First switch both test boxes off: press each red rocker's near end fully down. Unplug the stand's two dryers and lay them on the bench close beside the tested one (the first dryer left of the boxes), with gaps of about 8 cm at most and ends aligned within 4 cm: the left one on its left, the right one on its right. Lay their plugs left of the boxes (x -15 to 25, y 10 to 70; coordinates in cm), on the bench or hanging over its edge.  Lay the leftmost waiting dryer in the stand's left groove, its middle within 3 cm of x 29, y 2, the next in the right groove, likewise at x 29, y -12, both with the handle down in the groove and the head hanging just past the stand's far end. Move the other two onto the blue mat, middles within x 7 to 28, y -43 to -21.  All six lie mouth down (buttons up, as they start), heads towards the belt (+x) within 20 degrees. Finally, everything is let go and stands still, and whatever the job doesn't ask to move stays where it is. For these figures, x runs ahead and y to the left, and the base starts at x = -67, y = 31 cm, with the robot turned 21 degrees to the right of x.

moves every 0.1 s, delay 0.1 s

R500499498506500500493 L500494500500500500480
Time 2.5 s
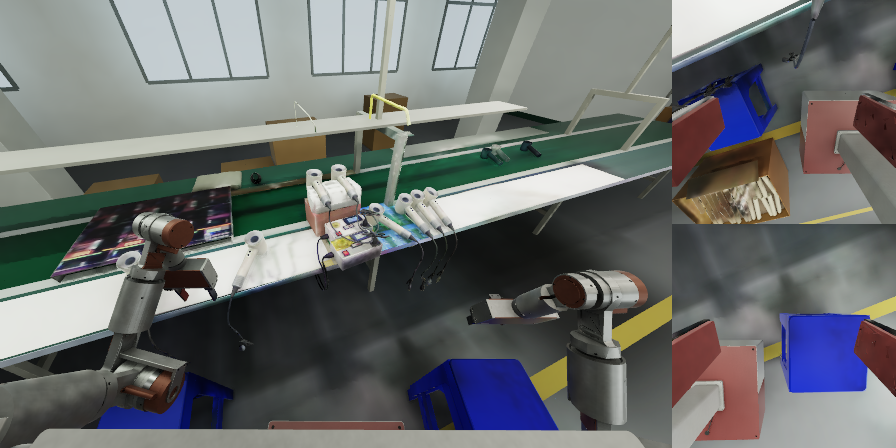C540 R613664336502595532600498499085e628654259 L396662355500600503600500501085e390641294 E500539

R500497498513500501493 L501488500500500500480
R500498496514500501490 L501486500500500500472
R500498495514500501492 L500486501500500500478
R502499497512498502489 L500486501500500500472
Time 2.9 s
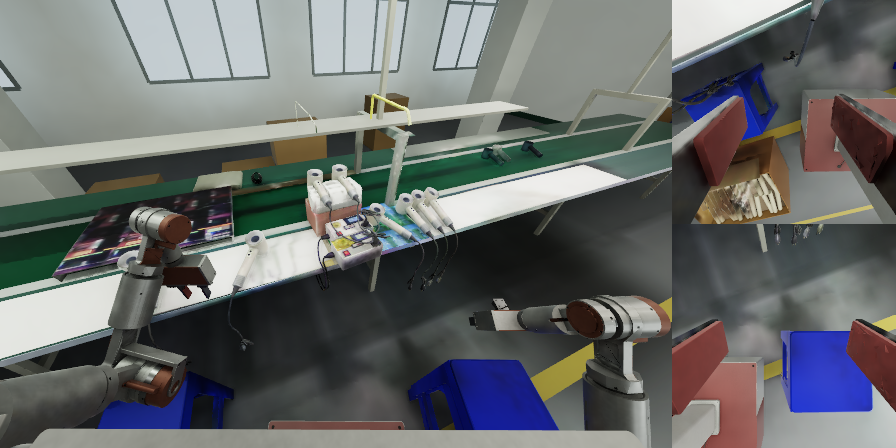C540 R612663336501588548600500498074e631654247 L396658355500600503600500500051e390639295 E500539

R506498494507498498491e550453457 L501490500500500500478
R502497496509500500500e508469450 L501490500500500500491
R502496498507500499500 L501493499
R501500496 L501496500
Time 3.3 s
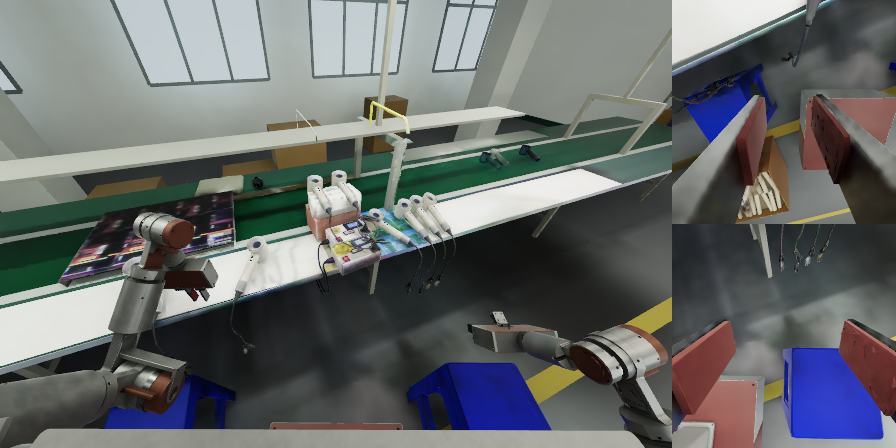C539 R607668333499580560600500501065e645644225 L391659353500600503600500501028e384638291 E500539

R500496500506500500493 L501493500500499500480
R501494499512500500493 L501488500501499500481
R502497497508500500500 L501489500501500500494
R502494497504500500500 L500489500500500500491
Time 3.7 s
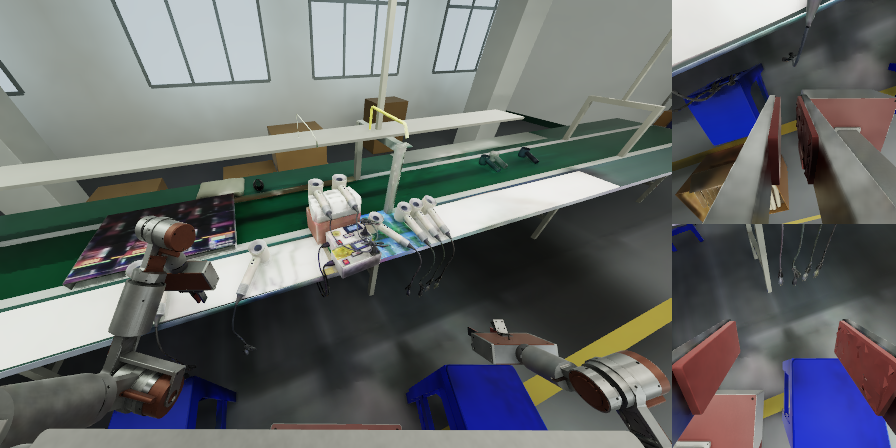C539 R608672332500573568600500500059e643644212 L392662354500600504600500501009e385640291 E500539

R501488499504500500500e490488484 L500487500500500500491
R501487498503500500500e488487484 L501486501
R501487499 L501488500
R502485501 L501490500
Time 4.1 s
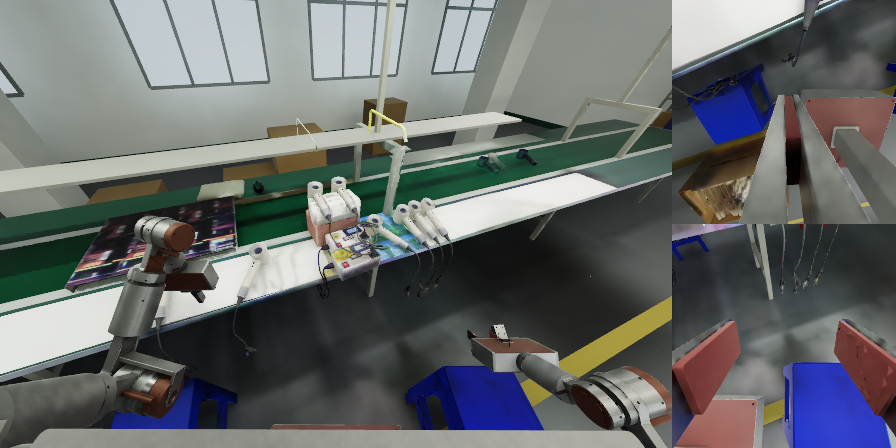C539 R605669333499570571600500501059e638640207 L389659356500600504600500501000e382636292 E500539

R502484502 L501490500
R502485502 L501490500
R502485502 L501490500
R502485502 L500489500e496486498
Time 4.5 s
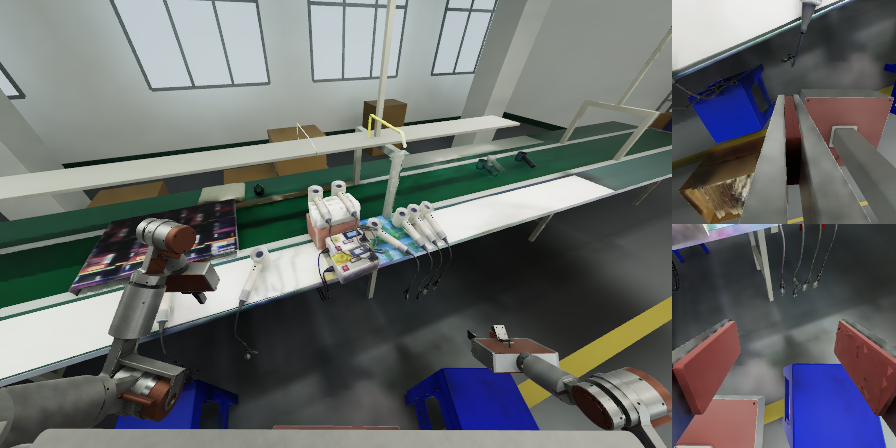C539 R607672332500570571600500500059e640643206 L392663356501600504600499500000e384640292 E500539

R501485501 L500489500e496485498
R501486500e493489498 L501490500
R501486500e492489498 L501490500
R500486500 L500490500
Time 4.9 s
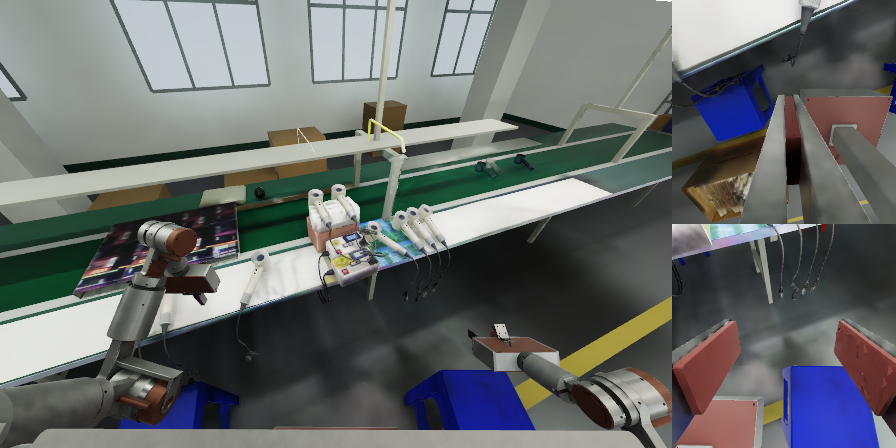C539 R606672338499570572600500501059e638644211 L390666359500600504600500501000e382641294 E500539

R500485500 L501489500
R500485500 L501489500
R501485500 L501489500
R500485500 L501489500
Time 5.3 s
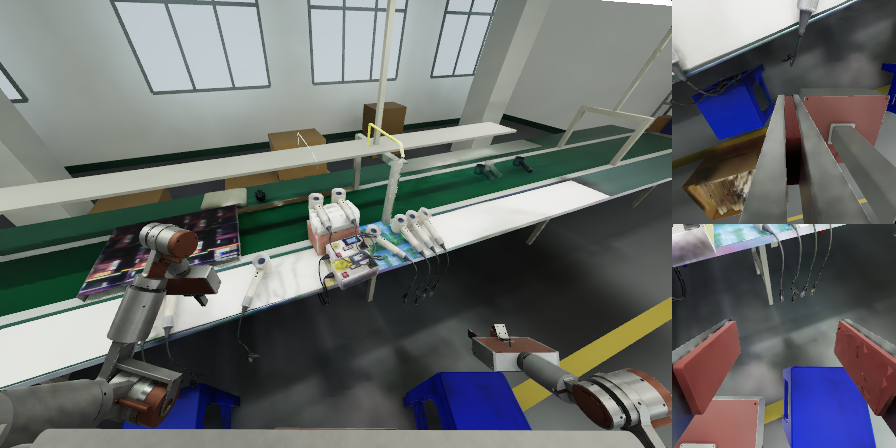C539 R608669334500570572600500501059e638642207 L391665356501600504600499501000e383639290 E500539

R500485500 L501489500
R500486500 L500490500
R501486500e493489499 L500490500
R501486500e493489498 L501489500
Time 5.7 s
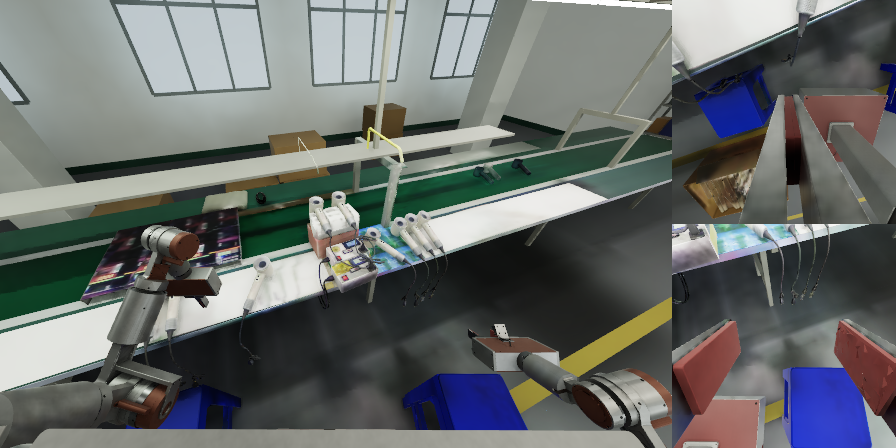C539 R609671330500570572600499500059e638644203 L393669353501600504600499501000e384641286 E500539

R500485500 L501489500
R500485500 L501489500
R500485500 L501489500
R500485500 L500489500
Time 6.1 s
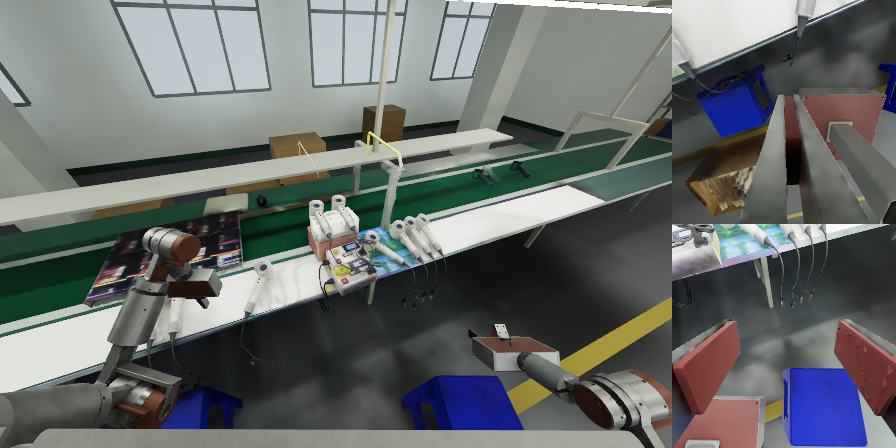C539 R607673333500570572600500501059e636646206 L391672355501600504600499501000e383643287 E500539

R500485500 L500489500
R500486500 L501490500
R500492500 L501494500
R501497500 L501498500
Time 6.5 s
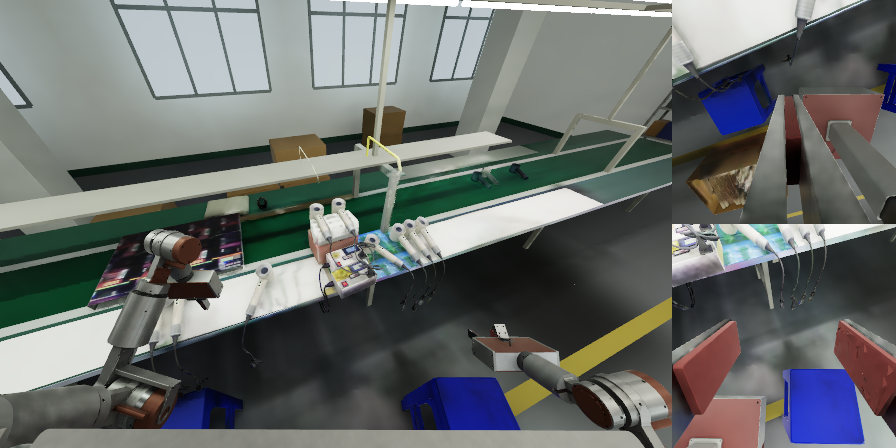C539 R610671332499570572600500501059e639645205 L394672353501600504600499502000e386643284 E500539

hold
Re496502499
Re496502500
hold
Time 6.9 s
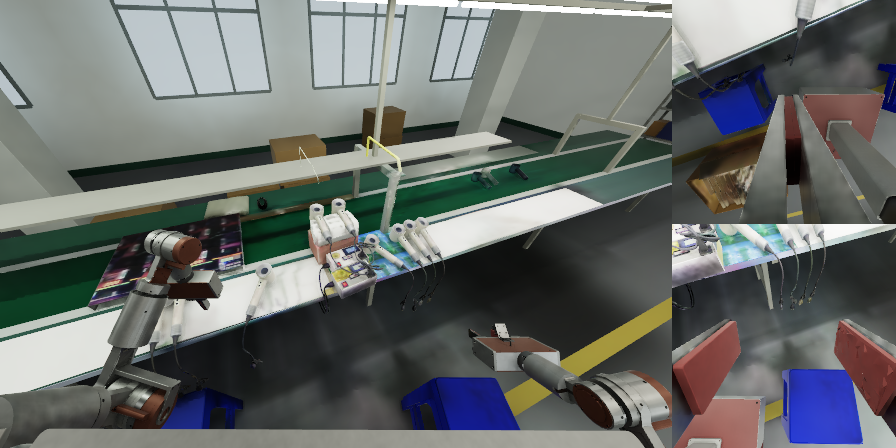C539 R610672332499570572600500501059e638645205 L393673353500600504600500502000e386643284 E500539

hold
hold
L505504499500502501500e502501498
L520516496501507502500e509508490
L540531490502513503500e517515478
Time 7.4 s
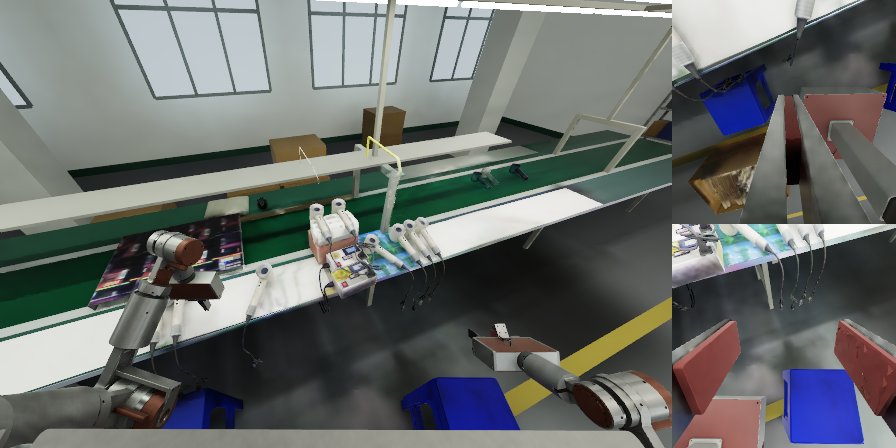C539 R610672332499570572600500501059e638646205 L397676352499600505600501497000e388645281 E500539

L562542482504518503500e525521467
L582546473506523501500e531524457
L600543464508527498500e536523449
L613533455510528495500e540520444
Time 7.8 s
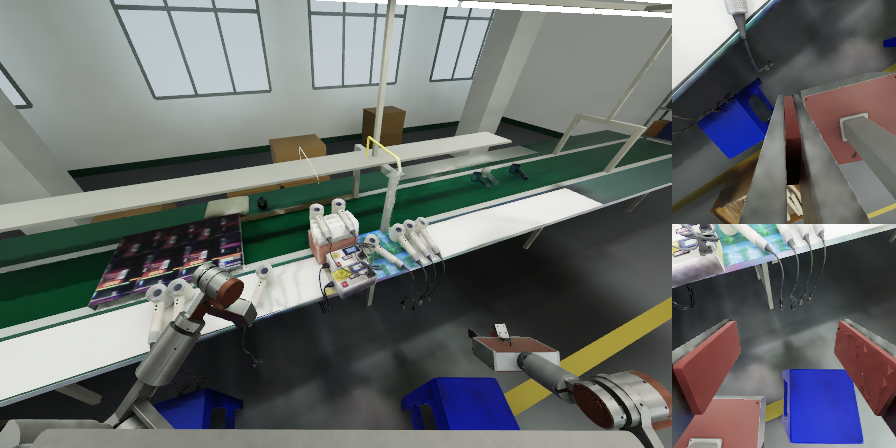C539 R610672332499570572600500501059e638646205 L430694343500599514593505465000e400653265 E500539

L621519447511527492500e541515441
L621502443512525489500e540509442
L612487444512522487500e536504446
L594477450510517487500e530500454
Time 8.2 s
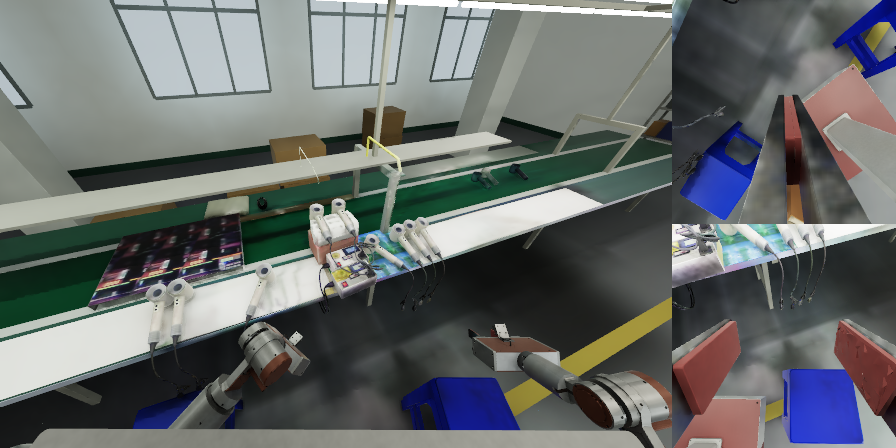C539 R610672332499570572600500501059e638646205 L480696321522593528574502433000e415658244 E500539

L570475462508512489500e523498465
L540483478505506493500e514498479
L514493491501502497500e505499491
L503498498
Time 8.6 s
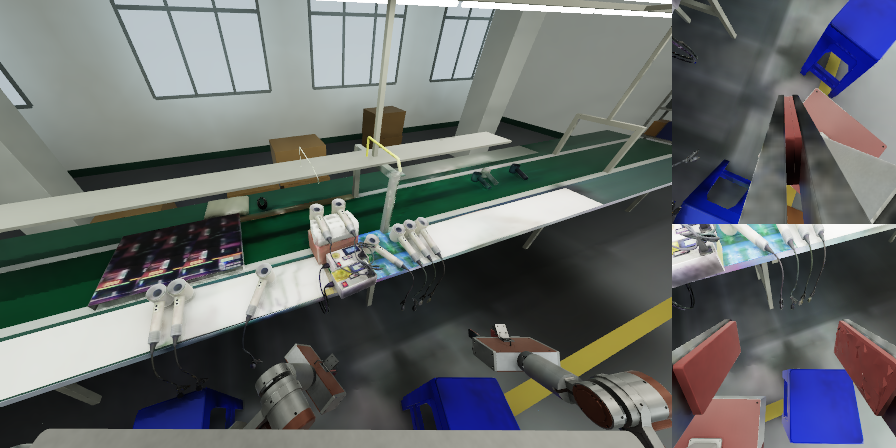C539 R610672332499570572600500501059e638646205 L500689310536588532566500425000e423658233 E500539

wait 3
B505499501
B509498501
B514498502
B518497502
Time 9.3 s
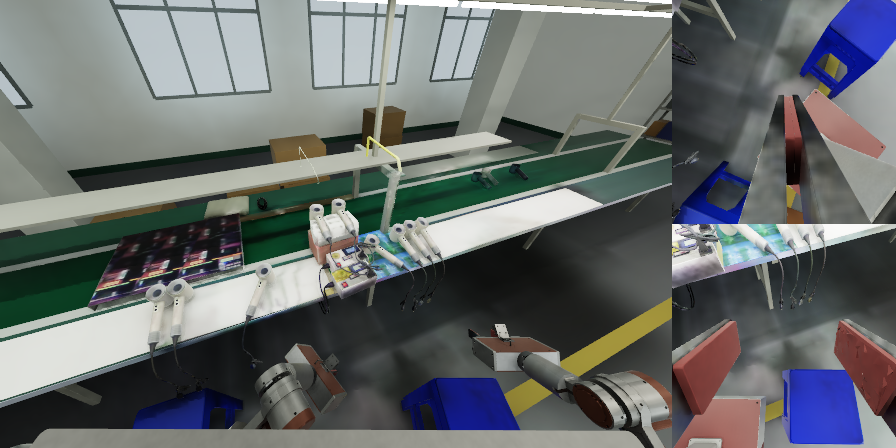C538 R607671333500570572600500500059e633645206 L496688312536588532566500425000e419657235 E500539

B519496503
B520496503
B520496503
B520496503
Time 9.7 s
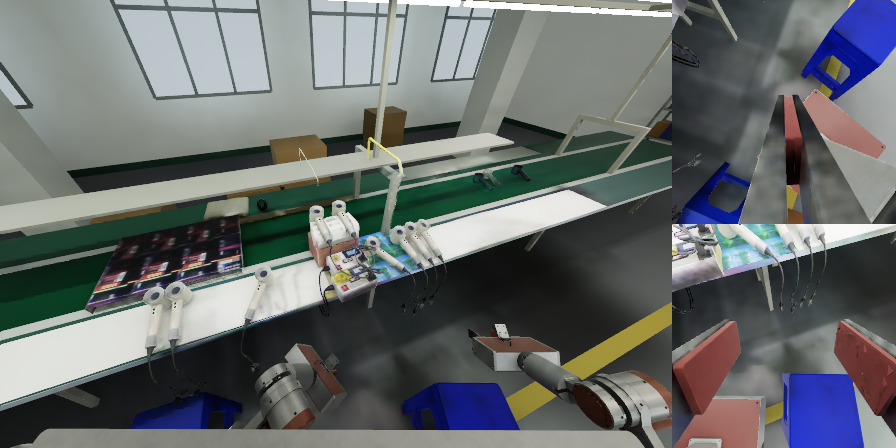C539 R608674333500570572600500501059e635648205 L497691311536588532566500425000e420660234 E500539

B520496503
B520496503
B519496504
B519496504
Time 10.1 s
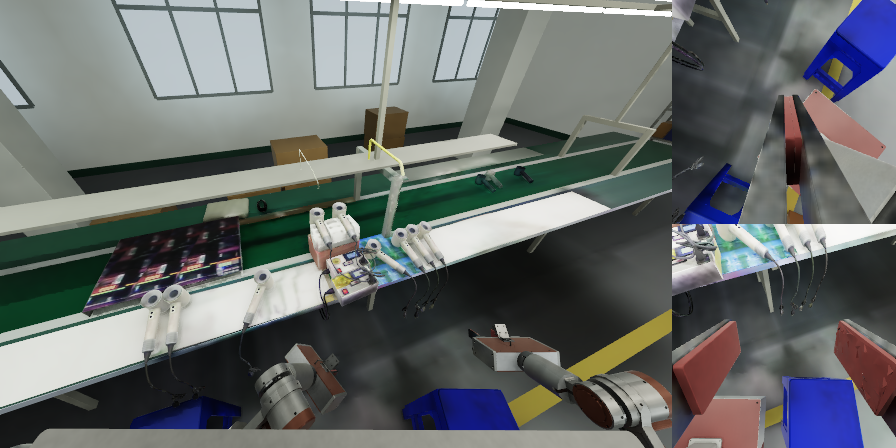C539 R608675338500570572600500501059e636649210 L498692316536588532566500425000e421661238 E500539

B519496504
B520496503
B520496503
B520496503
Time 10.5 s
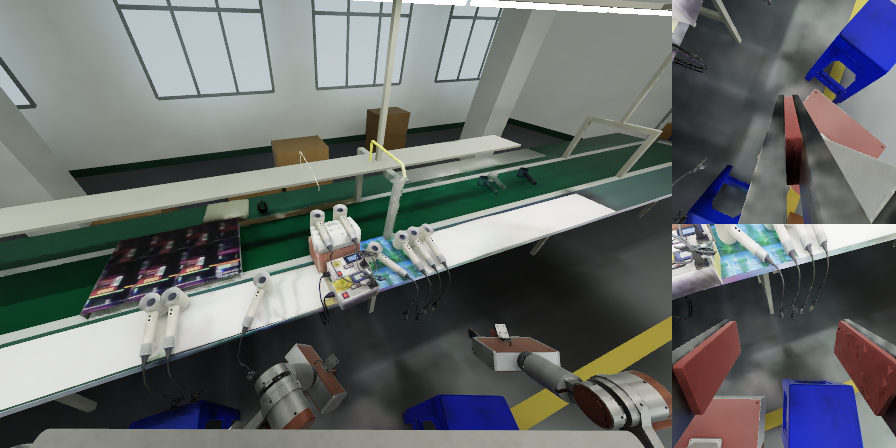C539 R609674330500570572600500500059e635648203 L498691310537588532565500424000e420660233 E500539

B520496503
B519496503
B519496504
B519496504
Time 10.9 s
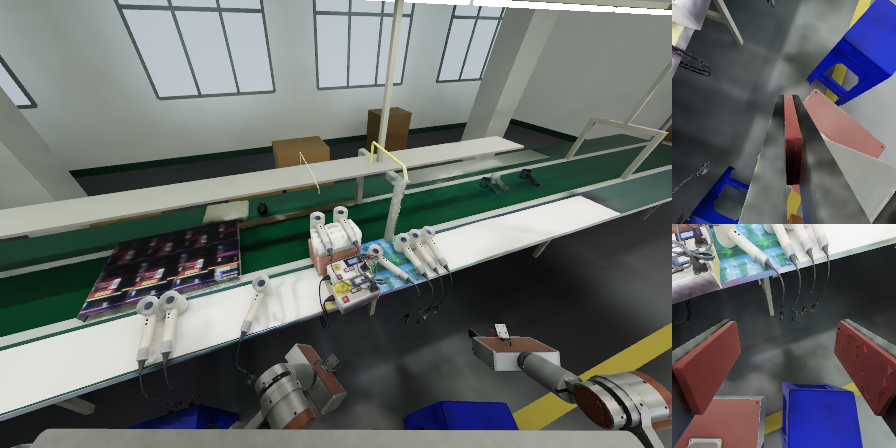C539 R609674333500570572600500501059e636648205 L498691311536588532566500425000e421660234 E500539

B520496503
B520496503
B520496503
B520495503
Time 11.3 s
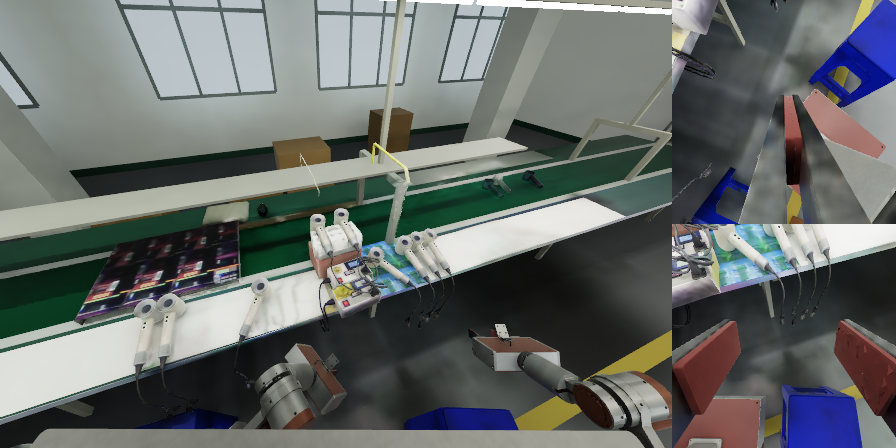C539 R607671334500570572600500501059e635645207 L497688312536588532566500425000e420657235 E500539

B520495503
B520495504
B520496504
B519496503
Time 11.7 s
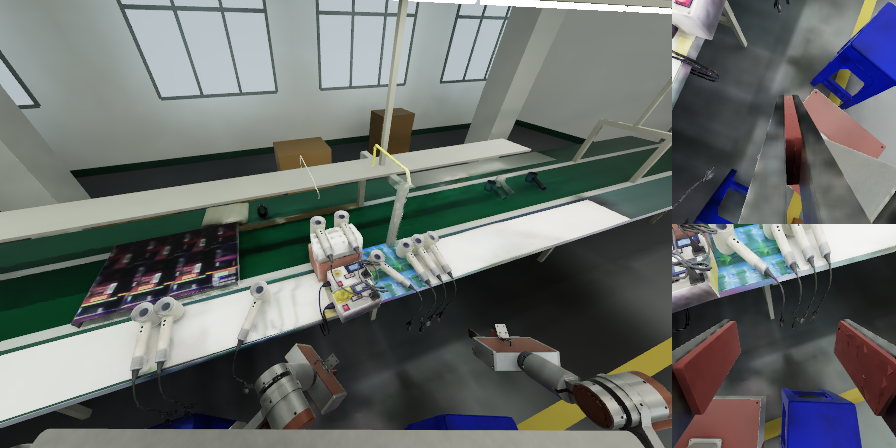C539 R610674333499570572600500501059e637648205 L499691311536588532566500425000e422661233 E500539

B519496503
B519496503
B519496503
B520496504
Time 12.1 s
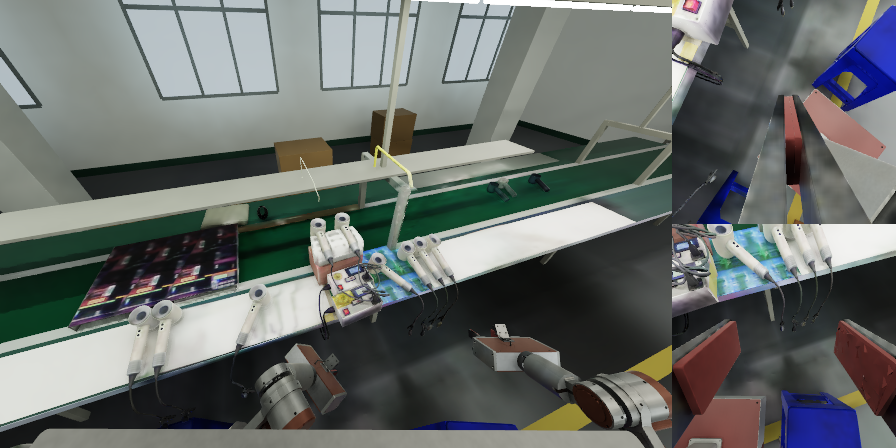C539 R608674334500570572600500501059e635648206 L497691312536588532566500425000e420660235 E500539

B520496504
B520496503
B520496503
B520496503
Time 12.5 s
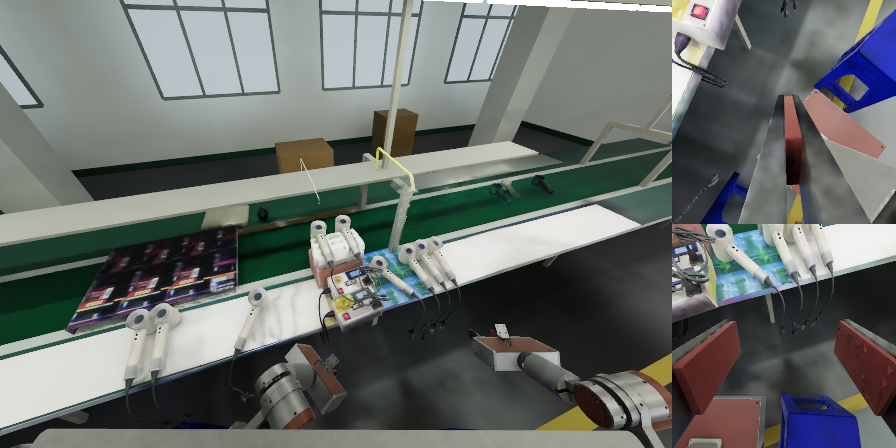C539 R611676335500570572600500500059e637650207 L500693314536588532566500425000e423662236 E500539

B519496503
B519496504
B519496504
B519496504
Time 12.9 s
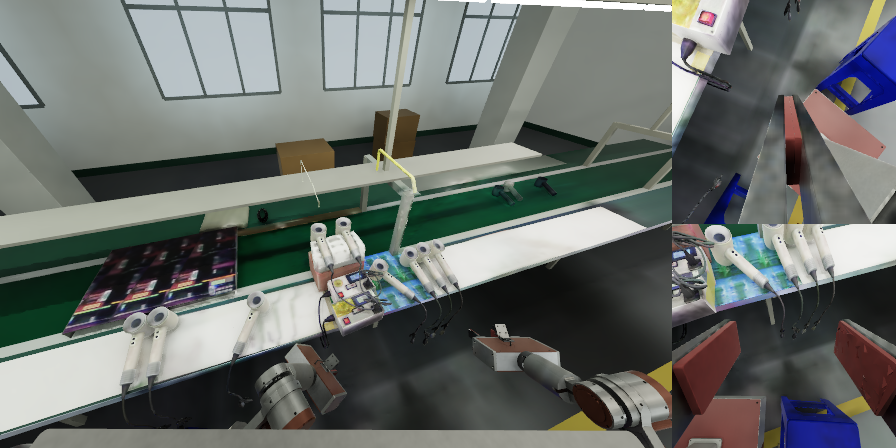C539 R610673334500570572600500500059e636646206 L499689313536588532566500425000e421659236 E500539

B520496503
B520496503
B520496503
B520495503
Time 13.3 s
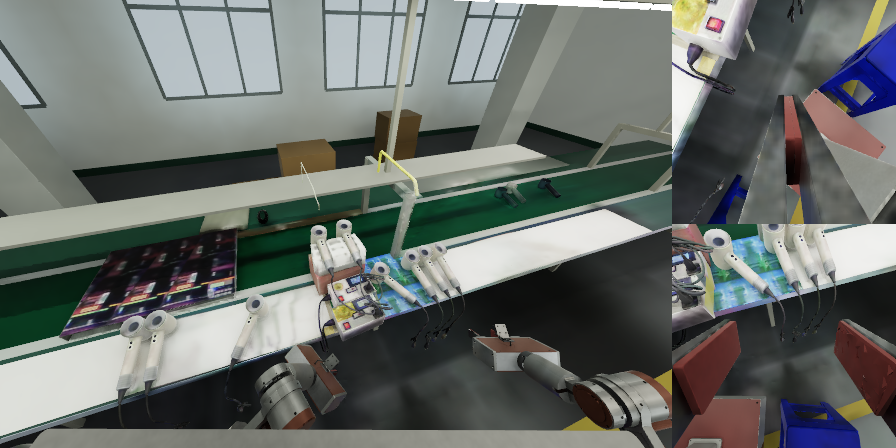C539 R614676333500570572600500500059e641650206 L503693312536588532566500425000e426662235 E500539

B520495503
B519495503
B519496503
B519496504
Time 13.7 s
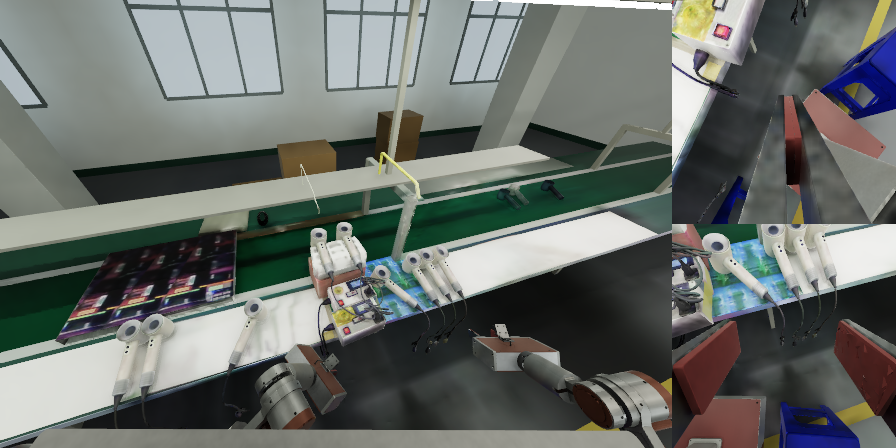C539 R603671332500570572600500500059e628645204 L492688311537588532565500424000e414657235 E500539

B520496504
B520496504
B520496503
B520496503
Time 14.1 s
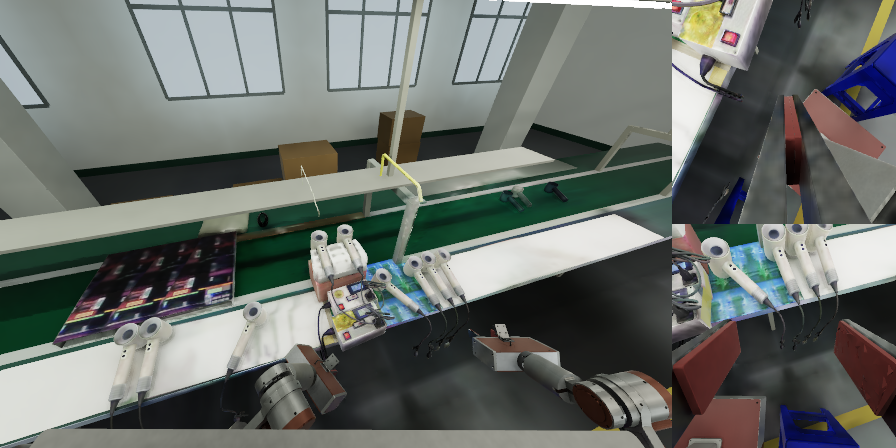C539 R612674335500570572600500501059e639648207 L501691313536588532566500425000e424660236 E500539

B519496503
B519496503
B519496503
B520496503
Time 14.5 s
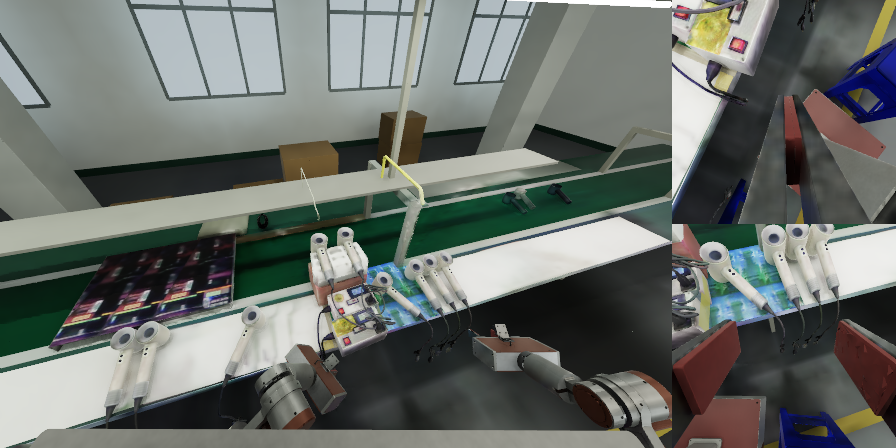C539 R607675329499570572600500501059e635649202 L497692307536588532566500425000e420661229 E500539

B520496504
B520496504
B520496503
B519495503
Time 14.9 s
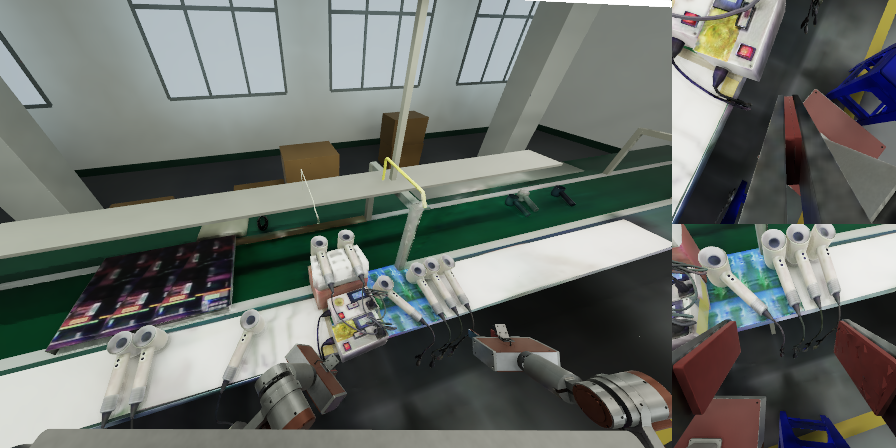C539 R607671333500570572600500500059e633645205 L496688312536588532566500424000e418657235 E500539

B519495503
B519495503
B520496504
B520496504
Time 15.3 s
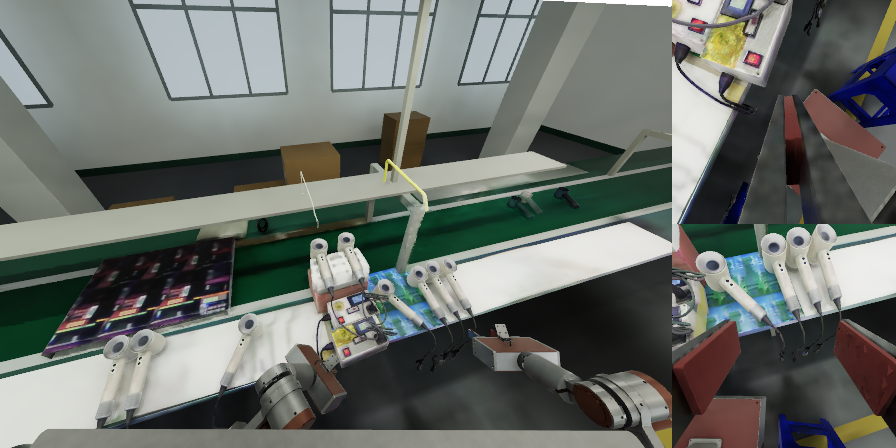C539 R607672336500570572600500501059e634646209 L497689315536588532566500425000e419658237 E500539

B520496504
B520496503
B520496503
B519496503
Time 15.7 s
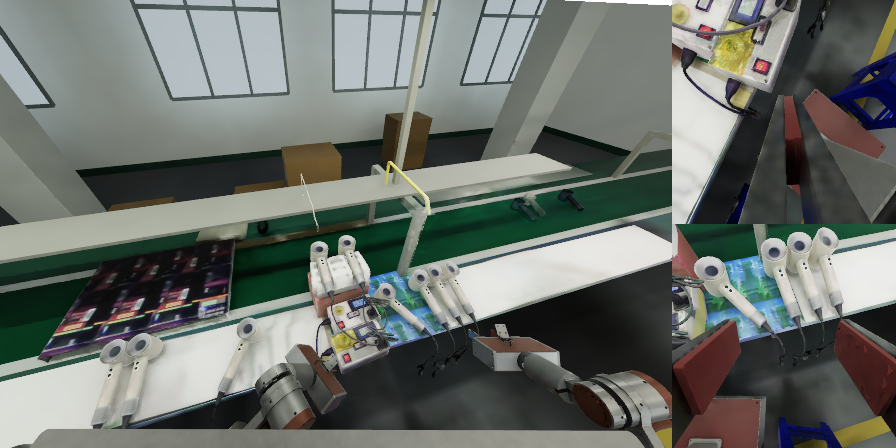C539 R609674334500570572600500501059e636647206 L498690312536588532566500425000e421660234 E500539

B519496503
B519496503
B519496503
B520496504
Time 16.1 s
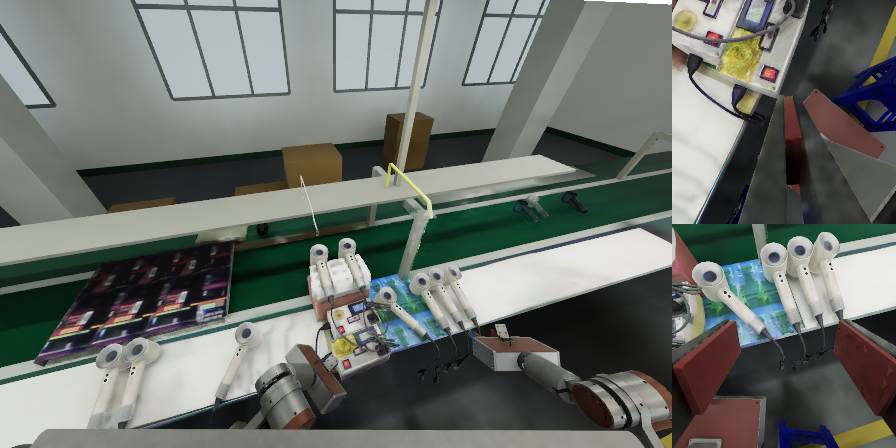C539 R613671335499570572600500501059e641645207 L503688312536588532566500425000e426657234 E500539

B520496504
B520496503
B520496503
B519495503
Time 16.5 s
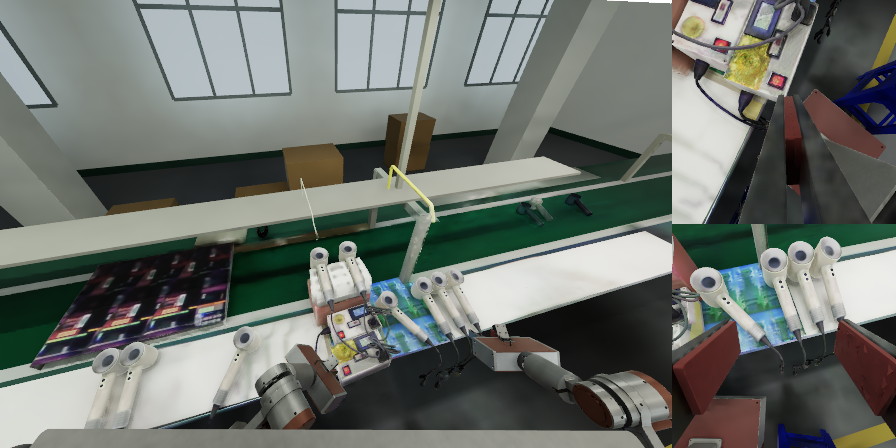C539 R610673333500570572600500500059e637647205 L500690311536588532566500425000e422659234 E500539

B519495503
B519495504
B519496504
B520496503
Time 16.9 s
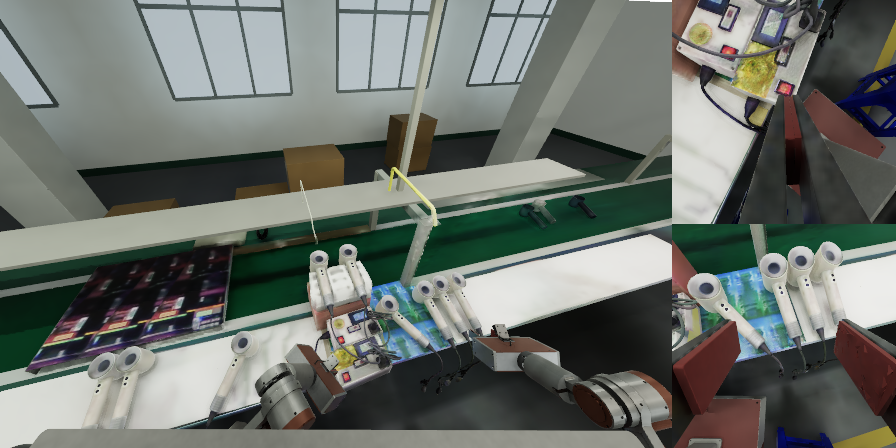C539 R608673334499570572600500501059e636647207 L498690312536588532566500425000e421659235 E500539

B520496503
B520496503
B520496504
B520496504
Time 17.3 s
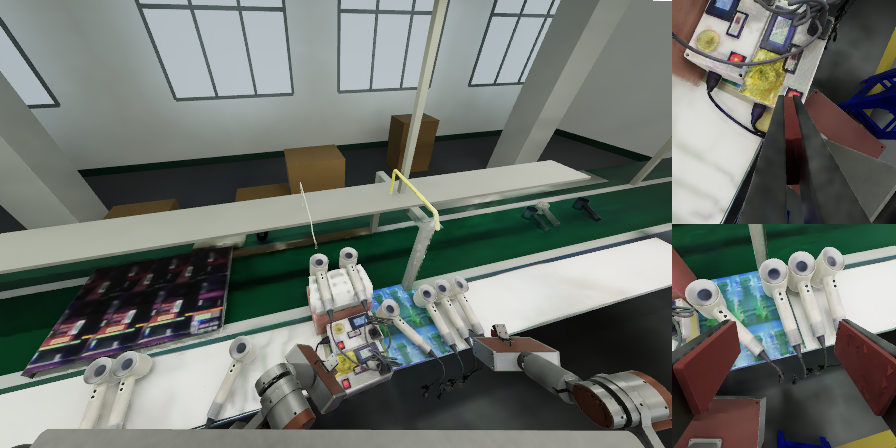C538 R610668333500570572600500500059e637642205 L499685312536588532566500425000e422654234 E500539

B515497503
B510497502
B505498501
hold
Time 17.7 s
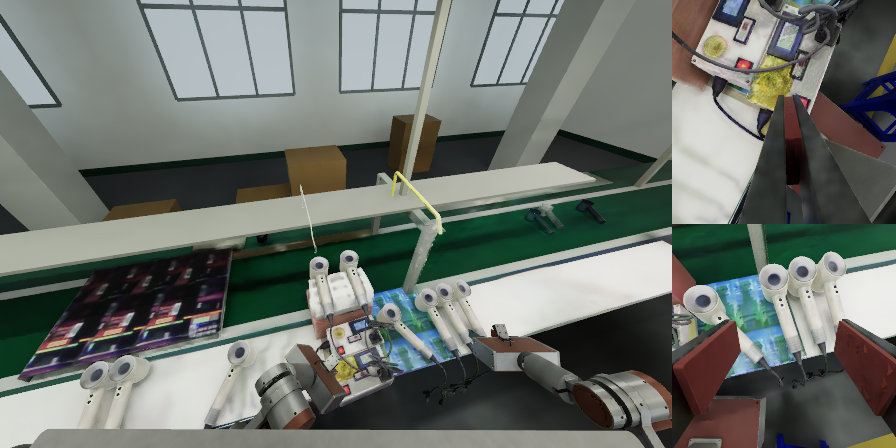C538 R609671337499570572600500502059e638645210 L499688314536588532567500426000e423657235 E500539

hold
hold
L504506500500501499500e498500501
L514522499498503497500e494501504
L524542497494504495500e491501508
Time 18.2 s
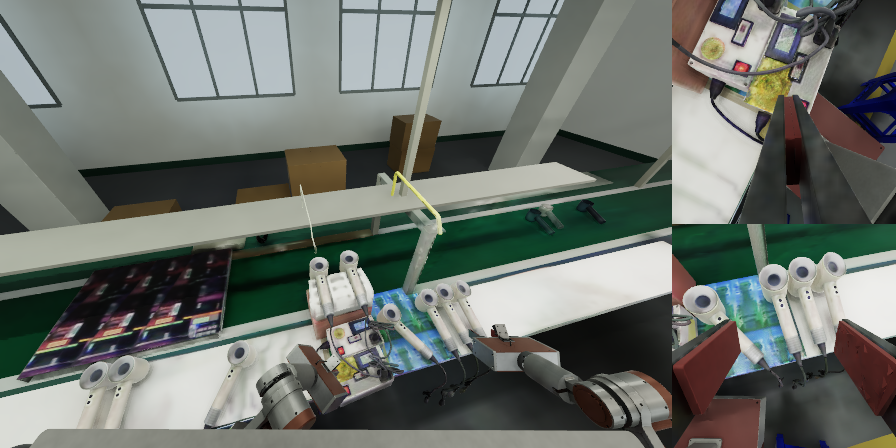C538 R609671337499570572600500502059e638645210 L501690314538587531566498425000e422657236 E500539

L525554496492503493500e489501511
L520555496491501492500e487501511
L512547497491499493500e489501510
L506530499494498495500e493500506
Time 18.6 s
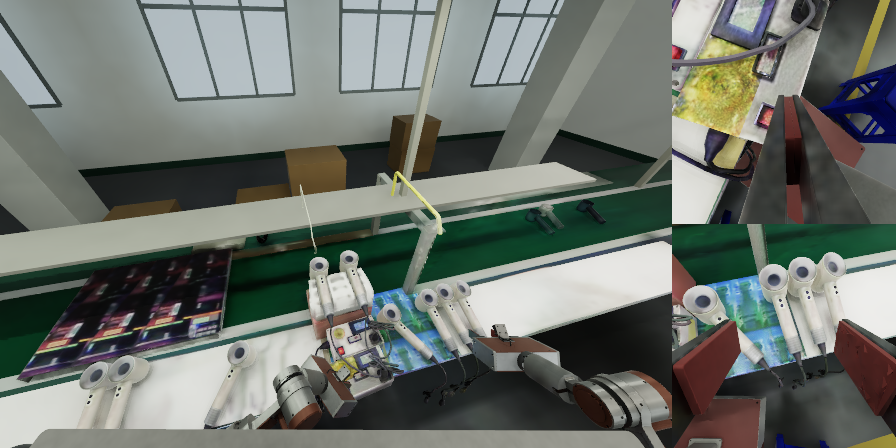C538 R609671337499570572600500502059e638645210 L510711312548586520562483424000e418657239 E500539

L502512500e496500502
hold
hold
hold
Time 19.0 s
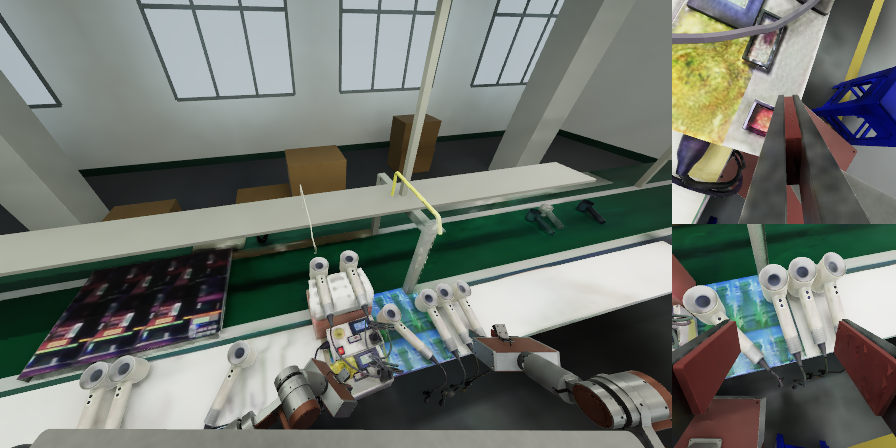C538 R609671337499570572600500502059e638645210 L511717312550585517563478426000e416658241 E500539

hold
L500501500
L500503500
L500504500
L500504500
L500503501e494500506
L500503501e494500507
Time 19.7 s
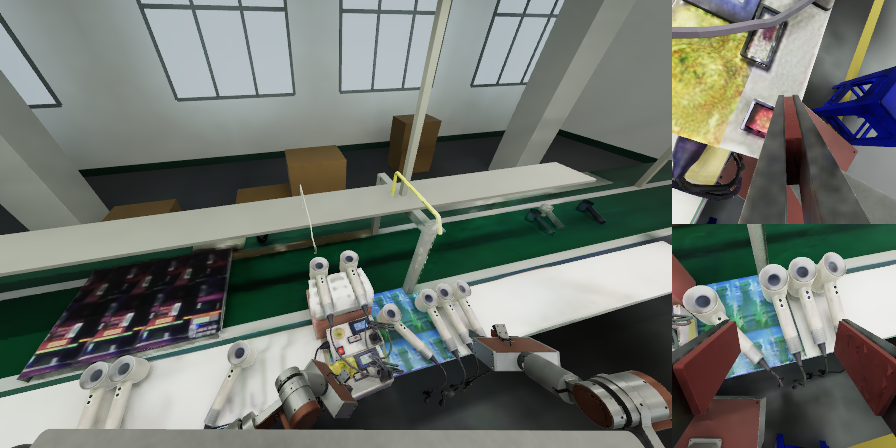C538 R609671337499570572600500502059e638645210 L511718312550585517563478426000e416658241 E500539

L500503501
L501502500
L501502500
L500502500
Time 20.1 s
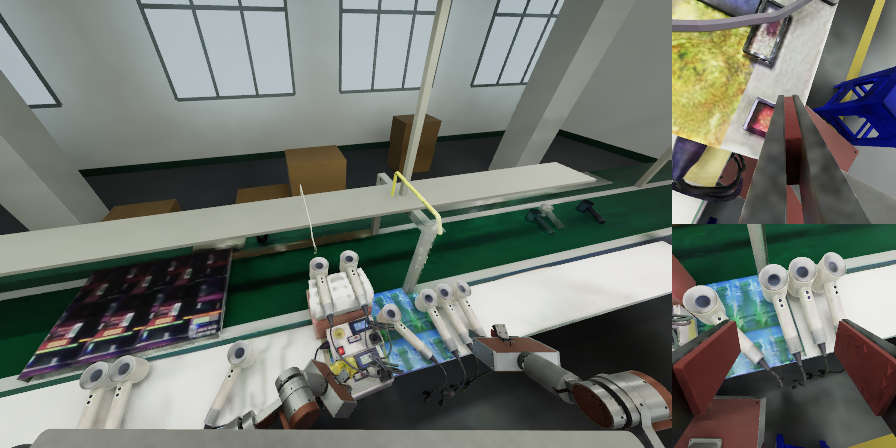C538 R609671337499570572600500502059e638645210 L511720312550585517563478426000e414658242 E500539

hold
L500502500501501500500
L500502500
L500502501
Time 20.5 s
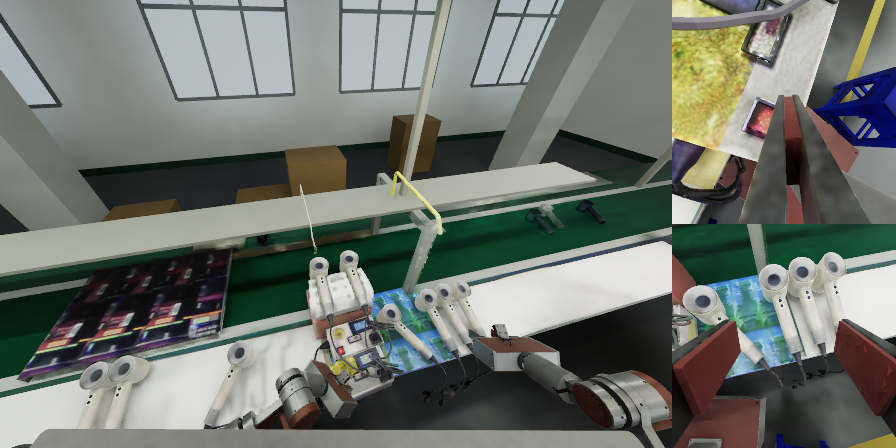C538 R609671337499570572600500502059e638645210 L511721312550585518563478425000e414658243 E500539

L501502501
L501502500
L500502500
L500503500
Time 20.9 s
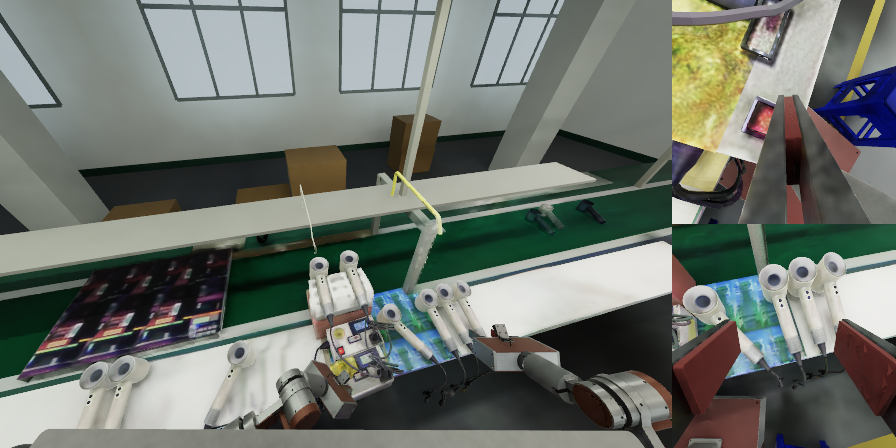C538 R609671337499570572600500502059e638645210 L511722312550585518563479425000e414658243 E500539

hold
hold
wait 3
L500494500
L500488500
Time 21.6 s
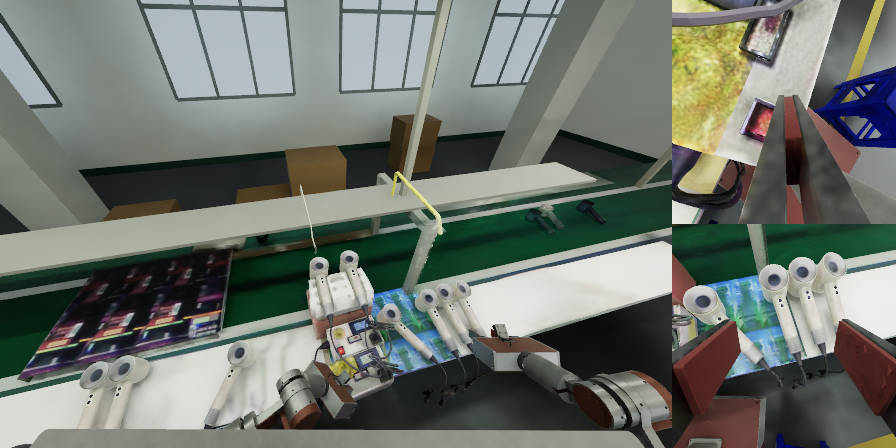C538 R609671337499570572600500502059e638645210 L512721312550585518563479425000e414658243 E500539

L500485500
L500486500
L500486500
L500486500
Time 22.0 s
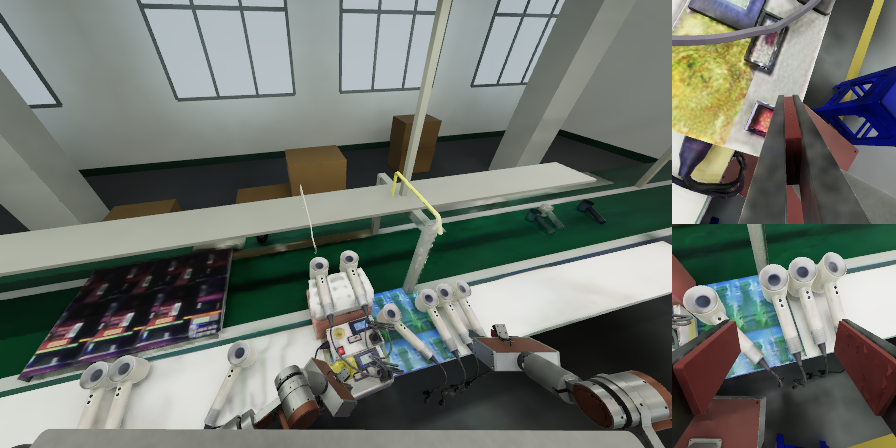C538 R609671337499570572600500502059e638645210 L511715312550585518563479425000e415658243 E500539

L500486500
L500486500
L500492500
hold
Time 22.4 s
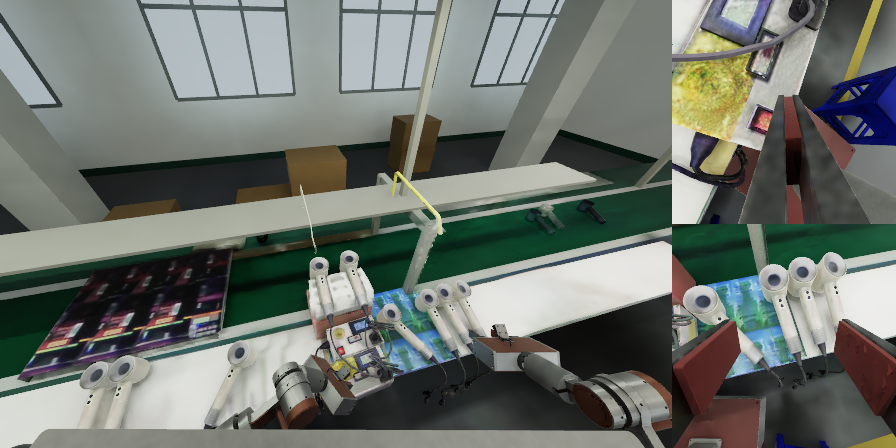C538 R609671337499570572600500502059e638645210 L511711312550585517563479425000e415658243 E500539

hold
hold
L499502522502495501500e504499510
L496502569507485501500e510495529
L494497601511479500500e514492542
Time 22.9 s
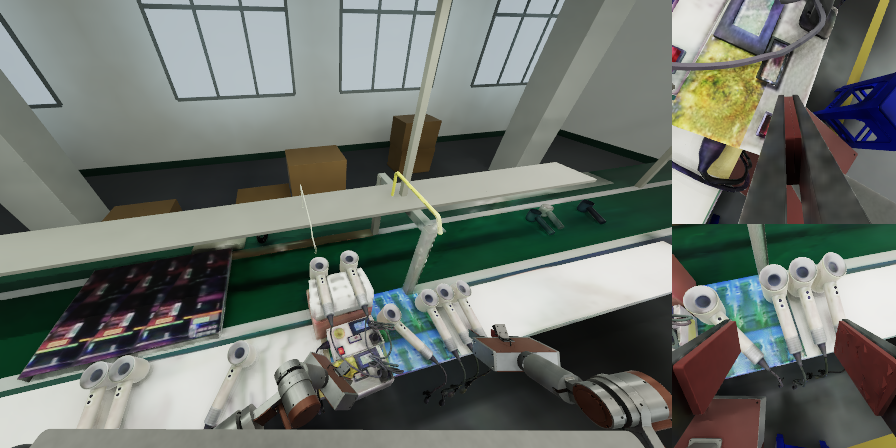C538 R609671337499570572600500502059e638645210 L510712325547584526570482431000e417657248 E500539

L495493583510483500500e512492535
L498494536505493500500e506496516
L500498507
hold
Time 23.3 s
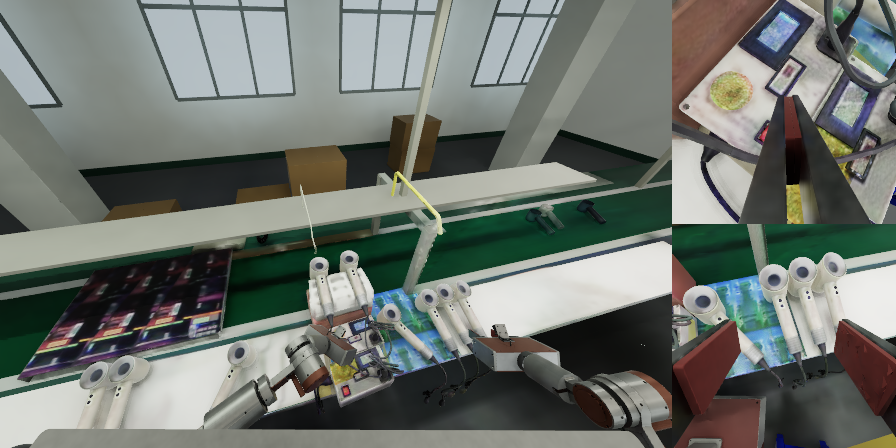C538 R609671337499570572600500502059e638645210 L509710346542581540580487442000e420655257 E500539

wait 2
L501505500
L501511500
L501512500
L501509500e491499510
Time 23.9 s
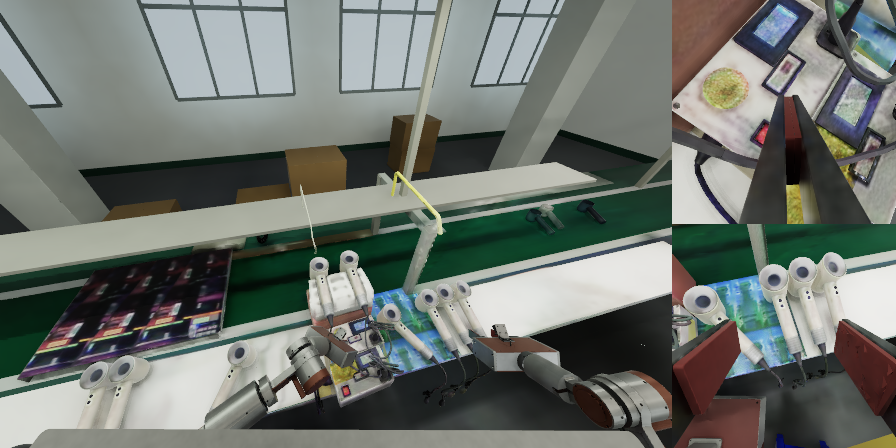C538 R609671337499570572600500502059e638645210 L509713345542581540580488441000e420655257 E500539

L501508500e490499511
L499508501
L500508500
L500507500
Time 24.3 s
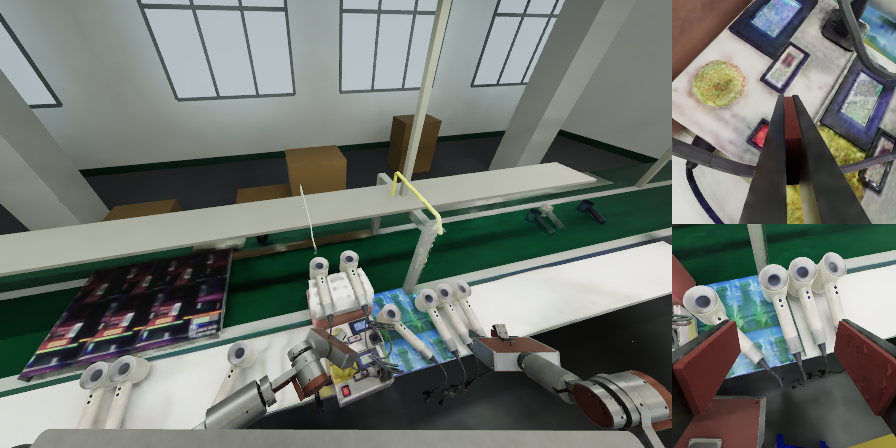C538 R609671337499570572600500502059e638645210 L510716345542581540580487441000e418655260 E500539

L500506500
L500505500
L499503498e494500503
L498502497e493500503
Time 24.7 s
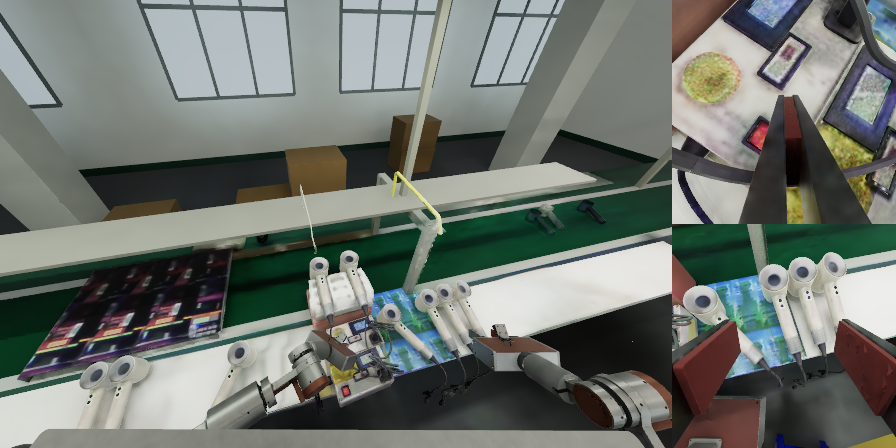C538 R609671337499570572600500502059e638645210 L510719345542581540580487441000e417655260 E500539

L497502498
L498502498
L498502498
L498502498
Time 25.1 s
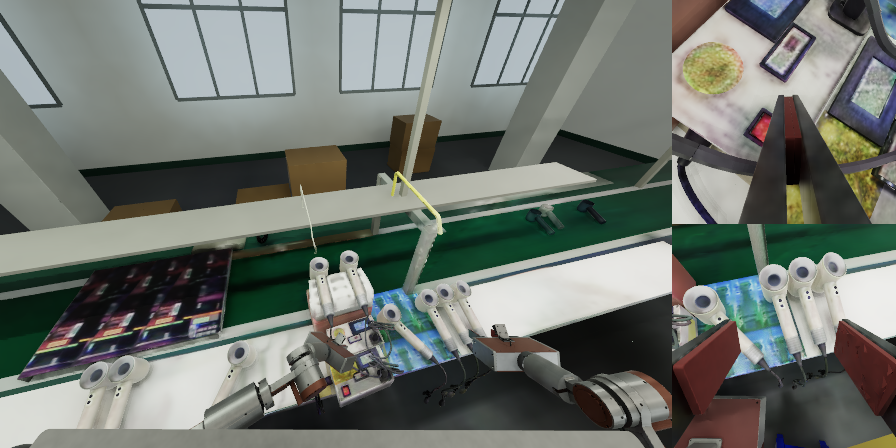C538 R609671337499570572600500502059e638645210 L508720344542582540580487441000e415655260 E500539

L498501498
L499500498
L499501499
L500502499
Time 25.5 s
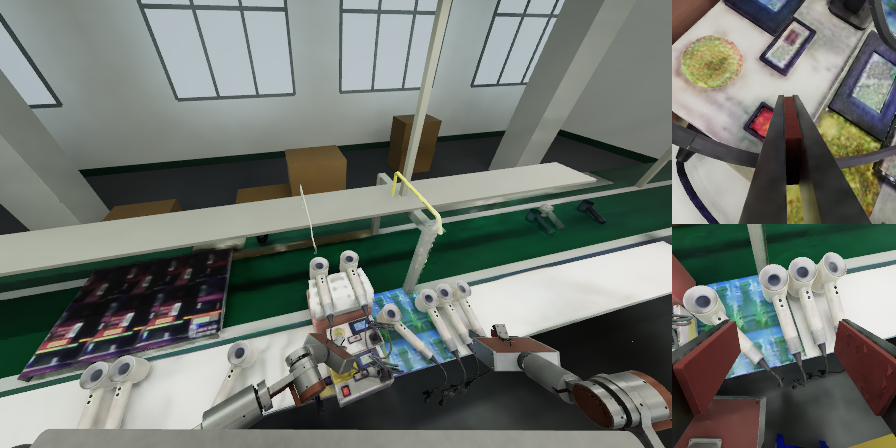C538 R609671337499570572600500502059e638645210 L508720344542581540580487441000e415655259 E500539

L500502499
L499502500
L499503500
L500503500
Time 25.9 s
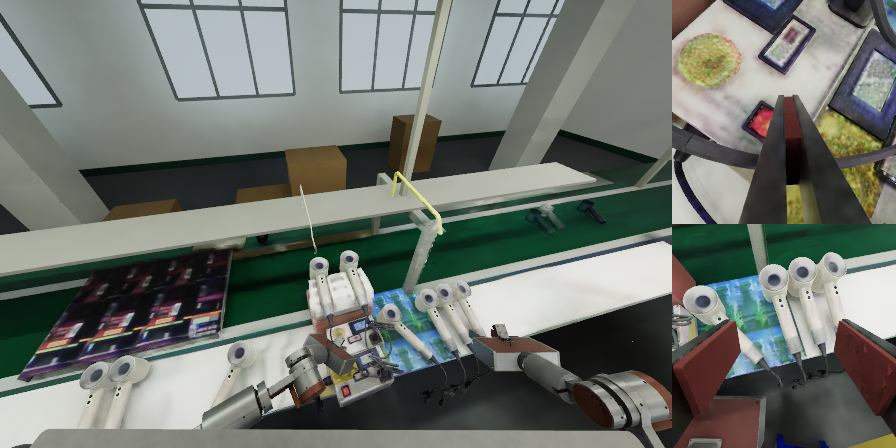C538 R609671337499570572600500502059e638645210 L508721343542581540580487441000e415655259 E500539

L500502499
L499502499
L499502499
hold
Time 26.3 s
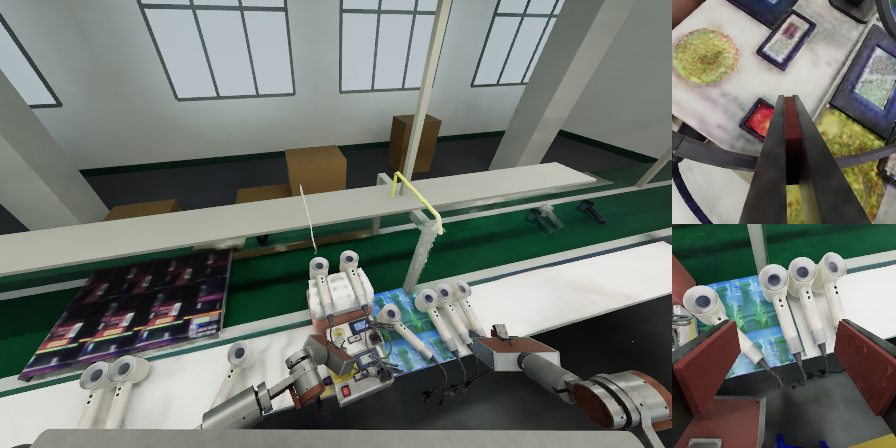C538 R609671337499570572600500502059e638645210 L508722343542581540580487441000e415655259 E500539

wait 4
L499495500
L498489499
L497486499
L498488499
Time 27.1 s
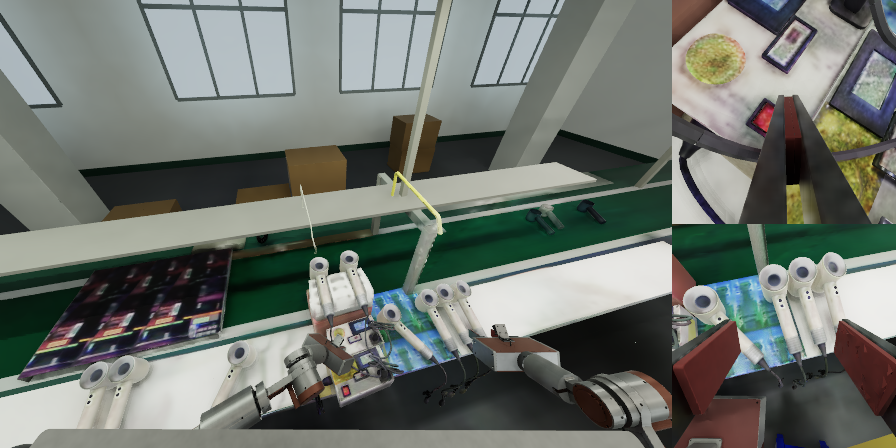C538 R609671337499570572600500502059e638645210 L507718343542581540580487442000e414656258 E500539

L498488498
L497487498
L496487497
L497488498
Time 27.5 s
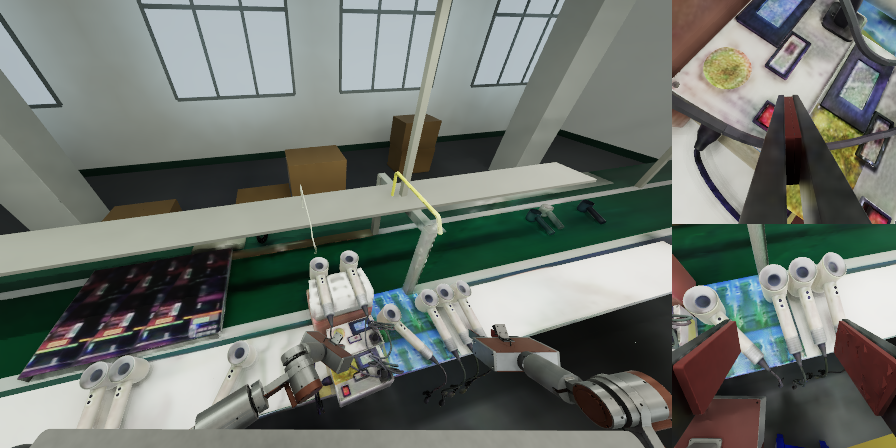C538 R609671337499570572600500502059e638645210 L506714342542581540580487442000e413656258 E500539

L495491495501501501514
L492493492503501501509
L490495490503501501500e495503482
L491496491e497503483
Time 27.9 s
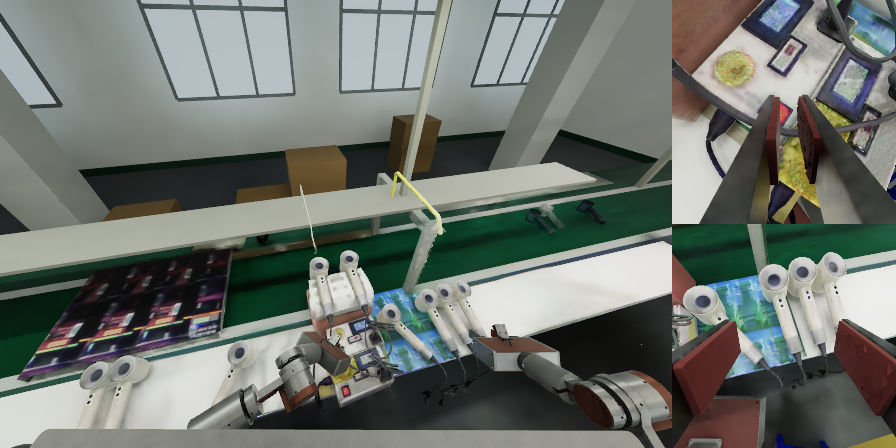C538 R609671337499570572600500502059e638645210 L503710339542581542579490440009e410657255 E500539

L492496491501501501508
L491495491503501501508
L490496490503501501500
L491498490
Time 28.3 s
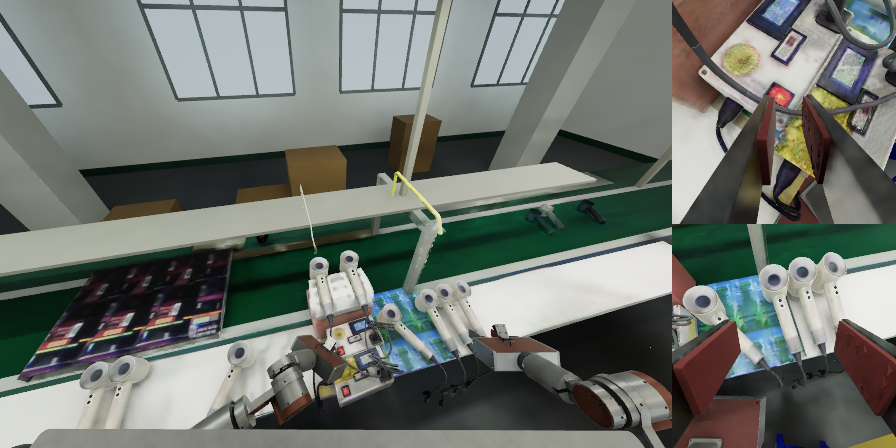C538 R609671337499570572600500502059e638645210 L499708336541580544579493439016e408658248 E500539

L491496492502501500511e499501481
L491494492502501501511e501501479
L492495491501500501500
L494495493502501500500
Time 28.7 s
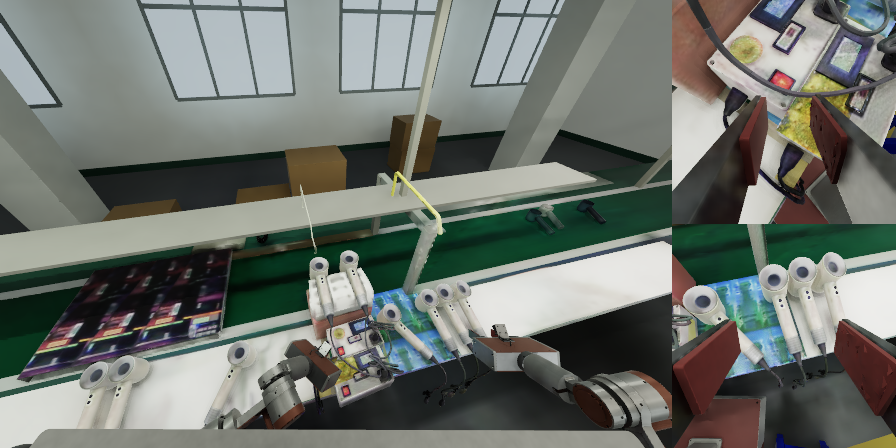C538 R609671337499570572600500502059e638644210 L496706332541579545578495438027e406658243 E500539

L493494493501501500519
L492491493500500500519e502500486
L495493495500500500506e506500486
L496493495500499500519
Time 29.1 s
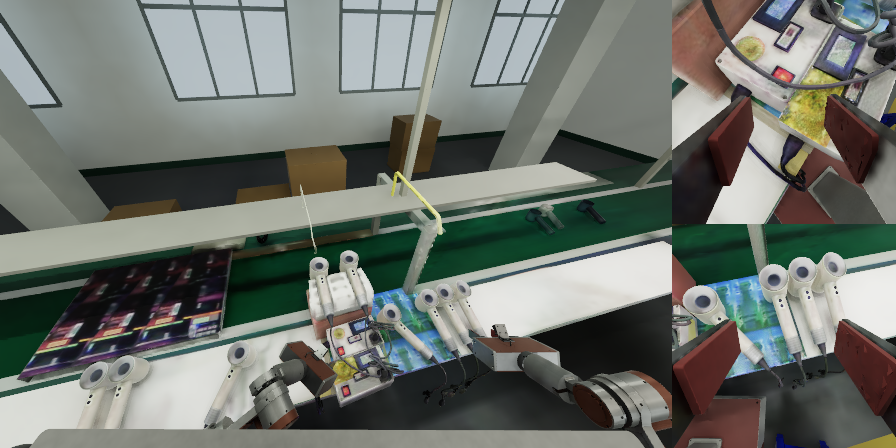C538 R609671337499570572600500502059e638644210 L493703329541579546577496436045e405659238 E500539

L494490495500500500519
L495493496500500500507
L494493496500500500520
L493490495500500500519
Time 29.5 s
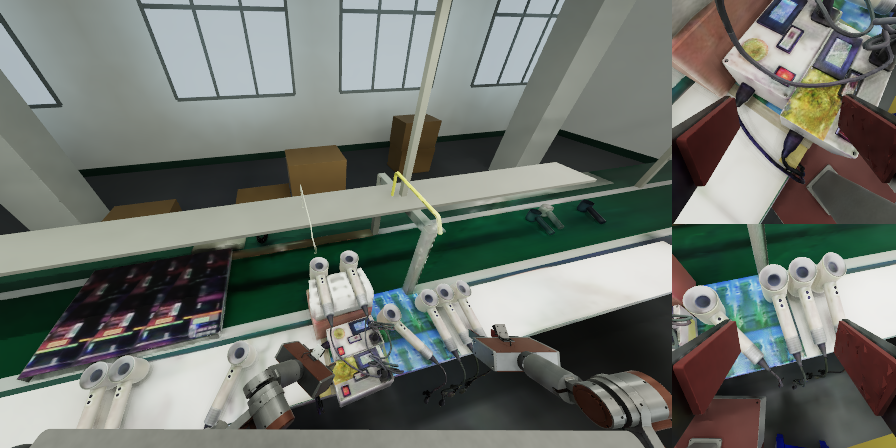C538 R609671337499570572600500502059e638644210 L491700328541578546578496437071e405659236 E500539

L495492496500500500506e505499491
L499497498e507499493
hold
hold
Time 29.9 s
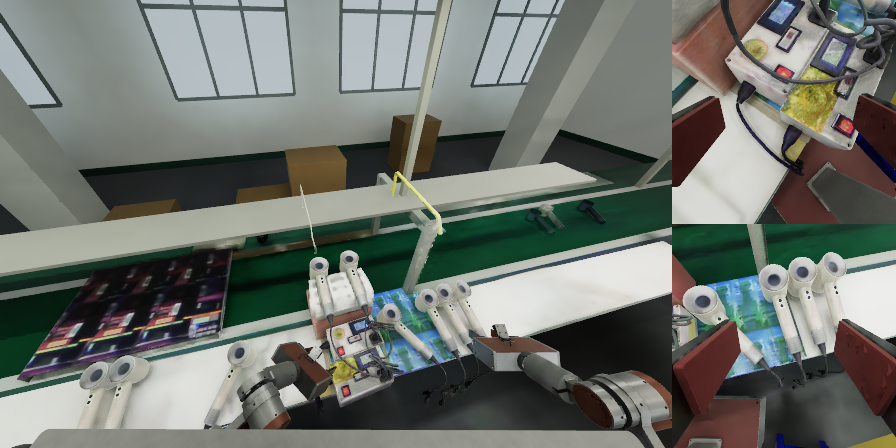C538 R609671337499570572600500502059e638644210 L490697326542578546577496436083e405658234 E500539

hold
L497499507e497500505
L490497526503502498500e487500518
L480491552507504496500e474499532
L468480573511503494500e465496543
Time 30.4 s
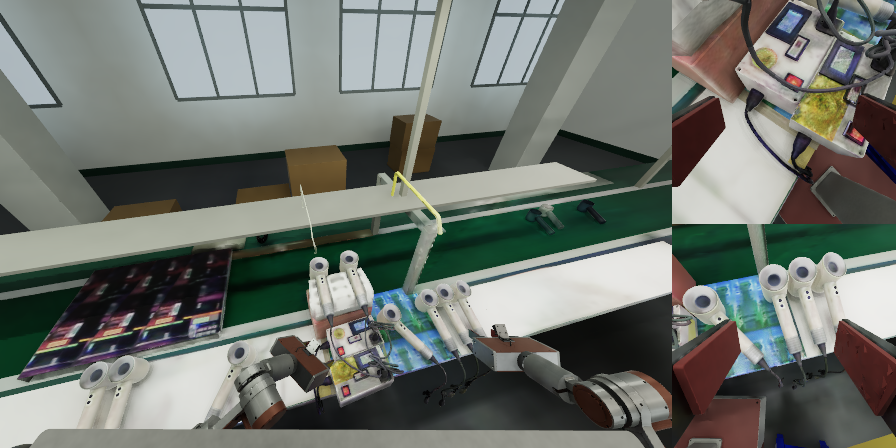C538 R609671337499570572600500502059e638644210 L486696337545575548575497434083e399658241 E500539

L460465587514502493500e460491549
L455452591515501492500e460487551
L454443586515499492500e464484546
L460446569513498493500e472485536
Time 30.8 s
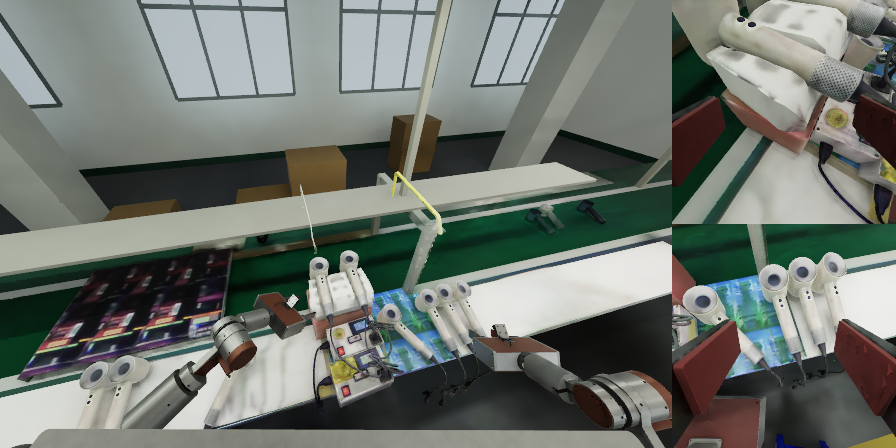C538 R609671337499570572600500502059e638645210 L467677374553557562574503433083e385654258 E500539

L474463542509498496500e482489522
L490485516503499498500e493495509
L498497503
hold
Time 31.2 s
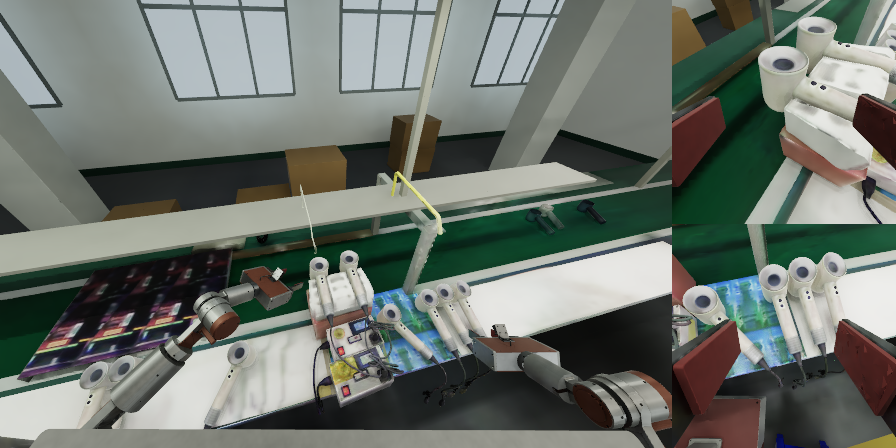C538 R609671337499570572600500502059e638645210 L460668384555550567576505435083e379651265 E500539

hold
hold
L505502505500501500500e503499506
L518508518500503500500e509495521
L530513533500505500500e516489538
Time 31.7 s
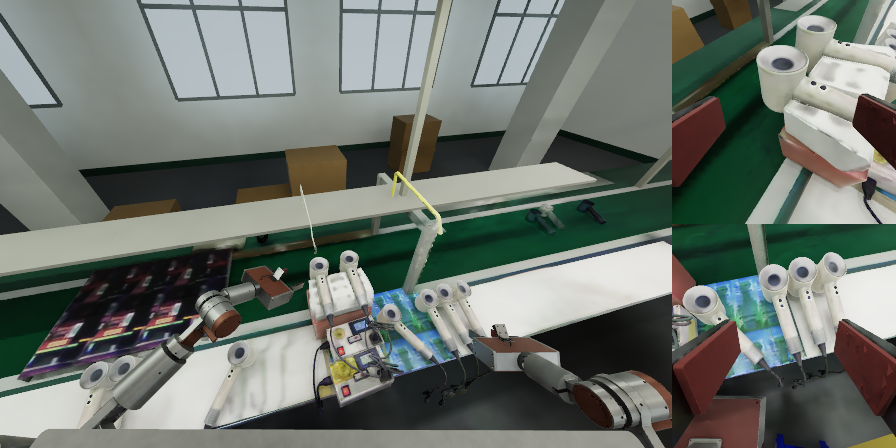C538 R609671337499570572600500502059e638645210 L462670386555551566575505434083e380650268 E500539

L536513543501506500500e520484548
L535509545501505500500e522480549
L527505539501503500500e519480542
L516501525e512486527
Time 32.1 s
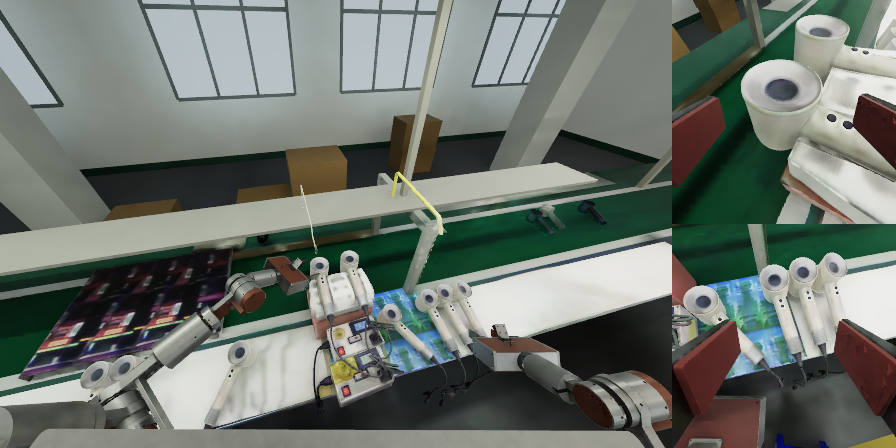C538 R609671337499570572600500502059e638645210 L476676405560551562570506428083e387644286 E500539

L506498510e506494511
L502498502
hold
hold
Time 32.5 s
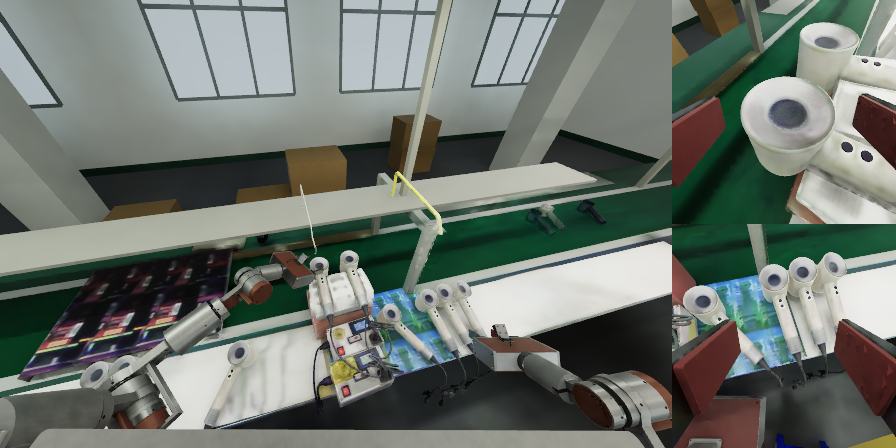C538 R609671337499570572600500502059e637645211 L478675407560550562569506428083e390642290 E500539

hold
R494504501499499500500e497502504
R477513503496494501500e494507513
R454524504492487501500e490512526
R434531505489481501500e486516540
R418534503488475499500e483517552
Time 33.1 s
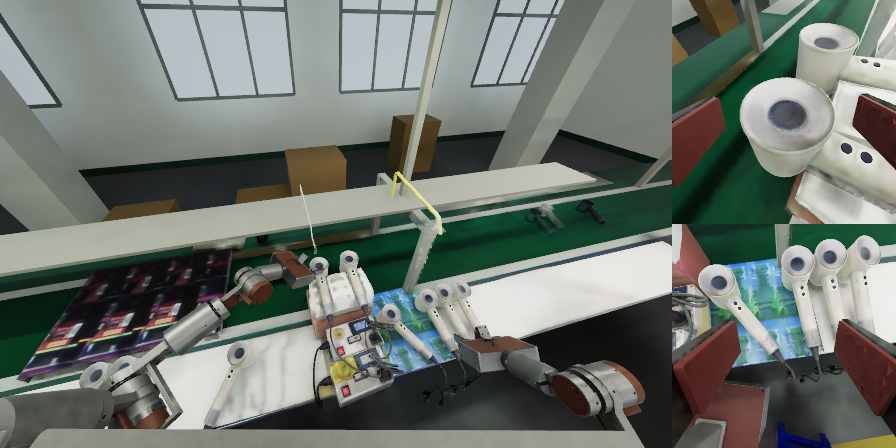C538 R596679337490576564599501515059e635648218 L478675407560550562569506428083e390642290 E500539

R409533499487469497500e482515561
R409530493487464494500e480511569
R417525489488461491500e480506573
R431521486489460488500e480499575
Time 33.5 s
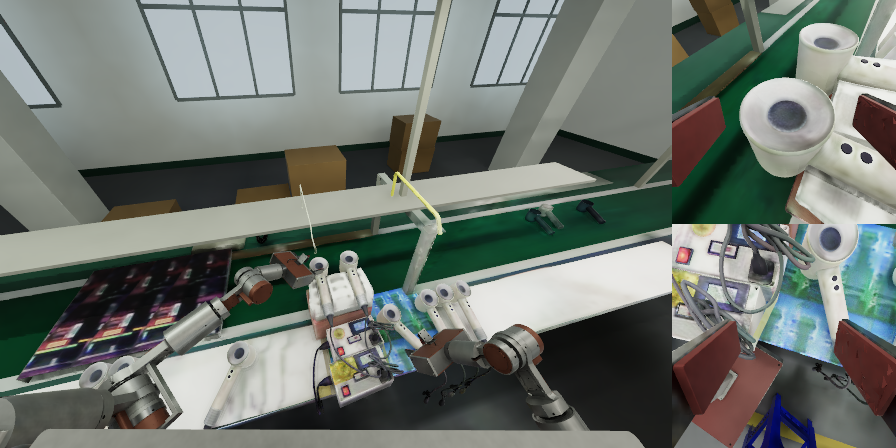C538 R555695333470590533575501566059e626653247 L478675407560550562569506428083e390642290 E500539

R449518486491461486500e482492573
R469514489492464484500e484487568
R486510494494469484500e486484561
R497506498495475485500e489483550
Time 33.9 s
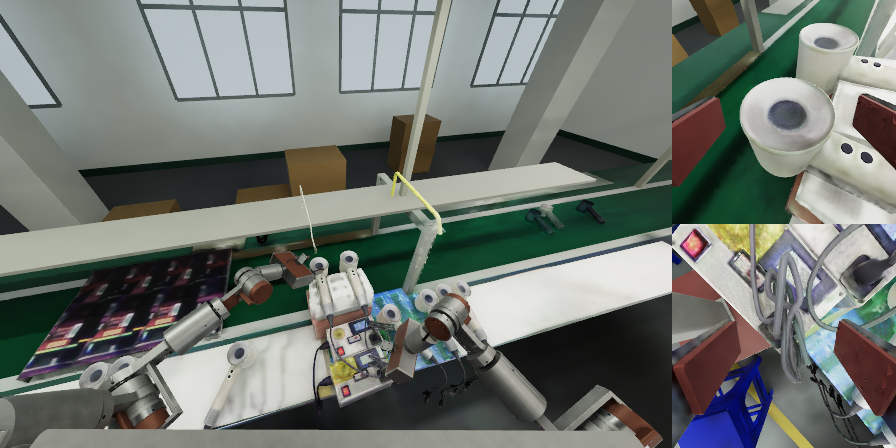C538 R541702327479597509536499593059e619651271 L478675407560550562569506428083e390642290 E500539

R504503501496481488500e491485537
R504500503498489493500e495490521
R501499502500497497500e498496508
R500500500
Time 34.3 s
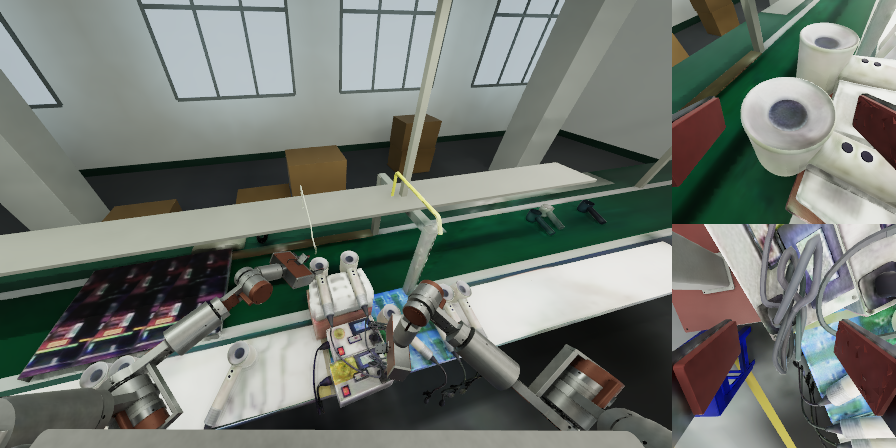C538 R542704327492600501513500599059e616646285 L478675407560550562569506428083e390641291 E500539

hold
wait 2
R500506501 L503504503500501501500
R501512501 L505507505
R501514500 L506507506
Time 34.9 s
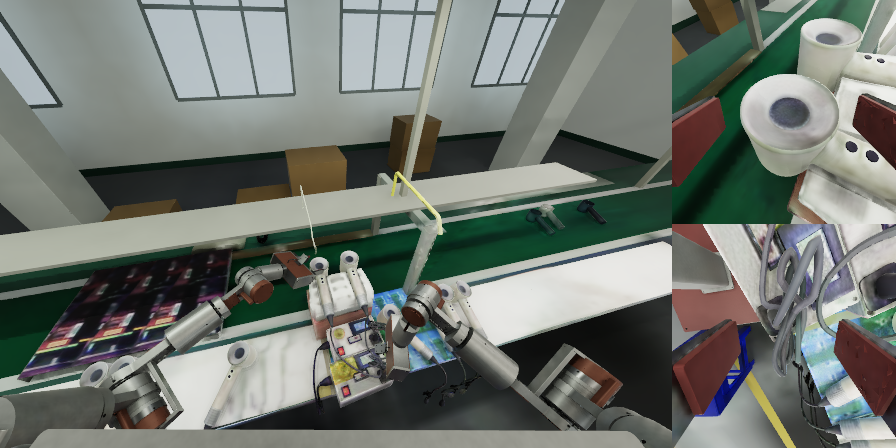C538 R542705327492600501513500599059e616646285 L478677408560551562569506428083e390641292 E500539

R501513500500499500500 L506507505499501500500
R500513500 L506507506
R500513500 L506507506
R500514500 L506507506500501500500
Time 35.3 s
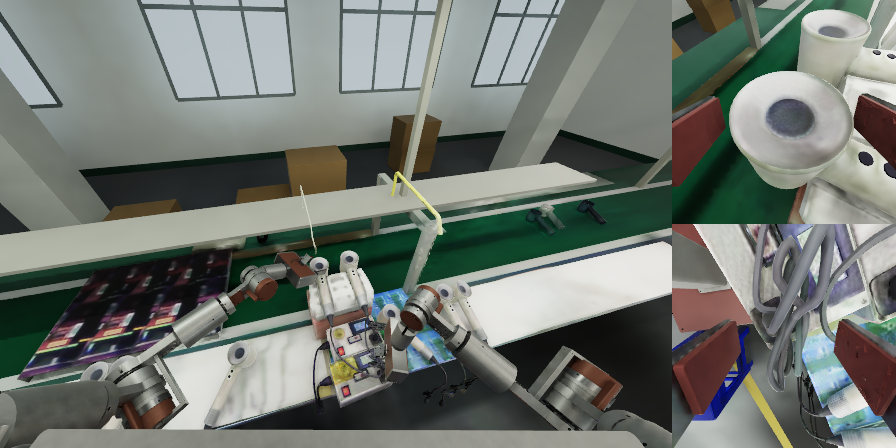C538 R542711328492600501512500599059e616647283 L481681411561551561568506427083e392639295 E500539

R500509500 L504505504
R500509500 L504504504
R499512500 L505507505500501500500
R499513500 L506507505
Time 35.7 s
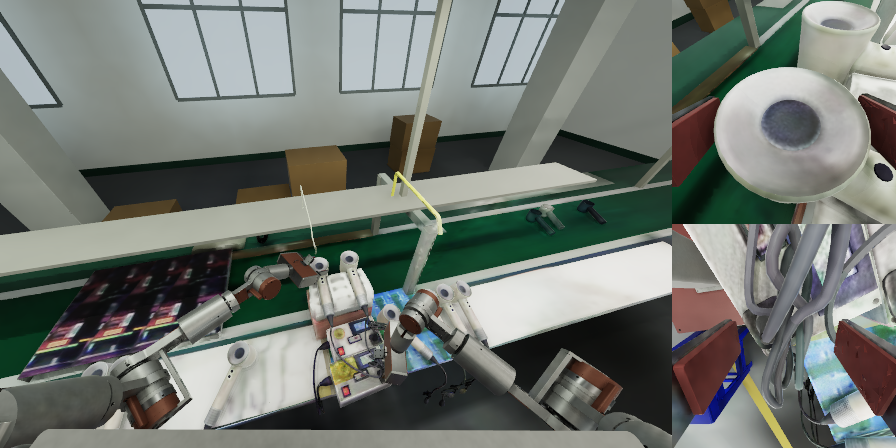C538 R542715328492600501512500599059e616647282 L483683412561552560567506426083e394638297 E500539

R499507500500500500460 L503503503500501500460
R500502500500500500460 L501501501500501500460
R500500499500500500460 L500499501500500500460
R500500500500500500464 L500499500500500500460
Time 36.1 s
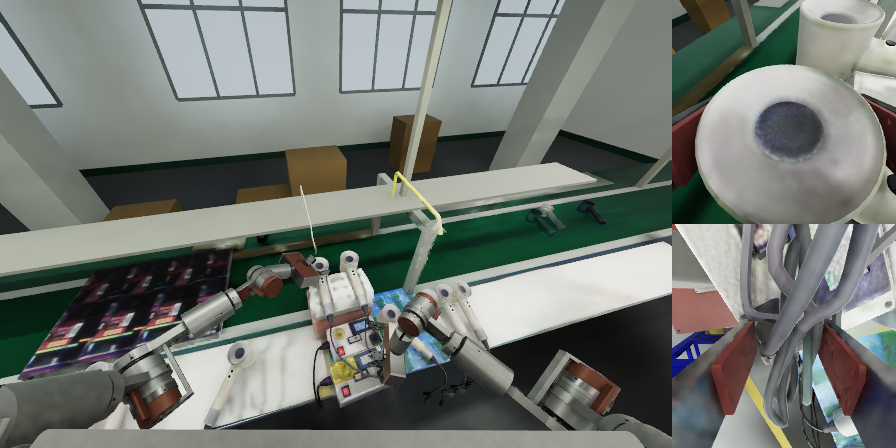C538 R542718328492600501512500599037e615648282 L484685413562552559566506425079e394636299 E500539

R500500500500500500464 L500500500500500500460
R500500500500500500464
R500494500 L500494500
R500488500 L500488500
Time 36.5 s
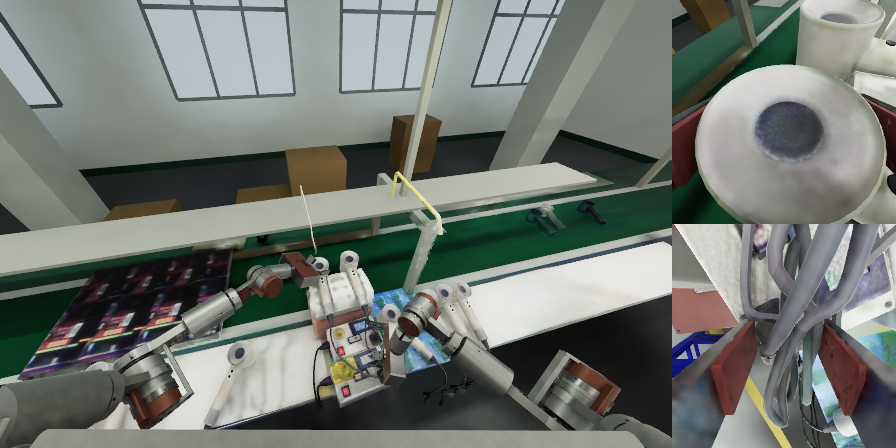C538 R542717327493600501512500599037e615648282 L484684413562552559566507425079e394636299 E500539

R500489500 L500489500
R500491501500500500466 L500488500
R500490501500500501467 L501486500
R500492501500500500467 L500488501
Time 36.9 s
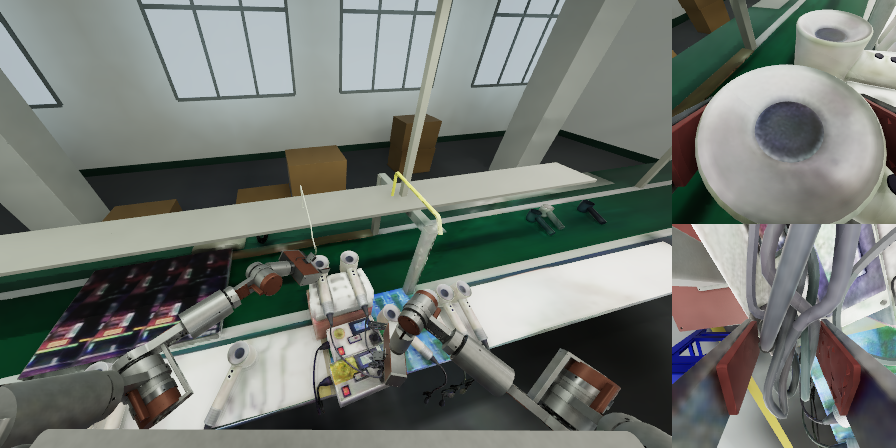C538 R542714327493600500512501599034e615647283 L484680413562552559566506425079e394636299 E500539

R500493501 L500488501502500498490
R500494500 L500487500503500497490
R500494500 L500486500502500497490
R500494500 L500489500501500497490
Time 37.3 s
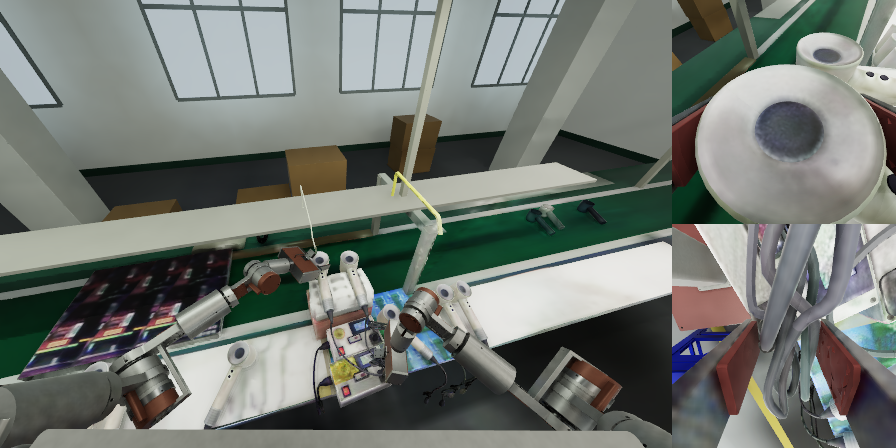C538 R542711327493600501512500599034e616647283 L485674413564549560565507425079e392636298 E500539

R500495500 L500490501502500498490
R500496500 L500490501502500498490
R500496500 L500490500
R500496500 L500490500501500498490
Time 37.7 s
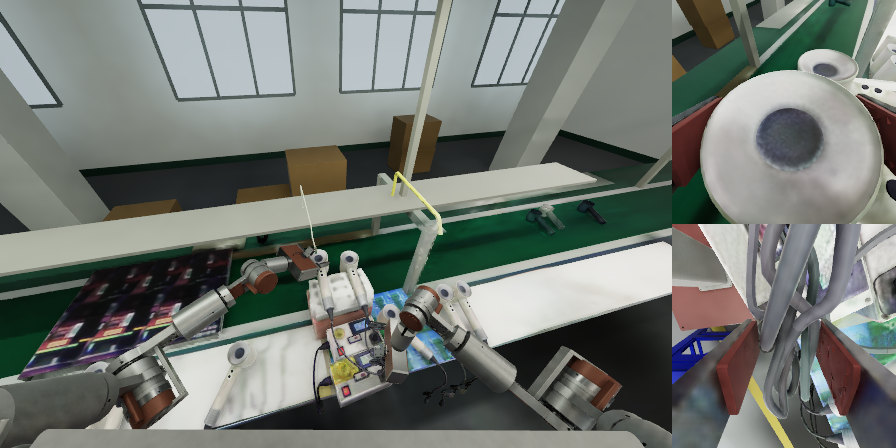C538 R542709327493600501512500599034e616646284 L485670413565545561566507425064e391636298 E500539

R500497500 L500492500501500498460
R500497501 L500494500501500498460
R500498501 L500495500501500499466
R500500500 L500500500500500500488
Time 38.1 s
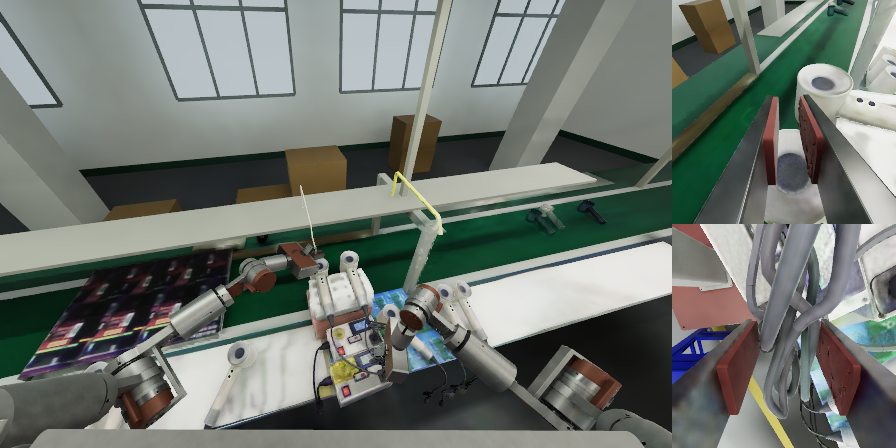C538 R542708327493600501512500599034e616646284 L485667413566542562566506425000e390636298 E500539

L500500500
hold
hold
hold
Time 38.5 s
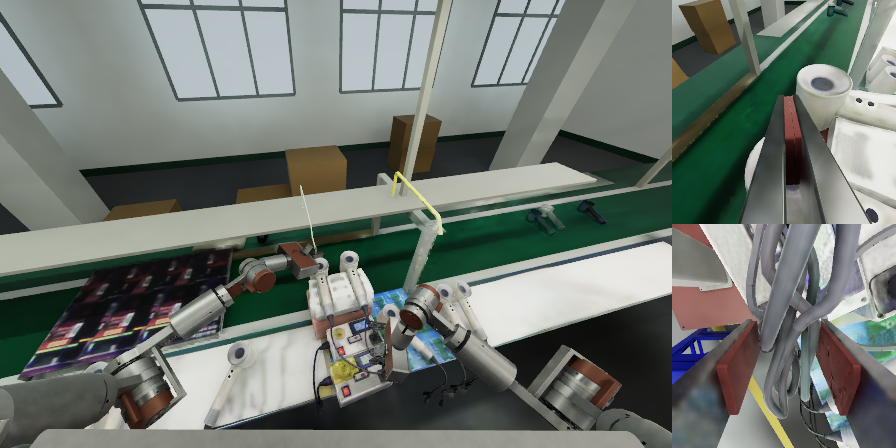C538 R542708327493600501512500599034e616646284 L485667413566543562566506425000e390637297 E500539

L496500496500499501517
L493500492499498501517
L495501494499499501508
L495500495499499501517
L494499493499499501517
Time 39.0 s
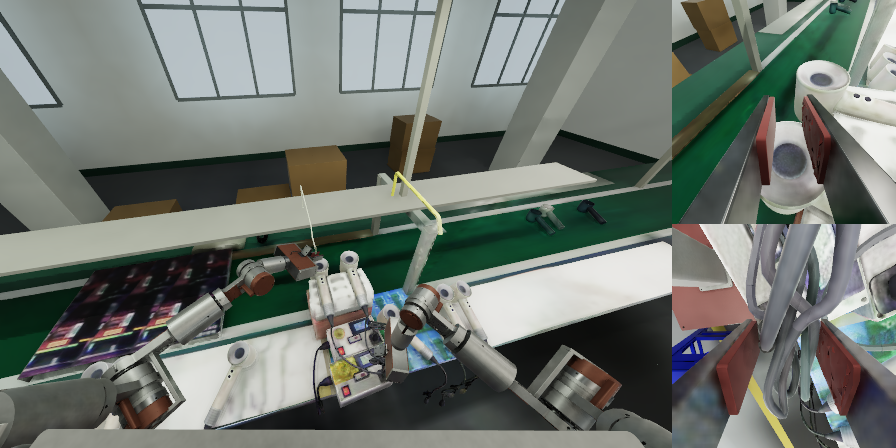C538 R542708327493600501512500599034e616646284 L483667411564544562567506426028e390639294 E500539

L494500493499499501505
L494501494499499501517
L495500495499499501517
L495500495499499501506
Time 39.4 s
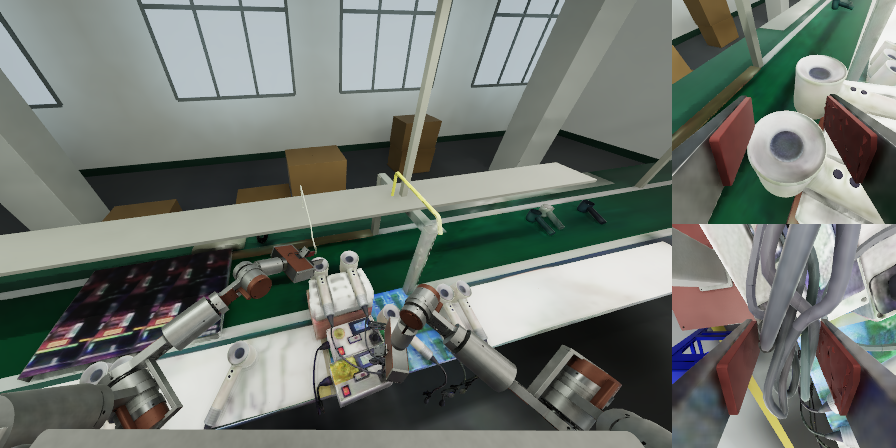C538 R542708327493600501512500599034e616646284 L480667408563546563568506427050e389640292 E500539

L496500495
L496500495499499501517
L496500496499499501517
L497500497499500501505
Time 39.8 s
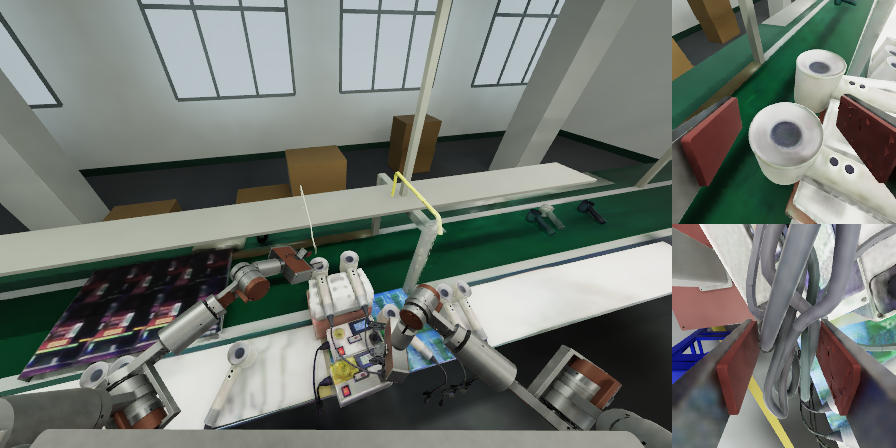C538 R542708327493600501512500599034e616646284 L479667406562548563569506428067e388641290 E500539

L497500497
L497500497
L498500497500499500500
L498500498
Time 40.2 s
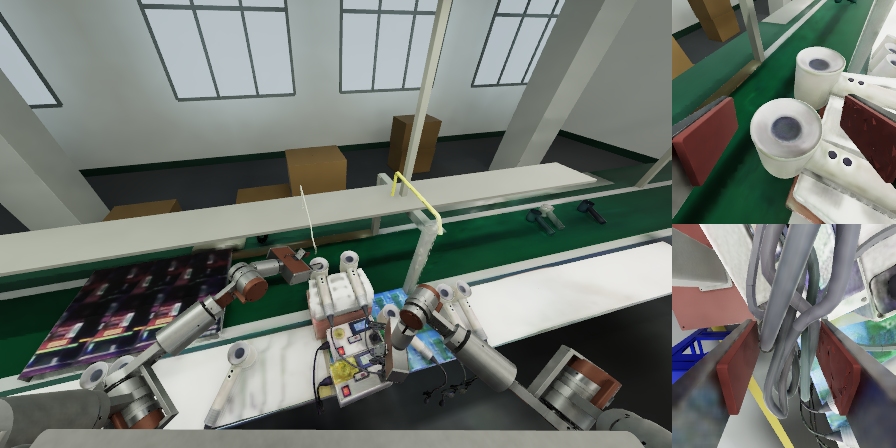C538 R542708327493600501512500599034e616646284 L477667405561548563569506428067e387642290 E500539

L498500498499499500517
L499500498499499500517
L499500498500500501506
L498499498
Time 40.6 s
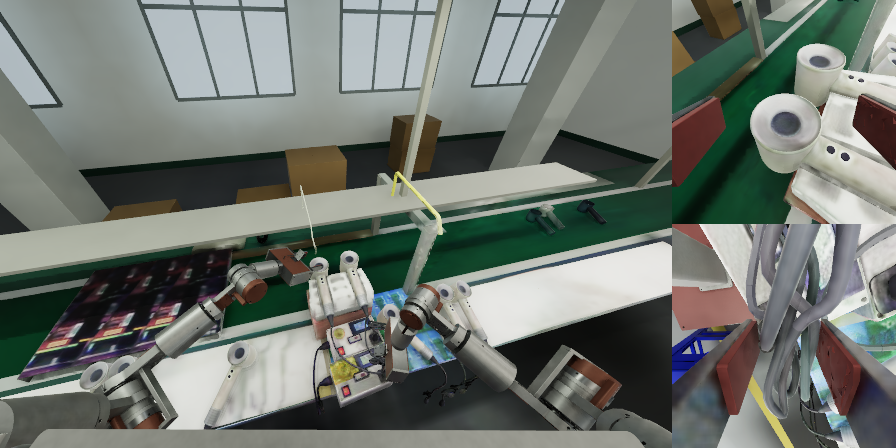C538 R542708327493600501512500599034e616646284 L477667404560549563570506429083e388643288 E500539

L498499498
L498500498
L498501498499499500500
L498500498
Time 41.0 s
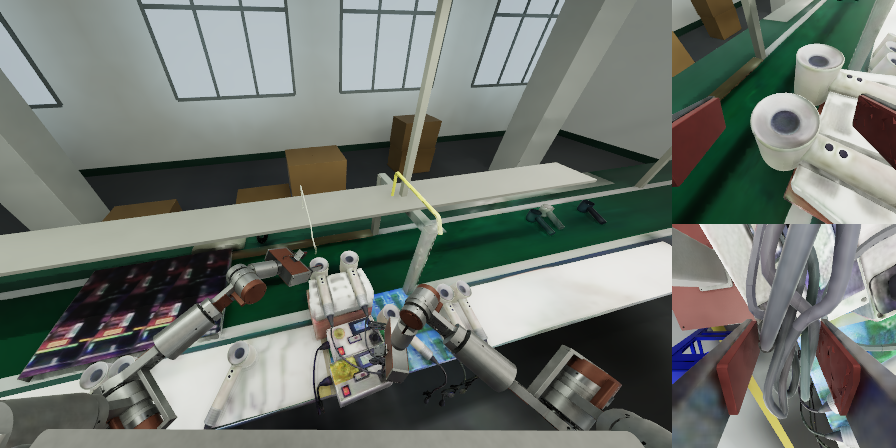C538 R542708327493600501512500599034e616646284 L476667404560550563570506429083e387643288 E500539

L499500499
L499500499
L498500498
L499500498
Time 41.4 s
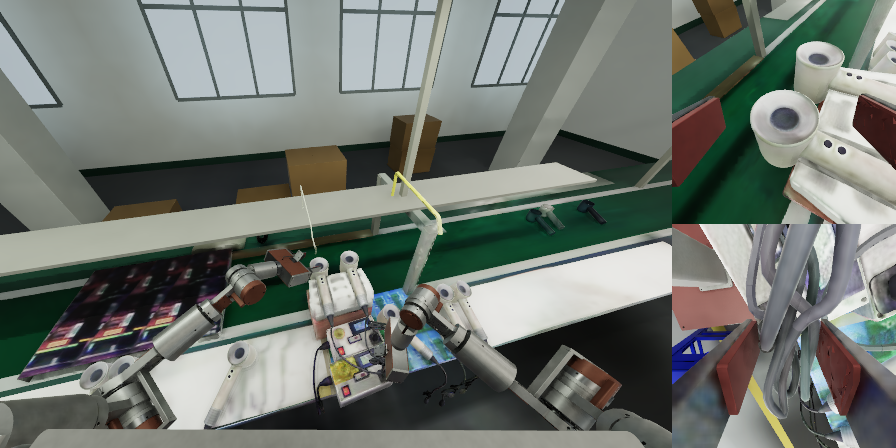C538 R542708327493600501512500599034e616646284 L476667403560550563570506429083e387643287 E500539

L499500499
hold
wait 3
L504509505499500501500e504498505
L509525513499501501500e508494512
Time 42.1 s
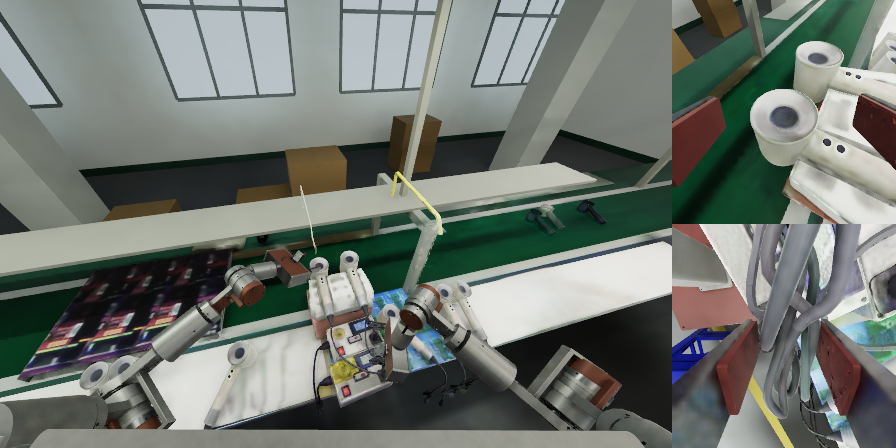C538 R542708327493600501512500599034e616646284 L475668403559550563570506429083e387643287 E500539

L509527515e507493513
L504513508e504496507
L501501502
hold
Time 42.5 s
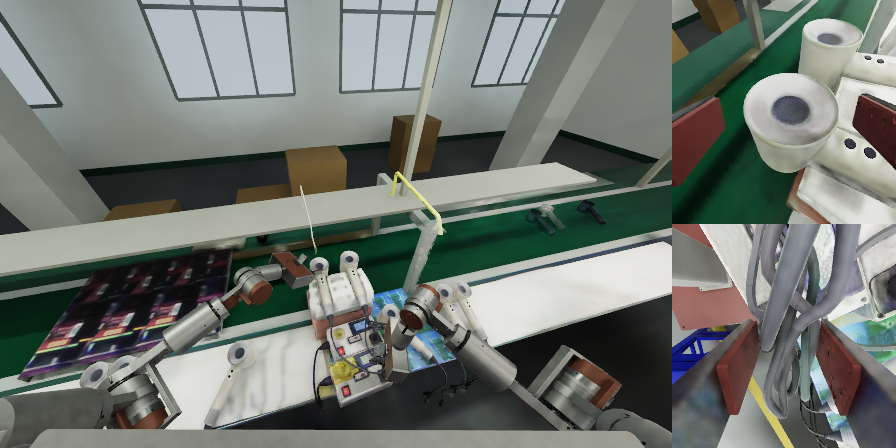C538 R542708327493600501512500599034e616646284 L477676407559551562570506429083e389641291 E500539

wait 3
L503503502
L506506504500501500500
L507506505
L507504505500501500500
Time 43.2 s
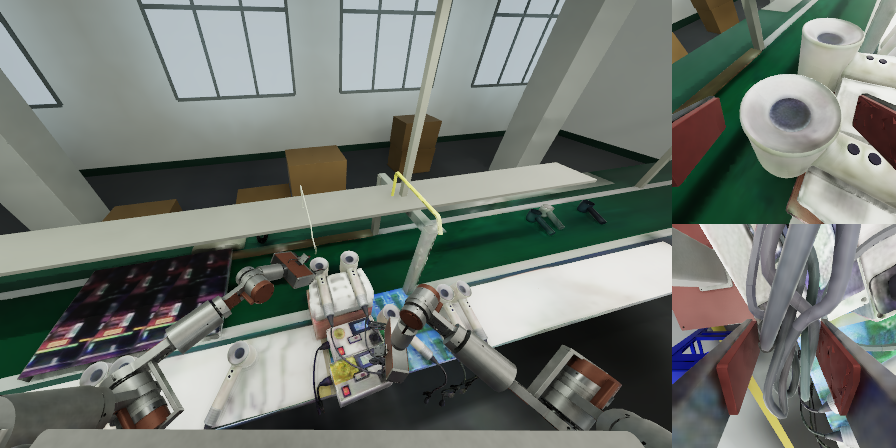C538 R542708327493600501512500599034e616646284 L479677409560551562569506428083e390641292 E500539

L505503503
L503503503
L503505503500501500500
L503504503
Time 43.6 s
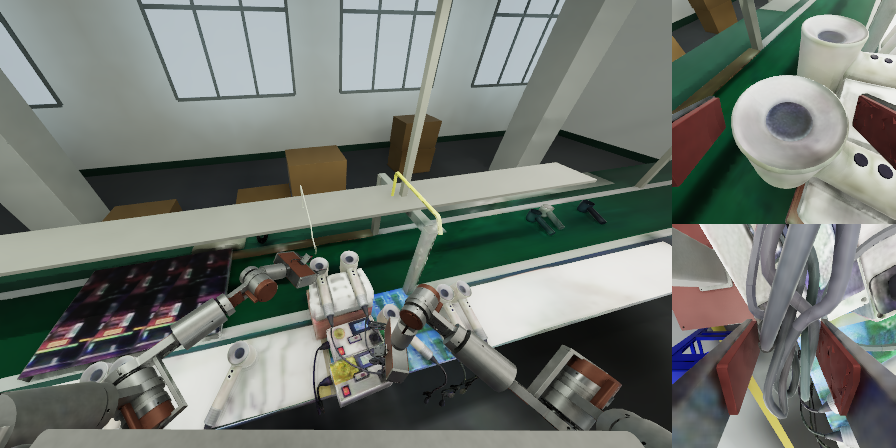C538 R542708327493600501512500599034e616646284 L481679410560551561569506427083e392640294 E500539

L502504503
L502504503
L503503503
L502503502
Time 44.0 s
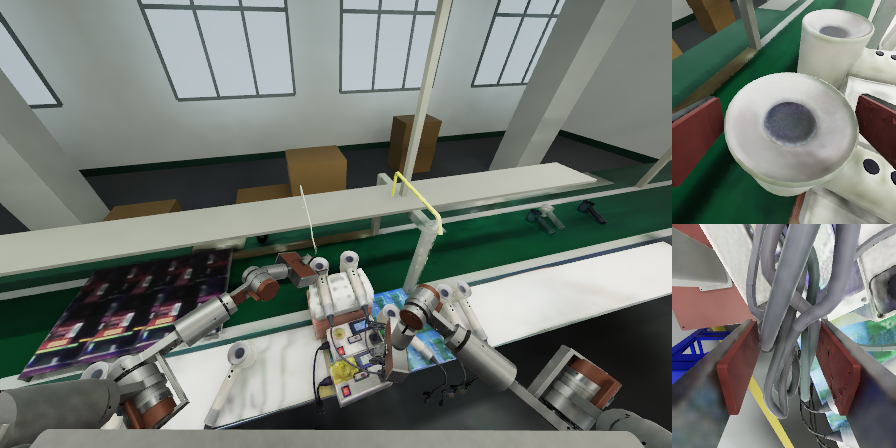C538 R542708327493600501512500599034e616646284 L482681411561551561568506427083e392639295 E500539

L502502501500501500500
L501502502
L501501502
L501502501
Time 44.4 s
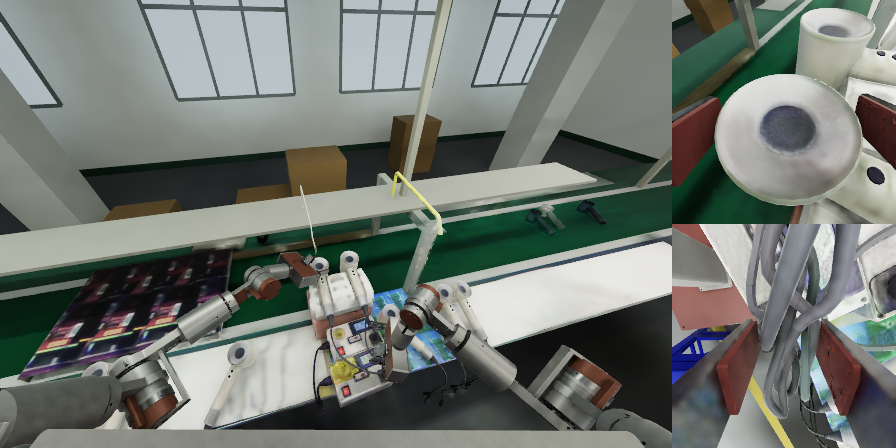C538 R542708327493600501512500599034e616646284 L483682412561551560568505426083e393638297 E500539

L502502501
L501501502
L501501501
L501502501
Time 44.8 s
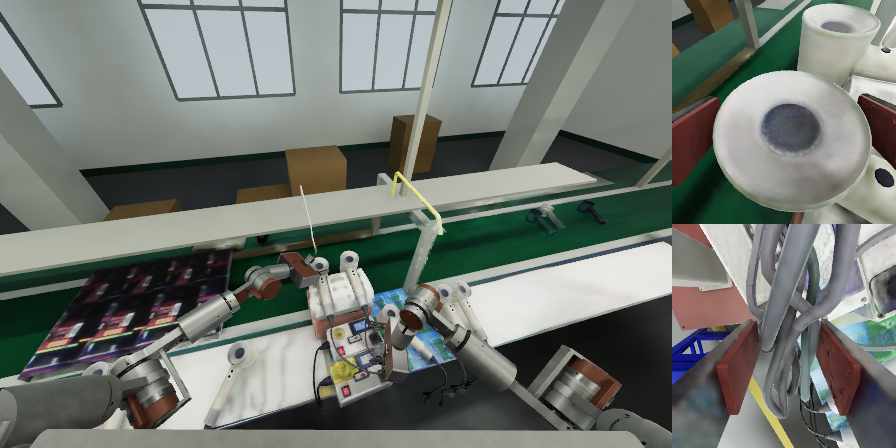C538 R542708327493600501512500599034e616646284 L483683413561551560568506427083e393637297 E500539

L501502501
L501501501500501500500
L501501502
L502501502
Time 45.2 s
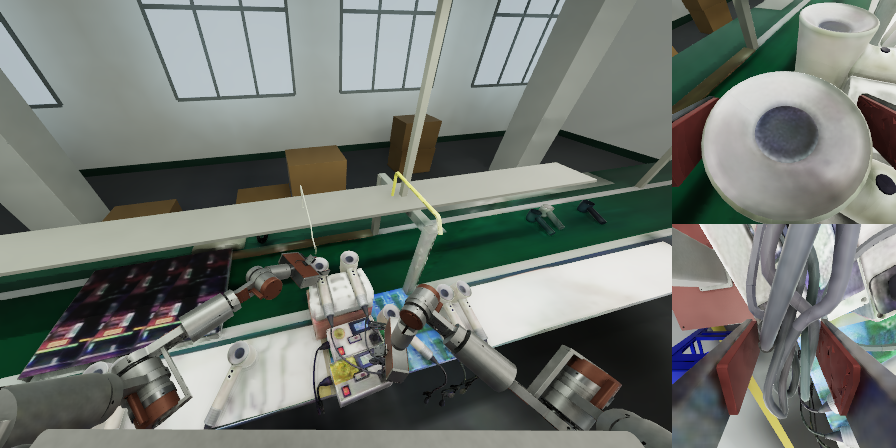C538 R542708327493600501512500599034e616646284 L484683413562551560567505426083e394637298 E500539

L501502501
L501501501
hold
L500500500500500500460
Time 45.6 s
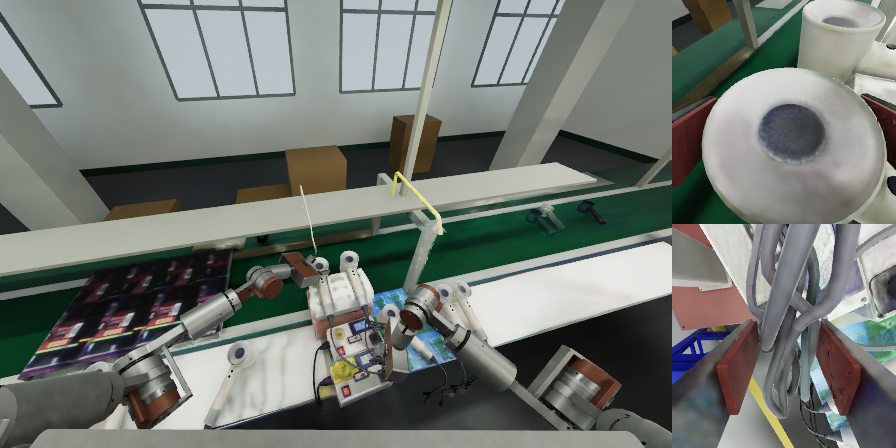C538 R542708327493600501512500599034e616646284 L484684413562551560567506426083e394636299 E500539

L500500500500500500460
L500500500500500500460
L500500500500500500460
L500500500500500500460
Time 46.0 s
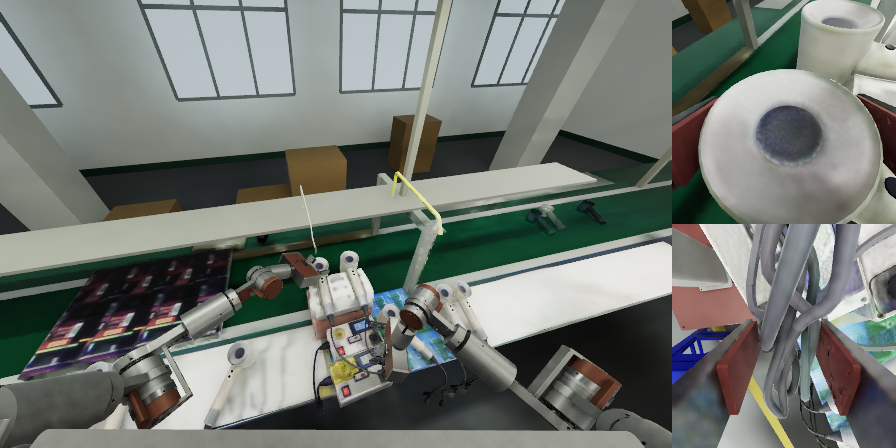C538 R542708327493600501512500599034e616646284 L484684413562551560567506426079e394636299 E500539

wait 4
L500494500
L500488500
L500489500
L500488500
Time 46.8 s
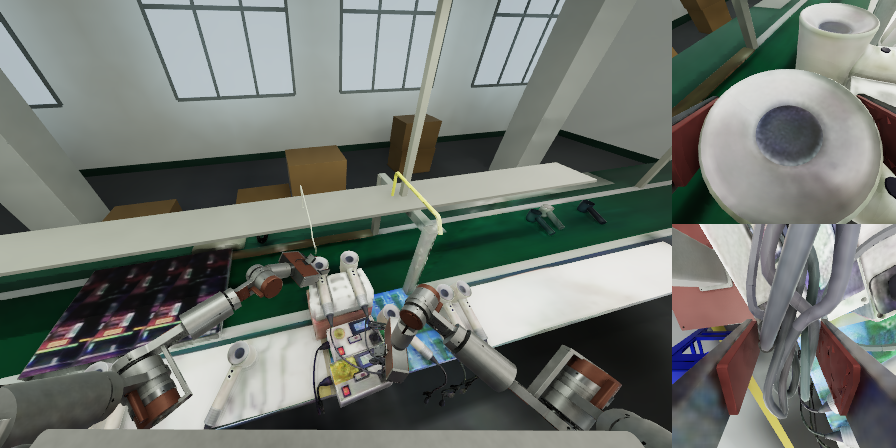C538 R542708327493600501512500599034e616646284 L484682413562551559566506425079e393636299 E500539

L500486501
L500489501
R500498500 L500488501501500499490
R500498500 L501486500502500498490
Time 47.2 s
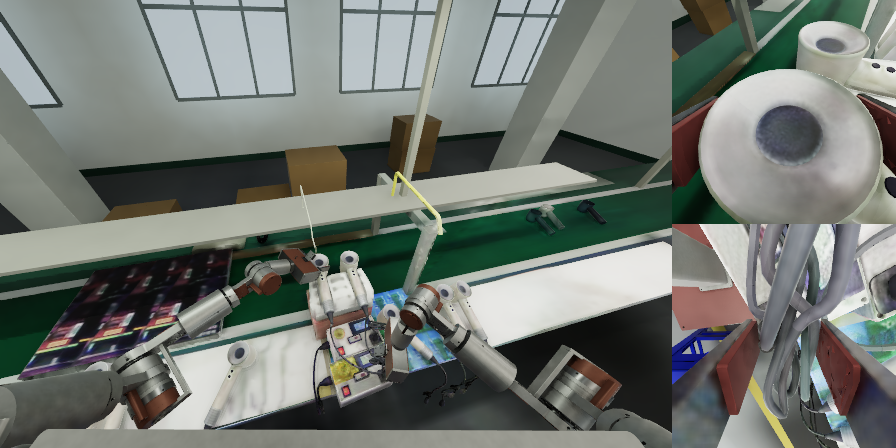C538 R542708327493600501512500599034e616646284 L485677413562551559566506425079e393636299 E500539

R500498500 L500486500502500497490
R500498500 L500488500502500497490
R500498501 L500489500502500498490
R500498500 L500490500502500498490
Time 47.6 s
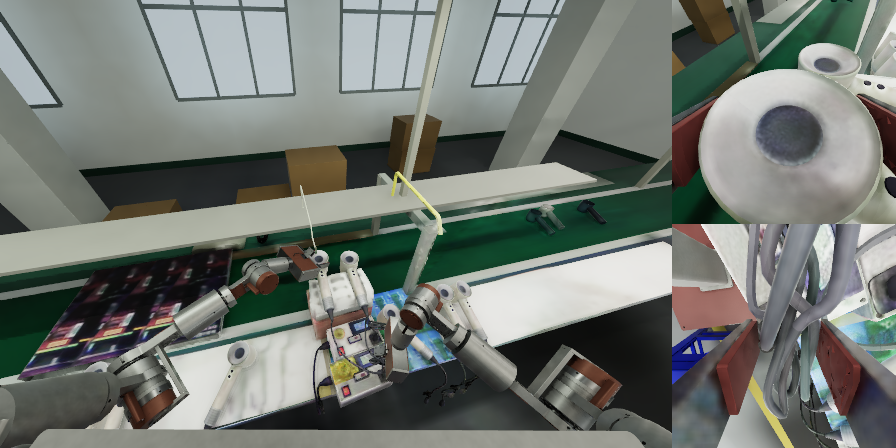C538 R542708327493600501512500599034e615646284 L484672413564547561566507425079e391636298 E500539

L500490500
R500499500 L500491500501500498490
R500499500 L500492501
R500498500 L500493501501500498490
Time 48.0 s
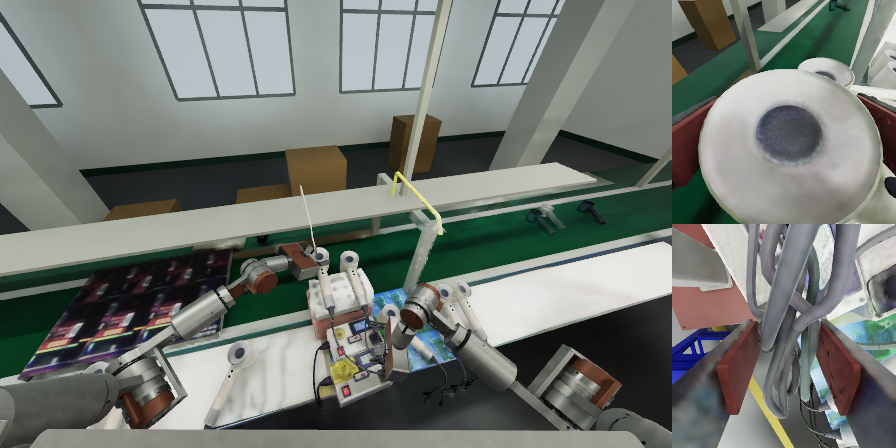C538 R542707327493600501512500599034e616646285 L485668413565544562566507425079e390637298 E500539

L500494500
L500494500
L500494500501500499490
R500499500 L500494500
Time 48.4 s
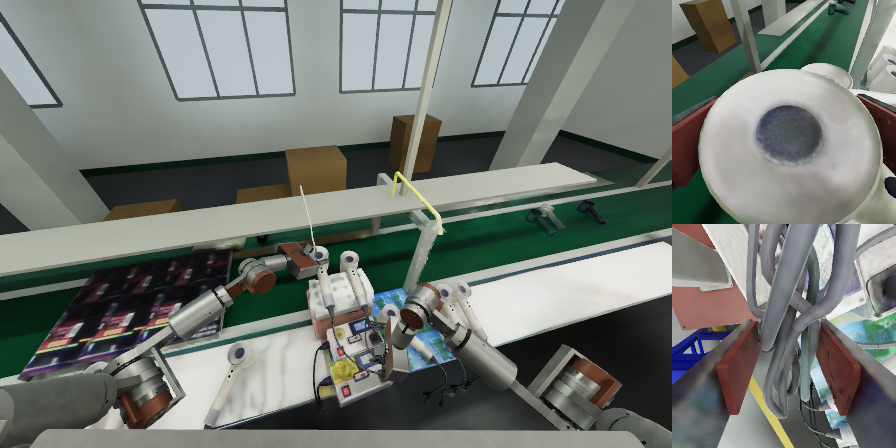C538 R542707327493600501512500599034e616646285 L485667413566543562566507425079e390637297 E500539

L500495500
R500499500 L500496501500500498490
L500496501
R500499501 L500496500
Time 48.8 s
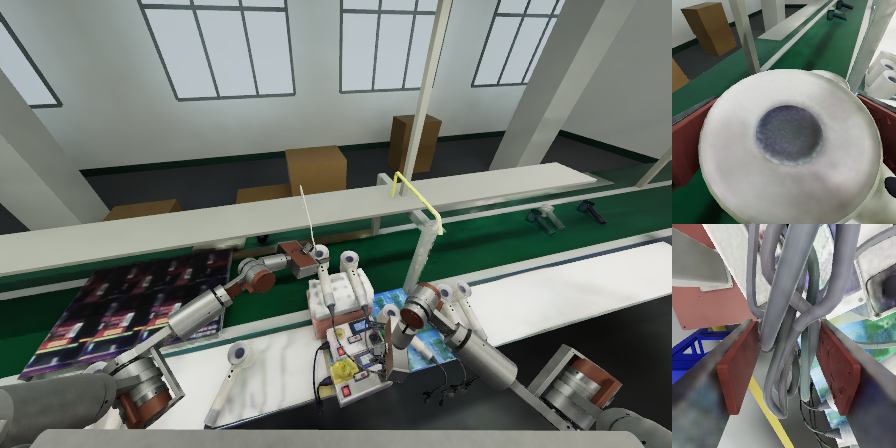C538 R542707327493600501512500599034e616646285 L485665413567541562566506425079e389637297 E500539

L500496500501500499490
R500499500 L500496500
L500497500
L500497500
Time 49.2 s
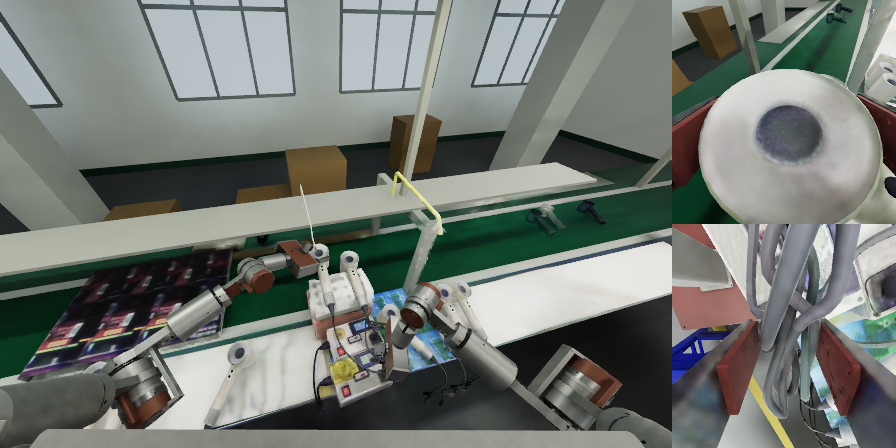C538 R542707327493600501512500599034e616646285 L485664413567540562566506425079e389637297 E500539

L500496500
L500496500
L500497501501500499490
R500499500 L500497501
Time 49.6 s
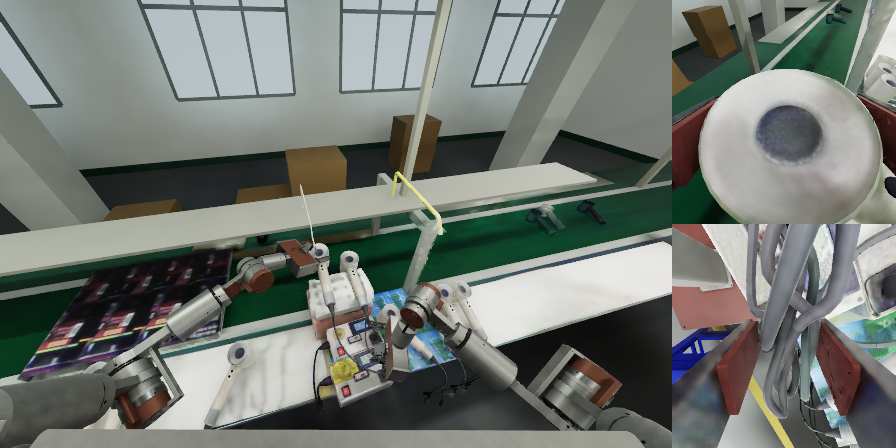C538 R542707327493600501512500599034e616646285 L485662413567539563566507425079e389637297 E500539

L500496500
L500496500
L500497500
hold
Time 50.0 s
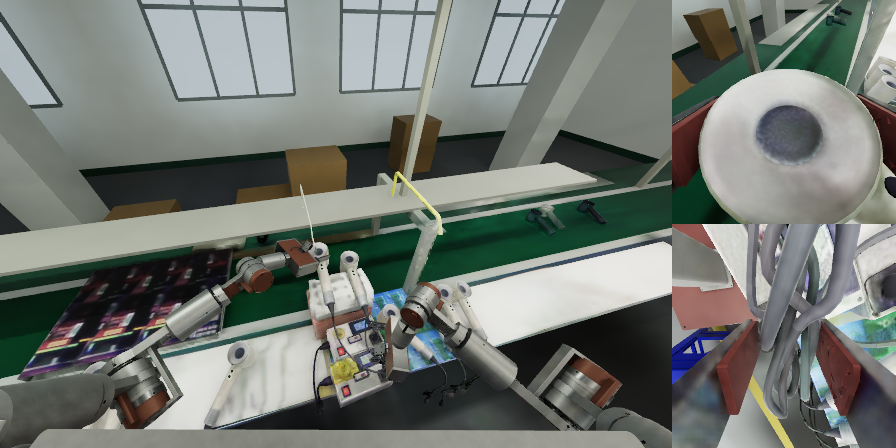C538 R542706327493600501512500599034e616646285 L485662413567539563566507425079e388637297 E500539

hold
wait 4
R500499495500500503490 L503500495
R500500490501500506490 L505501489
R501501487501500506490 L506502486499500499490
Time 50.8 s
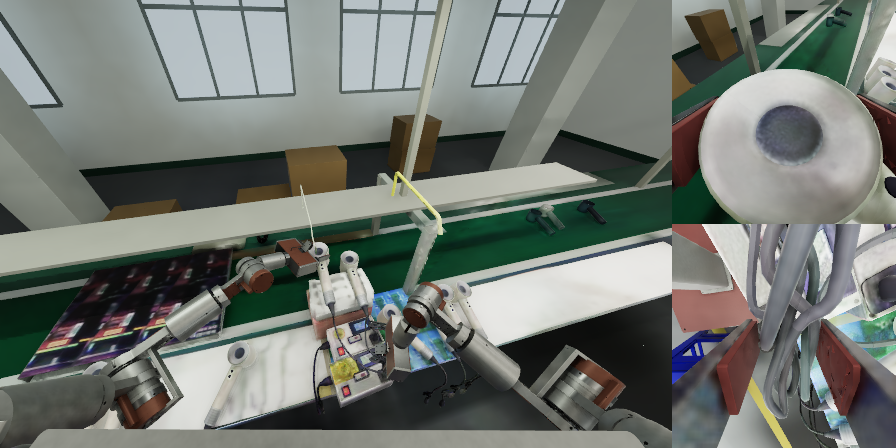C538 R542706326489599502512500599034e618646283 L486661411567539563566507425079e389638296 E500539

R501501487500500505490 L506501487
R501501488500500506490 L505501487499500500490
R501501488501500506490 L505502486
R501501487501500506490 L506502486499500500490
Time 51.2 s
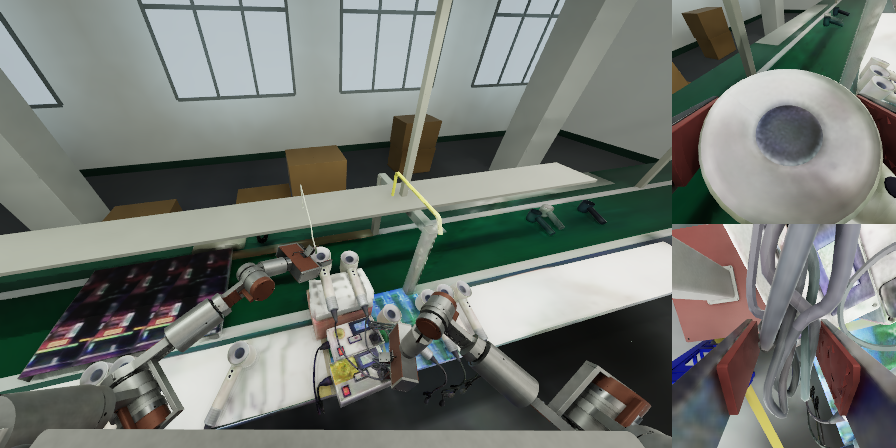C538 R542706321480598502512500599034e624648276 L488662406567539562566505425079e391641291 E500539

R501501487500499506490 L506501487
R501501488500500506490 L506502487498500501490
R501501488501500506490 L506502487
R501501487501500506490 L506501487
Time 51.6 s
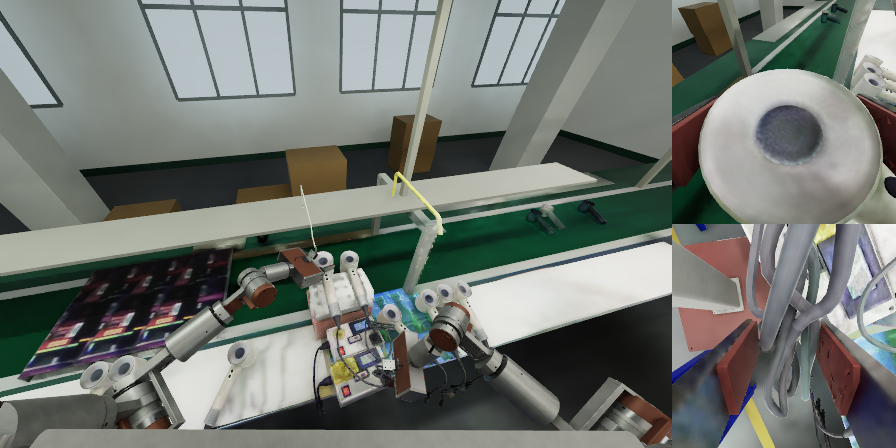C538 R542706316472596503511500599034e629649269 L490662401567541562566504425079e393644287 E500539

R501501487500500506490 L506501487
R501501488500500506490 L506501487499500500490
R501501488501500506490 L506501486
R501501488501500506490 L506501486499500500490
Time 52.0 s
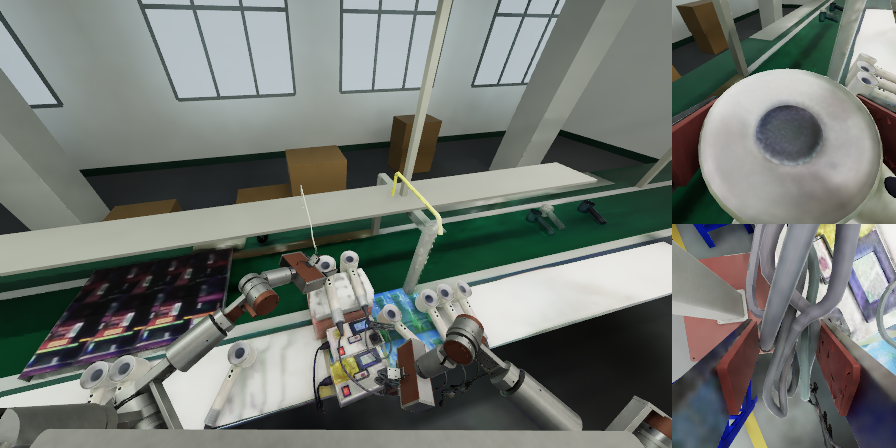C538 R542706310462593504511500599034e636649261 L493662395567542562566504425079e395647283 E500539

R500501488500500506490 L506502487
R500503489500500506490 L505502487498500500490
R500504489501500506490 L506502486
R501504489501500506490 L506501487
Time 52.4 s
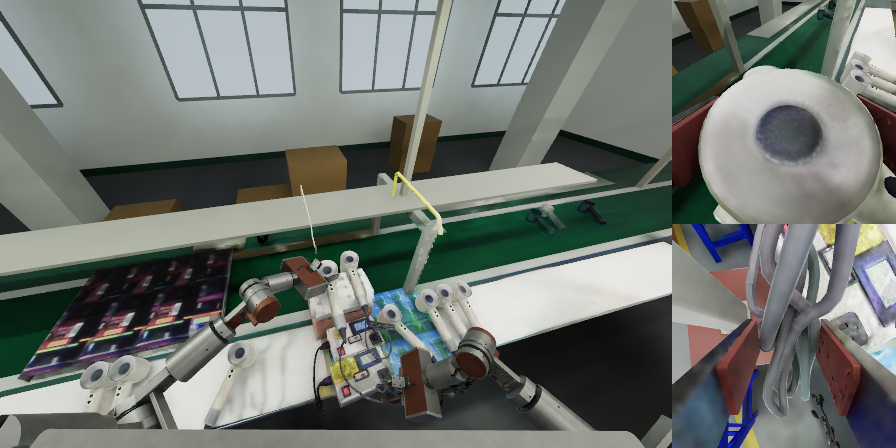C538 R542707306454589504510500599034e641648253 L495663390567543561567502425079e397649279 E500539

R501503490500500506490 L506501487
R500505492500500506490 L505501487498500500490
R499506492501500507490 L506501487
R499506492501500507490 L506501487498500500490
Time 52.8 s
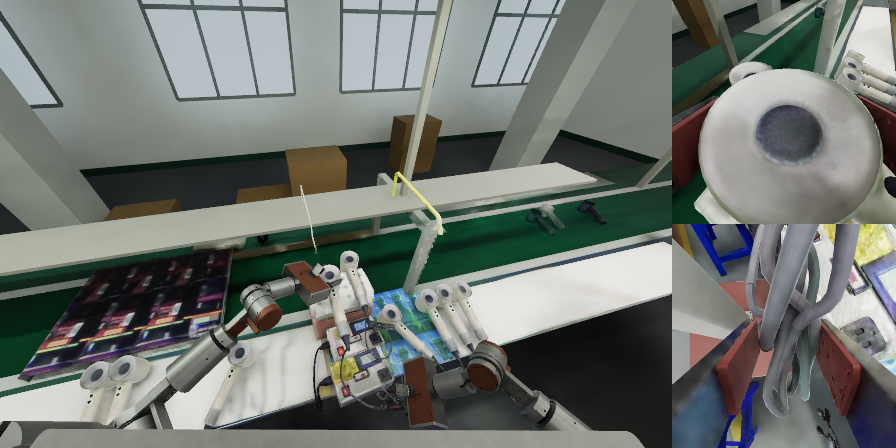C538 R542709303447584505510500600034e645647247 L497664385567544560567501425079e399651275 E500539

R500507491500500506490 L506502486497500501490
R499508492500500507490 L506502486497500501490
R499508493500500507490 L506501487497500500490
R499509494500501507490 L506501487
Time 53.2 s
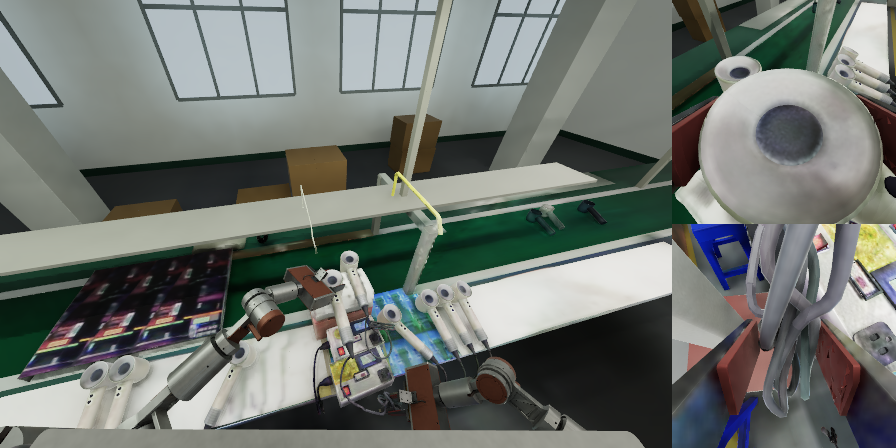C538 R541712300437578506509500600034e649646240 L499664379566547558567499425079e402652272 E500539

R499509494501500507490 L506501487497500500490
R498510494500500507490 L506501486497500501490e499500499
R498510495500501507490 L506501487497500501490e498500499
R498510495500501507490 L505502487
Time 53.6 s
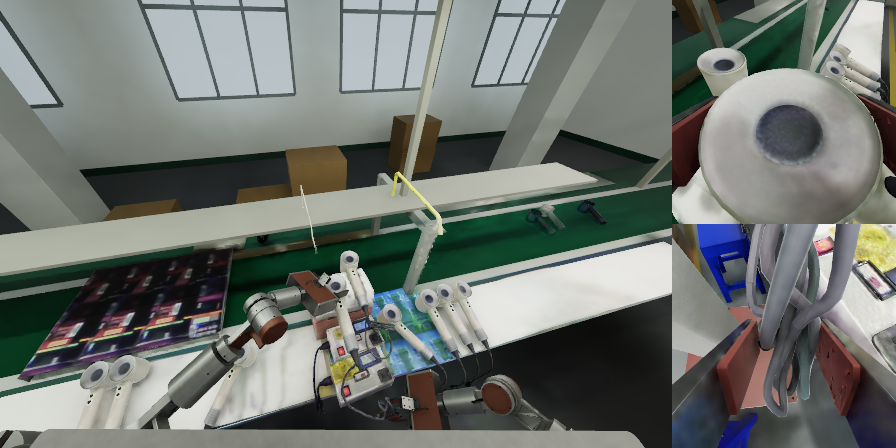C538 R540716298429570507509500600034e650645235 L502665373566550556566496425079e404653270 E500539

R498511495500500507490 L505501487497500500490
R498511496500500507490 L506501486497500500490
R498510495500500507490 L506501487497500500490
R497510495500500507490 L506502486497500501490e499500500
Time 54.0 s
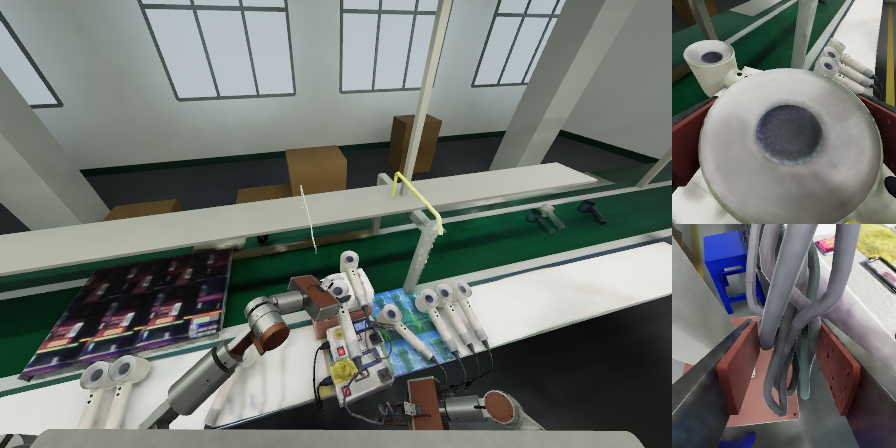C538 R540720296422563506508500600034e648646232 L504666368566552554567493426079e405653268 E500539

R497510495500501507490 L506501487497500501490e497500501
R497510496500501507490 L506501487
R497511495500500507490 L506501487498500500490
R497510495500500507490 L506501486497500500490
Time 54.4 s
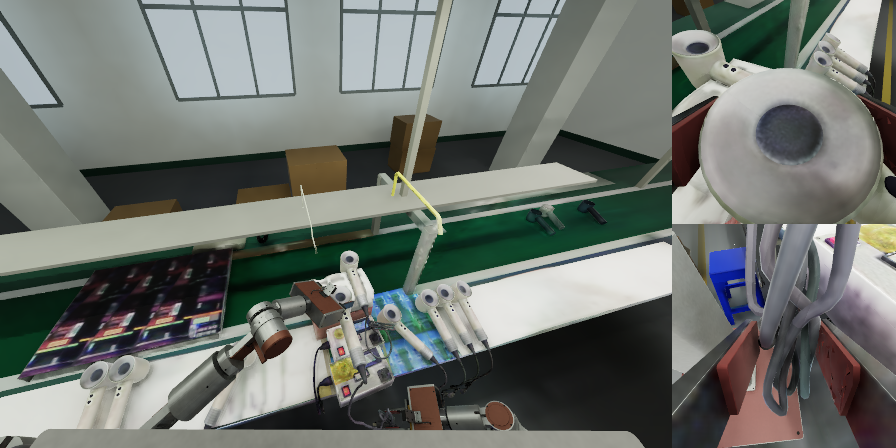C538 R539725294417555507508500600034e644648229 L507666362565555552567491426079e406654267 E500539

R497509495500500507490 L506501487497500501490e501500499
R497510496500500507490 L506501487497500501490e500500500
R497510496500501507490 L505501487497500500490
R497509496500501507490 L505501487497500500490
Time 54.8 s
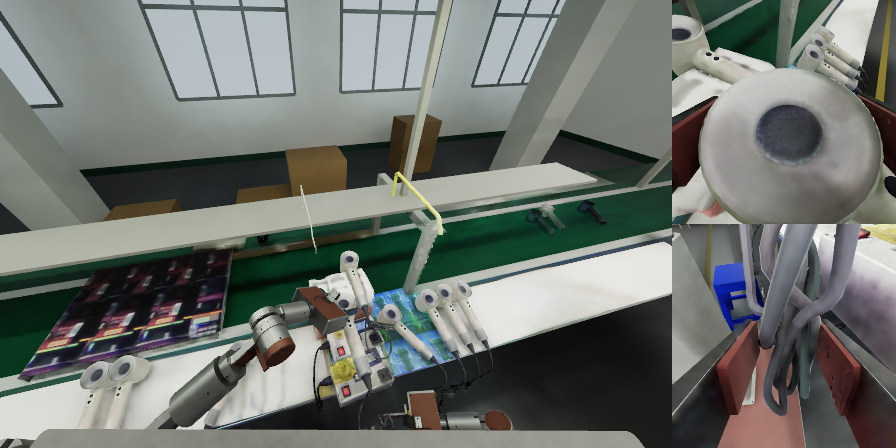C538 R538730292411546507507499600034e638650227 L509666357565557550567488427079e407654265 E500539

R497510495500500507490 L506501487
R497505498500500504527 L504500492
R498500500500500501527 L501500497
R500500500500500500519
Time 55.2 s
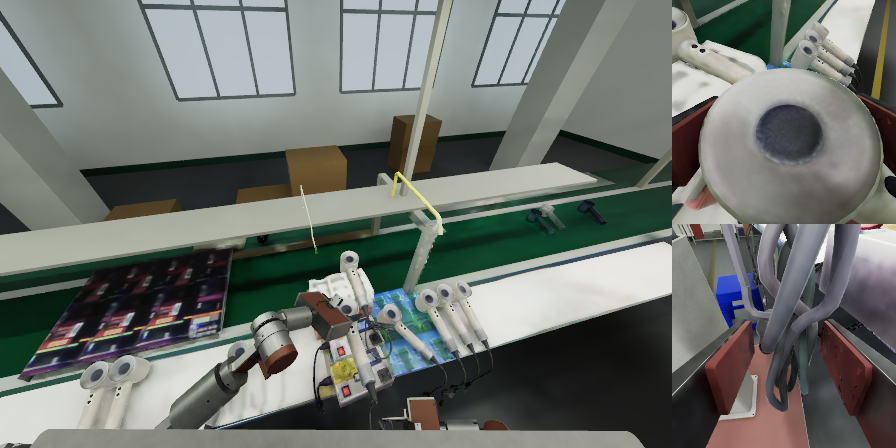C538 R538733290409541507507500600060e634652227 L511667354565558549567487427079e409655263 E500539

hold
hold
hold
R506497499
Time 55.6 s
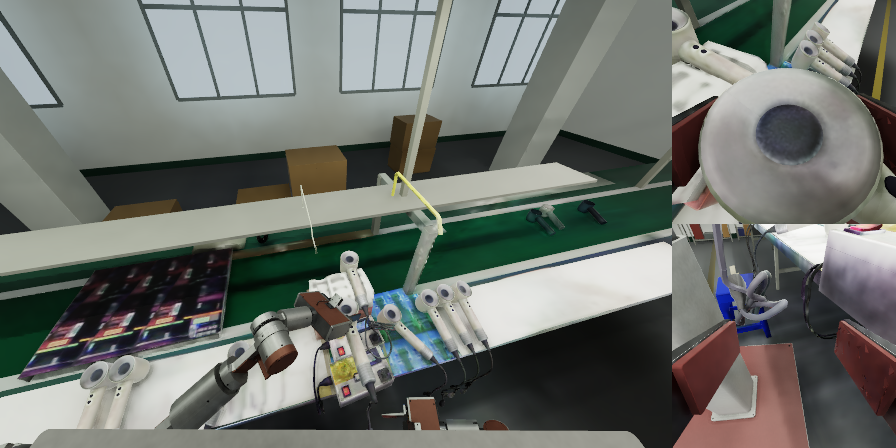C538 R537733290409541507507500600060e634651227 L511667354565558549567487427079e409655263 E500539

R510495499
R512495499
R510495499
R507494500 L500499500e497498505
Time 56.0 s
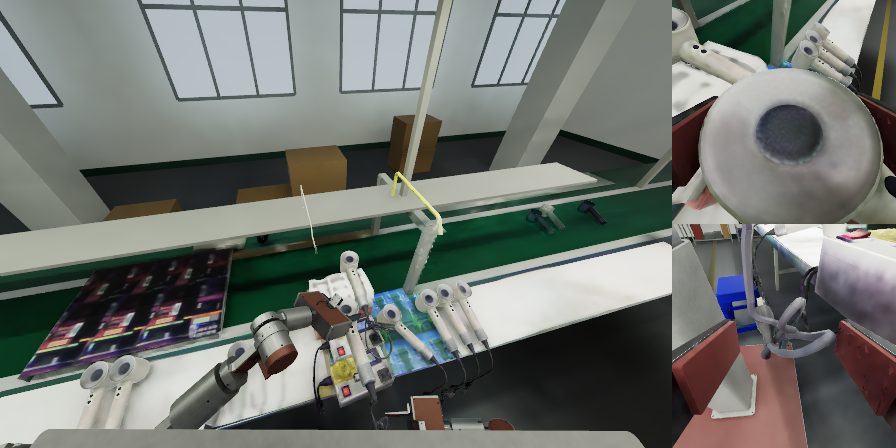C538 R541730291409540507507500600060e636650226 L511667354565558549567487427079e408655264 E500539

R505493500 L499498500e497498506
R505493500 L499497500
R504494500 L500498500
R504495500 L500498500
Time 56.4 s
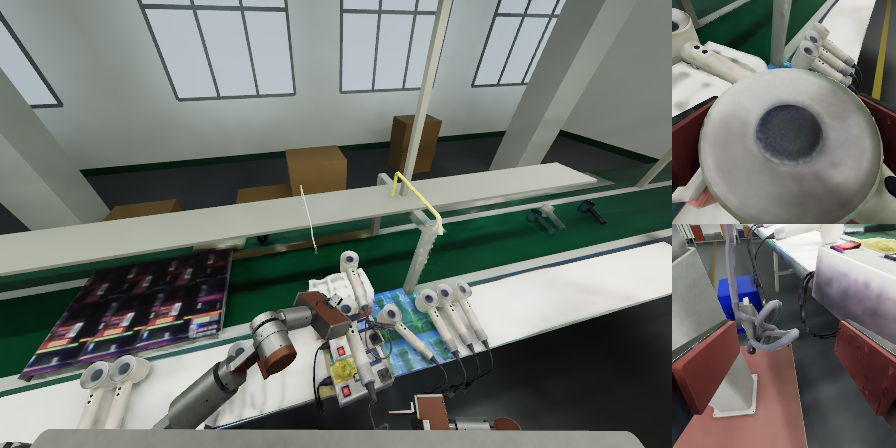C538 R543727291409540507508500600060e639649225 L510666354565558549567487427079e408655264 E500539

R503495499 L500498500
R503496500 L500498500
R502496500
R502496500 L500498500
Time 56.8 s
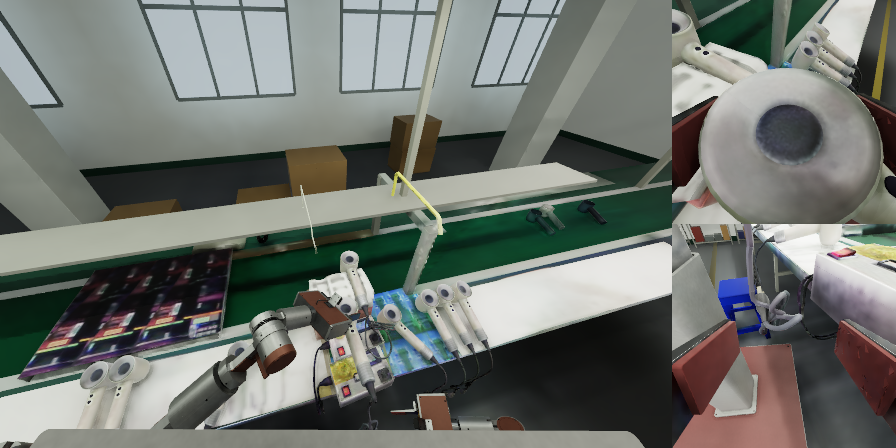C538 R544725291409540507508500600060e641648224 L510665354565558549567487427079e408655265 E500539

R501496500 L500498500
R501497500 L500498500
R501497500 L499498500
R501497500
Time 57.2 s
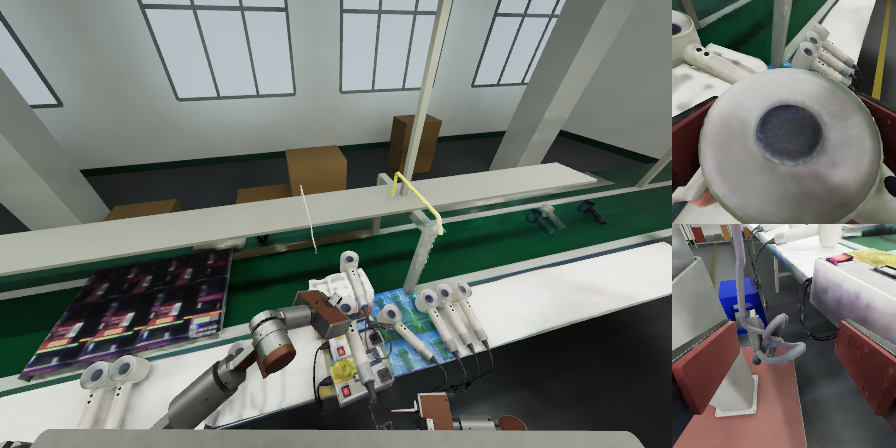C538 R544723291409540507508500600060e642648224 L510665354565558549567487427079e408654265 E500539

R501498500
R501498500 L500499499
R501498500
R501498500 L500499500
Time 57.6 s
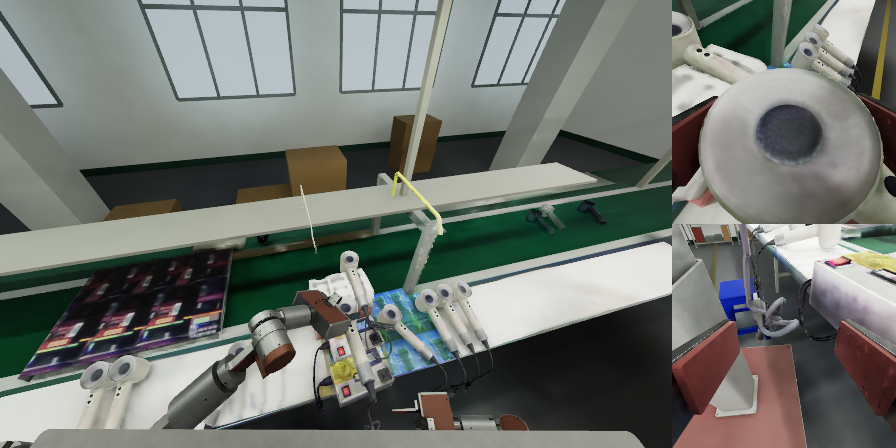C538 R544723291409540507508500600060e642648224 L510665354565558549567487427079e407654265 E500539

R501498500
R501497500 L500499500
R501497500 L500498500
R501498500
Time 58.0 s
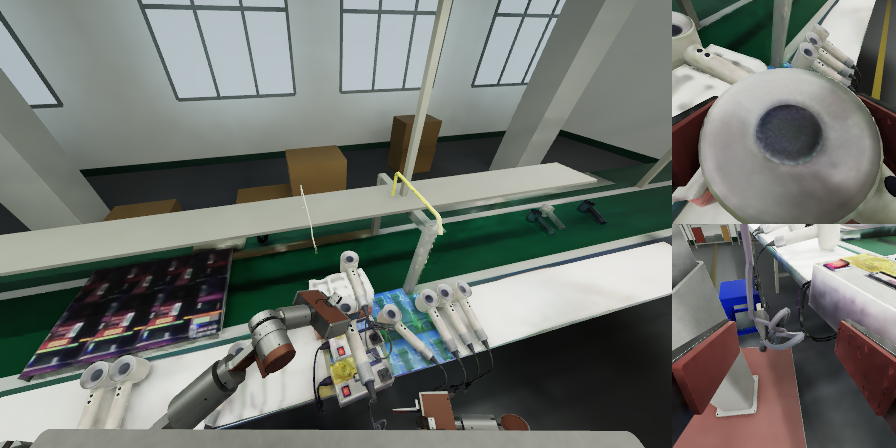C538 R545721291409540507508500600060e643647224 L510664354565558549567487427079e407654265 E500539

R501498500 L500498500
R501498500
R501499500
R500499499
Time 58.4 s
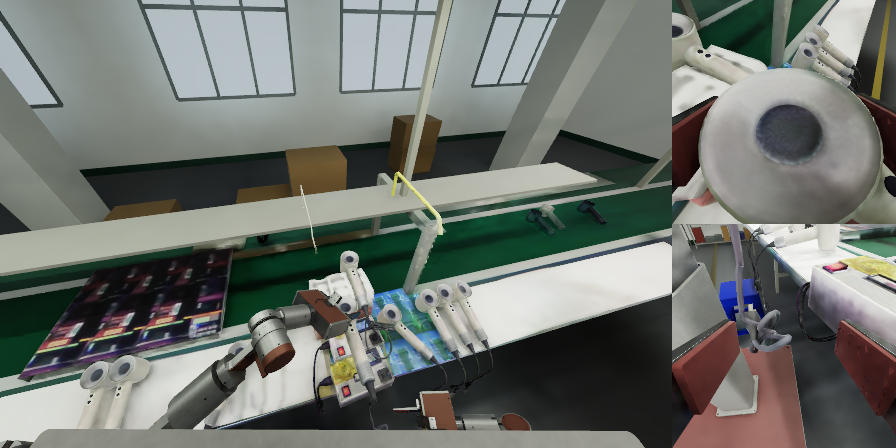C538 R545721291409540507508500600060e643647223 L510664354565558549567487427079e407654265 E500539

hold
hold
hold
hold
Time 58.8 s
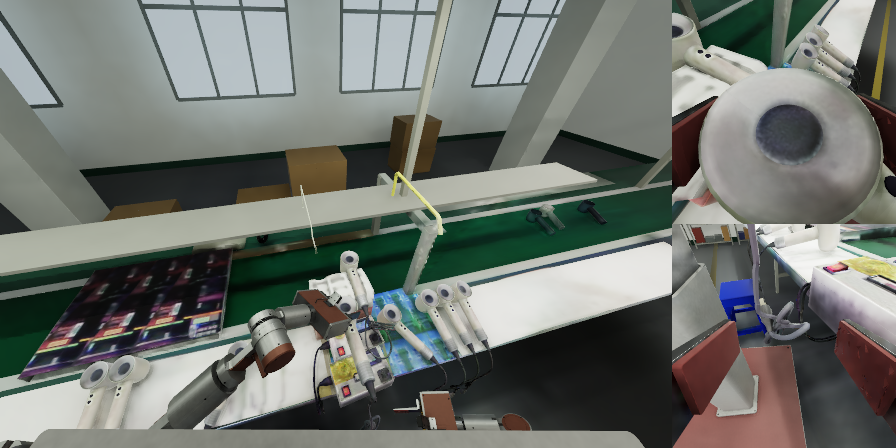C538 R545721291409540507508500600060e644647223 L510664354565558549567487427079e407654265 E500539

hold
hold
hold
hold
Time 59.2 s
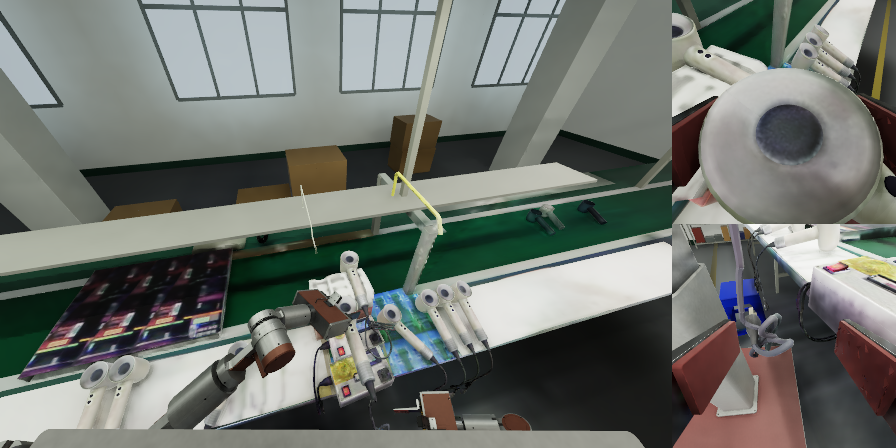C538 R545721291409540507508500600060e644647223 L510664354565558549567487427079e407654265 E500539

hold
hold
hold
hold
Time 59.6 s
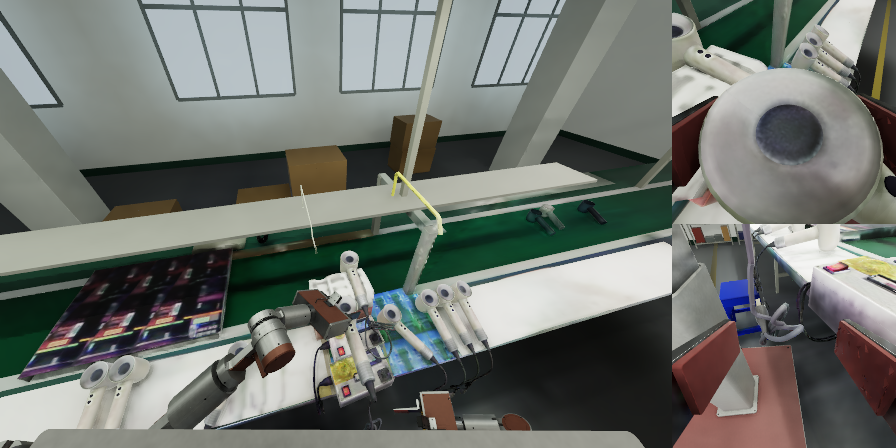C538 R545721291409540507508500600060e644647223 L510664354565558549567487427079e407654265 E500539

hold
hold
hold
hold
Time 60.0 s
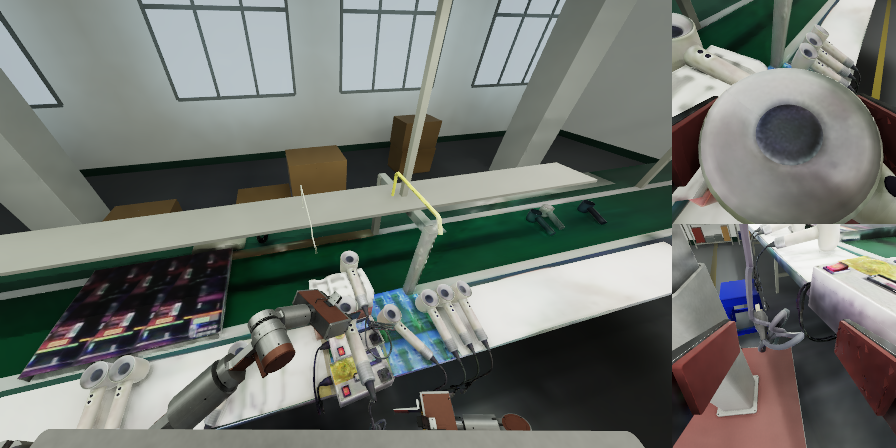C538 R545721291409540507508500600060e644647223 L510664354565558549567487427079e407654265 E500539

L498502498499501500490e498500501
L494510494499503501490e491500499
L488520490499505502490e481502495
L482529485499507503490e471502491
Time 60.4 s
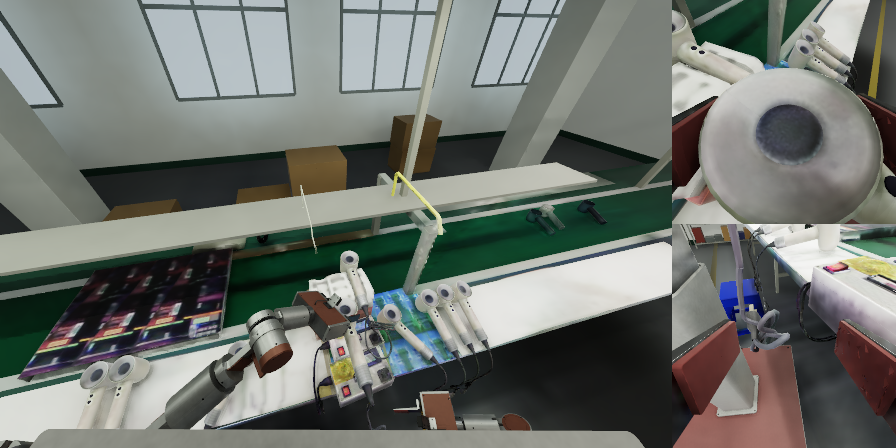C538 R545721291409540507508500600060e644647223 L509666352566559546565487425079e404654265 E500539

L475536479499509503490e462501488
L468541474499510502490e454500484
L461542471499511502490e448497482
L454542468498511502490e443492482
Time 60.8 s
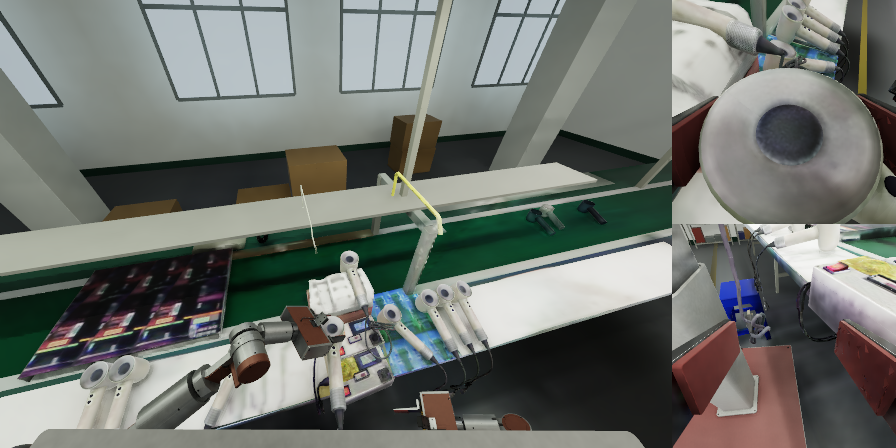C538 R545721291409540507508500600060e644647223 L496684340570562535552489415079e385654258 E500539

L448539467499510501490e439487481
L443535467499509500490e436481480
L439529468500508500490e436475481
L435523471501507500490e436469483
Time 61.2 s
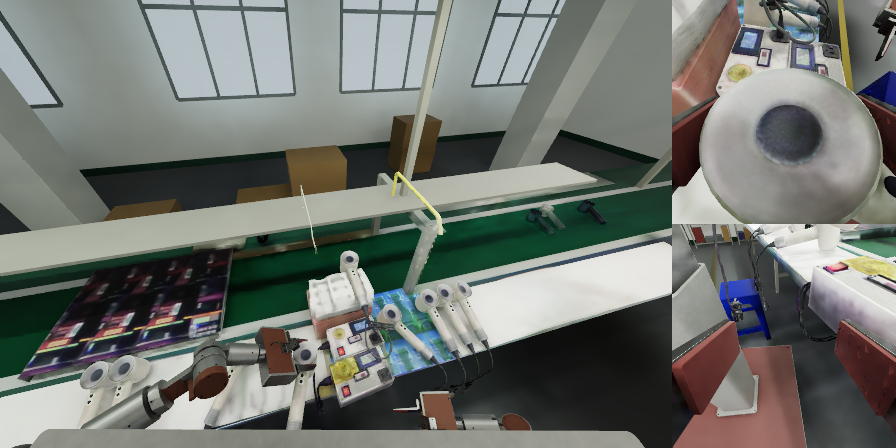C538 R545721291409540507508500600060e644647223 L473698327574562524539489408079e359646250 E500539

L433517474501506500490e438463485
L432510479502504501490e442458488
L433505484503502502490e446454490
L434501489504501502490e451451493
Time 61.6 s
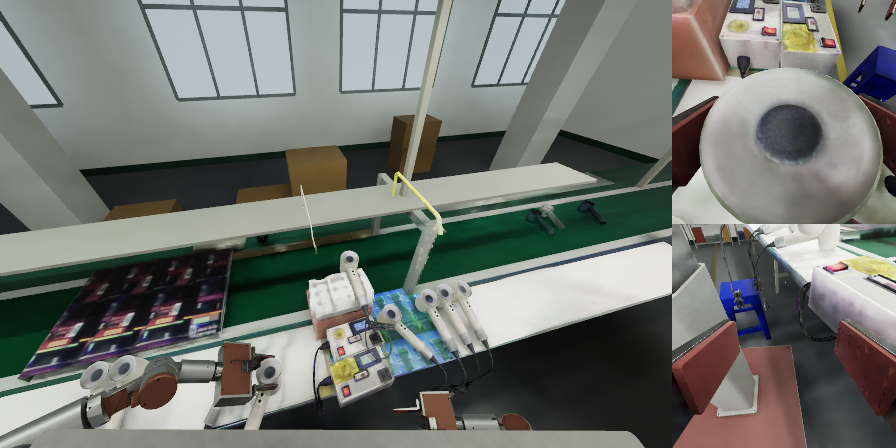C538 R545721291409540507508500600060e644647223 L445703318575562522532494406079e335630245 E500539

L437497494505500503490e456449497
L440494498505499504490e462449500
L445492501505499505490e468451502
L450491503505499505490e474454504
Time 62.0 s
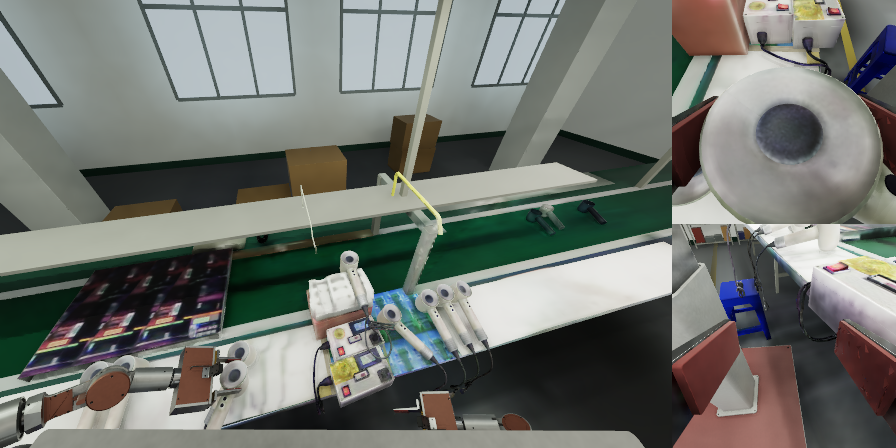C538 R545721291409540507508500600060e644647223 L420700317572564527533503406079e319610244 E500539

L456491504505499506490e479458506
L463491505504499505490e484464506
L471492505504500504490e489471506
L479495504502499503490e493479505
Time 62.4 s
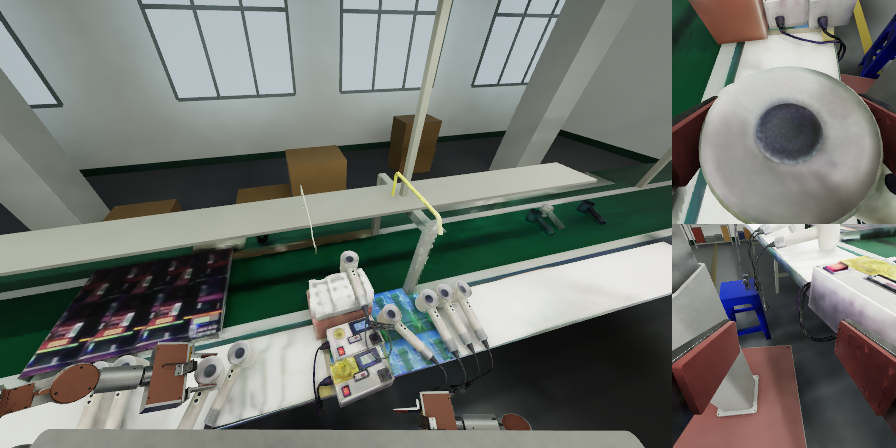C538 R545721291409540507508500600060e644647223 L404696319567567532533512406079e311596246 E500539

L488497502e496488503
L496499501e499495501
hold
hold
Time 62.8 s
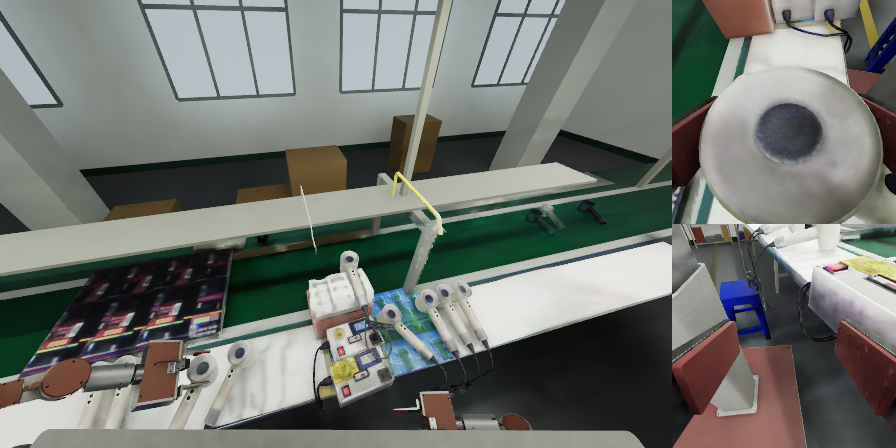C538 R545721291409540507508500600060e644647223 L401696319566567533533513407079e310592247 E500539

hold
hold
hold
hold
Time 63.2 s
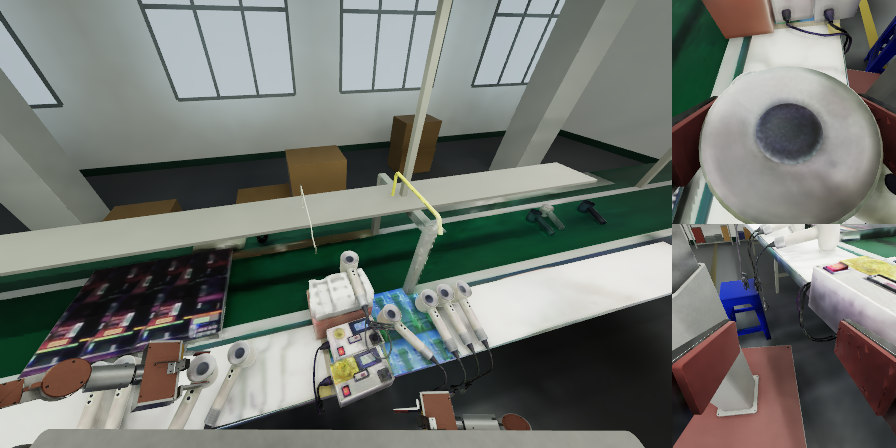C538 R545721291409540507508500600060e644647223 L401696319566567533533513407079e310592247 E500539

hold
hold
hold
hold
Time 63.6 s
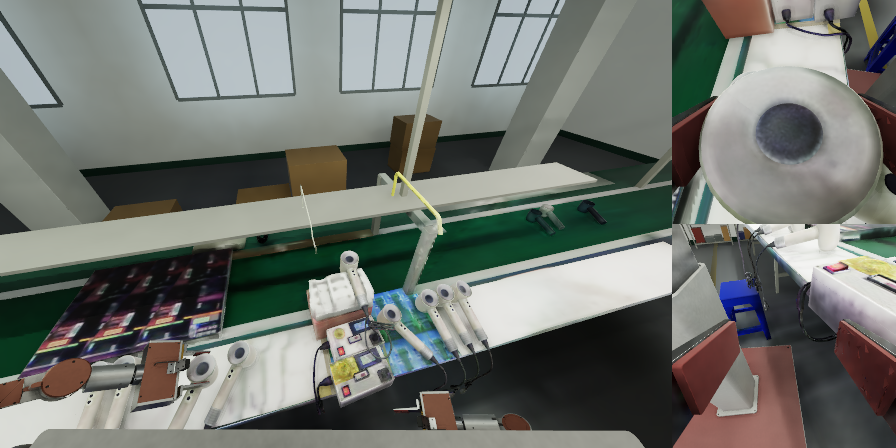C538 R545721291409540507508500600060e644647223 L401696319566567533533513407079e310592247 E500539

hold
hold
hold
hold
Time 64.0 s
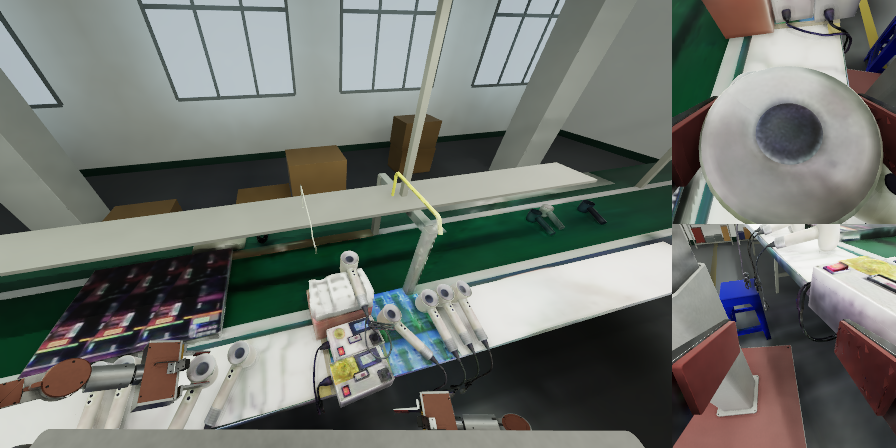C538 R545721291409540507508500600060e644647223 L401696319566567533533513407079e310592247 E500539

hold
hold
hold
hold
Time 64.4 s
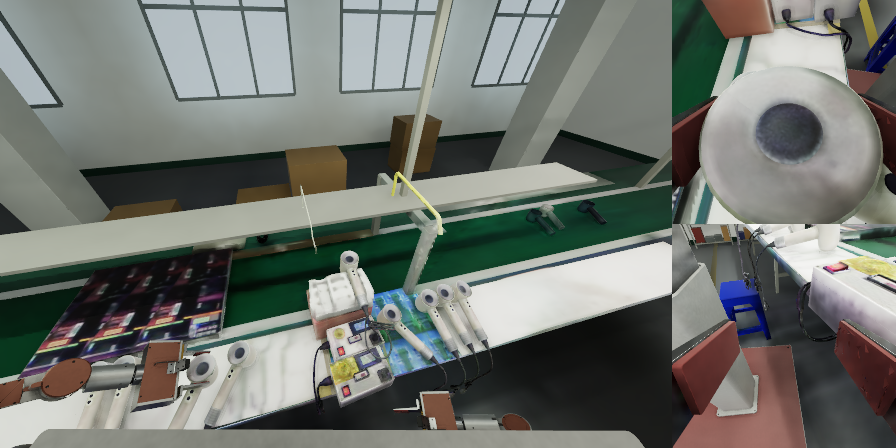C538 R545721291409540507508500600060e644647223 L401696319566567533533513407079e310592247 E500539

hold
hold
hold
hold
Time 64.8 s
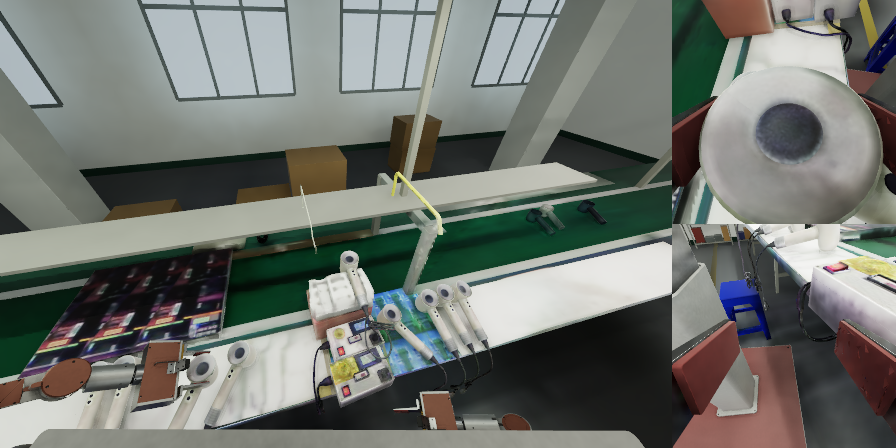C538 R545721291409540507508500600060e644647223 L401696319566567533533513407079e310592247 E500539

hold
hold
hold
hold
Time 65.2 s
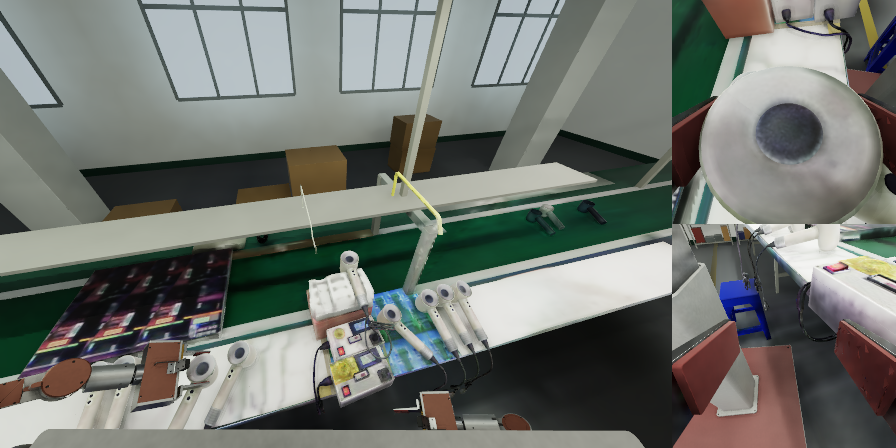C538 R545721291409540507508500600060e644647223 L401696319566567533533513407079e310592247 E500539

hold
hold
hold
hold
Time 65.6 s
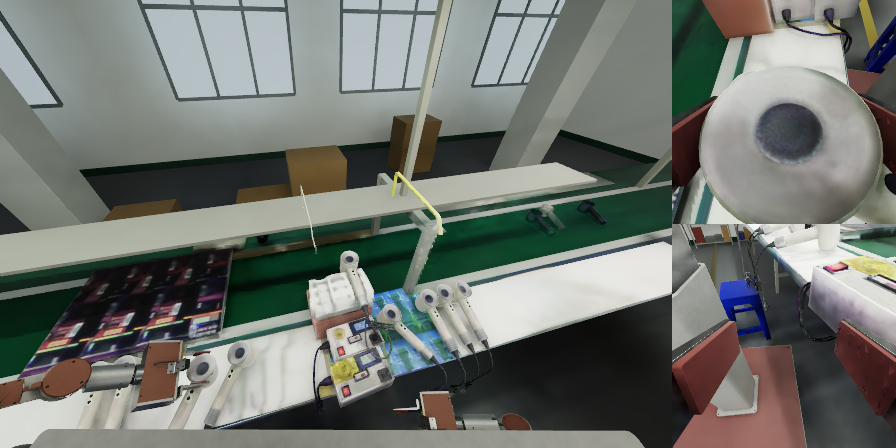C538 R545721291409540507508500600060e644647223 L401696319566567533533513407079e310592247 E500539

hold
hold
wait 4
R500497505500503500500 L497502504501499499490
R500493511499505500500 L494504508502499497490
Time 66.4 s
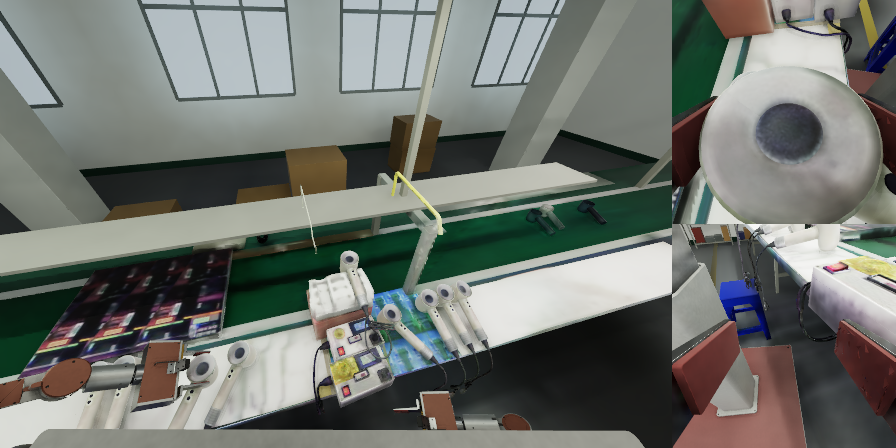C538 R545720292409540509509500600060e644647223 L401695320566567534533515407079e311594245 E500539

R500492511499506499500 L494505509502498495490
R500492511500506499500 L495505508502498494490
R499492510499505499494 L495505508502498494490
R499492511499505499494 L495505509502498495490e513523486
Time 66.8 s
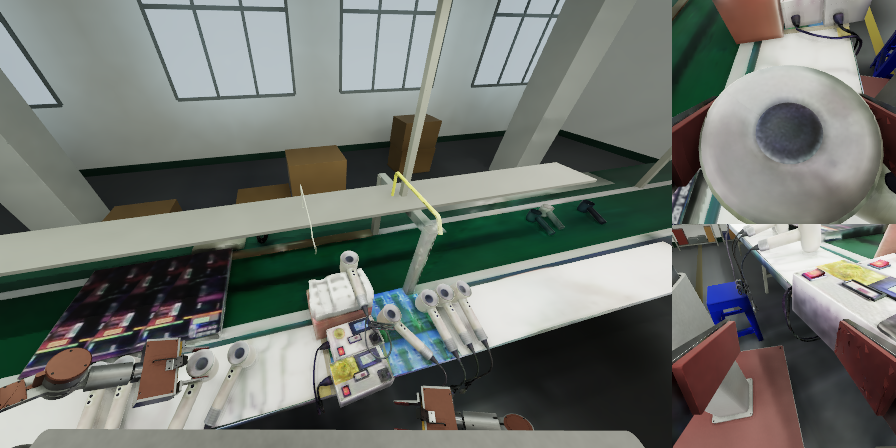C538 R545717297410541515518502598057e644646221 L397698324570561538536516408078e315604236 E500539

R500492512500506499500 L495505509502498495490e513521490
R500492511499506499500 L495505509502498495490
R500491511499506499500 L495505510502499495490
R500491511500506499500 L494505510502499495490
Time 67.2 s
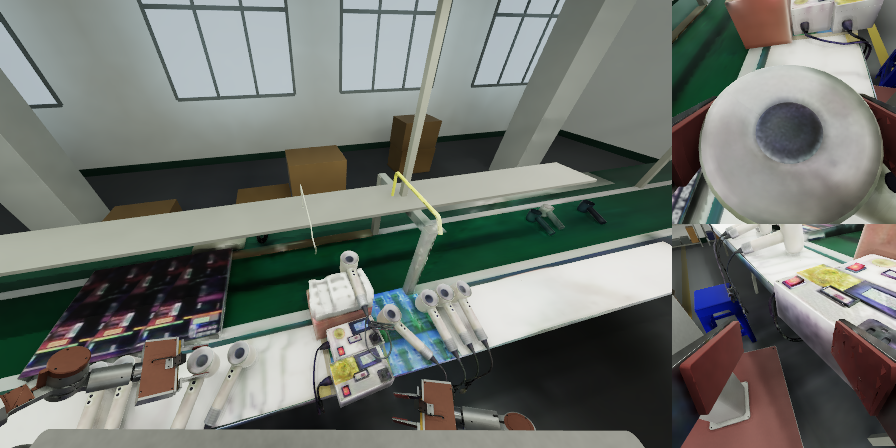C538 R544713302413543523527503596055e645645219 L395701327573555541538517409078e321613231 E500539

R500492511500506499500 L494504510502498494490
R500493510499505499500 L495504510502498495490
R499492511499505499493 L495504510503499495490
R499492512500506499493 L495505510503499495490
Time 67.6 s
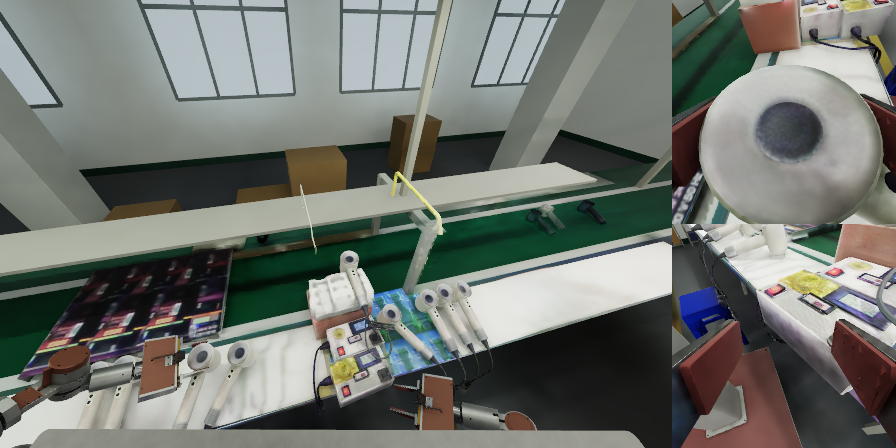C538 R544711306415544529534504594053e645645218 L393703331576549544541517410078e327621230 E500539

R499492512500506499500 L496505510503498494490
R499493512499506499500 L495505510503498494490
R500495507500504499500 L498502506501499497490
R500496507500504499495 L498503506500500498490
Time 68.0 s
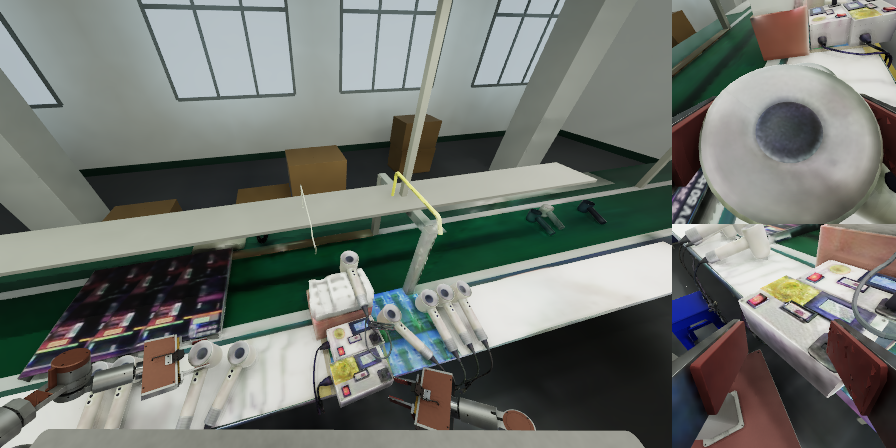C538 R544707311419546536542504590049e646645218 L391705335578541547544518412078e333628232 E500539

R499495511499505499500 L497507507
R499495513500506499500 L497508509501499498490
R499495512500506499500 L497508508
R499496512499507498500 L498509507
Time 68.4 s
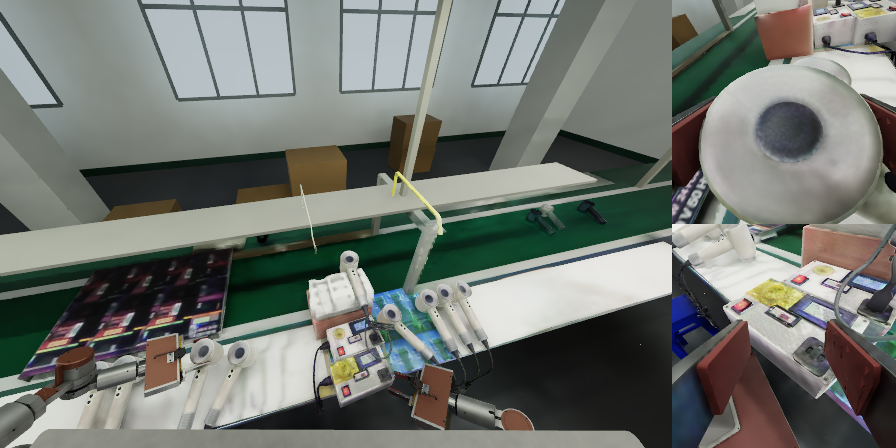C538 R544706315423548542550505586045e645645218 L389709337578539548545518412078e336631236 E500539

R499497513499508498500 L499511506
R498497514500509498500 L499512505
R498497511500507499500 L500510505
R498498511500507498500 L500507504
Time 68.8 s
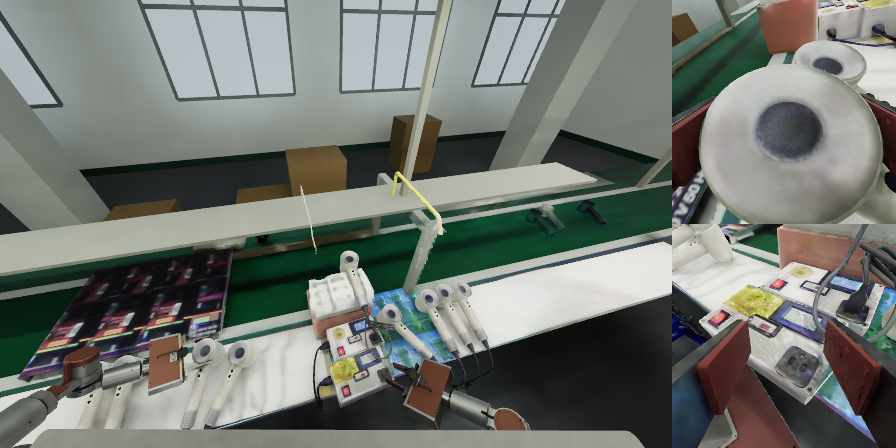C538 R543705321430550551560504580045e642646217 L388714340578539548545518412078e339633240 E500539

R499499513499509498500 L500506502
R498499514499509498500 L500506501
R498499509499507499500 L501504501
R497500509499507499500 L501503501
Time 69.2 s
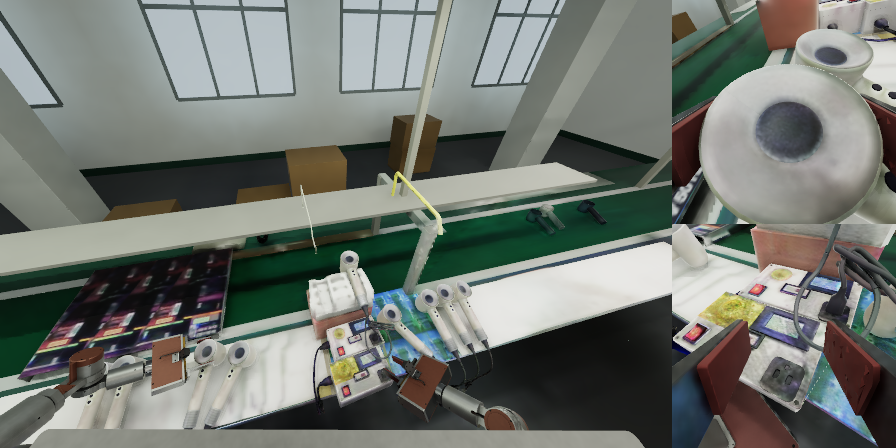C538 R543704326437552558569504572045e634649214 L388716340578539548545518412078e340635242 E500539

R498502512499509498500 L500504501
R497501513499510498500 L500505500
R498501509499507499500 L500503500
R497501509499506499500
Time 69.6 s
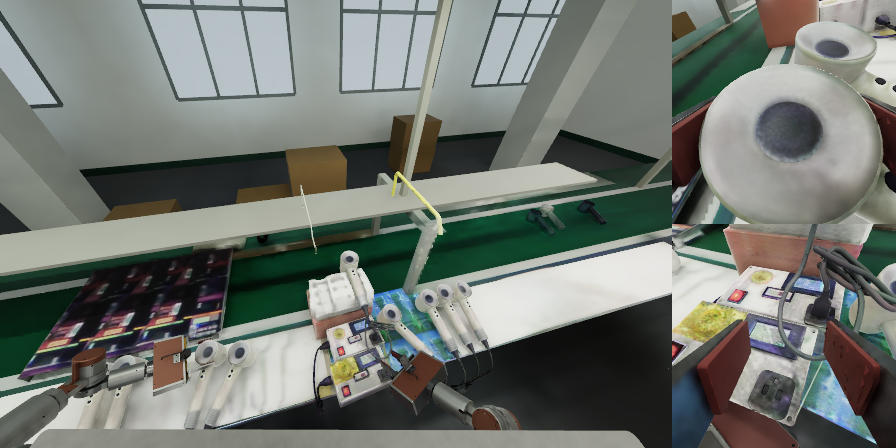C538 R542705331446554564578503563045e619651210 L388718340578539548545518412078e341635243 E500539

R498501512499509499500
R497501514499510499500
R497501510499507499500
R497502510499507499500 L500500500501500499514
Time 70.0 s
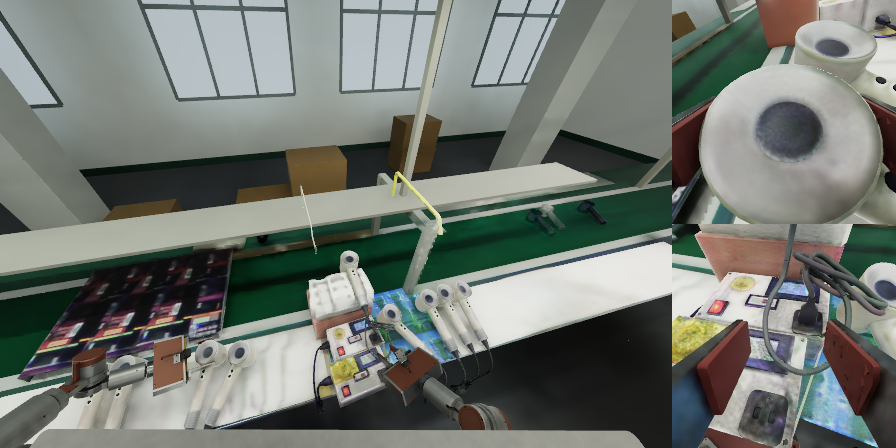C538 R541705337456556570585502552045e602652207 L388718340578539548545518412078e342636243 E500539

R498504512499509499500 L501499500501500500506
R497504512499510499500
R498502508499506499500
R497504507499505499500
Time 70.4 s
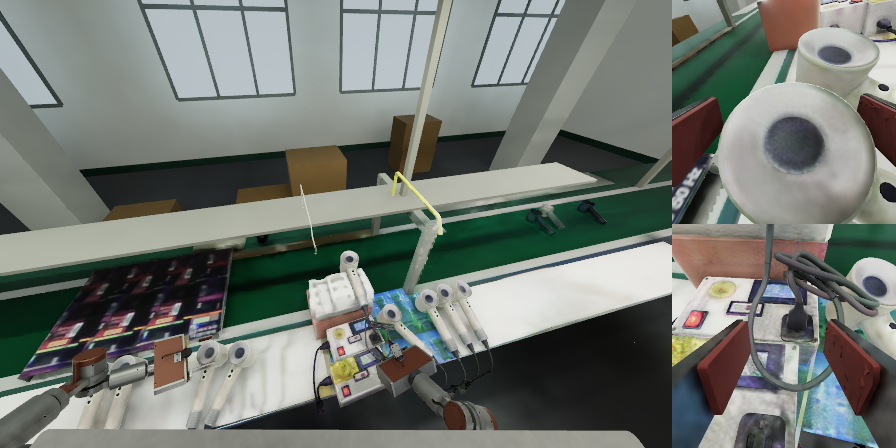C538 R540706342465558574591502542045e588651207 L388717341579538549545518413085e342636243 E500539

R498508509499506499500
R496509510499506500500
R496508509499506499500
R499504506500504499500 L500494499
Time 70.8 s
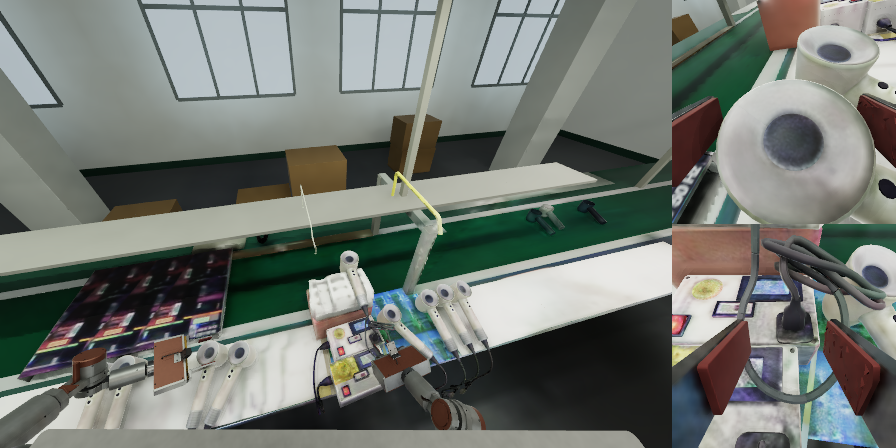C538 R540711345473560575594500533045e580650208 L388717341579538549545518413085e341635242 E500539

R498500502e502501502 L500488498
Re508503501 L499488496
L499488496
L499488496
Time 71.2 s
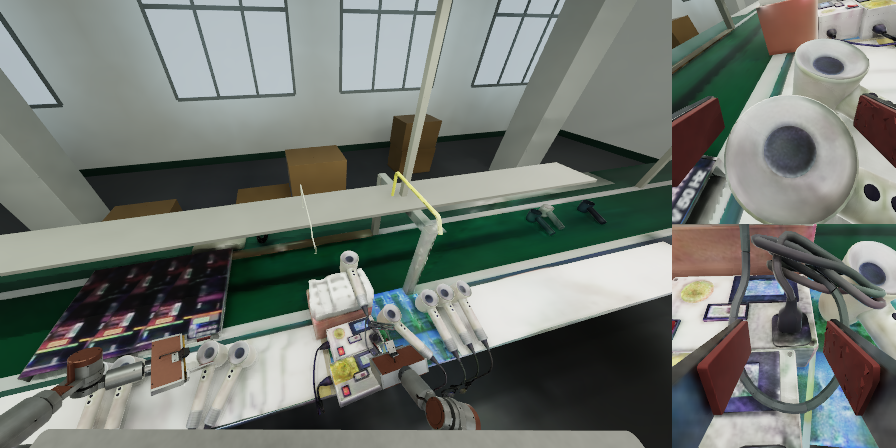C538 R540711346475560576595501531045e578650209 L389713340579538548545518413085e340634240 E500539

L499488497
L499492498
L499493498
L499492498
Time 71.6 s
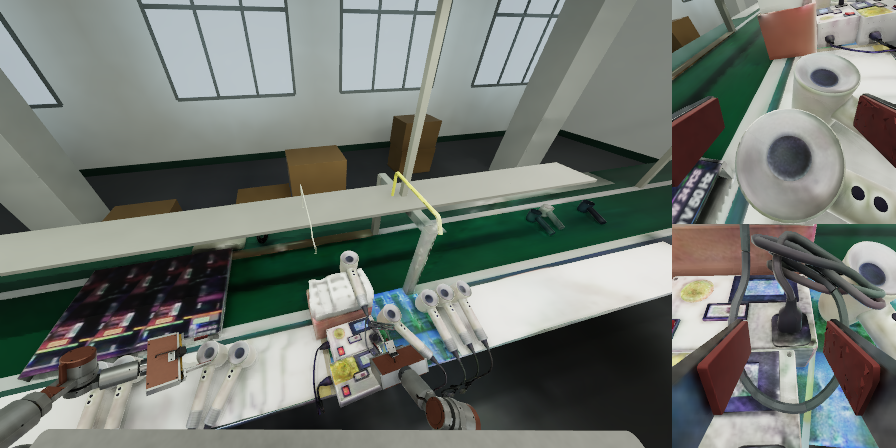C538 R540711346475560576595500532045e578650209 L388708338579538548545518413085e337631236 E500539

Re508502501 L498492498
Re509502501 L498492499
L498493499
L499494499
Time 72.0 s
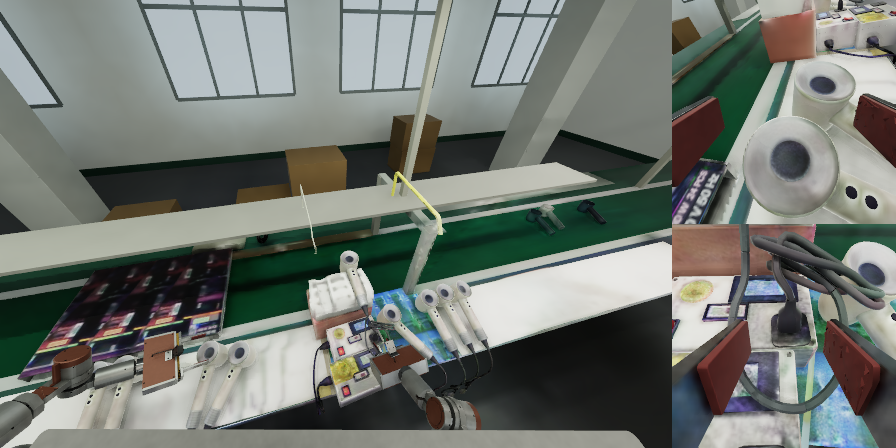C538 R540711346475560576595500532045e580650210 L388705338579538548545518413085e335630235 E500539

L499495499
L499496499
L499496499
L499495499
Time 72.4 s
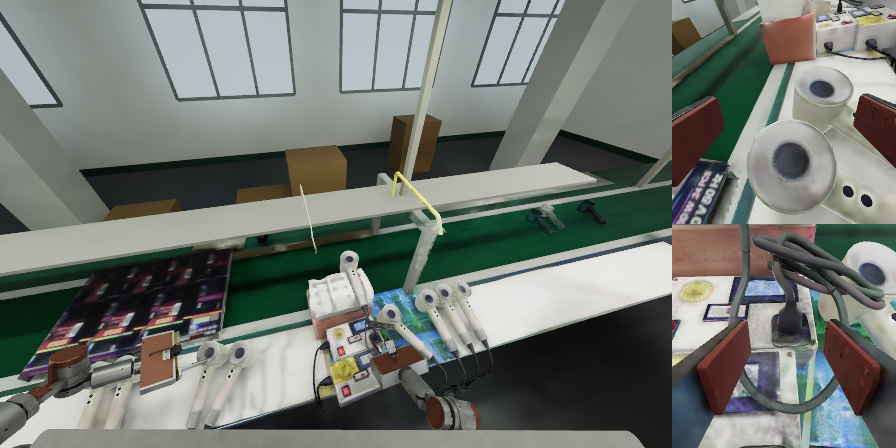C538 R540711346475560576595500532045e580651210 L387703338579538548545518413085e334629234 E500539

L499496499
Re507502501 L499497499
Re508502501 L500497500
L500497500
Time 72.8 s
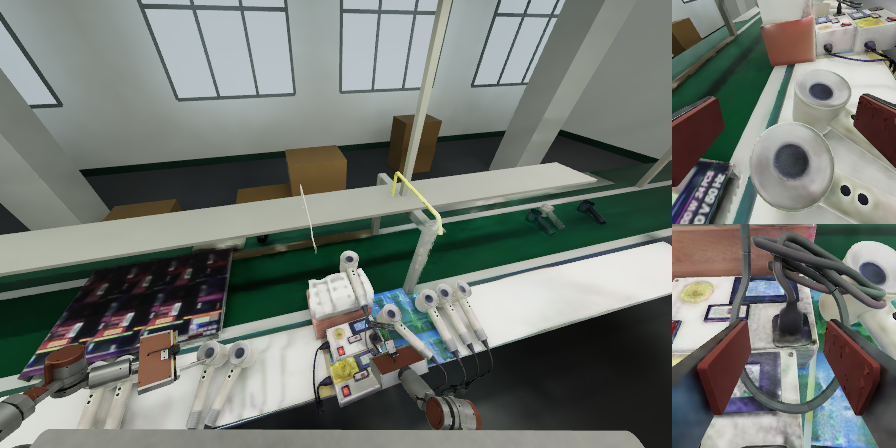C538 R540711346474560576595500532045e581651210 L387702337579538548545518413085e333628233 E500539

L499497499
L499497499
L500497500
L500498500
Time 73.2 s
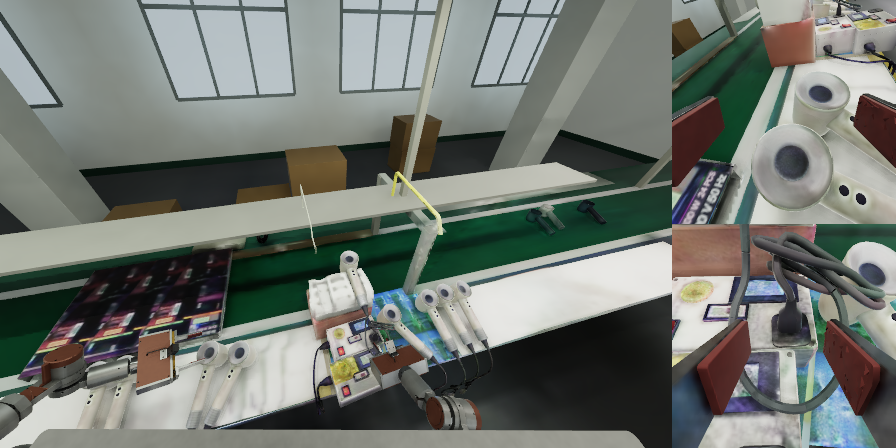C538 R540711346474560576595500532045e582651210 L387701337579538548545518413085e332627233 E500539

L499498499
L499497499
L499497500
L500498500
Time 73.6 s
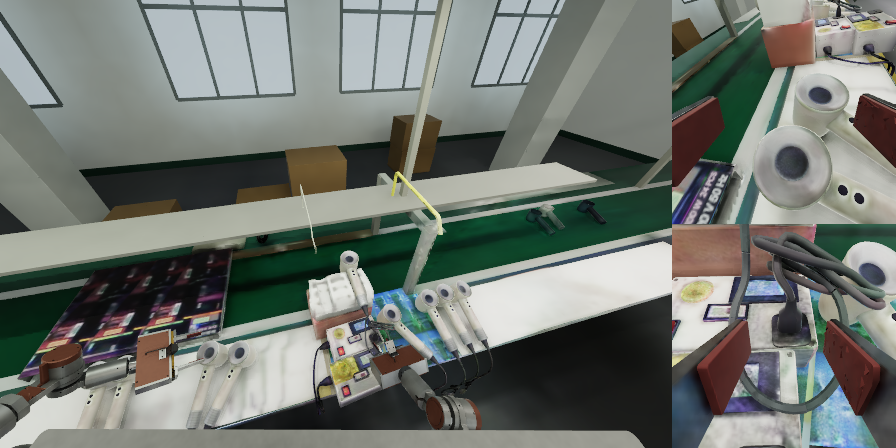C538 R540711346474560576595501532045e582651210 L387700337579538548545518413085e332626232 E500539

L500498500
Re506501501 L500497500
Re506501501
hold
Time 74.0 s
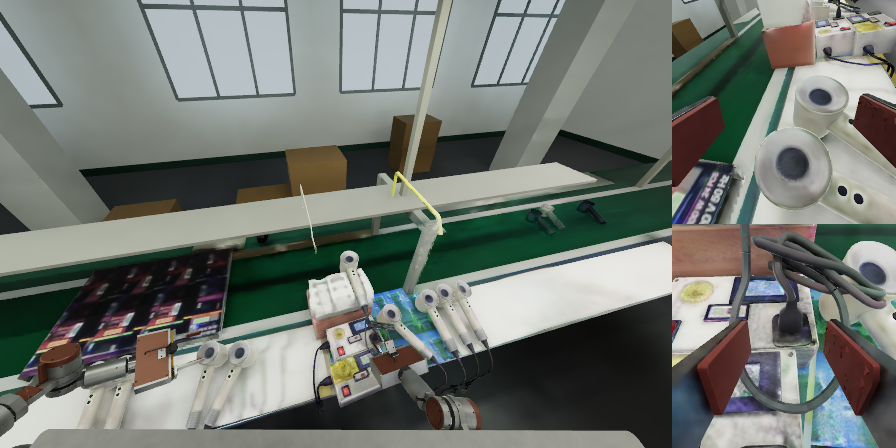C538 R540711346474560576595501531045e583651210 L386699337579538548545518413085e331626232 E500539

hold
hold
L503499499499500499500e502502500
L514497499499502497500e507507500
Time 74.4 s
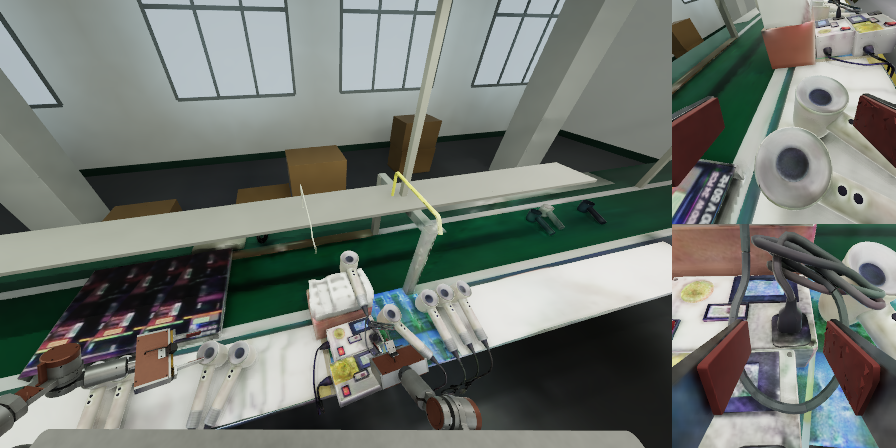C538 R540711346474560576595501532045e583651210 L386699337579538548545518413085e333627232 E500539

L527495499499503496500e514514499
L539491500498504495500e522520497
L548487500498504494500e529525497
L553484502498504494500e535528498
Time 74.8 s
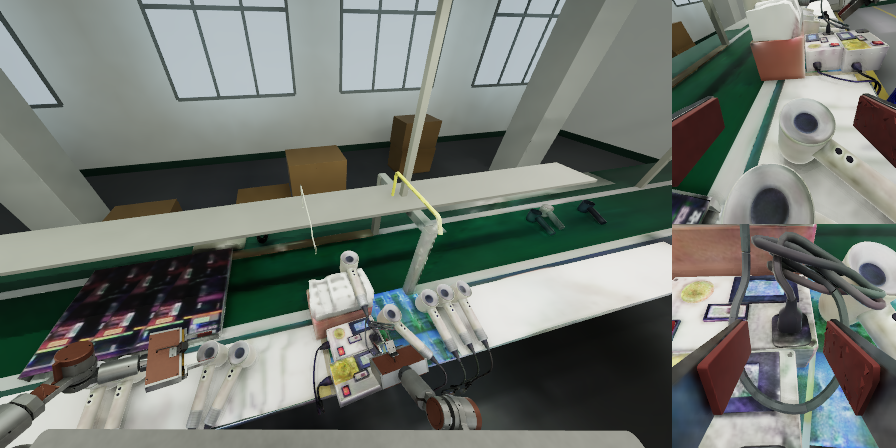C538 R540711346474560576595501532045e583652210 L399696336583534544542512410085e339633231 E500539

L555482503498504495500e542530499
L555479507498503496500e548530501
L552477510497501497500e552529503
L547476514496499498500e555526505
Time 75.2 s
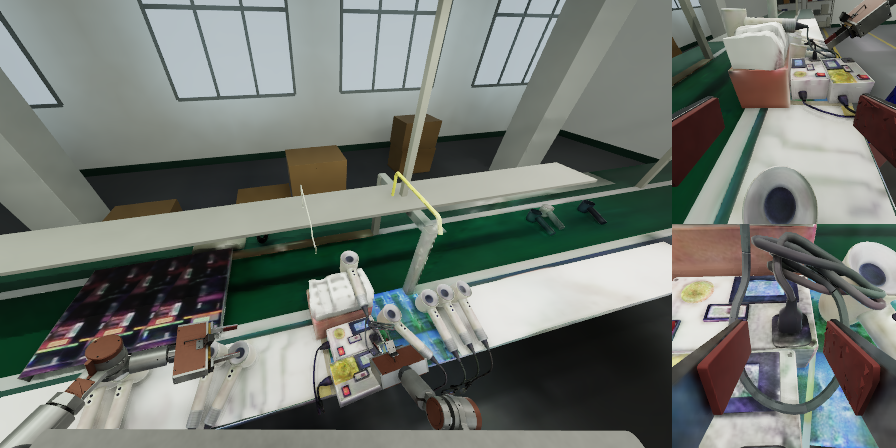C538 R540711346474560576595501532045e583652210 L422689338587530538539505408085e357645231 E500539

L540475517496497499500e557523507
L533474519496495499500e558519508
L526475520495493499500e557514508
L519476520495491500500e553510508
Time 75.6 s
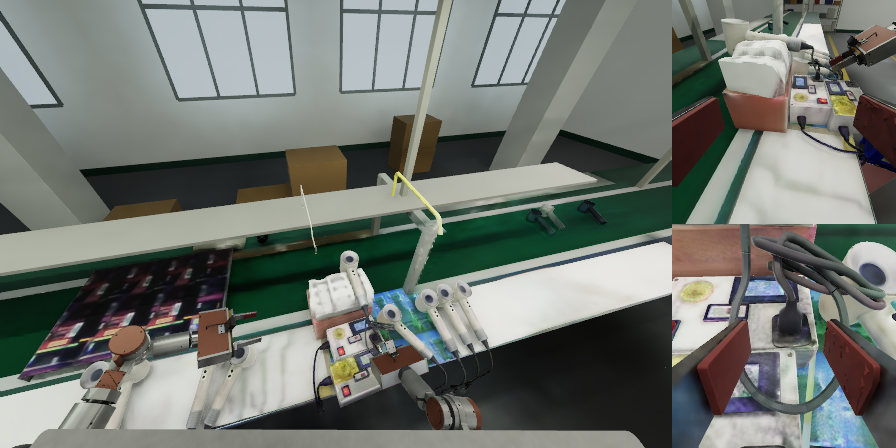C538 R540711346474560576595501532045e583652210 L439677347585532541545495411085e383654234 E500539

L512478519495490500500e549507507
L507481516495490499500e543504507
L504484513495491499500e535501506
L502488510496493499500e525500505
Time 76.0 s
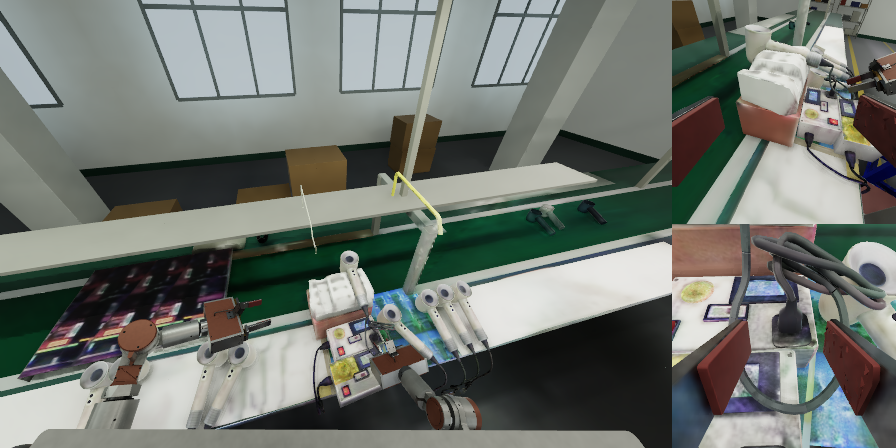C538 R540711346474560576595501532045e583652210 L442670353580534550556489418085e399657236 E500539

L501492506498496500500e514500503
L501497502e506500501
hold
hold
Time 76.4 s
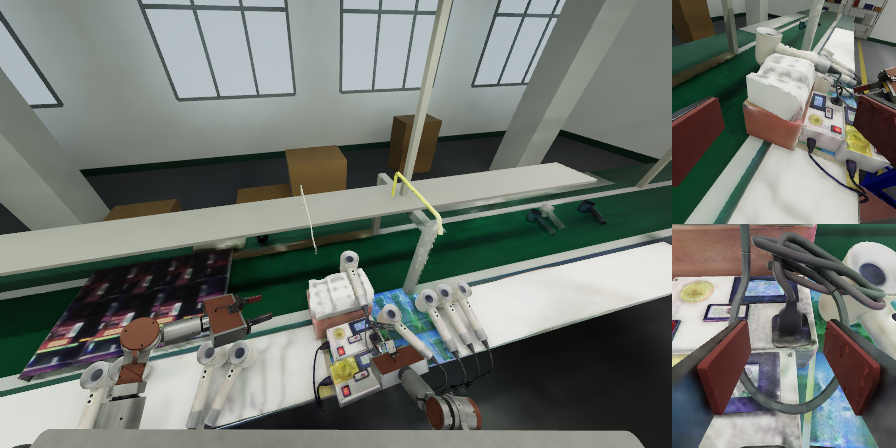C538 R540711346474560576595500532045e583652210 L443668355577536553560486421085e405657238 E500539

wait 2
L502501503e499500502
L509503511498499499500e499500509
L519506522495499499500e499499519
L529509532493498500500e499499530
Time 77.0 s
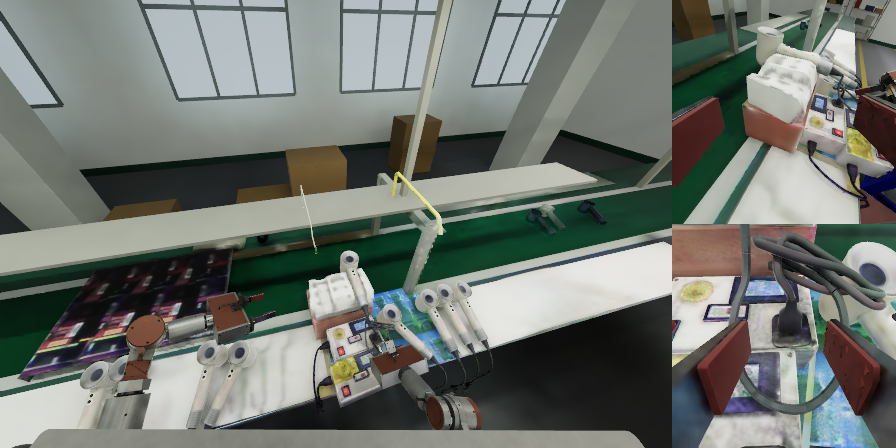C538 R540711346474560576595500532045e583652210 L447669359577537552561482423085e405657243 E500539

L537510540492497501500e499497537
L543511544492498502500e499495544
L548509546494497504500e500492548
L551506547496497506500e501489550
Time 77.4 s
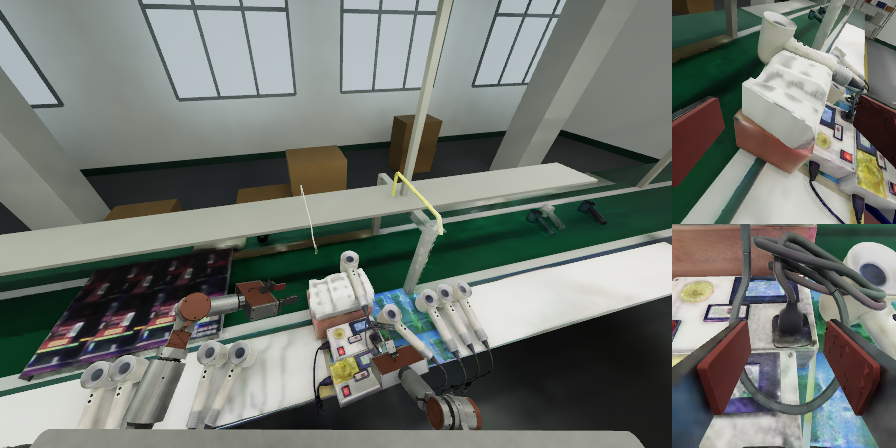C538 R540711346474560576595500532045e583652210 L462674375574544551565474428085e404655257 E500539

L552503546499497508500e501485553
L551498544502497509500e501482552
L548495540505498509500e502479551
L544492537507499509500e503477548
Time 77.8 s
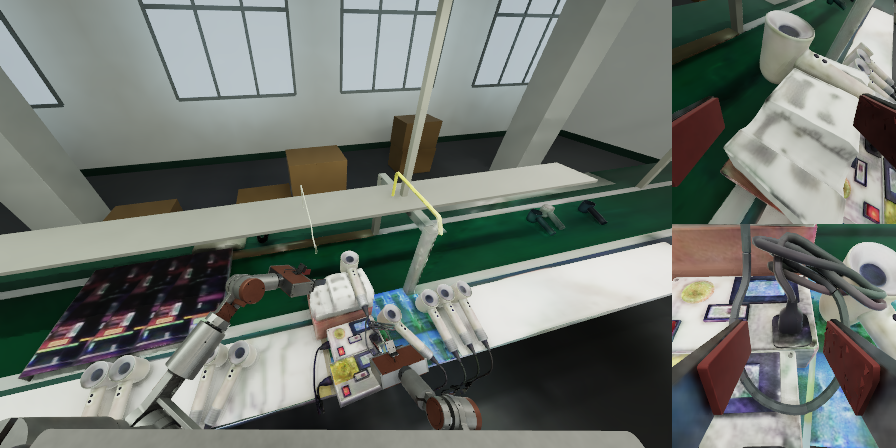C538 R540711346474560576595500532045e583652210 L486675396565553554571482432085e405648280 E500539

L539489532509500508500e503476543
L535487528510501507500e503477538
L529488522510501507500e503478532
L523489517509502505500e503481525
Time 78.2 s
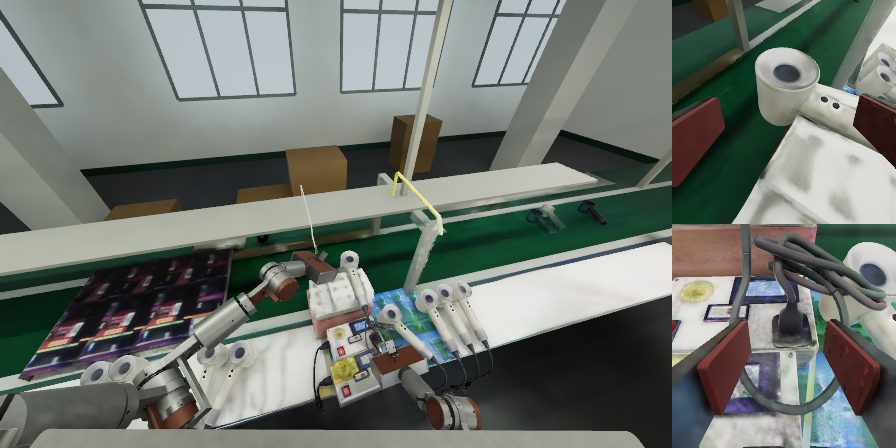C538 R540711346474560576595500532045e583652210 L501671408559553561573498431085e406639296 E500539

L516492512507502504500e502486518
L509495507504501502500e501491511
L503498502e500496504
hold
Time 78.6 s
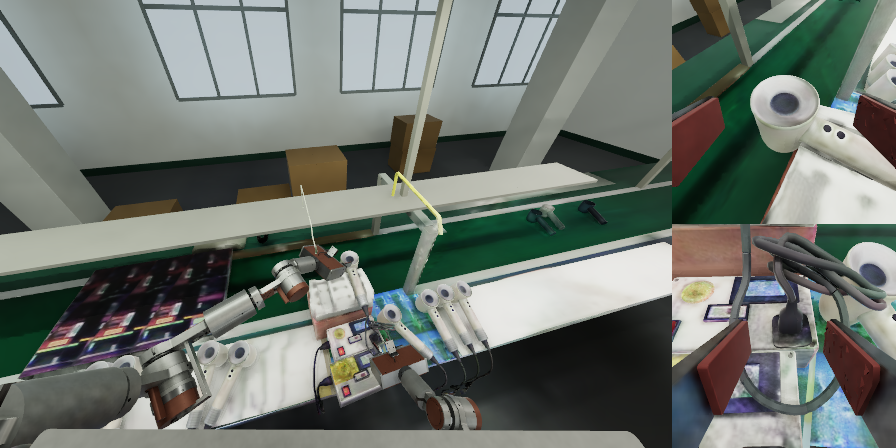C538 R540711346474560576595500532045e583652210 L505669411559551563571505430085e406635302 E500539

hold
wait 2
L505504504e504495505
L513513512500502500500e511486514
L517516518500504501500e516479520
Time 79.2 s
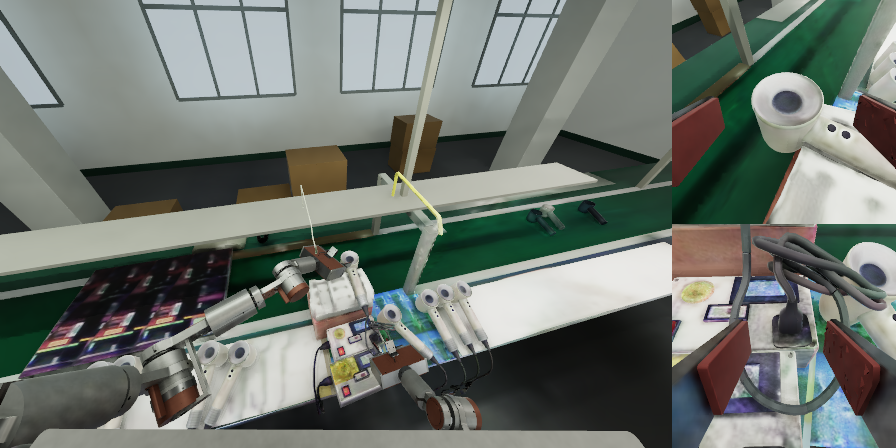C538 R540711346474560576595500532045e583652210 L506672412559551563571505430085e407633303 E500539

L512511516e514482517
L505502508e506492507
hold
hold
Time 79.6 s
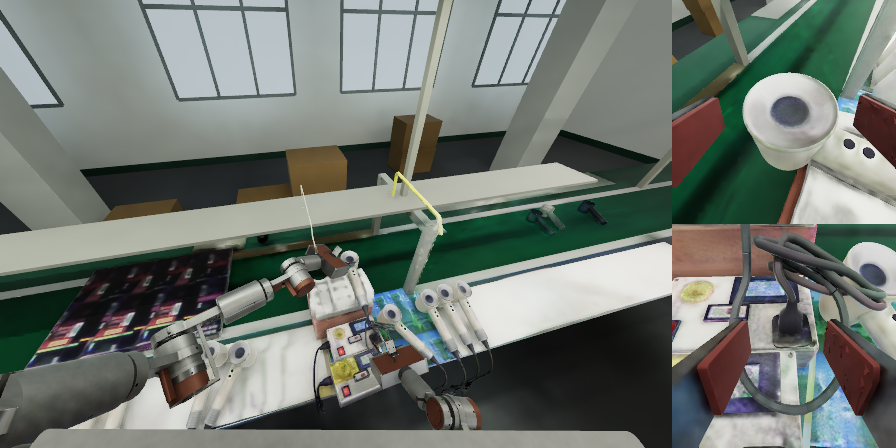C538 R540711346474560576595500532045e583652211 L510676417560551561569506428085e412628309 E500539

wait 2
R500503504 L503503502
R500507509 L506506504501500500500
R499508512 L507506505
R499508512 L507505505501501499500
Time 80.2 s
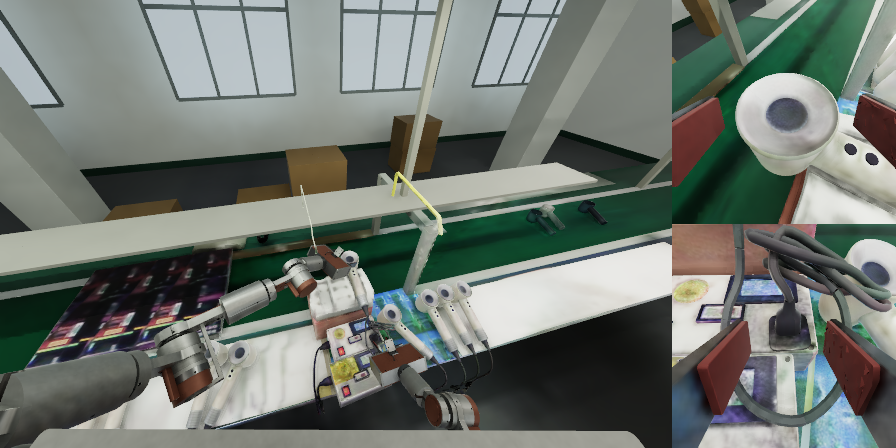C538 R540714349475560576595500532045e583653214 L512678418560551562569506428085e414626309 E500539

R498508512 L507506506
R498508511 L506508506500501500500
R498507511 L507507506
R498505509 L504504505
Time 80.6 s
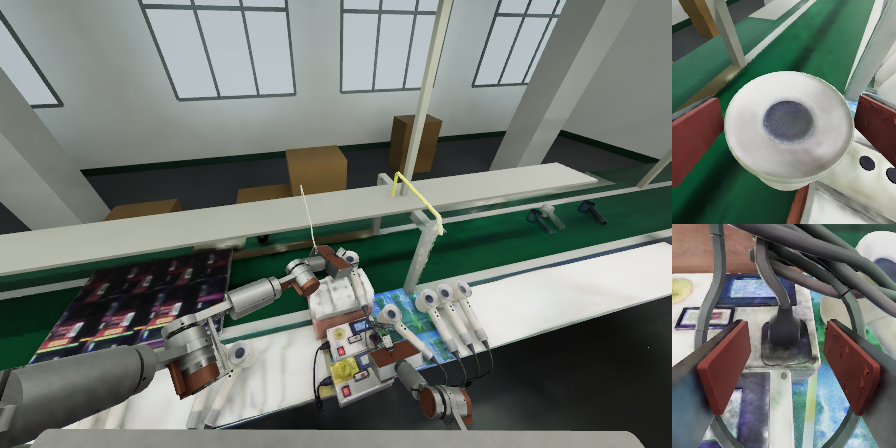C538 R539717353475560576595500532045e584654218 L514681421561550561568506427084e418623312 E500539

R498505509e504503512 L505504504500501500500
R497507510e504503513 L505507505
R497507511 L506506506500501500500
R498504507500499500460 L504503503500501500460
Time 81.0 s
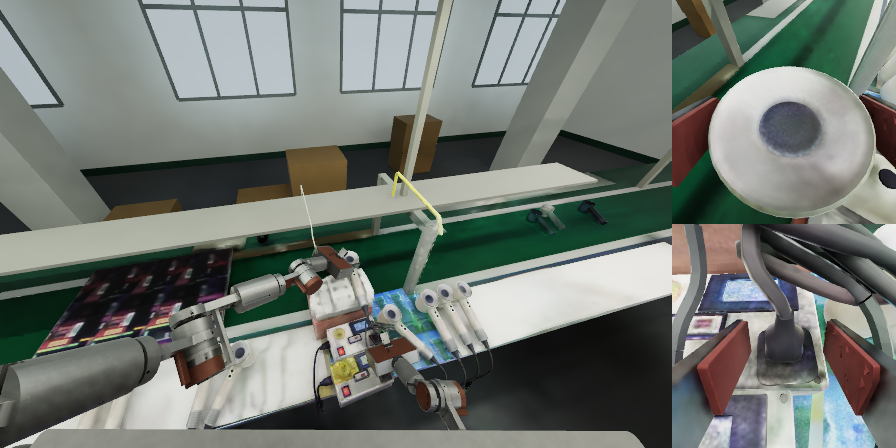C538 R538720357475560576595501531045e584655223 L516684423562550560567506426084e422618315 E500539

R499501502500500500460 L501498502500501500460
R500499501500500500474 L500500500500500500460
R500499500500500500476 L500499501500500500460e502505496
R501500500500500500476 L500500499500500500460
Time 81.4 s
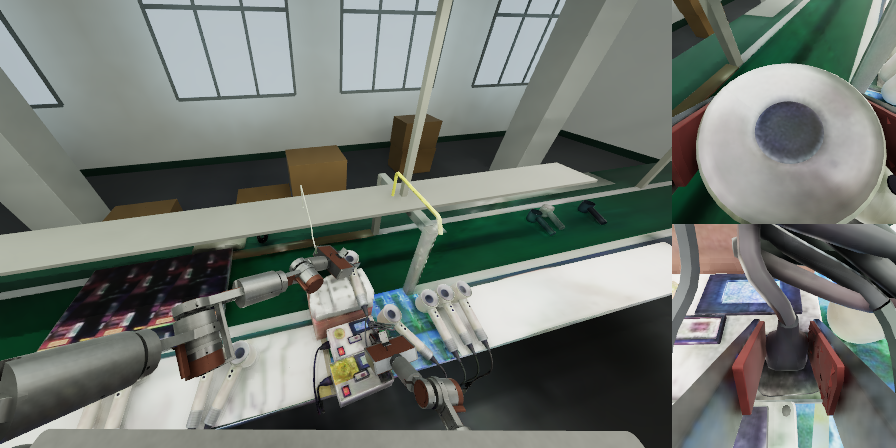C538 R537721358474560576595500532025e585655225 L516684424562551560566507425079e423615317 E500539

R500500500500500500476
R500494500 L500494500
R500488500 L500488501
R501489500 L500489500
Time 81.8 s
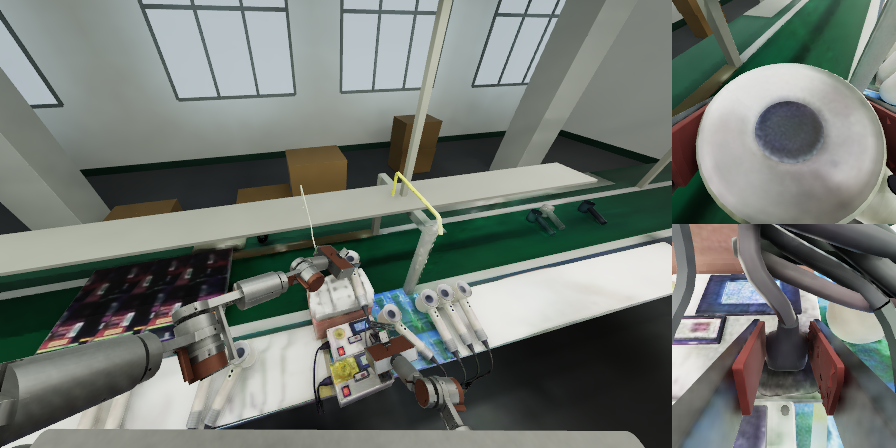C538 R537719357474560575595500533025e584655225 L517682423562551560566507425079e423617316 E500539

R500490500 L499489500
R500490501 L498487501
R500493500 L498489501
R500494500 L498488501501500498490
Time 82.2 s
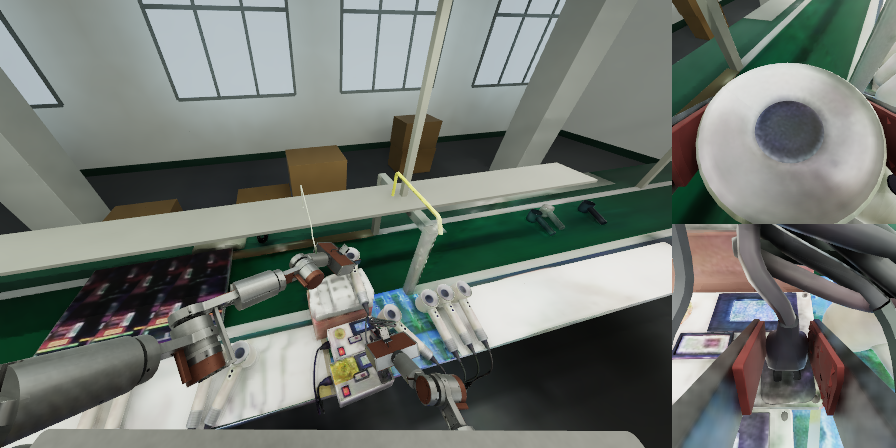C538 R537714358474560576595500532025e583655224 L517678423562551560566507425079e420619315 E500539

R500493500 L498486501502500497490
R500493500 L498486502502500497490
R500495500 L497488502502499497490
R500496500 L497488502502499498490
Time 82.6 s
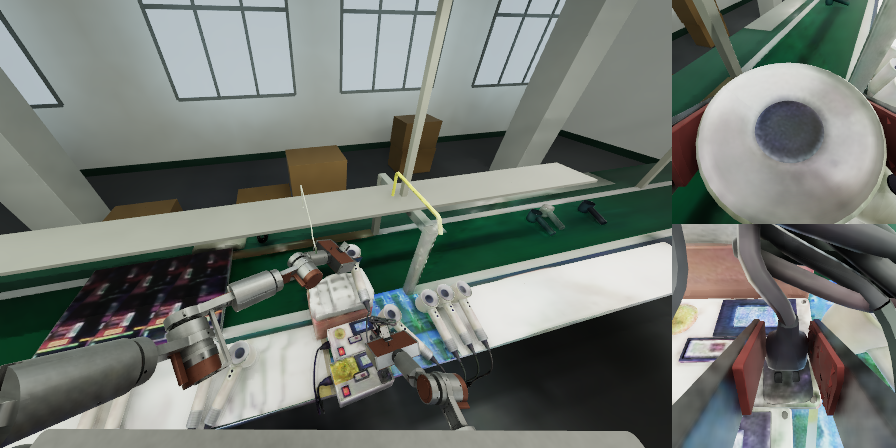C538 R537712358474560576595500532025e583654223 L517672423564546561566507425079e418620314 E500539

R500496500 L497489502502500498490
R500496500 L497489503
R500497500e505501501 L496490503501499498490
R500497500e506501501 L496491503
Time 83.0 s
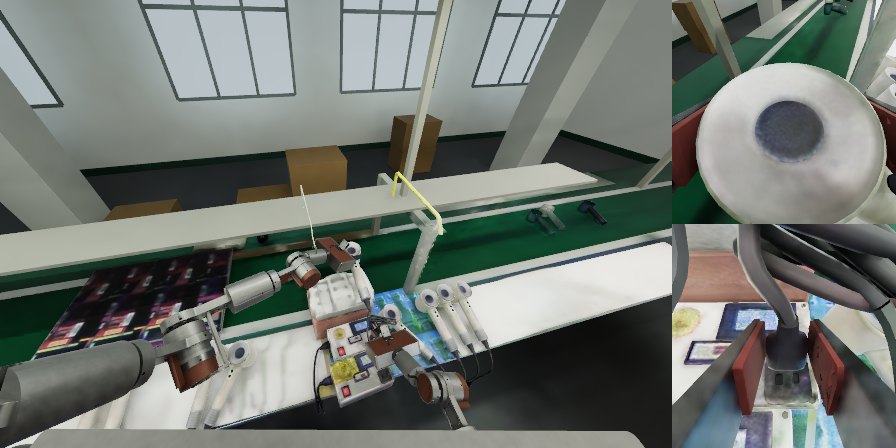C538 R537711358474560576595501532025e583654223 L517669422566544561566507425079e416622313 E500539

R500497500 L497492503502499499490
R501498500 L496493503
R500498500 L496494503501499499490
R500498500 L496493504
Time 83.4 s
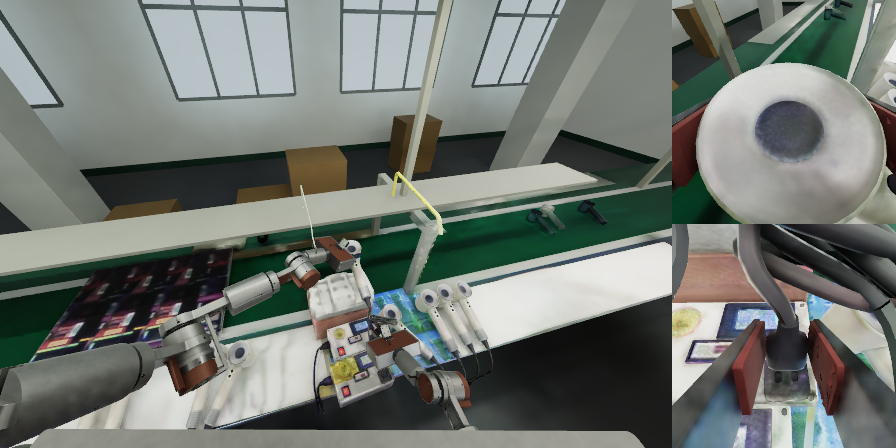C538 R537710358474560576595500532025e583655223 L518667422566542562566507425079e416623312 E500539

R500498500 L496494504501499498490
L496494503
R500498500 L495494503
R500498500 L495495504
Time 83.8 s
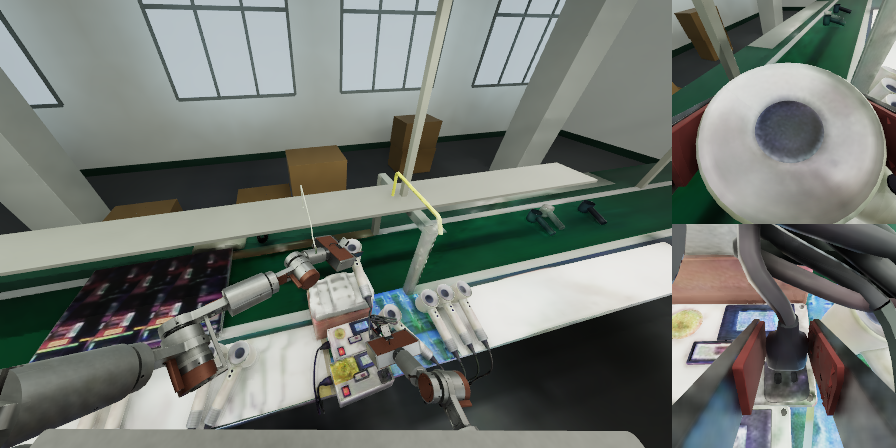C538 R537709358474560576595500532025e584655223 L518665422567541562566507425079e415623312 E500539

L495495504
R500499500 L495495504501499499490
R500498500 L496495504
Re506501502 L496495504
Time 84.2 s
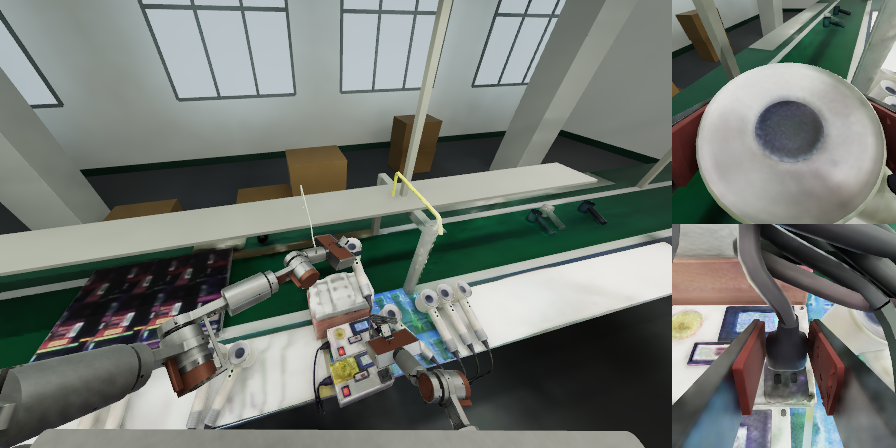C538 R537709358474560576595500532025e584655223 L518664422567540562566507425079e415623312 E500539

Re506501502 L495495504e496500500
R501499500 L495495503501499499490e496500500
L495495504
R500498500 L495495504
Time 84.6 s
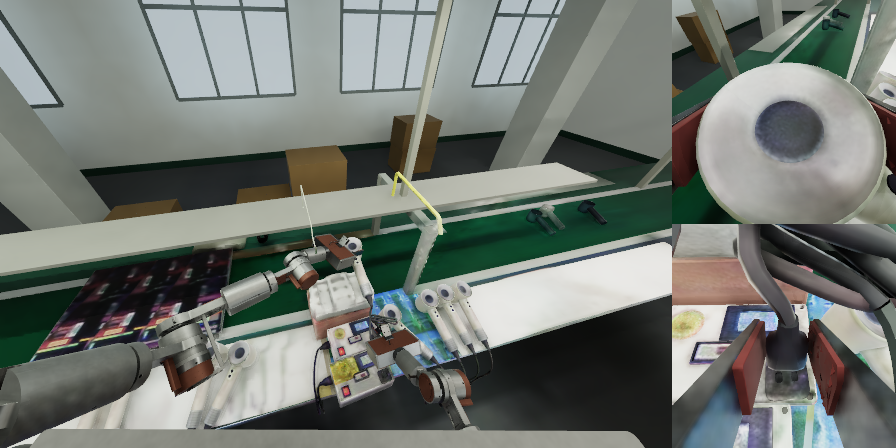C538 R537709358474560576595500532025e585655223 L518663422568539563566506425079e414623312 E500539

L495495504
L495495505501499499490
L495495505
R500499500 L495496504
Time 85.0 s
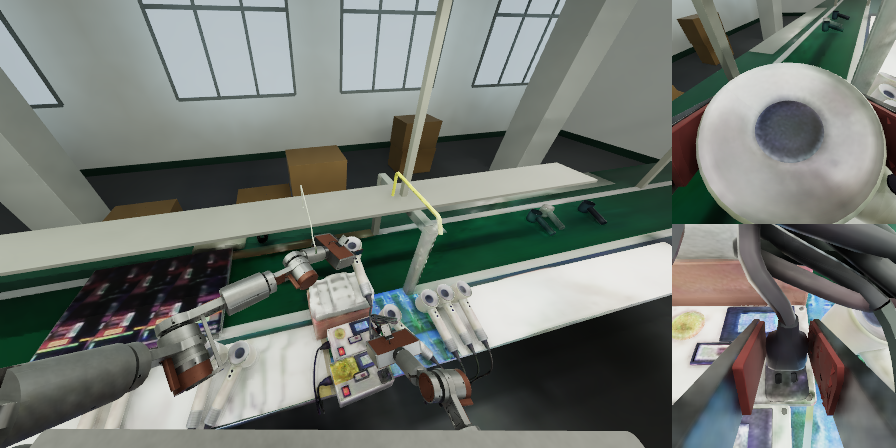C538 R537709358474560576595500532025e585655223 L518662422568538563566507425079e413623312 E500539

L495496504
L495497504
L495498504
L495497505
L495497505
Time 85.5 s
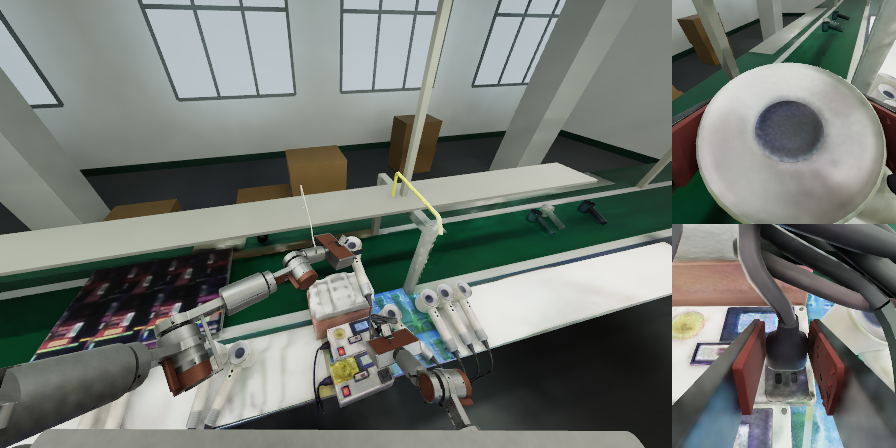C538 R537708358474560576595500532025e585655223 L517662422568538563566507425079e413623312 E500539

L498498502
L499499501
hold
hold
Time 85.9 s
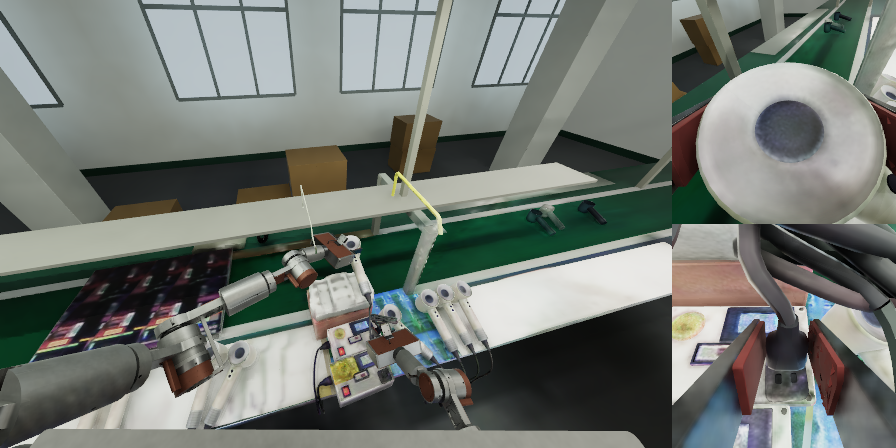C538 R537708358474560576595500532025e585655222 L517662423567538563566507425079e413624311 E500539

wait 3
R501499494499503504490 L500500494
R502498488498505507490 L500501489
R502500485497506508490 L500502486499500500490
R502500490498504506490 L499502490
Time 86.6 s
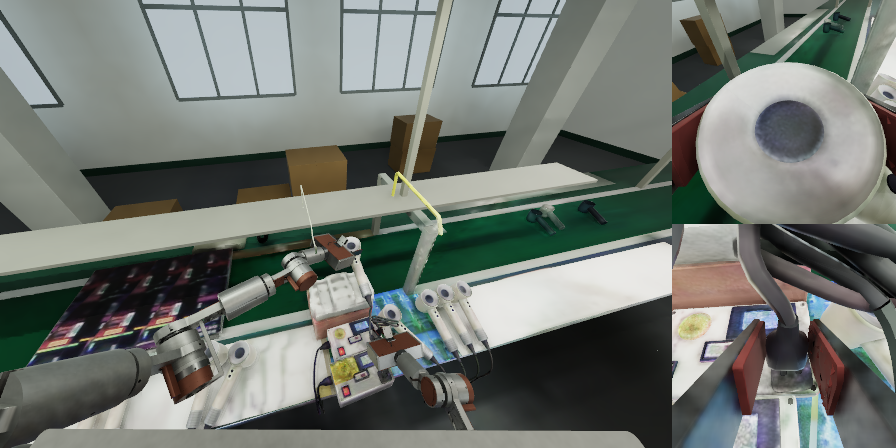C538 R538708355474560576596507528025e584654220 L517661420568538563566507425079e413627309 E500539

R502499490498504506490 L499501491
R503498488497506507490 L500501488499500500490
R503500485497507507490 L500502486
R501500489498504506490 L500502490
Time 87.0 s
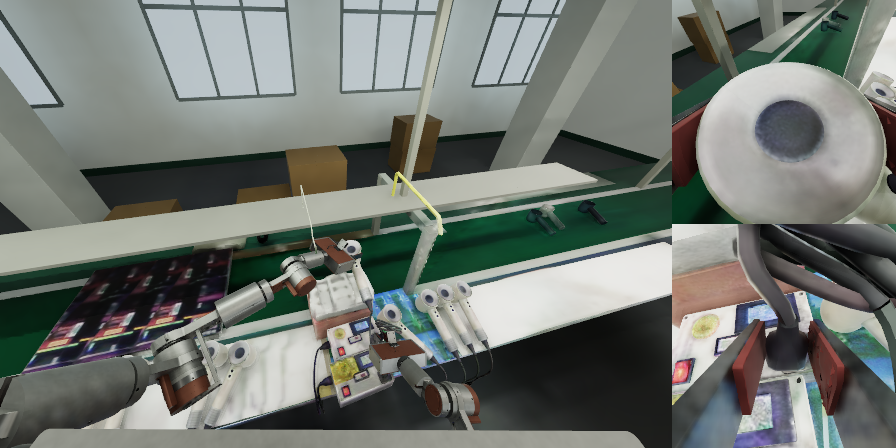C538 R539707350474560576597517520025e582652214 L517662415568538563566506425079e412630306 E500539

R502499490498504506490e504498491 L500501491499500500490
R503499488498506507490 L499501488e494505495
R503499485498506507490 L500501486499500501490
R502500489498504505490 L499501491
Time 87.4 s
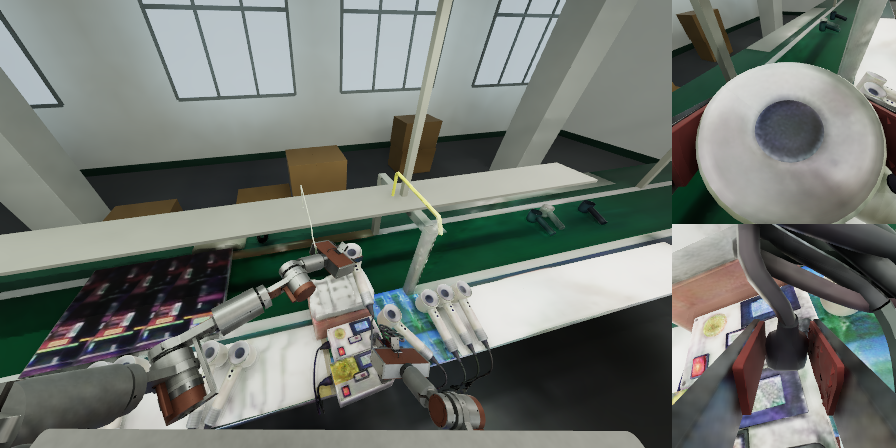C538 R540707346474560576596527512025e582651209 L517662411567539562566505425079e410633303 E500539

R502500490498504506490 L500501491
R502499487497506508490 L500501488499500500490
R503499485497507508490 L500502486
R502499490498504505490e503497491 L500502490
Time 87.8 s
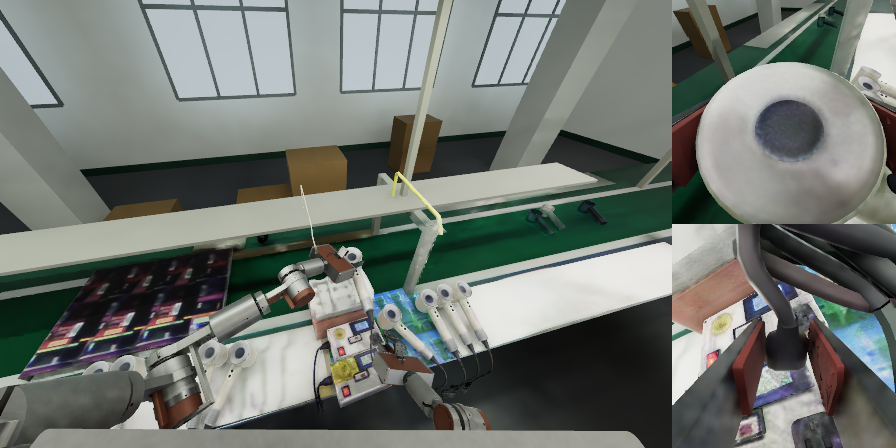C538 R541706340474560576592538502025e581648203 L517663405567541562566505425079e409636299 E500539

R502500490498504505490e506498491 L500501490499500500490
R503499487498505507490 L500501488
R502499485498506508490 L500501487
R502500490498505505490 L499501490499500500490
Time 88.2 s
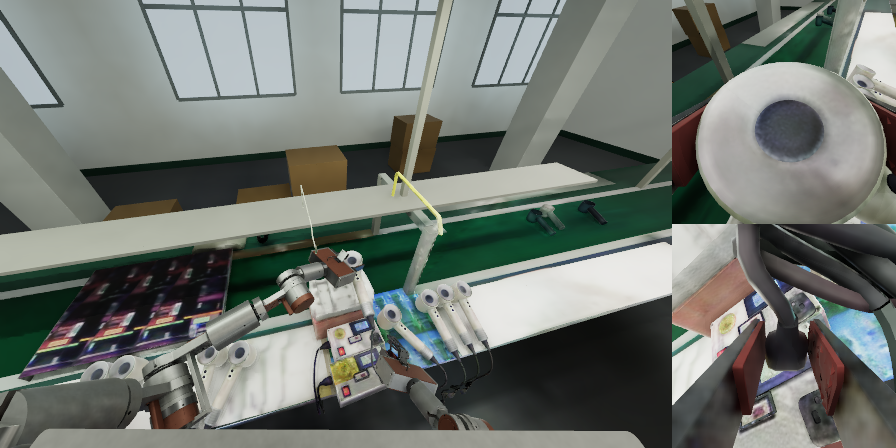C538 R542706335473560576588547494025e581646199 L517663401567541562566504425079e409639296 E500539

R502500490498504505490 L499501490
R502499488498505507490 L500501488
R503499485497506508490 L500502486498500500490
R502499489498505506490 L500501490
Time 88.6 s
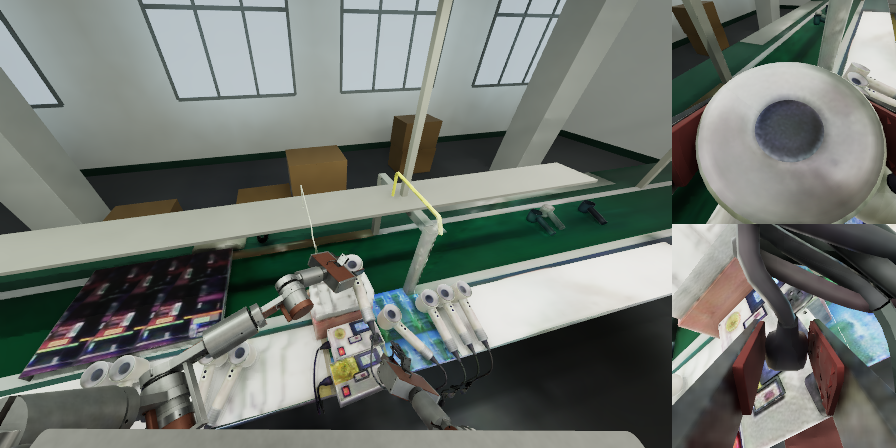C538 R543706331473560576583554487025e580644195 L517663396567542561566503425079e408641293 E500539

R502499490498505506490 L500501491
R502499488497506507490e504495489 L500501488
R503499486497506508490e506494488 L500502486
R503499490499503505490 L500502490499500501490
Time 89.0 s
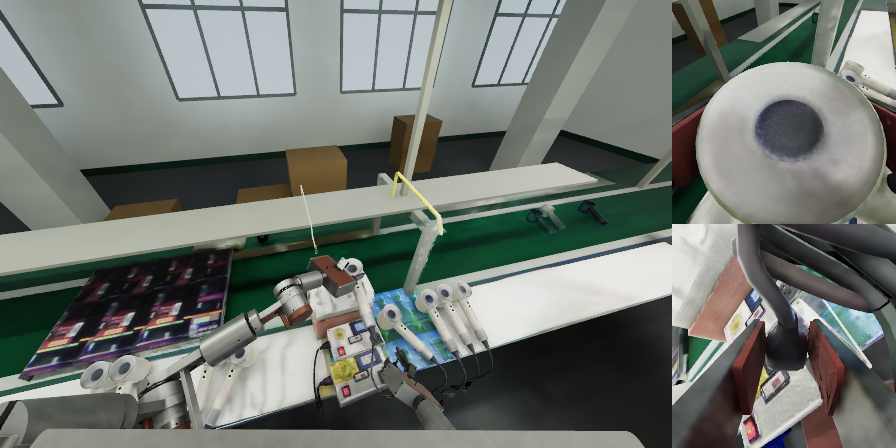C538 R544705326474560576574563476025e580641189 L517664391567542561566502425079e407644289 E500539

R502500489498504505490 L500501490
R502499487498506507490 L500500488
R502499486497507508490 L500501487499500500490
R502500490498504505490 L500502491
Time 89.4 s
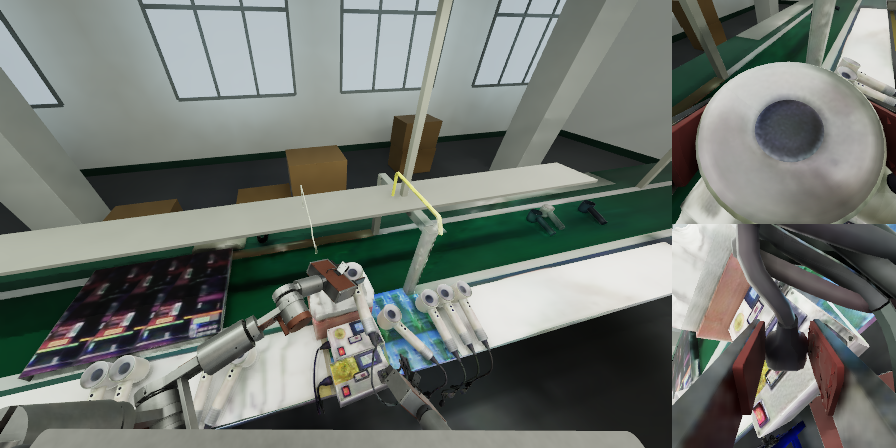C538 R545705321474560576566568469025e581639185 L517664387567544560566502425079e407646286 E500539

R502500490498504506490e506495492 L500501490
R502500487498506508490 L500501487499500500490
R502501486497506508490 L500502485
R501501491498504505490 L500501491
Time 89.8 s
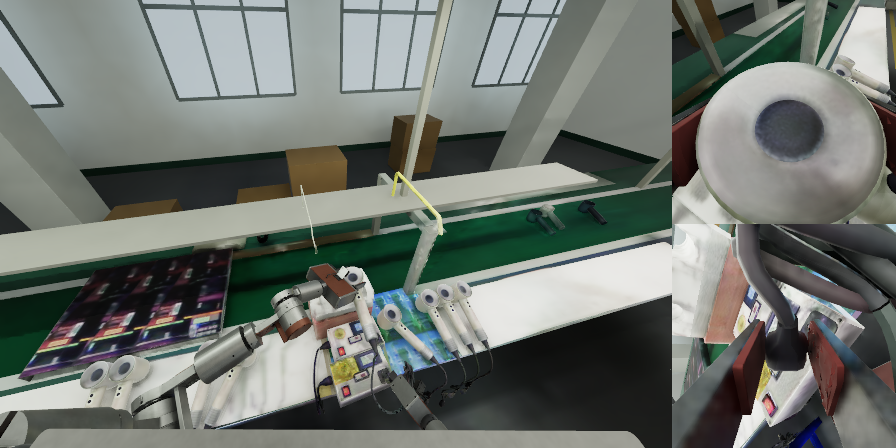C538 R546705316473560576556573462025e581636181 L517664382567544560566501425079e407647283 E500539

R501502492498504505490 L500501491499500500490
R501503490498506507490 L500501487
R501504488497507508490 L500501485498500500490
R501503492498504506490 L500501490
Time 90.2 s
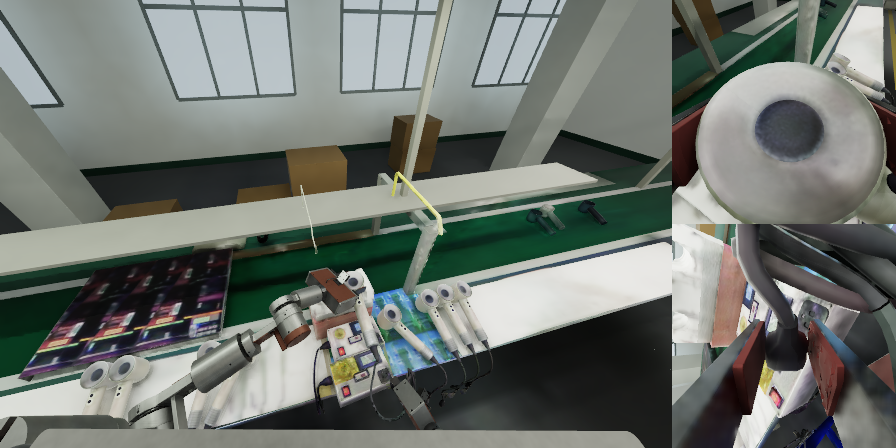C538 R547706313474560576547576456025e582634179 L517665378567545559566500425079e407649280 E500539

R500504493498505506490e507499496 L500501491498500501490
R500507491497507508490 L499502488497500501490
R499507491498506508490 L500501488497500500490
R499508492498506509490 L500501487496500501490e505503491
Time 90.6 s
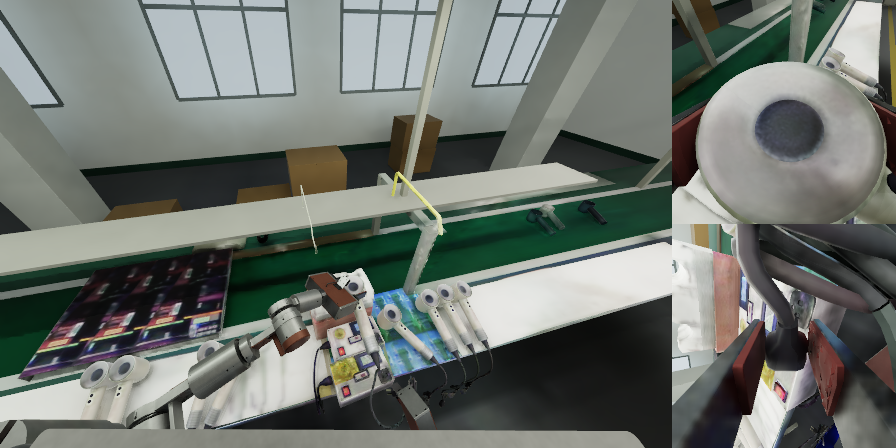C538 R547708309474559576533580449025e584633177 L517665373566548557566498425079e407650277 E500539

R499510492497507509490 L500501486496500501490e506503491
R499510493497507508490e499498498 L501501487496499500490
R498510494497506508490 L500501488496500501490
R497511494497507509490 L500501487496500501490
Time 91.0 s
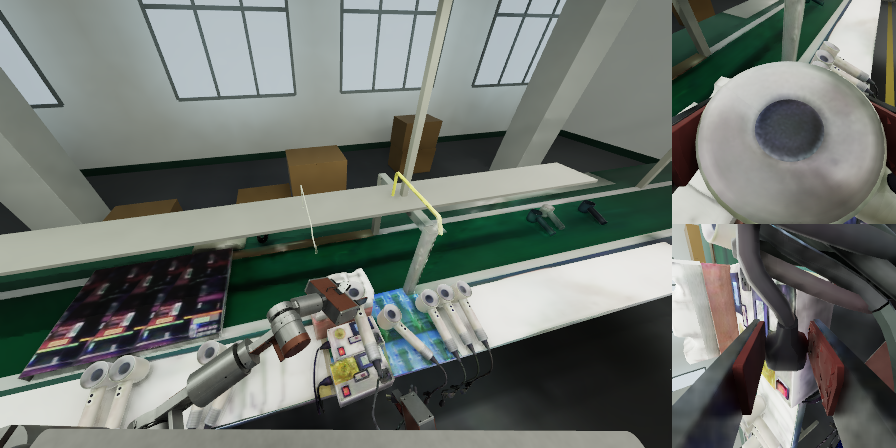C538 R546713306474559576517580443025e586633176 L517666367566552554566494425079e409651274 E500539

R497512494497507509490 L500501487497500500490
R497512494497507508490 L500501487497500500490
R498512494497507508490 L500501487496500501490
R497512494497506509490e513505504 L500501487496500501490
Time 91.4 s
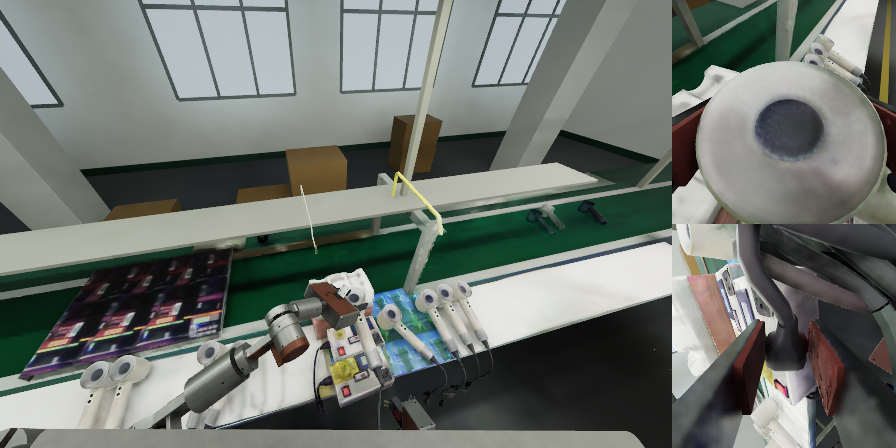C538 R545717303474560576502579438025e588634176 L517666362565555552567491426079e409652272 E500539

R498513495498506509490 L500501487496500501490
R498513495498507508490 L500501487496500501490e506502491
R498512494497507508490e510505505 L501501487496500500490e507503490
R498506497498503505536 L501501492
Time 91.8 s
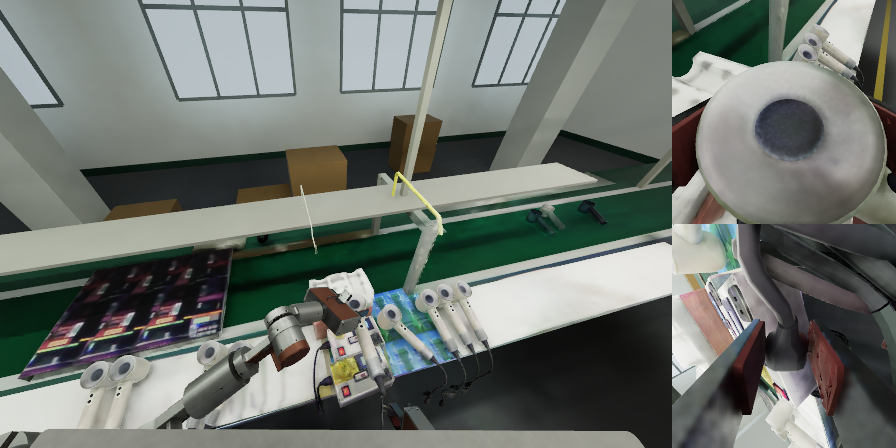C538 R544723301474560576485575436025e594636178 L517667357565559549566488426079e411652271 E500539

R500502500500500501536
R500500500500500500525
hold
hold
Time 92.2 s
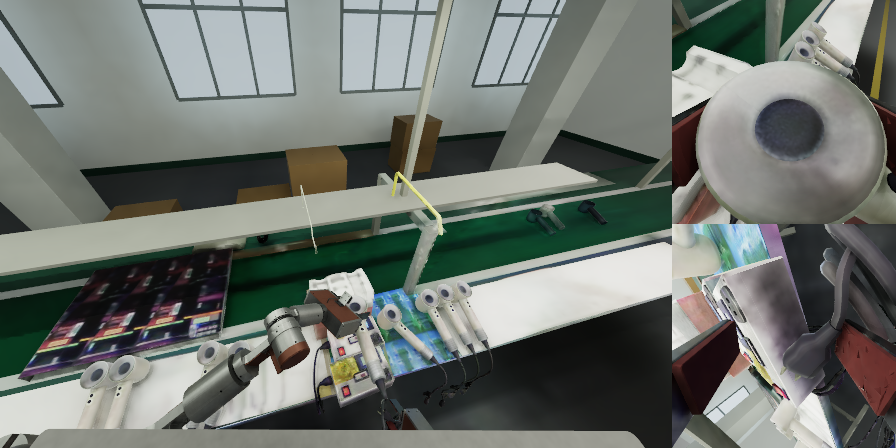C538 R544724301473559576482574435060e595637179 L518667355565559548566487426079e411653269 E500539

hold
hold
R502496496
R503492492
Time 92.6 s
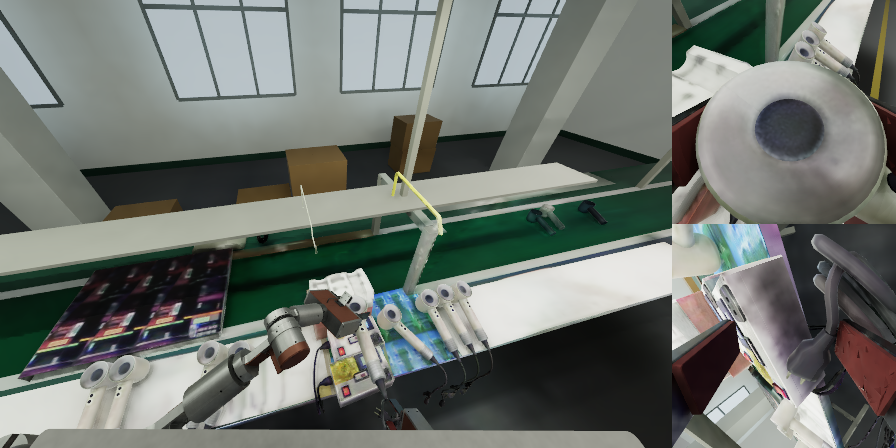C538 R544723300473559576482574436060e595636178 L518667355565559548566487426079e411653269 E500539

R503492490
R503494492
R503493495 L500499500
R503492497 L500497500
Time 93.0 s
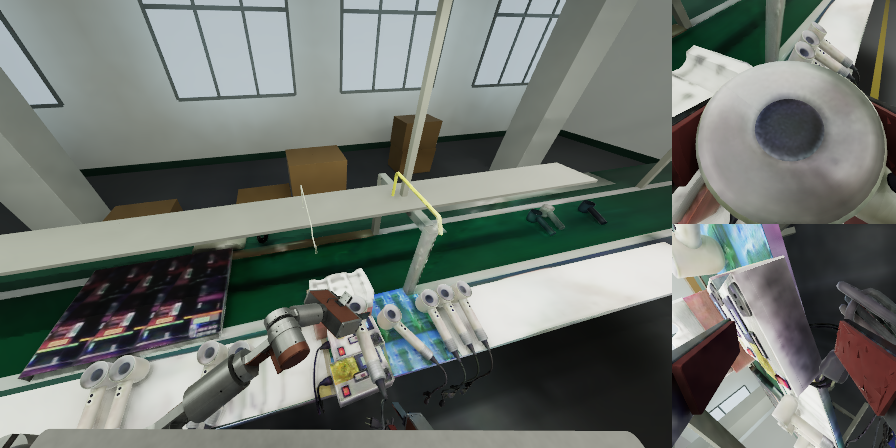C538 R545720298473559576482574436060e595634175 L518667355565559548566487426079e411653269 E500539

R502493498 L499497500
R502493498 L499497500
R502493498 L500498500
R502494498 L500498500
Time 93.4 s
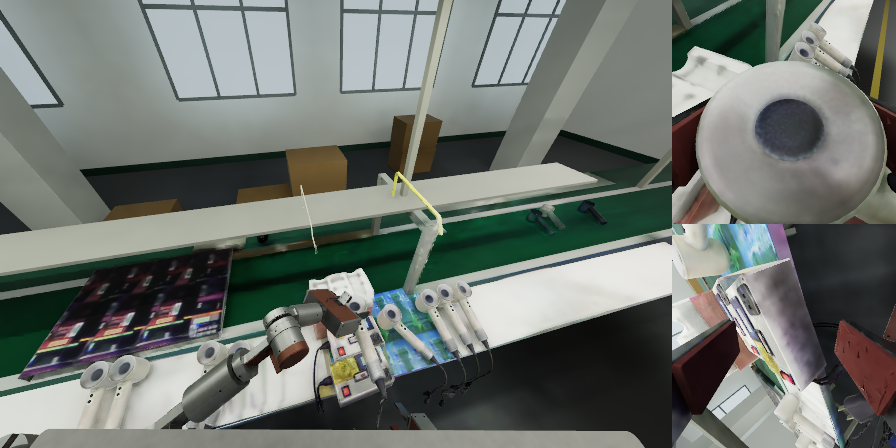C538 R546717297473559576482574435060e594632173 L517666355565559548566487426079e411653269 E500539

R501496499
R501497500 L500498500
R501496500 L500498500
R501496500 L500497500
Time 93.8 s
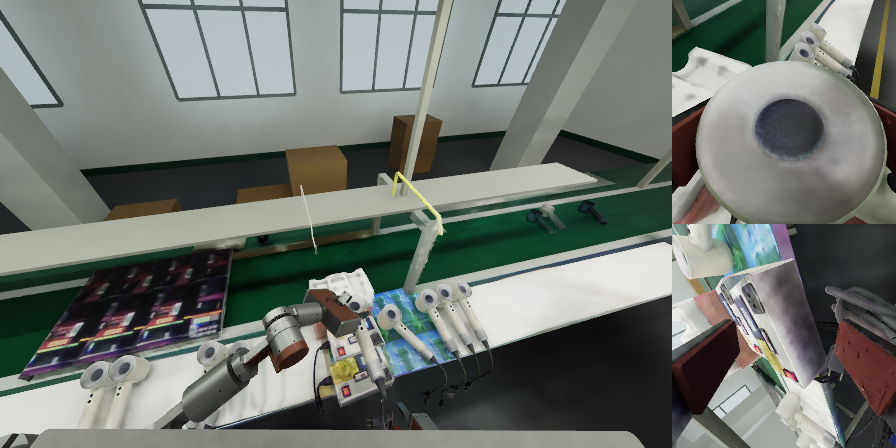C538 R547715297473559576482574435060e593630172 L517666355565559548566487426079e411653269 E500539

R501496500 L499498500
R501497500 L500498500
R501497500
R501497500 L500498501
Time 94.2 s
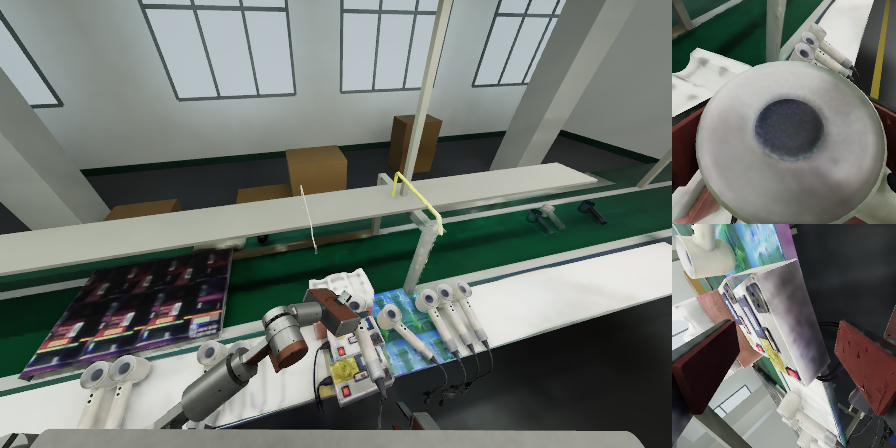C538 R547714297473559576482574435060e592630171 L517665355565559548566487426079e411653270 E500539

R501498500
R501498500
R500497500 L500499500
R500497500 L500498500
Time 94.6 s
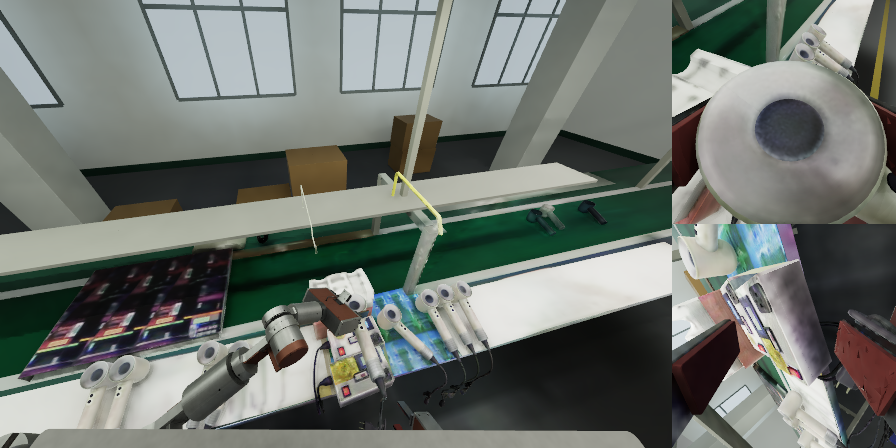C538 R547713297473559576482574435060e592629170 L517665355565559548566487426079e411653270 E500539

R501498500
R501498500 L499499500
R501498500 L499499499
R501497500
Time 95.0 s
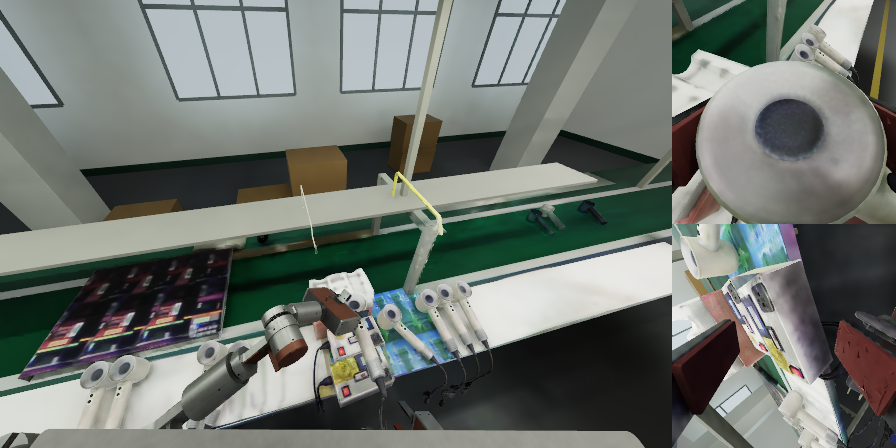C538 R547712297473559576482574435060e591628170 L517664355565559548566487426079e411653270 E500539

R501497500 L500499500
hold
hold
hold
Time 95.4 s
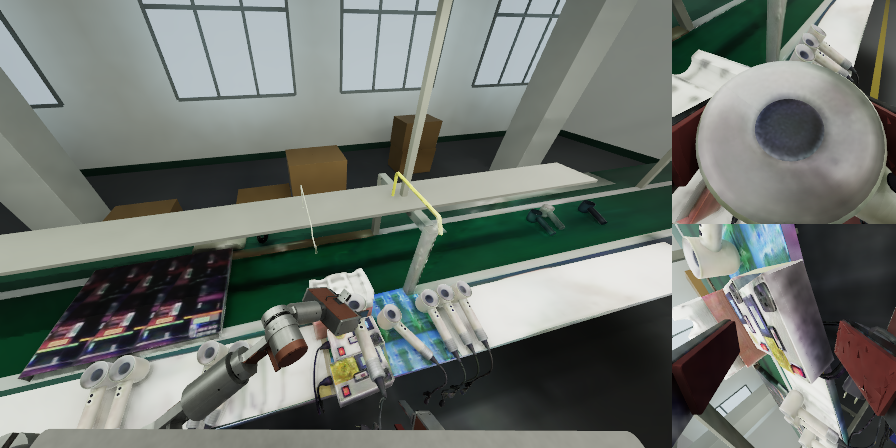C538 R548711297473559576482574435060e590628170 L517664355565559548566487426079e411653270 E500539

hold
hold
hold
hold
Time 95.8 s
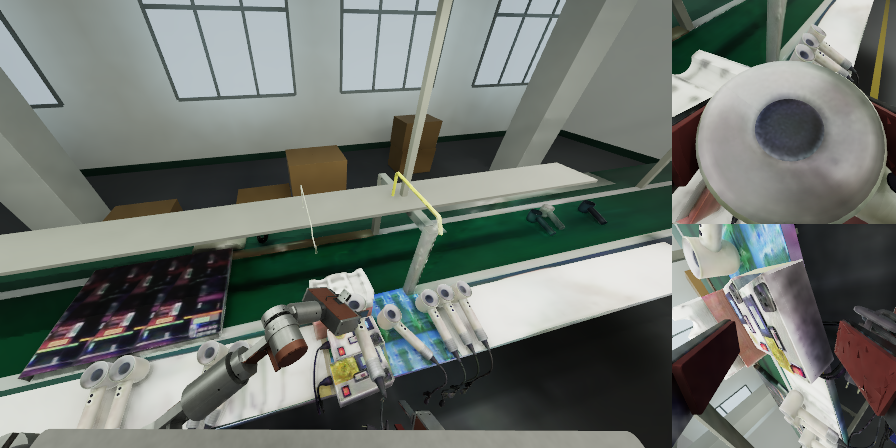C538 R548711297473559576482574435060e590628170 L517664355565559548566487426079e411653270 E500539

hold
hold
hold
hold
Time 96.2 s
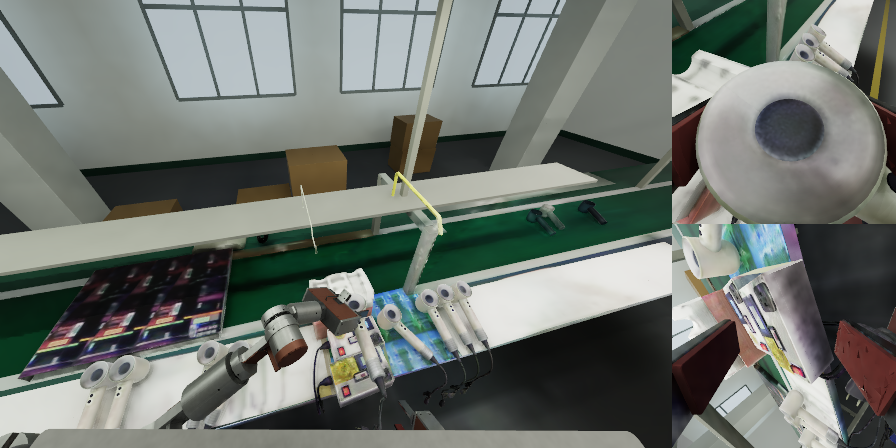C538 R548711297473559576482574435060e590628170 L517664355565559548566487426079e411653270 E500539

hold
hold
hold
hold
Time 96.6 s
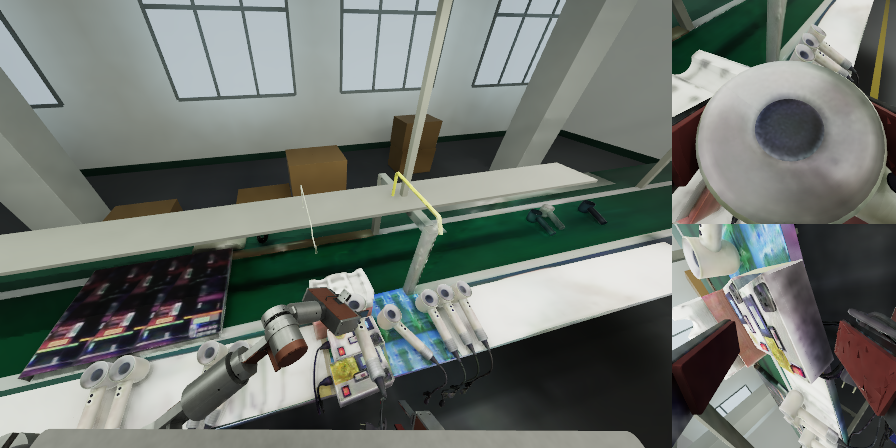C538 R548711297473559576482574435060e590628170 L517664355565559548566487426079e411653270 E500539

hold
hold
L498502500e499500498
L493509498500501501490e495502494
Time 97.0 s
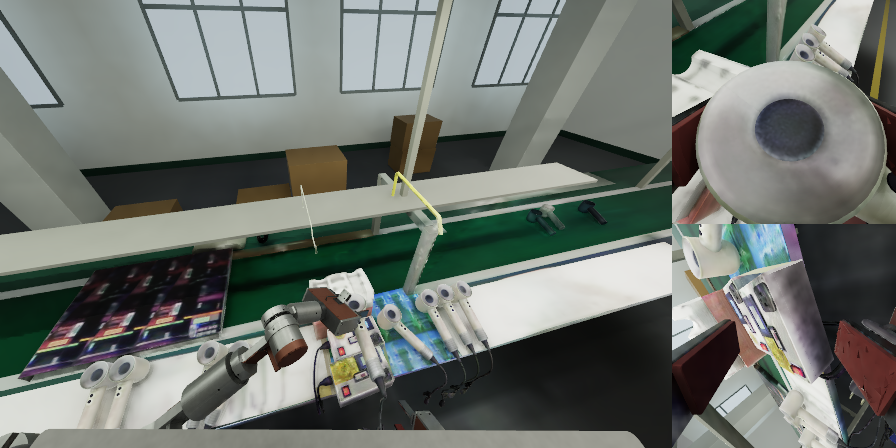C538 R548711297473559576482574435060e590628170 L517664355565559548566487426079e410653269 E500539

L485519495500503502490e488504490
L477528493499505502490e482505485
L471535490499506503490e477506481
L465539488499506503490e473506477
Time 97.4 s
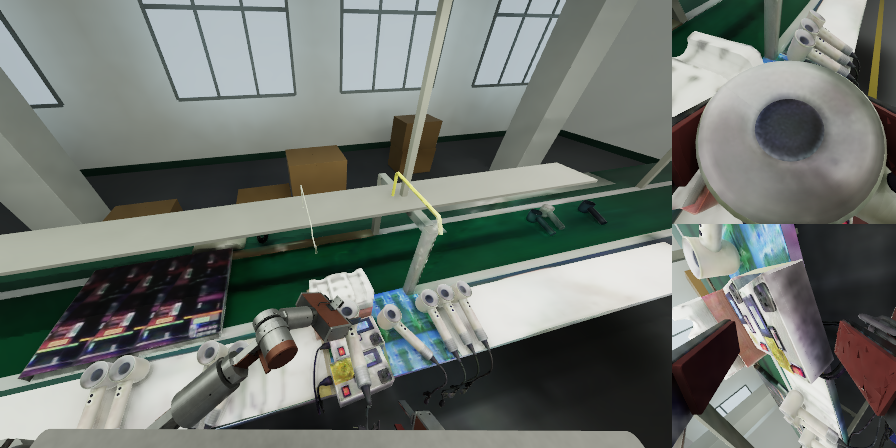C538 R548711297473559576482574435060e590628170 L508675352566561543561489422079e404655263 E500539

L459540487500506502490e469505473
L454540485500506501490e466504470
L450539484501506502490e465502469
L448535484503505502490e465499468
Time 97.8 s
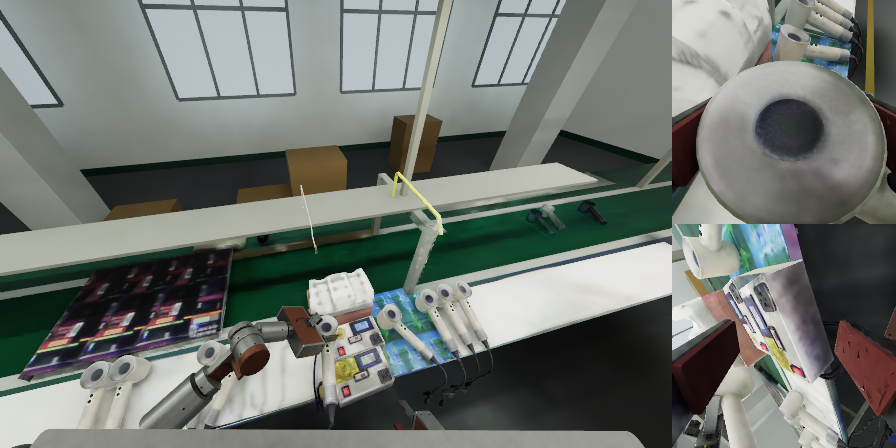C538 R548711297473559576482574435060e590628170 L489691346568563538553493416079e391656252 E500539

L446531484504504501490e464497468
L445527485504504501490e465494469
L446522487505503502490e468492472
L450517488506502502490e470491474
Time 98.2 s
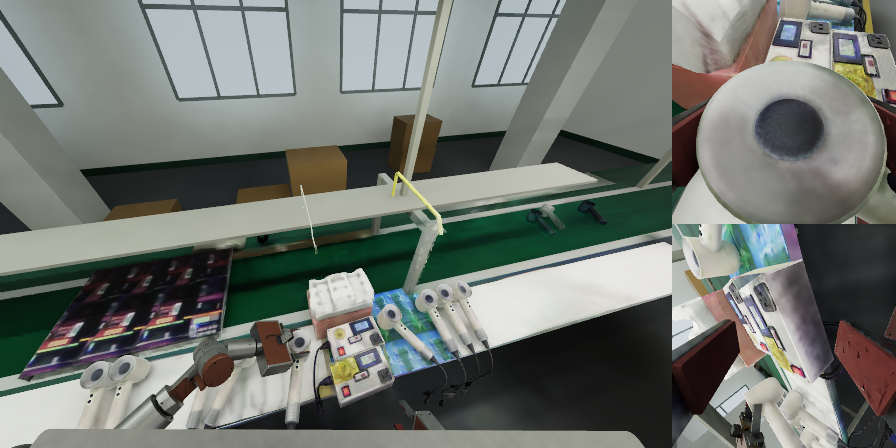C538 R548711297473559576482574435060e590628170 L469702341569562538548500413079e378655240 E500539

L454513489506502502490e473490477
L459510492505502503490e477491481
L467506494504501502490e482492485
L476503496504501501490e487493488
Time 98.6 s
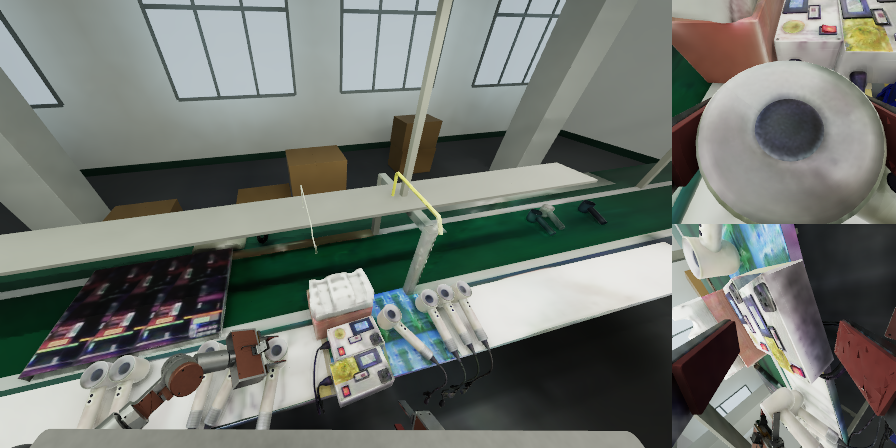C538 R548711297473559576482574435060e590628170 L449707337568561542545510411079e367651231 E500539

L486502497e492496493
L494501499e497498498
hold
hold
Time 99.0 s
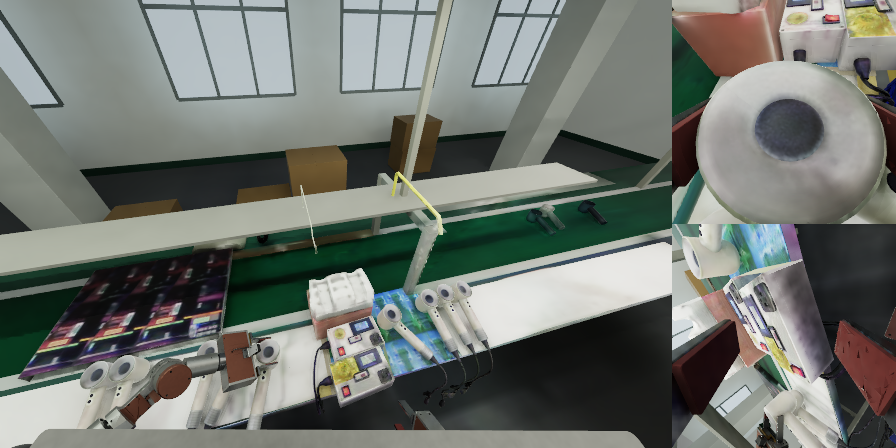C538 R548711297473559576482574435060e590628170 L445707336568560542545512411079e365650229 E500539

hold
hold
hold
hold
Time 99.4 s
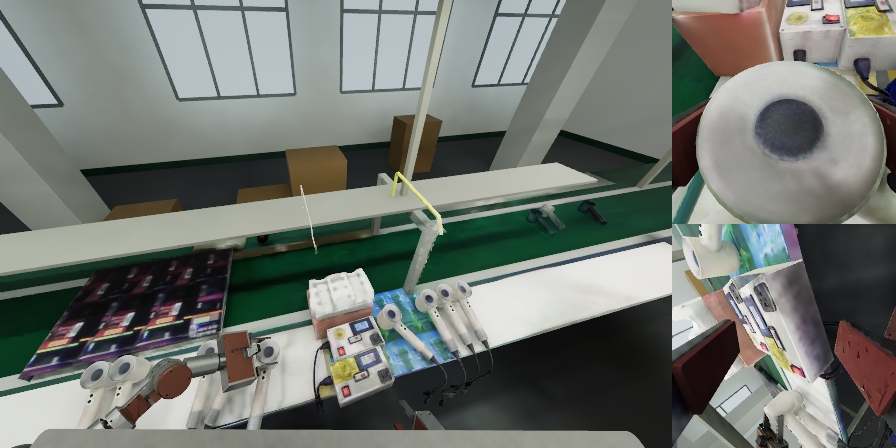C538 R548711297473559576482574435060e590628170 L445707336568560542545512411079e365650229 E500539

hold
hold
hold
hold
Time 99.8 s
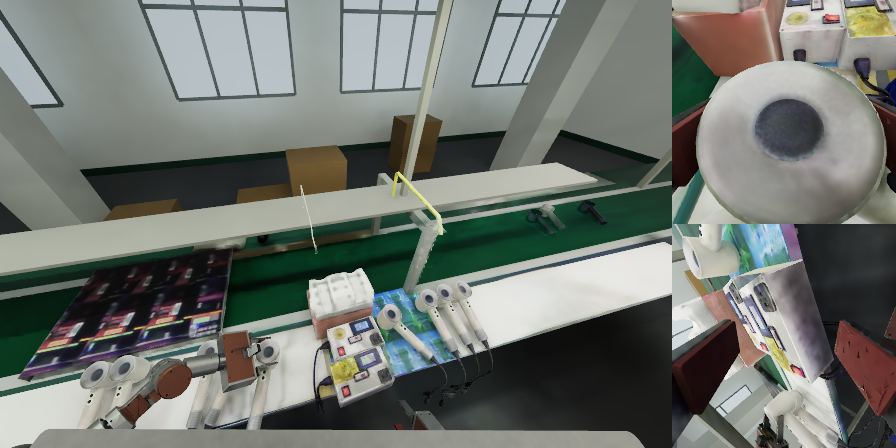C538 R548711297473559576482574435060e590628170 L445707336568560542545512411079e365650229 E500539

hold
hold
hold
hold
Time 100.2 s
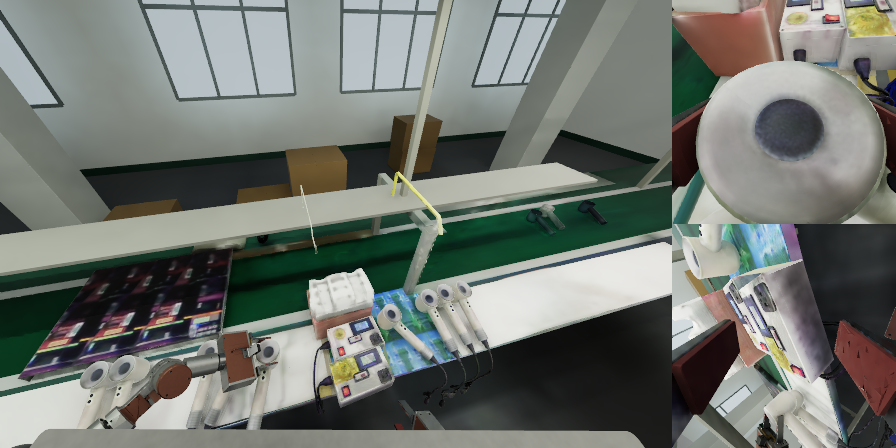C538 R548711297473559576482574435060e590628170 L445707336568560542545512411079e365650229 E500539

hold
hold
hold
hold
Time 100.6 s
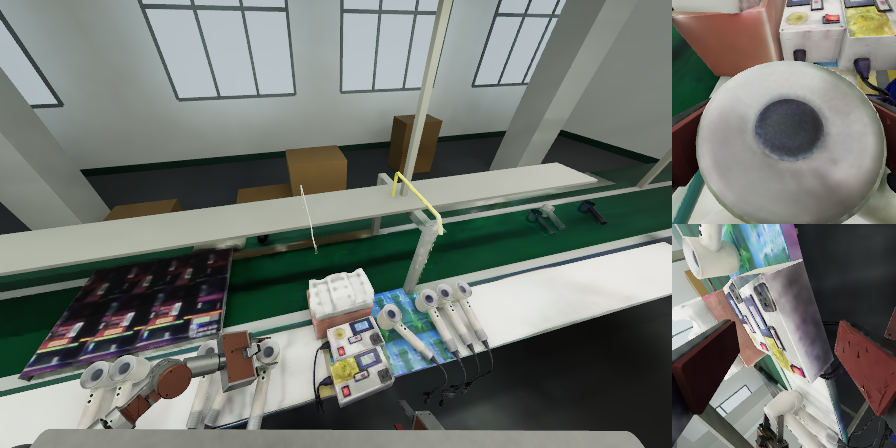C538 R548711297473559576482574435060e590628170 L445707336568560542545512411079e365650229 E500539

hold
hold
hold
hold
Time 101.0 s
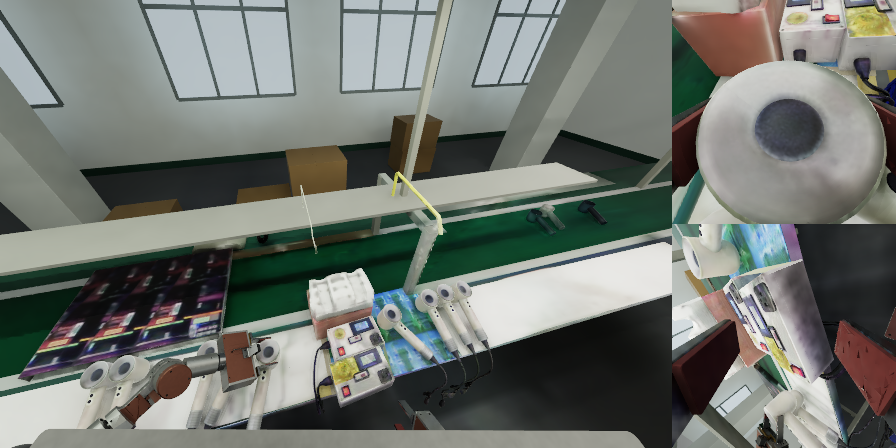C538 R548711297473559576482574435060e590628170 L445707336568560542545512411079e365650229 E500539

hold
hold
hold
hold
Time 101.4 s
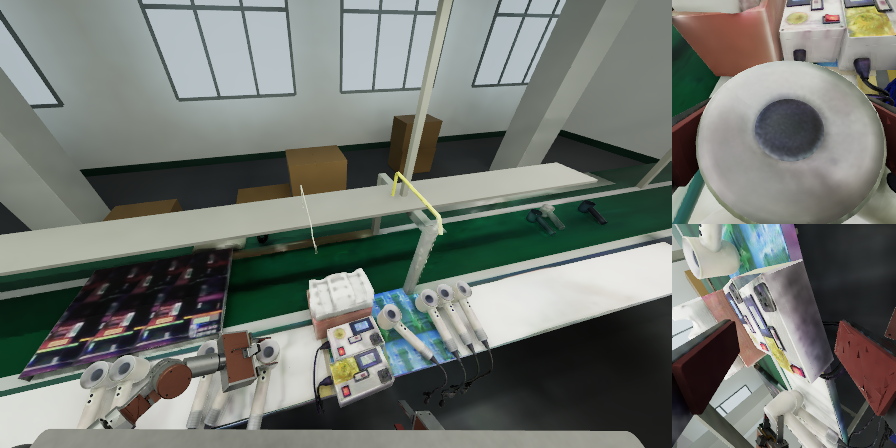C538 R548711297473559576482574435060e590628170 L445707336568560542545512411079e365650229 E500539

hold
hold
hold
hold
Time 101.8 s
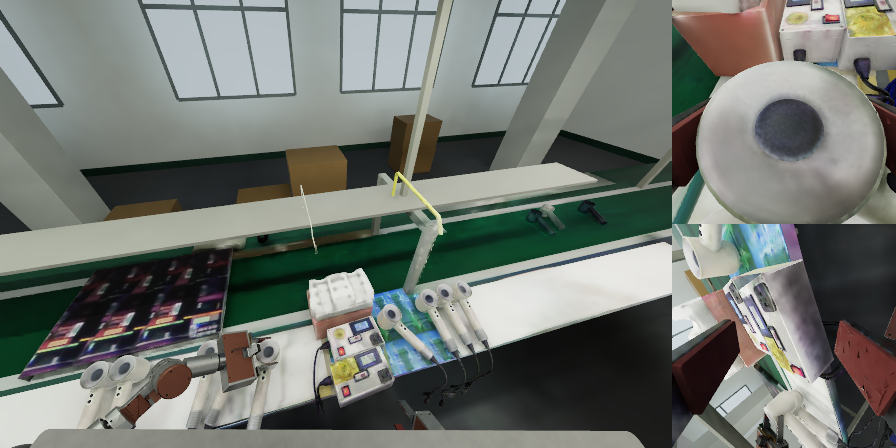C538 R548711297473559576482574435060e591628170 L445707336568560542545512411079e364649229 E500539

R502498505503496496500 L497501502505501498490
R504497511505491492500 L493502503511502494490
R504498510504492493500 L492502502508501495490
R504498510505492493500 L492505503508501494490
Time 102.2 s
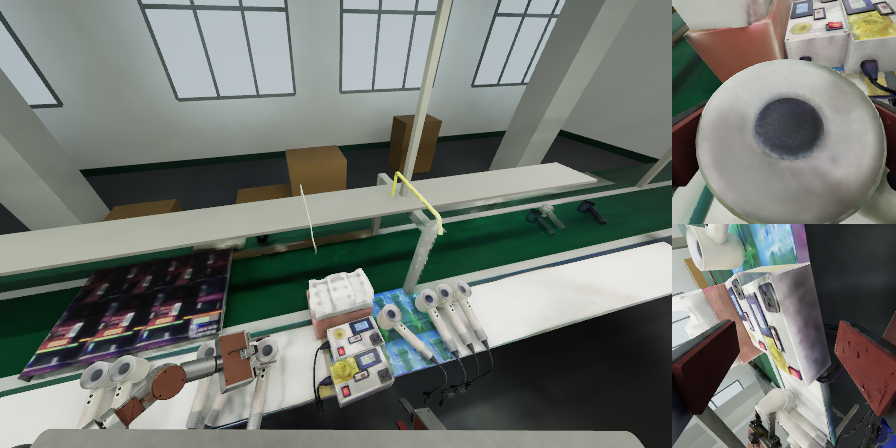C538 R549711299472558576491578437060e594630171 L443708338571553547544519412078e359647229 E500539

R504498512506491491500 L493505505512503492490
R504498510504494494500e511507507 L492504504506500495490
R503498507502495496500 L495506505500499497490
R502498507503494495500 L496511504
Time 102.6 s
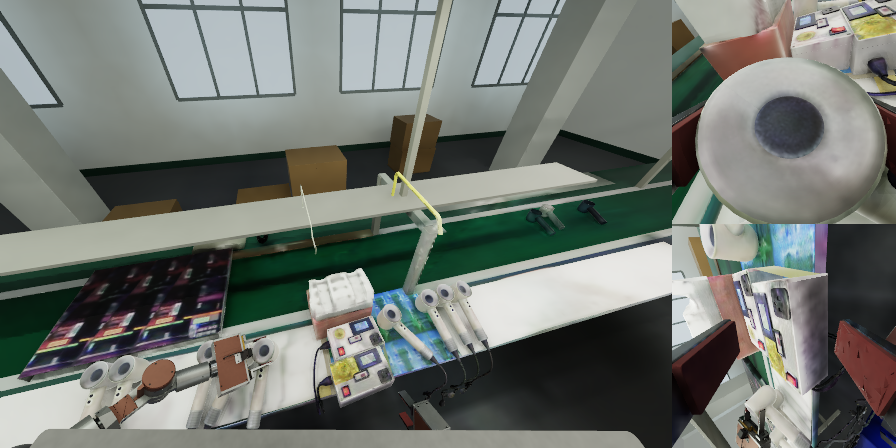C538 R550710303469556577506582443060e600633174 L441710339576542550543526413078e354645232 E500539

R503498508504494494500 L496511506
R504498509504494495500 L496511506
R504498511504492493500 L497511504
R505498513505490491500 L499512503
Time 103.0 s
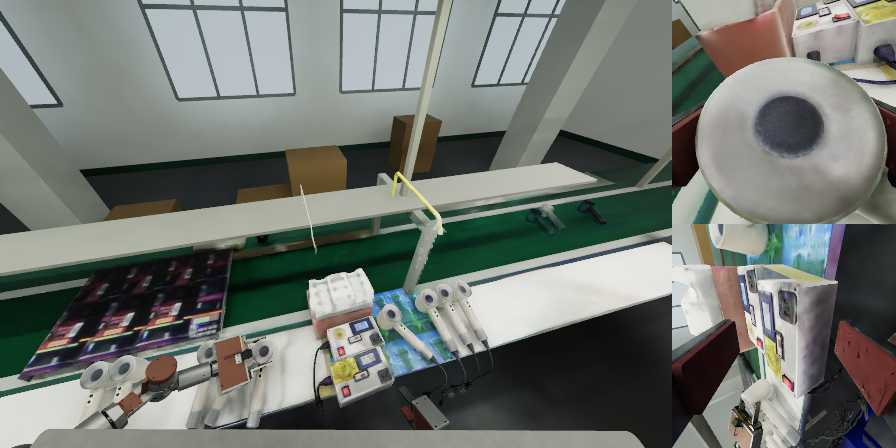C538 R551710306466555577518584448060e606636178 L439715340576542550543526413078e358647233 E500539

R503498509504494494500 L500508502
R504498509504493494500 L500505501
R504497511505490492500 L500506501
R505497510505493493500 L500505501
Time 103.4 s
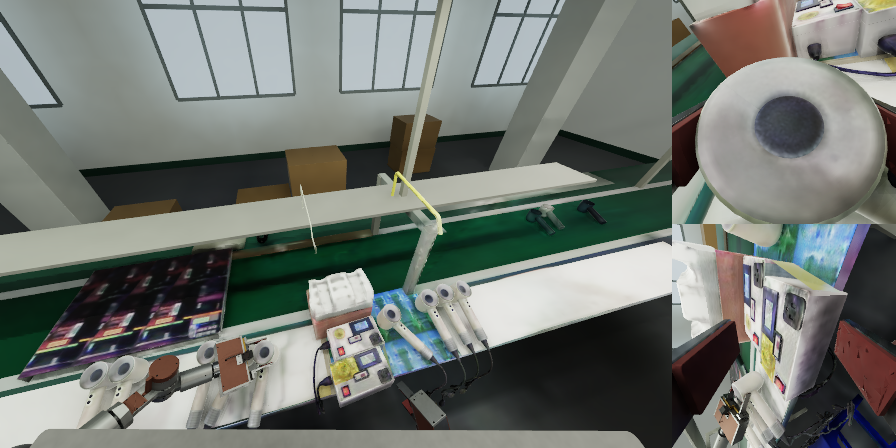C538 R552709310463554576533584457060e613639182 L438719341576542550543526413078e361648234 E500539

R504498510505493493500
R504498512505490492500
R504498510503493494500
R504498510504493494500 L500500500501500500514
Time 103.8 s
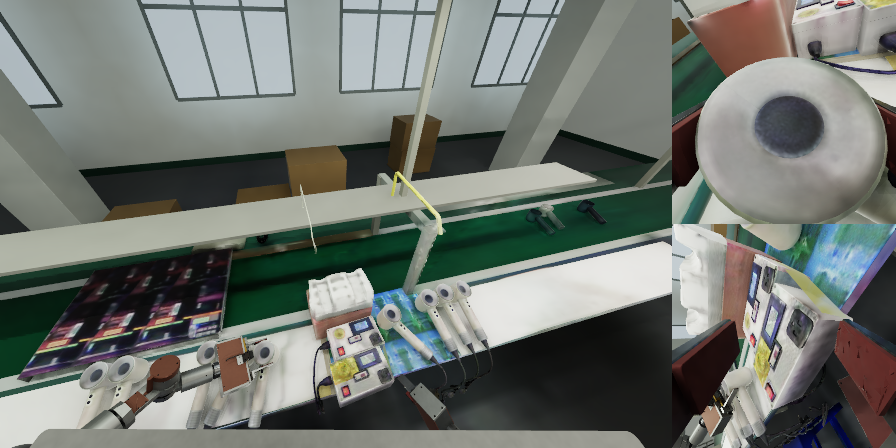C538 R555708315460552575546583467060e622641189 L438720341576542550543525413078e362649234 E500539

R504497511506491492500 L500500500501500500506
R504498510504493493500
R504498511504493493500
R504498512505490491500
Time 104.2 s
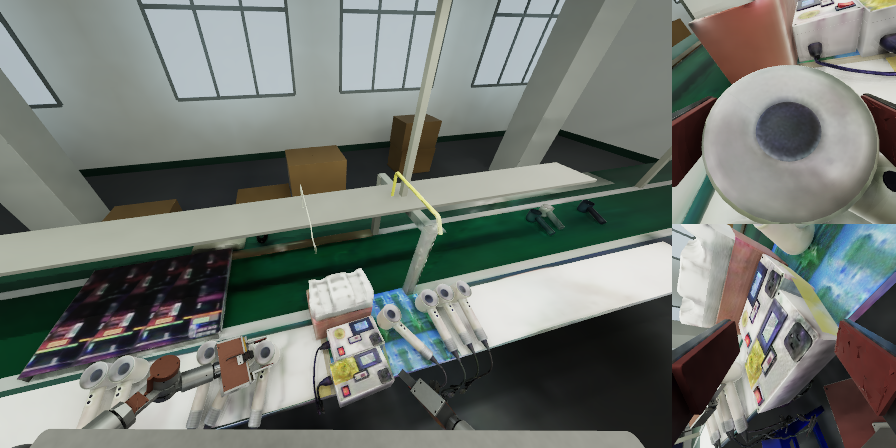C538 R556708318457552574557579478060e629642195 L439720341576541550543525413085e362649234 E500539

R504498510504492493500
R504498510505492493500
R505498512506490492500
R505498510504494494500
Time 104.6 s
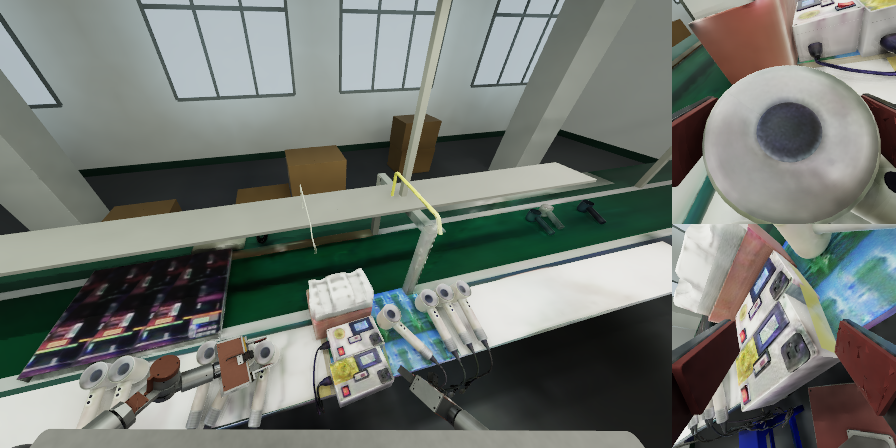C538 R557707323452552571569572495060e638643204 L439720341576541550543526414085e362649234 E500539

R504499509504494494500
R504499512505490492500
R504500510504492493500
R505499511504493493500
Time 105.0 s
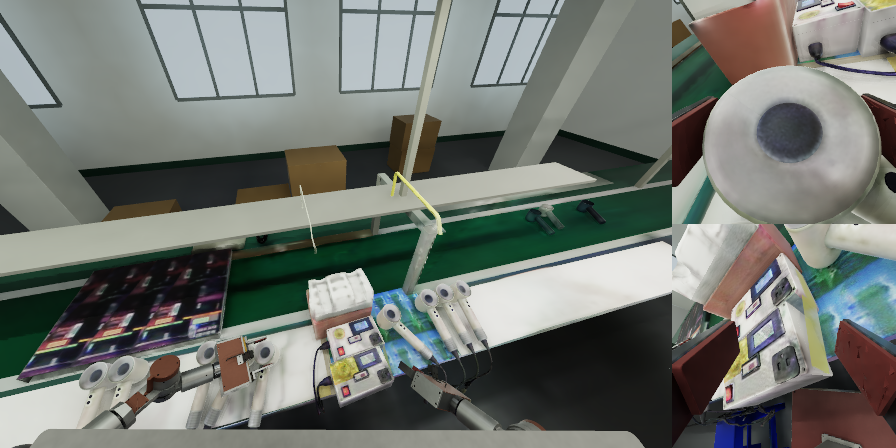C538 R559706328450551569576565507060e646643213 L439720341576541550543526414085e362649234 E500539

R504500511505490492500
R505499509504494494500
R505500509503495495500
R504501511504493494500
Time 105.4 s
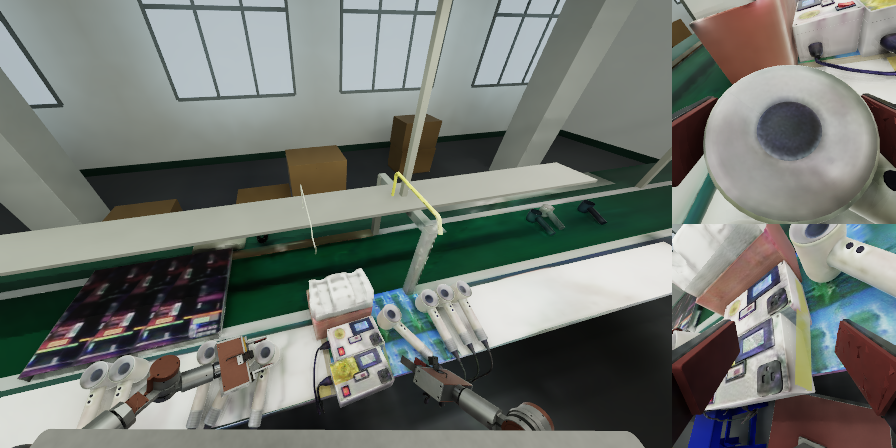C538 R559707329447553566580557519060e652641221 L439720341576541550543526414085e362649234 E500539

R506500514505492493500
R505499510503496496500
R505500508502496496500
R505502511503494495500
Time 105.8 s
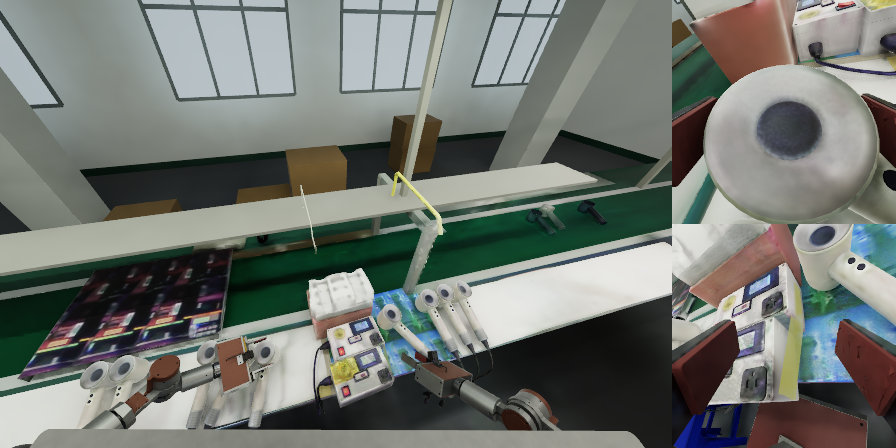C538 R562708334445554564582549528060e658639230 L439720341576541550543526414085e362649234 E500539

R507502514504494495500
R507501514504495495500
R507501513503494495500
R506502513503494495500
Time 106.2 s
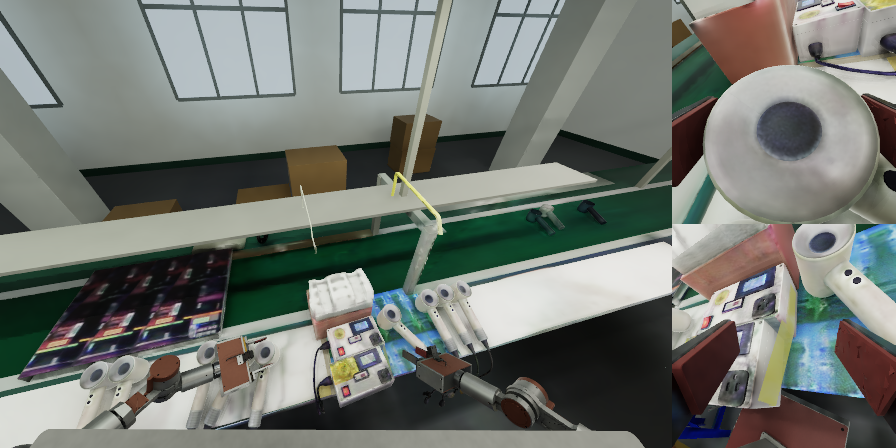C538 R564709339444555562583541538060e663636240 L439720341576541550543526414085e362649234 E500539

R507502515504494494500
R506503513503494495500
R507503514503495495500
R507503514504495495500e506491522
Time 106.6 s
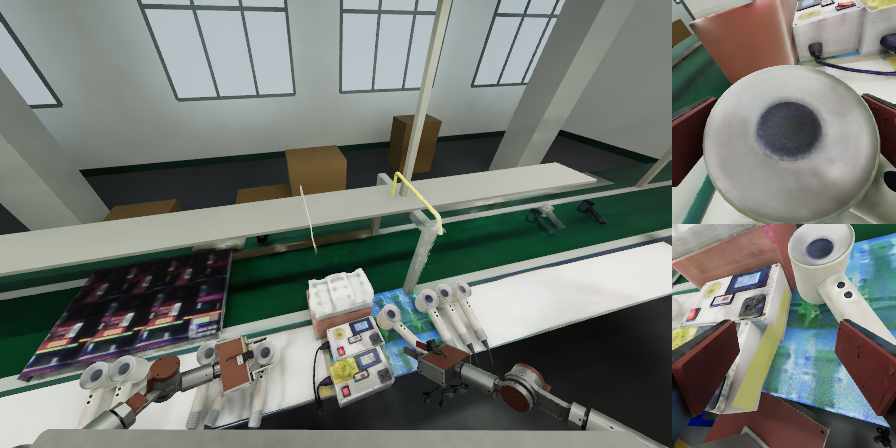C538 R567711345443556560582533547060e667632251 L439720341576541550543526414085e362649234 E500539

R506503513504494495500
R507503513503494495500
R505501509502497497500
R504502508501497498500
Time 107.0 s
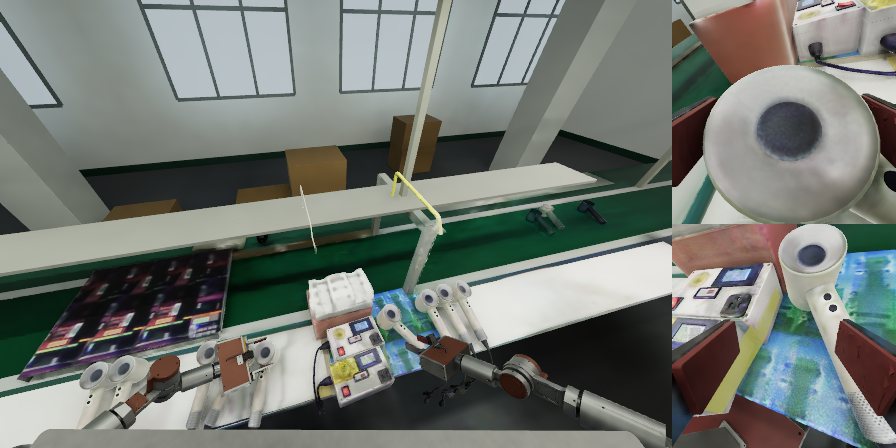C538 R569712349443557558580525554060e669629259 L439720341576541550543526414085e362649234 E500539

R505503510503495496500
R506504512502495496500
R505504511502495497500
R503502507501497499500e492510491
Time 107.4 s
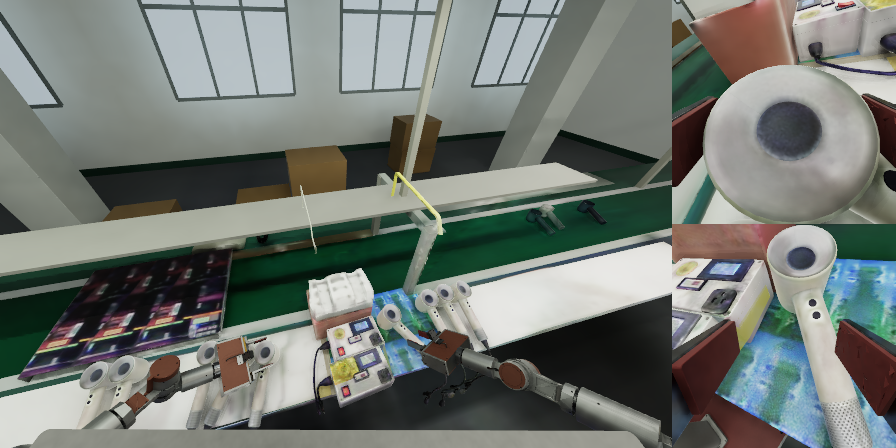C538 R572713353443559557577516561060e668630259 L439720341576541550543526414085e362649234 E500539

R502503506500498499500e490512489
R502505506502496497500
R502504507502496496500
R502504506501497497500
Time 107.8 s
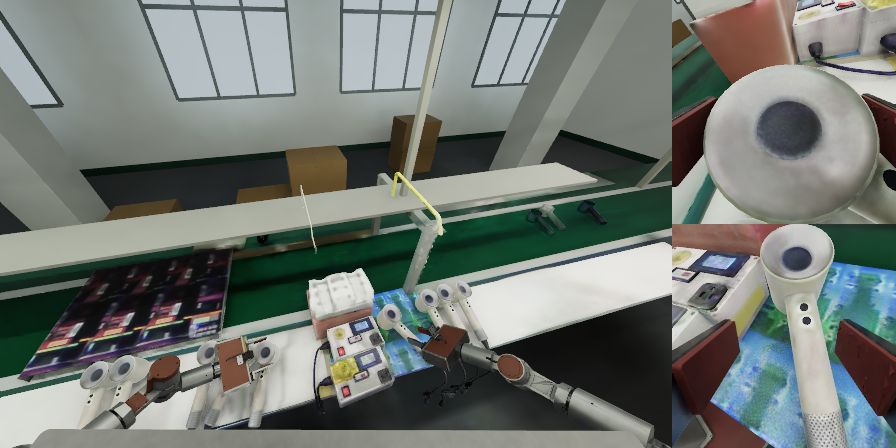C538 R573716356442560555574512566060e664634257 L439720341576541550543526414085e362649234 E500539

R502502507502496497500e487512491
R501503506501497498500e485514487
R499505502501498498500
R498504502
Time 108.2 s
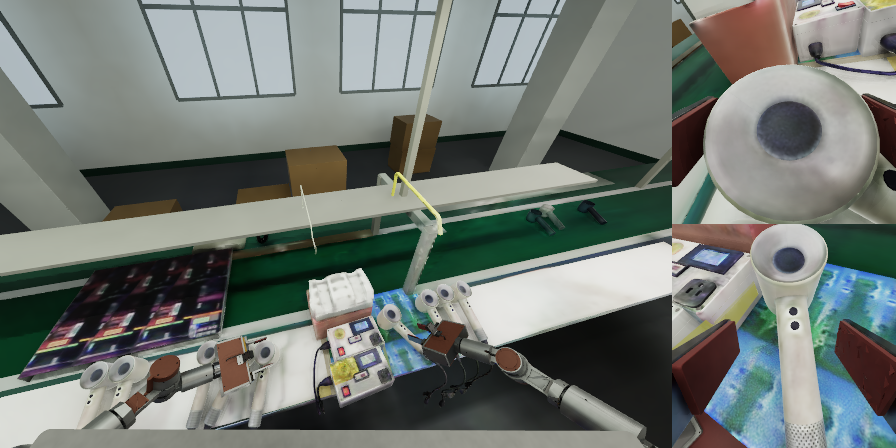C538 R574716359442561554572507569060e660637256 L439720341576541550543526414085e362649234 E500539

R498504502501499499500
R498504502501498499500e489508494
R499503502e489509493
R498503500500499499500
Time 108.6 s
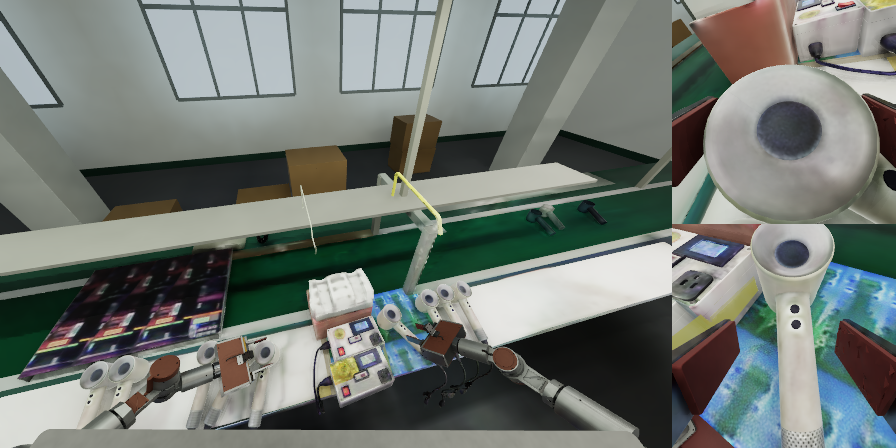C538 R573718360441561553570505571060e657639255 L439720341576541550543526414085e362649234 E500539

R498502500
R499502501501499499500
R499502502
R499502501
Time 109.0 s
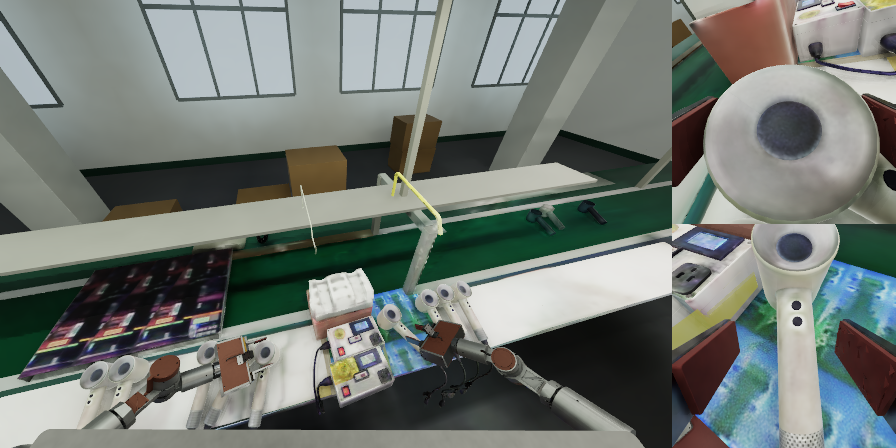C538 R573719360442562553569503572060e656640255 L439720341576541550543526414085e362649234 E500539

R499502501500499499500
R499502501e494504498
R499501502e494504497
R499502501501499499500
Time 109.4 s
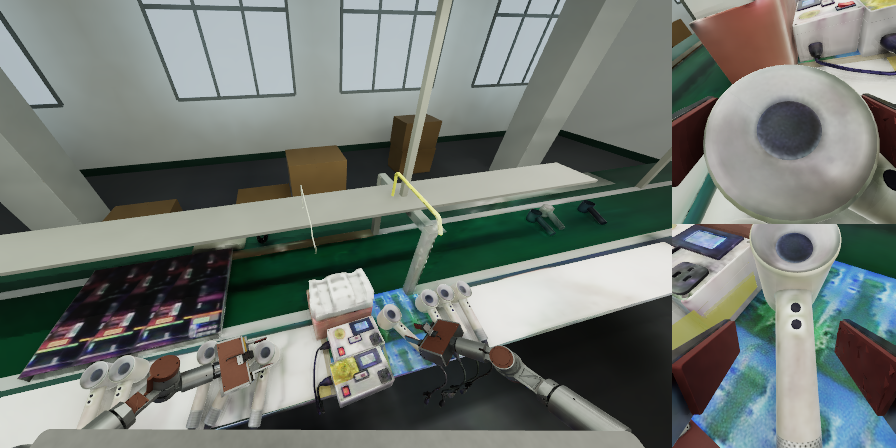C538 R572720361442562553568502573060e654641255 L439720341576541550543526414085e362649234 E500539

R499502501
R499501501
R499501501
R499502501501499499500
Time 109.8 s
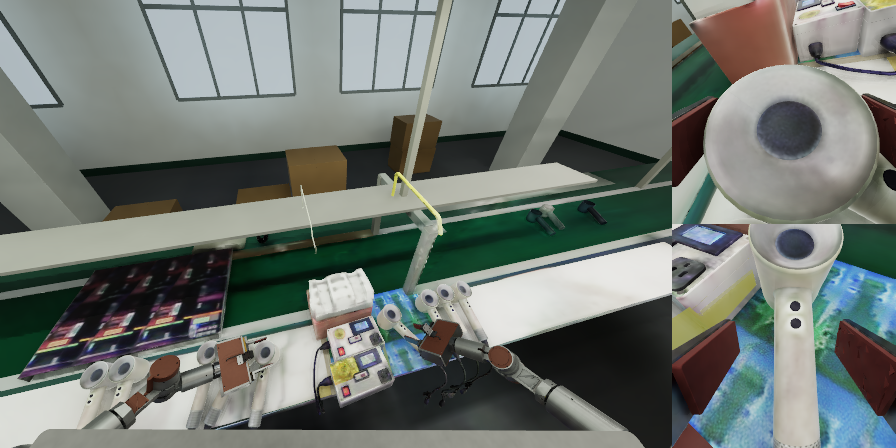C538 R572721361442562553568500574060e653642255 L439720341576541550543526414085e362649234 E500539

hold
hold
hold
hold
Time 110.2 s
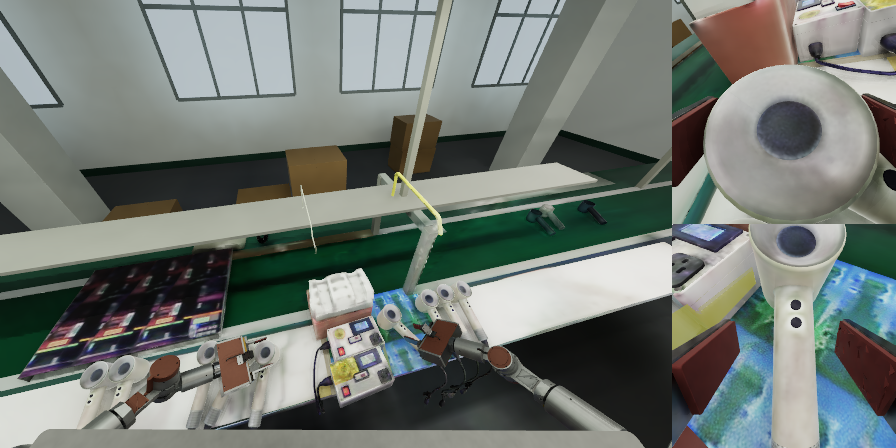C538 R572721361442562553567499574060e653642255 L439720341576541550543526414085e362649234 E500539

hold
hold
hold
hold
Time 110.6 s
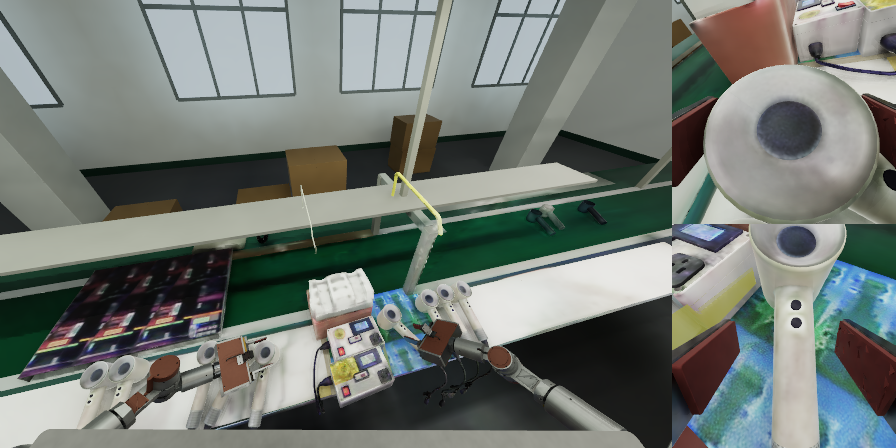C538 R572721361442562553567499574060e653642255 L439720341576541550543526414085e362649234 E500539

hold
hold
hold
hold
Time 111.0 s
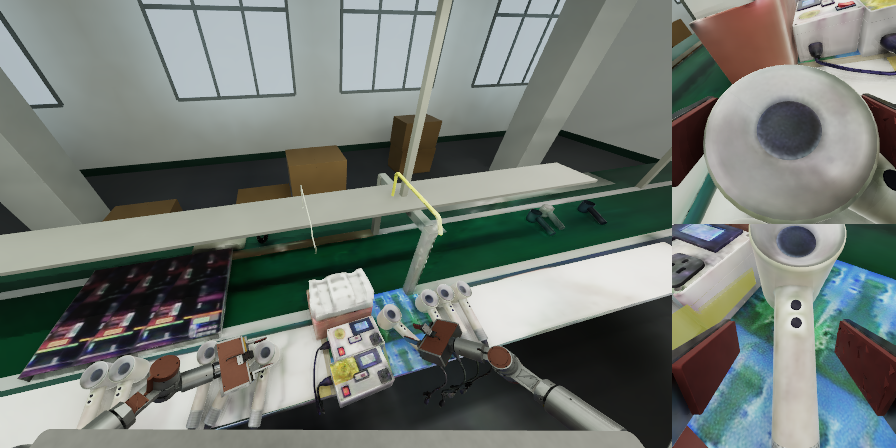C538 R572721361442562553567499574060e653642255 L439720341576541550543526414085e362649234 E500539

hold
hold
hold
hold
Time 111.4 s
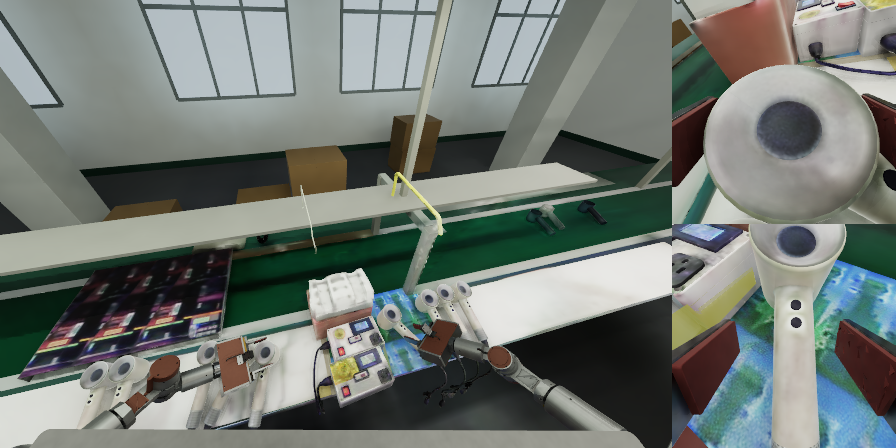C538 R572721361442562553567499574060e653642255 L439720341576541550543526414085e362649234 E500539

hold
hold
hold
hold
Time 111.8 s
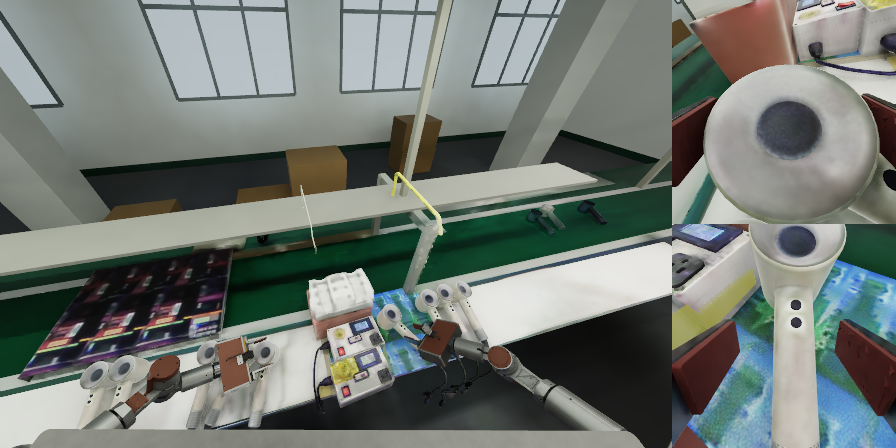C538 R572721361442562553567499574060e653642255 L439720341576541550543526414085e362649234 E500539

hold
hold
hold
hold
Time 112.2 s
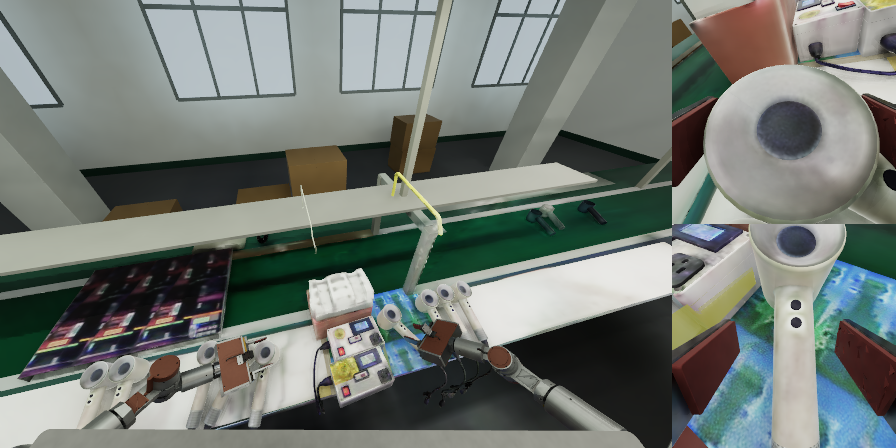C538 R572721361442562553567499574060e653642255 L439720341576541550543526414085e362649234 E500539

hold
hold
hold
hold
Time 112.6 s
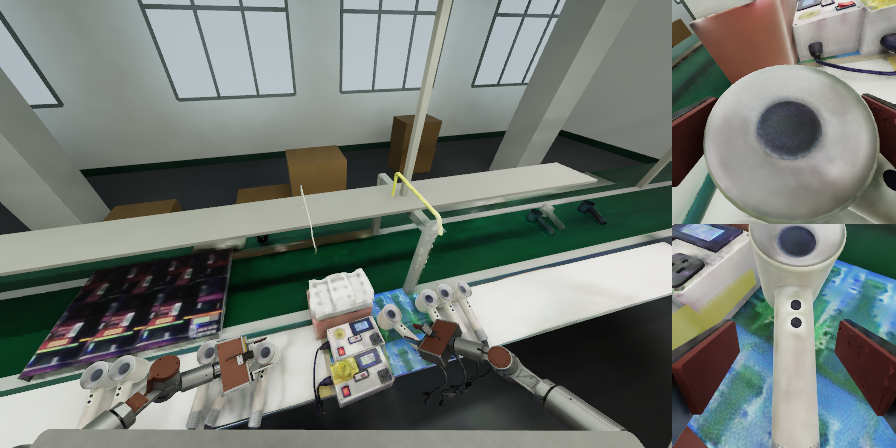C538 R572721361442562553567499574060e653642255 L439720341576541550543526414085e362649234 E500539

hold
hold
hold
hold
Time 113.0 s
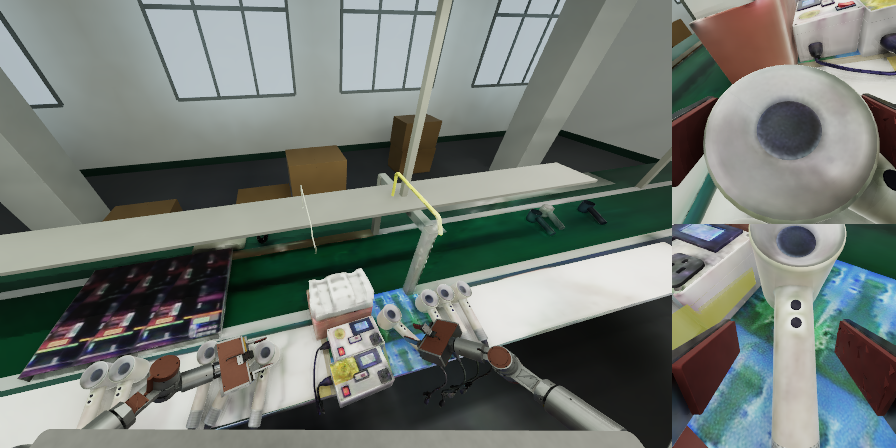C538 R572721361442562553567499574060e653642255 L439720341576541550543526414085e362649234 E500539

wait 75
R498504504 L500495498
R496508508 L500491497
R494508509499500501500 L499490497
R495507508 L500491497
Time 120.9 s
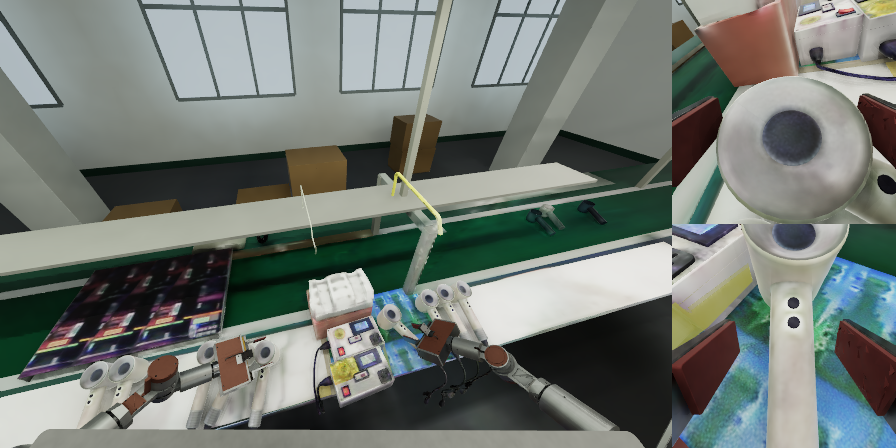C538 R571724363442562553567500574060e650643257 L439717341576540551544526414085e361648233 E500539

R494507508 L499490497
R493509508 L499488497
R492509509 L499487497
R495505506 L499492497
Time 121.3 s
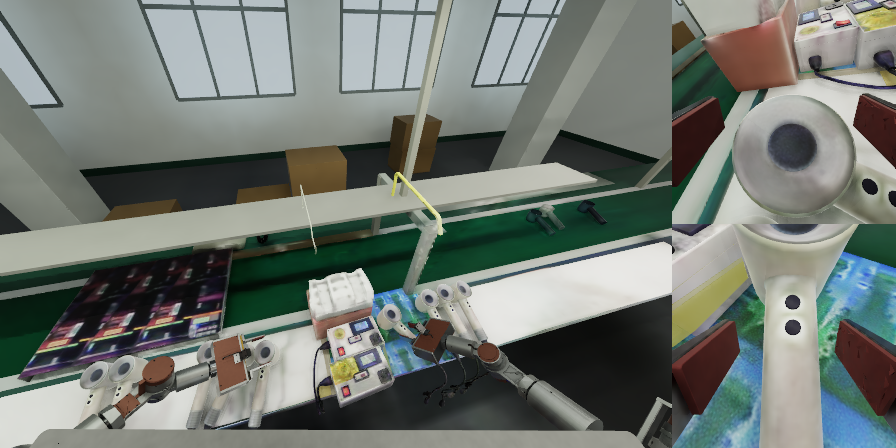C538 R569728366442563552567500574060e645645259 L438712340576540551544525414085e357646232 E500539

R495504504 L498492498
R494505505 L498489498
R492506506 L497487497
R494505505 L497489498
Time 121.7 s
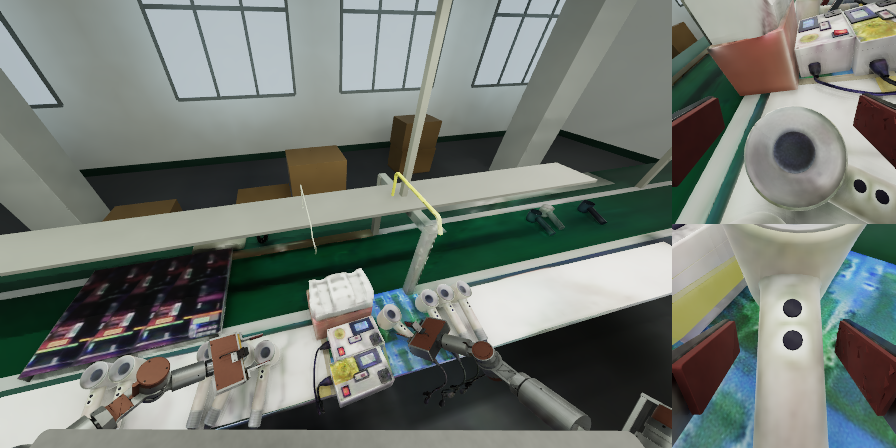C538 R566730368442563552567500574060e642647261 L438708339576540551544526414085e354644230 E500539

R497501503500501500460 L498490498
R499500501500501500460 L498488498
R500500500500500500460 L497486497
R499499500500500500463 L497490498
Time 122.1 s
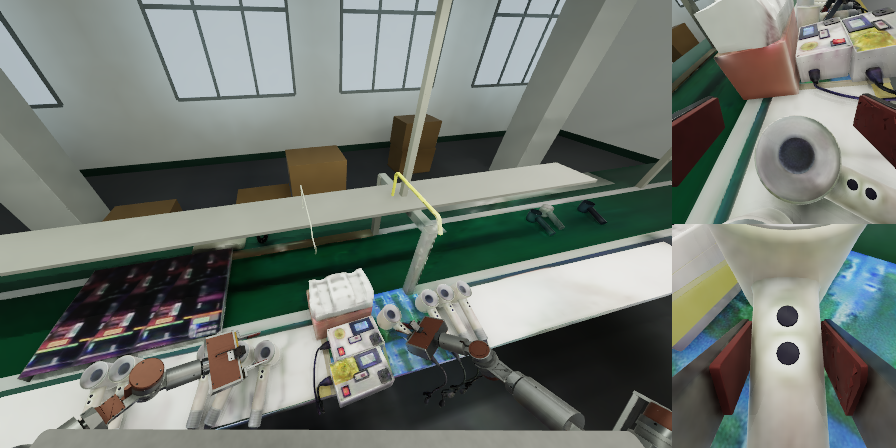C538 R565731369442562553568501574038e640647262 L437702338576540551544525414085e350642229 E500539

R500494500500500500463 L499496499
R500488500500500500463
R500488500
R501488499
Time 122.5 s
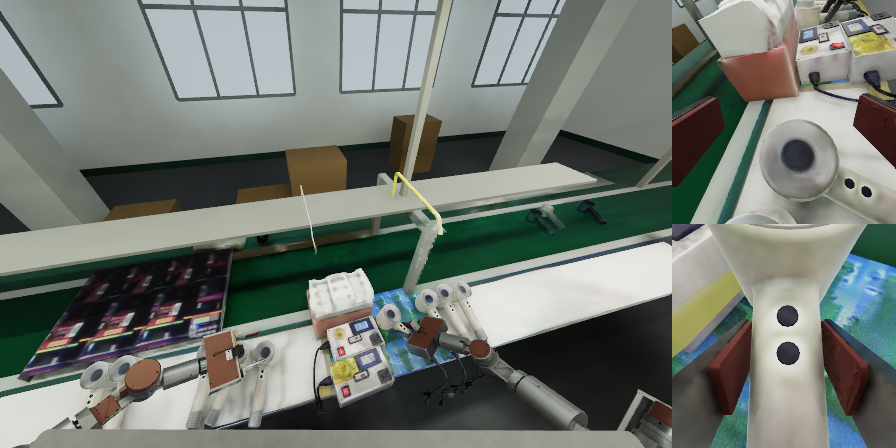C538 R565729369442563552567501574038e642646262 L436701338576541551544526414085e349641229 E500539

R501487497
R501486496
R501491498
R501491497
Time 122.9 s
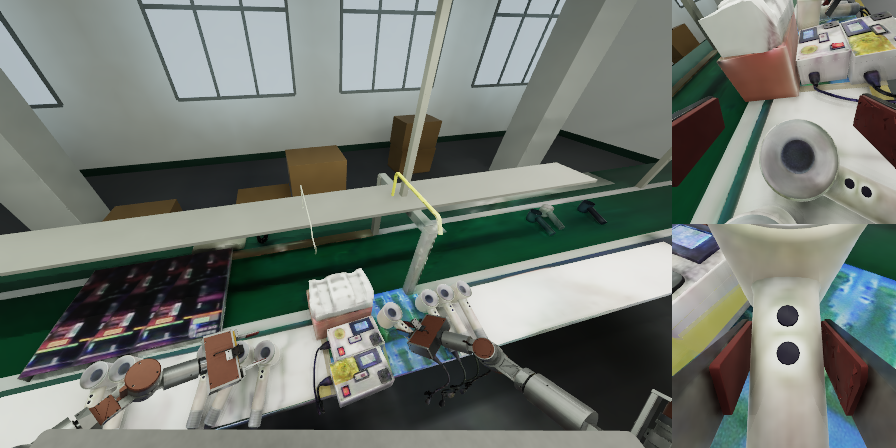C538 R565724367442563552567501574038e647644262 L436701338576541551544526414085e349641229 E500539

R500488495e506498494
R501487495e506498493
R501490496
R501490495
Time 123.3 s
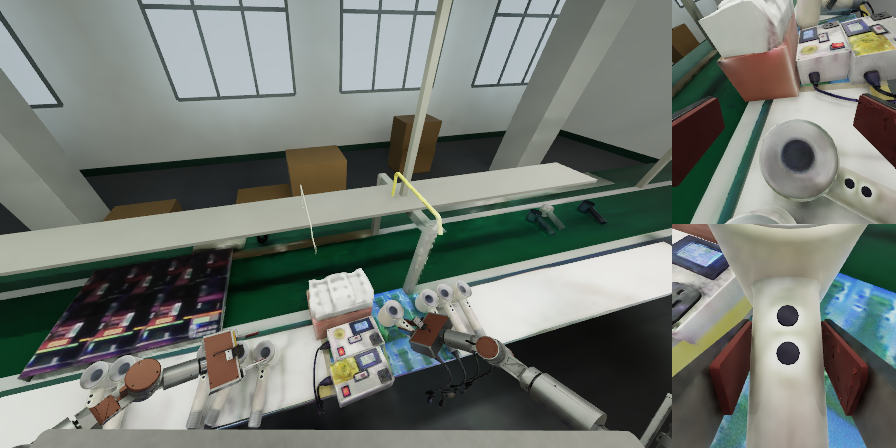C538 R565719366442563552567500574038e649643261 L436701338576541551544526414085e349641229 E500539

R501488495
R501488495
R501490496
R500491497
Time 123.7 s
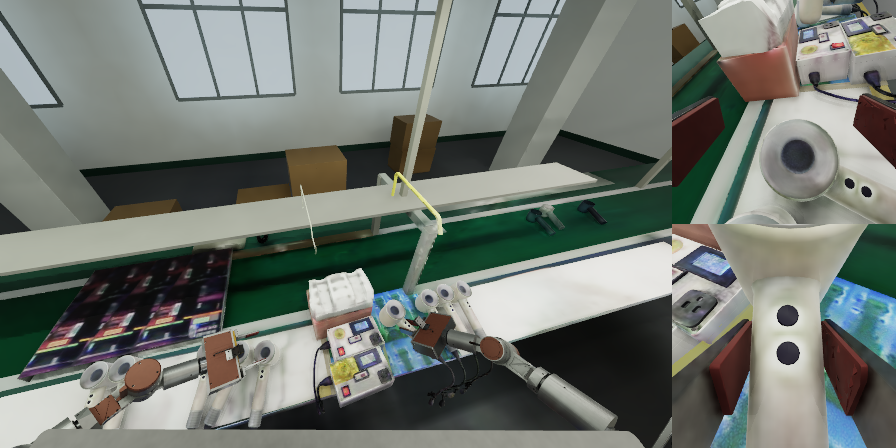C538 R566715364442563552567500574038e653641259 L436701338576541551544526414085e349641229 E500539

R500491497
R500491498
R501492498
R501492498
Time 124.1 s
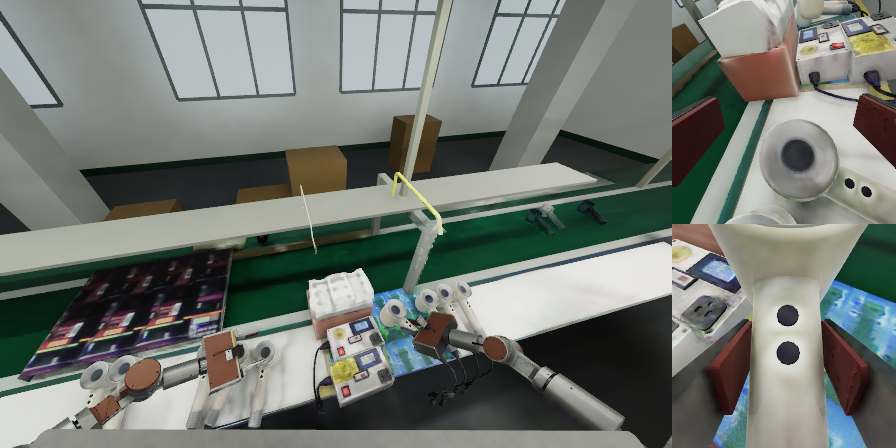C538 R566711363442563552567500574038e654640258 L436701338576541551544526414085e349641229 E500539

R500494498
R500495499
R500495500
R500495500
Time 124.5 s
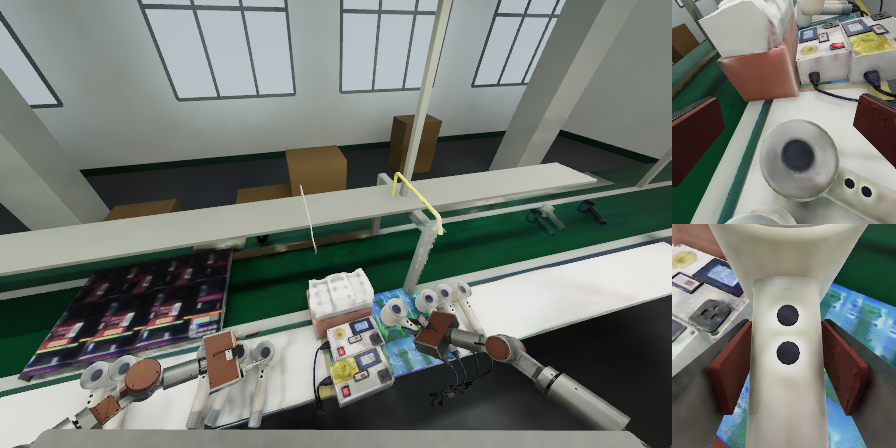C538 R566709362442563552567500574038e656639258 L436701338576541551544526414085e349641229 E500539

R499495500
R500495500
R500496500
R500496500
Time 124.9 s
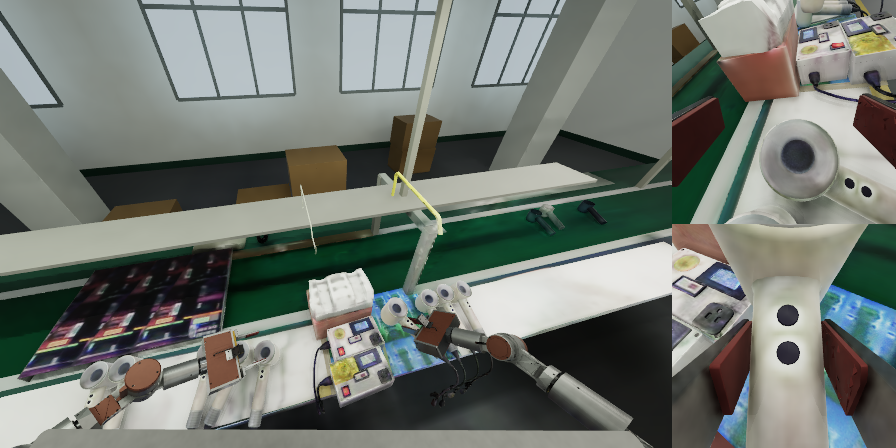C538 R566707362442563552567500574038e656639257 L436701338576541551544526414085e349641229 E500539

R500496500
R500497500 Le496497502
R500497500 Le496497502
R500497500
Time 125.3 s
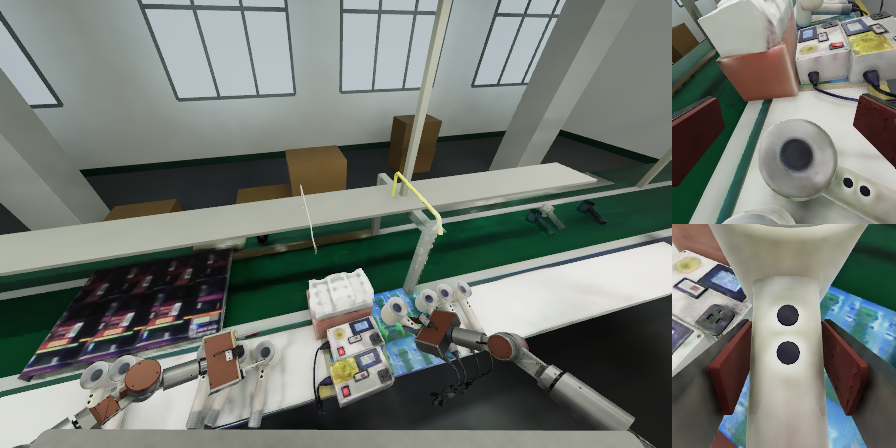C538 R566706362442563552567500574038e657639257 L436701338576541550544526414085e348641229 E500539

R500497501
R500497501
R499497500
R499497500
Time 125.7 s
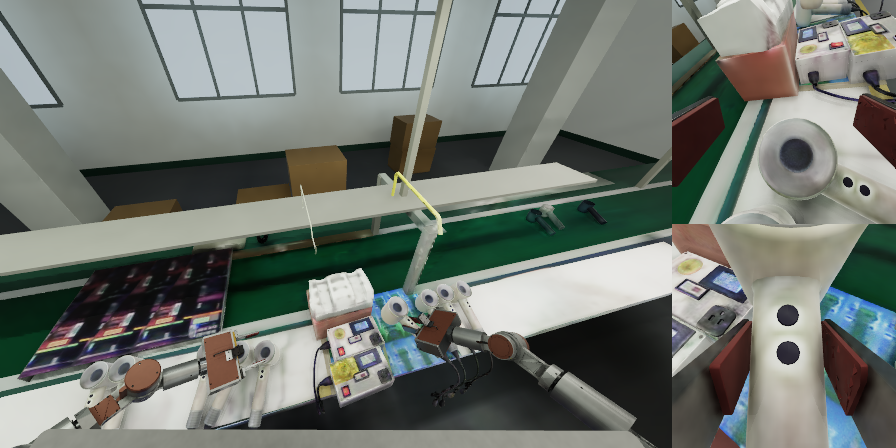C538 R566705362442563552567500574038e657639257 L436701338576541550544526414085e348641230 E500539

R500497500
R500497500
R500497500
R500498500
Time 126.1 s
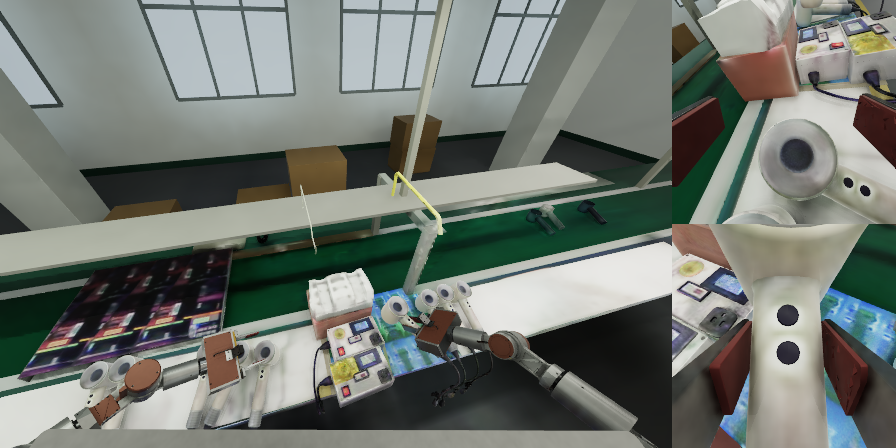C538 R566704362442563552567500574038e657638257 L436701338576541551544526414085e348641230 E500539

hold
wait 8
R500498499e501499500
R500496494500499498490e502499496
R501492488502499497490e504498490
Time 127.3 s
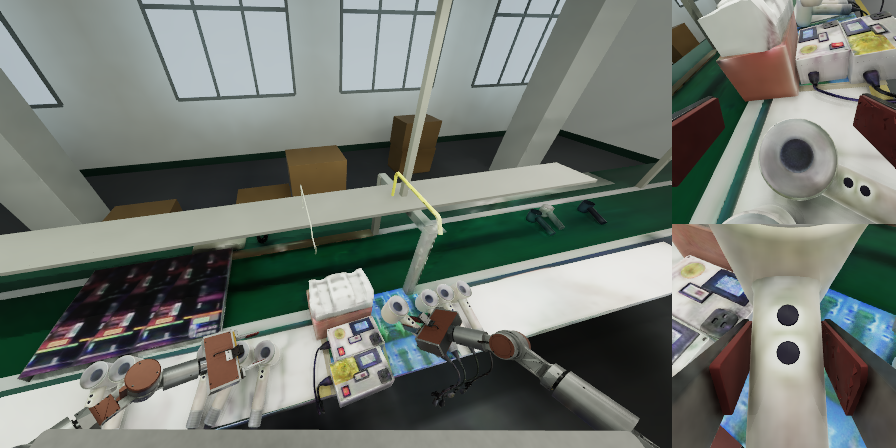C538 R566703361442563552567500574038e658638256 L436701338576541551544526414085e348641230 E500539

R503488484503500495490e507497484
R507485481504500494490e508496481
R510480483506501493490e509495479
R513477484507502492490e510494478
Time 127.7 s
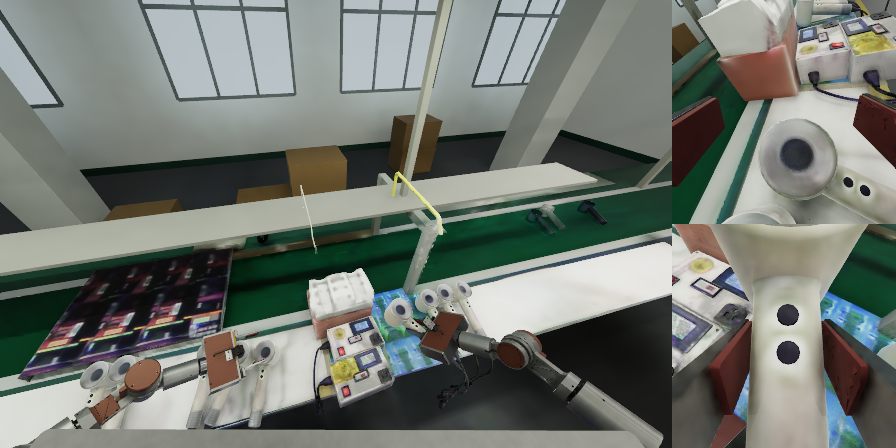C538 R568696354448564556568491573038e661637249 L436701338576541551544526414085e348641230 E500539

R516473487508503492490e510493478
R518471490508504493490e509493479
R517471493509504493490e509493481
R515473495508504494490e507493485
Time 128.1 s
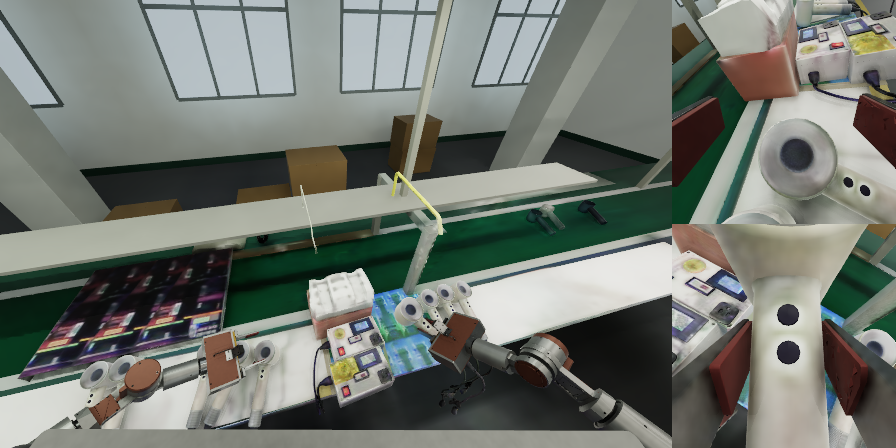C538 R575684350458561567570475567038e665634241 L436701338576541551544526414085e348641230 E500539

R512478496507503496490e506494488
R508486498504502498490e504496493
R503495499e501498498
hold
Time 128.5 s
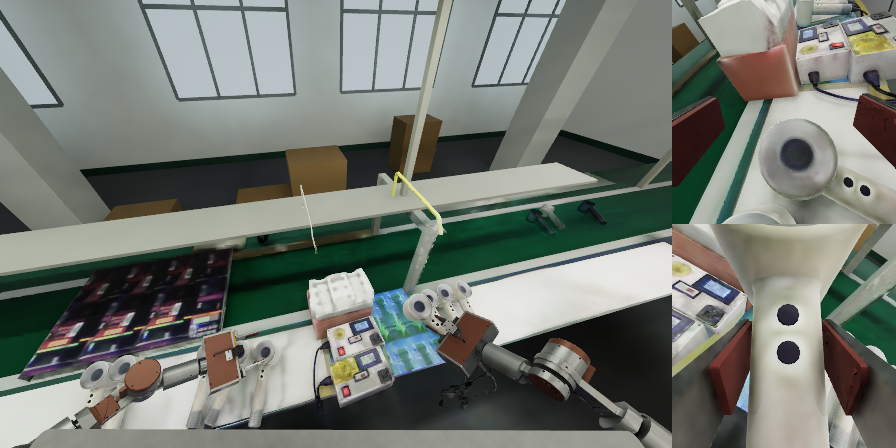C538 R578679348462559572571469563038e667632237 L436701338576541551544526414085e348641230 E500539

hold
hold
hold
hold
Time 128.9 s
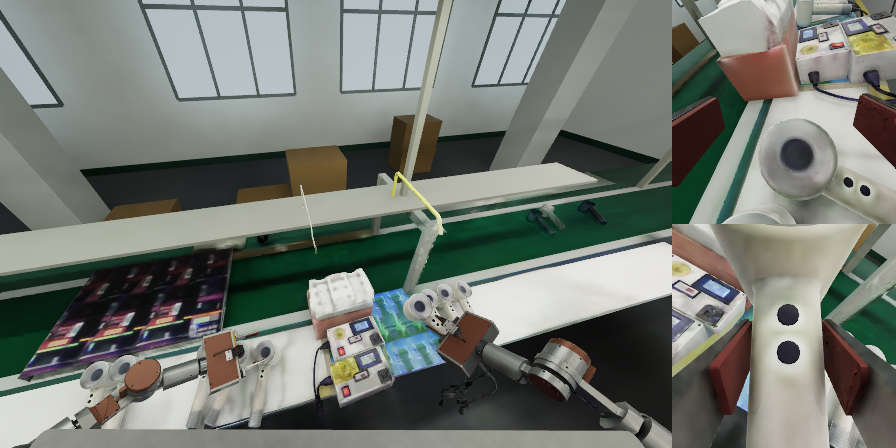C538 R578678348462559572571469563038e667632237 L436701338576541551544526414085e348641230 E500539

hold
hold
hold
R498500501e497502500
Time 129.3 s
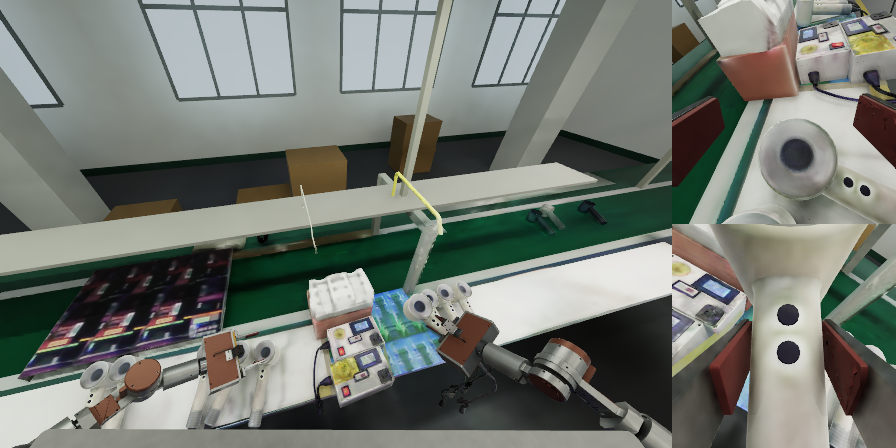C538 R578678348462559572571469563038e666633237 L436701338576541551544526414085e348641230 E500539

R492502502500502500490e490509501
R485504503499505501490e479518503
R478504505499508502490e468525503
R474502506499511503490e458530503
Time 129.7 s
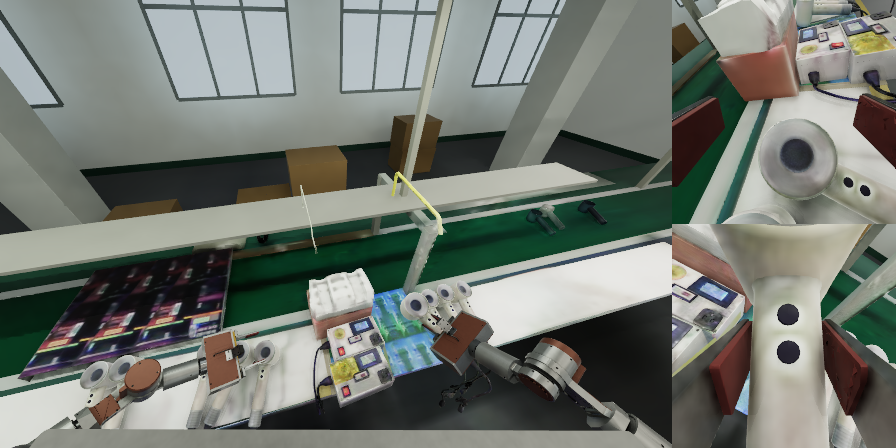C538 R573680350467559574576469558038e658639238 L436701338576541551544526414085e348641230 E500539

R473498507499514504490e449531503
R474494508498518506490e441531502
R477490508498521507490e434529500
R481486506499523508490e431524498
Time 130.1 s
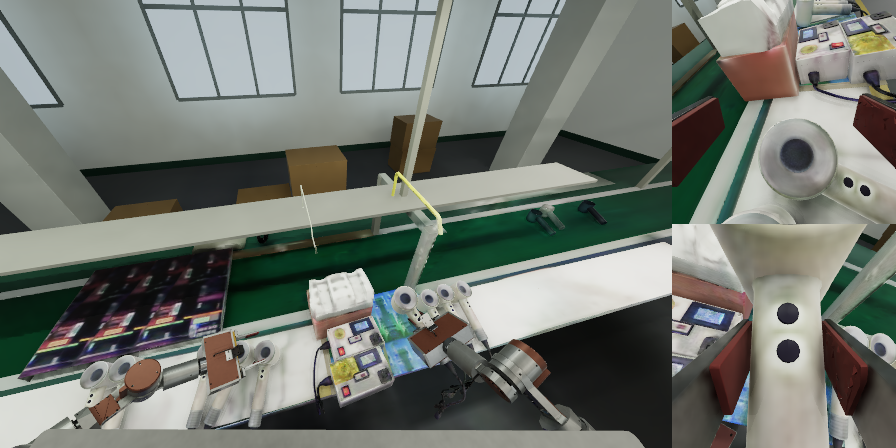C538 R564678354483559579590477536038e635651238 L436701338576541551544526414085e348641230 E500539

R487483502499525509490e431518496
R492482498499525509490e432512495
R496482494499525509490e436507495
R499484491498523509490e443503495
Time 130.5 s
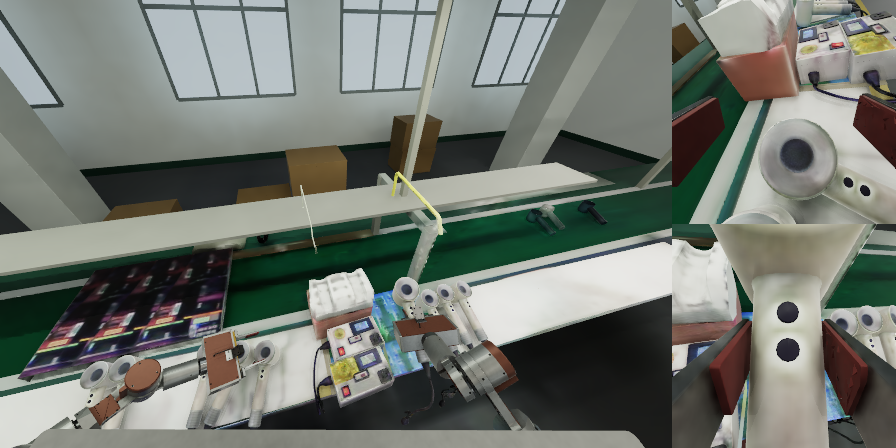C538 R561670354506559580600490500038e608657237 L436701338576541551544526414085e348641230 E500539

R500486490498519508490e453500496
R501490491499515507490e466498496
R500494494500509504490e480498497
R500498497500503501490e492499499
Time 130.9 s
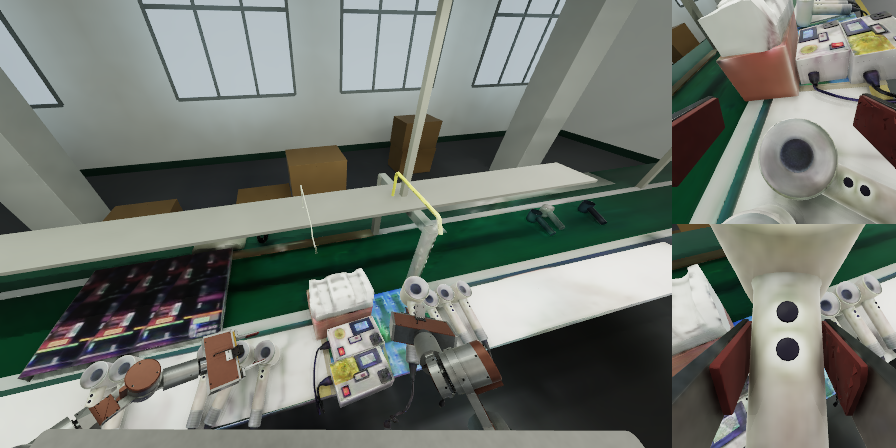C538 R561666351517561577598499479038e593658235 L436701338576541551544526414085e348641230 E500539

hold
hold
hold
hold
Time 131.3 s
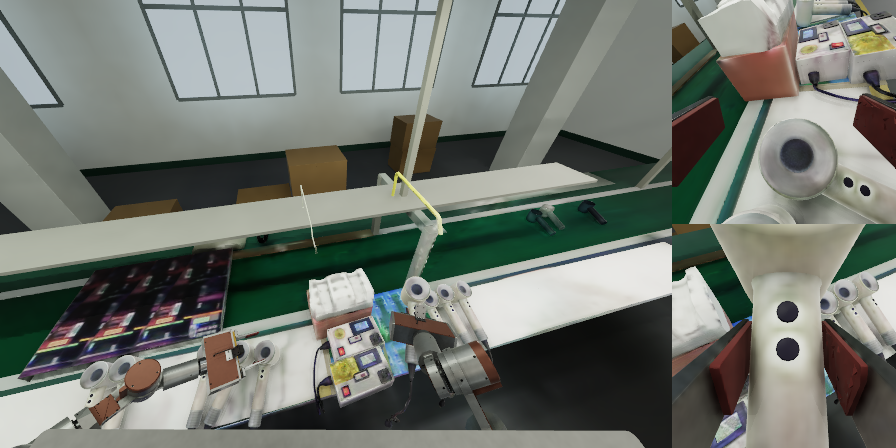C538 R561666350518561577597499477038e592657235 L436701338576541551544526414085e348641230 E500539

hold
hold
hold
hold
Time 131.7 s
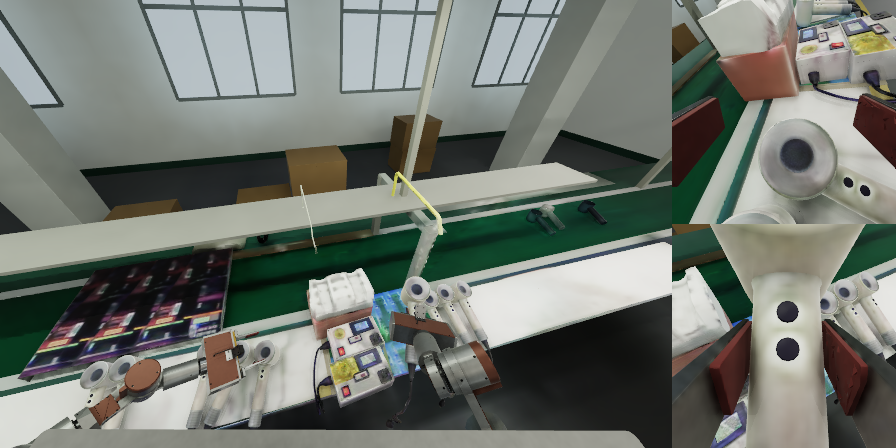C538 R561666350518561577597499477038e592657235 L436701338576541551544526414085e348641230 E500539

hold
R496500504e498500504
R484504512499497501490e494500513
R469508523499494501490e490499523
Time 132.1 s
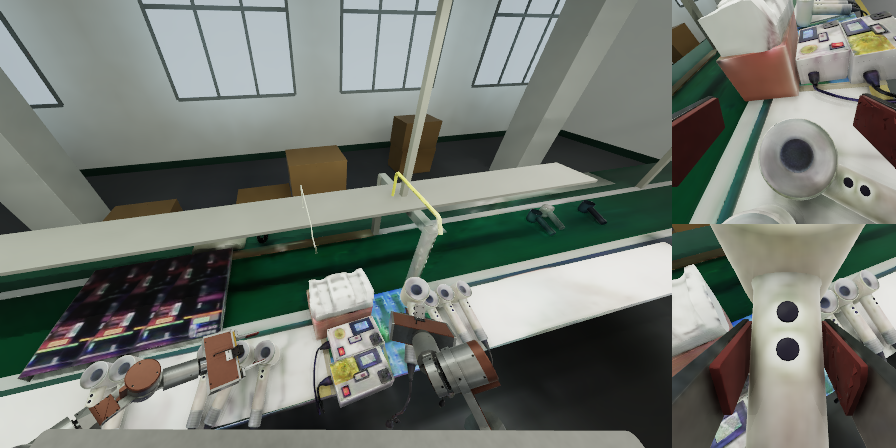C538 R559667352517562576598499478038e590657238 L436701338576541551544526414085e348641230 E500539

R455508534499491502490e485497534
R443507541499489502490e481495543
R434507545499488502490e478491549
R428504546500487502490e476487553
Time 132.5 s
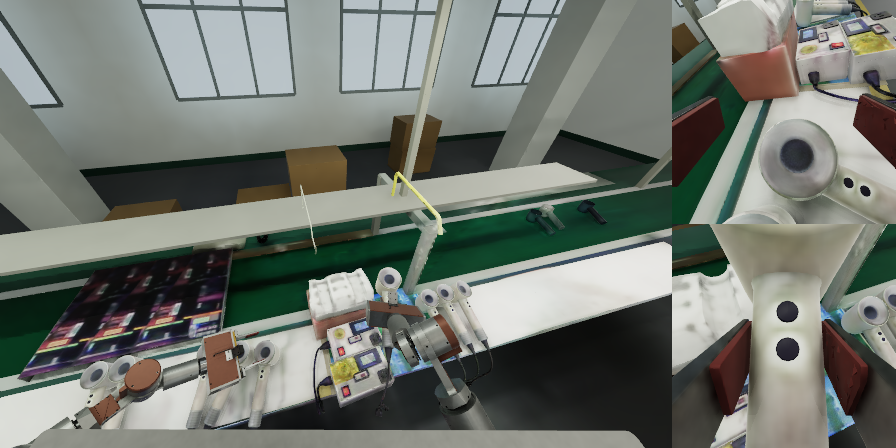C538 R540671365506564577600501491038e584656251 L436701338576541551544526414085e348641230 E500539

R426500546500487501490e475482554
R428499543499487500490e474478554
R432496540500488500490e475474551
R439493536500489500490e477473547
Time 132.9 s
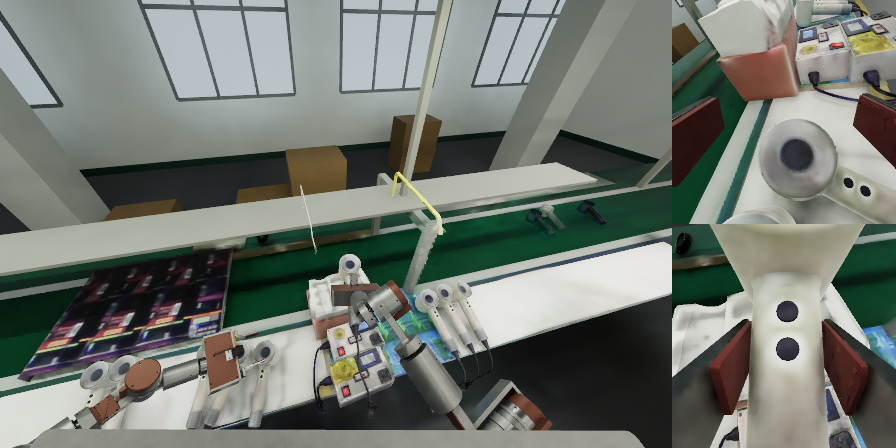C538 R506673385489565575599502513038e573647274 L436701338576541551544526414085e348641230 E500539

R447493531500490499490e479472542
R457492526501492498490e481473535
R467491521501494498490e484476527
R477492516500496499490e488481520
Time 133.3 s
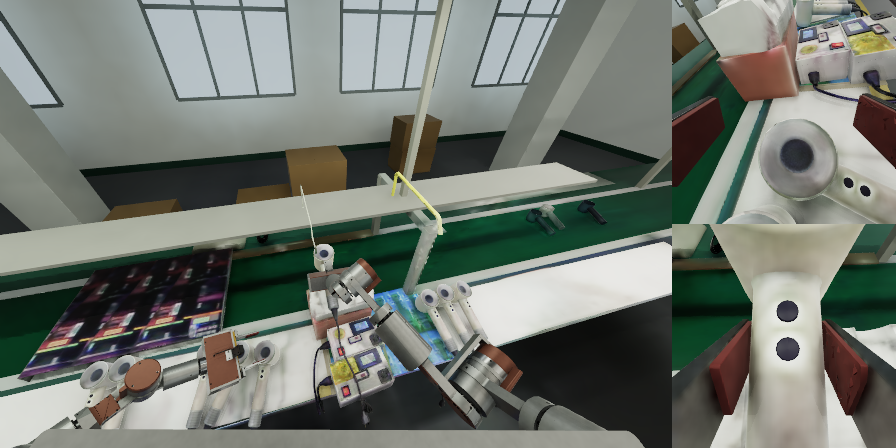C538 R487672396482566573597500524038e565637289 L436701338576541551544526414085e348641230 E500539

R486495509e493488512
R495497503e497495504
hold
hold
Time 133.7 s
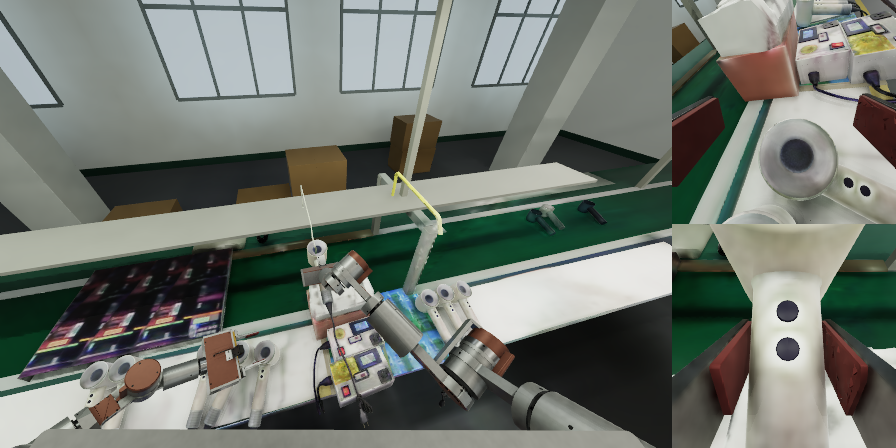C538 R484670398481566572597500526038e563633293 L436701338576541551544526414085e348641230 E500539

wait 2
R500506501499500499490
R500512501497500498490
R500513501496500498490
R500511501496500499490e503493512
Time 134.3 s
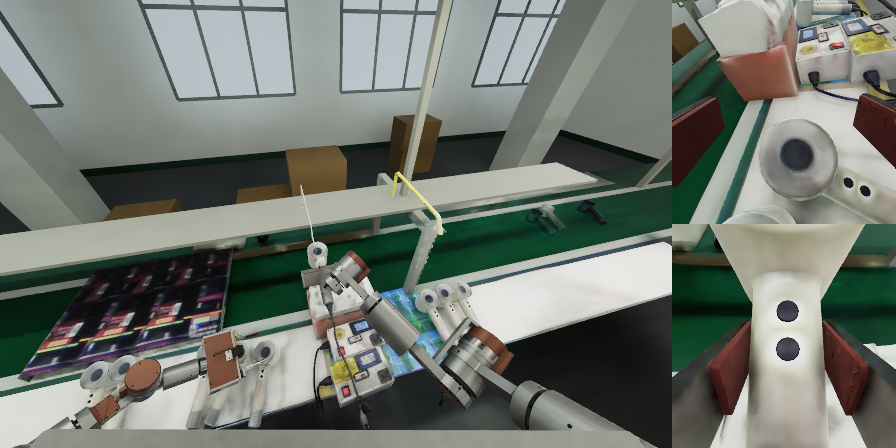C538 R484674398482568571597498526038e562632294 L436701338576541551544526414084e348641230 E500539

R500511501496500499490e505493513
R501511501496499499490
R500513501496500499490
R500511501497500499490
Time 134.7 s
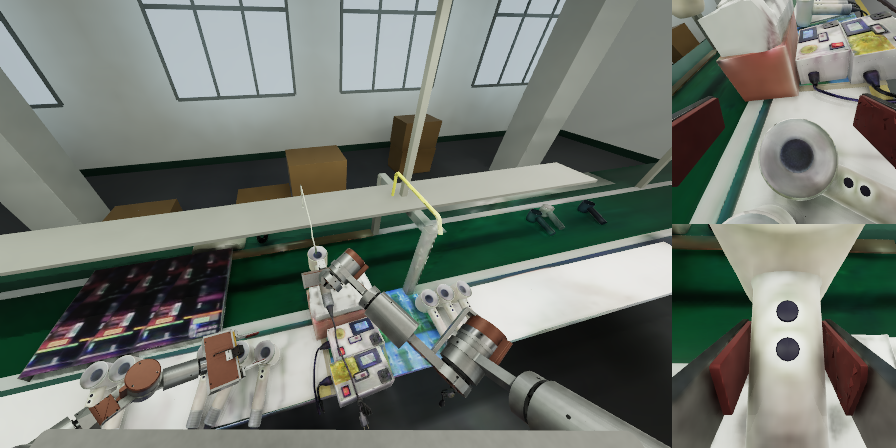C538 R484679398483573566596498527038e562630297 L436701338576541551544526414084e348641230 E500539

R500511499
R500513499
R500514499e503499503
R500511499e504499505
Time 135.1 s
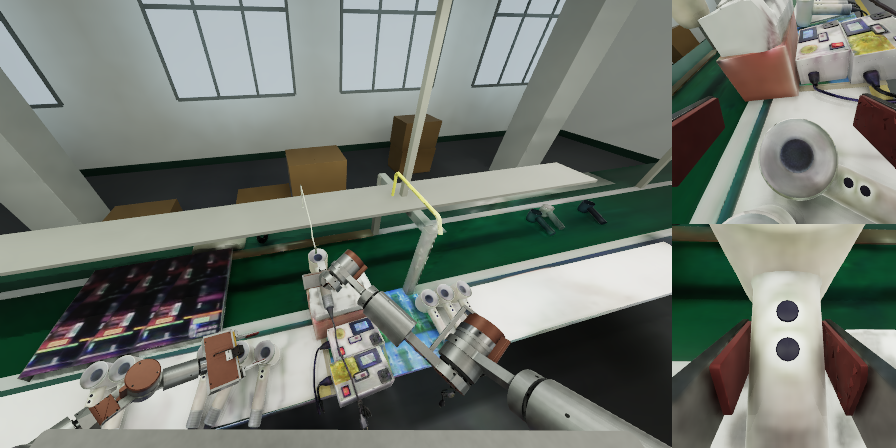C538 R484685398483574565596499527038e561629298 L436701338576541551544526414084e348641230 E500539

R501511498
R501512497
R501511496
R501509496
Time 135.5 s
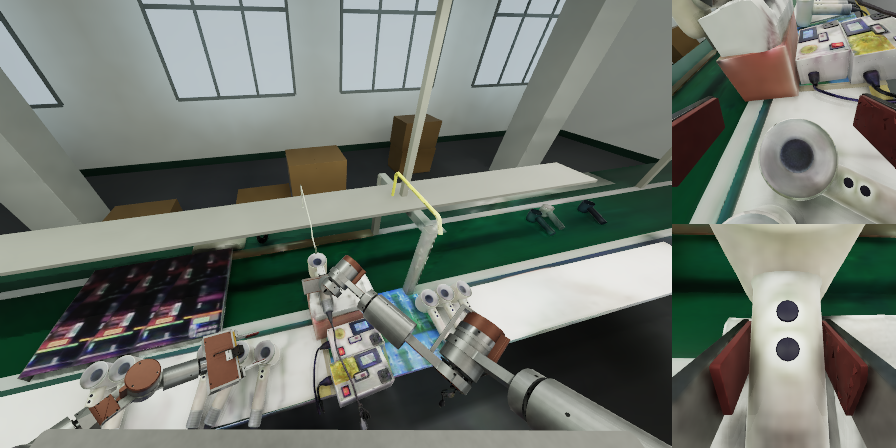C538 R484689397483574565596499527038e562630298 L436701338576541551544526414084e348641230 E500539

R501505498500500500515
R501501500500500500515
R501500500499500500510
hold
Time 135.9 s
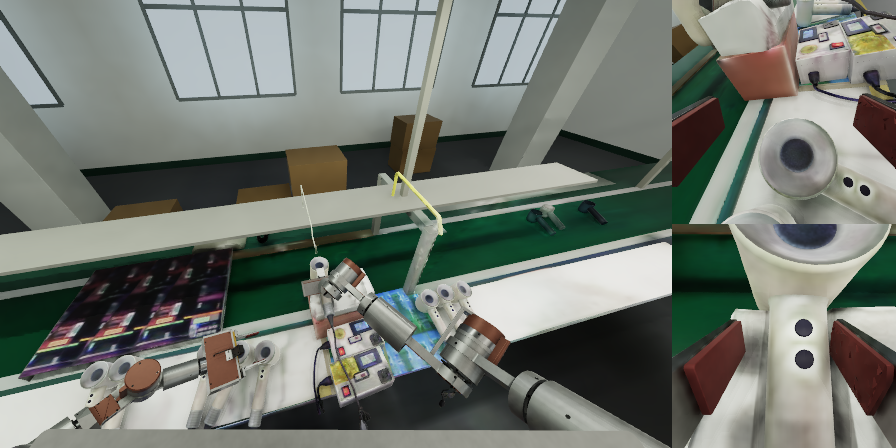C538 R483689397482574565596500527053e562630297 L436701338576541551544526414084e348641230 E500539

hold
hold
R500494498
R501489497
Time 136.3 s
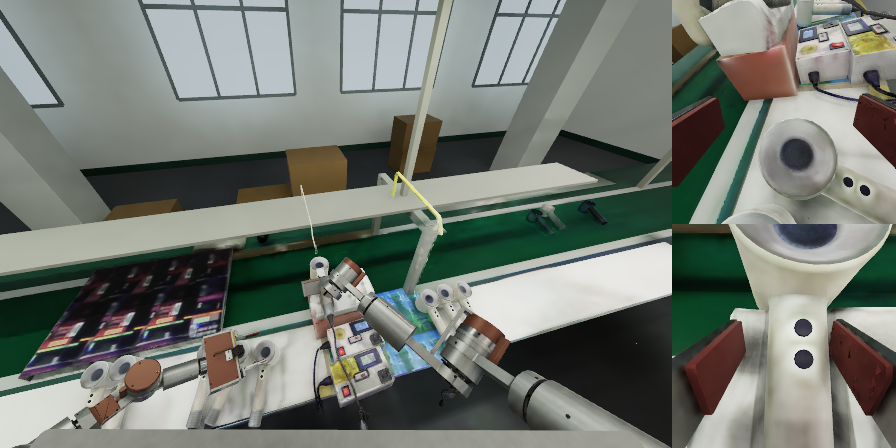C538 R483689396482574565596499527052e563630297 L436701338576541551544526414084e348641230 E500539

R502489498e507499506
R501488498e507498507
R501486498
R500487497
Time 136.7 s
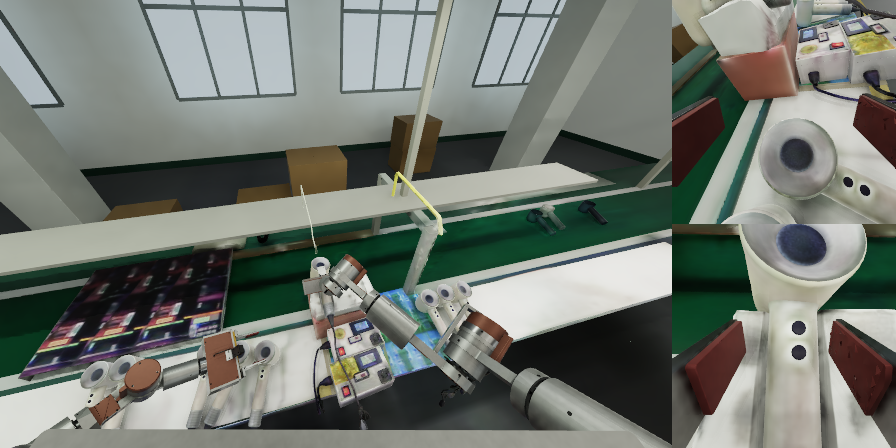C538 R484684395483574565596499527052e565630299 L436701338576541551544526414084e348641230 E500539

R500487497500500500505
R500486498500500500505
R500486498
R500490499
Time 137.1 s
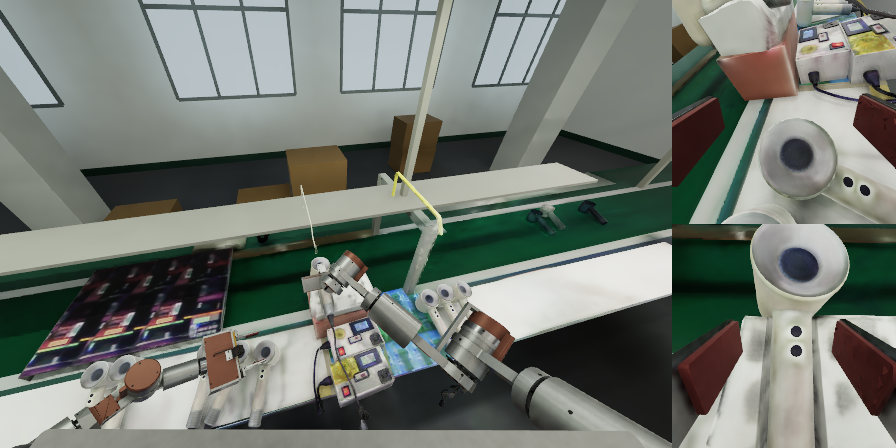C538 R485679394483574565596499527056e566630300 L436701338576541551544526414084e348641230 E500539

R500490499e505496507
R500487498e506496508
R500485498
R500491499
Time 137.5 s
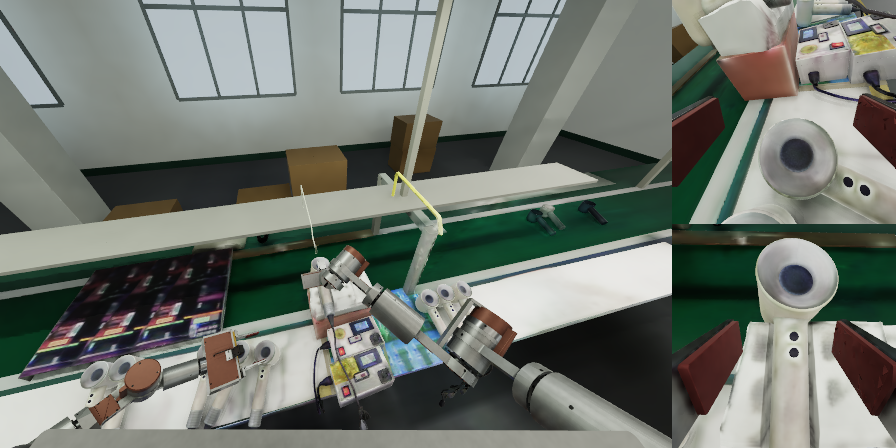C538 R485674393483574565596499527056e567629301 L436701338576541551544526414084e348641230 E500539

R500497500
hold
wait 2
R505500500e505502500
R520502502499501501500e518508500
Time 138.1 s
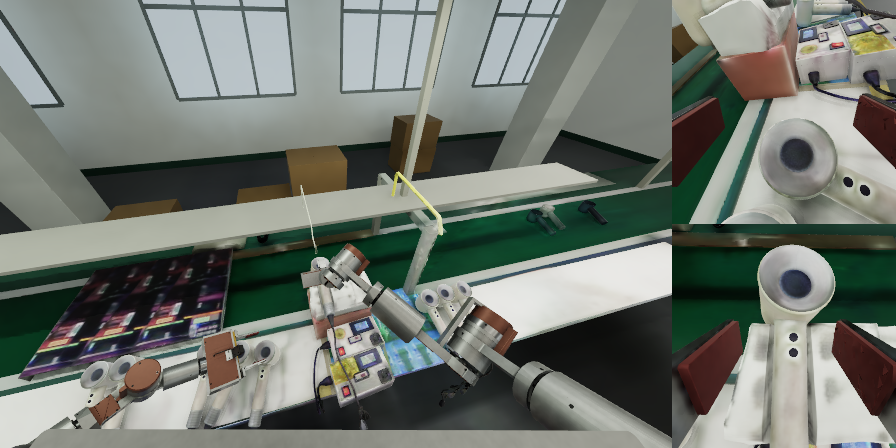C538 R485673393483574565596499527056e571630302 L436701338576541551544526414084e348641230 E500539

R541505504499502502500e536514498
R560507503498502503500e553520495
R574507499498501503500e565522490
R583505493e573521484
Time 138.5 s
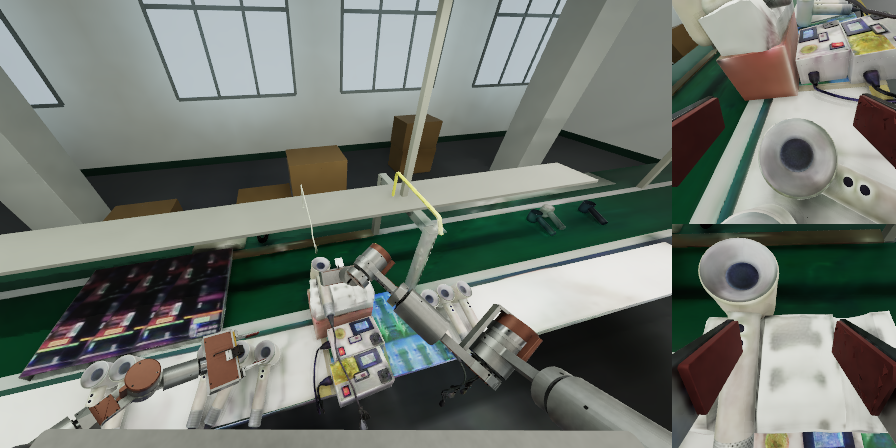C538 R507674394480575564597503526056e589636300 L436701338576541551544526414084e348641230 E500539

R587503485e576517479
R584500478500500499500e575512474
R576498474501498498500e569507472
R563496473501498497500e559502473
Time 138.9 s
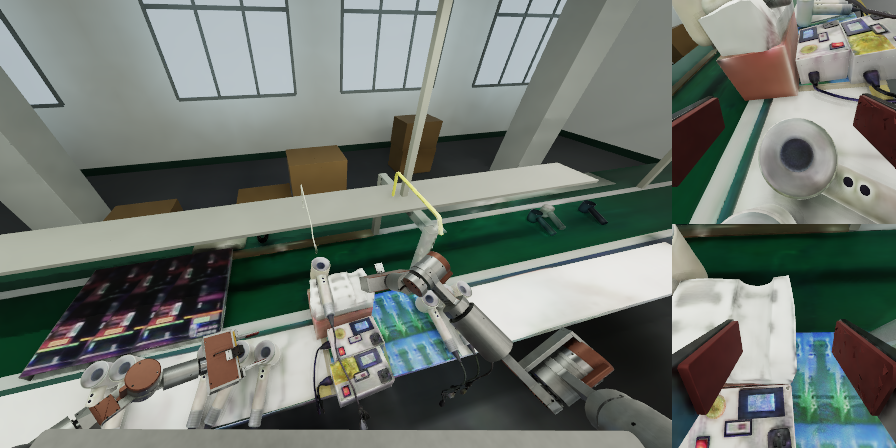C538 R541674386480574564596502527056e617641292 L436701338576541551544526414084e348641230 E500539

R547497477501498497500e544499478
R528498485e526499486
R511499494e510499494
R502500499
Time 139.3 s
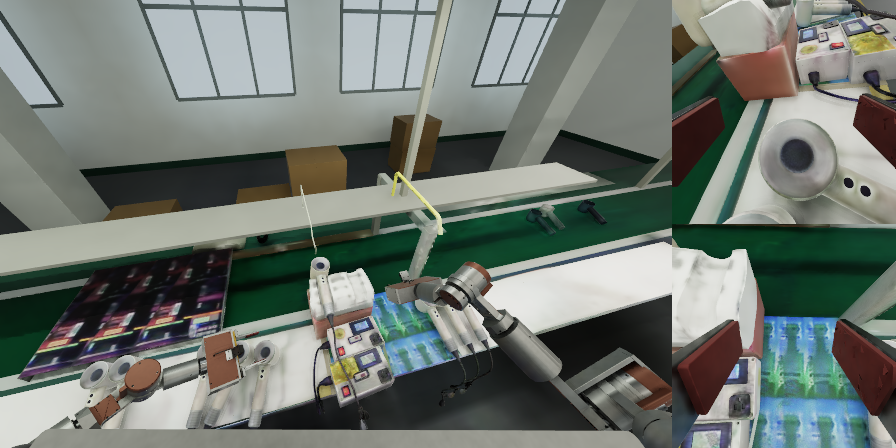C538 R555673380481574564596499529056e631641285 L436701338576541551544526414084e348641230 E500539

hold
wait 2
R502504499499499499500e502499499
R508517499498497499500e509500494
R516534500498496500500e518500486
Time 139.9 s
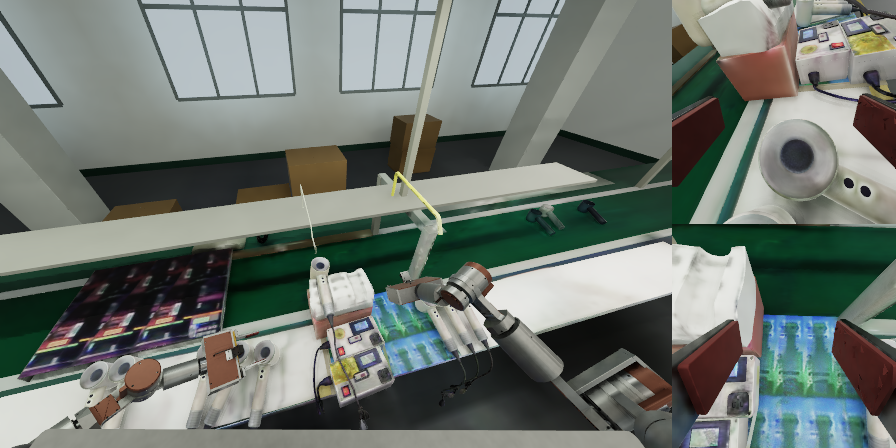C538 R555675380480575563595499531056e634641283 L436701338576541551544526414084e348641230 E500539

R526548498497495501500e525500479
R537556495497495502500e530498474
R548559494497498502500e533496471
R559558493e533494470
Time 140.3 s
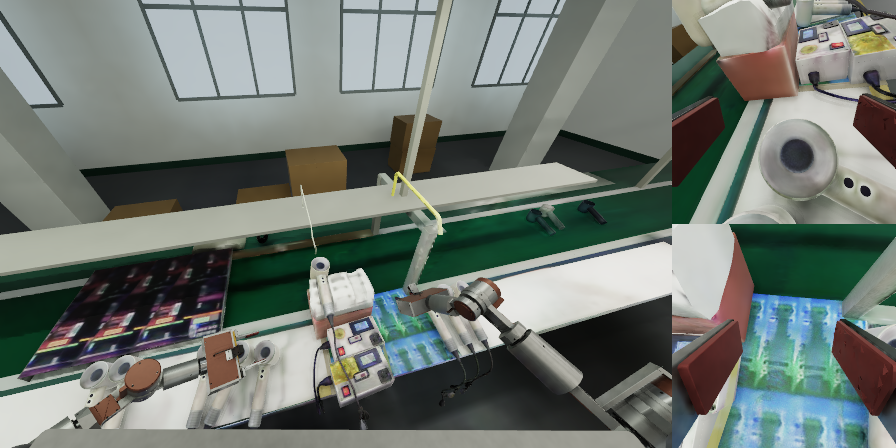C538 R567694379474577559593502537056e643641275 L436701338576541551544526414084e348641230 E500539

R566552492501501500500e532492470
R570545491502503500500e530490471
R567536491502504499500e525491475
R555525493502504499500e518492481
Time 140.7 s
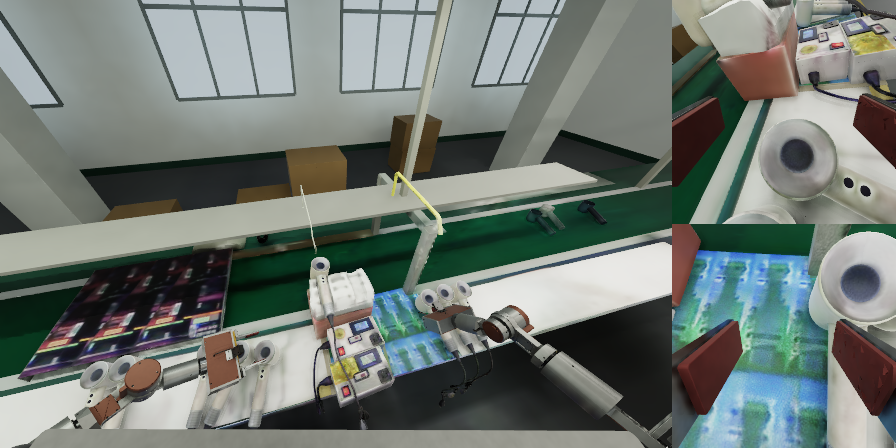C538 R594715377475576561593502536056e655638264 L436701338576541551544526414084e348641230 E500539

R534514495501503499500e511495489
R514505498e504498496
R503500500
hold
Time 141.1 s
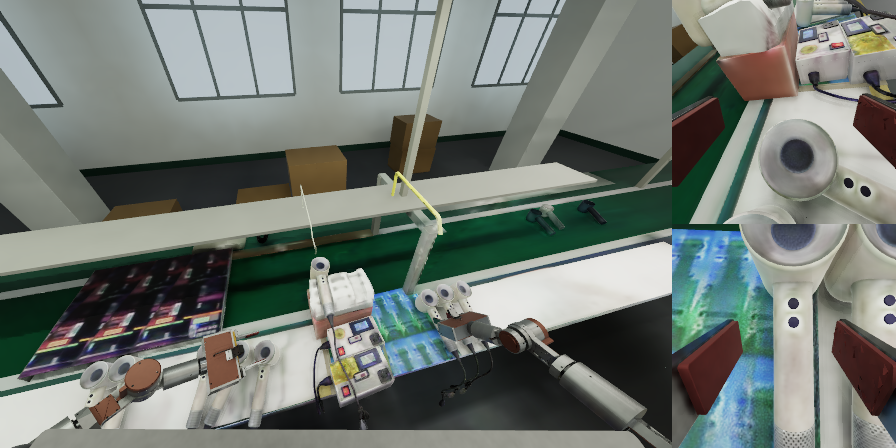C538 R607720376479575562595500532056e660636260 L436701338576541551544526414084e348641230 E500539

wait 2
R500505503
R500509507
R500511508500499500500
R499508509
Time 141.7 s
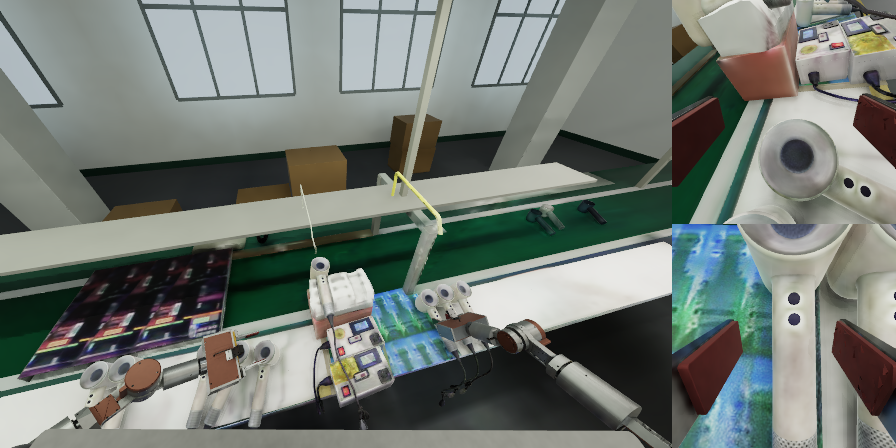C538 R606723377478576562594500533056e659636261 L436701338576541551544526414084e348641230 E500539

R498509509
R498510510
R498510510
R498505506
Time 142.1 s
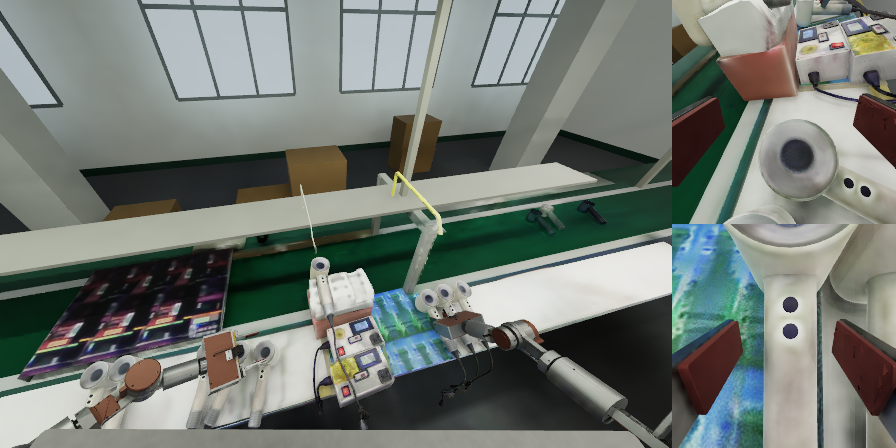C538 R606728381478575562594500533056e656637266 L436701338576541551544526414084e348641230 E500539

R497506506
R497509508
R496509508
R497504505500499500460
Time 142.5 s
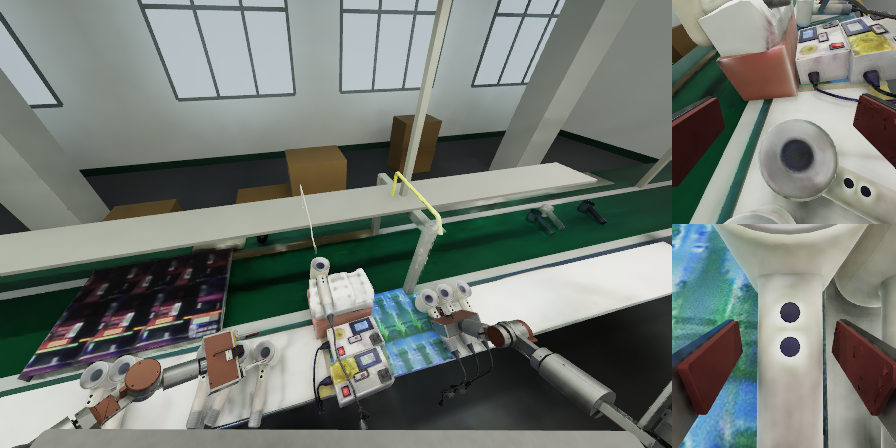C538 R605731383478575562594500533056e653638268 L436701338576541551544526414084e348641230 E500539

R499500502500499500460
R500499500500500500462e497503497
R500500500500500500463e496503496
R500500500500500500463
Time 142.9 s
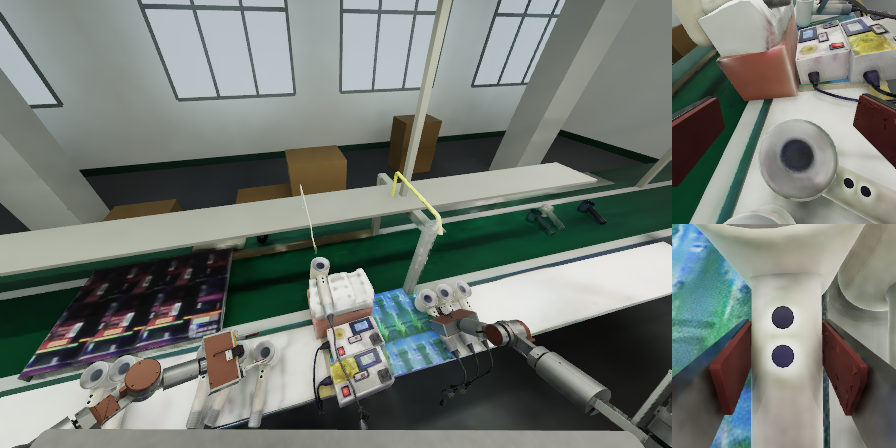C538 R605731384478576562594499535038e652638269 L436701338576541551544526414084e348641230 E500539

R500499500500500500463
R500494500
R500488500
R500487500
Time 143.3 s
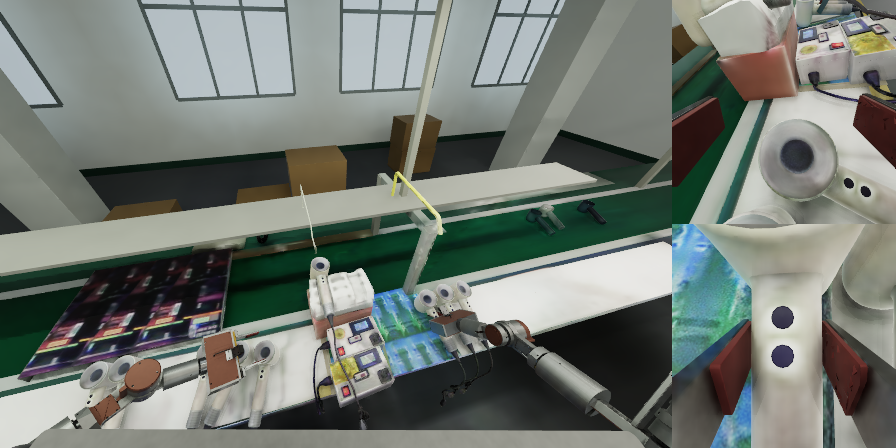C538 R604730383477576561594500534038e652638268 L436701338576541551544526414084e348641230 E500539

R501488498
R500487495
R500486495
R500491497
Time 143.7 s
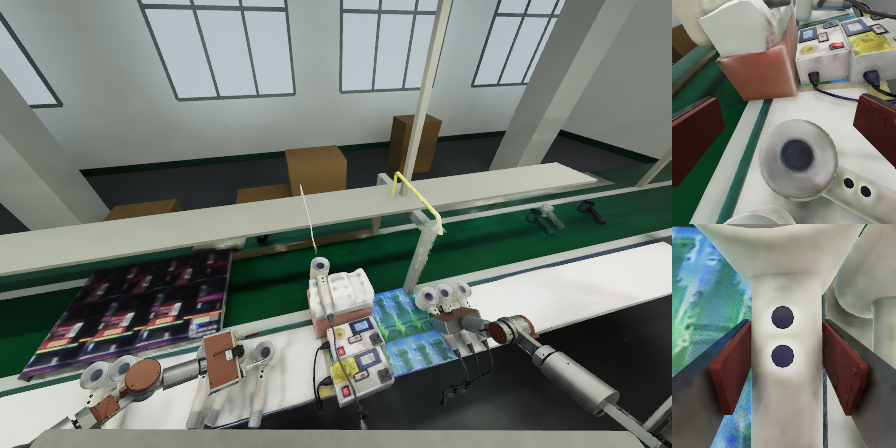C538 R604724382477576561594500534038e655637267 L436701338576541551544526414084e348641230 E500539

R500492496
R499489494
R500487494
R500490495
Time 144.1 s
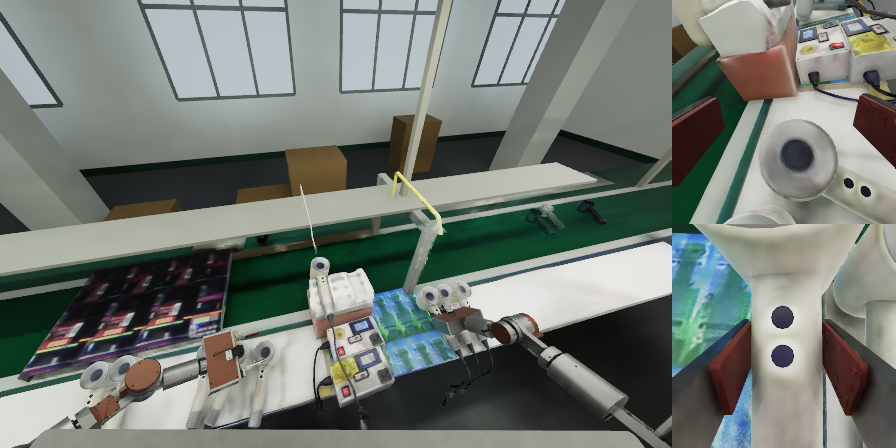C538 R603720380477576561594500535038e657637264 L436701338576541551544526414084e348641230 E500539

R500490495
R500488493
R500487493
R501490495
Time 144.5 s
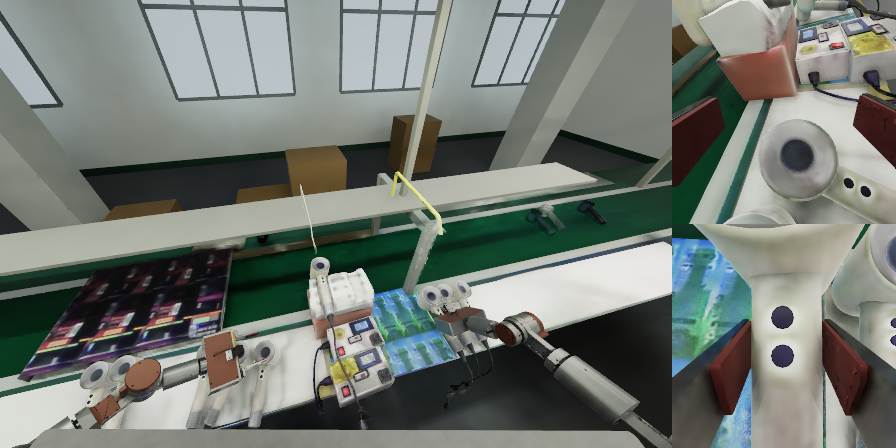C538 R603716377477576561594500534038e659636262 L436701338576541551544526414084e348641230 E500539

R501489496
R500487496
R500486496
R500489496
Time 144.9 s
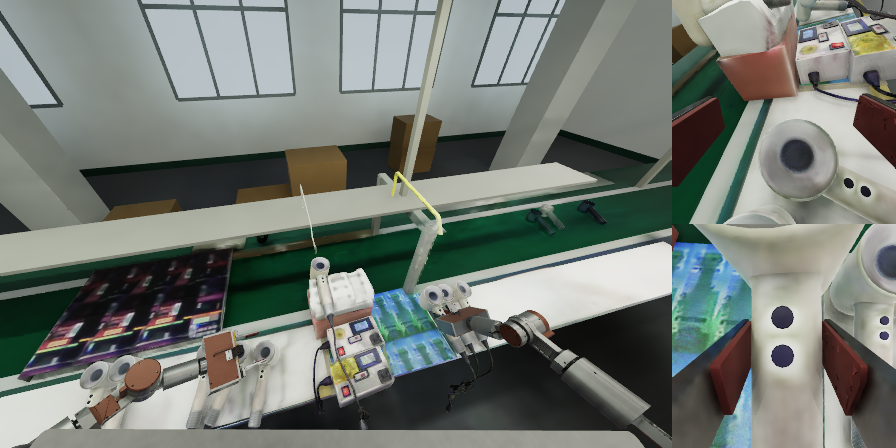C538 R603712375477576561594501535038e661635260 L436701338576541551544526414084e348641230 E500539

R501488498
R501486500
R501485500
R501488500
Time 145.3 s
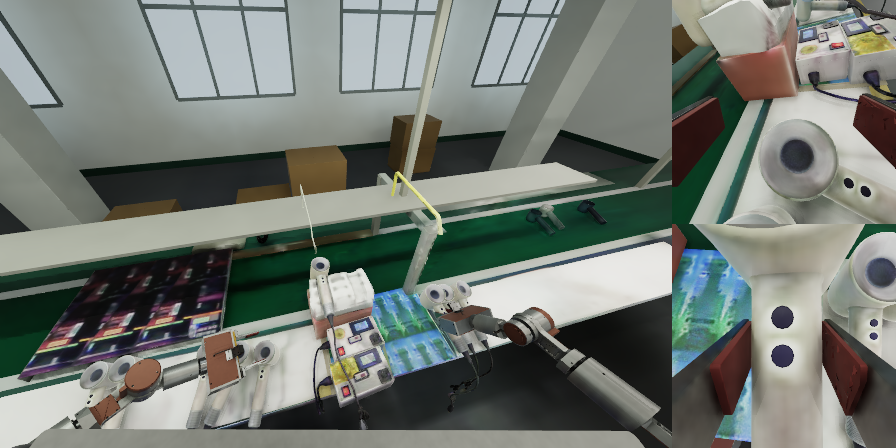C538 R602707374477576561594501535038e663634259 L436701338576541551544526414084e348641230 E500539

R501494501
R501497501
R501498501
hold
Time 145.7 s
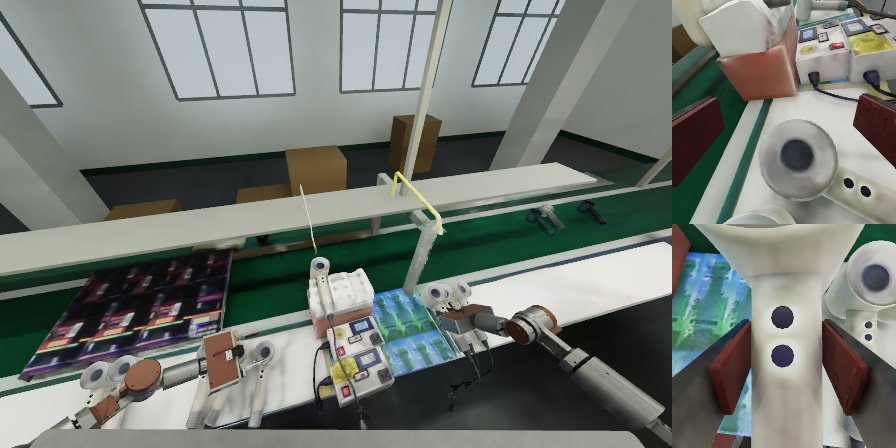C538 R603705374477576561594500534038e663633259 L436701338576541551544526414084e348641230 E500539

hold
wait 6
R495500498e498502501
R480499494498499500490e491506502
R462497490497498500490e482512505
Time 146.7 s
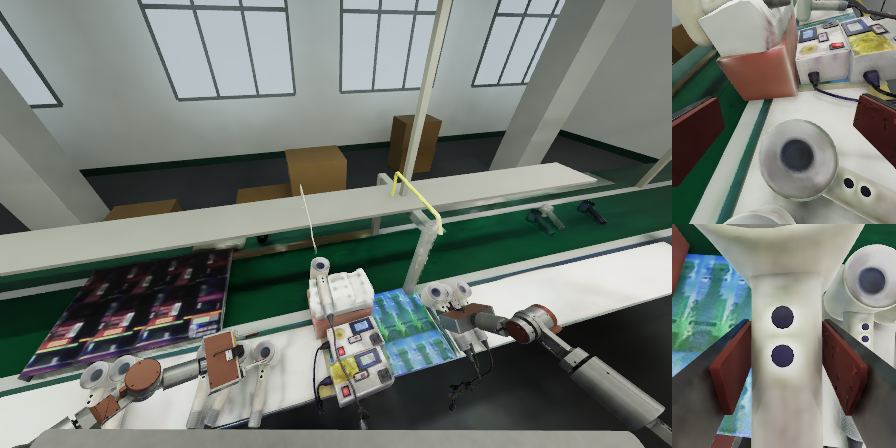C538 R600704373478577560594500535038e661635260 L436701338576541551544526414084e348641230 E500539

R447493486497497499490e474517507
R440487483498498498490e467521507
R438480482499501498490e460523506
R441472482500503499490e455523506
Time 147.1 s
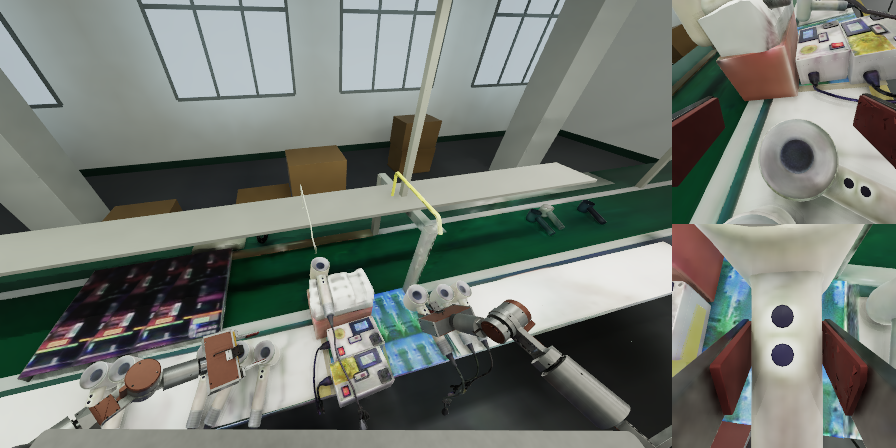C538 R580700367478579557593499536038e650641262 L436701338576541551544526414084e348641230 E500539

R447464483501506499490e452522504
R457459484502510500490e450520503
R466455484503512502490e451517501
R477456484503514503490e454513499
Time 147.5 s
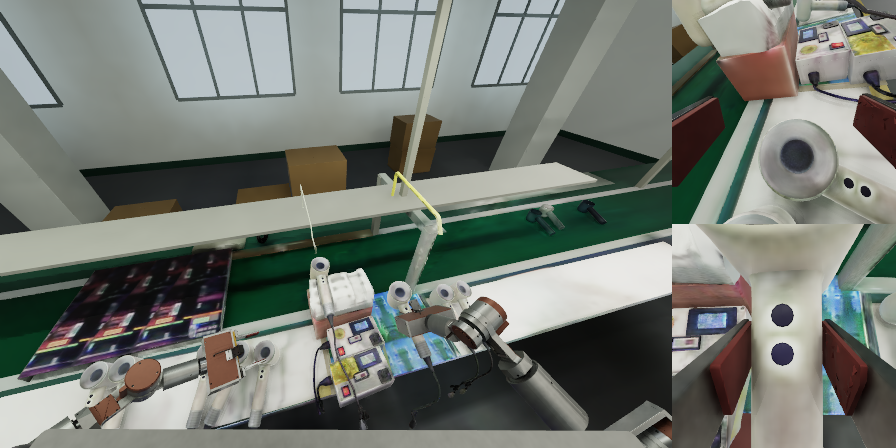C538 R559682359487578562597498523038e629650263 L436701338576541551544526414084e348641230 E500539

R485459485503515504490e457510499
R491465487502514504490e463507499
R495474489501511503490e472504499
R498485493501507502490e484502499
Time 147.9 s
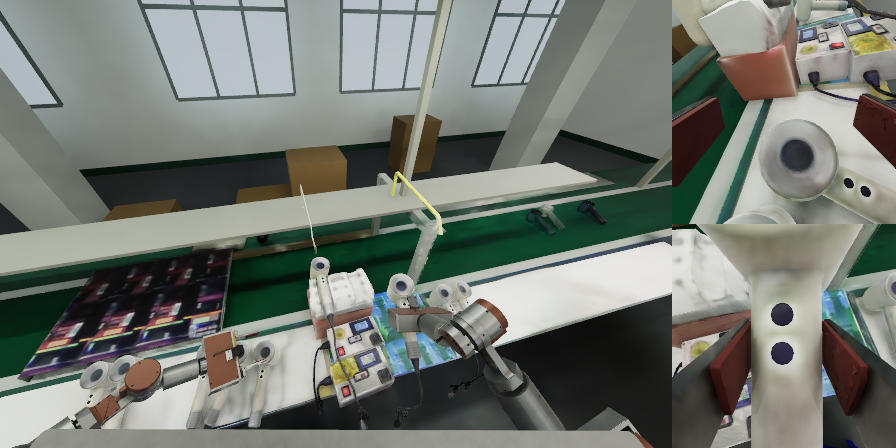C538 R555668354496575566600503503038e615654263 L436701338576541551544526414084e348641230 E500539

R499494497e494501499
hold
hold
hold
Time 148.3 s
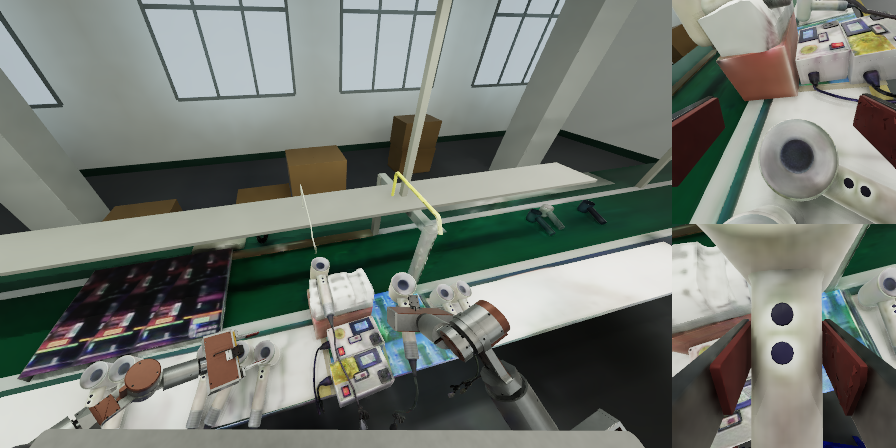C538 R554666353497575566600504500038e612655262 L436701338576541551544526414084e348641230 E500539

hold
hold
hold
hold
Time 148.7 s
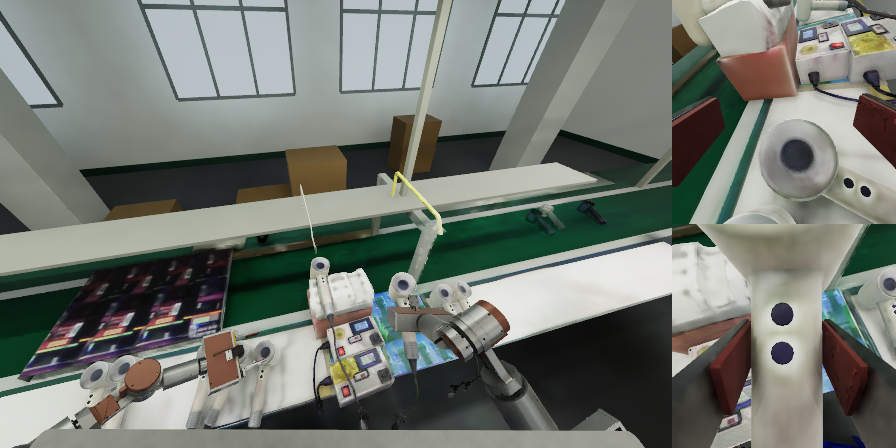C538 R554666353497575566600504500038e612655262 L436701338576541551544526414084e348641230 E500539

hold
hold
R498501504e499499503
R493502513499498500490e495498509
R486504526499496500490e489496518
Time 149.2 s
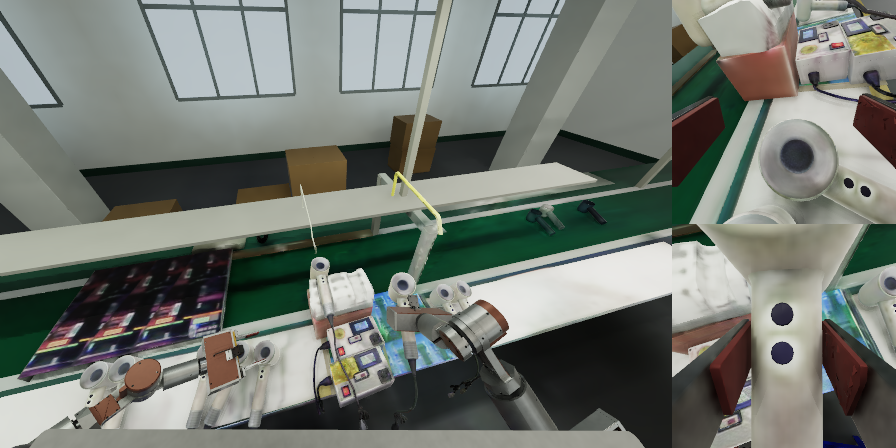C538 R554667354497575566600504501038e611654264 L436701338576541551544526414084e348641230 E500539

R478505538499496500490e484493526
R472505545499495500490e479490533
R467504551499493501490e477487537
R464503554499492501490e475484539
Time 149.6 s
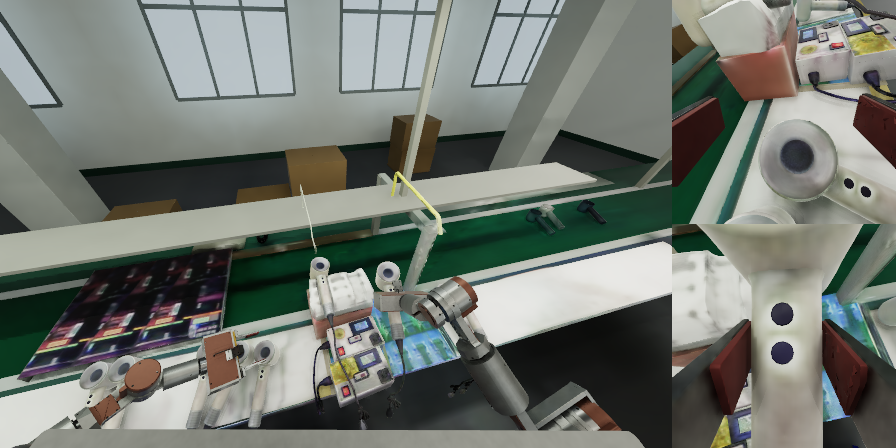C538 R542670373492577564600503509038e602650277 L436701338576541551544526414084e348641230 E500539

R462501554499493501490e472480540
R461500551499493500490e472477540
R461497547500493500490e473476537
R464495541500493501490e475476533
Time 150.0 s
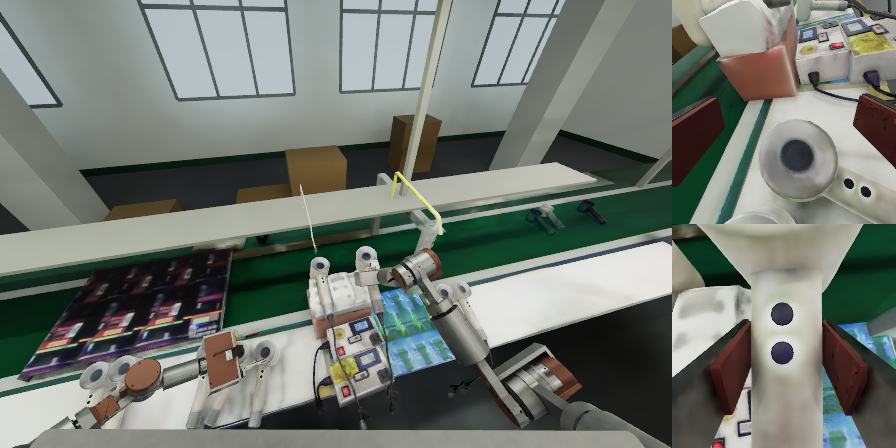C538 R529672392486578561598503518038e593643290 L436701338576541551544526414084e348641230 E500539

R470496535499494500490e478477528
R475496528500496500490e481479523
R480494520500497501490e486484516
R489496511500498500490e492490509
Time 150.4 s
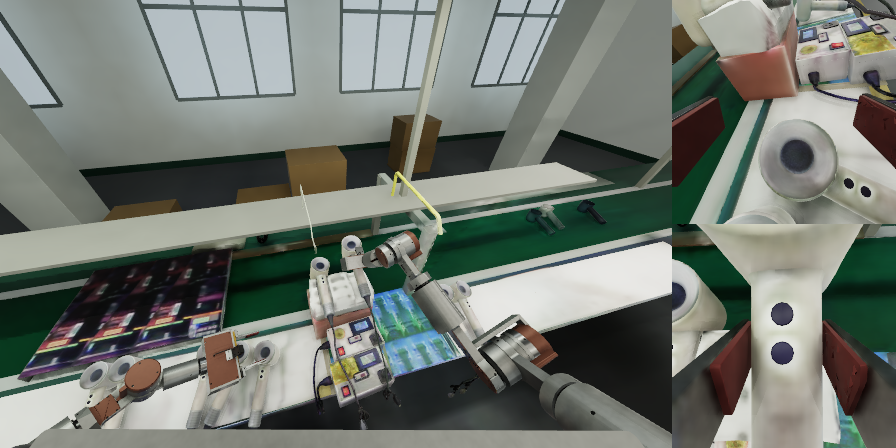C538 R516671406481578559596504526038e584634301 L436701338576541551544526414084e348641230 E500539

R495499504e497496503
hold
hold
hold
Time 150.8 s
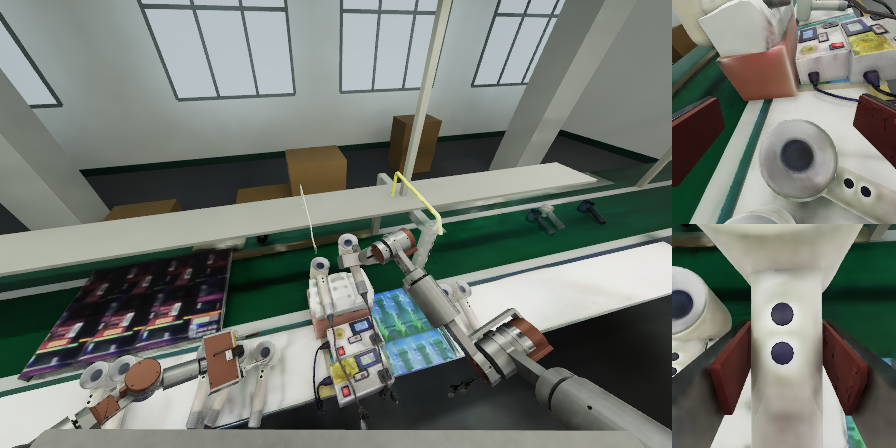C538 R515671407481578559596503527038e582632303 L436701338576541551544526414084e348641230 E500539

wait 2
R501506501498500500490
R502512501496500499490
R502513501496500499490
R501510501496500499490
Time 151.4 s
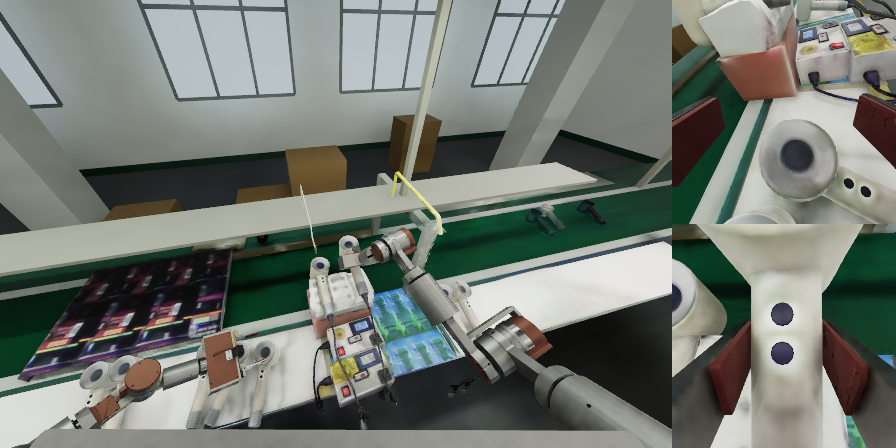C538 R516675408482581556596503527038e581631304 L436701338576541551544526414084e348641230 E500539

R501511501496500499490
R501512501496500499490
R501514500496500499490
R500511500496500499490
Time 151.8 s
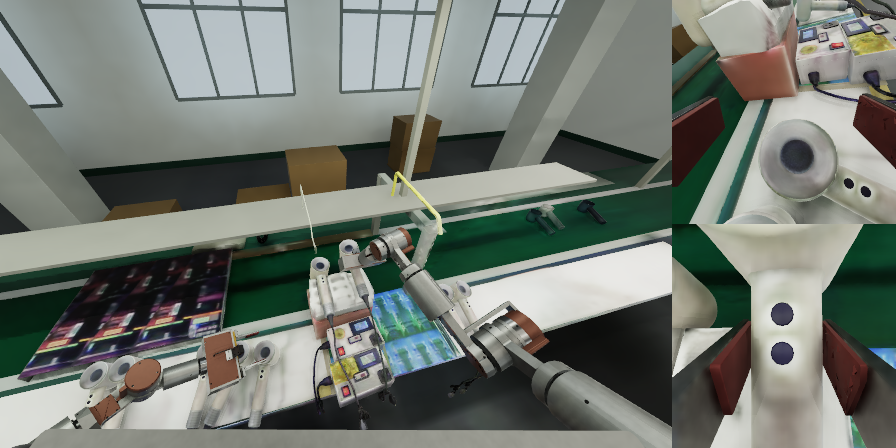C538 R517681408483585551596503526038e580630306 L436701338576541551544526414084e348641230 E500539

R500511499
R500512499
R501514499
R501512499
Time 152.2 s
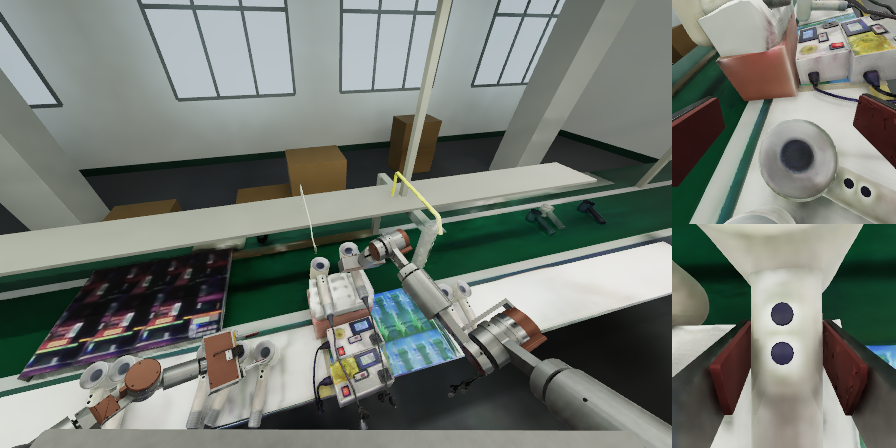C538 R517684409483585550596504526038e579629306 L436701338576541551544526414084e348641230 E500539

R501511497
R501513496
R501512496
R501509496
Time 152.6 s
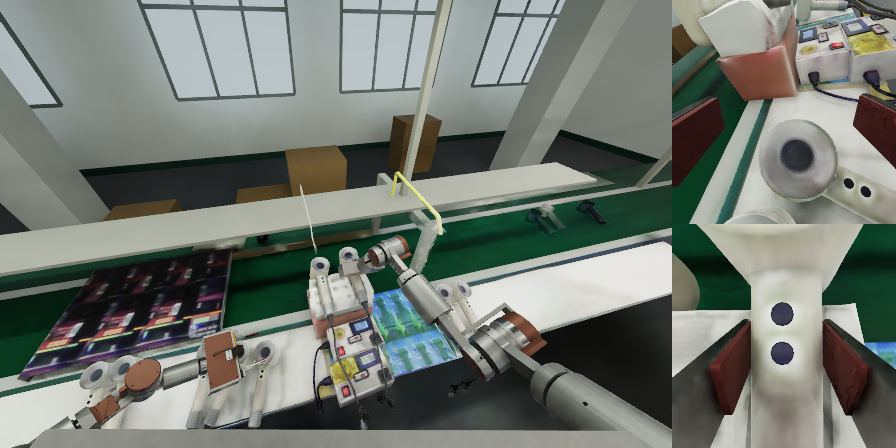C538 R516690407483586549596504527038e579631304 L436701338576541551544526414084e348641230 E500539

R500504498500500501515
R500501500500500500515
R501500500500500500511
hold
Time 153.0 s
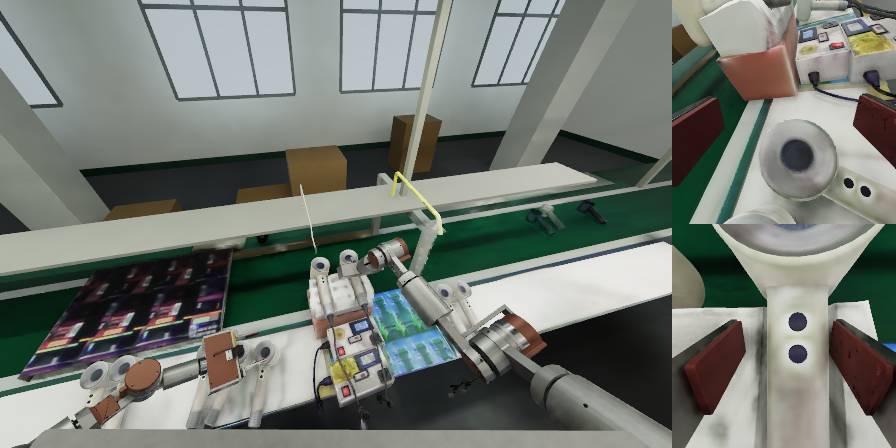C538 R515690407482585550596505527052e579631304 L436701338576541551544526414084e348641230 E500539

hold
hold
R501495499
R501488498
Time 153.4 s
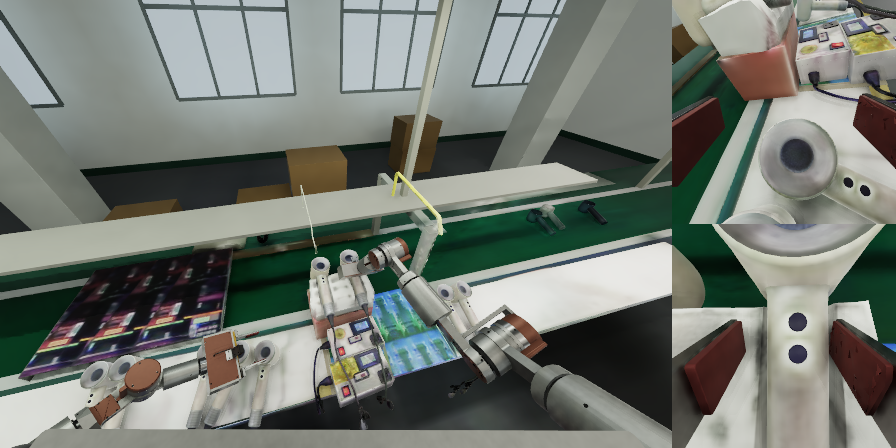C538 R516689406482585550596504527052e579631304 L436701338576541551544526414084e348641230 E500539

R501488498
R500488498
R501486498e507498504
R501487497e507498504
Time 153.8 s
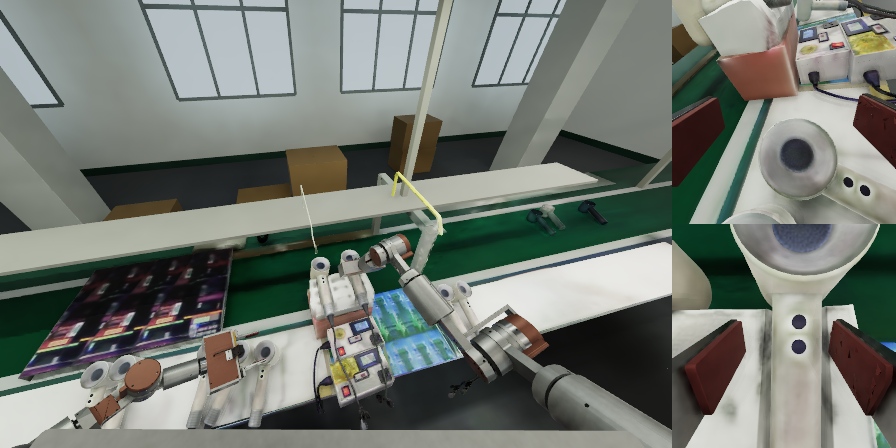C538 R516685405482585549596504527052e580631304 L436701338576541551544526414084e348641230 E500539

R501487498
R500486498
R500485498
R500490499
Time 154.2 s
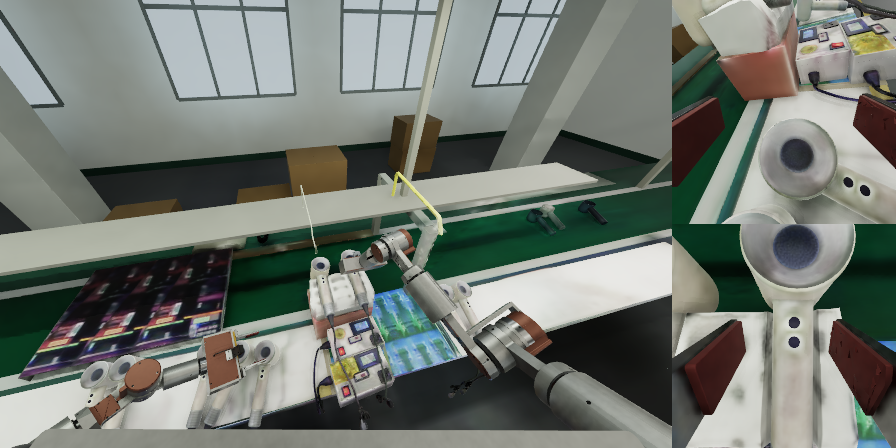C538 R517679404483585549596504527052e582631305 L436701338576541551544526414084e348641230 E500539

R500490499500500500508
R500488498500500500508
R500486498
R500490499
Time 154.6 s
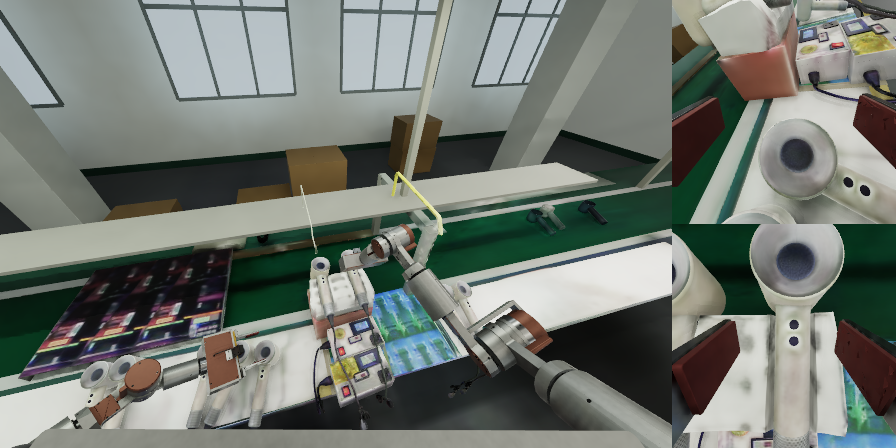C538 R517674404483585550596503527060e582630306 L436701338576541551544526414084e348641230 E500539

R500495500
hold
hold
hold
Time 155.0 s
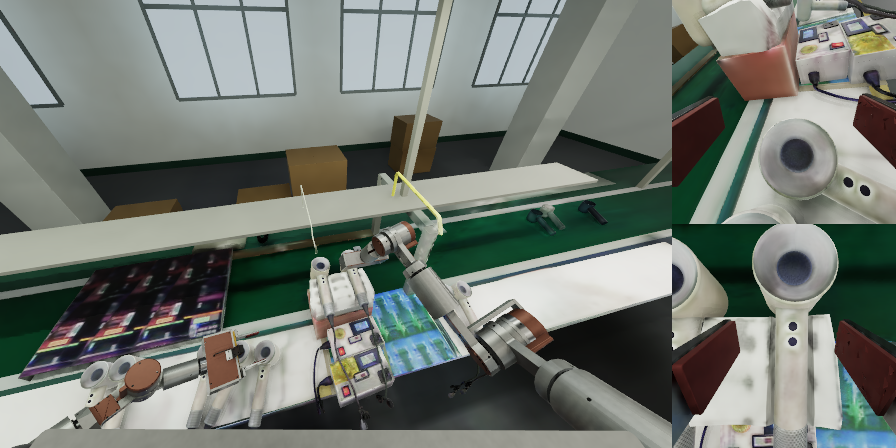C538 R517673404483585550596503527060e585631305 L436701338576541551544526414084e348641230 E500539

R507502498e506504497
R526506494500501502500e521513490
R550510488e540522481
R571514480500501502500e555527472
R581513472e564528463
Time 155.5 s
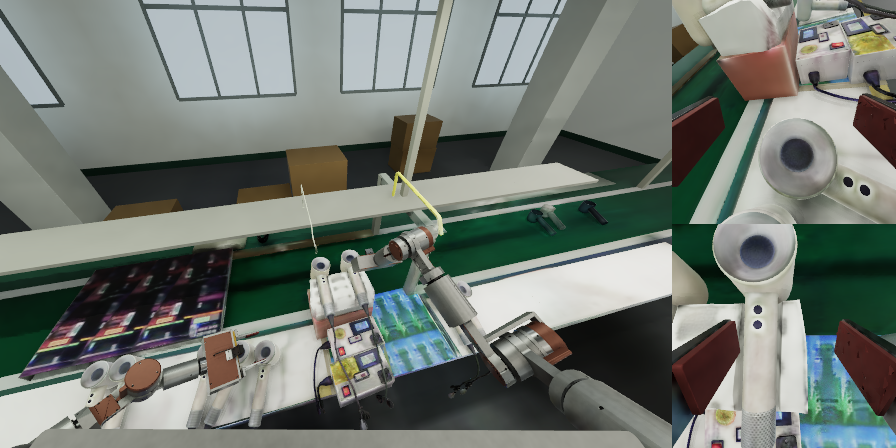C538 R531674401481584550596506527060e594635301 L436701338576541551544526414084e348640230 E500539

R582511465501501499500e564523458
R574506463502500497500e559517458
R558504467501498496500e547510464
R536502478e529504477
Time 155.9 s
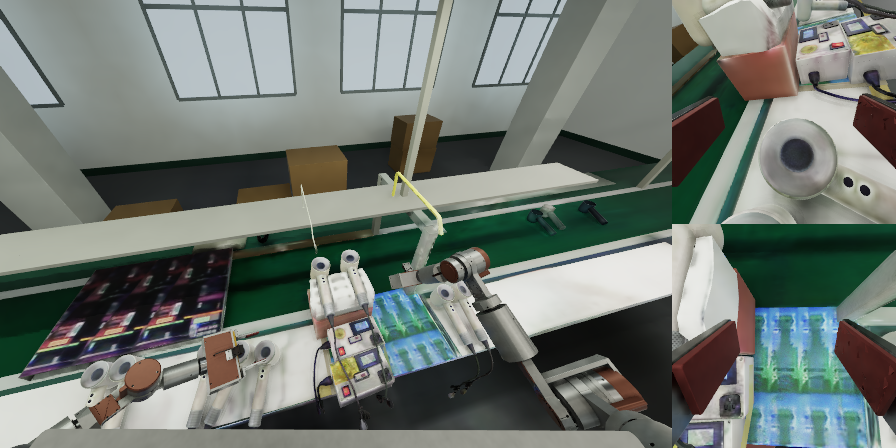C538 R563678387482584552596503527060e618644286 L436701338576541551544526414084e348640230 E500539

R515501491e512502490
R503500498
hold
hold
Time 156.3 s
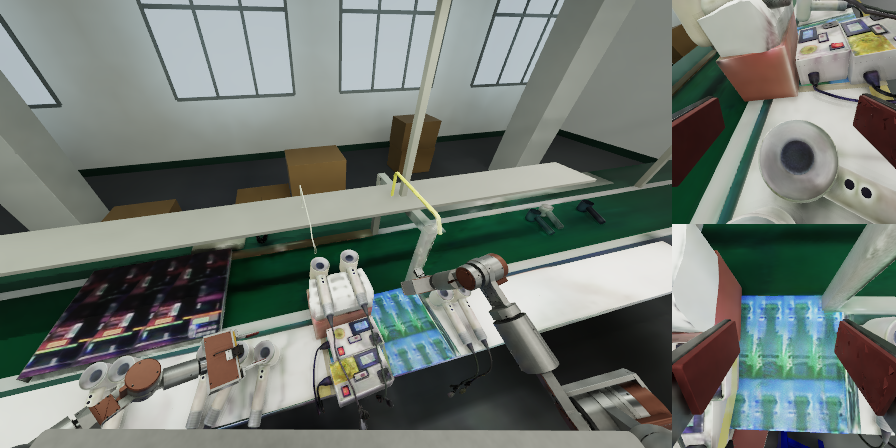C538 R569678384483584552596502528060e626645280 L436701338576541551544526414084e348640230 E500539

hold
R503505500e503501496
R513520502500497501500e511501491
R527539503499495502500e520501484
R544553503498496502500e526500478
R559559502500497501500e530499475
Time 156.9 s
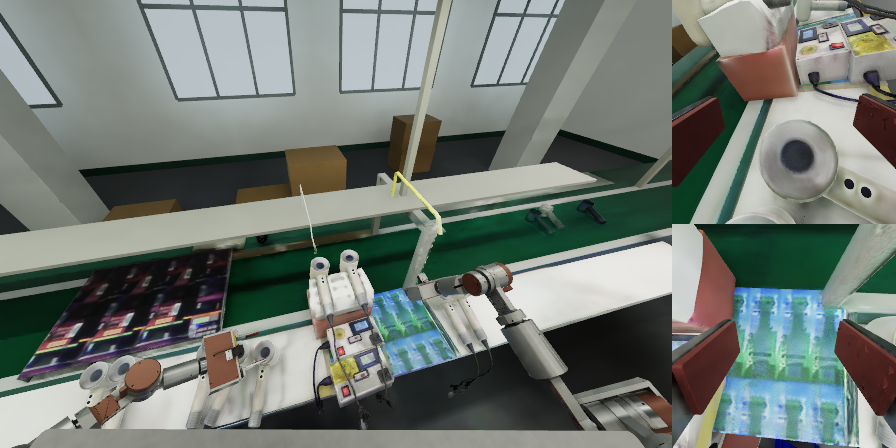C538 R577689385479584550594504533060e630645276 L436701338576541551544526414084e348640230 E500539

R573559500502500501500e532497472
R583554496502503500500e532495472
R583544493503505498500e528494476
R572533493503506497500e522494480
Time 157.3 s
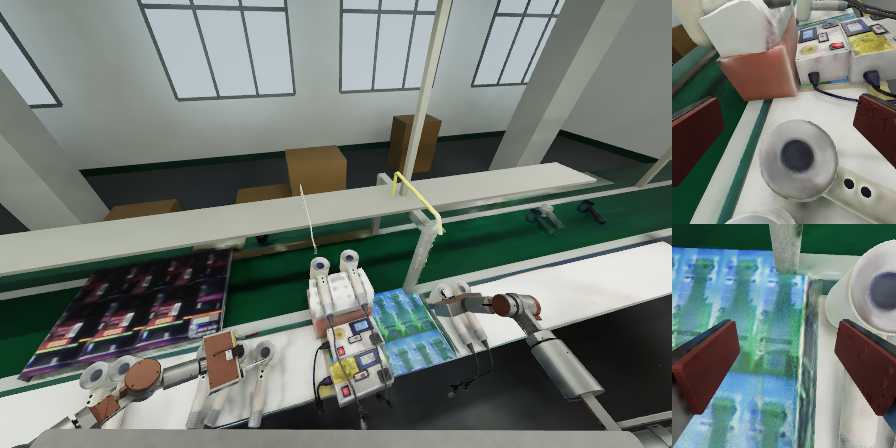C538 R607713385478582553594503534060e642644266 L436701338576541551544526414084e348640230 E500539

R547519494502504498500e513496488
R518507497e505498495
R503501499
hold
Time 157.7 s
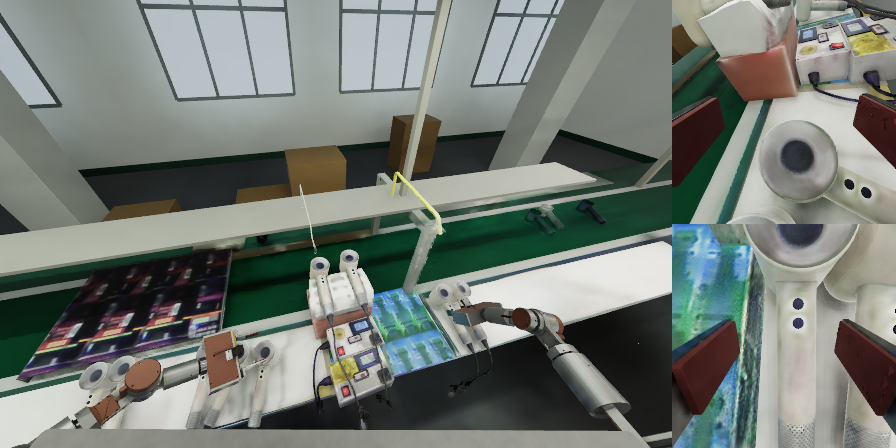C538 R624720384483581556596500529060e648643261 L436701338576541551544526414084e348640230 E500539

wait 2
R501504504
R501509507
R501511509499499500500
R502510508
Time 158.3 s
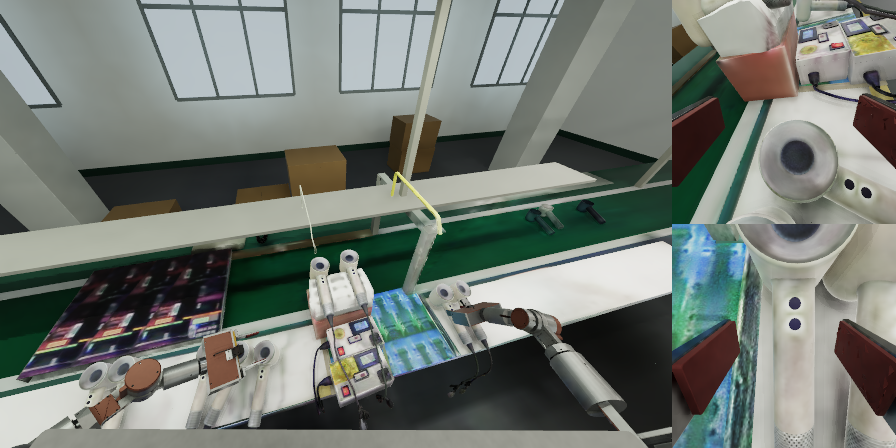C538 R625723385483582555595500530060e646643264 L436701338576541551544526414084e348640230 E500539

R501509509
R499510508
R498510509
R499507506
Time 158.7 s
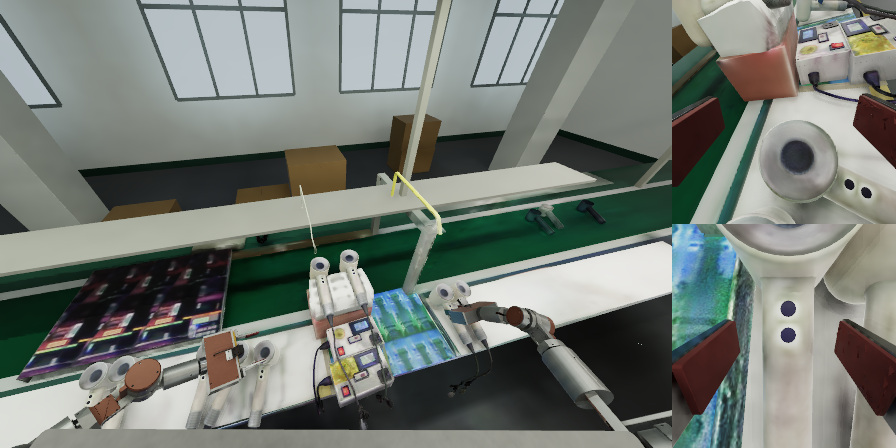C538 R625727388483582555595500530060e644643267 L436701338576541551544526414084e348640230 E500539

R498506506
R498509507
R497510508
R498505505500500500460
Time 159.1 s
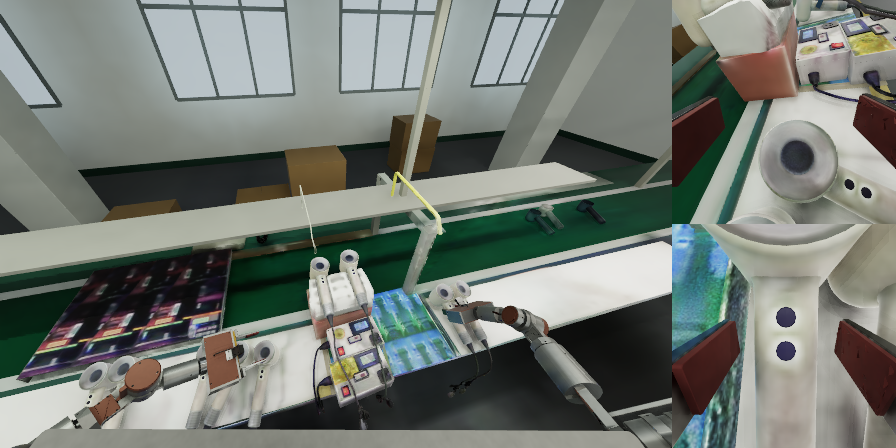C538 R624731392483582555595500530060e641643271 L436701338576541551544526414084e348641230 E500539

R499501502500500500460
R500500500500500500460
R500500500500500500463
R500500500500500500463
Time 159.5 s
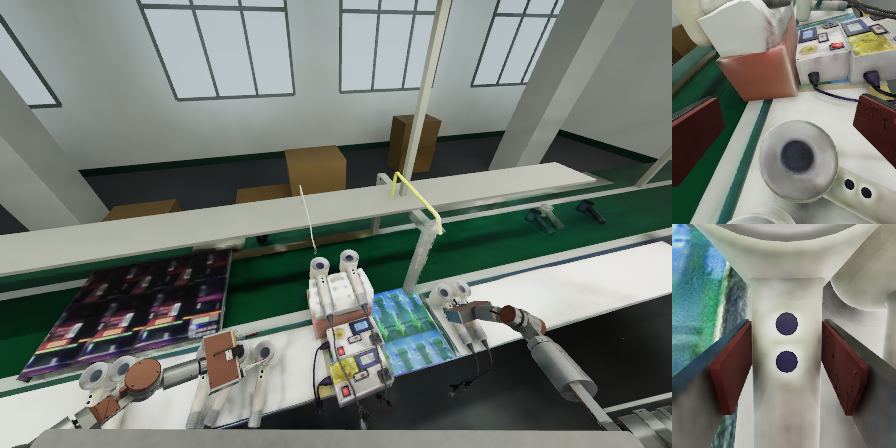C538 R624731392483582555595500530038e640643272 L436701338576541551544526414084e348641230 E500539

R500499500500500500463
R499493499
R499488497
R499488497
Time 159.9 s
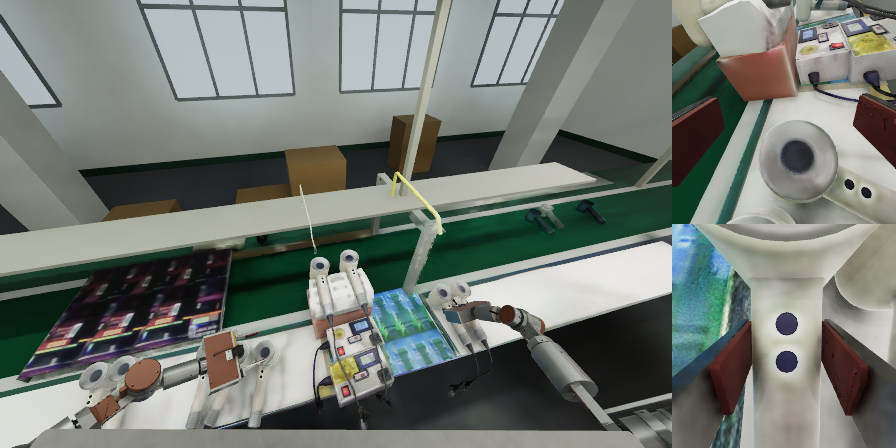C538 R623730391482582554595501531038e641643271 L436701338576541551544526414084e348641230 E500539

R501487498
R500486497
R500486497
R500487497
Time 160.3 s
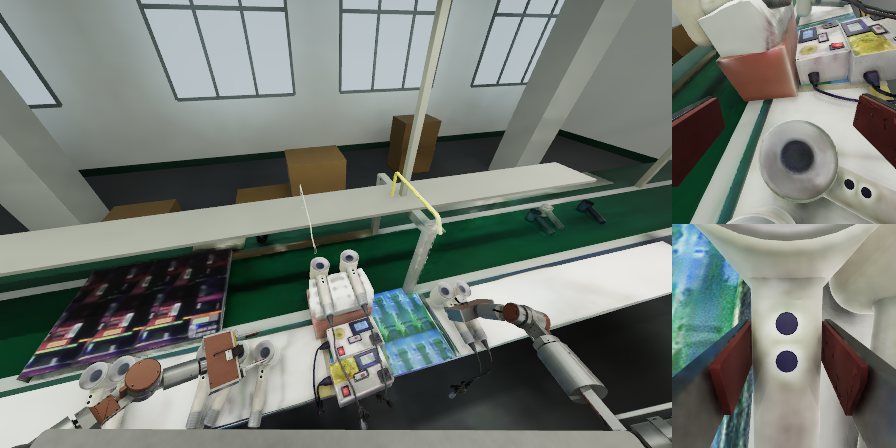C538 R623725390482582554595500531038e643643269 L436701338576541551544526414084e348641230 E500539

R500486497
R500487497
R501493499
R501498500
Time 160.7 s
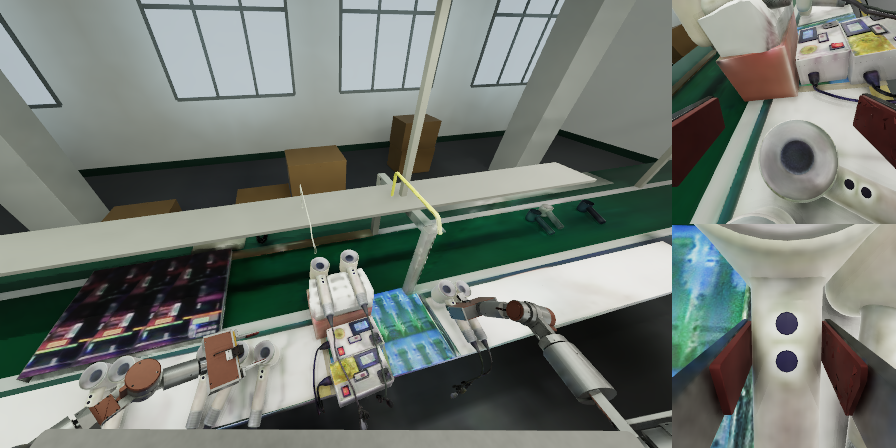C538 R623720389482582554595500531038e646642267 L436701338576541551544526414084e348641230 E500539

hold
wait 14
R491502497e497502499
R467507490498499499490e488508496
R440512480497497499490e476514492
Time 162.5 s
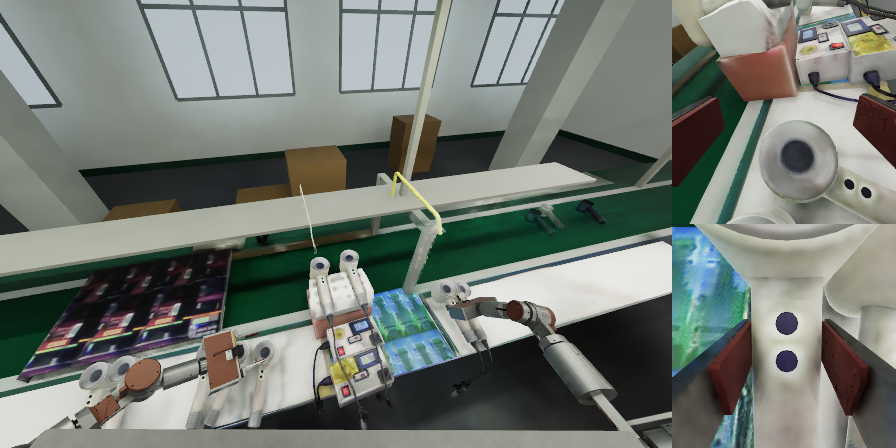C538 R618720388483583554595500530038e643644266 L436701338576541551544526414084e348641230 E500539

R420512473498497500490e467519487
R412508469e462520483
R414500470501499501490e461518481
R424493473502501501490e463515482
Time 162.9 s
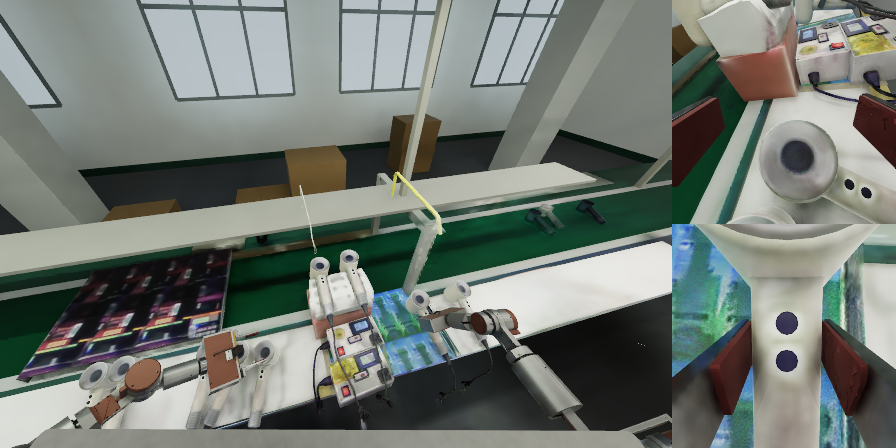C538 R583723375481583552595501532038e630651260 L436701338576541551544526414084e348641230 E500539

R442490479502502501490e470511485
R464492488502501501490e481506490
R486496495e493502496
R498499499
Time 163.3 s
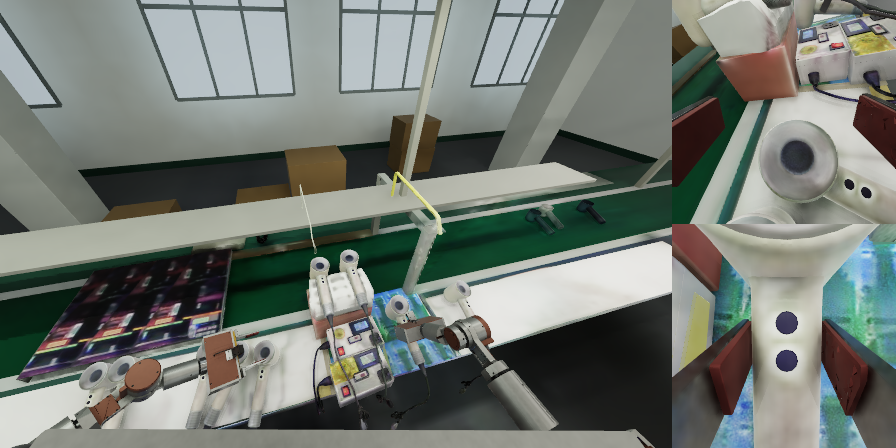C538 R567721369481582554595502530038e621654255 L436701338576541551544526414084e348641230 E500539

hold
hold
hold
hold
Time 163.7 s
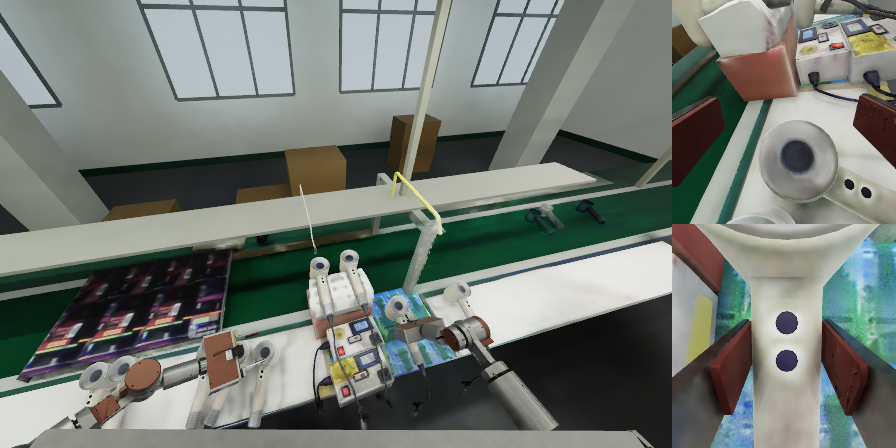C538 R566721368481582554595502530038e621654255 L436701338576541551544526414084e348641230 E500539

hold
hold
hold
hold
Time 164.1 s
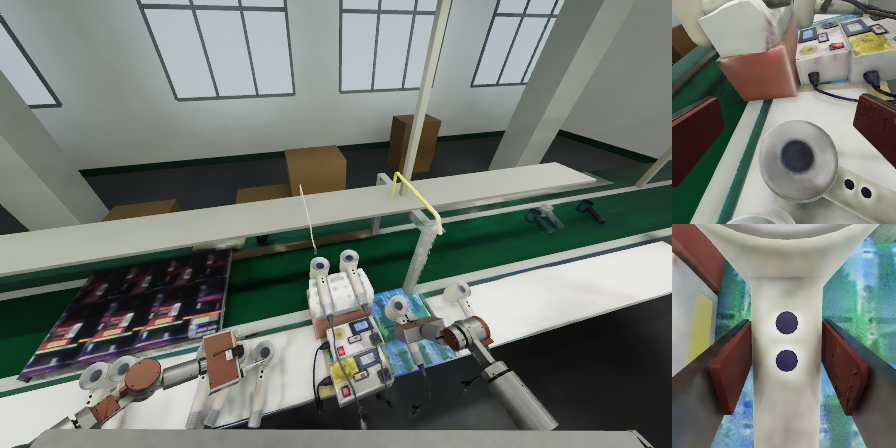C538 R566721368481582554595502530038e621654255 L436701338576541551544526414084e348641230 E500539

hold
hold
hold
hold
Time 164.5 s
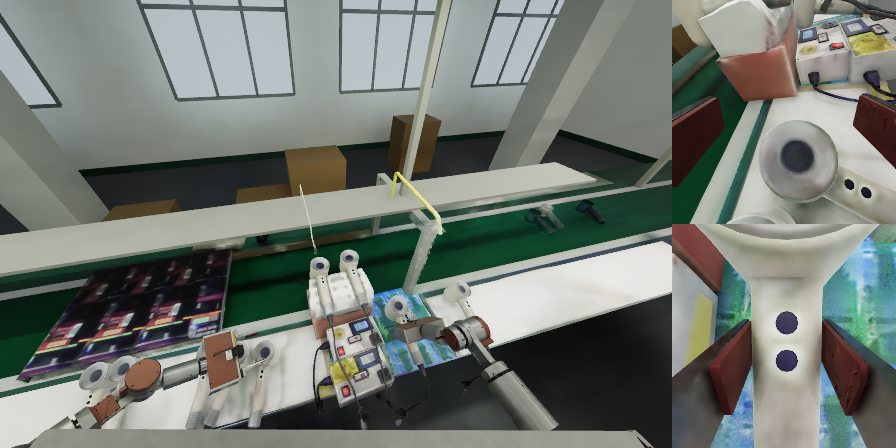C538 R566721368481582554595502530038e621654255 L436701338576541551544526414084e348641230 E500539

hold
hold
hold
hold
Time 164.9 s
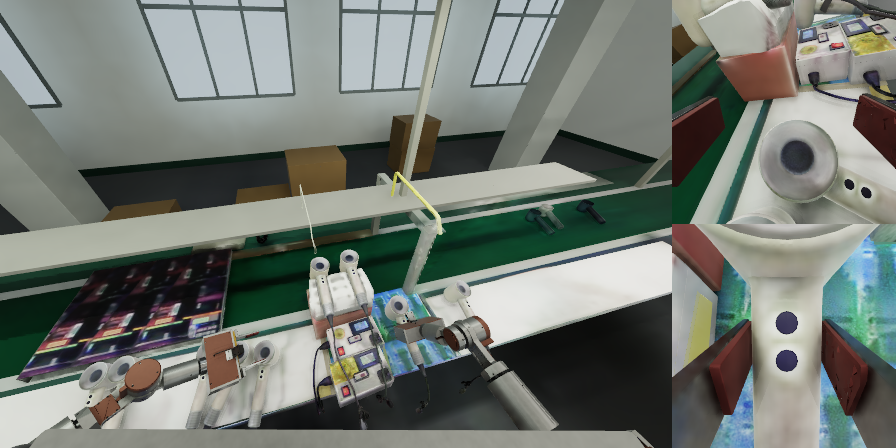C538 R566721368481582554595502530038e621654255 L436701338576541551544526414084e348641230 E500539

R499506502
R499511504
R499512505
R498510505
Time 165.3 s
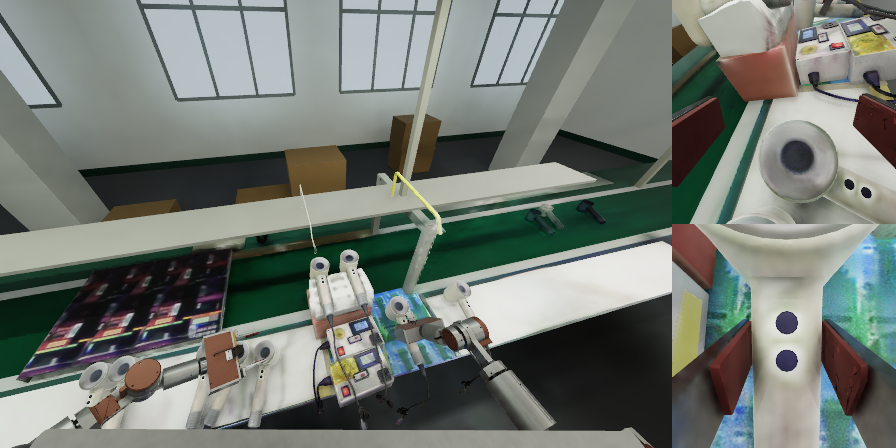C538 R567725370482582554596501530038e620654256 L436701338576541551544526414084e348641230 E500539

R498511504
R499512504
R499510504
R499508502
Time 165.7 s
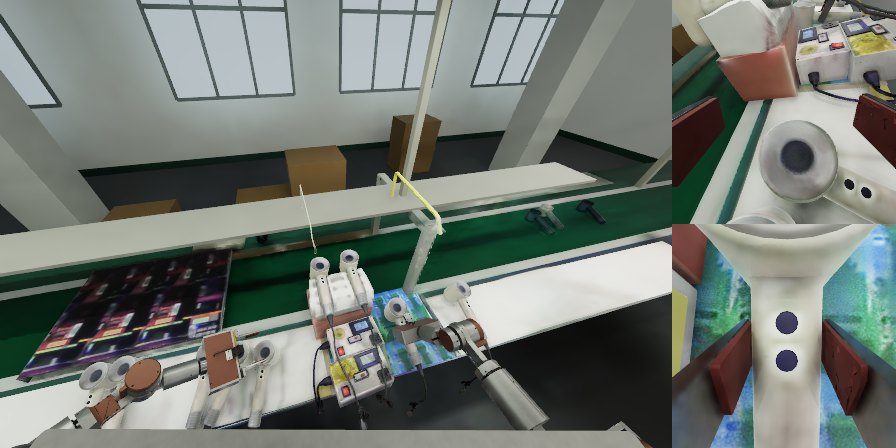C538 R567729371482582554595501530038e619654258 L436701338576541551544526414084e348640230 E500539

R499508501
R499505500500499500515
R500501500500499500515
R500499500500500500511
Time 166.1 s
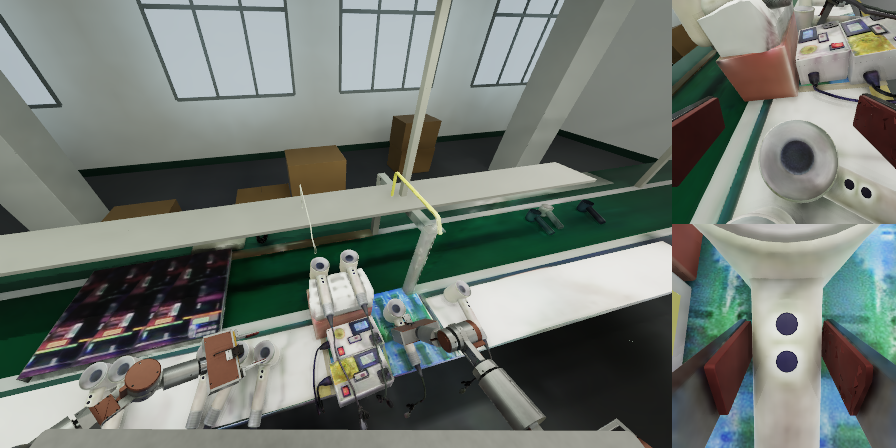C538 R566731372481582554595502530053e618654258 L436701338576541551544526414084e348640230 E500539

hold
hold
hold
R501495499
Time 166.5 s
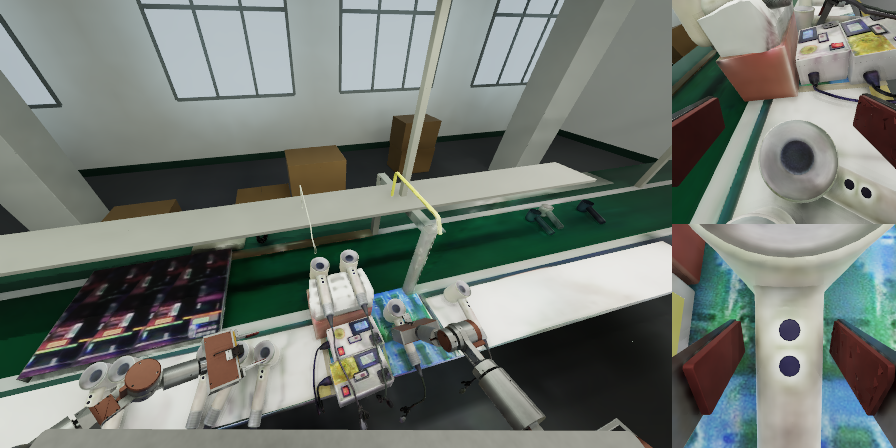C538 R566731372481582555595502530053e618654258 L436701338576541551544526414084e348640230 E500539

R501488498
R501487497
R501487497
R501487497
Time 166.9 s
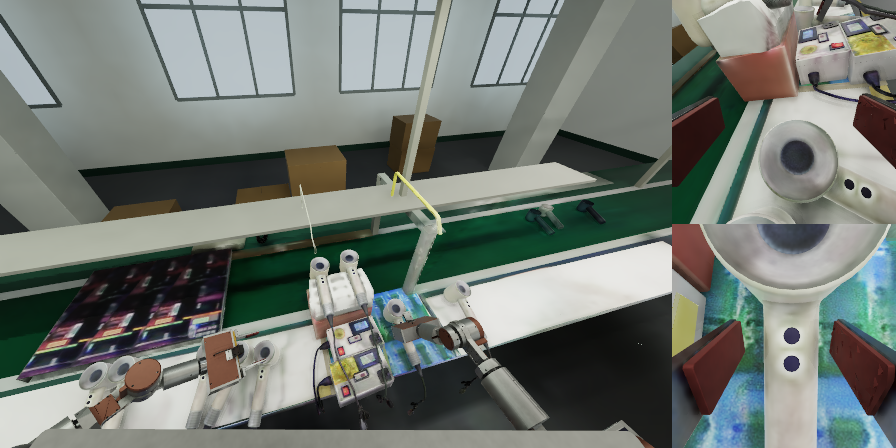C538 R566725372481581555595502531053e619654258 L436701338576541551544526414084e348640230 E500539

R501486497
R501491498
R501492498500500500507
R501488497500500500507
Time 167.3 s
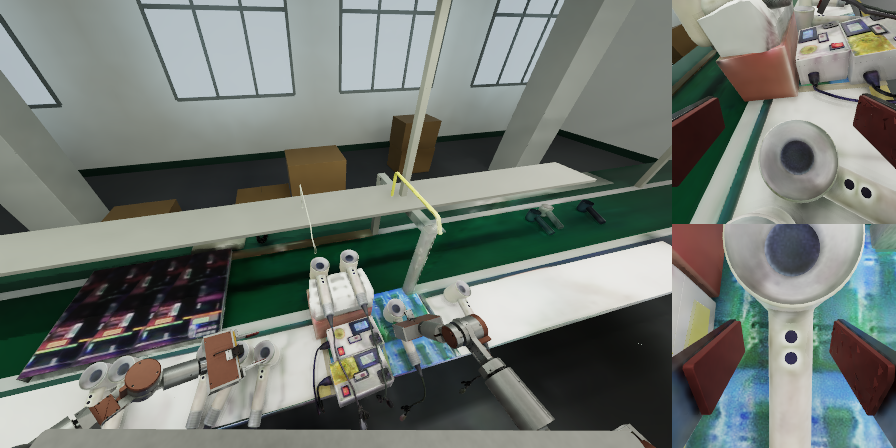C538 R566720371481581555595502531057e620654257 L436701338576541551544526414084e348640230 E500539

R501486497
R501489498
R501495499
hold
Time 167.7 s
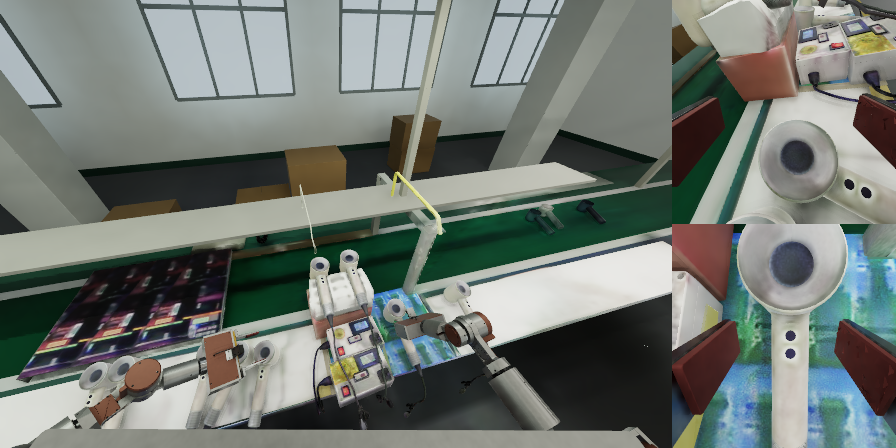C538 R566716370481581555595502531059e621654256 L436701338576541551544526414084e348640230 E500539

hold
hold
hold
hold
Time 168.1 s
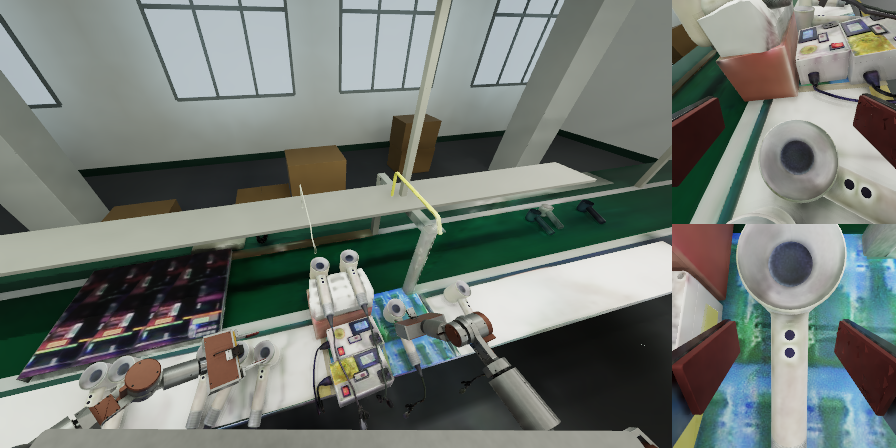C538 R566716370481581555595502531059e622654256 L436701338576541551544526414084e348640230 E500539

hold
hold
hold
hold
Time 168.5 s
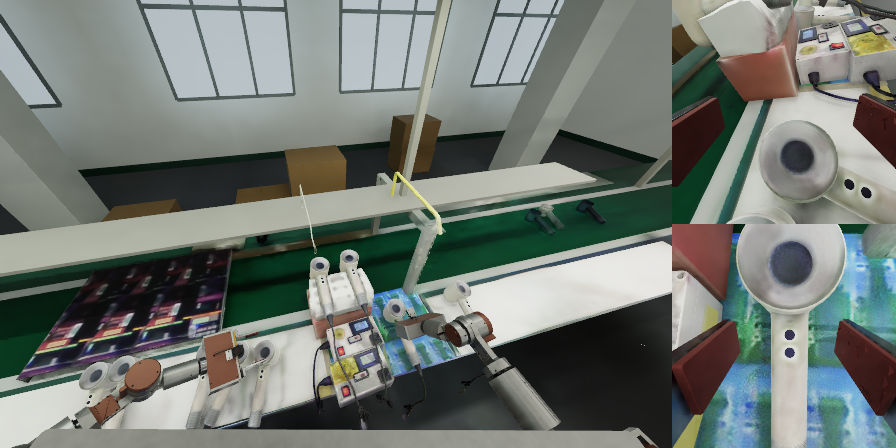C538 R566716370481581555595502531059e622654256 L436701338576541551544526414084e348640230 E500539

hold
hold
hold
hold
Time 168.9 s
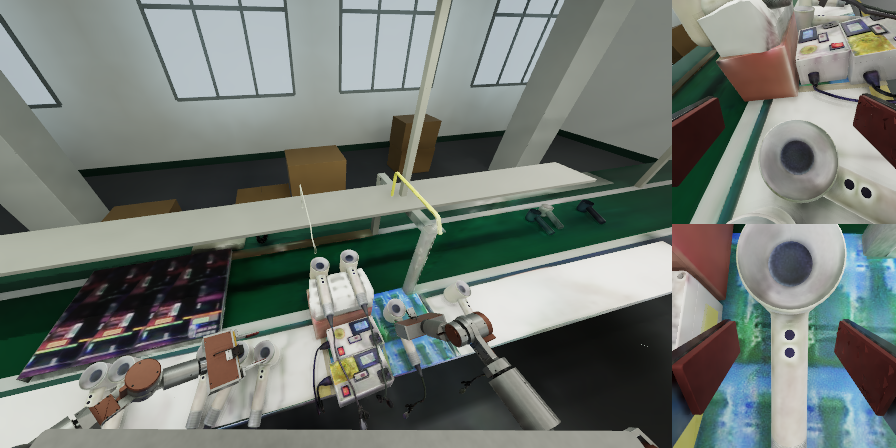C538 R566716370481581555595502531059e622654256 L436701338576541551544526414084e348640230 E500539

hold
hold
R507503502e503499501
R528509508498499499500e512496505
R554516514496499498500e522492509
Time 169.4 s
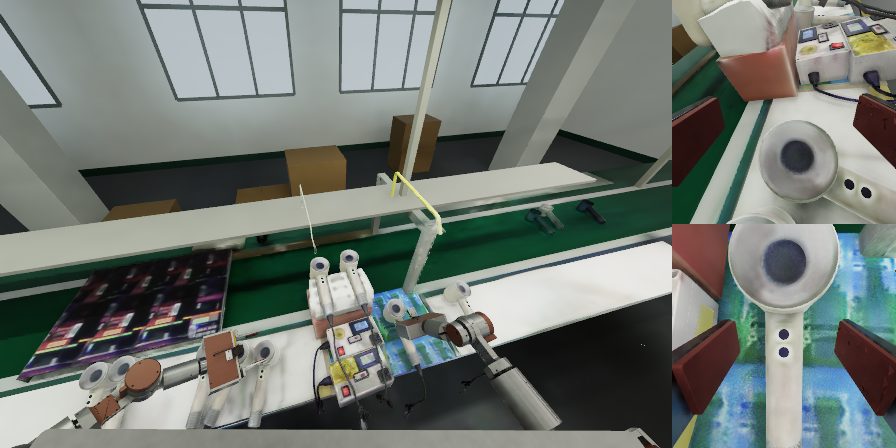C538 R571719370481583553595501532060e625653257 L436701338576541551544526414084e348640230 E500539

R578516521497501499500e530488511
R595511525499503500500e536485511
R604503527500504500500e537482512
R605495525502505500500e535481512
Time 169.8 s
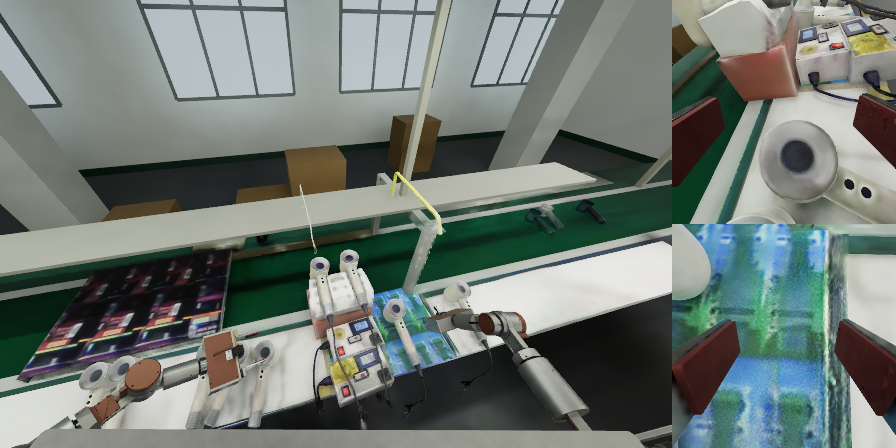C538 R603724379483584551595501531060e635649260 L436701338576541551544526414084e348640230 E500539

R597488522504507501500e531482508
R579487516504506500500e524485506
R549490509502504500500e515490504
R519495504e506496502
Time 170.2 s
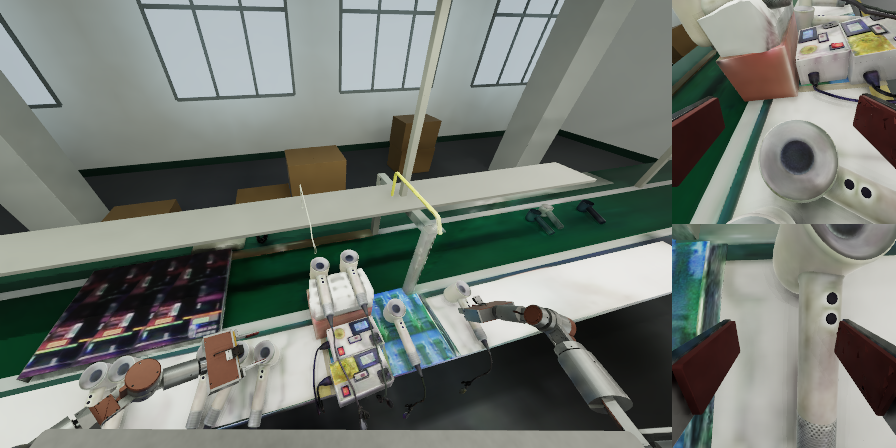C538 R640721387487582556597500523060e647642264 L436701338576541551544526414084e348640230 E500539

R503498502
hold
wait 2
R502504504501499500500
R505508508
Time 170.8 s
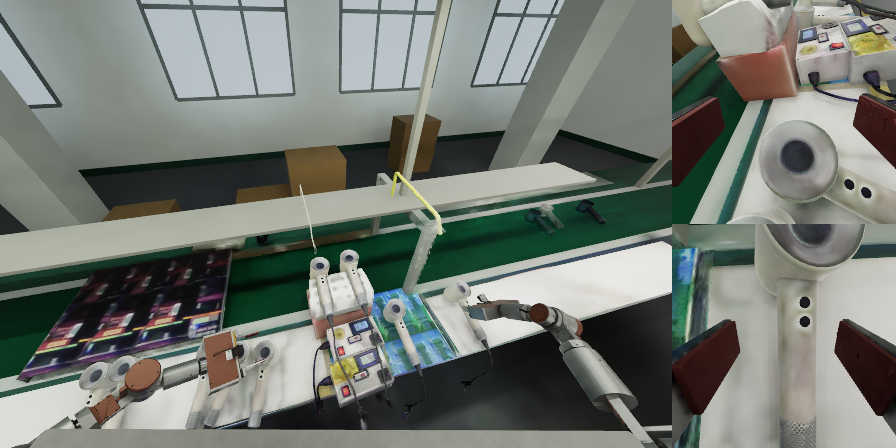C538 R643720388487582556597500523060e648641265 L436701338576541551544526414084e348640230 E500539

R505508509502499500500
R503505507
R501507507
R499510509
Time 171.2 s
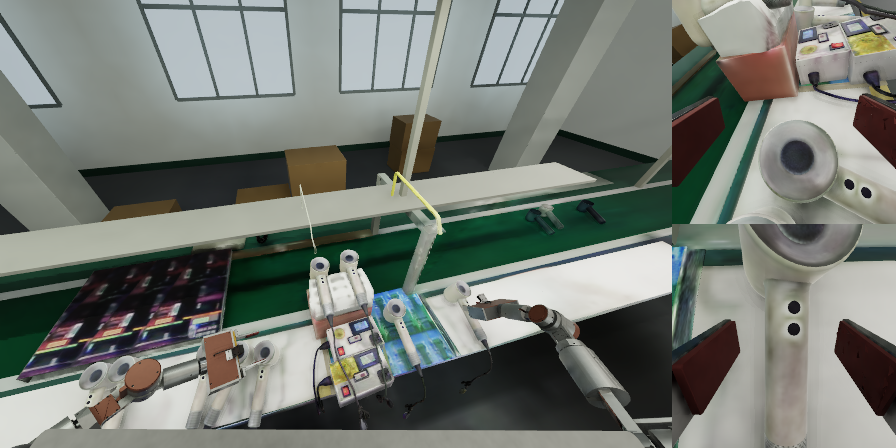C538 R645723391487581558597499524060e646641268 L436701338576541551544526414084e348640230 E500539

R497511509
R497508507
R497508507
R498510508
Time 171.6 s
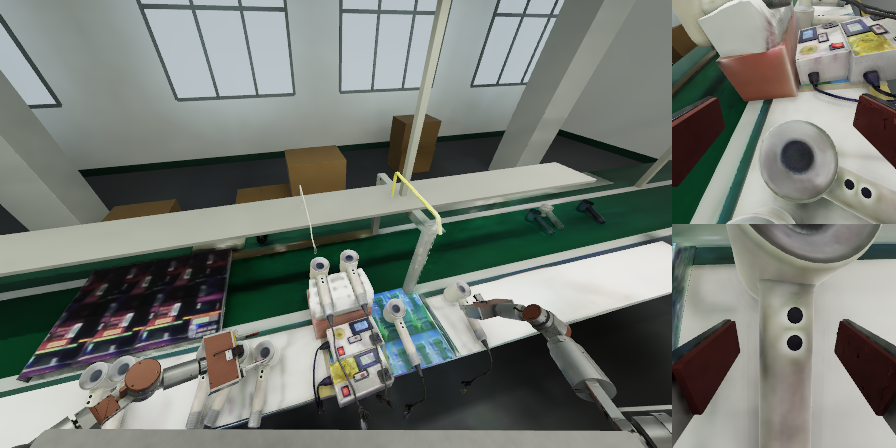C538 R644727394487581558597499524060e643641273 L436701338576541551544526414084e348640230 E500539

R497510509
R498505506
R498501503500500501460
R500500501500500501460
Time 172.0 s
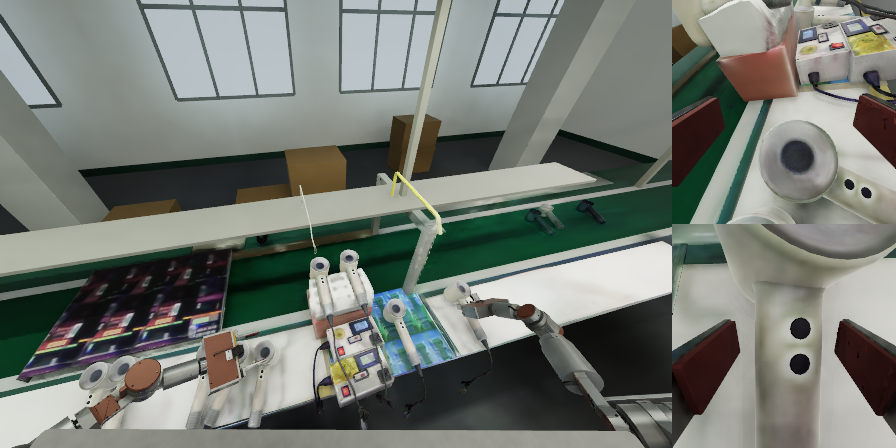C538 R643731397486580558597499524051e640641277 L436701338576541551544526414084e348641230 E500539

R500500500500500500460
R500500500500500500463
R500500500500500500463
R500499500500500500463
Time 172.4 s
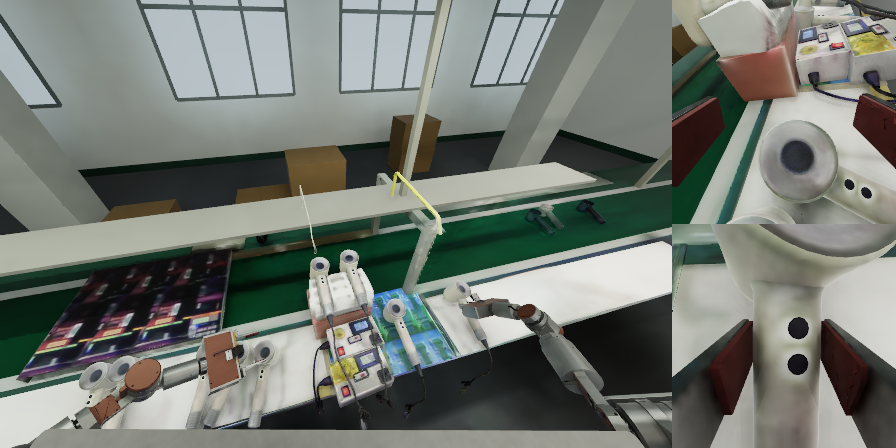C538 R643731397486580558597500524038e640641277 L436701338576541551544526414084e348641230 E500539

R499494498
R500488497
R500487496
R501491497
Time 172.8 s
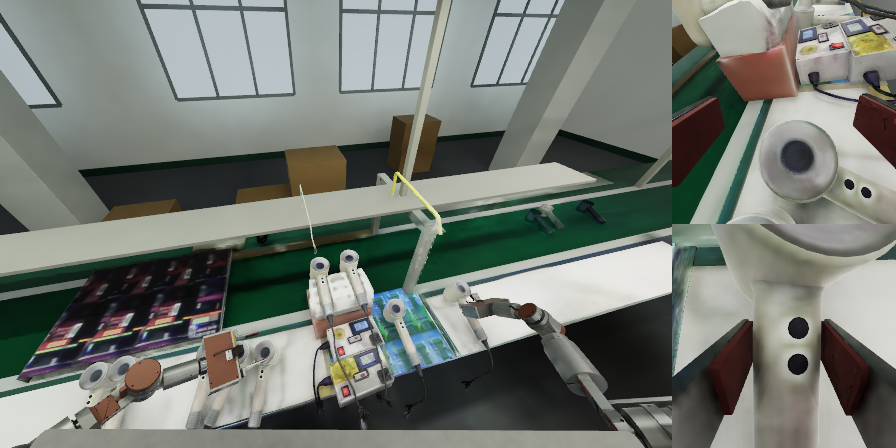C538 R642728395486581557597500524038e642641275 L436701338576541551544526414084e348640230 E500539

R500491497
R500488497
R501486496
R501490497
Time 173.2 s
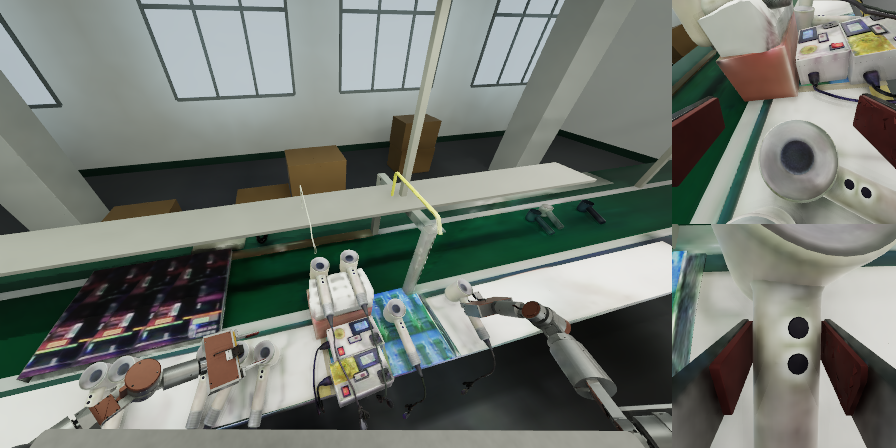C538 R642723394486581557597500524038e644641272 L436701338576541551544526414084e348640230 E500539

R500491497
R500488497
R501486497
R501491498
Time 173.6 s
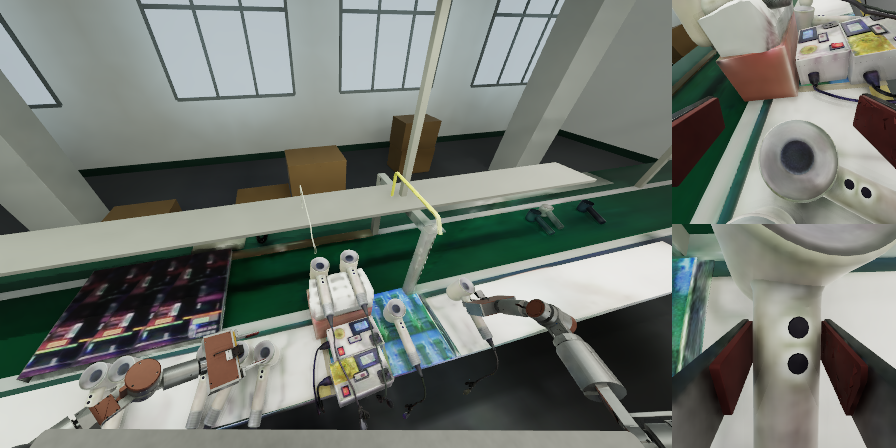C538 R642719393486581557597500524038e646641269 L436701338576541551544526414084e348640230 E500539

R500496499
hold
hold
hold
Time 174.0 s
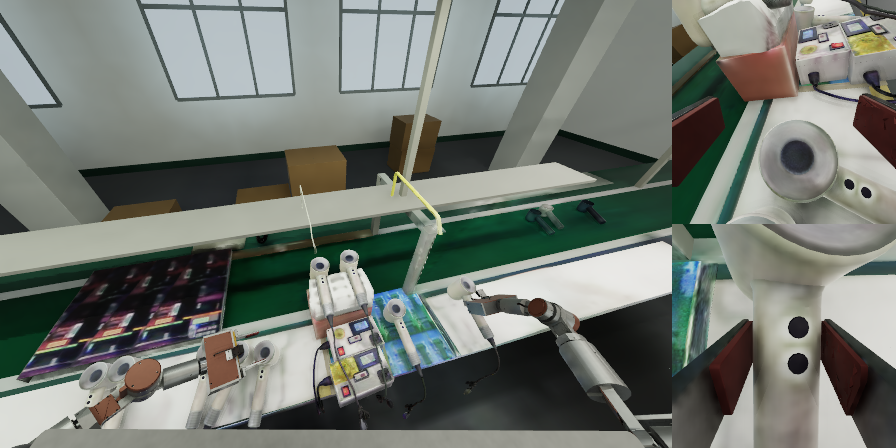C538 R642718392486581557597500524038e647641268 L436701338576541551544526414084e348640230 E500539

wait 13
R496502498499499499490e498501500
R484507494498498498490e494504498
R470513489497498497490e488508495
R456517485497497495490e482512492
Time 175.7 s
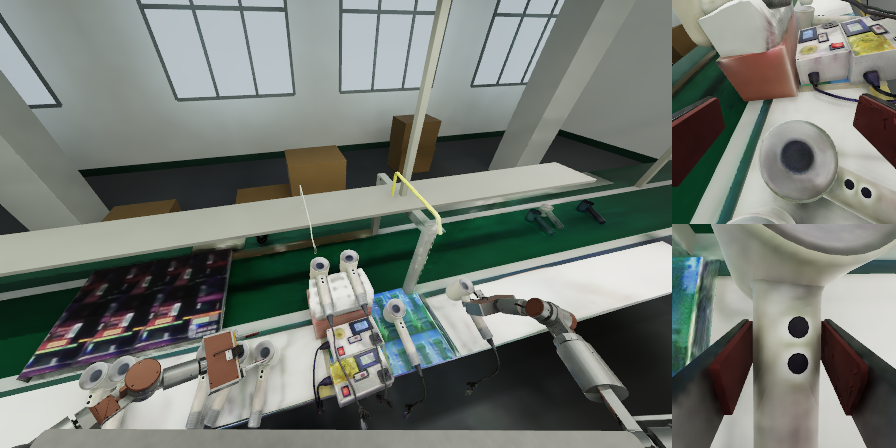C538 R637719391487582556597498525038e644643267 L436701338576541551544526414084e348640230 E500539

R448518481497497493490e478514489
R444514479498497492490e475515487
R444509480500498492490e473515486
R446502482502499493490e472514485
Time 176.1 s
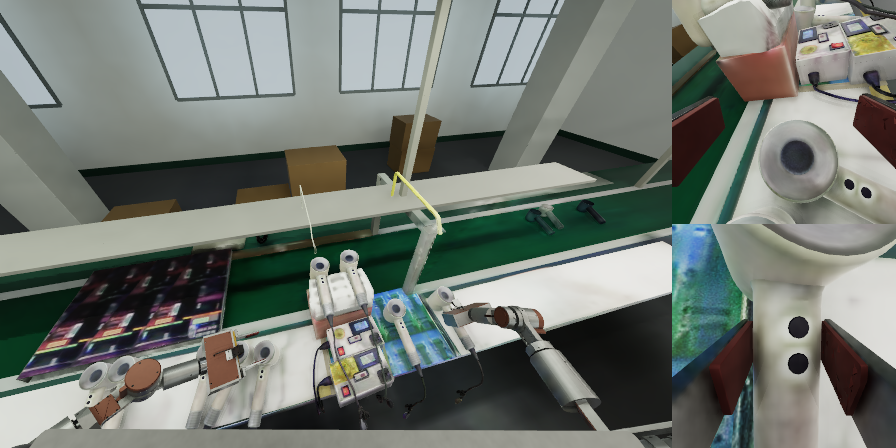C538 R614726382495585553595488528038e635648262 L436701338576541551544526414084e348640230 E500539

R450496485503500493490e472513485
R455491488505501494490e474511486
R463488491506501496490e479509486
R473488494505501498490e484506489
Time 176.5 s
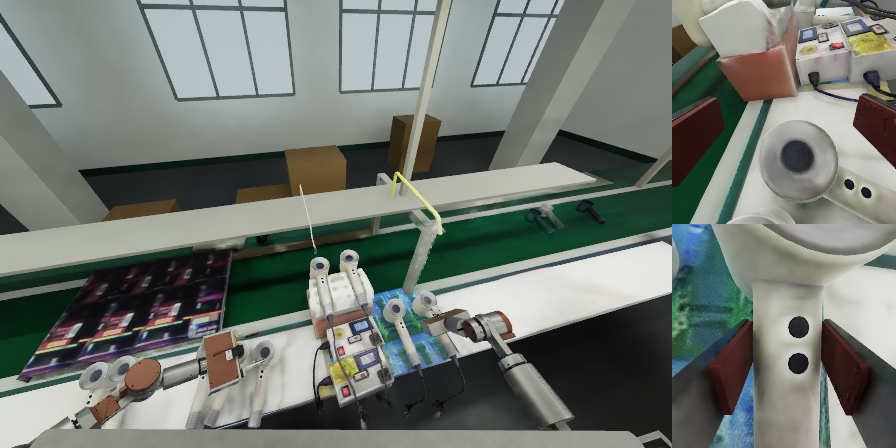C538 R597723377502582558595480526038e626653257 L436701338576541551544526414084e348640230 E500539

R484492497503501499490e490503494
R494497498e496501498
hold
hold
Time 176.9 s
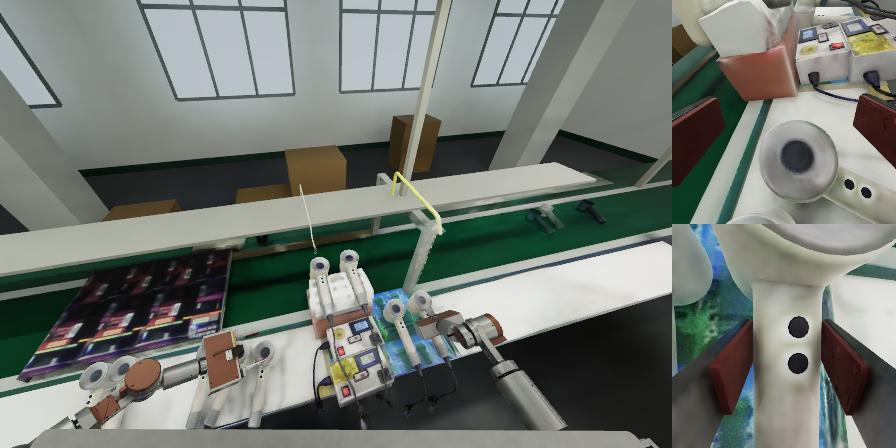C538 R592721376504579561595478523038e622654254 L436701338576541551544526414084e348640230 E500539

hold
hold
hold
hold
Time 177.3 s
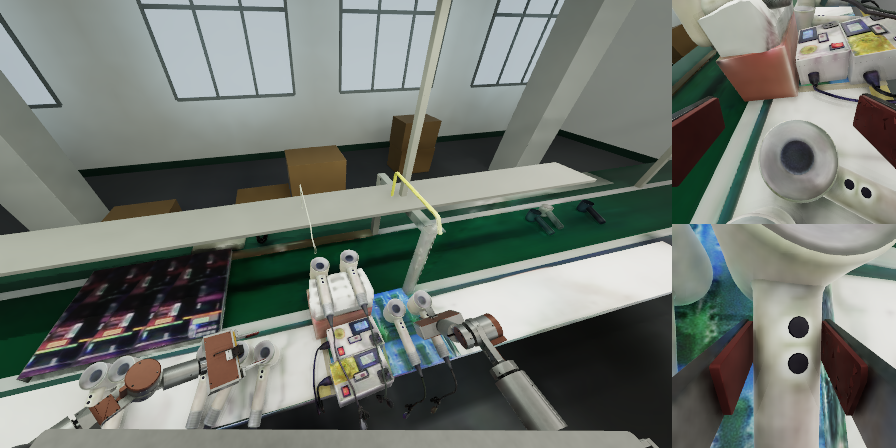C538 R592721376504579561595478523038e622654254 L436701338576541551544526414084e348640230 E500539

hold
hold
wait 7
R499506502
R499511505
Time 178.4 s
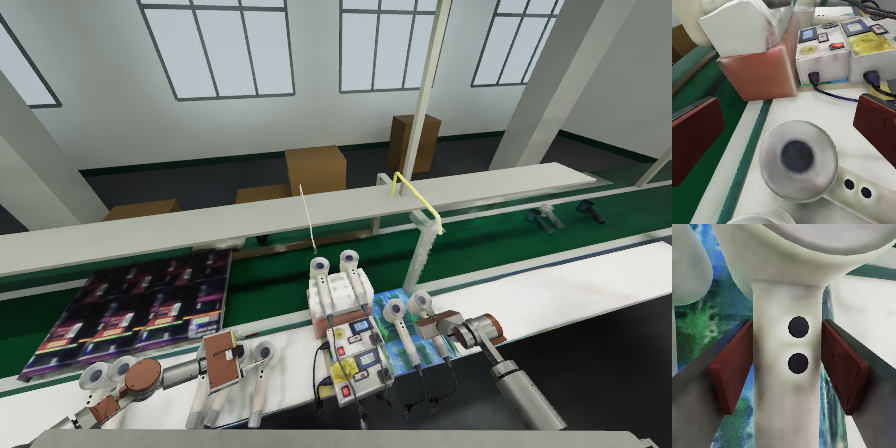C538 R592721376504579561595478523038e622654254 L436701338576541551544526414084e348640230 E500539

R498512506
R498510505
R499511504
R499512505
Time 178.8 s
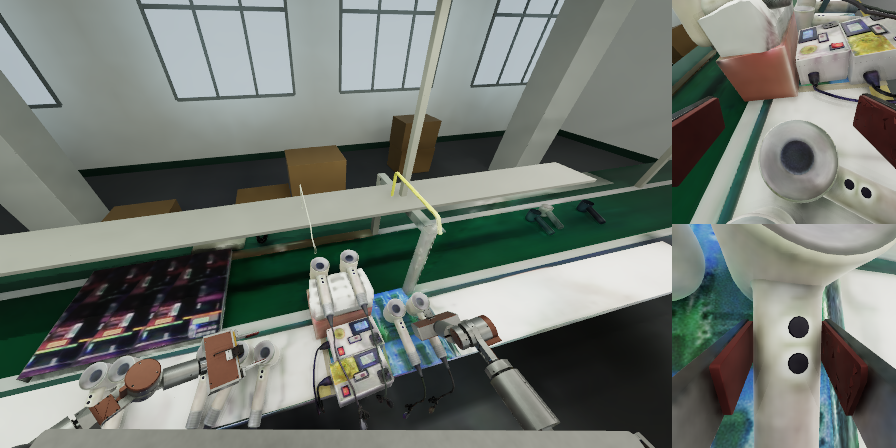C538 R591727377504580561595478524038e620654256 L436701338576541551544526414084e348641230 E500539

R499510504
R499508502
R500508501
R500505501500500499515
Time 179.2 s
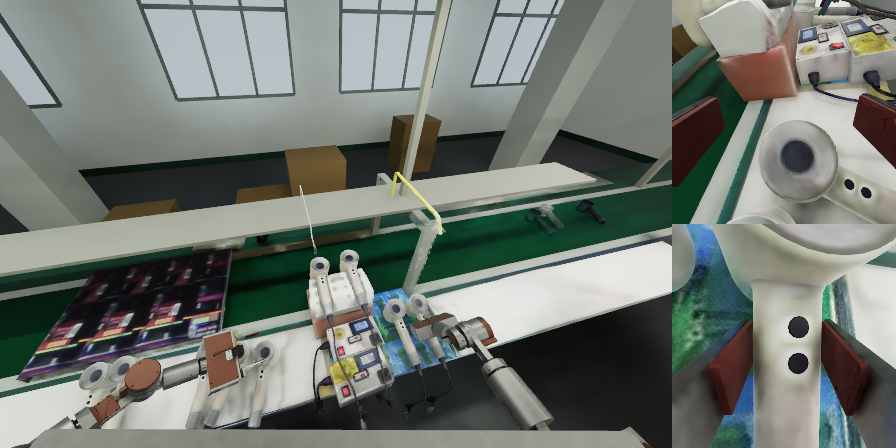C538 R591731379504579561595478523038e619654257 L436701338576541551544526414084e348641230 E500539

R500501500500500499515
R499500500500500500511
hold
hold
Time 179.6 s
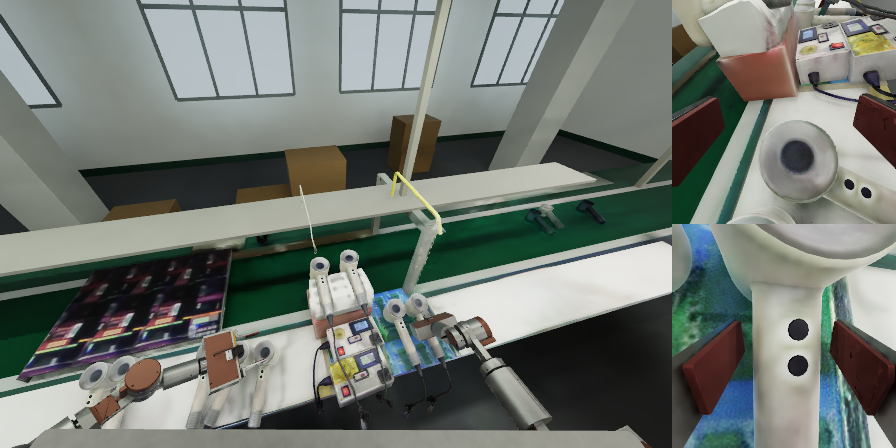C538 R591731379504579561594477523053e619654258 L436701338576541551544526414084e348641230 E500539

hold
R500494499
R500488497
R500487497
R500487497
R500486497
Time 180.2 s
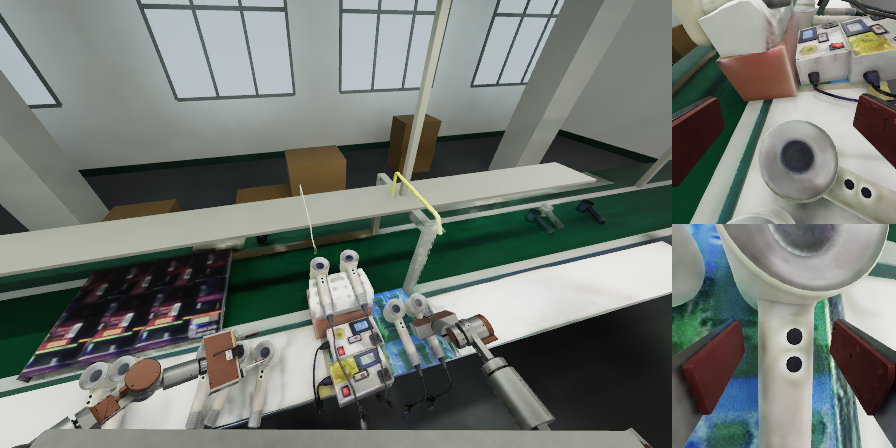C538 R591725379504579561594477524053e619654257 L436701338576541551544526414084e348640230 E500539

R500487497
R500492498
R500492497500500500507
R500488497500500500507
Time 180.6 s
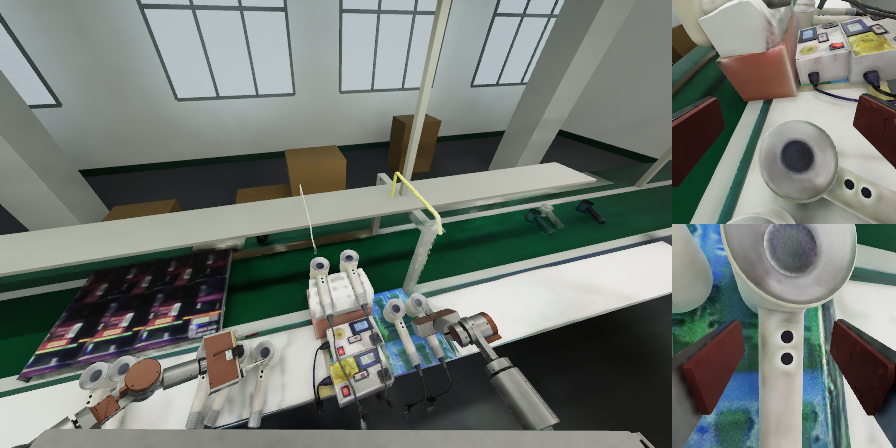C538 R590721378504579562594477524057e621654256 L436701338576541551544526414084e348640230 E500539

R500486497
R500489498
R500496498
hold
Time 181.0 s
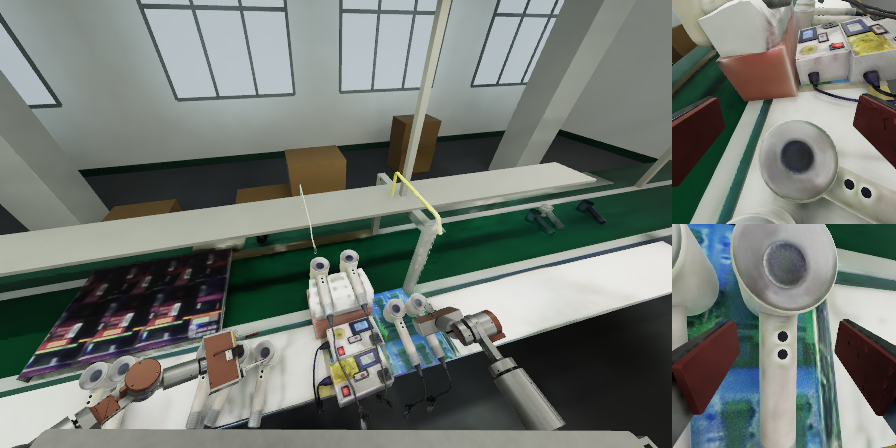C538 R591717377504579562594477524060e621654255 L436701338576541551544526414084e348640230 E500539

hold
hold
hold
hold
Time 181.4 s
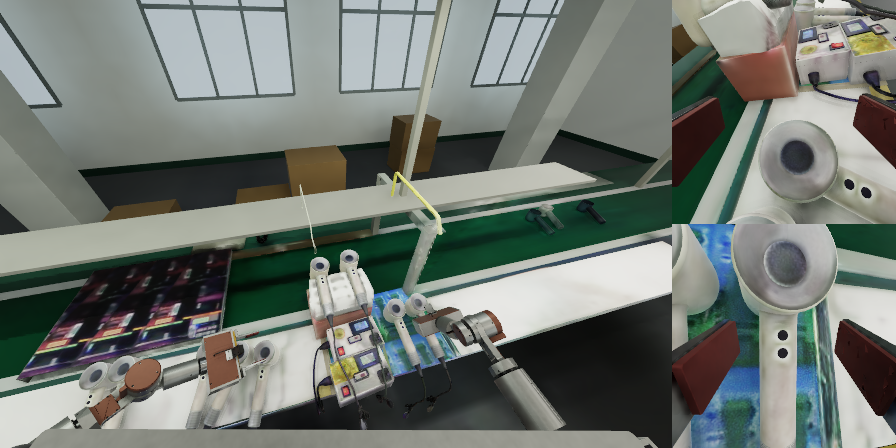C538 R591717377504579561594477524060e621654255 L436701338576541551544526414084e348640230 E500539

hold
hold
hold
hold
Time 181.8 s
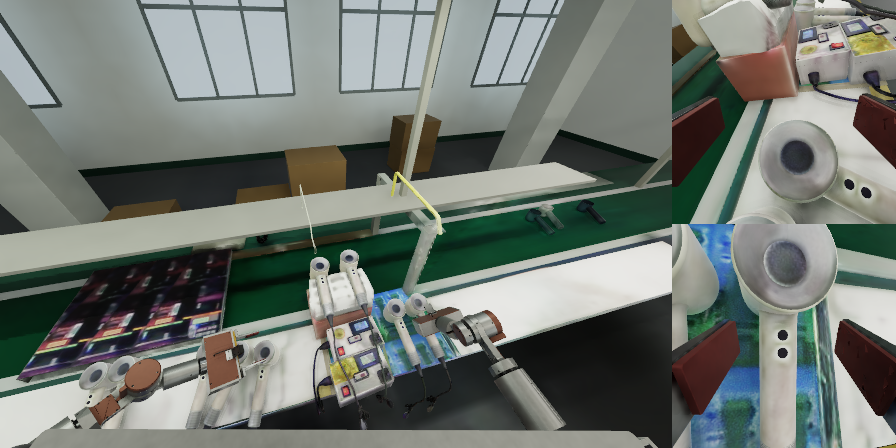C538 R591717377504579561594477524060e621654255 L436701338576541551544526414084e348641230 E500539

hold
hold
hold
hold
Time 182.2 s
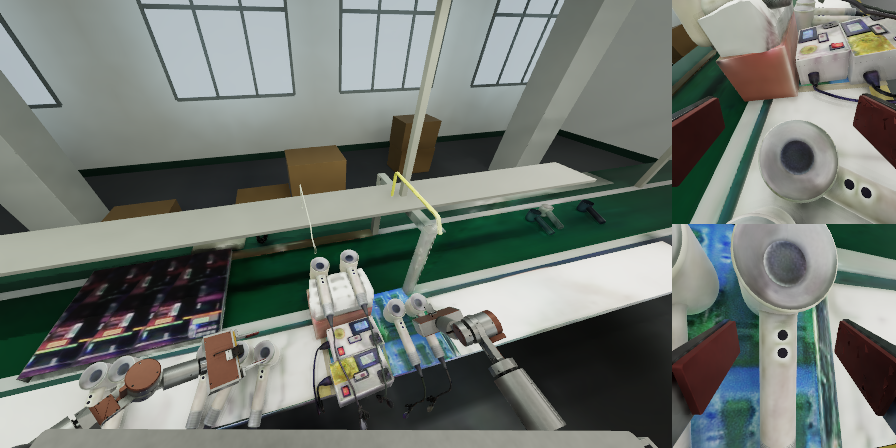C538 R591717377504579561594477524060e621654255 L436701338576541551544526414084e348641230 E500539

done
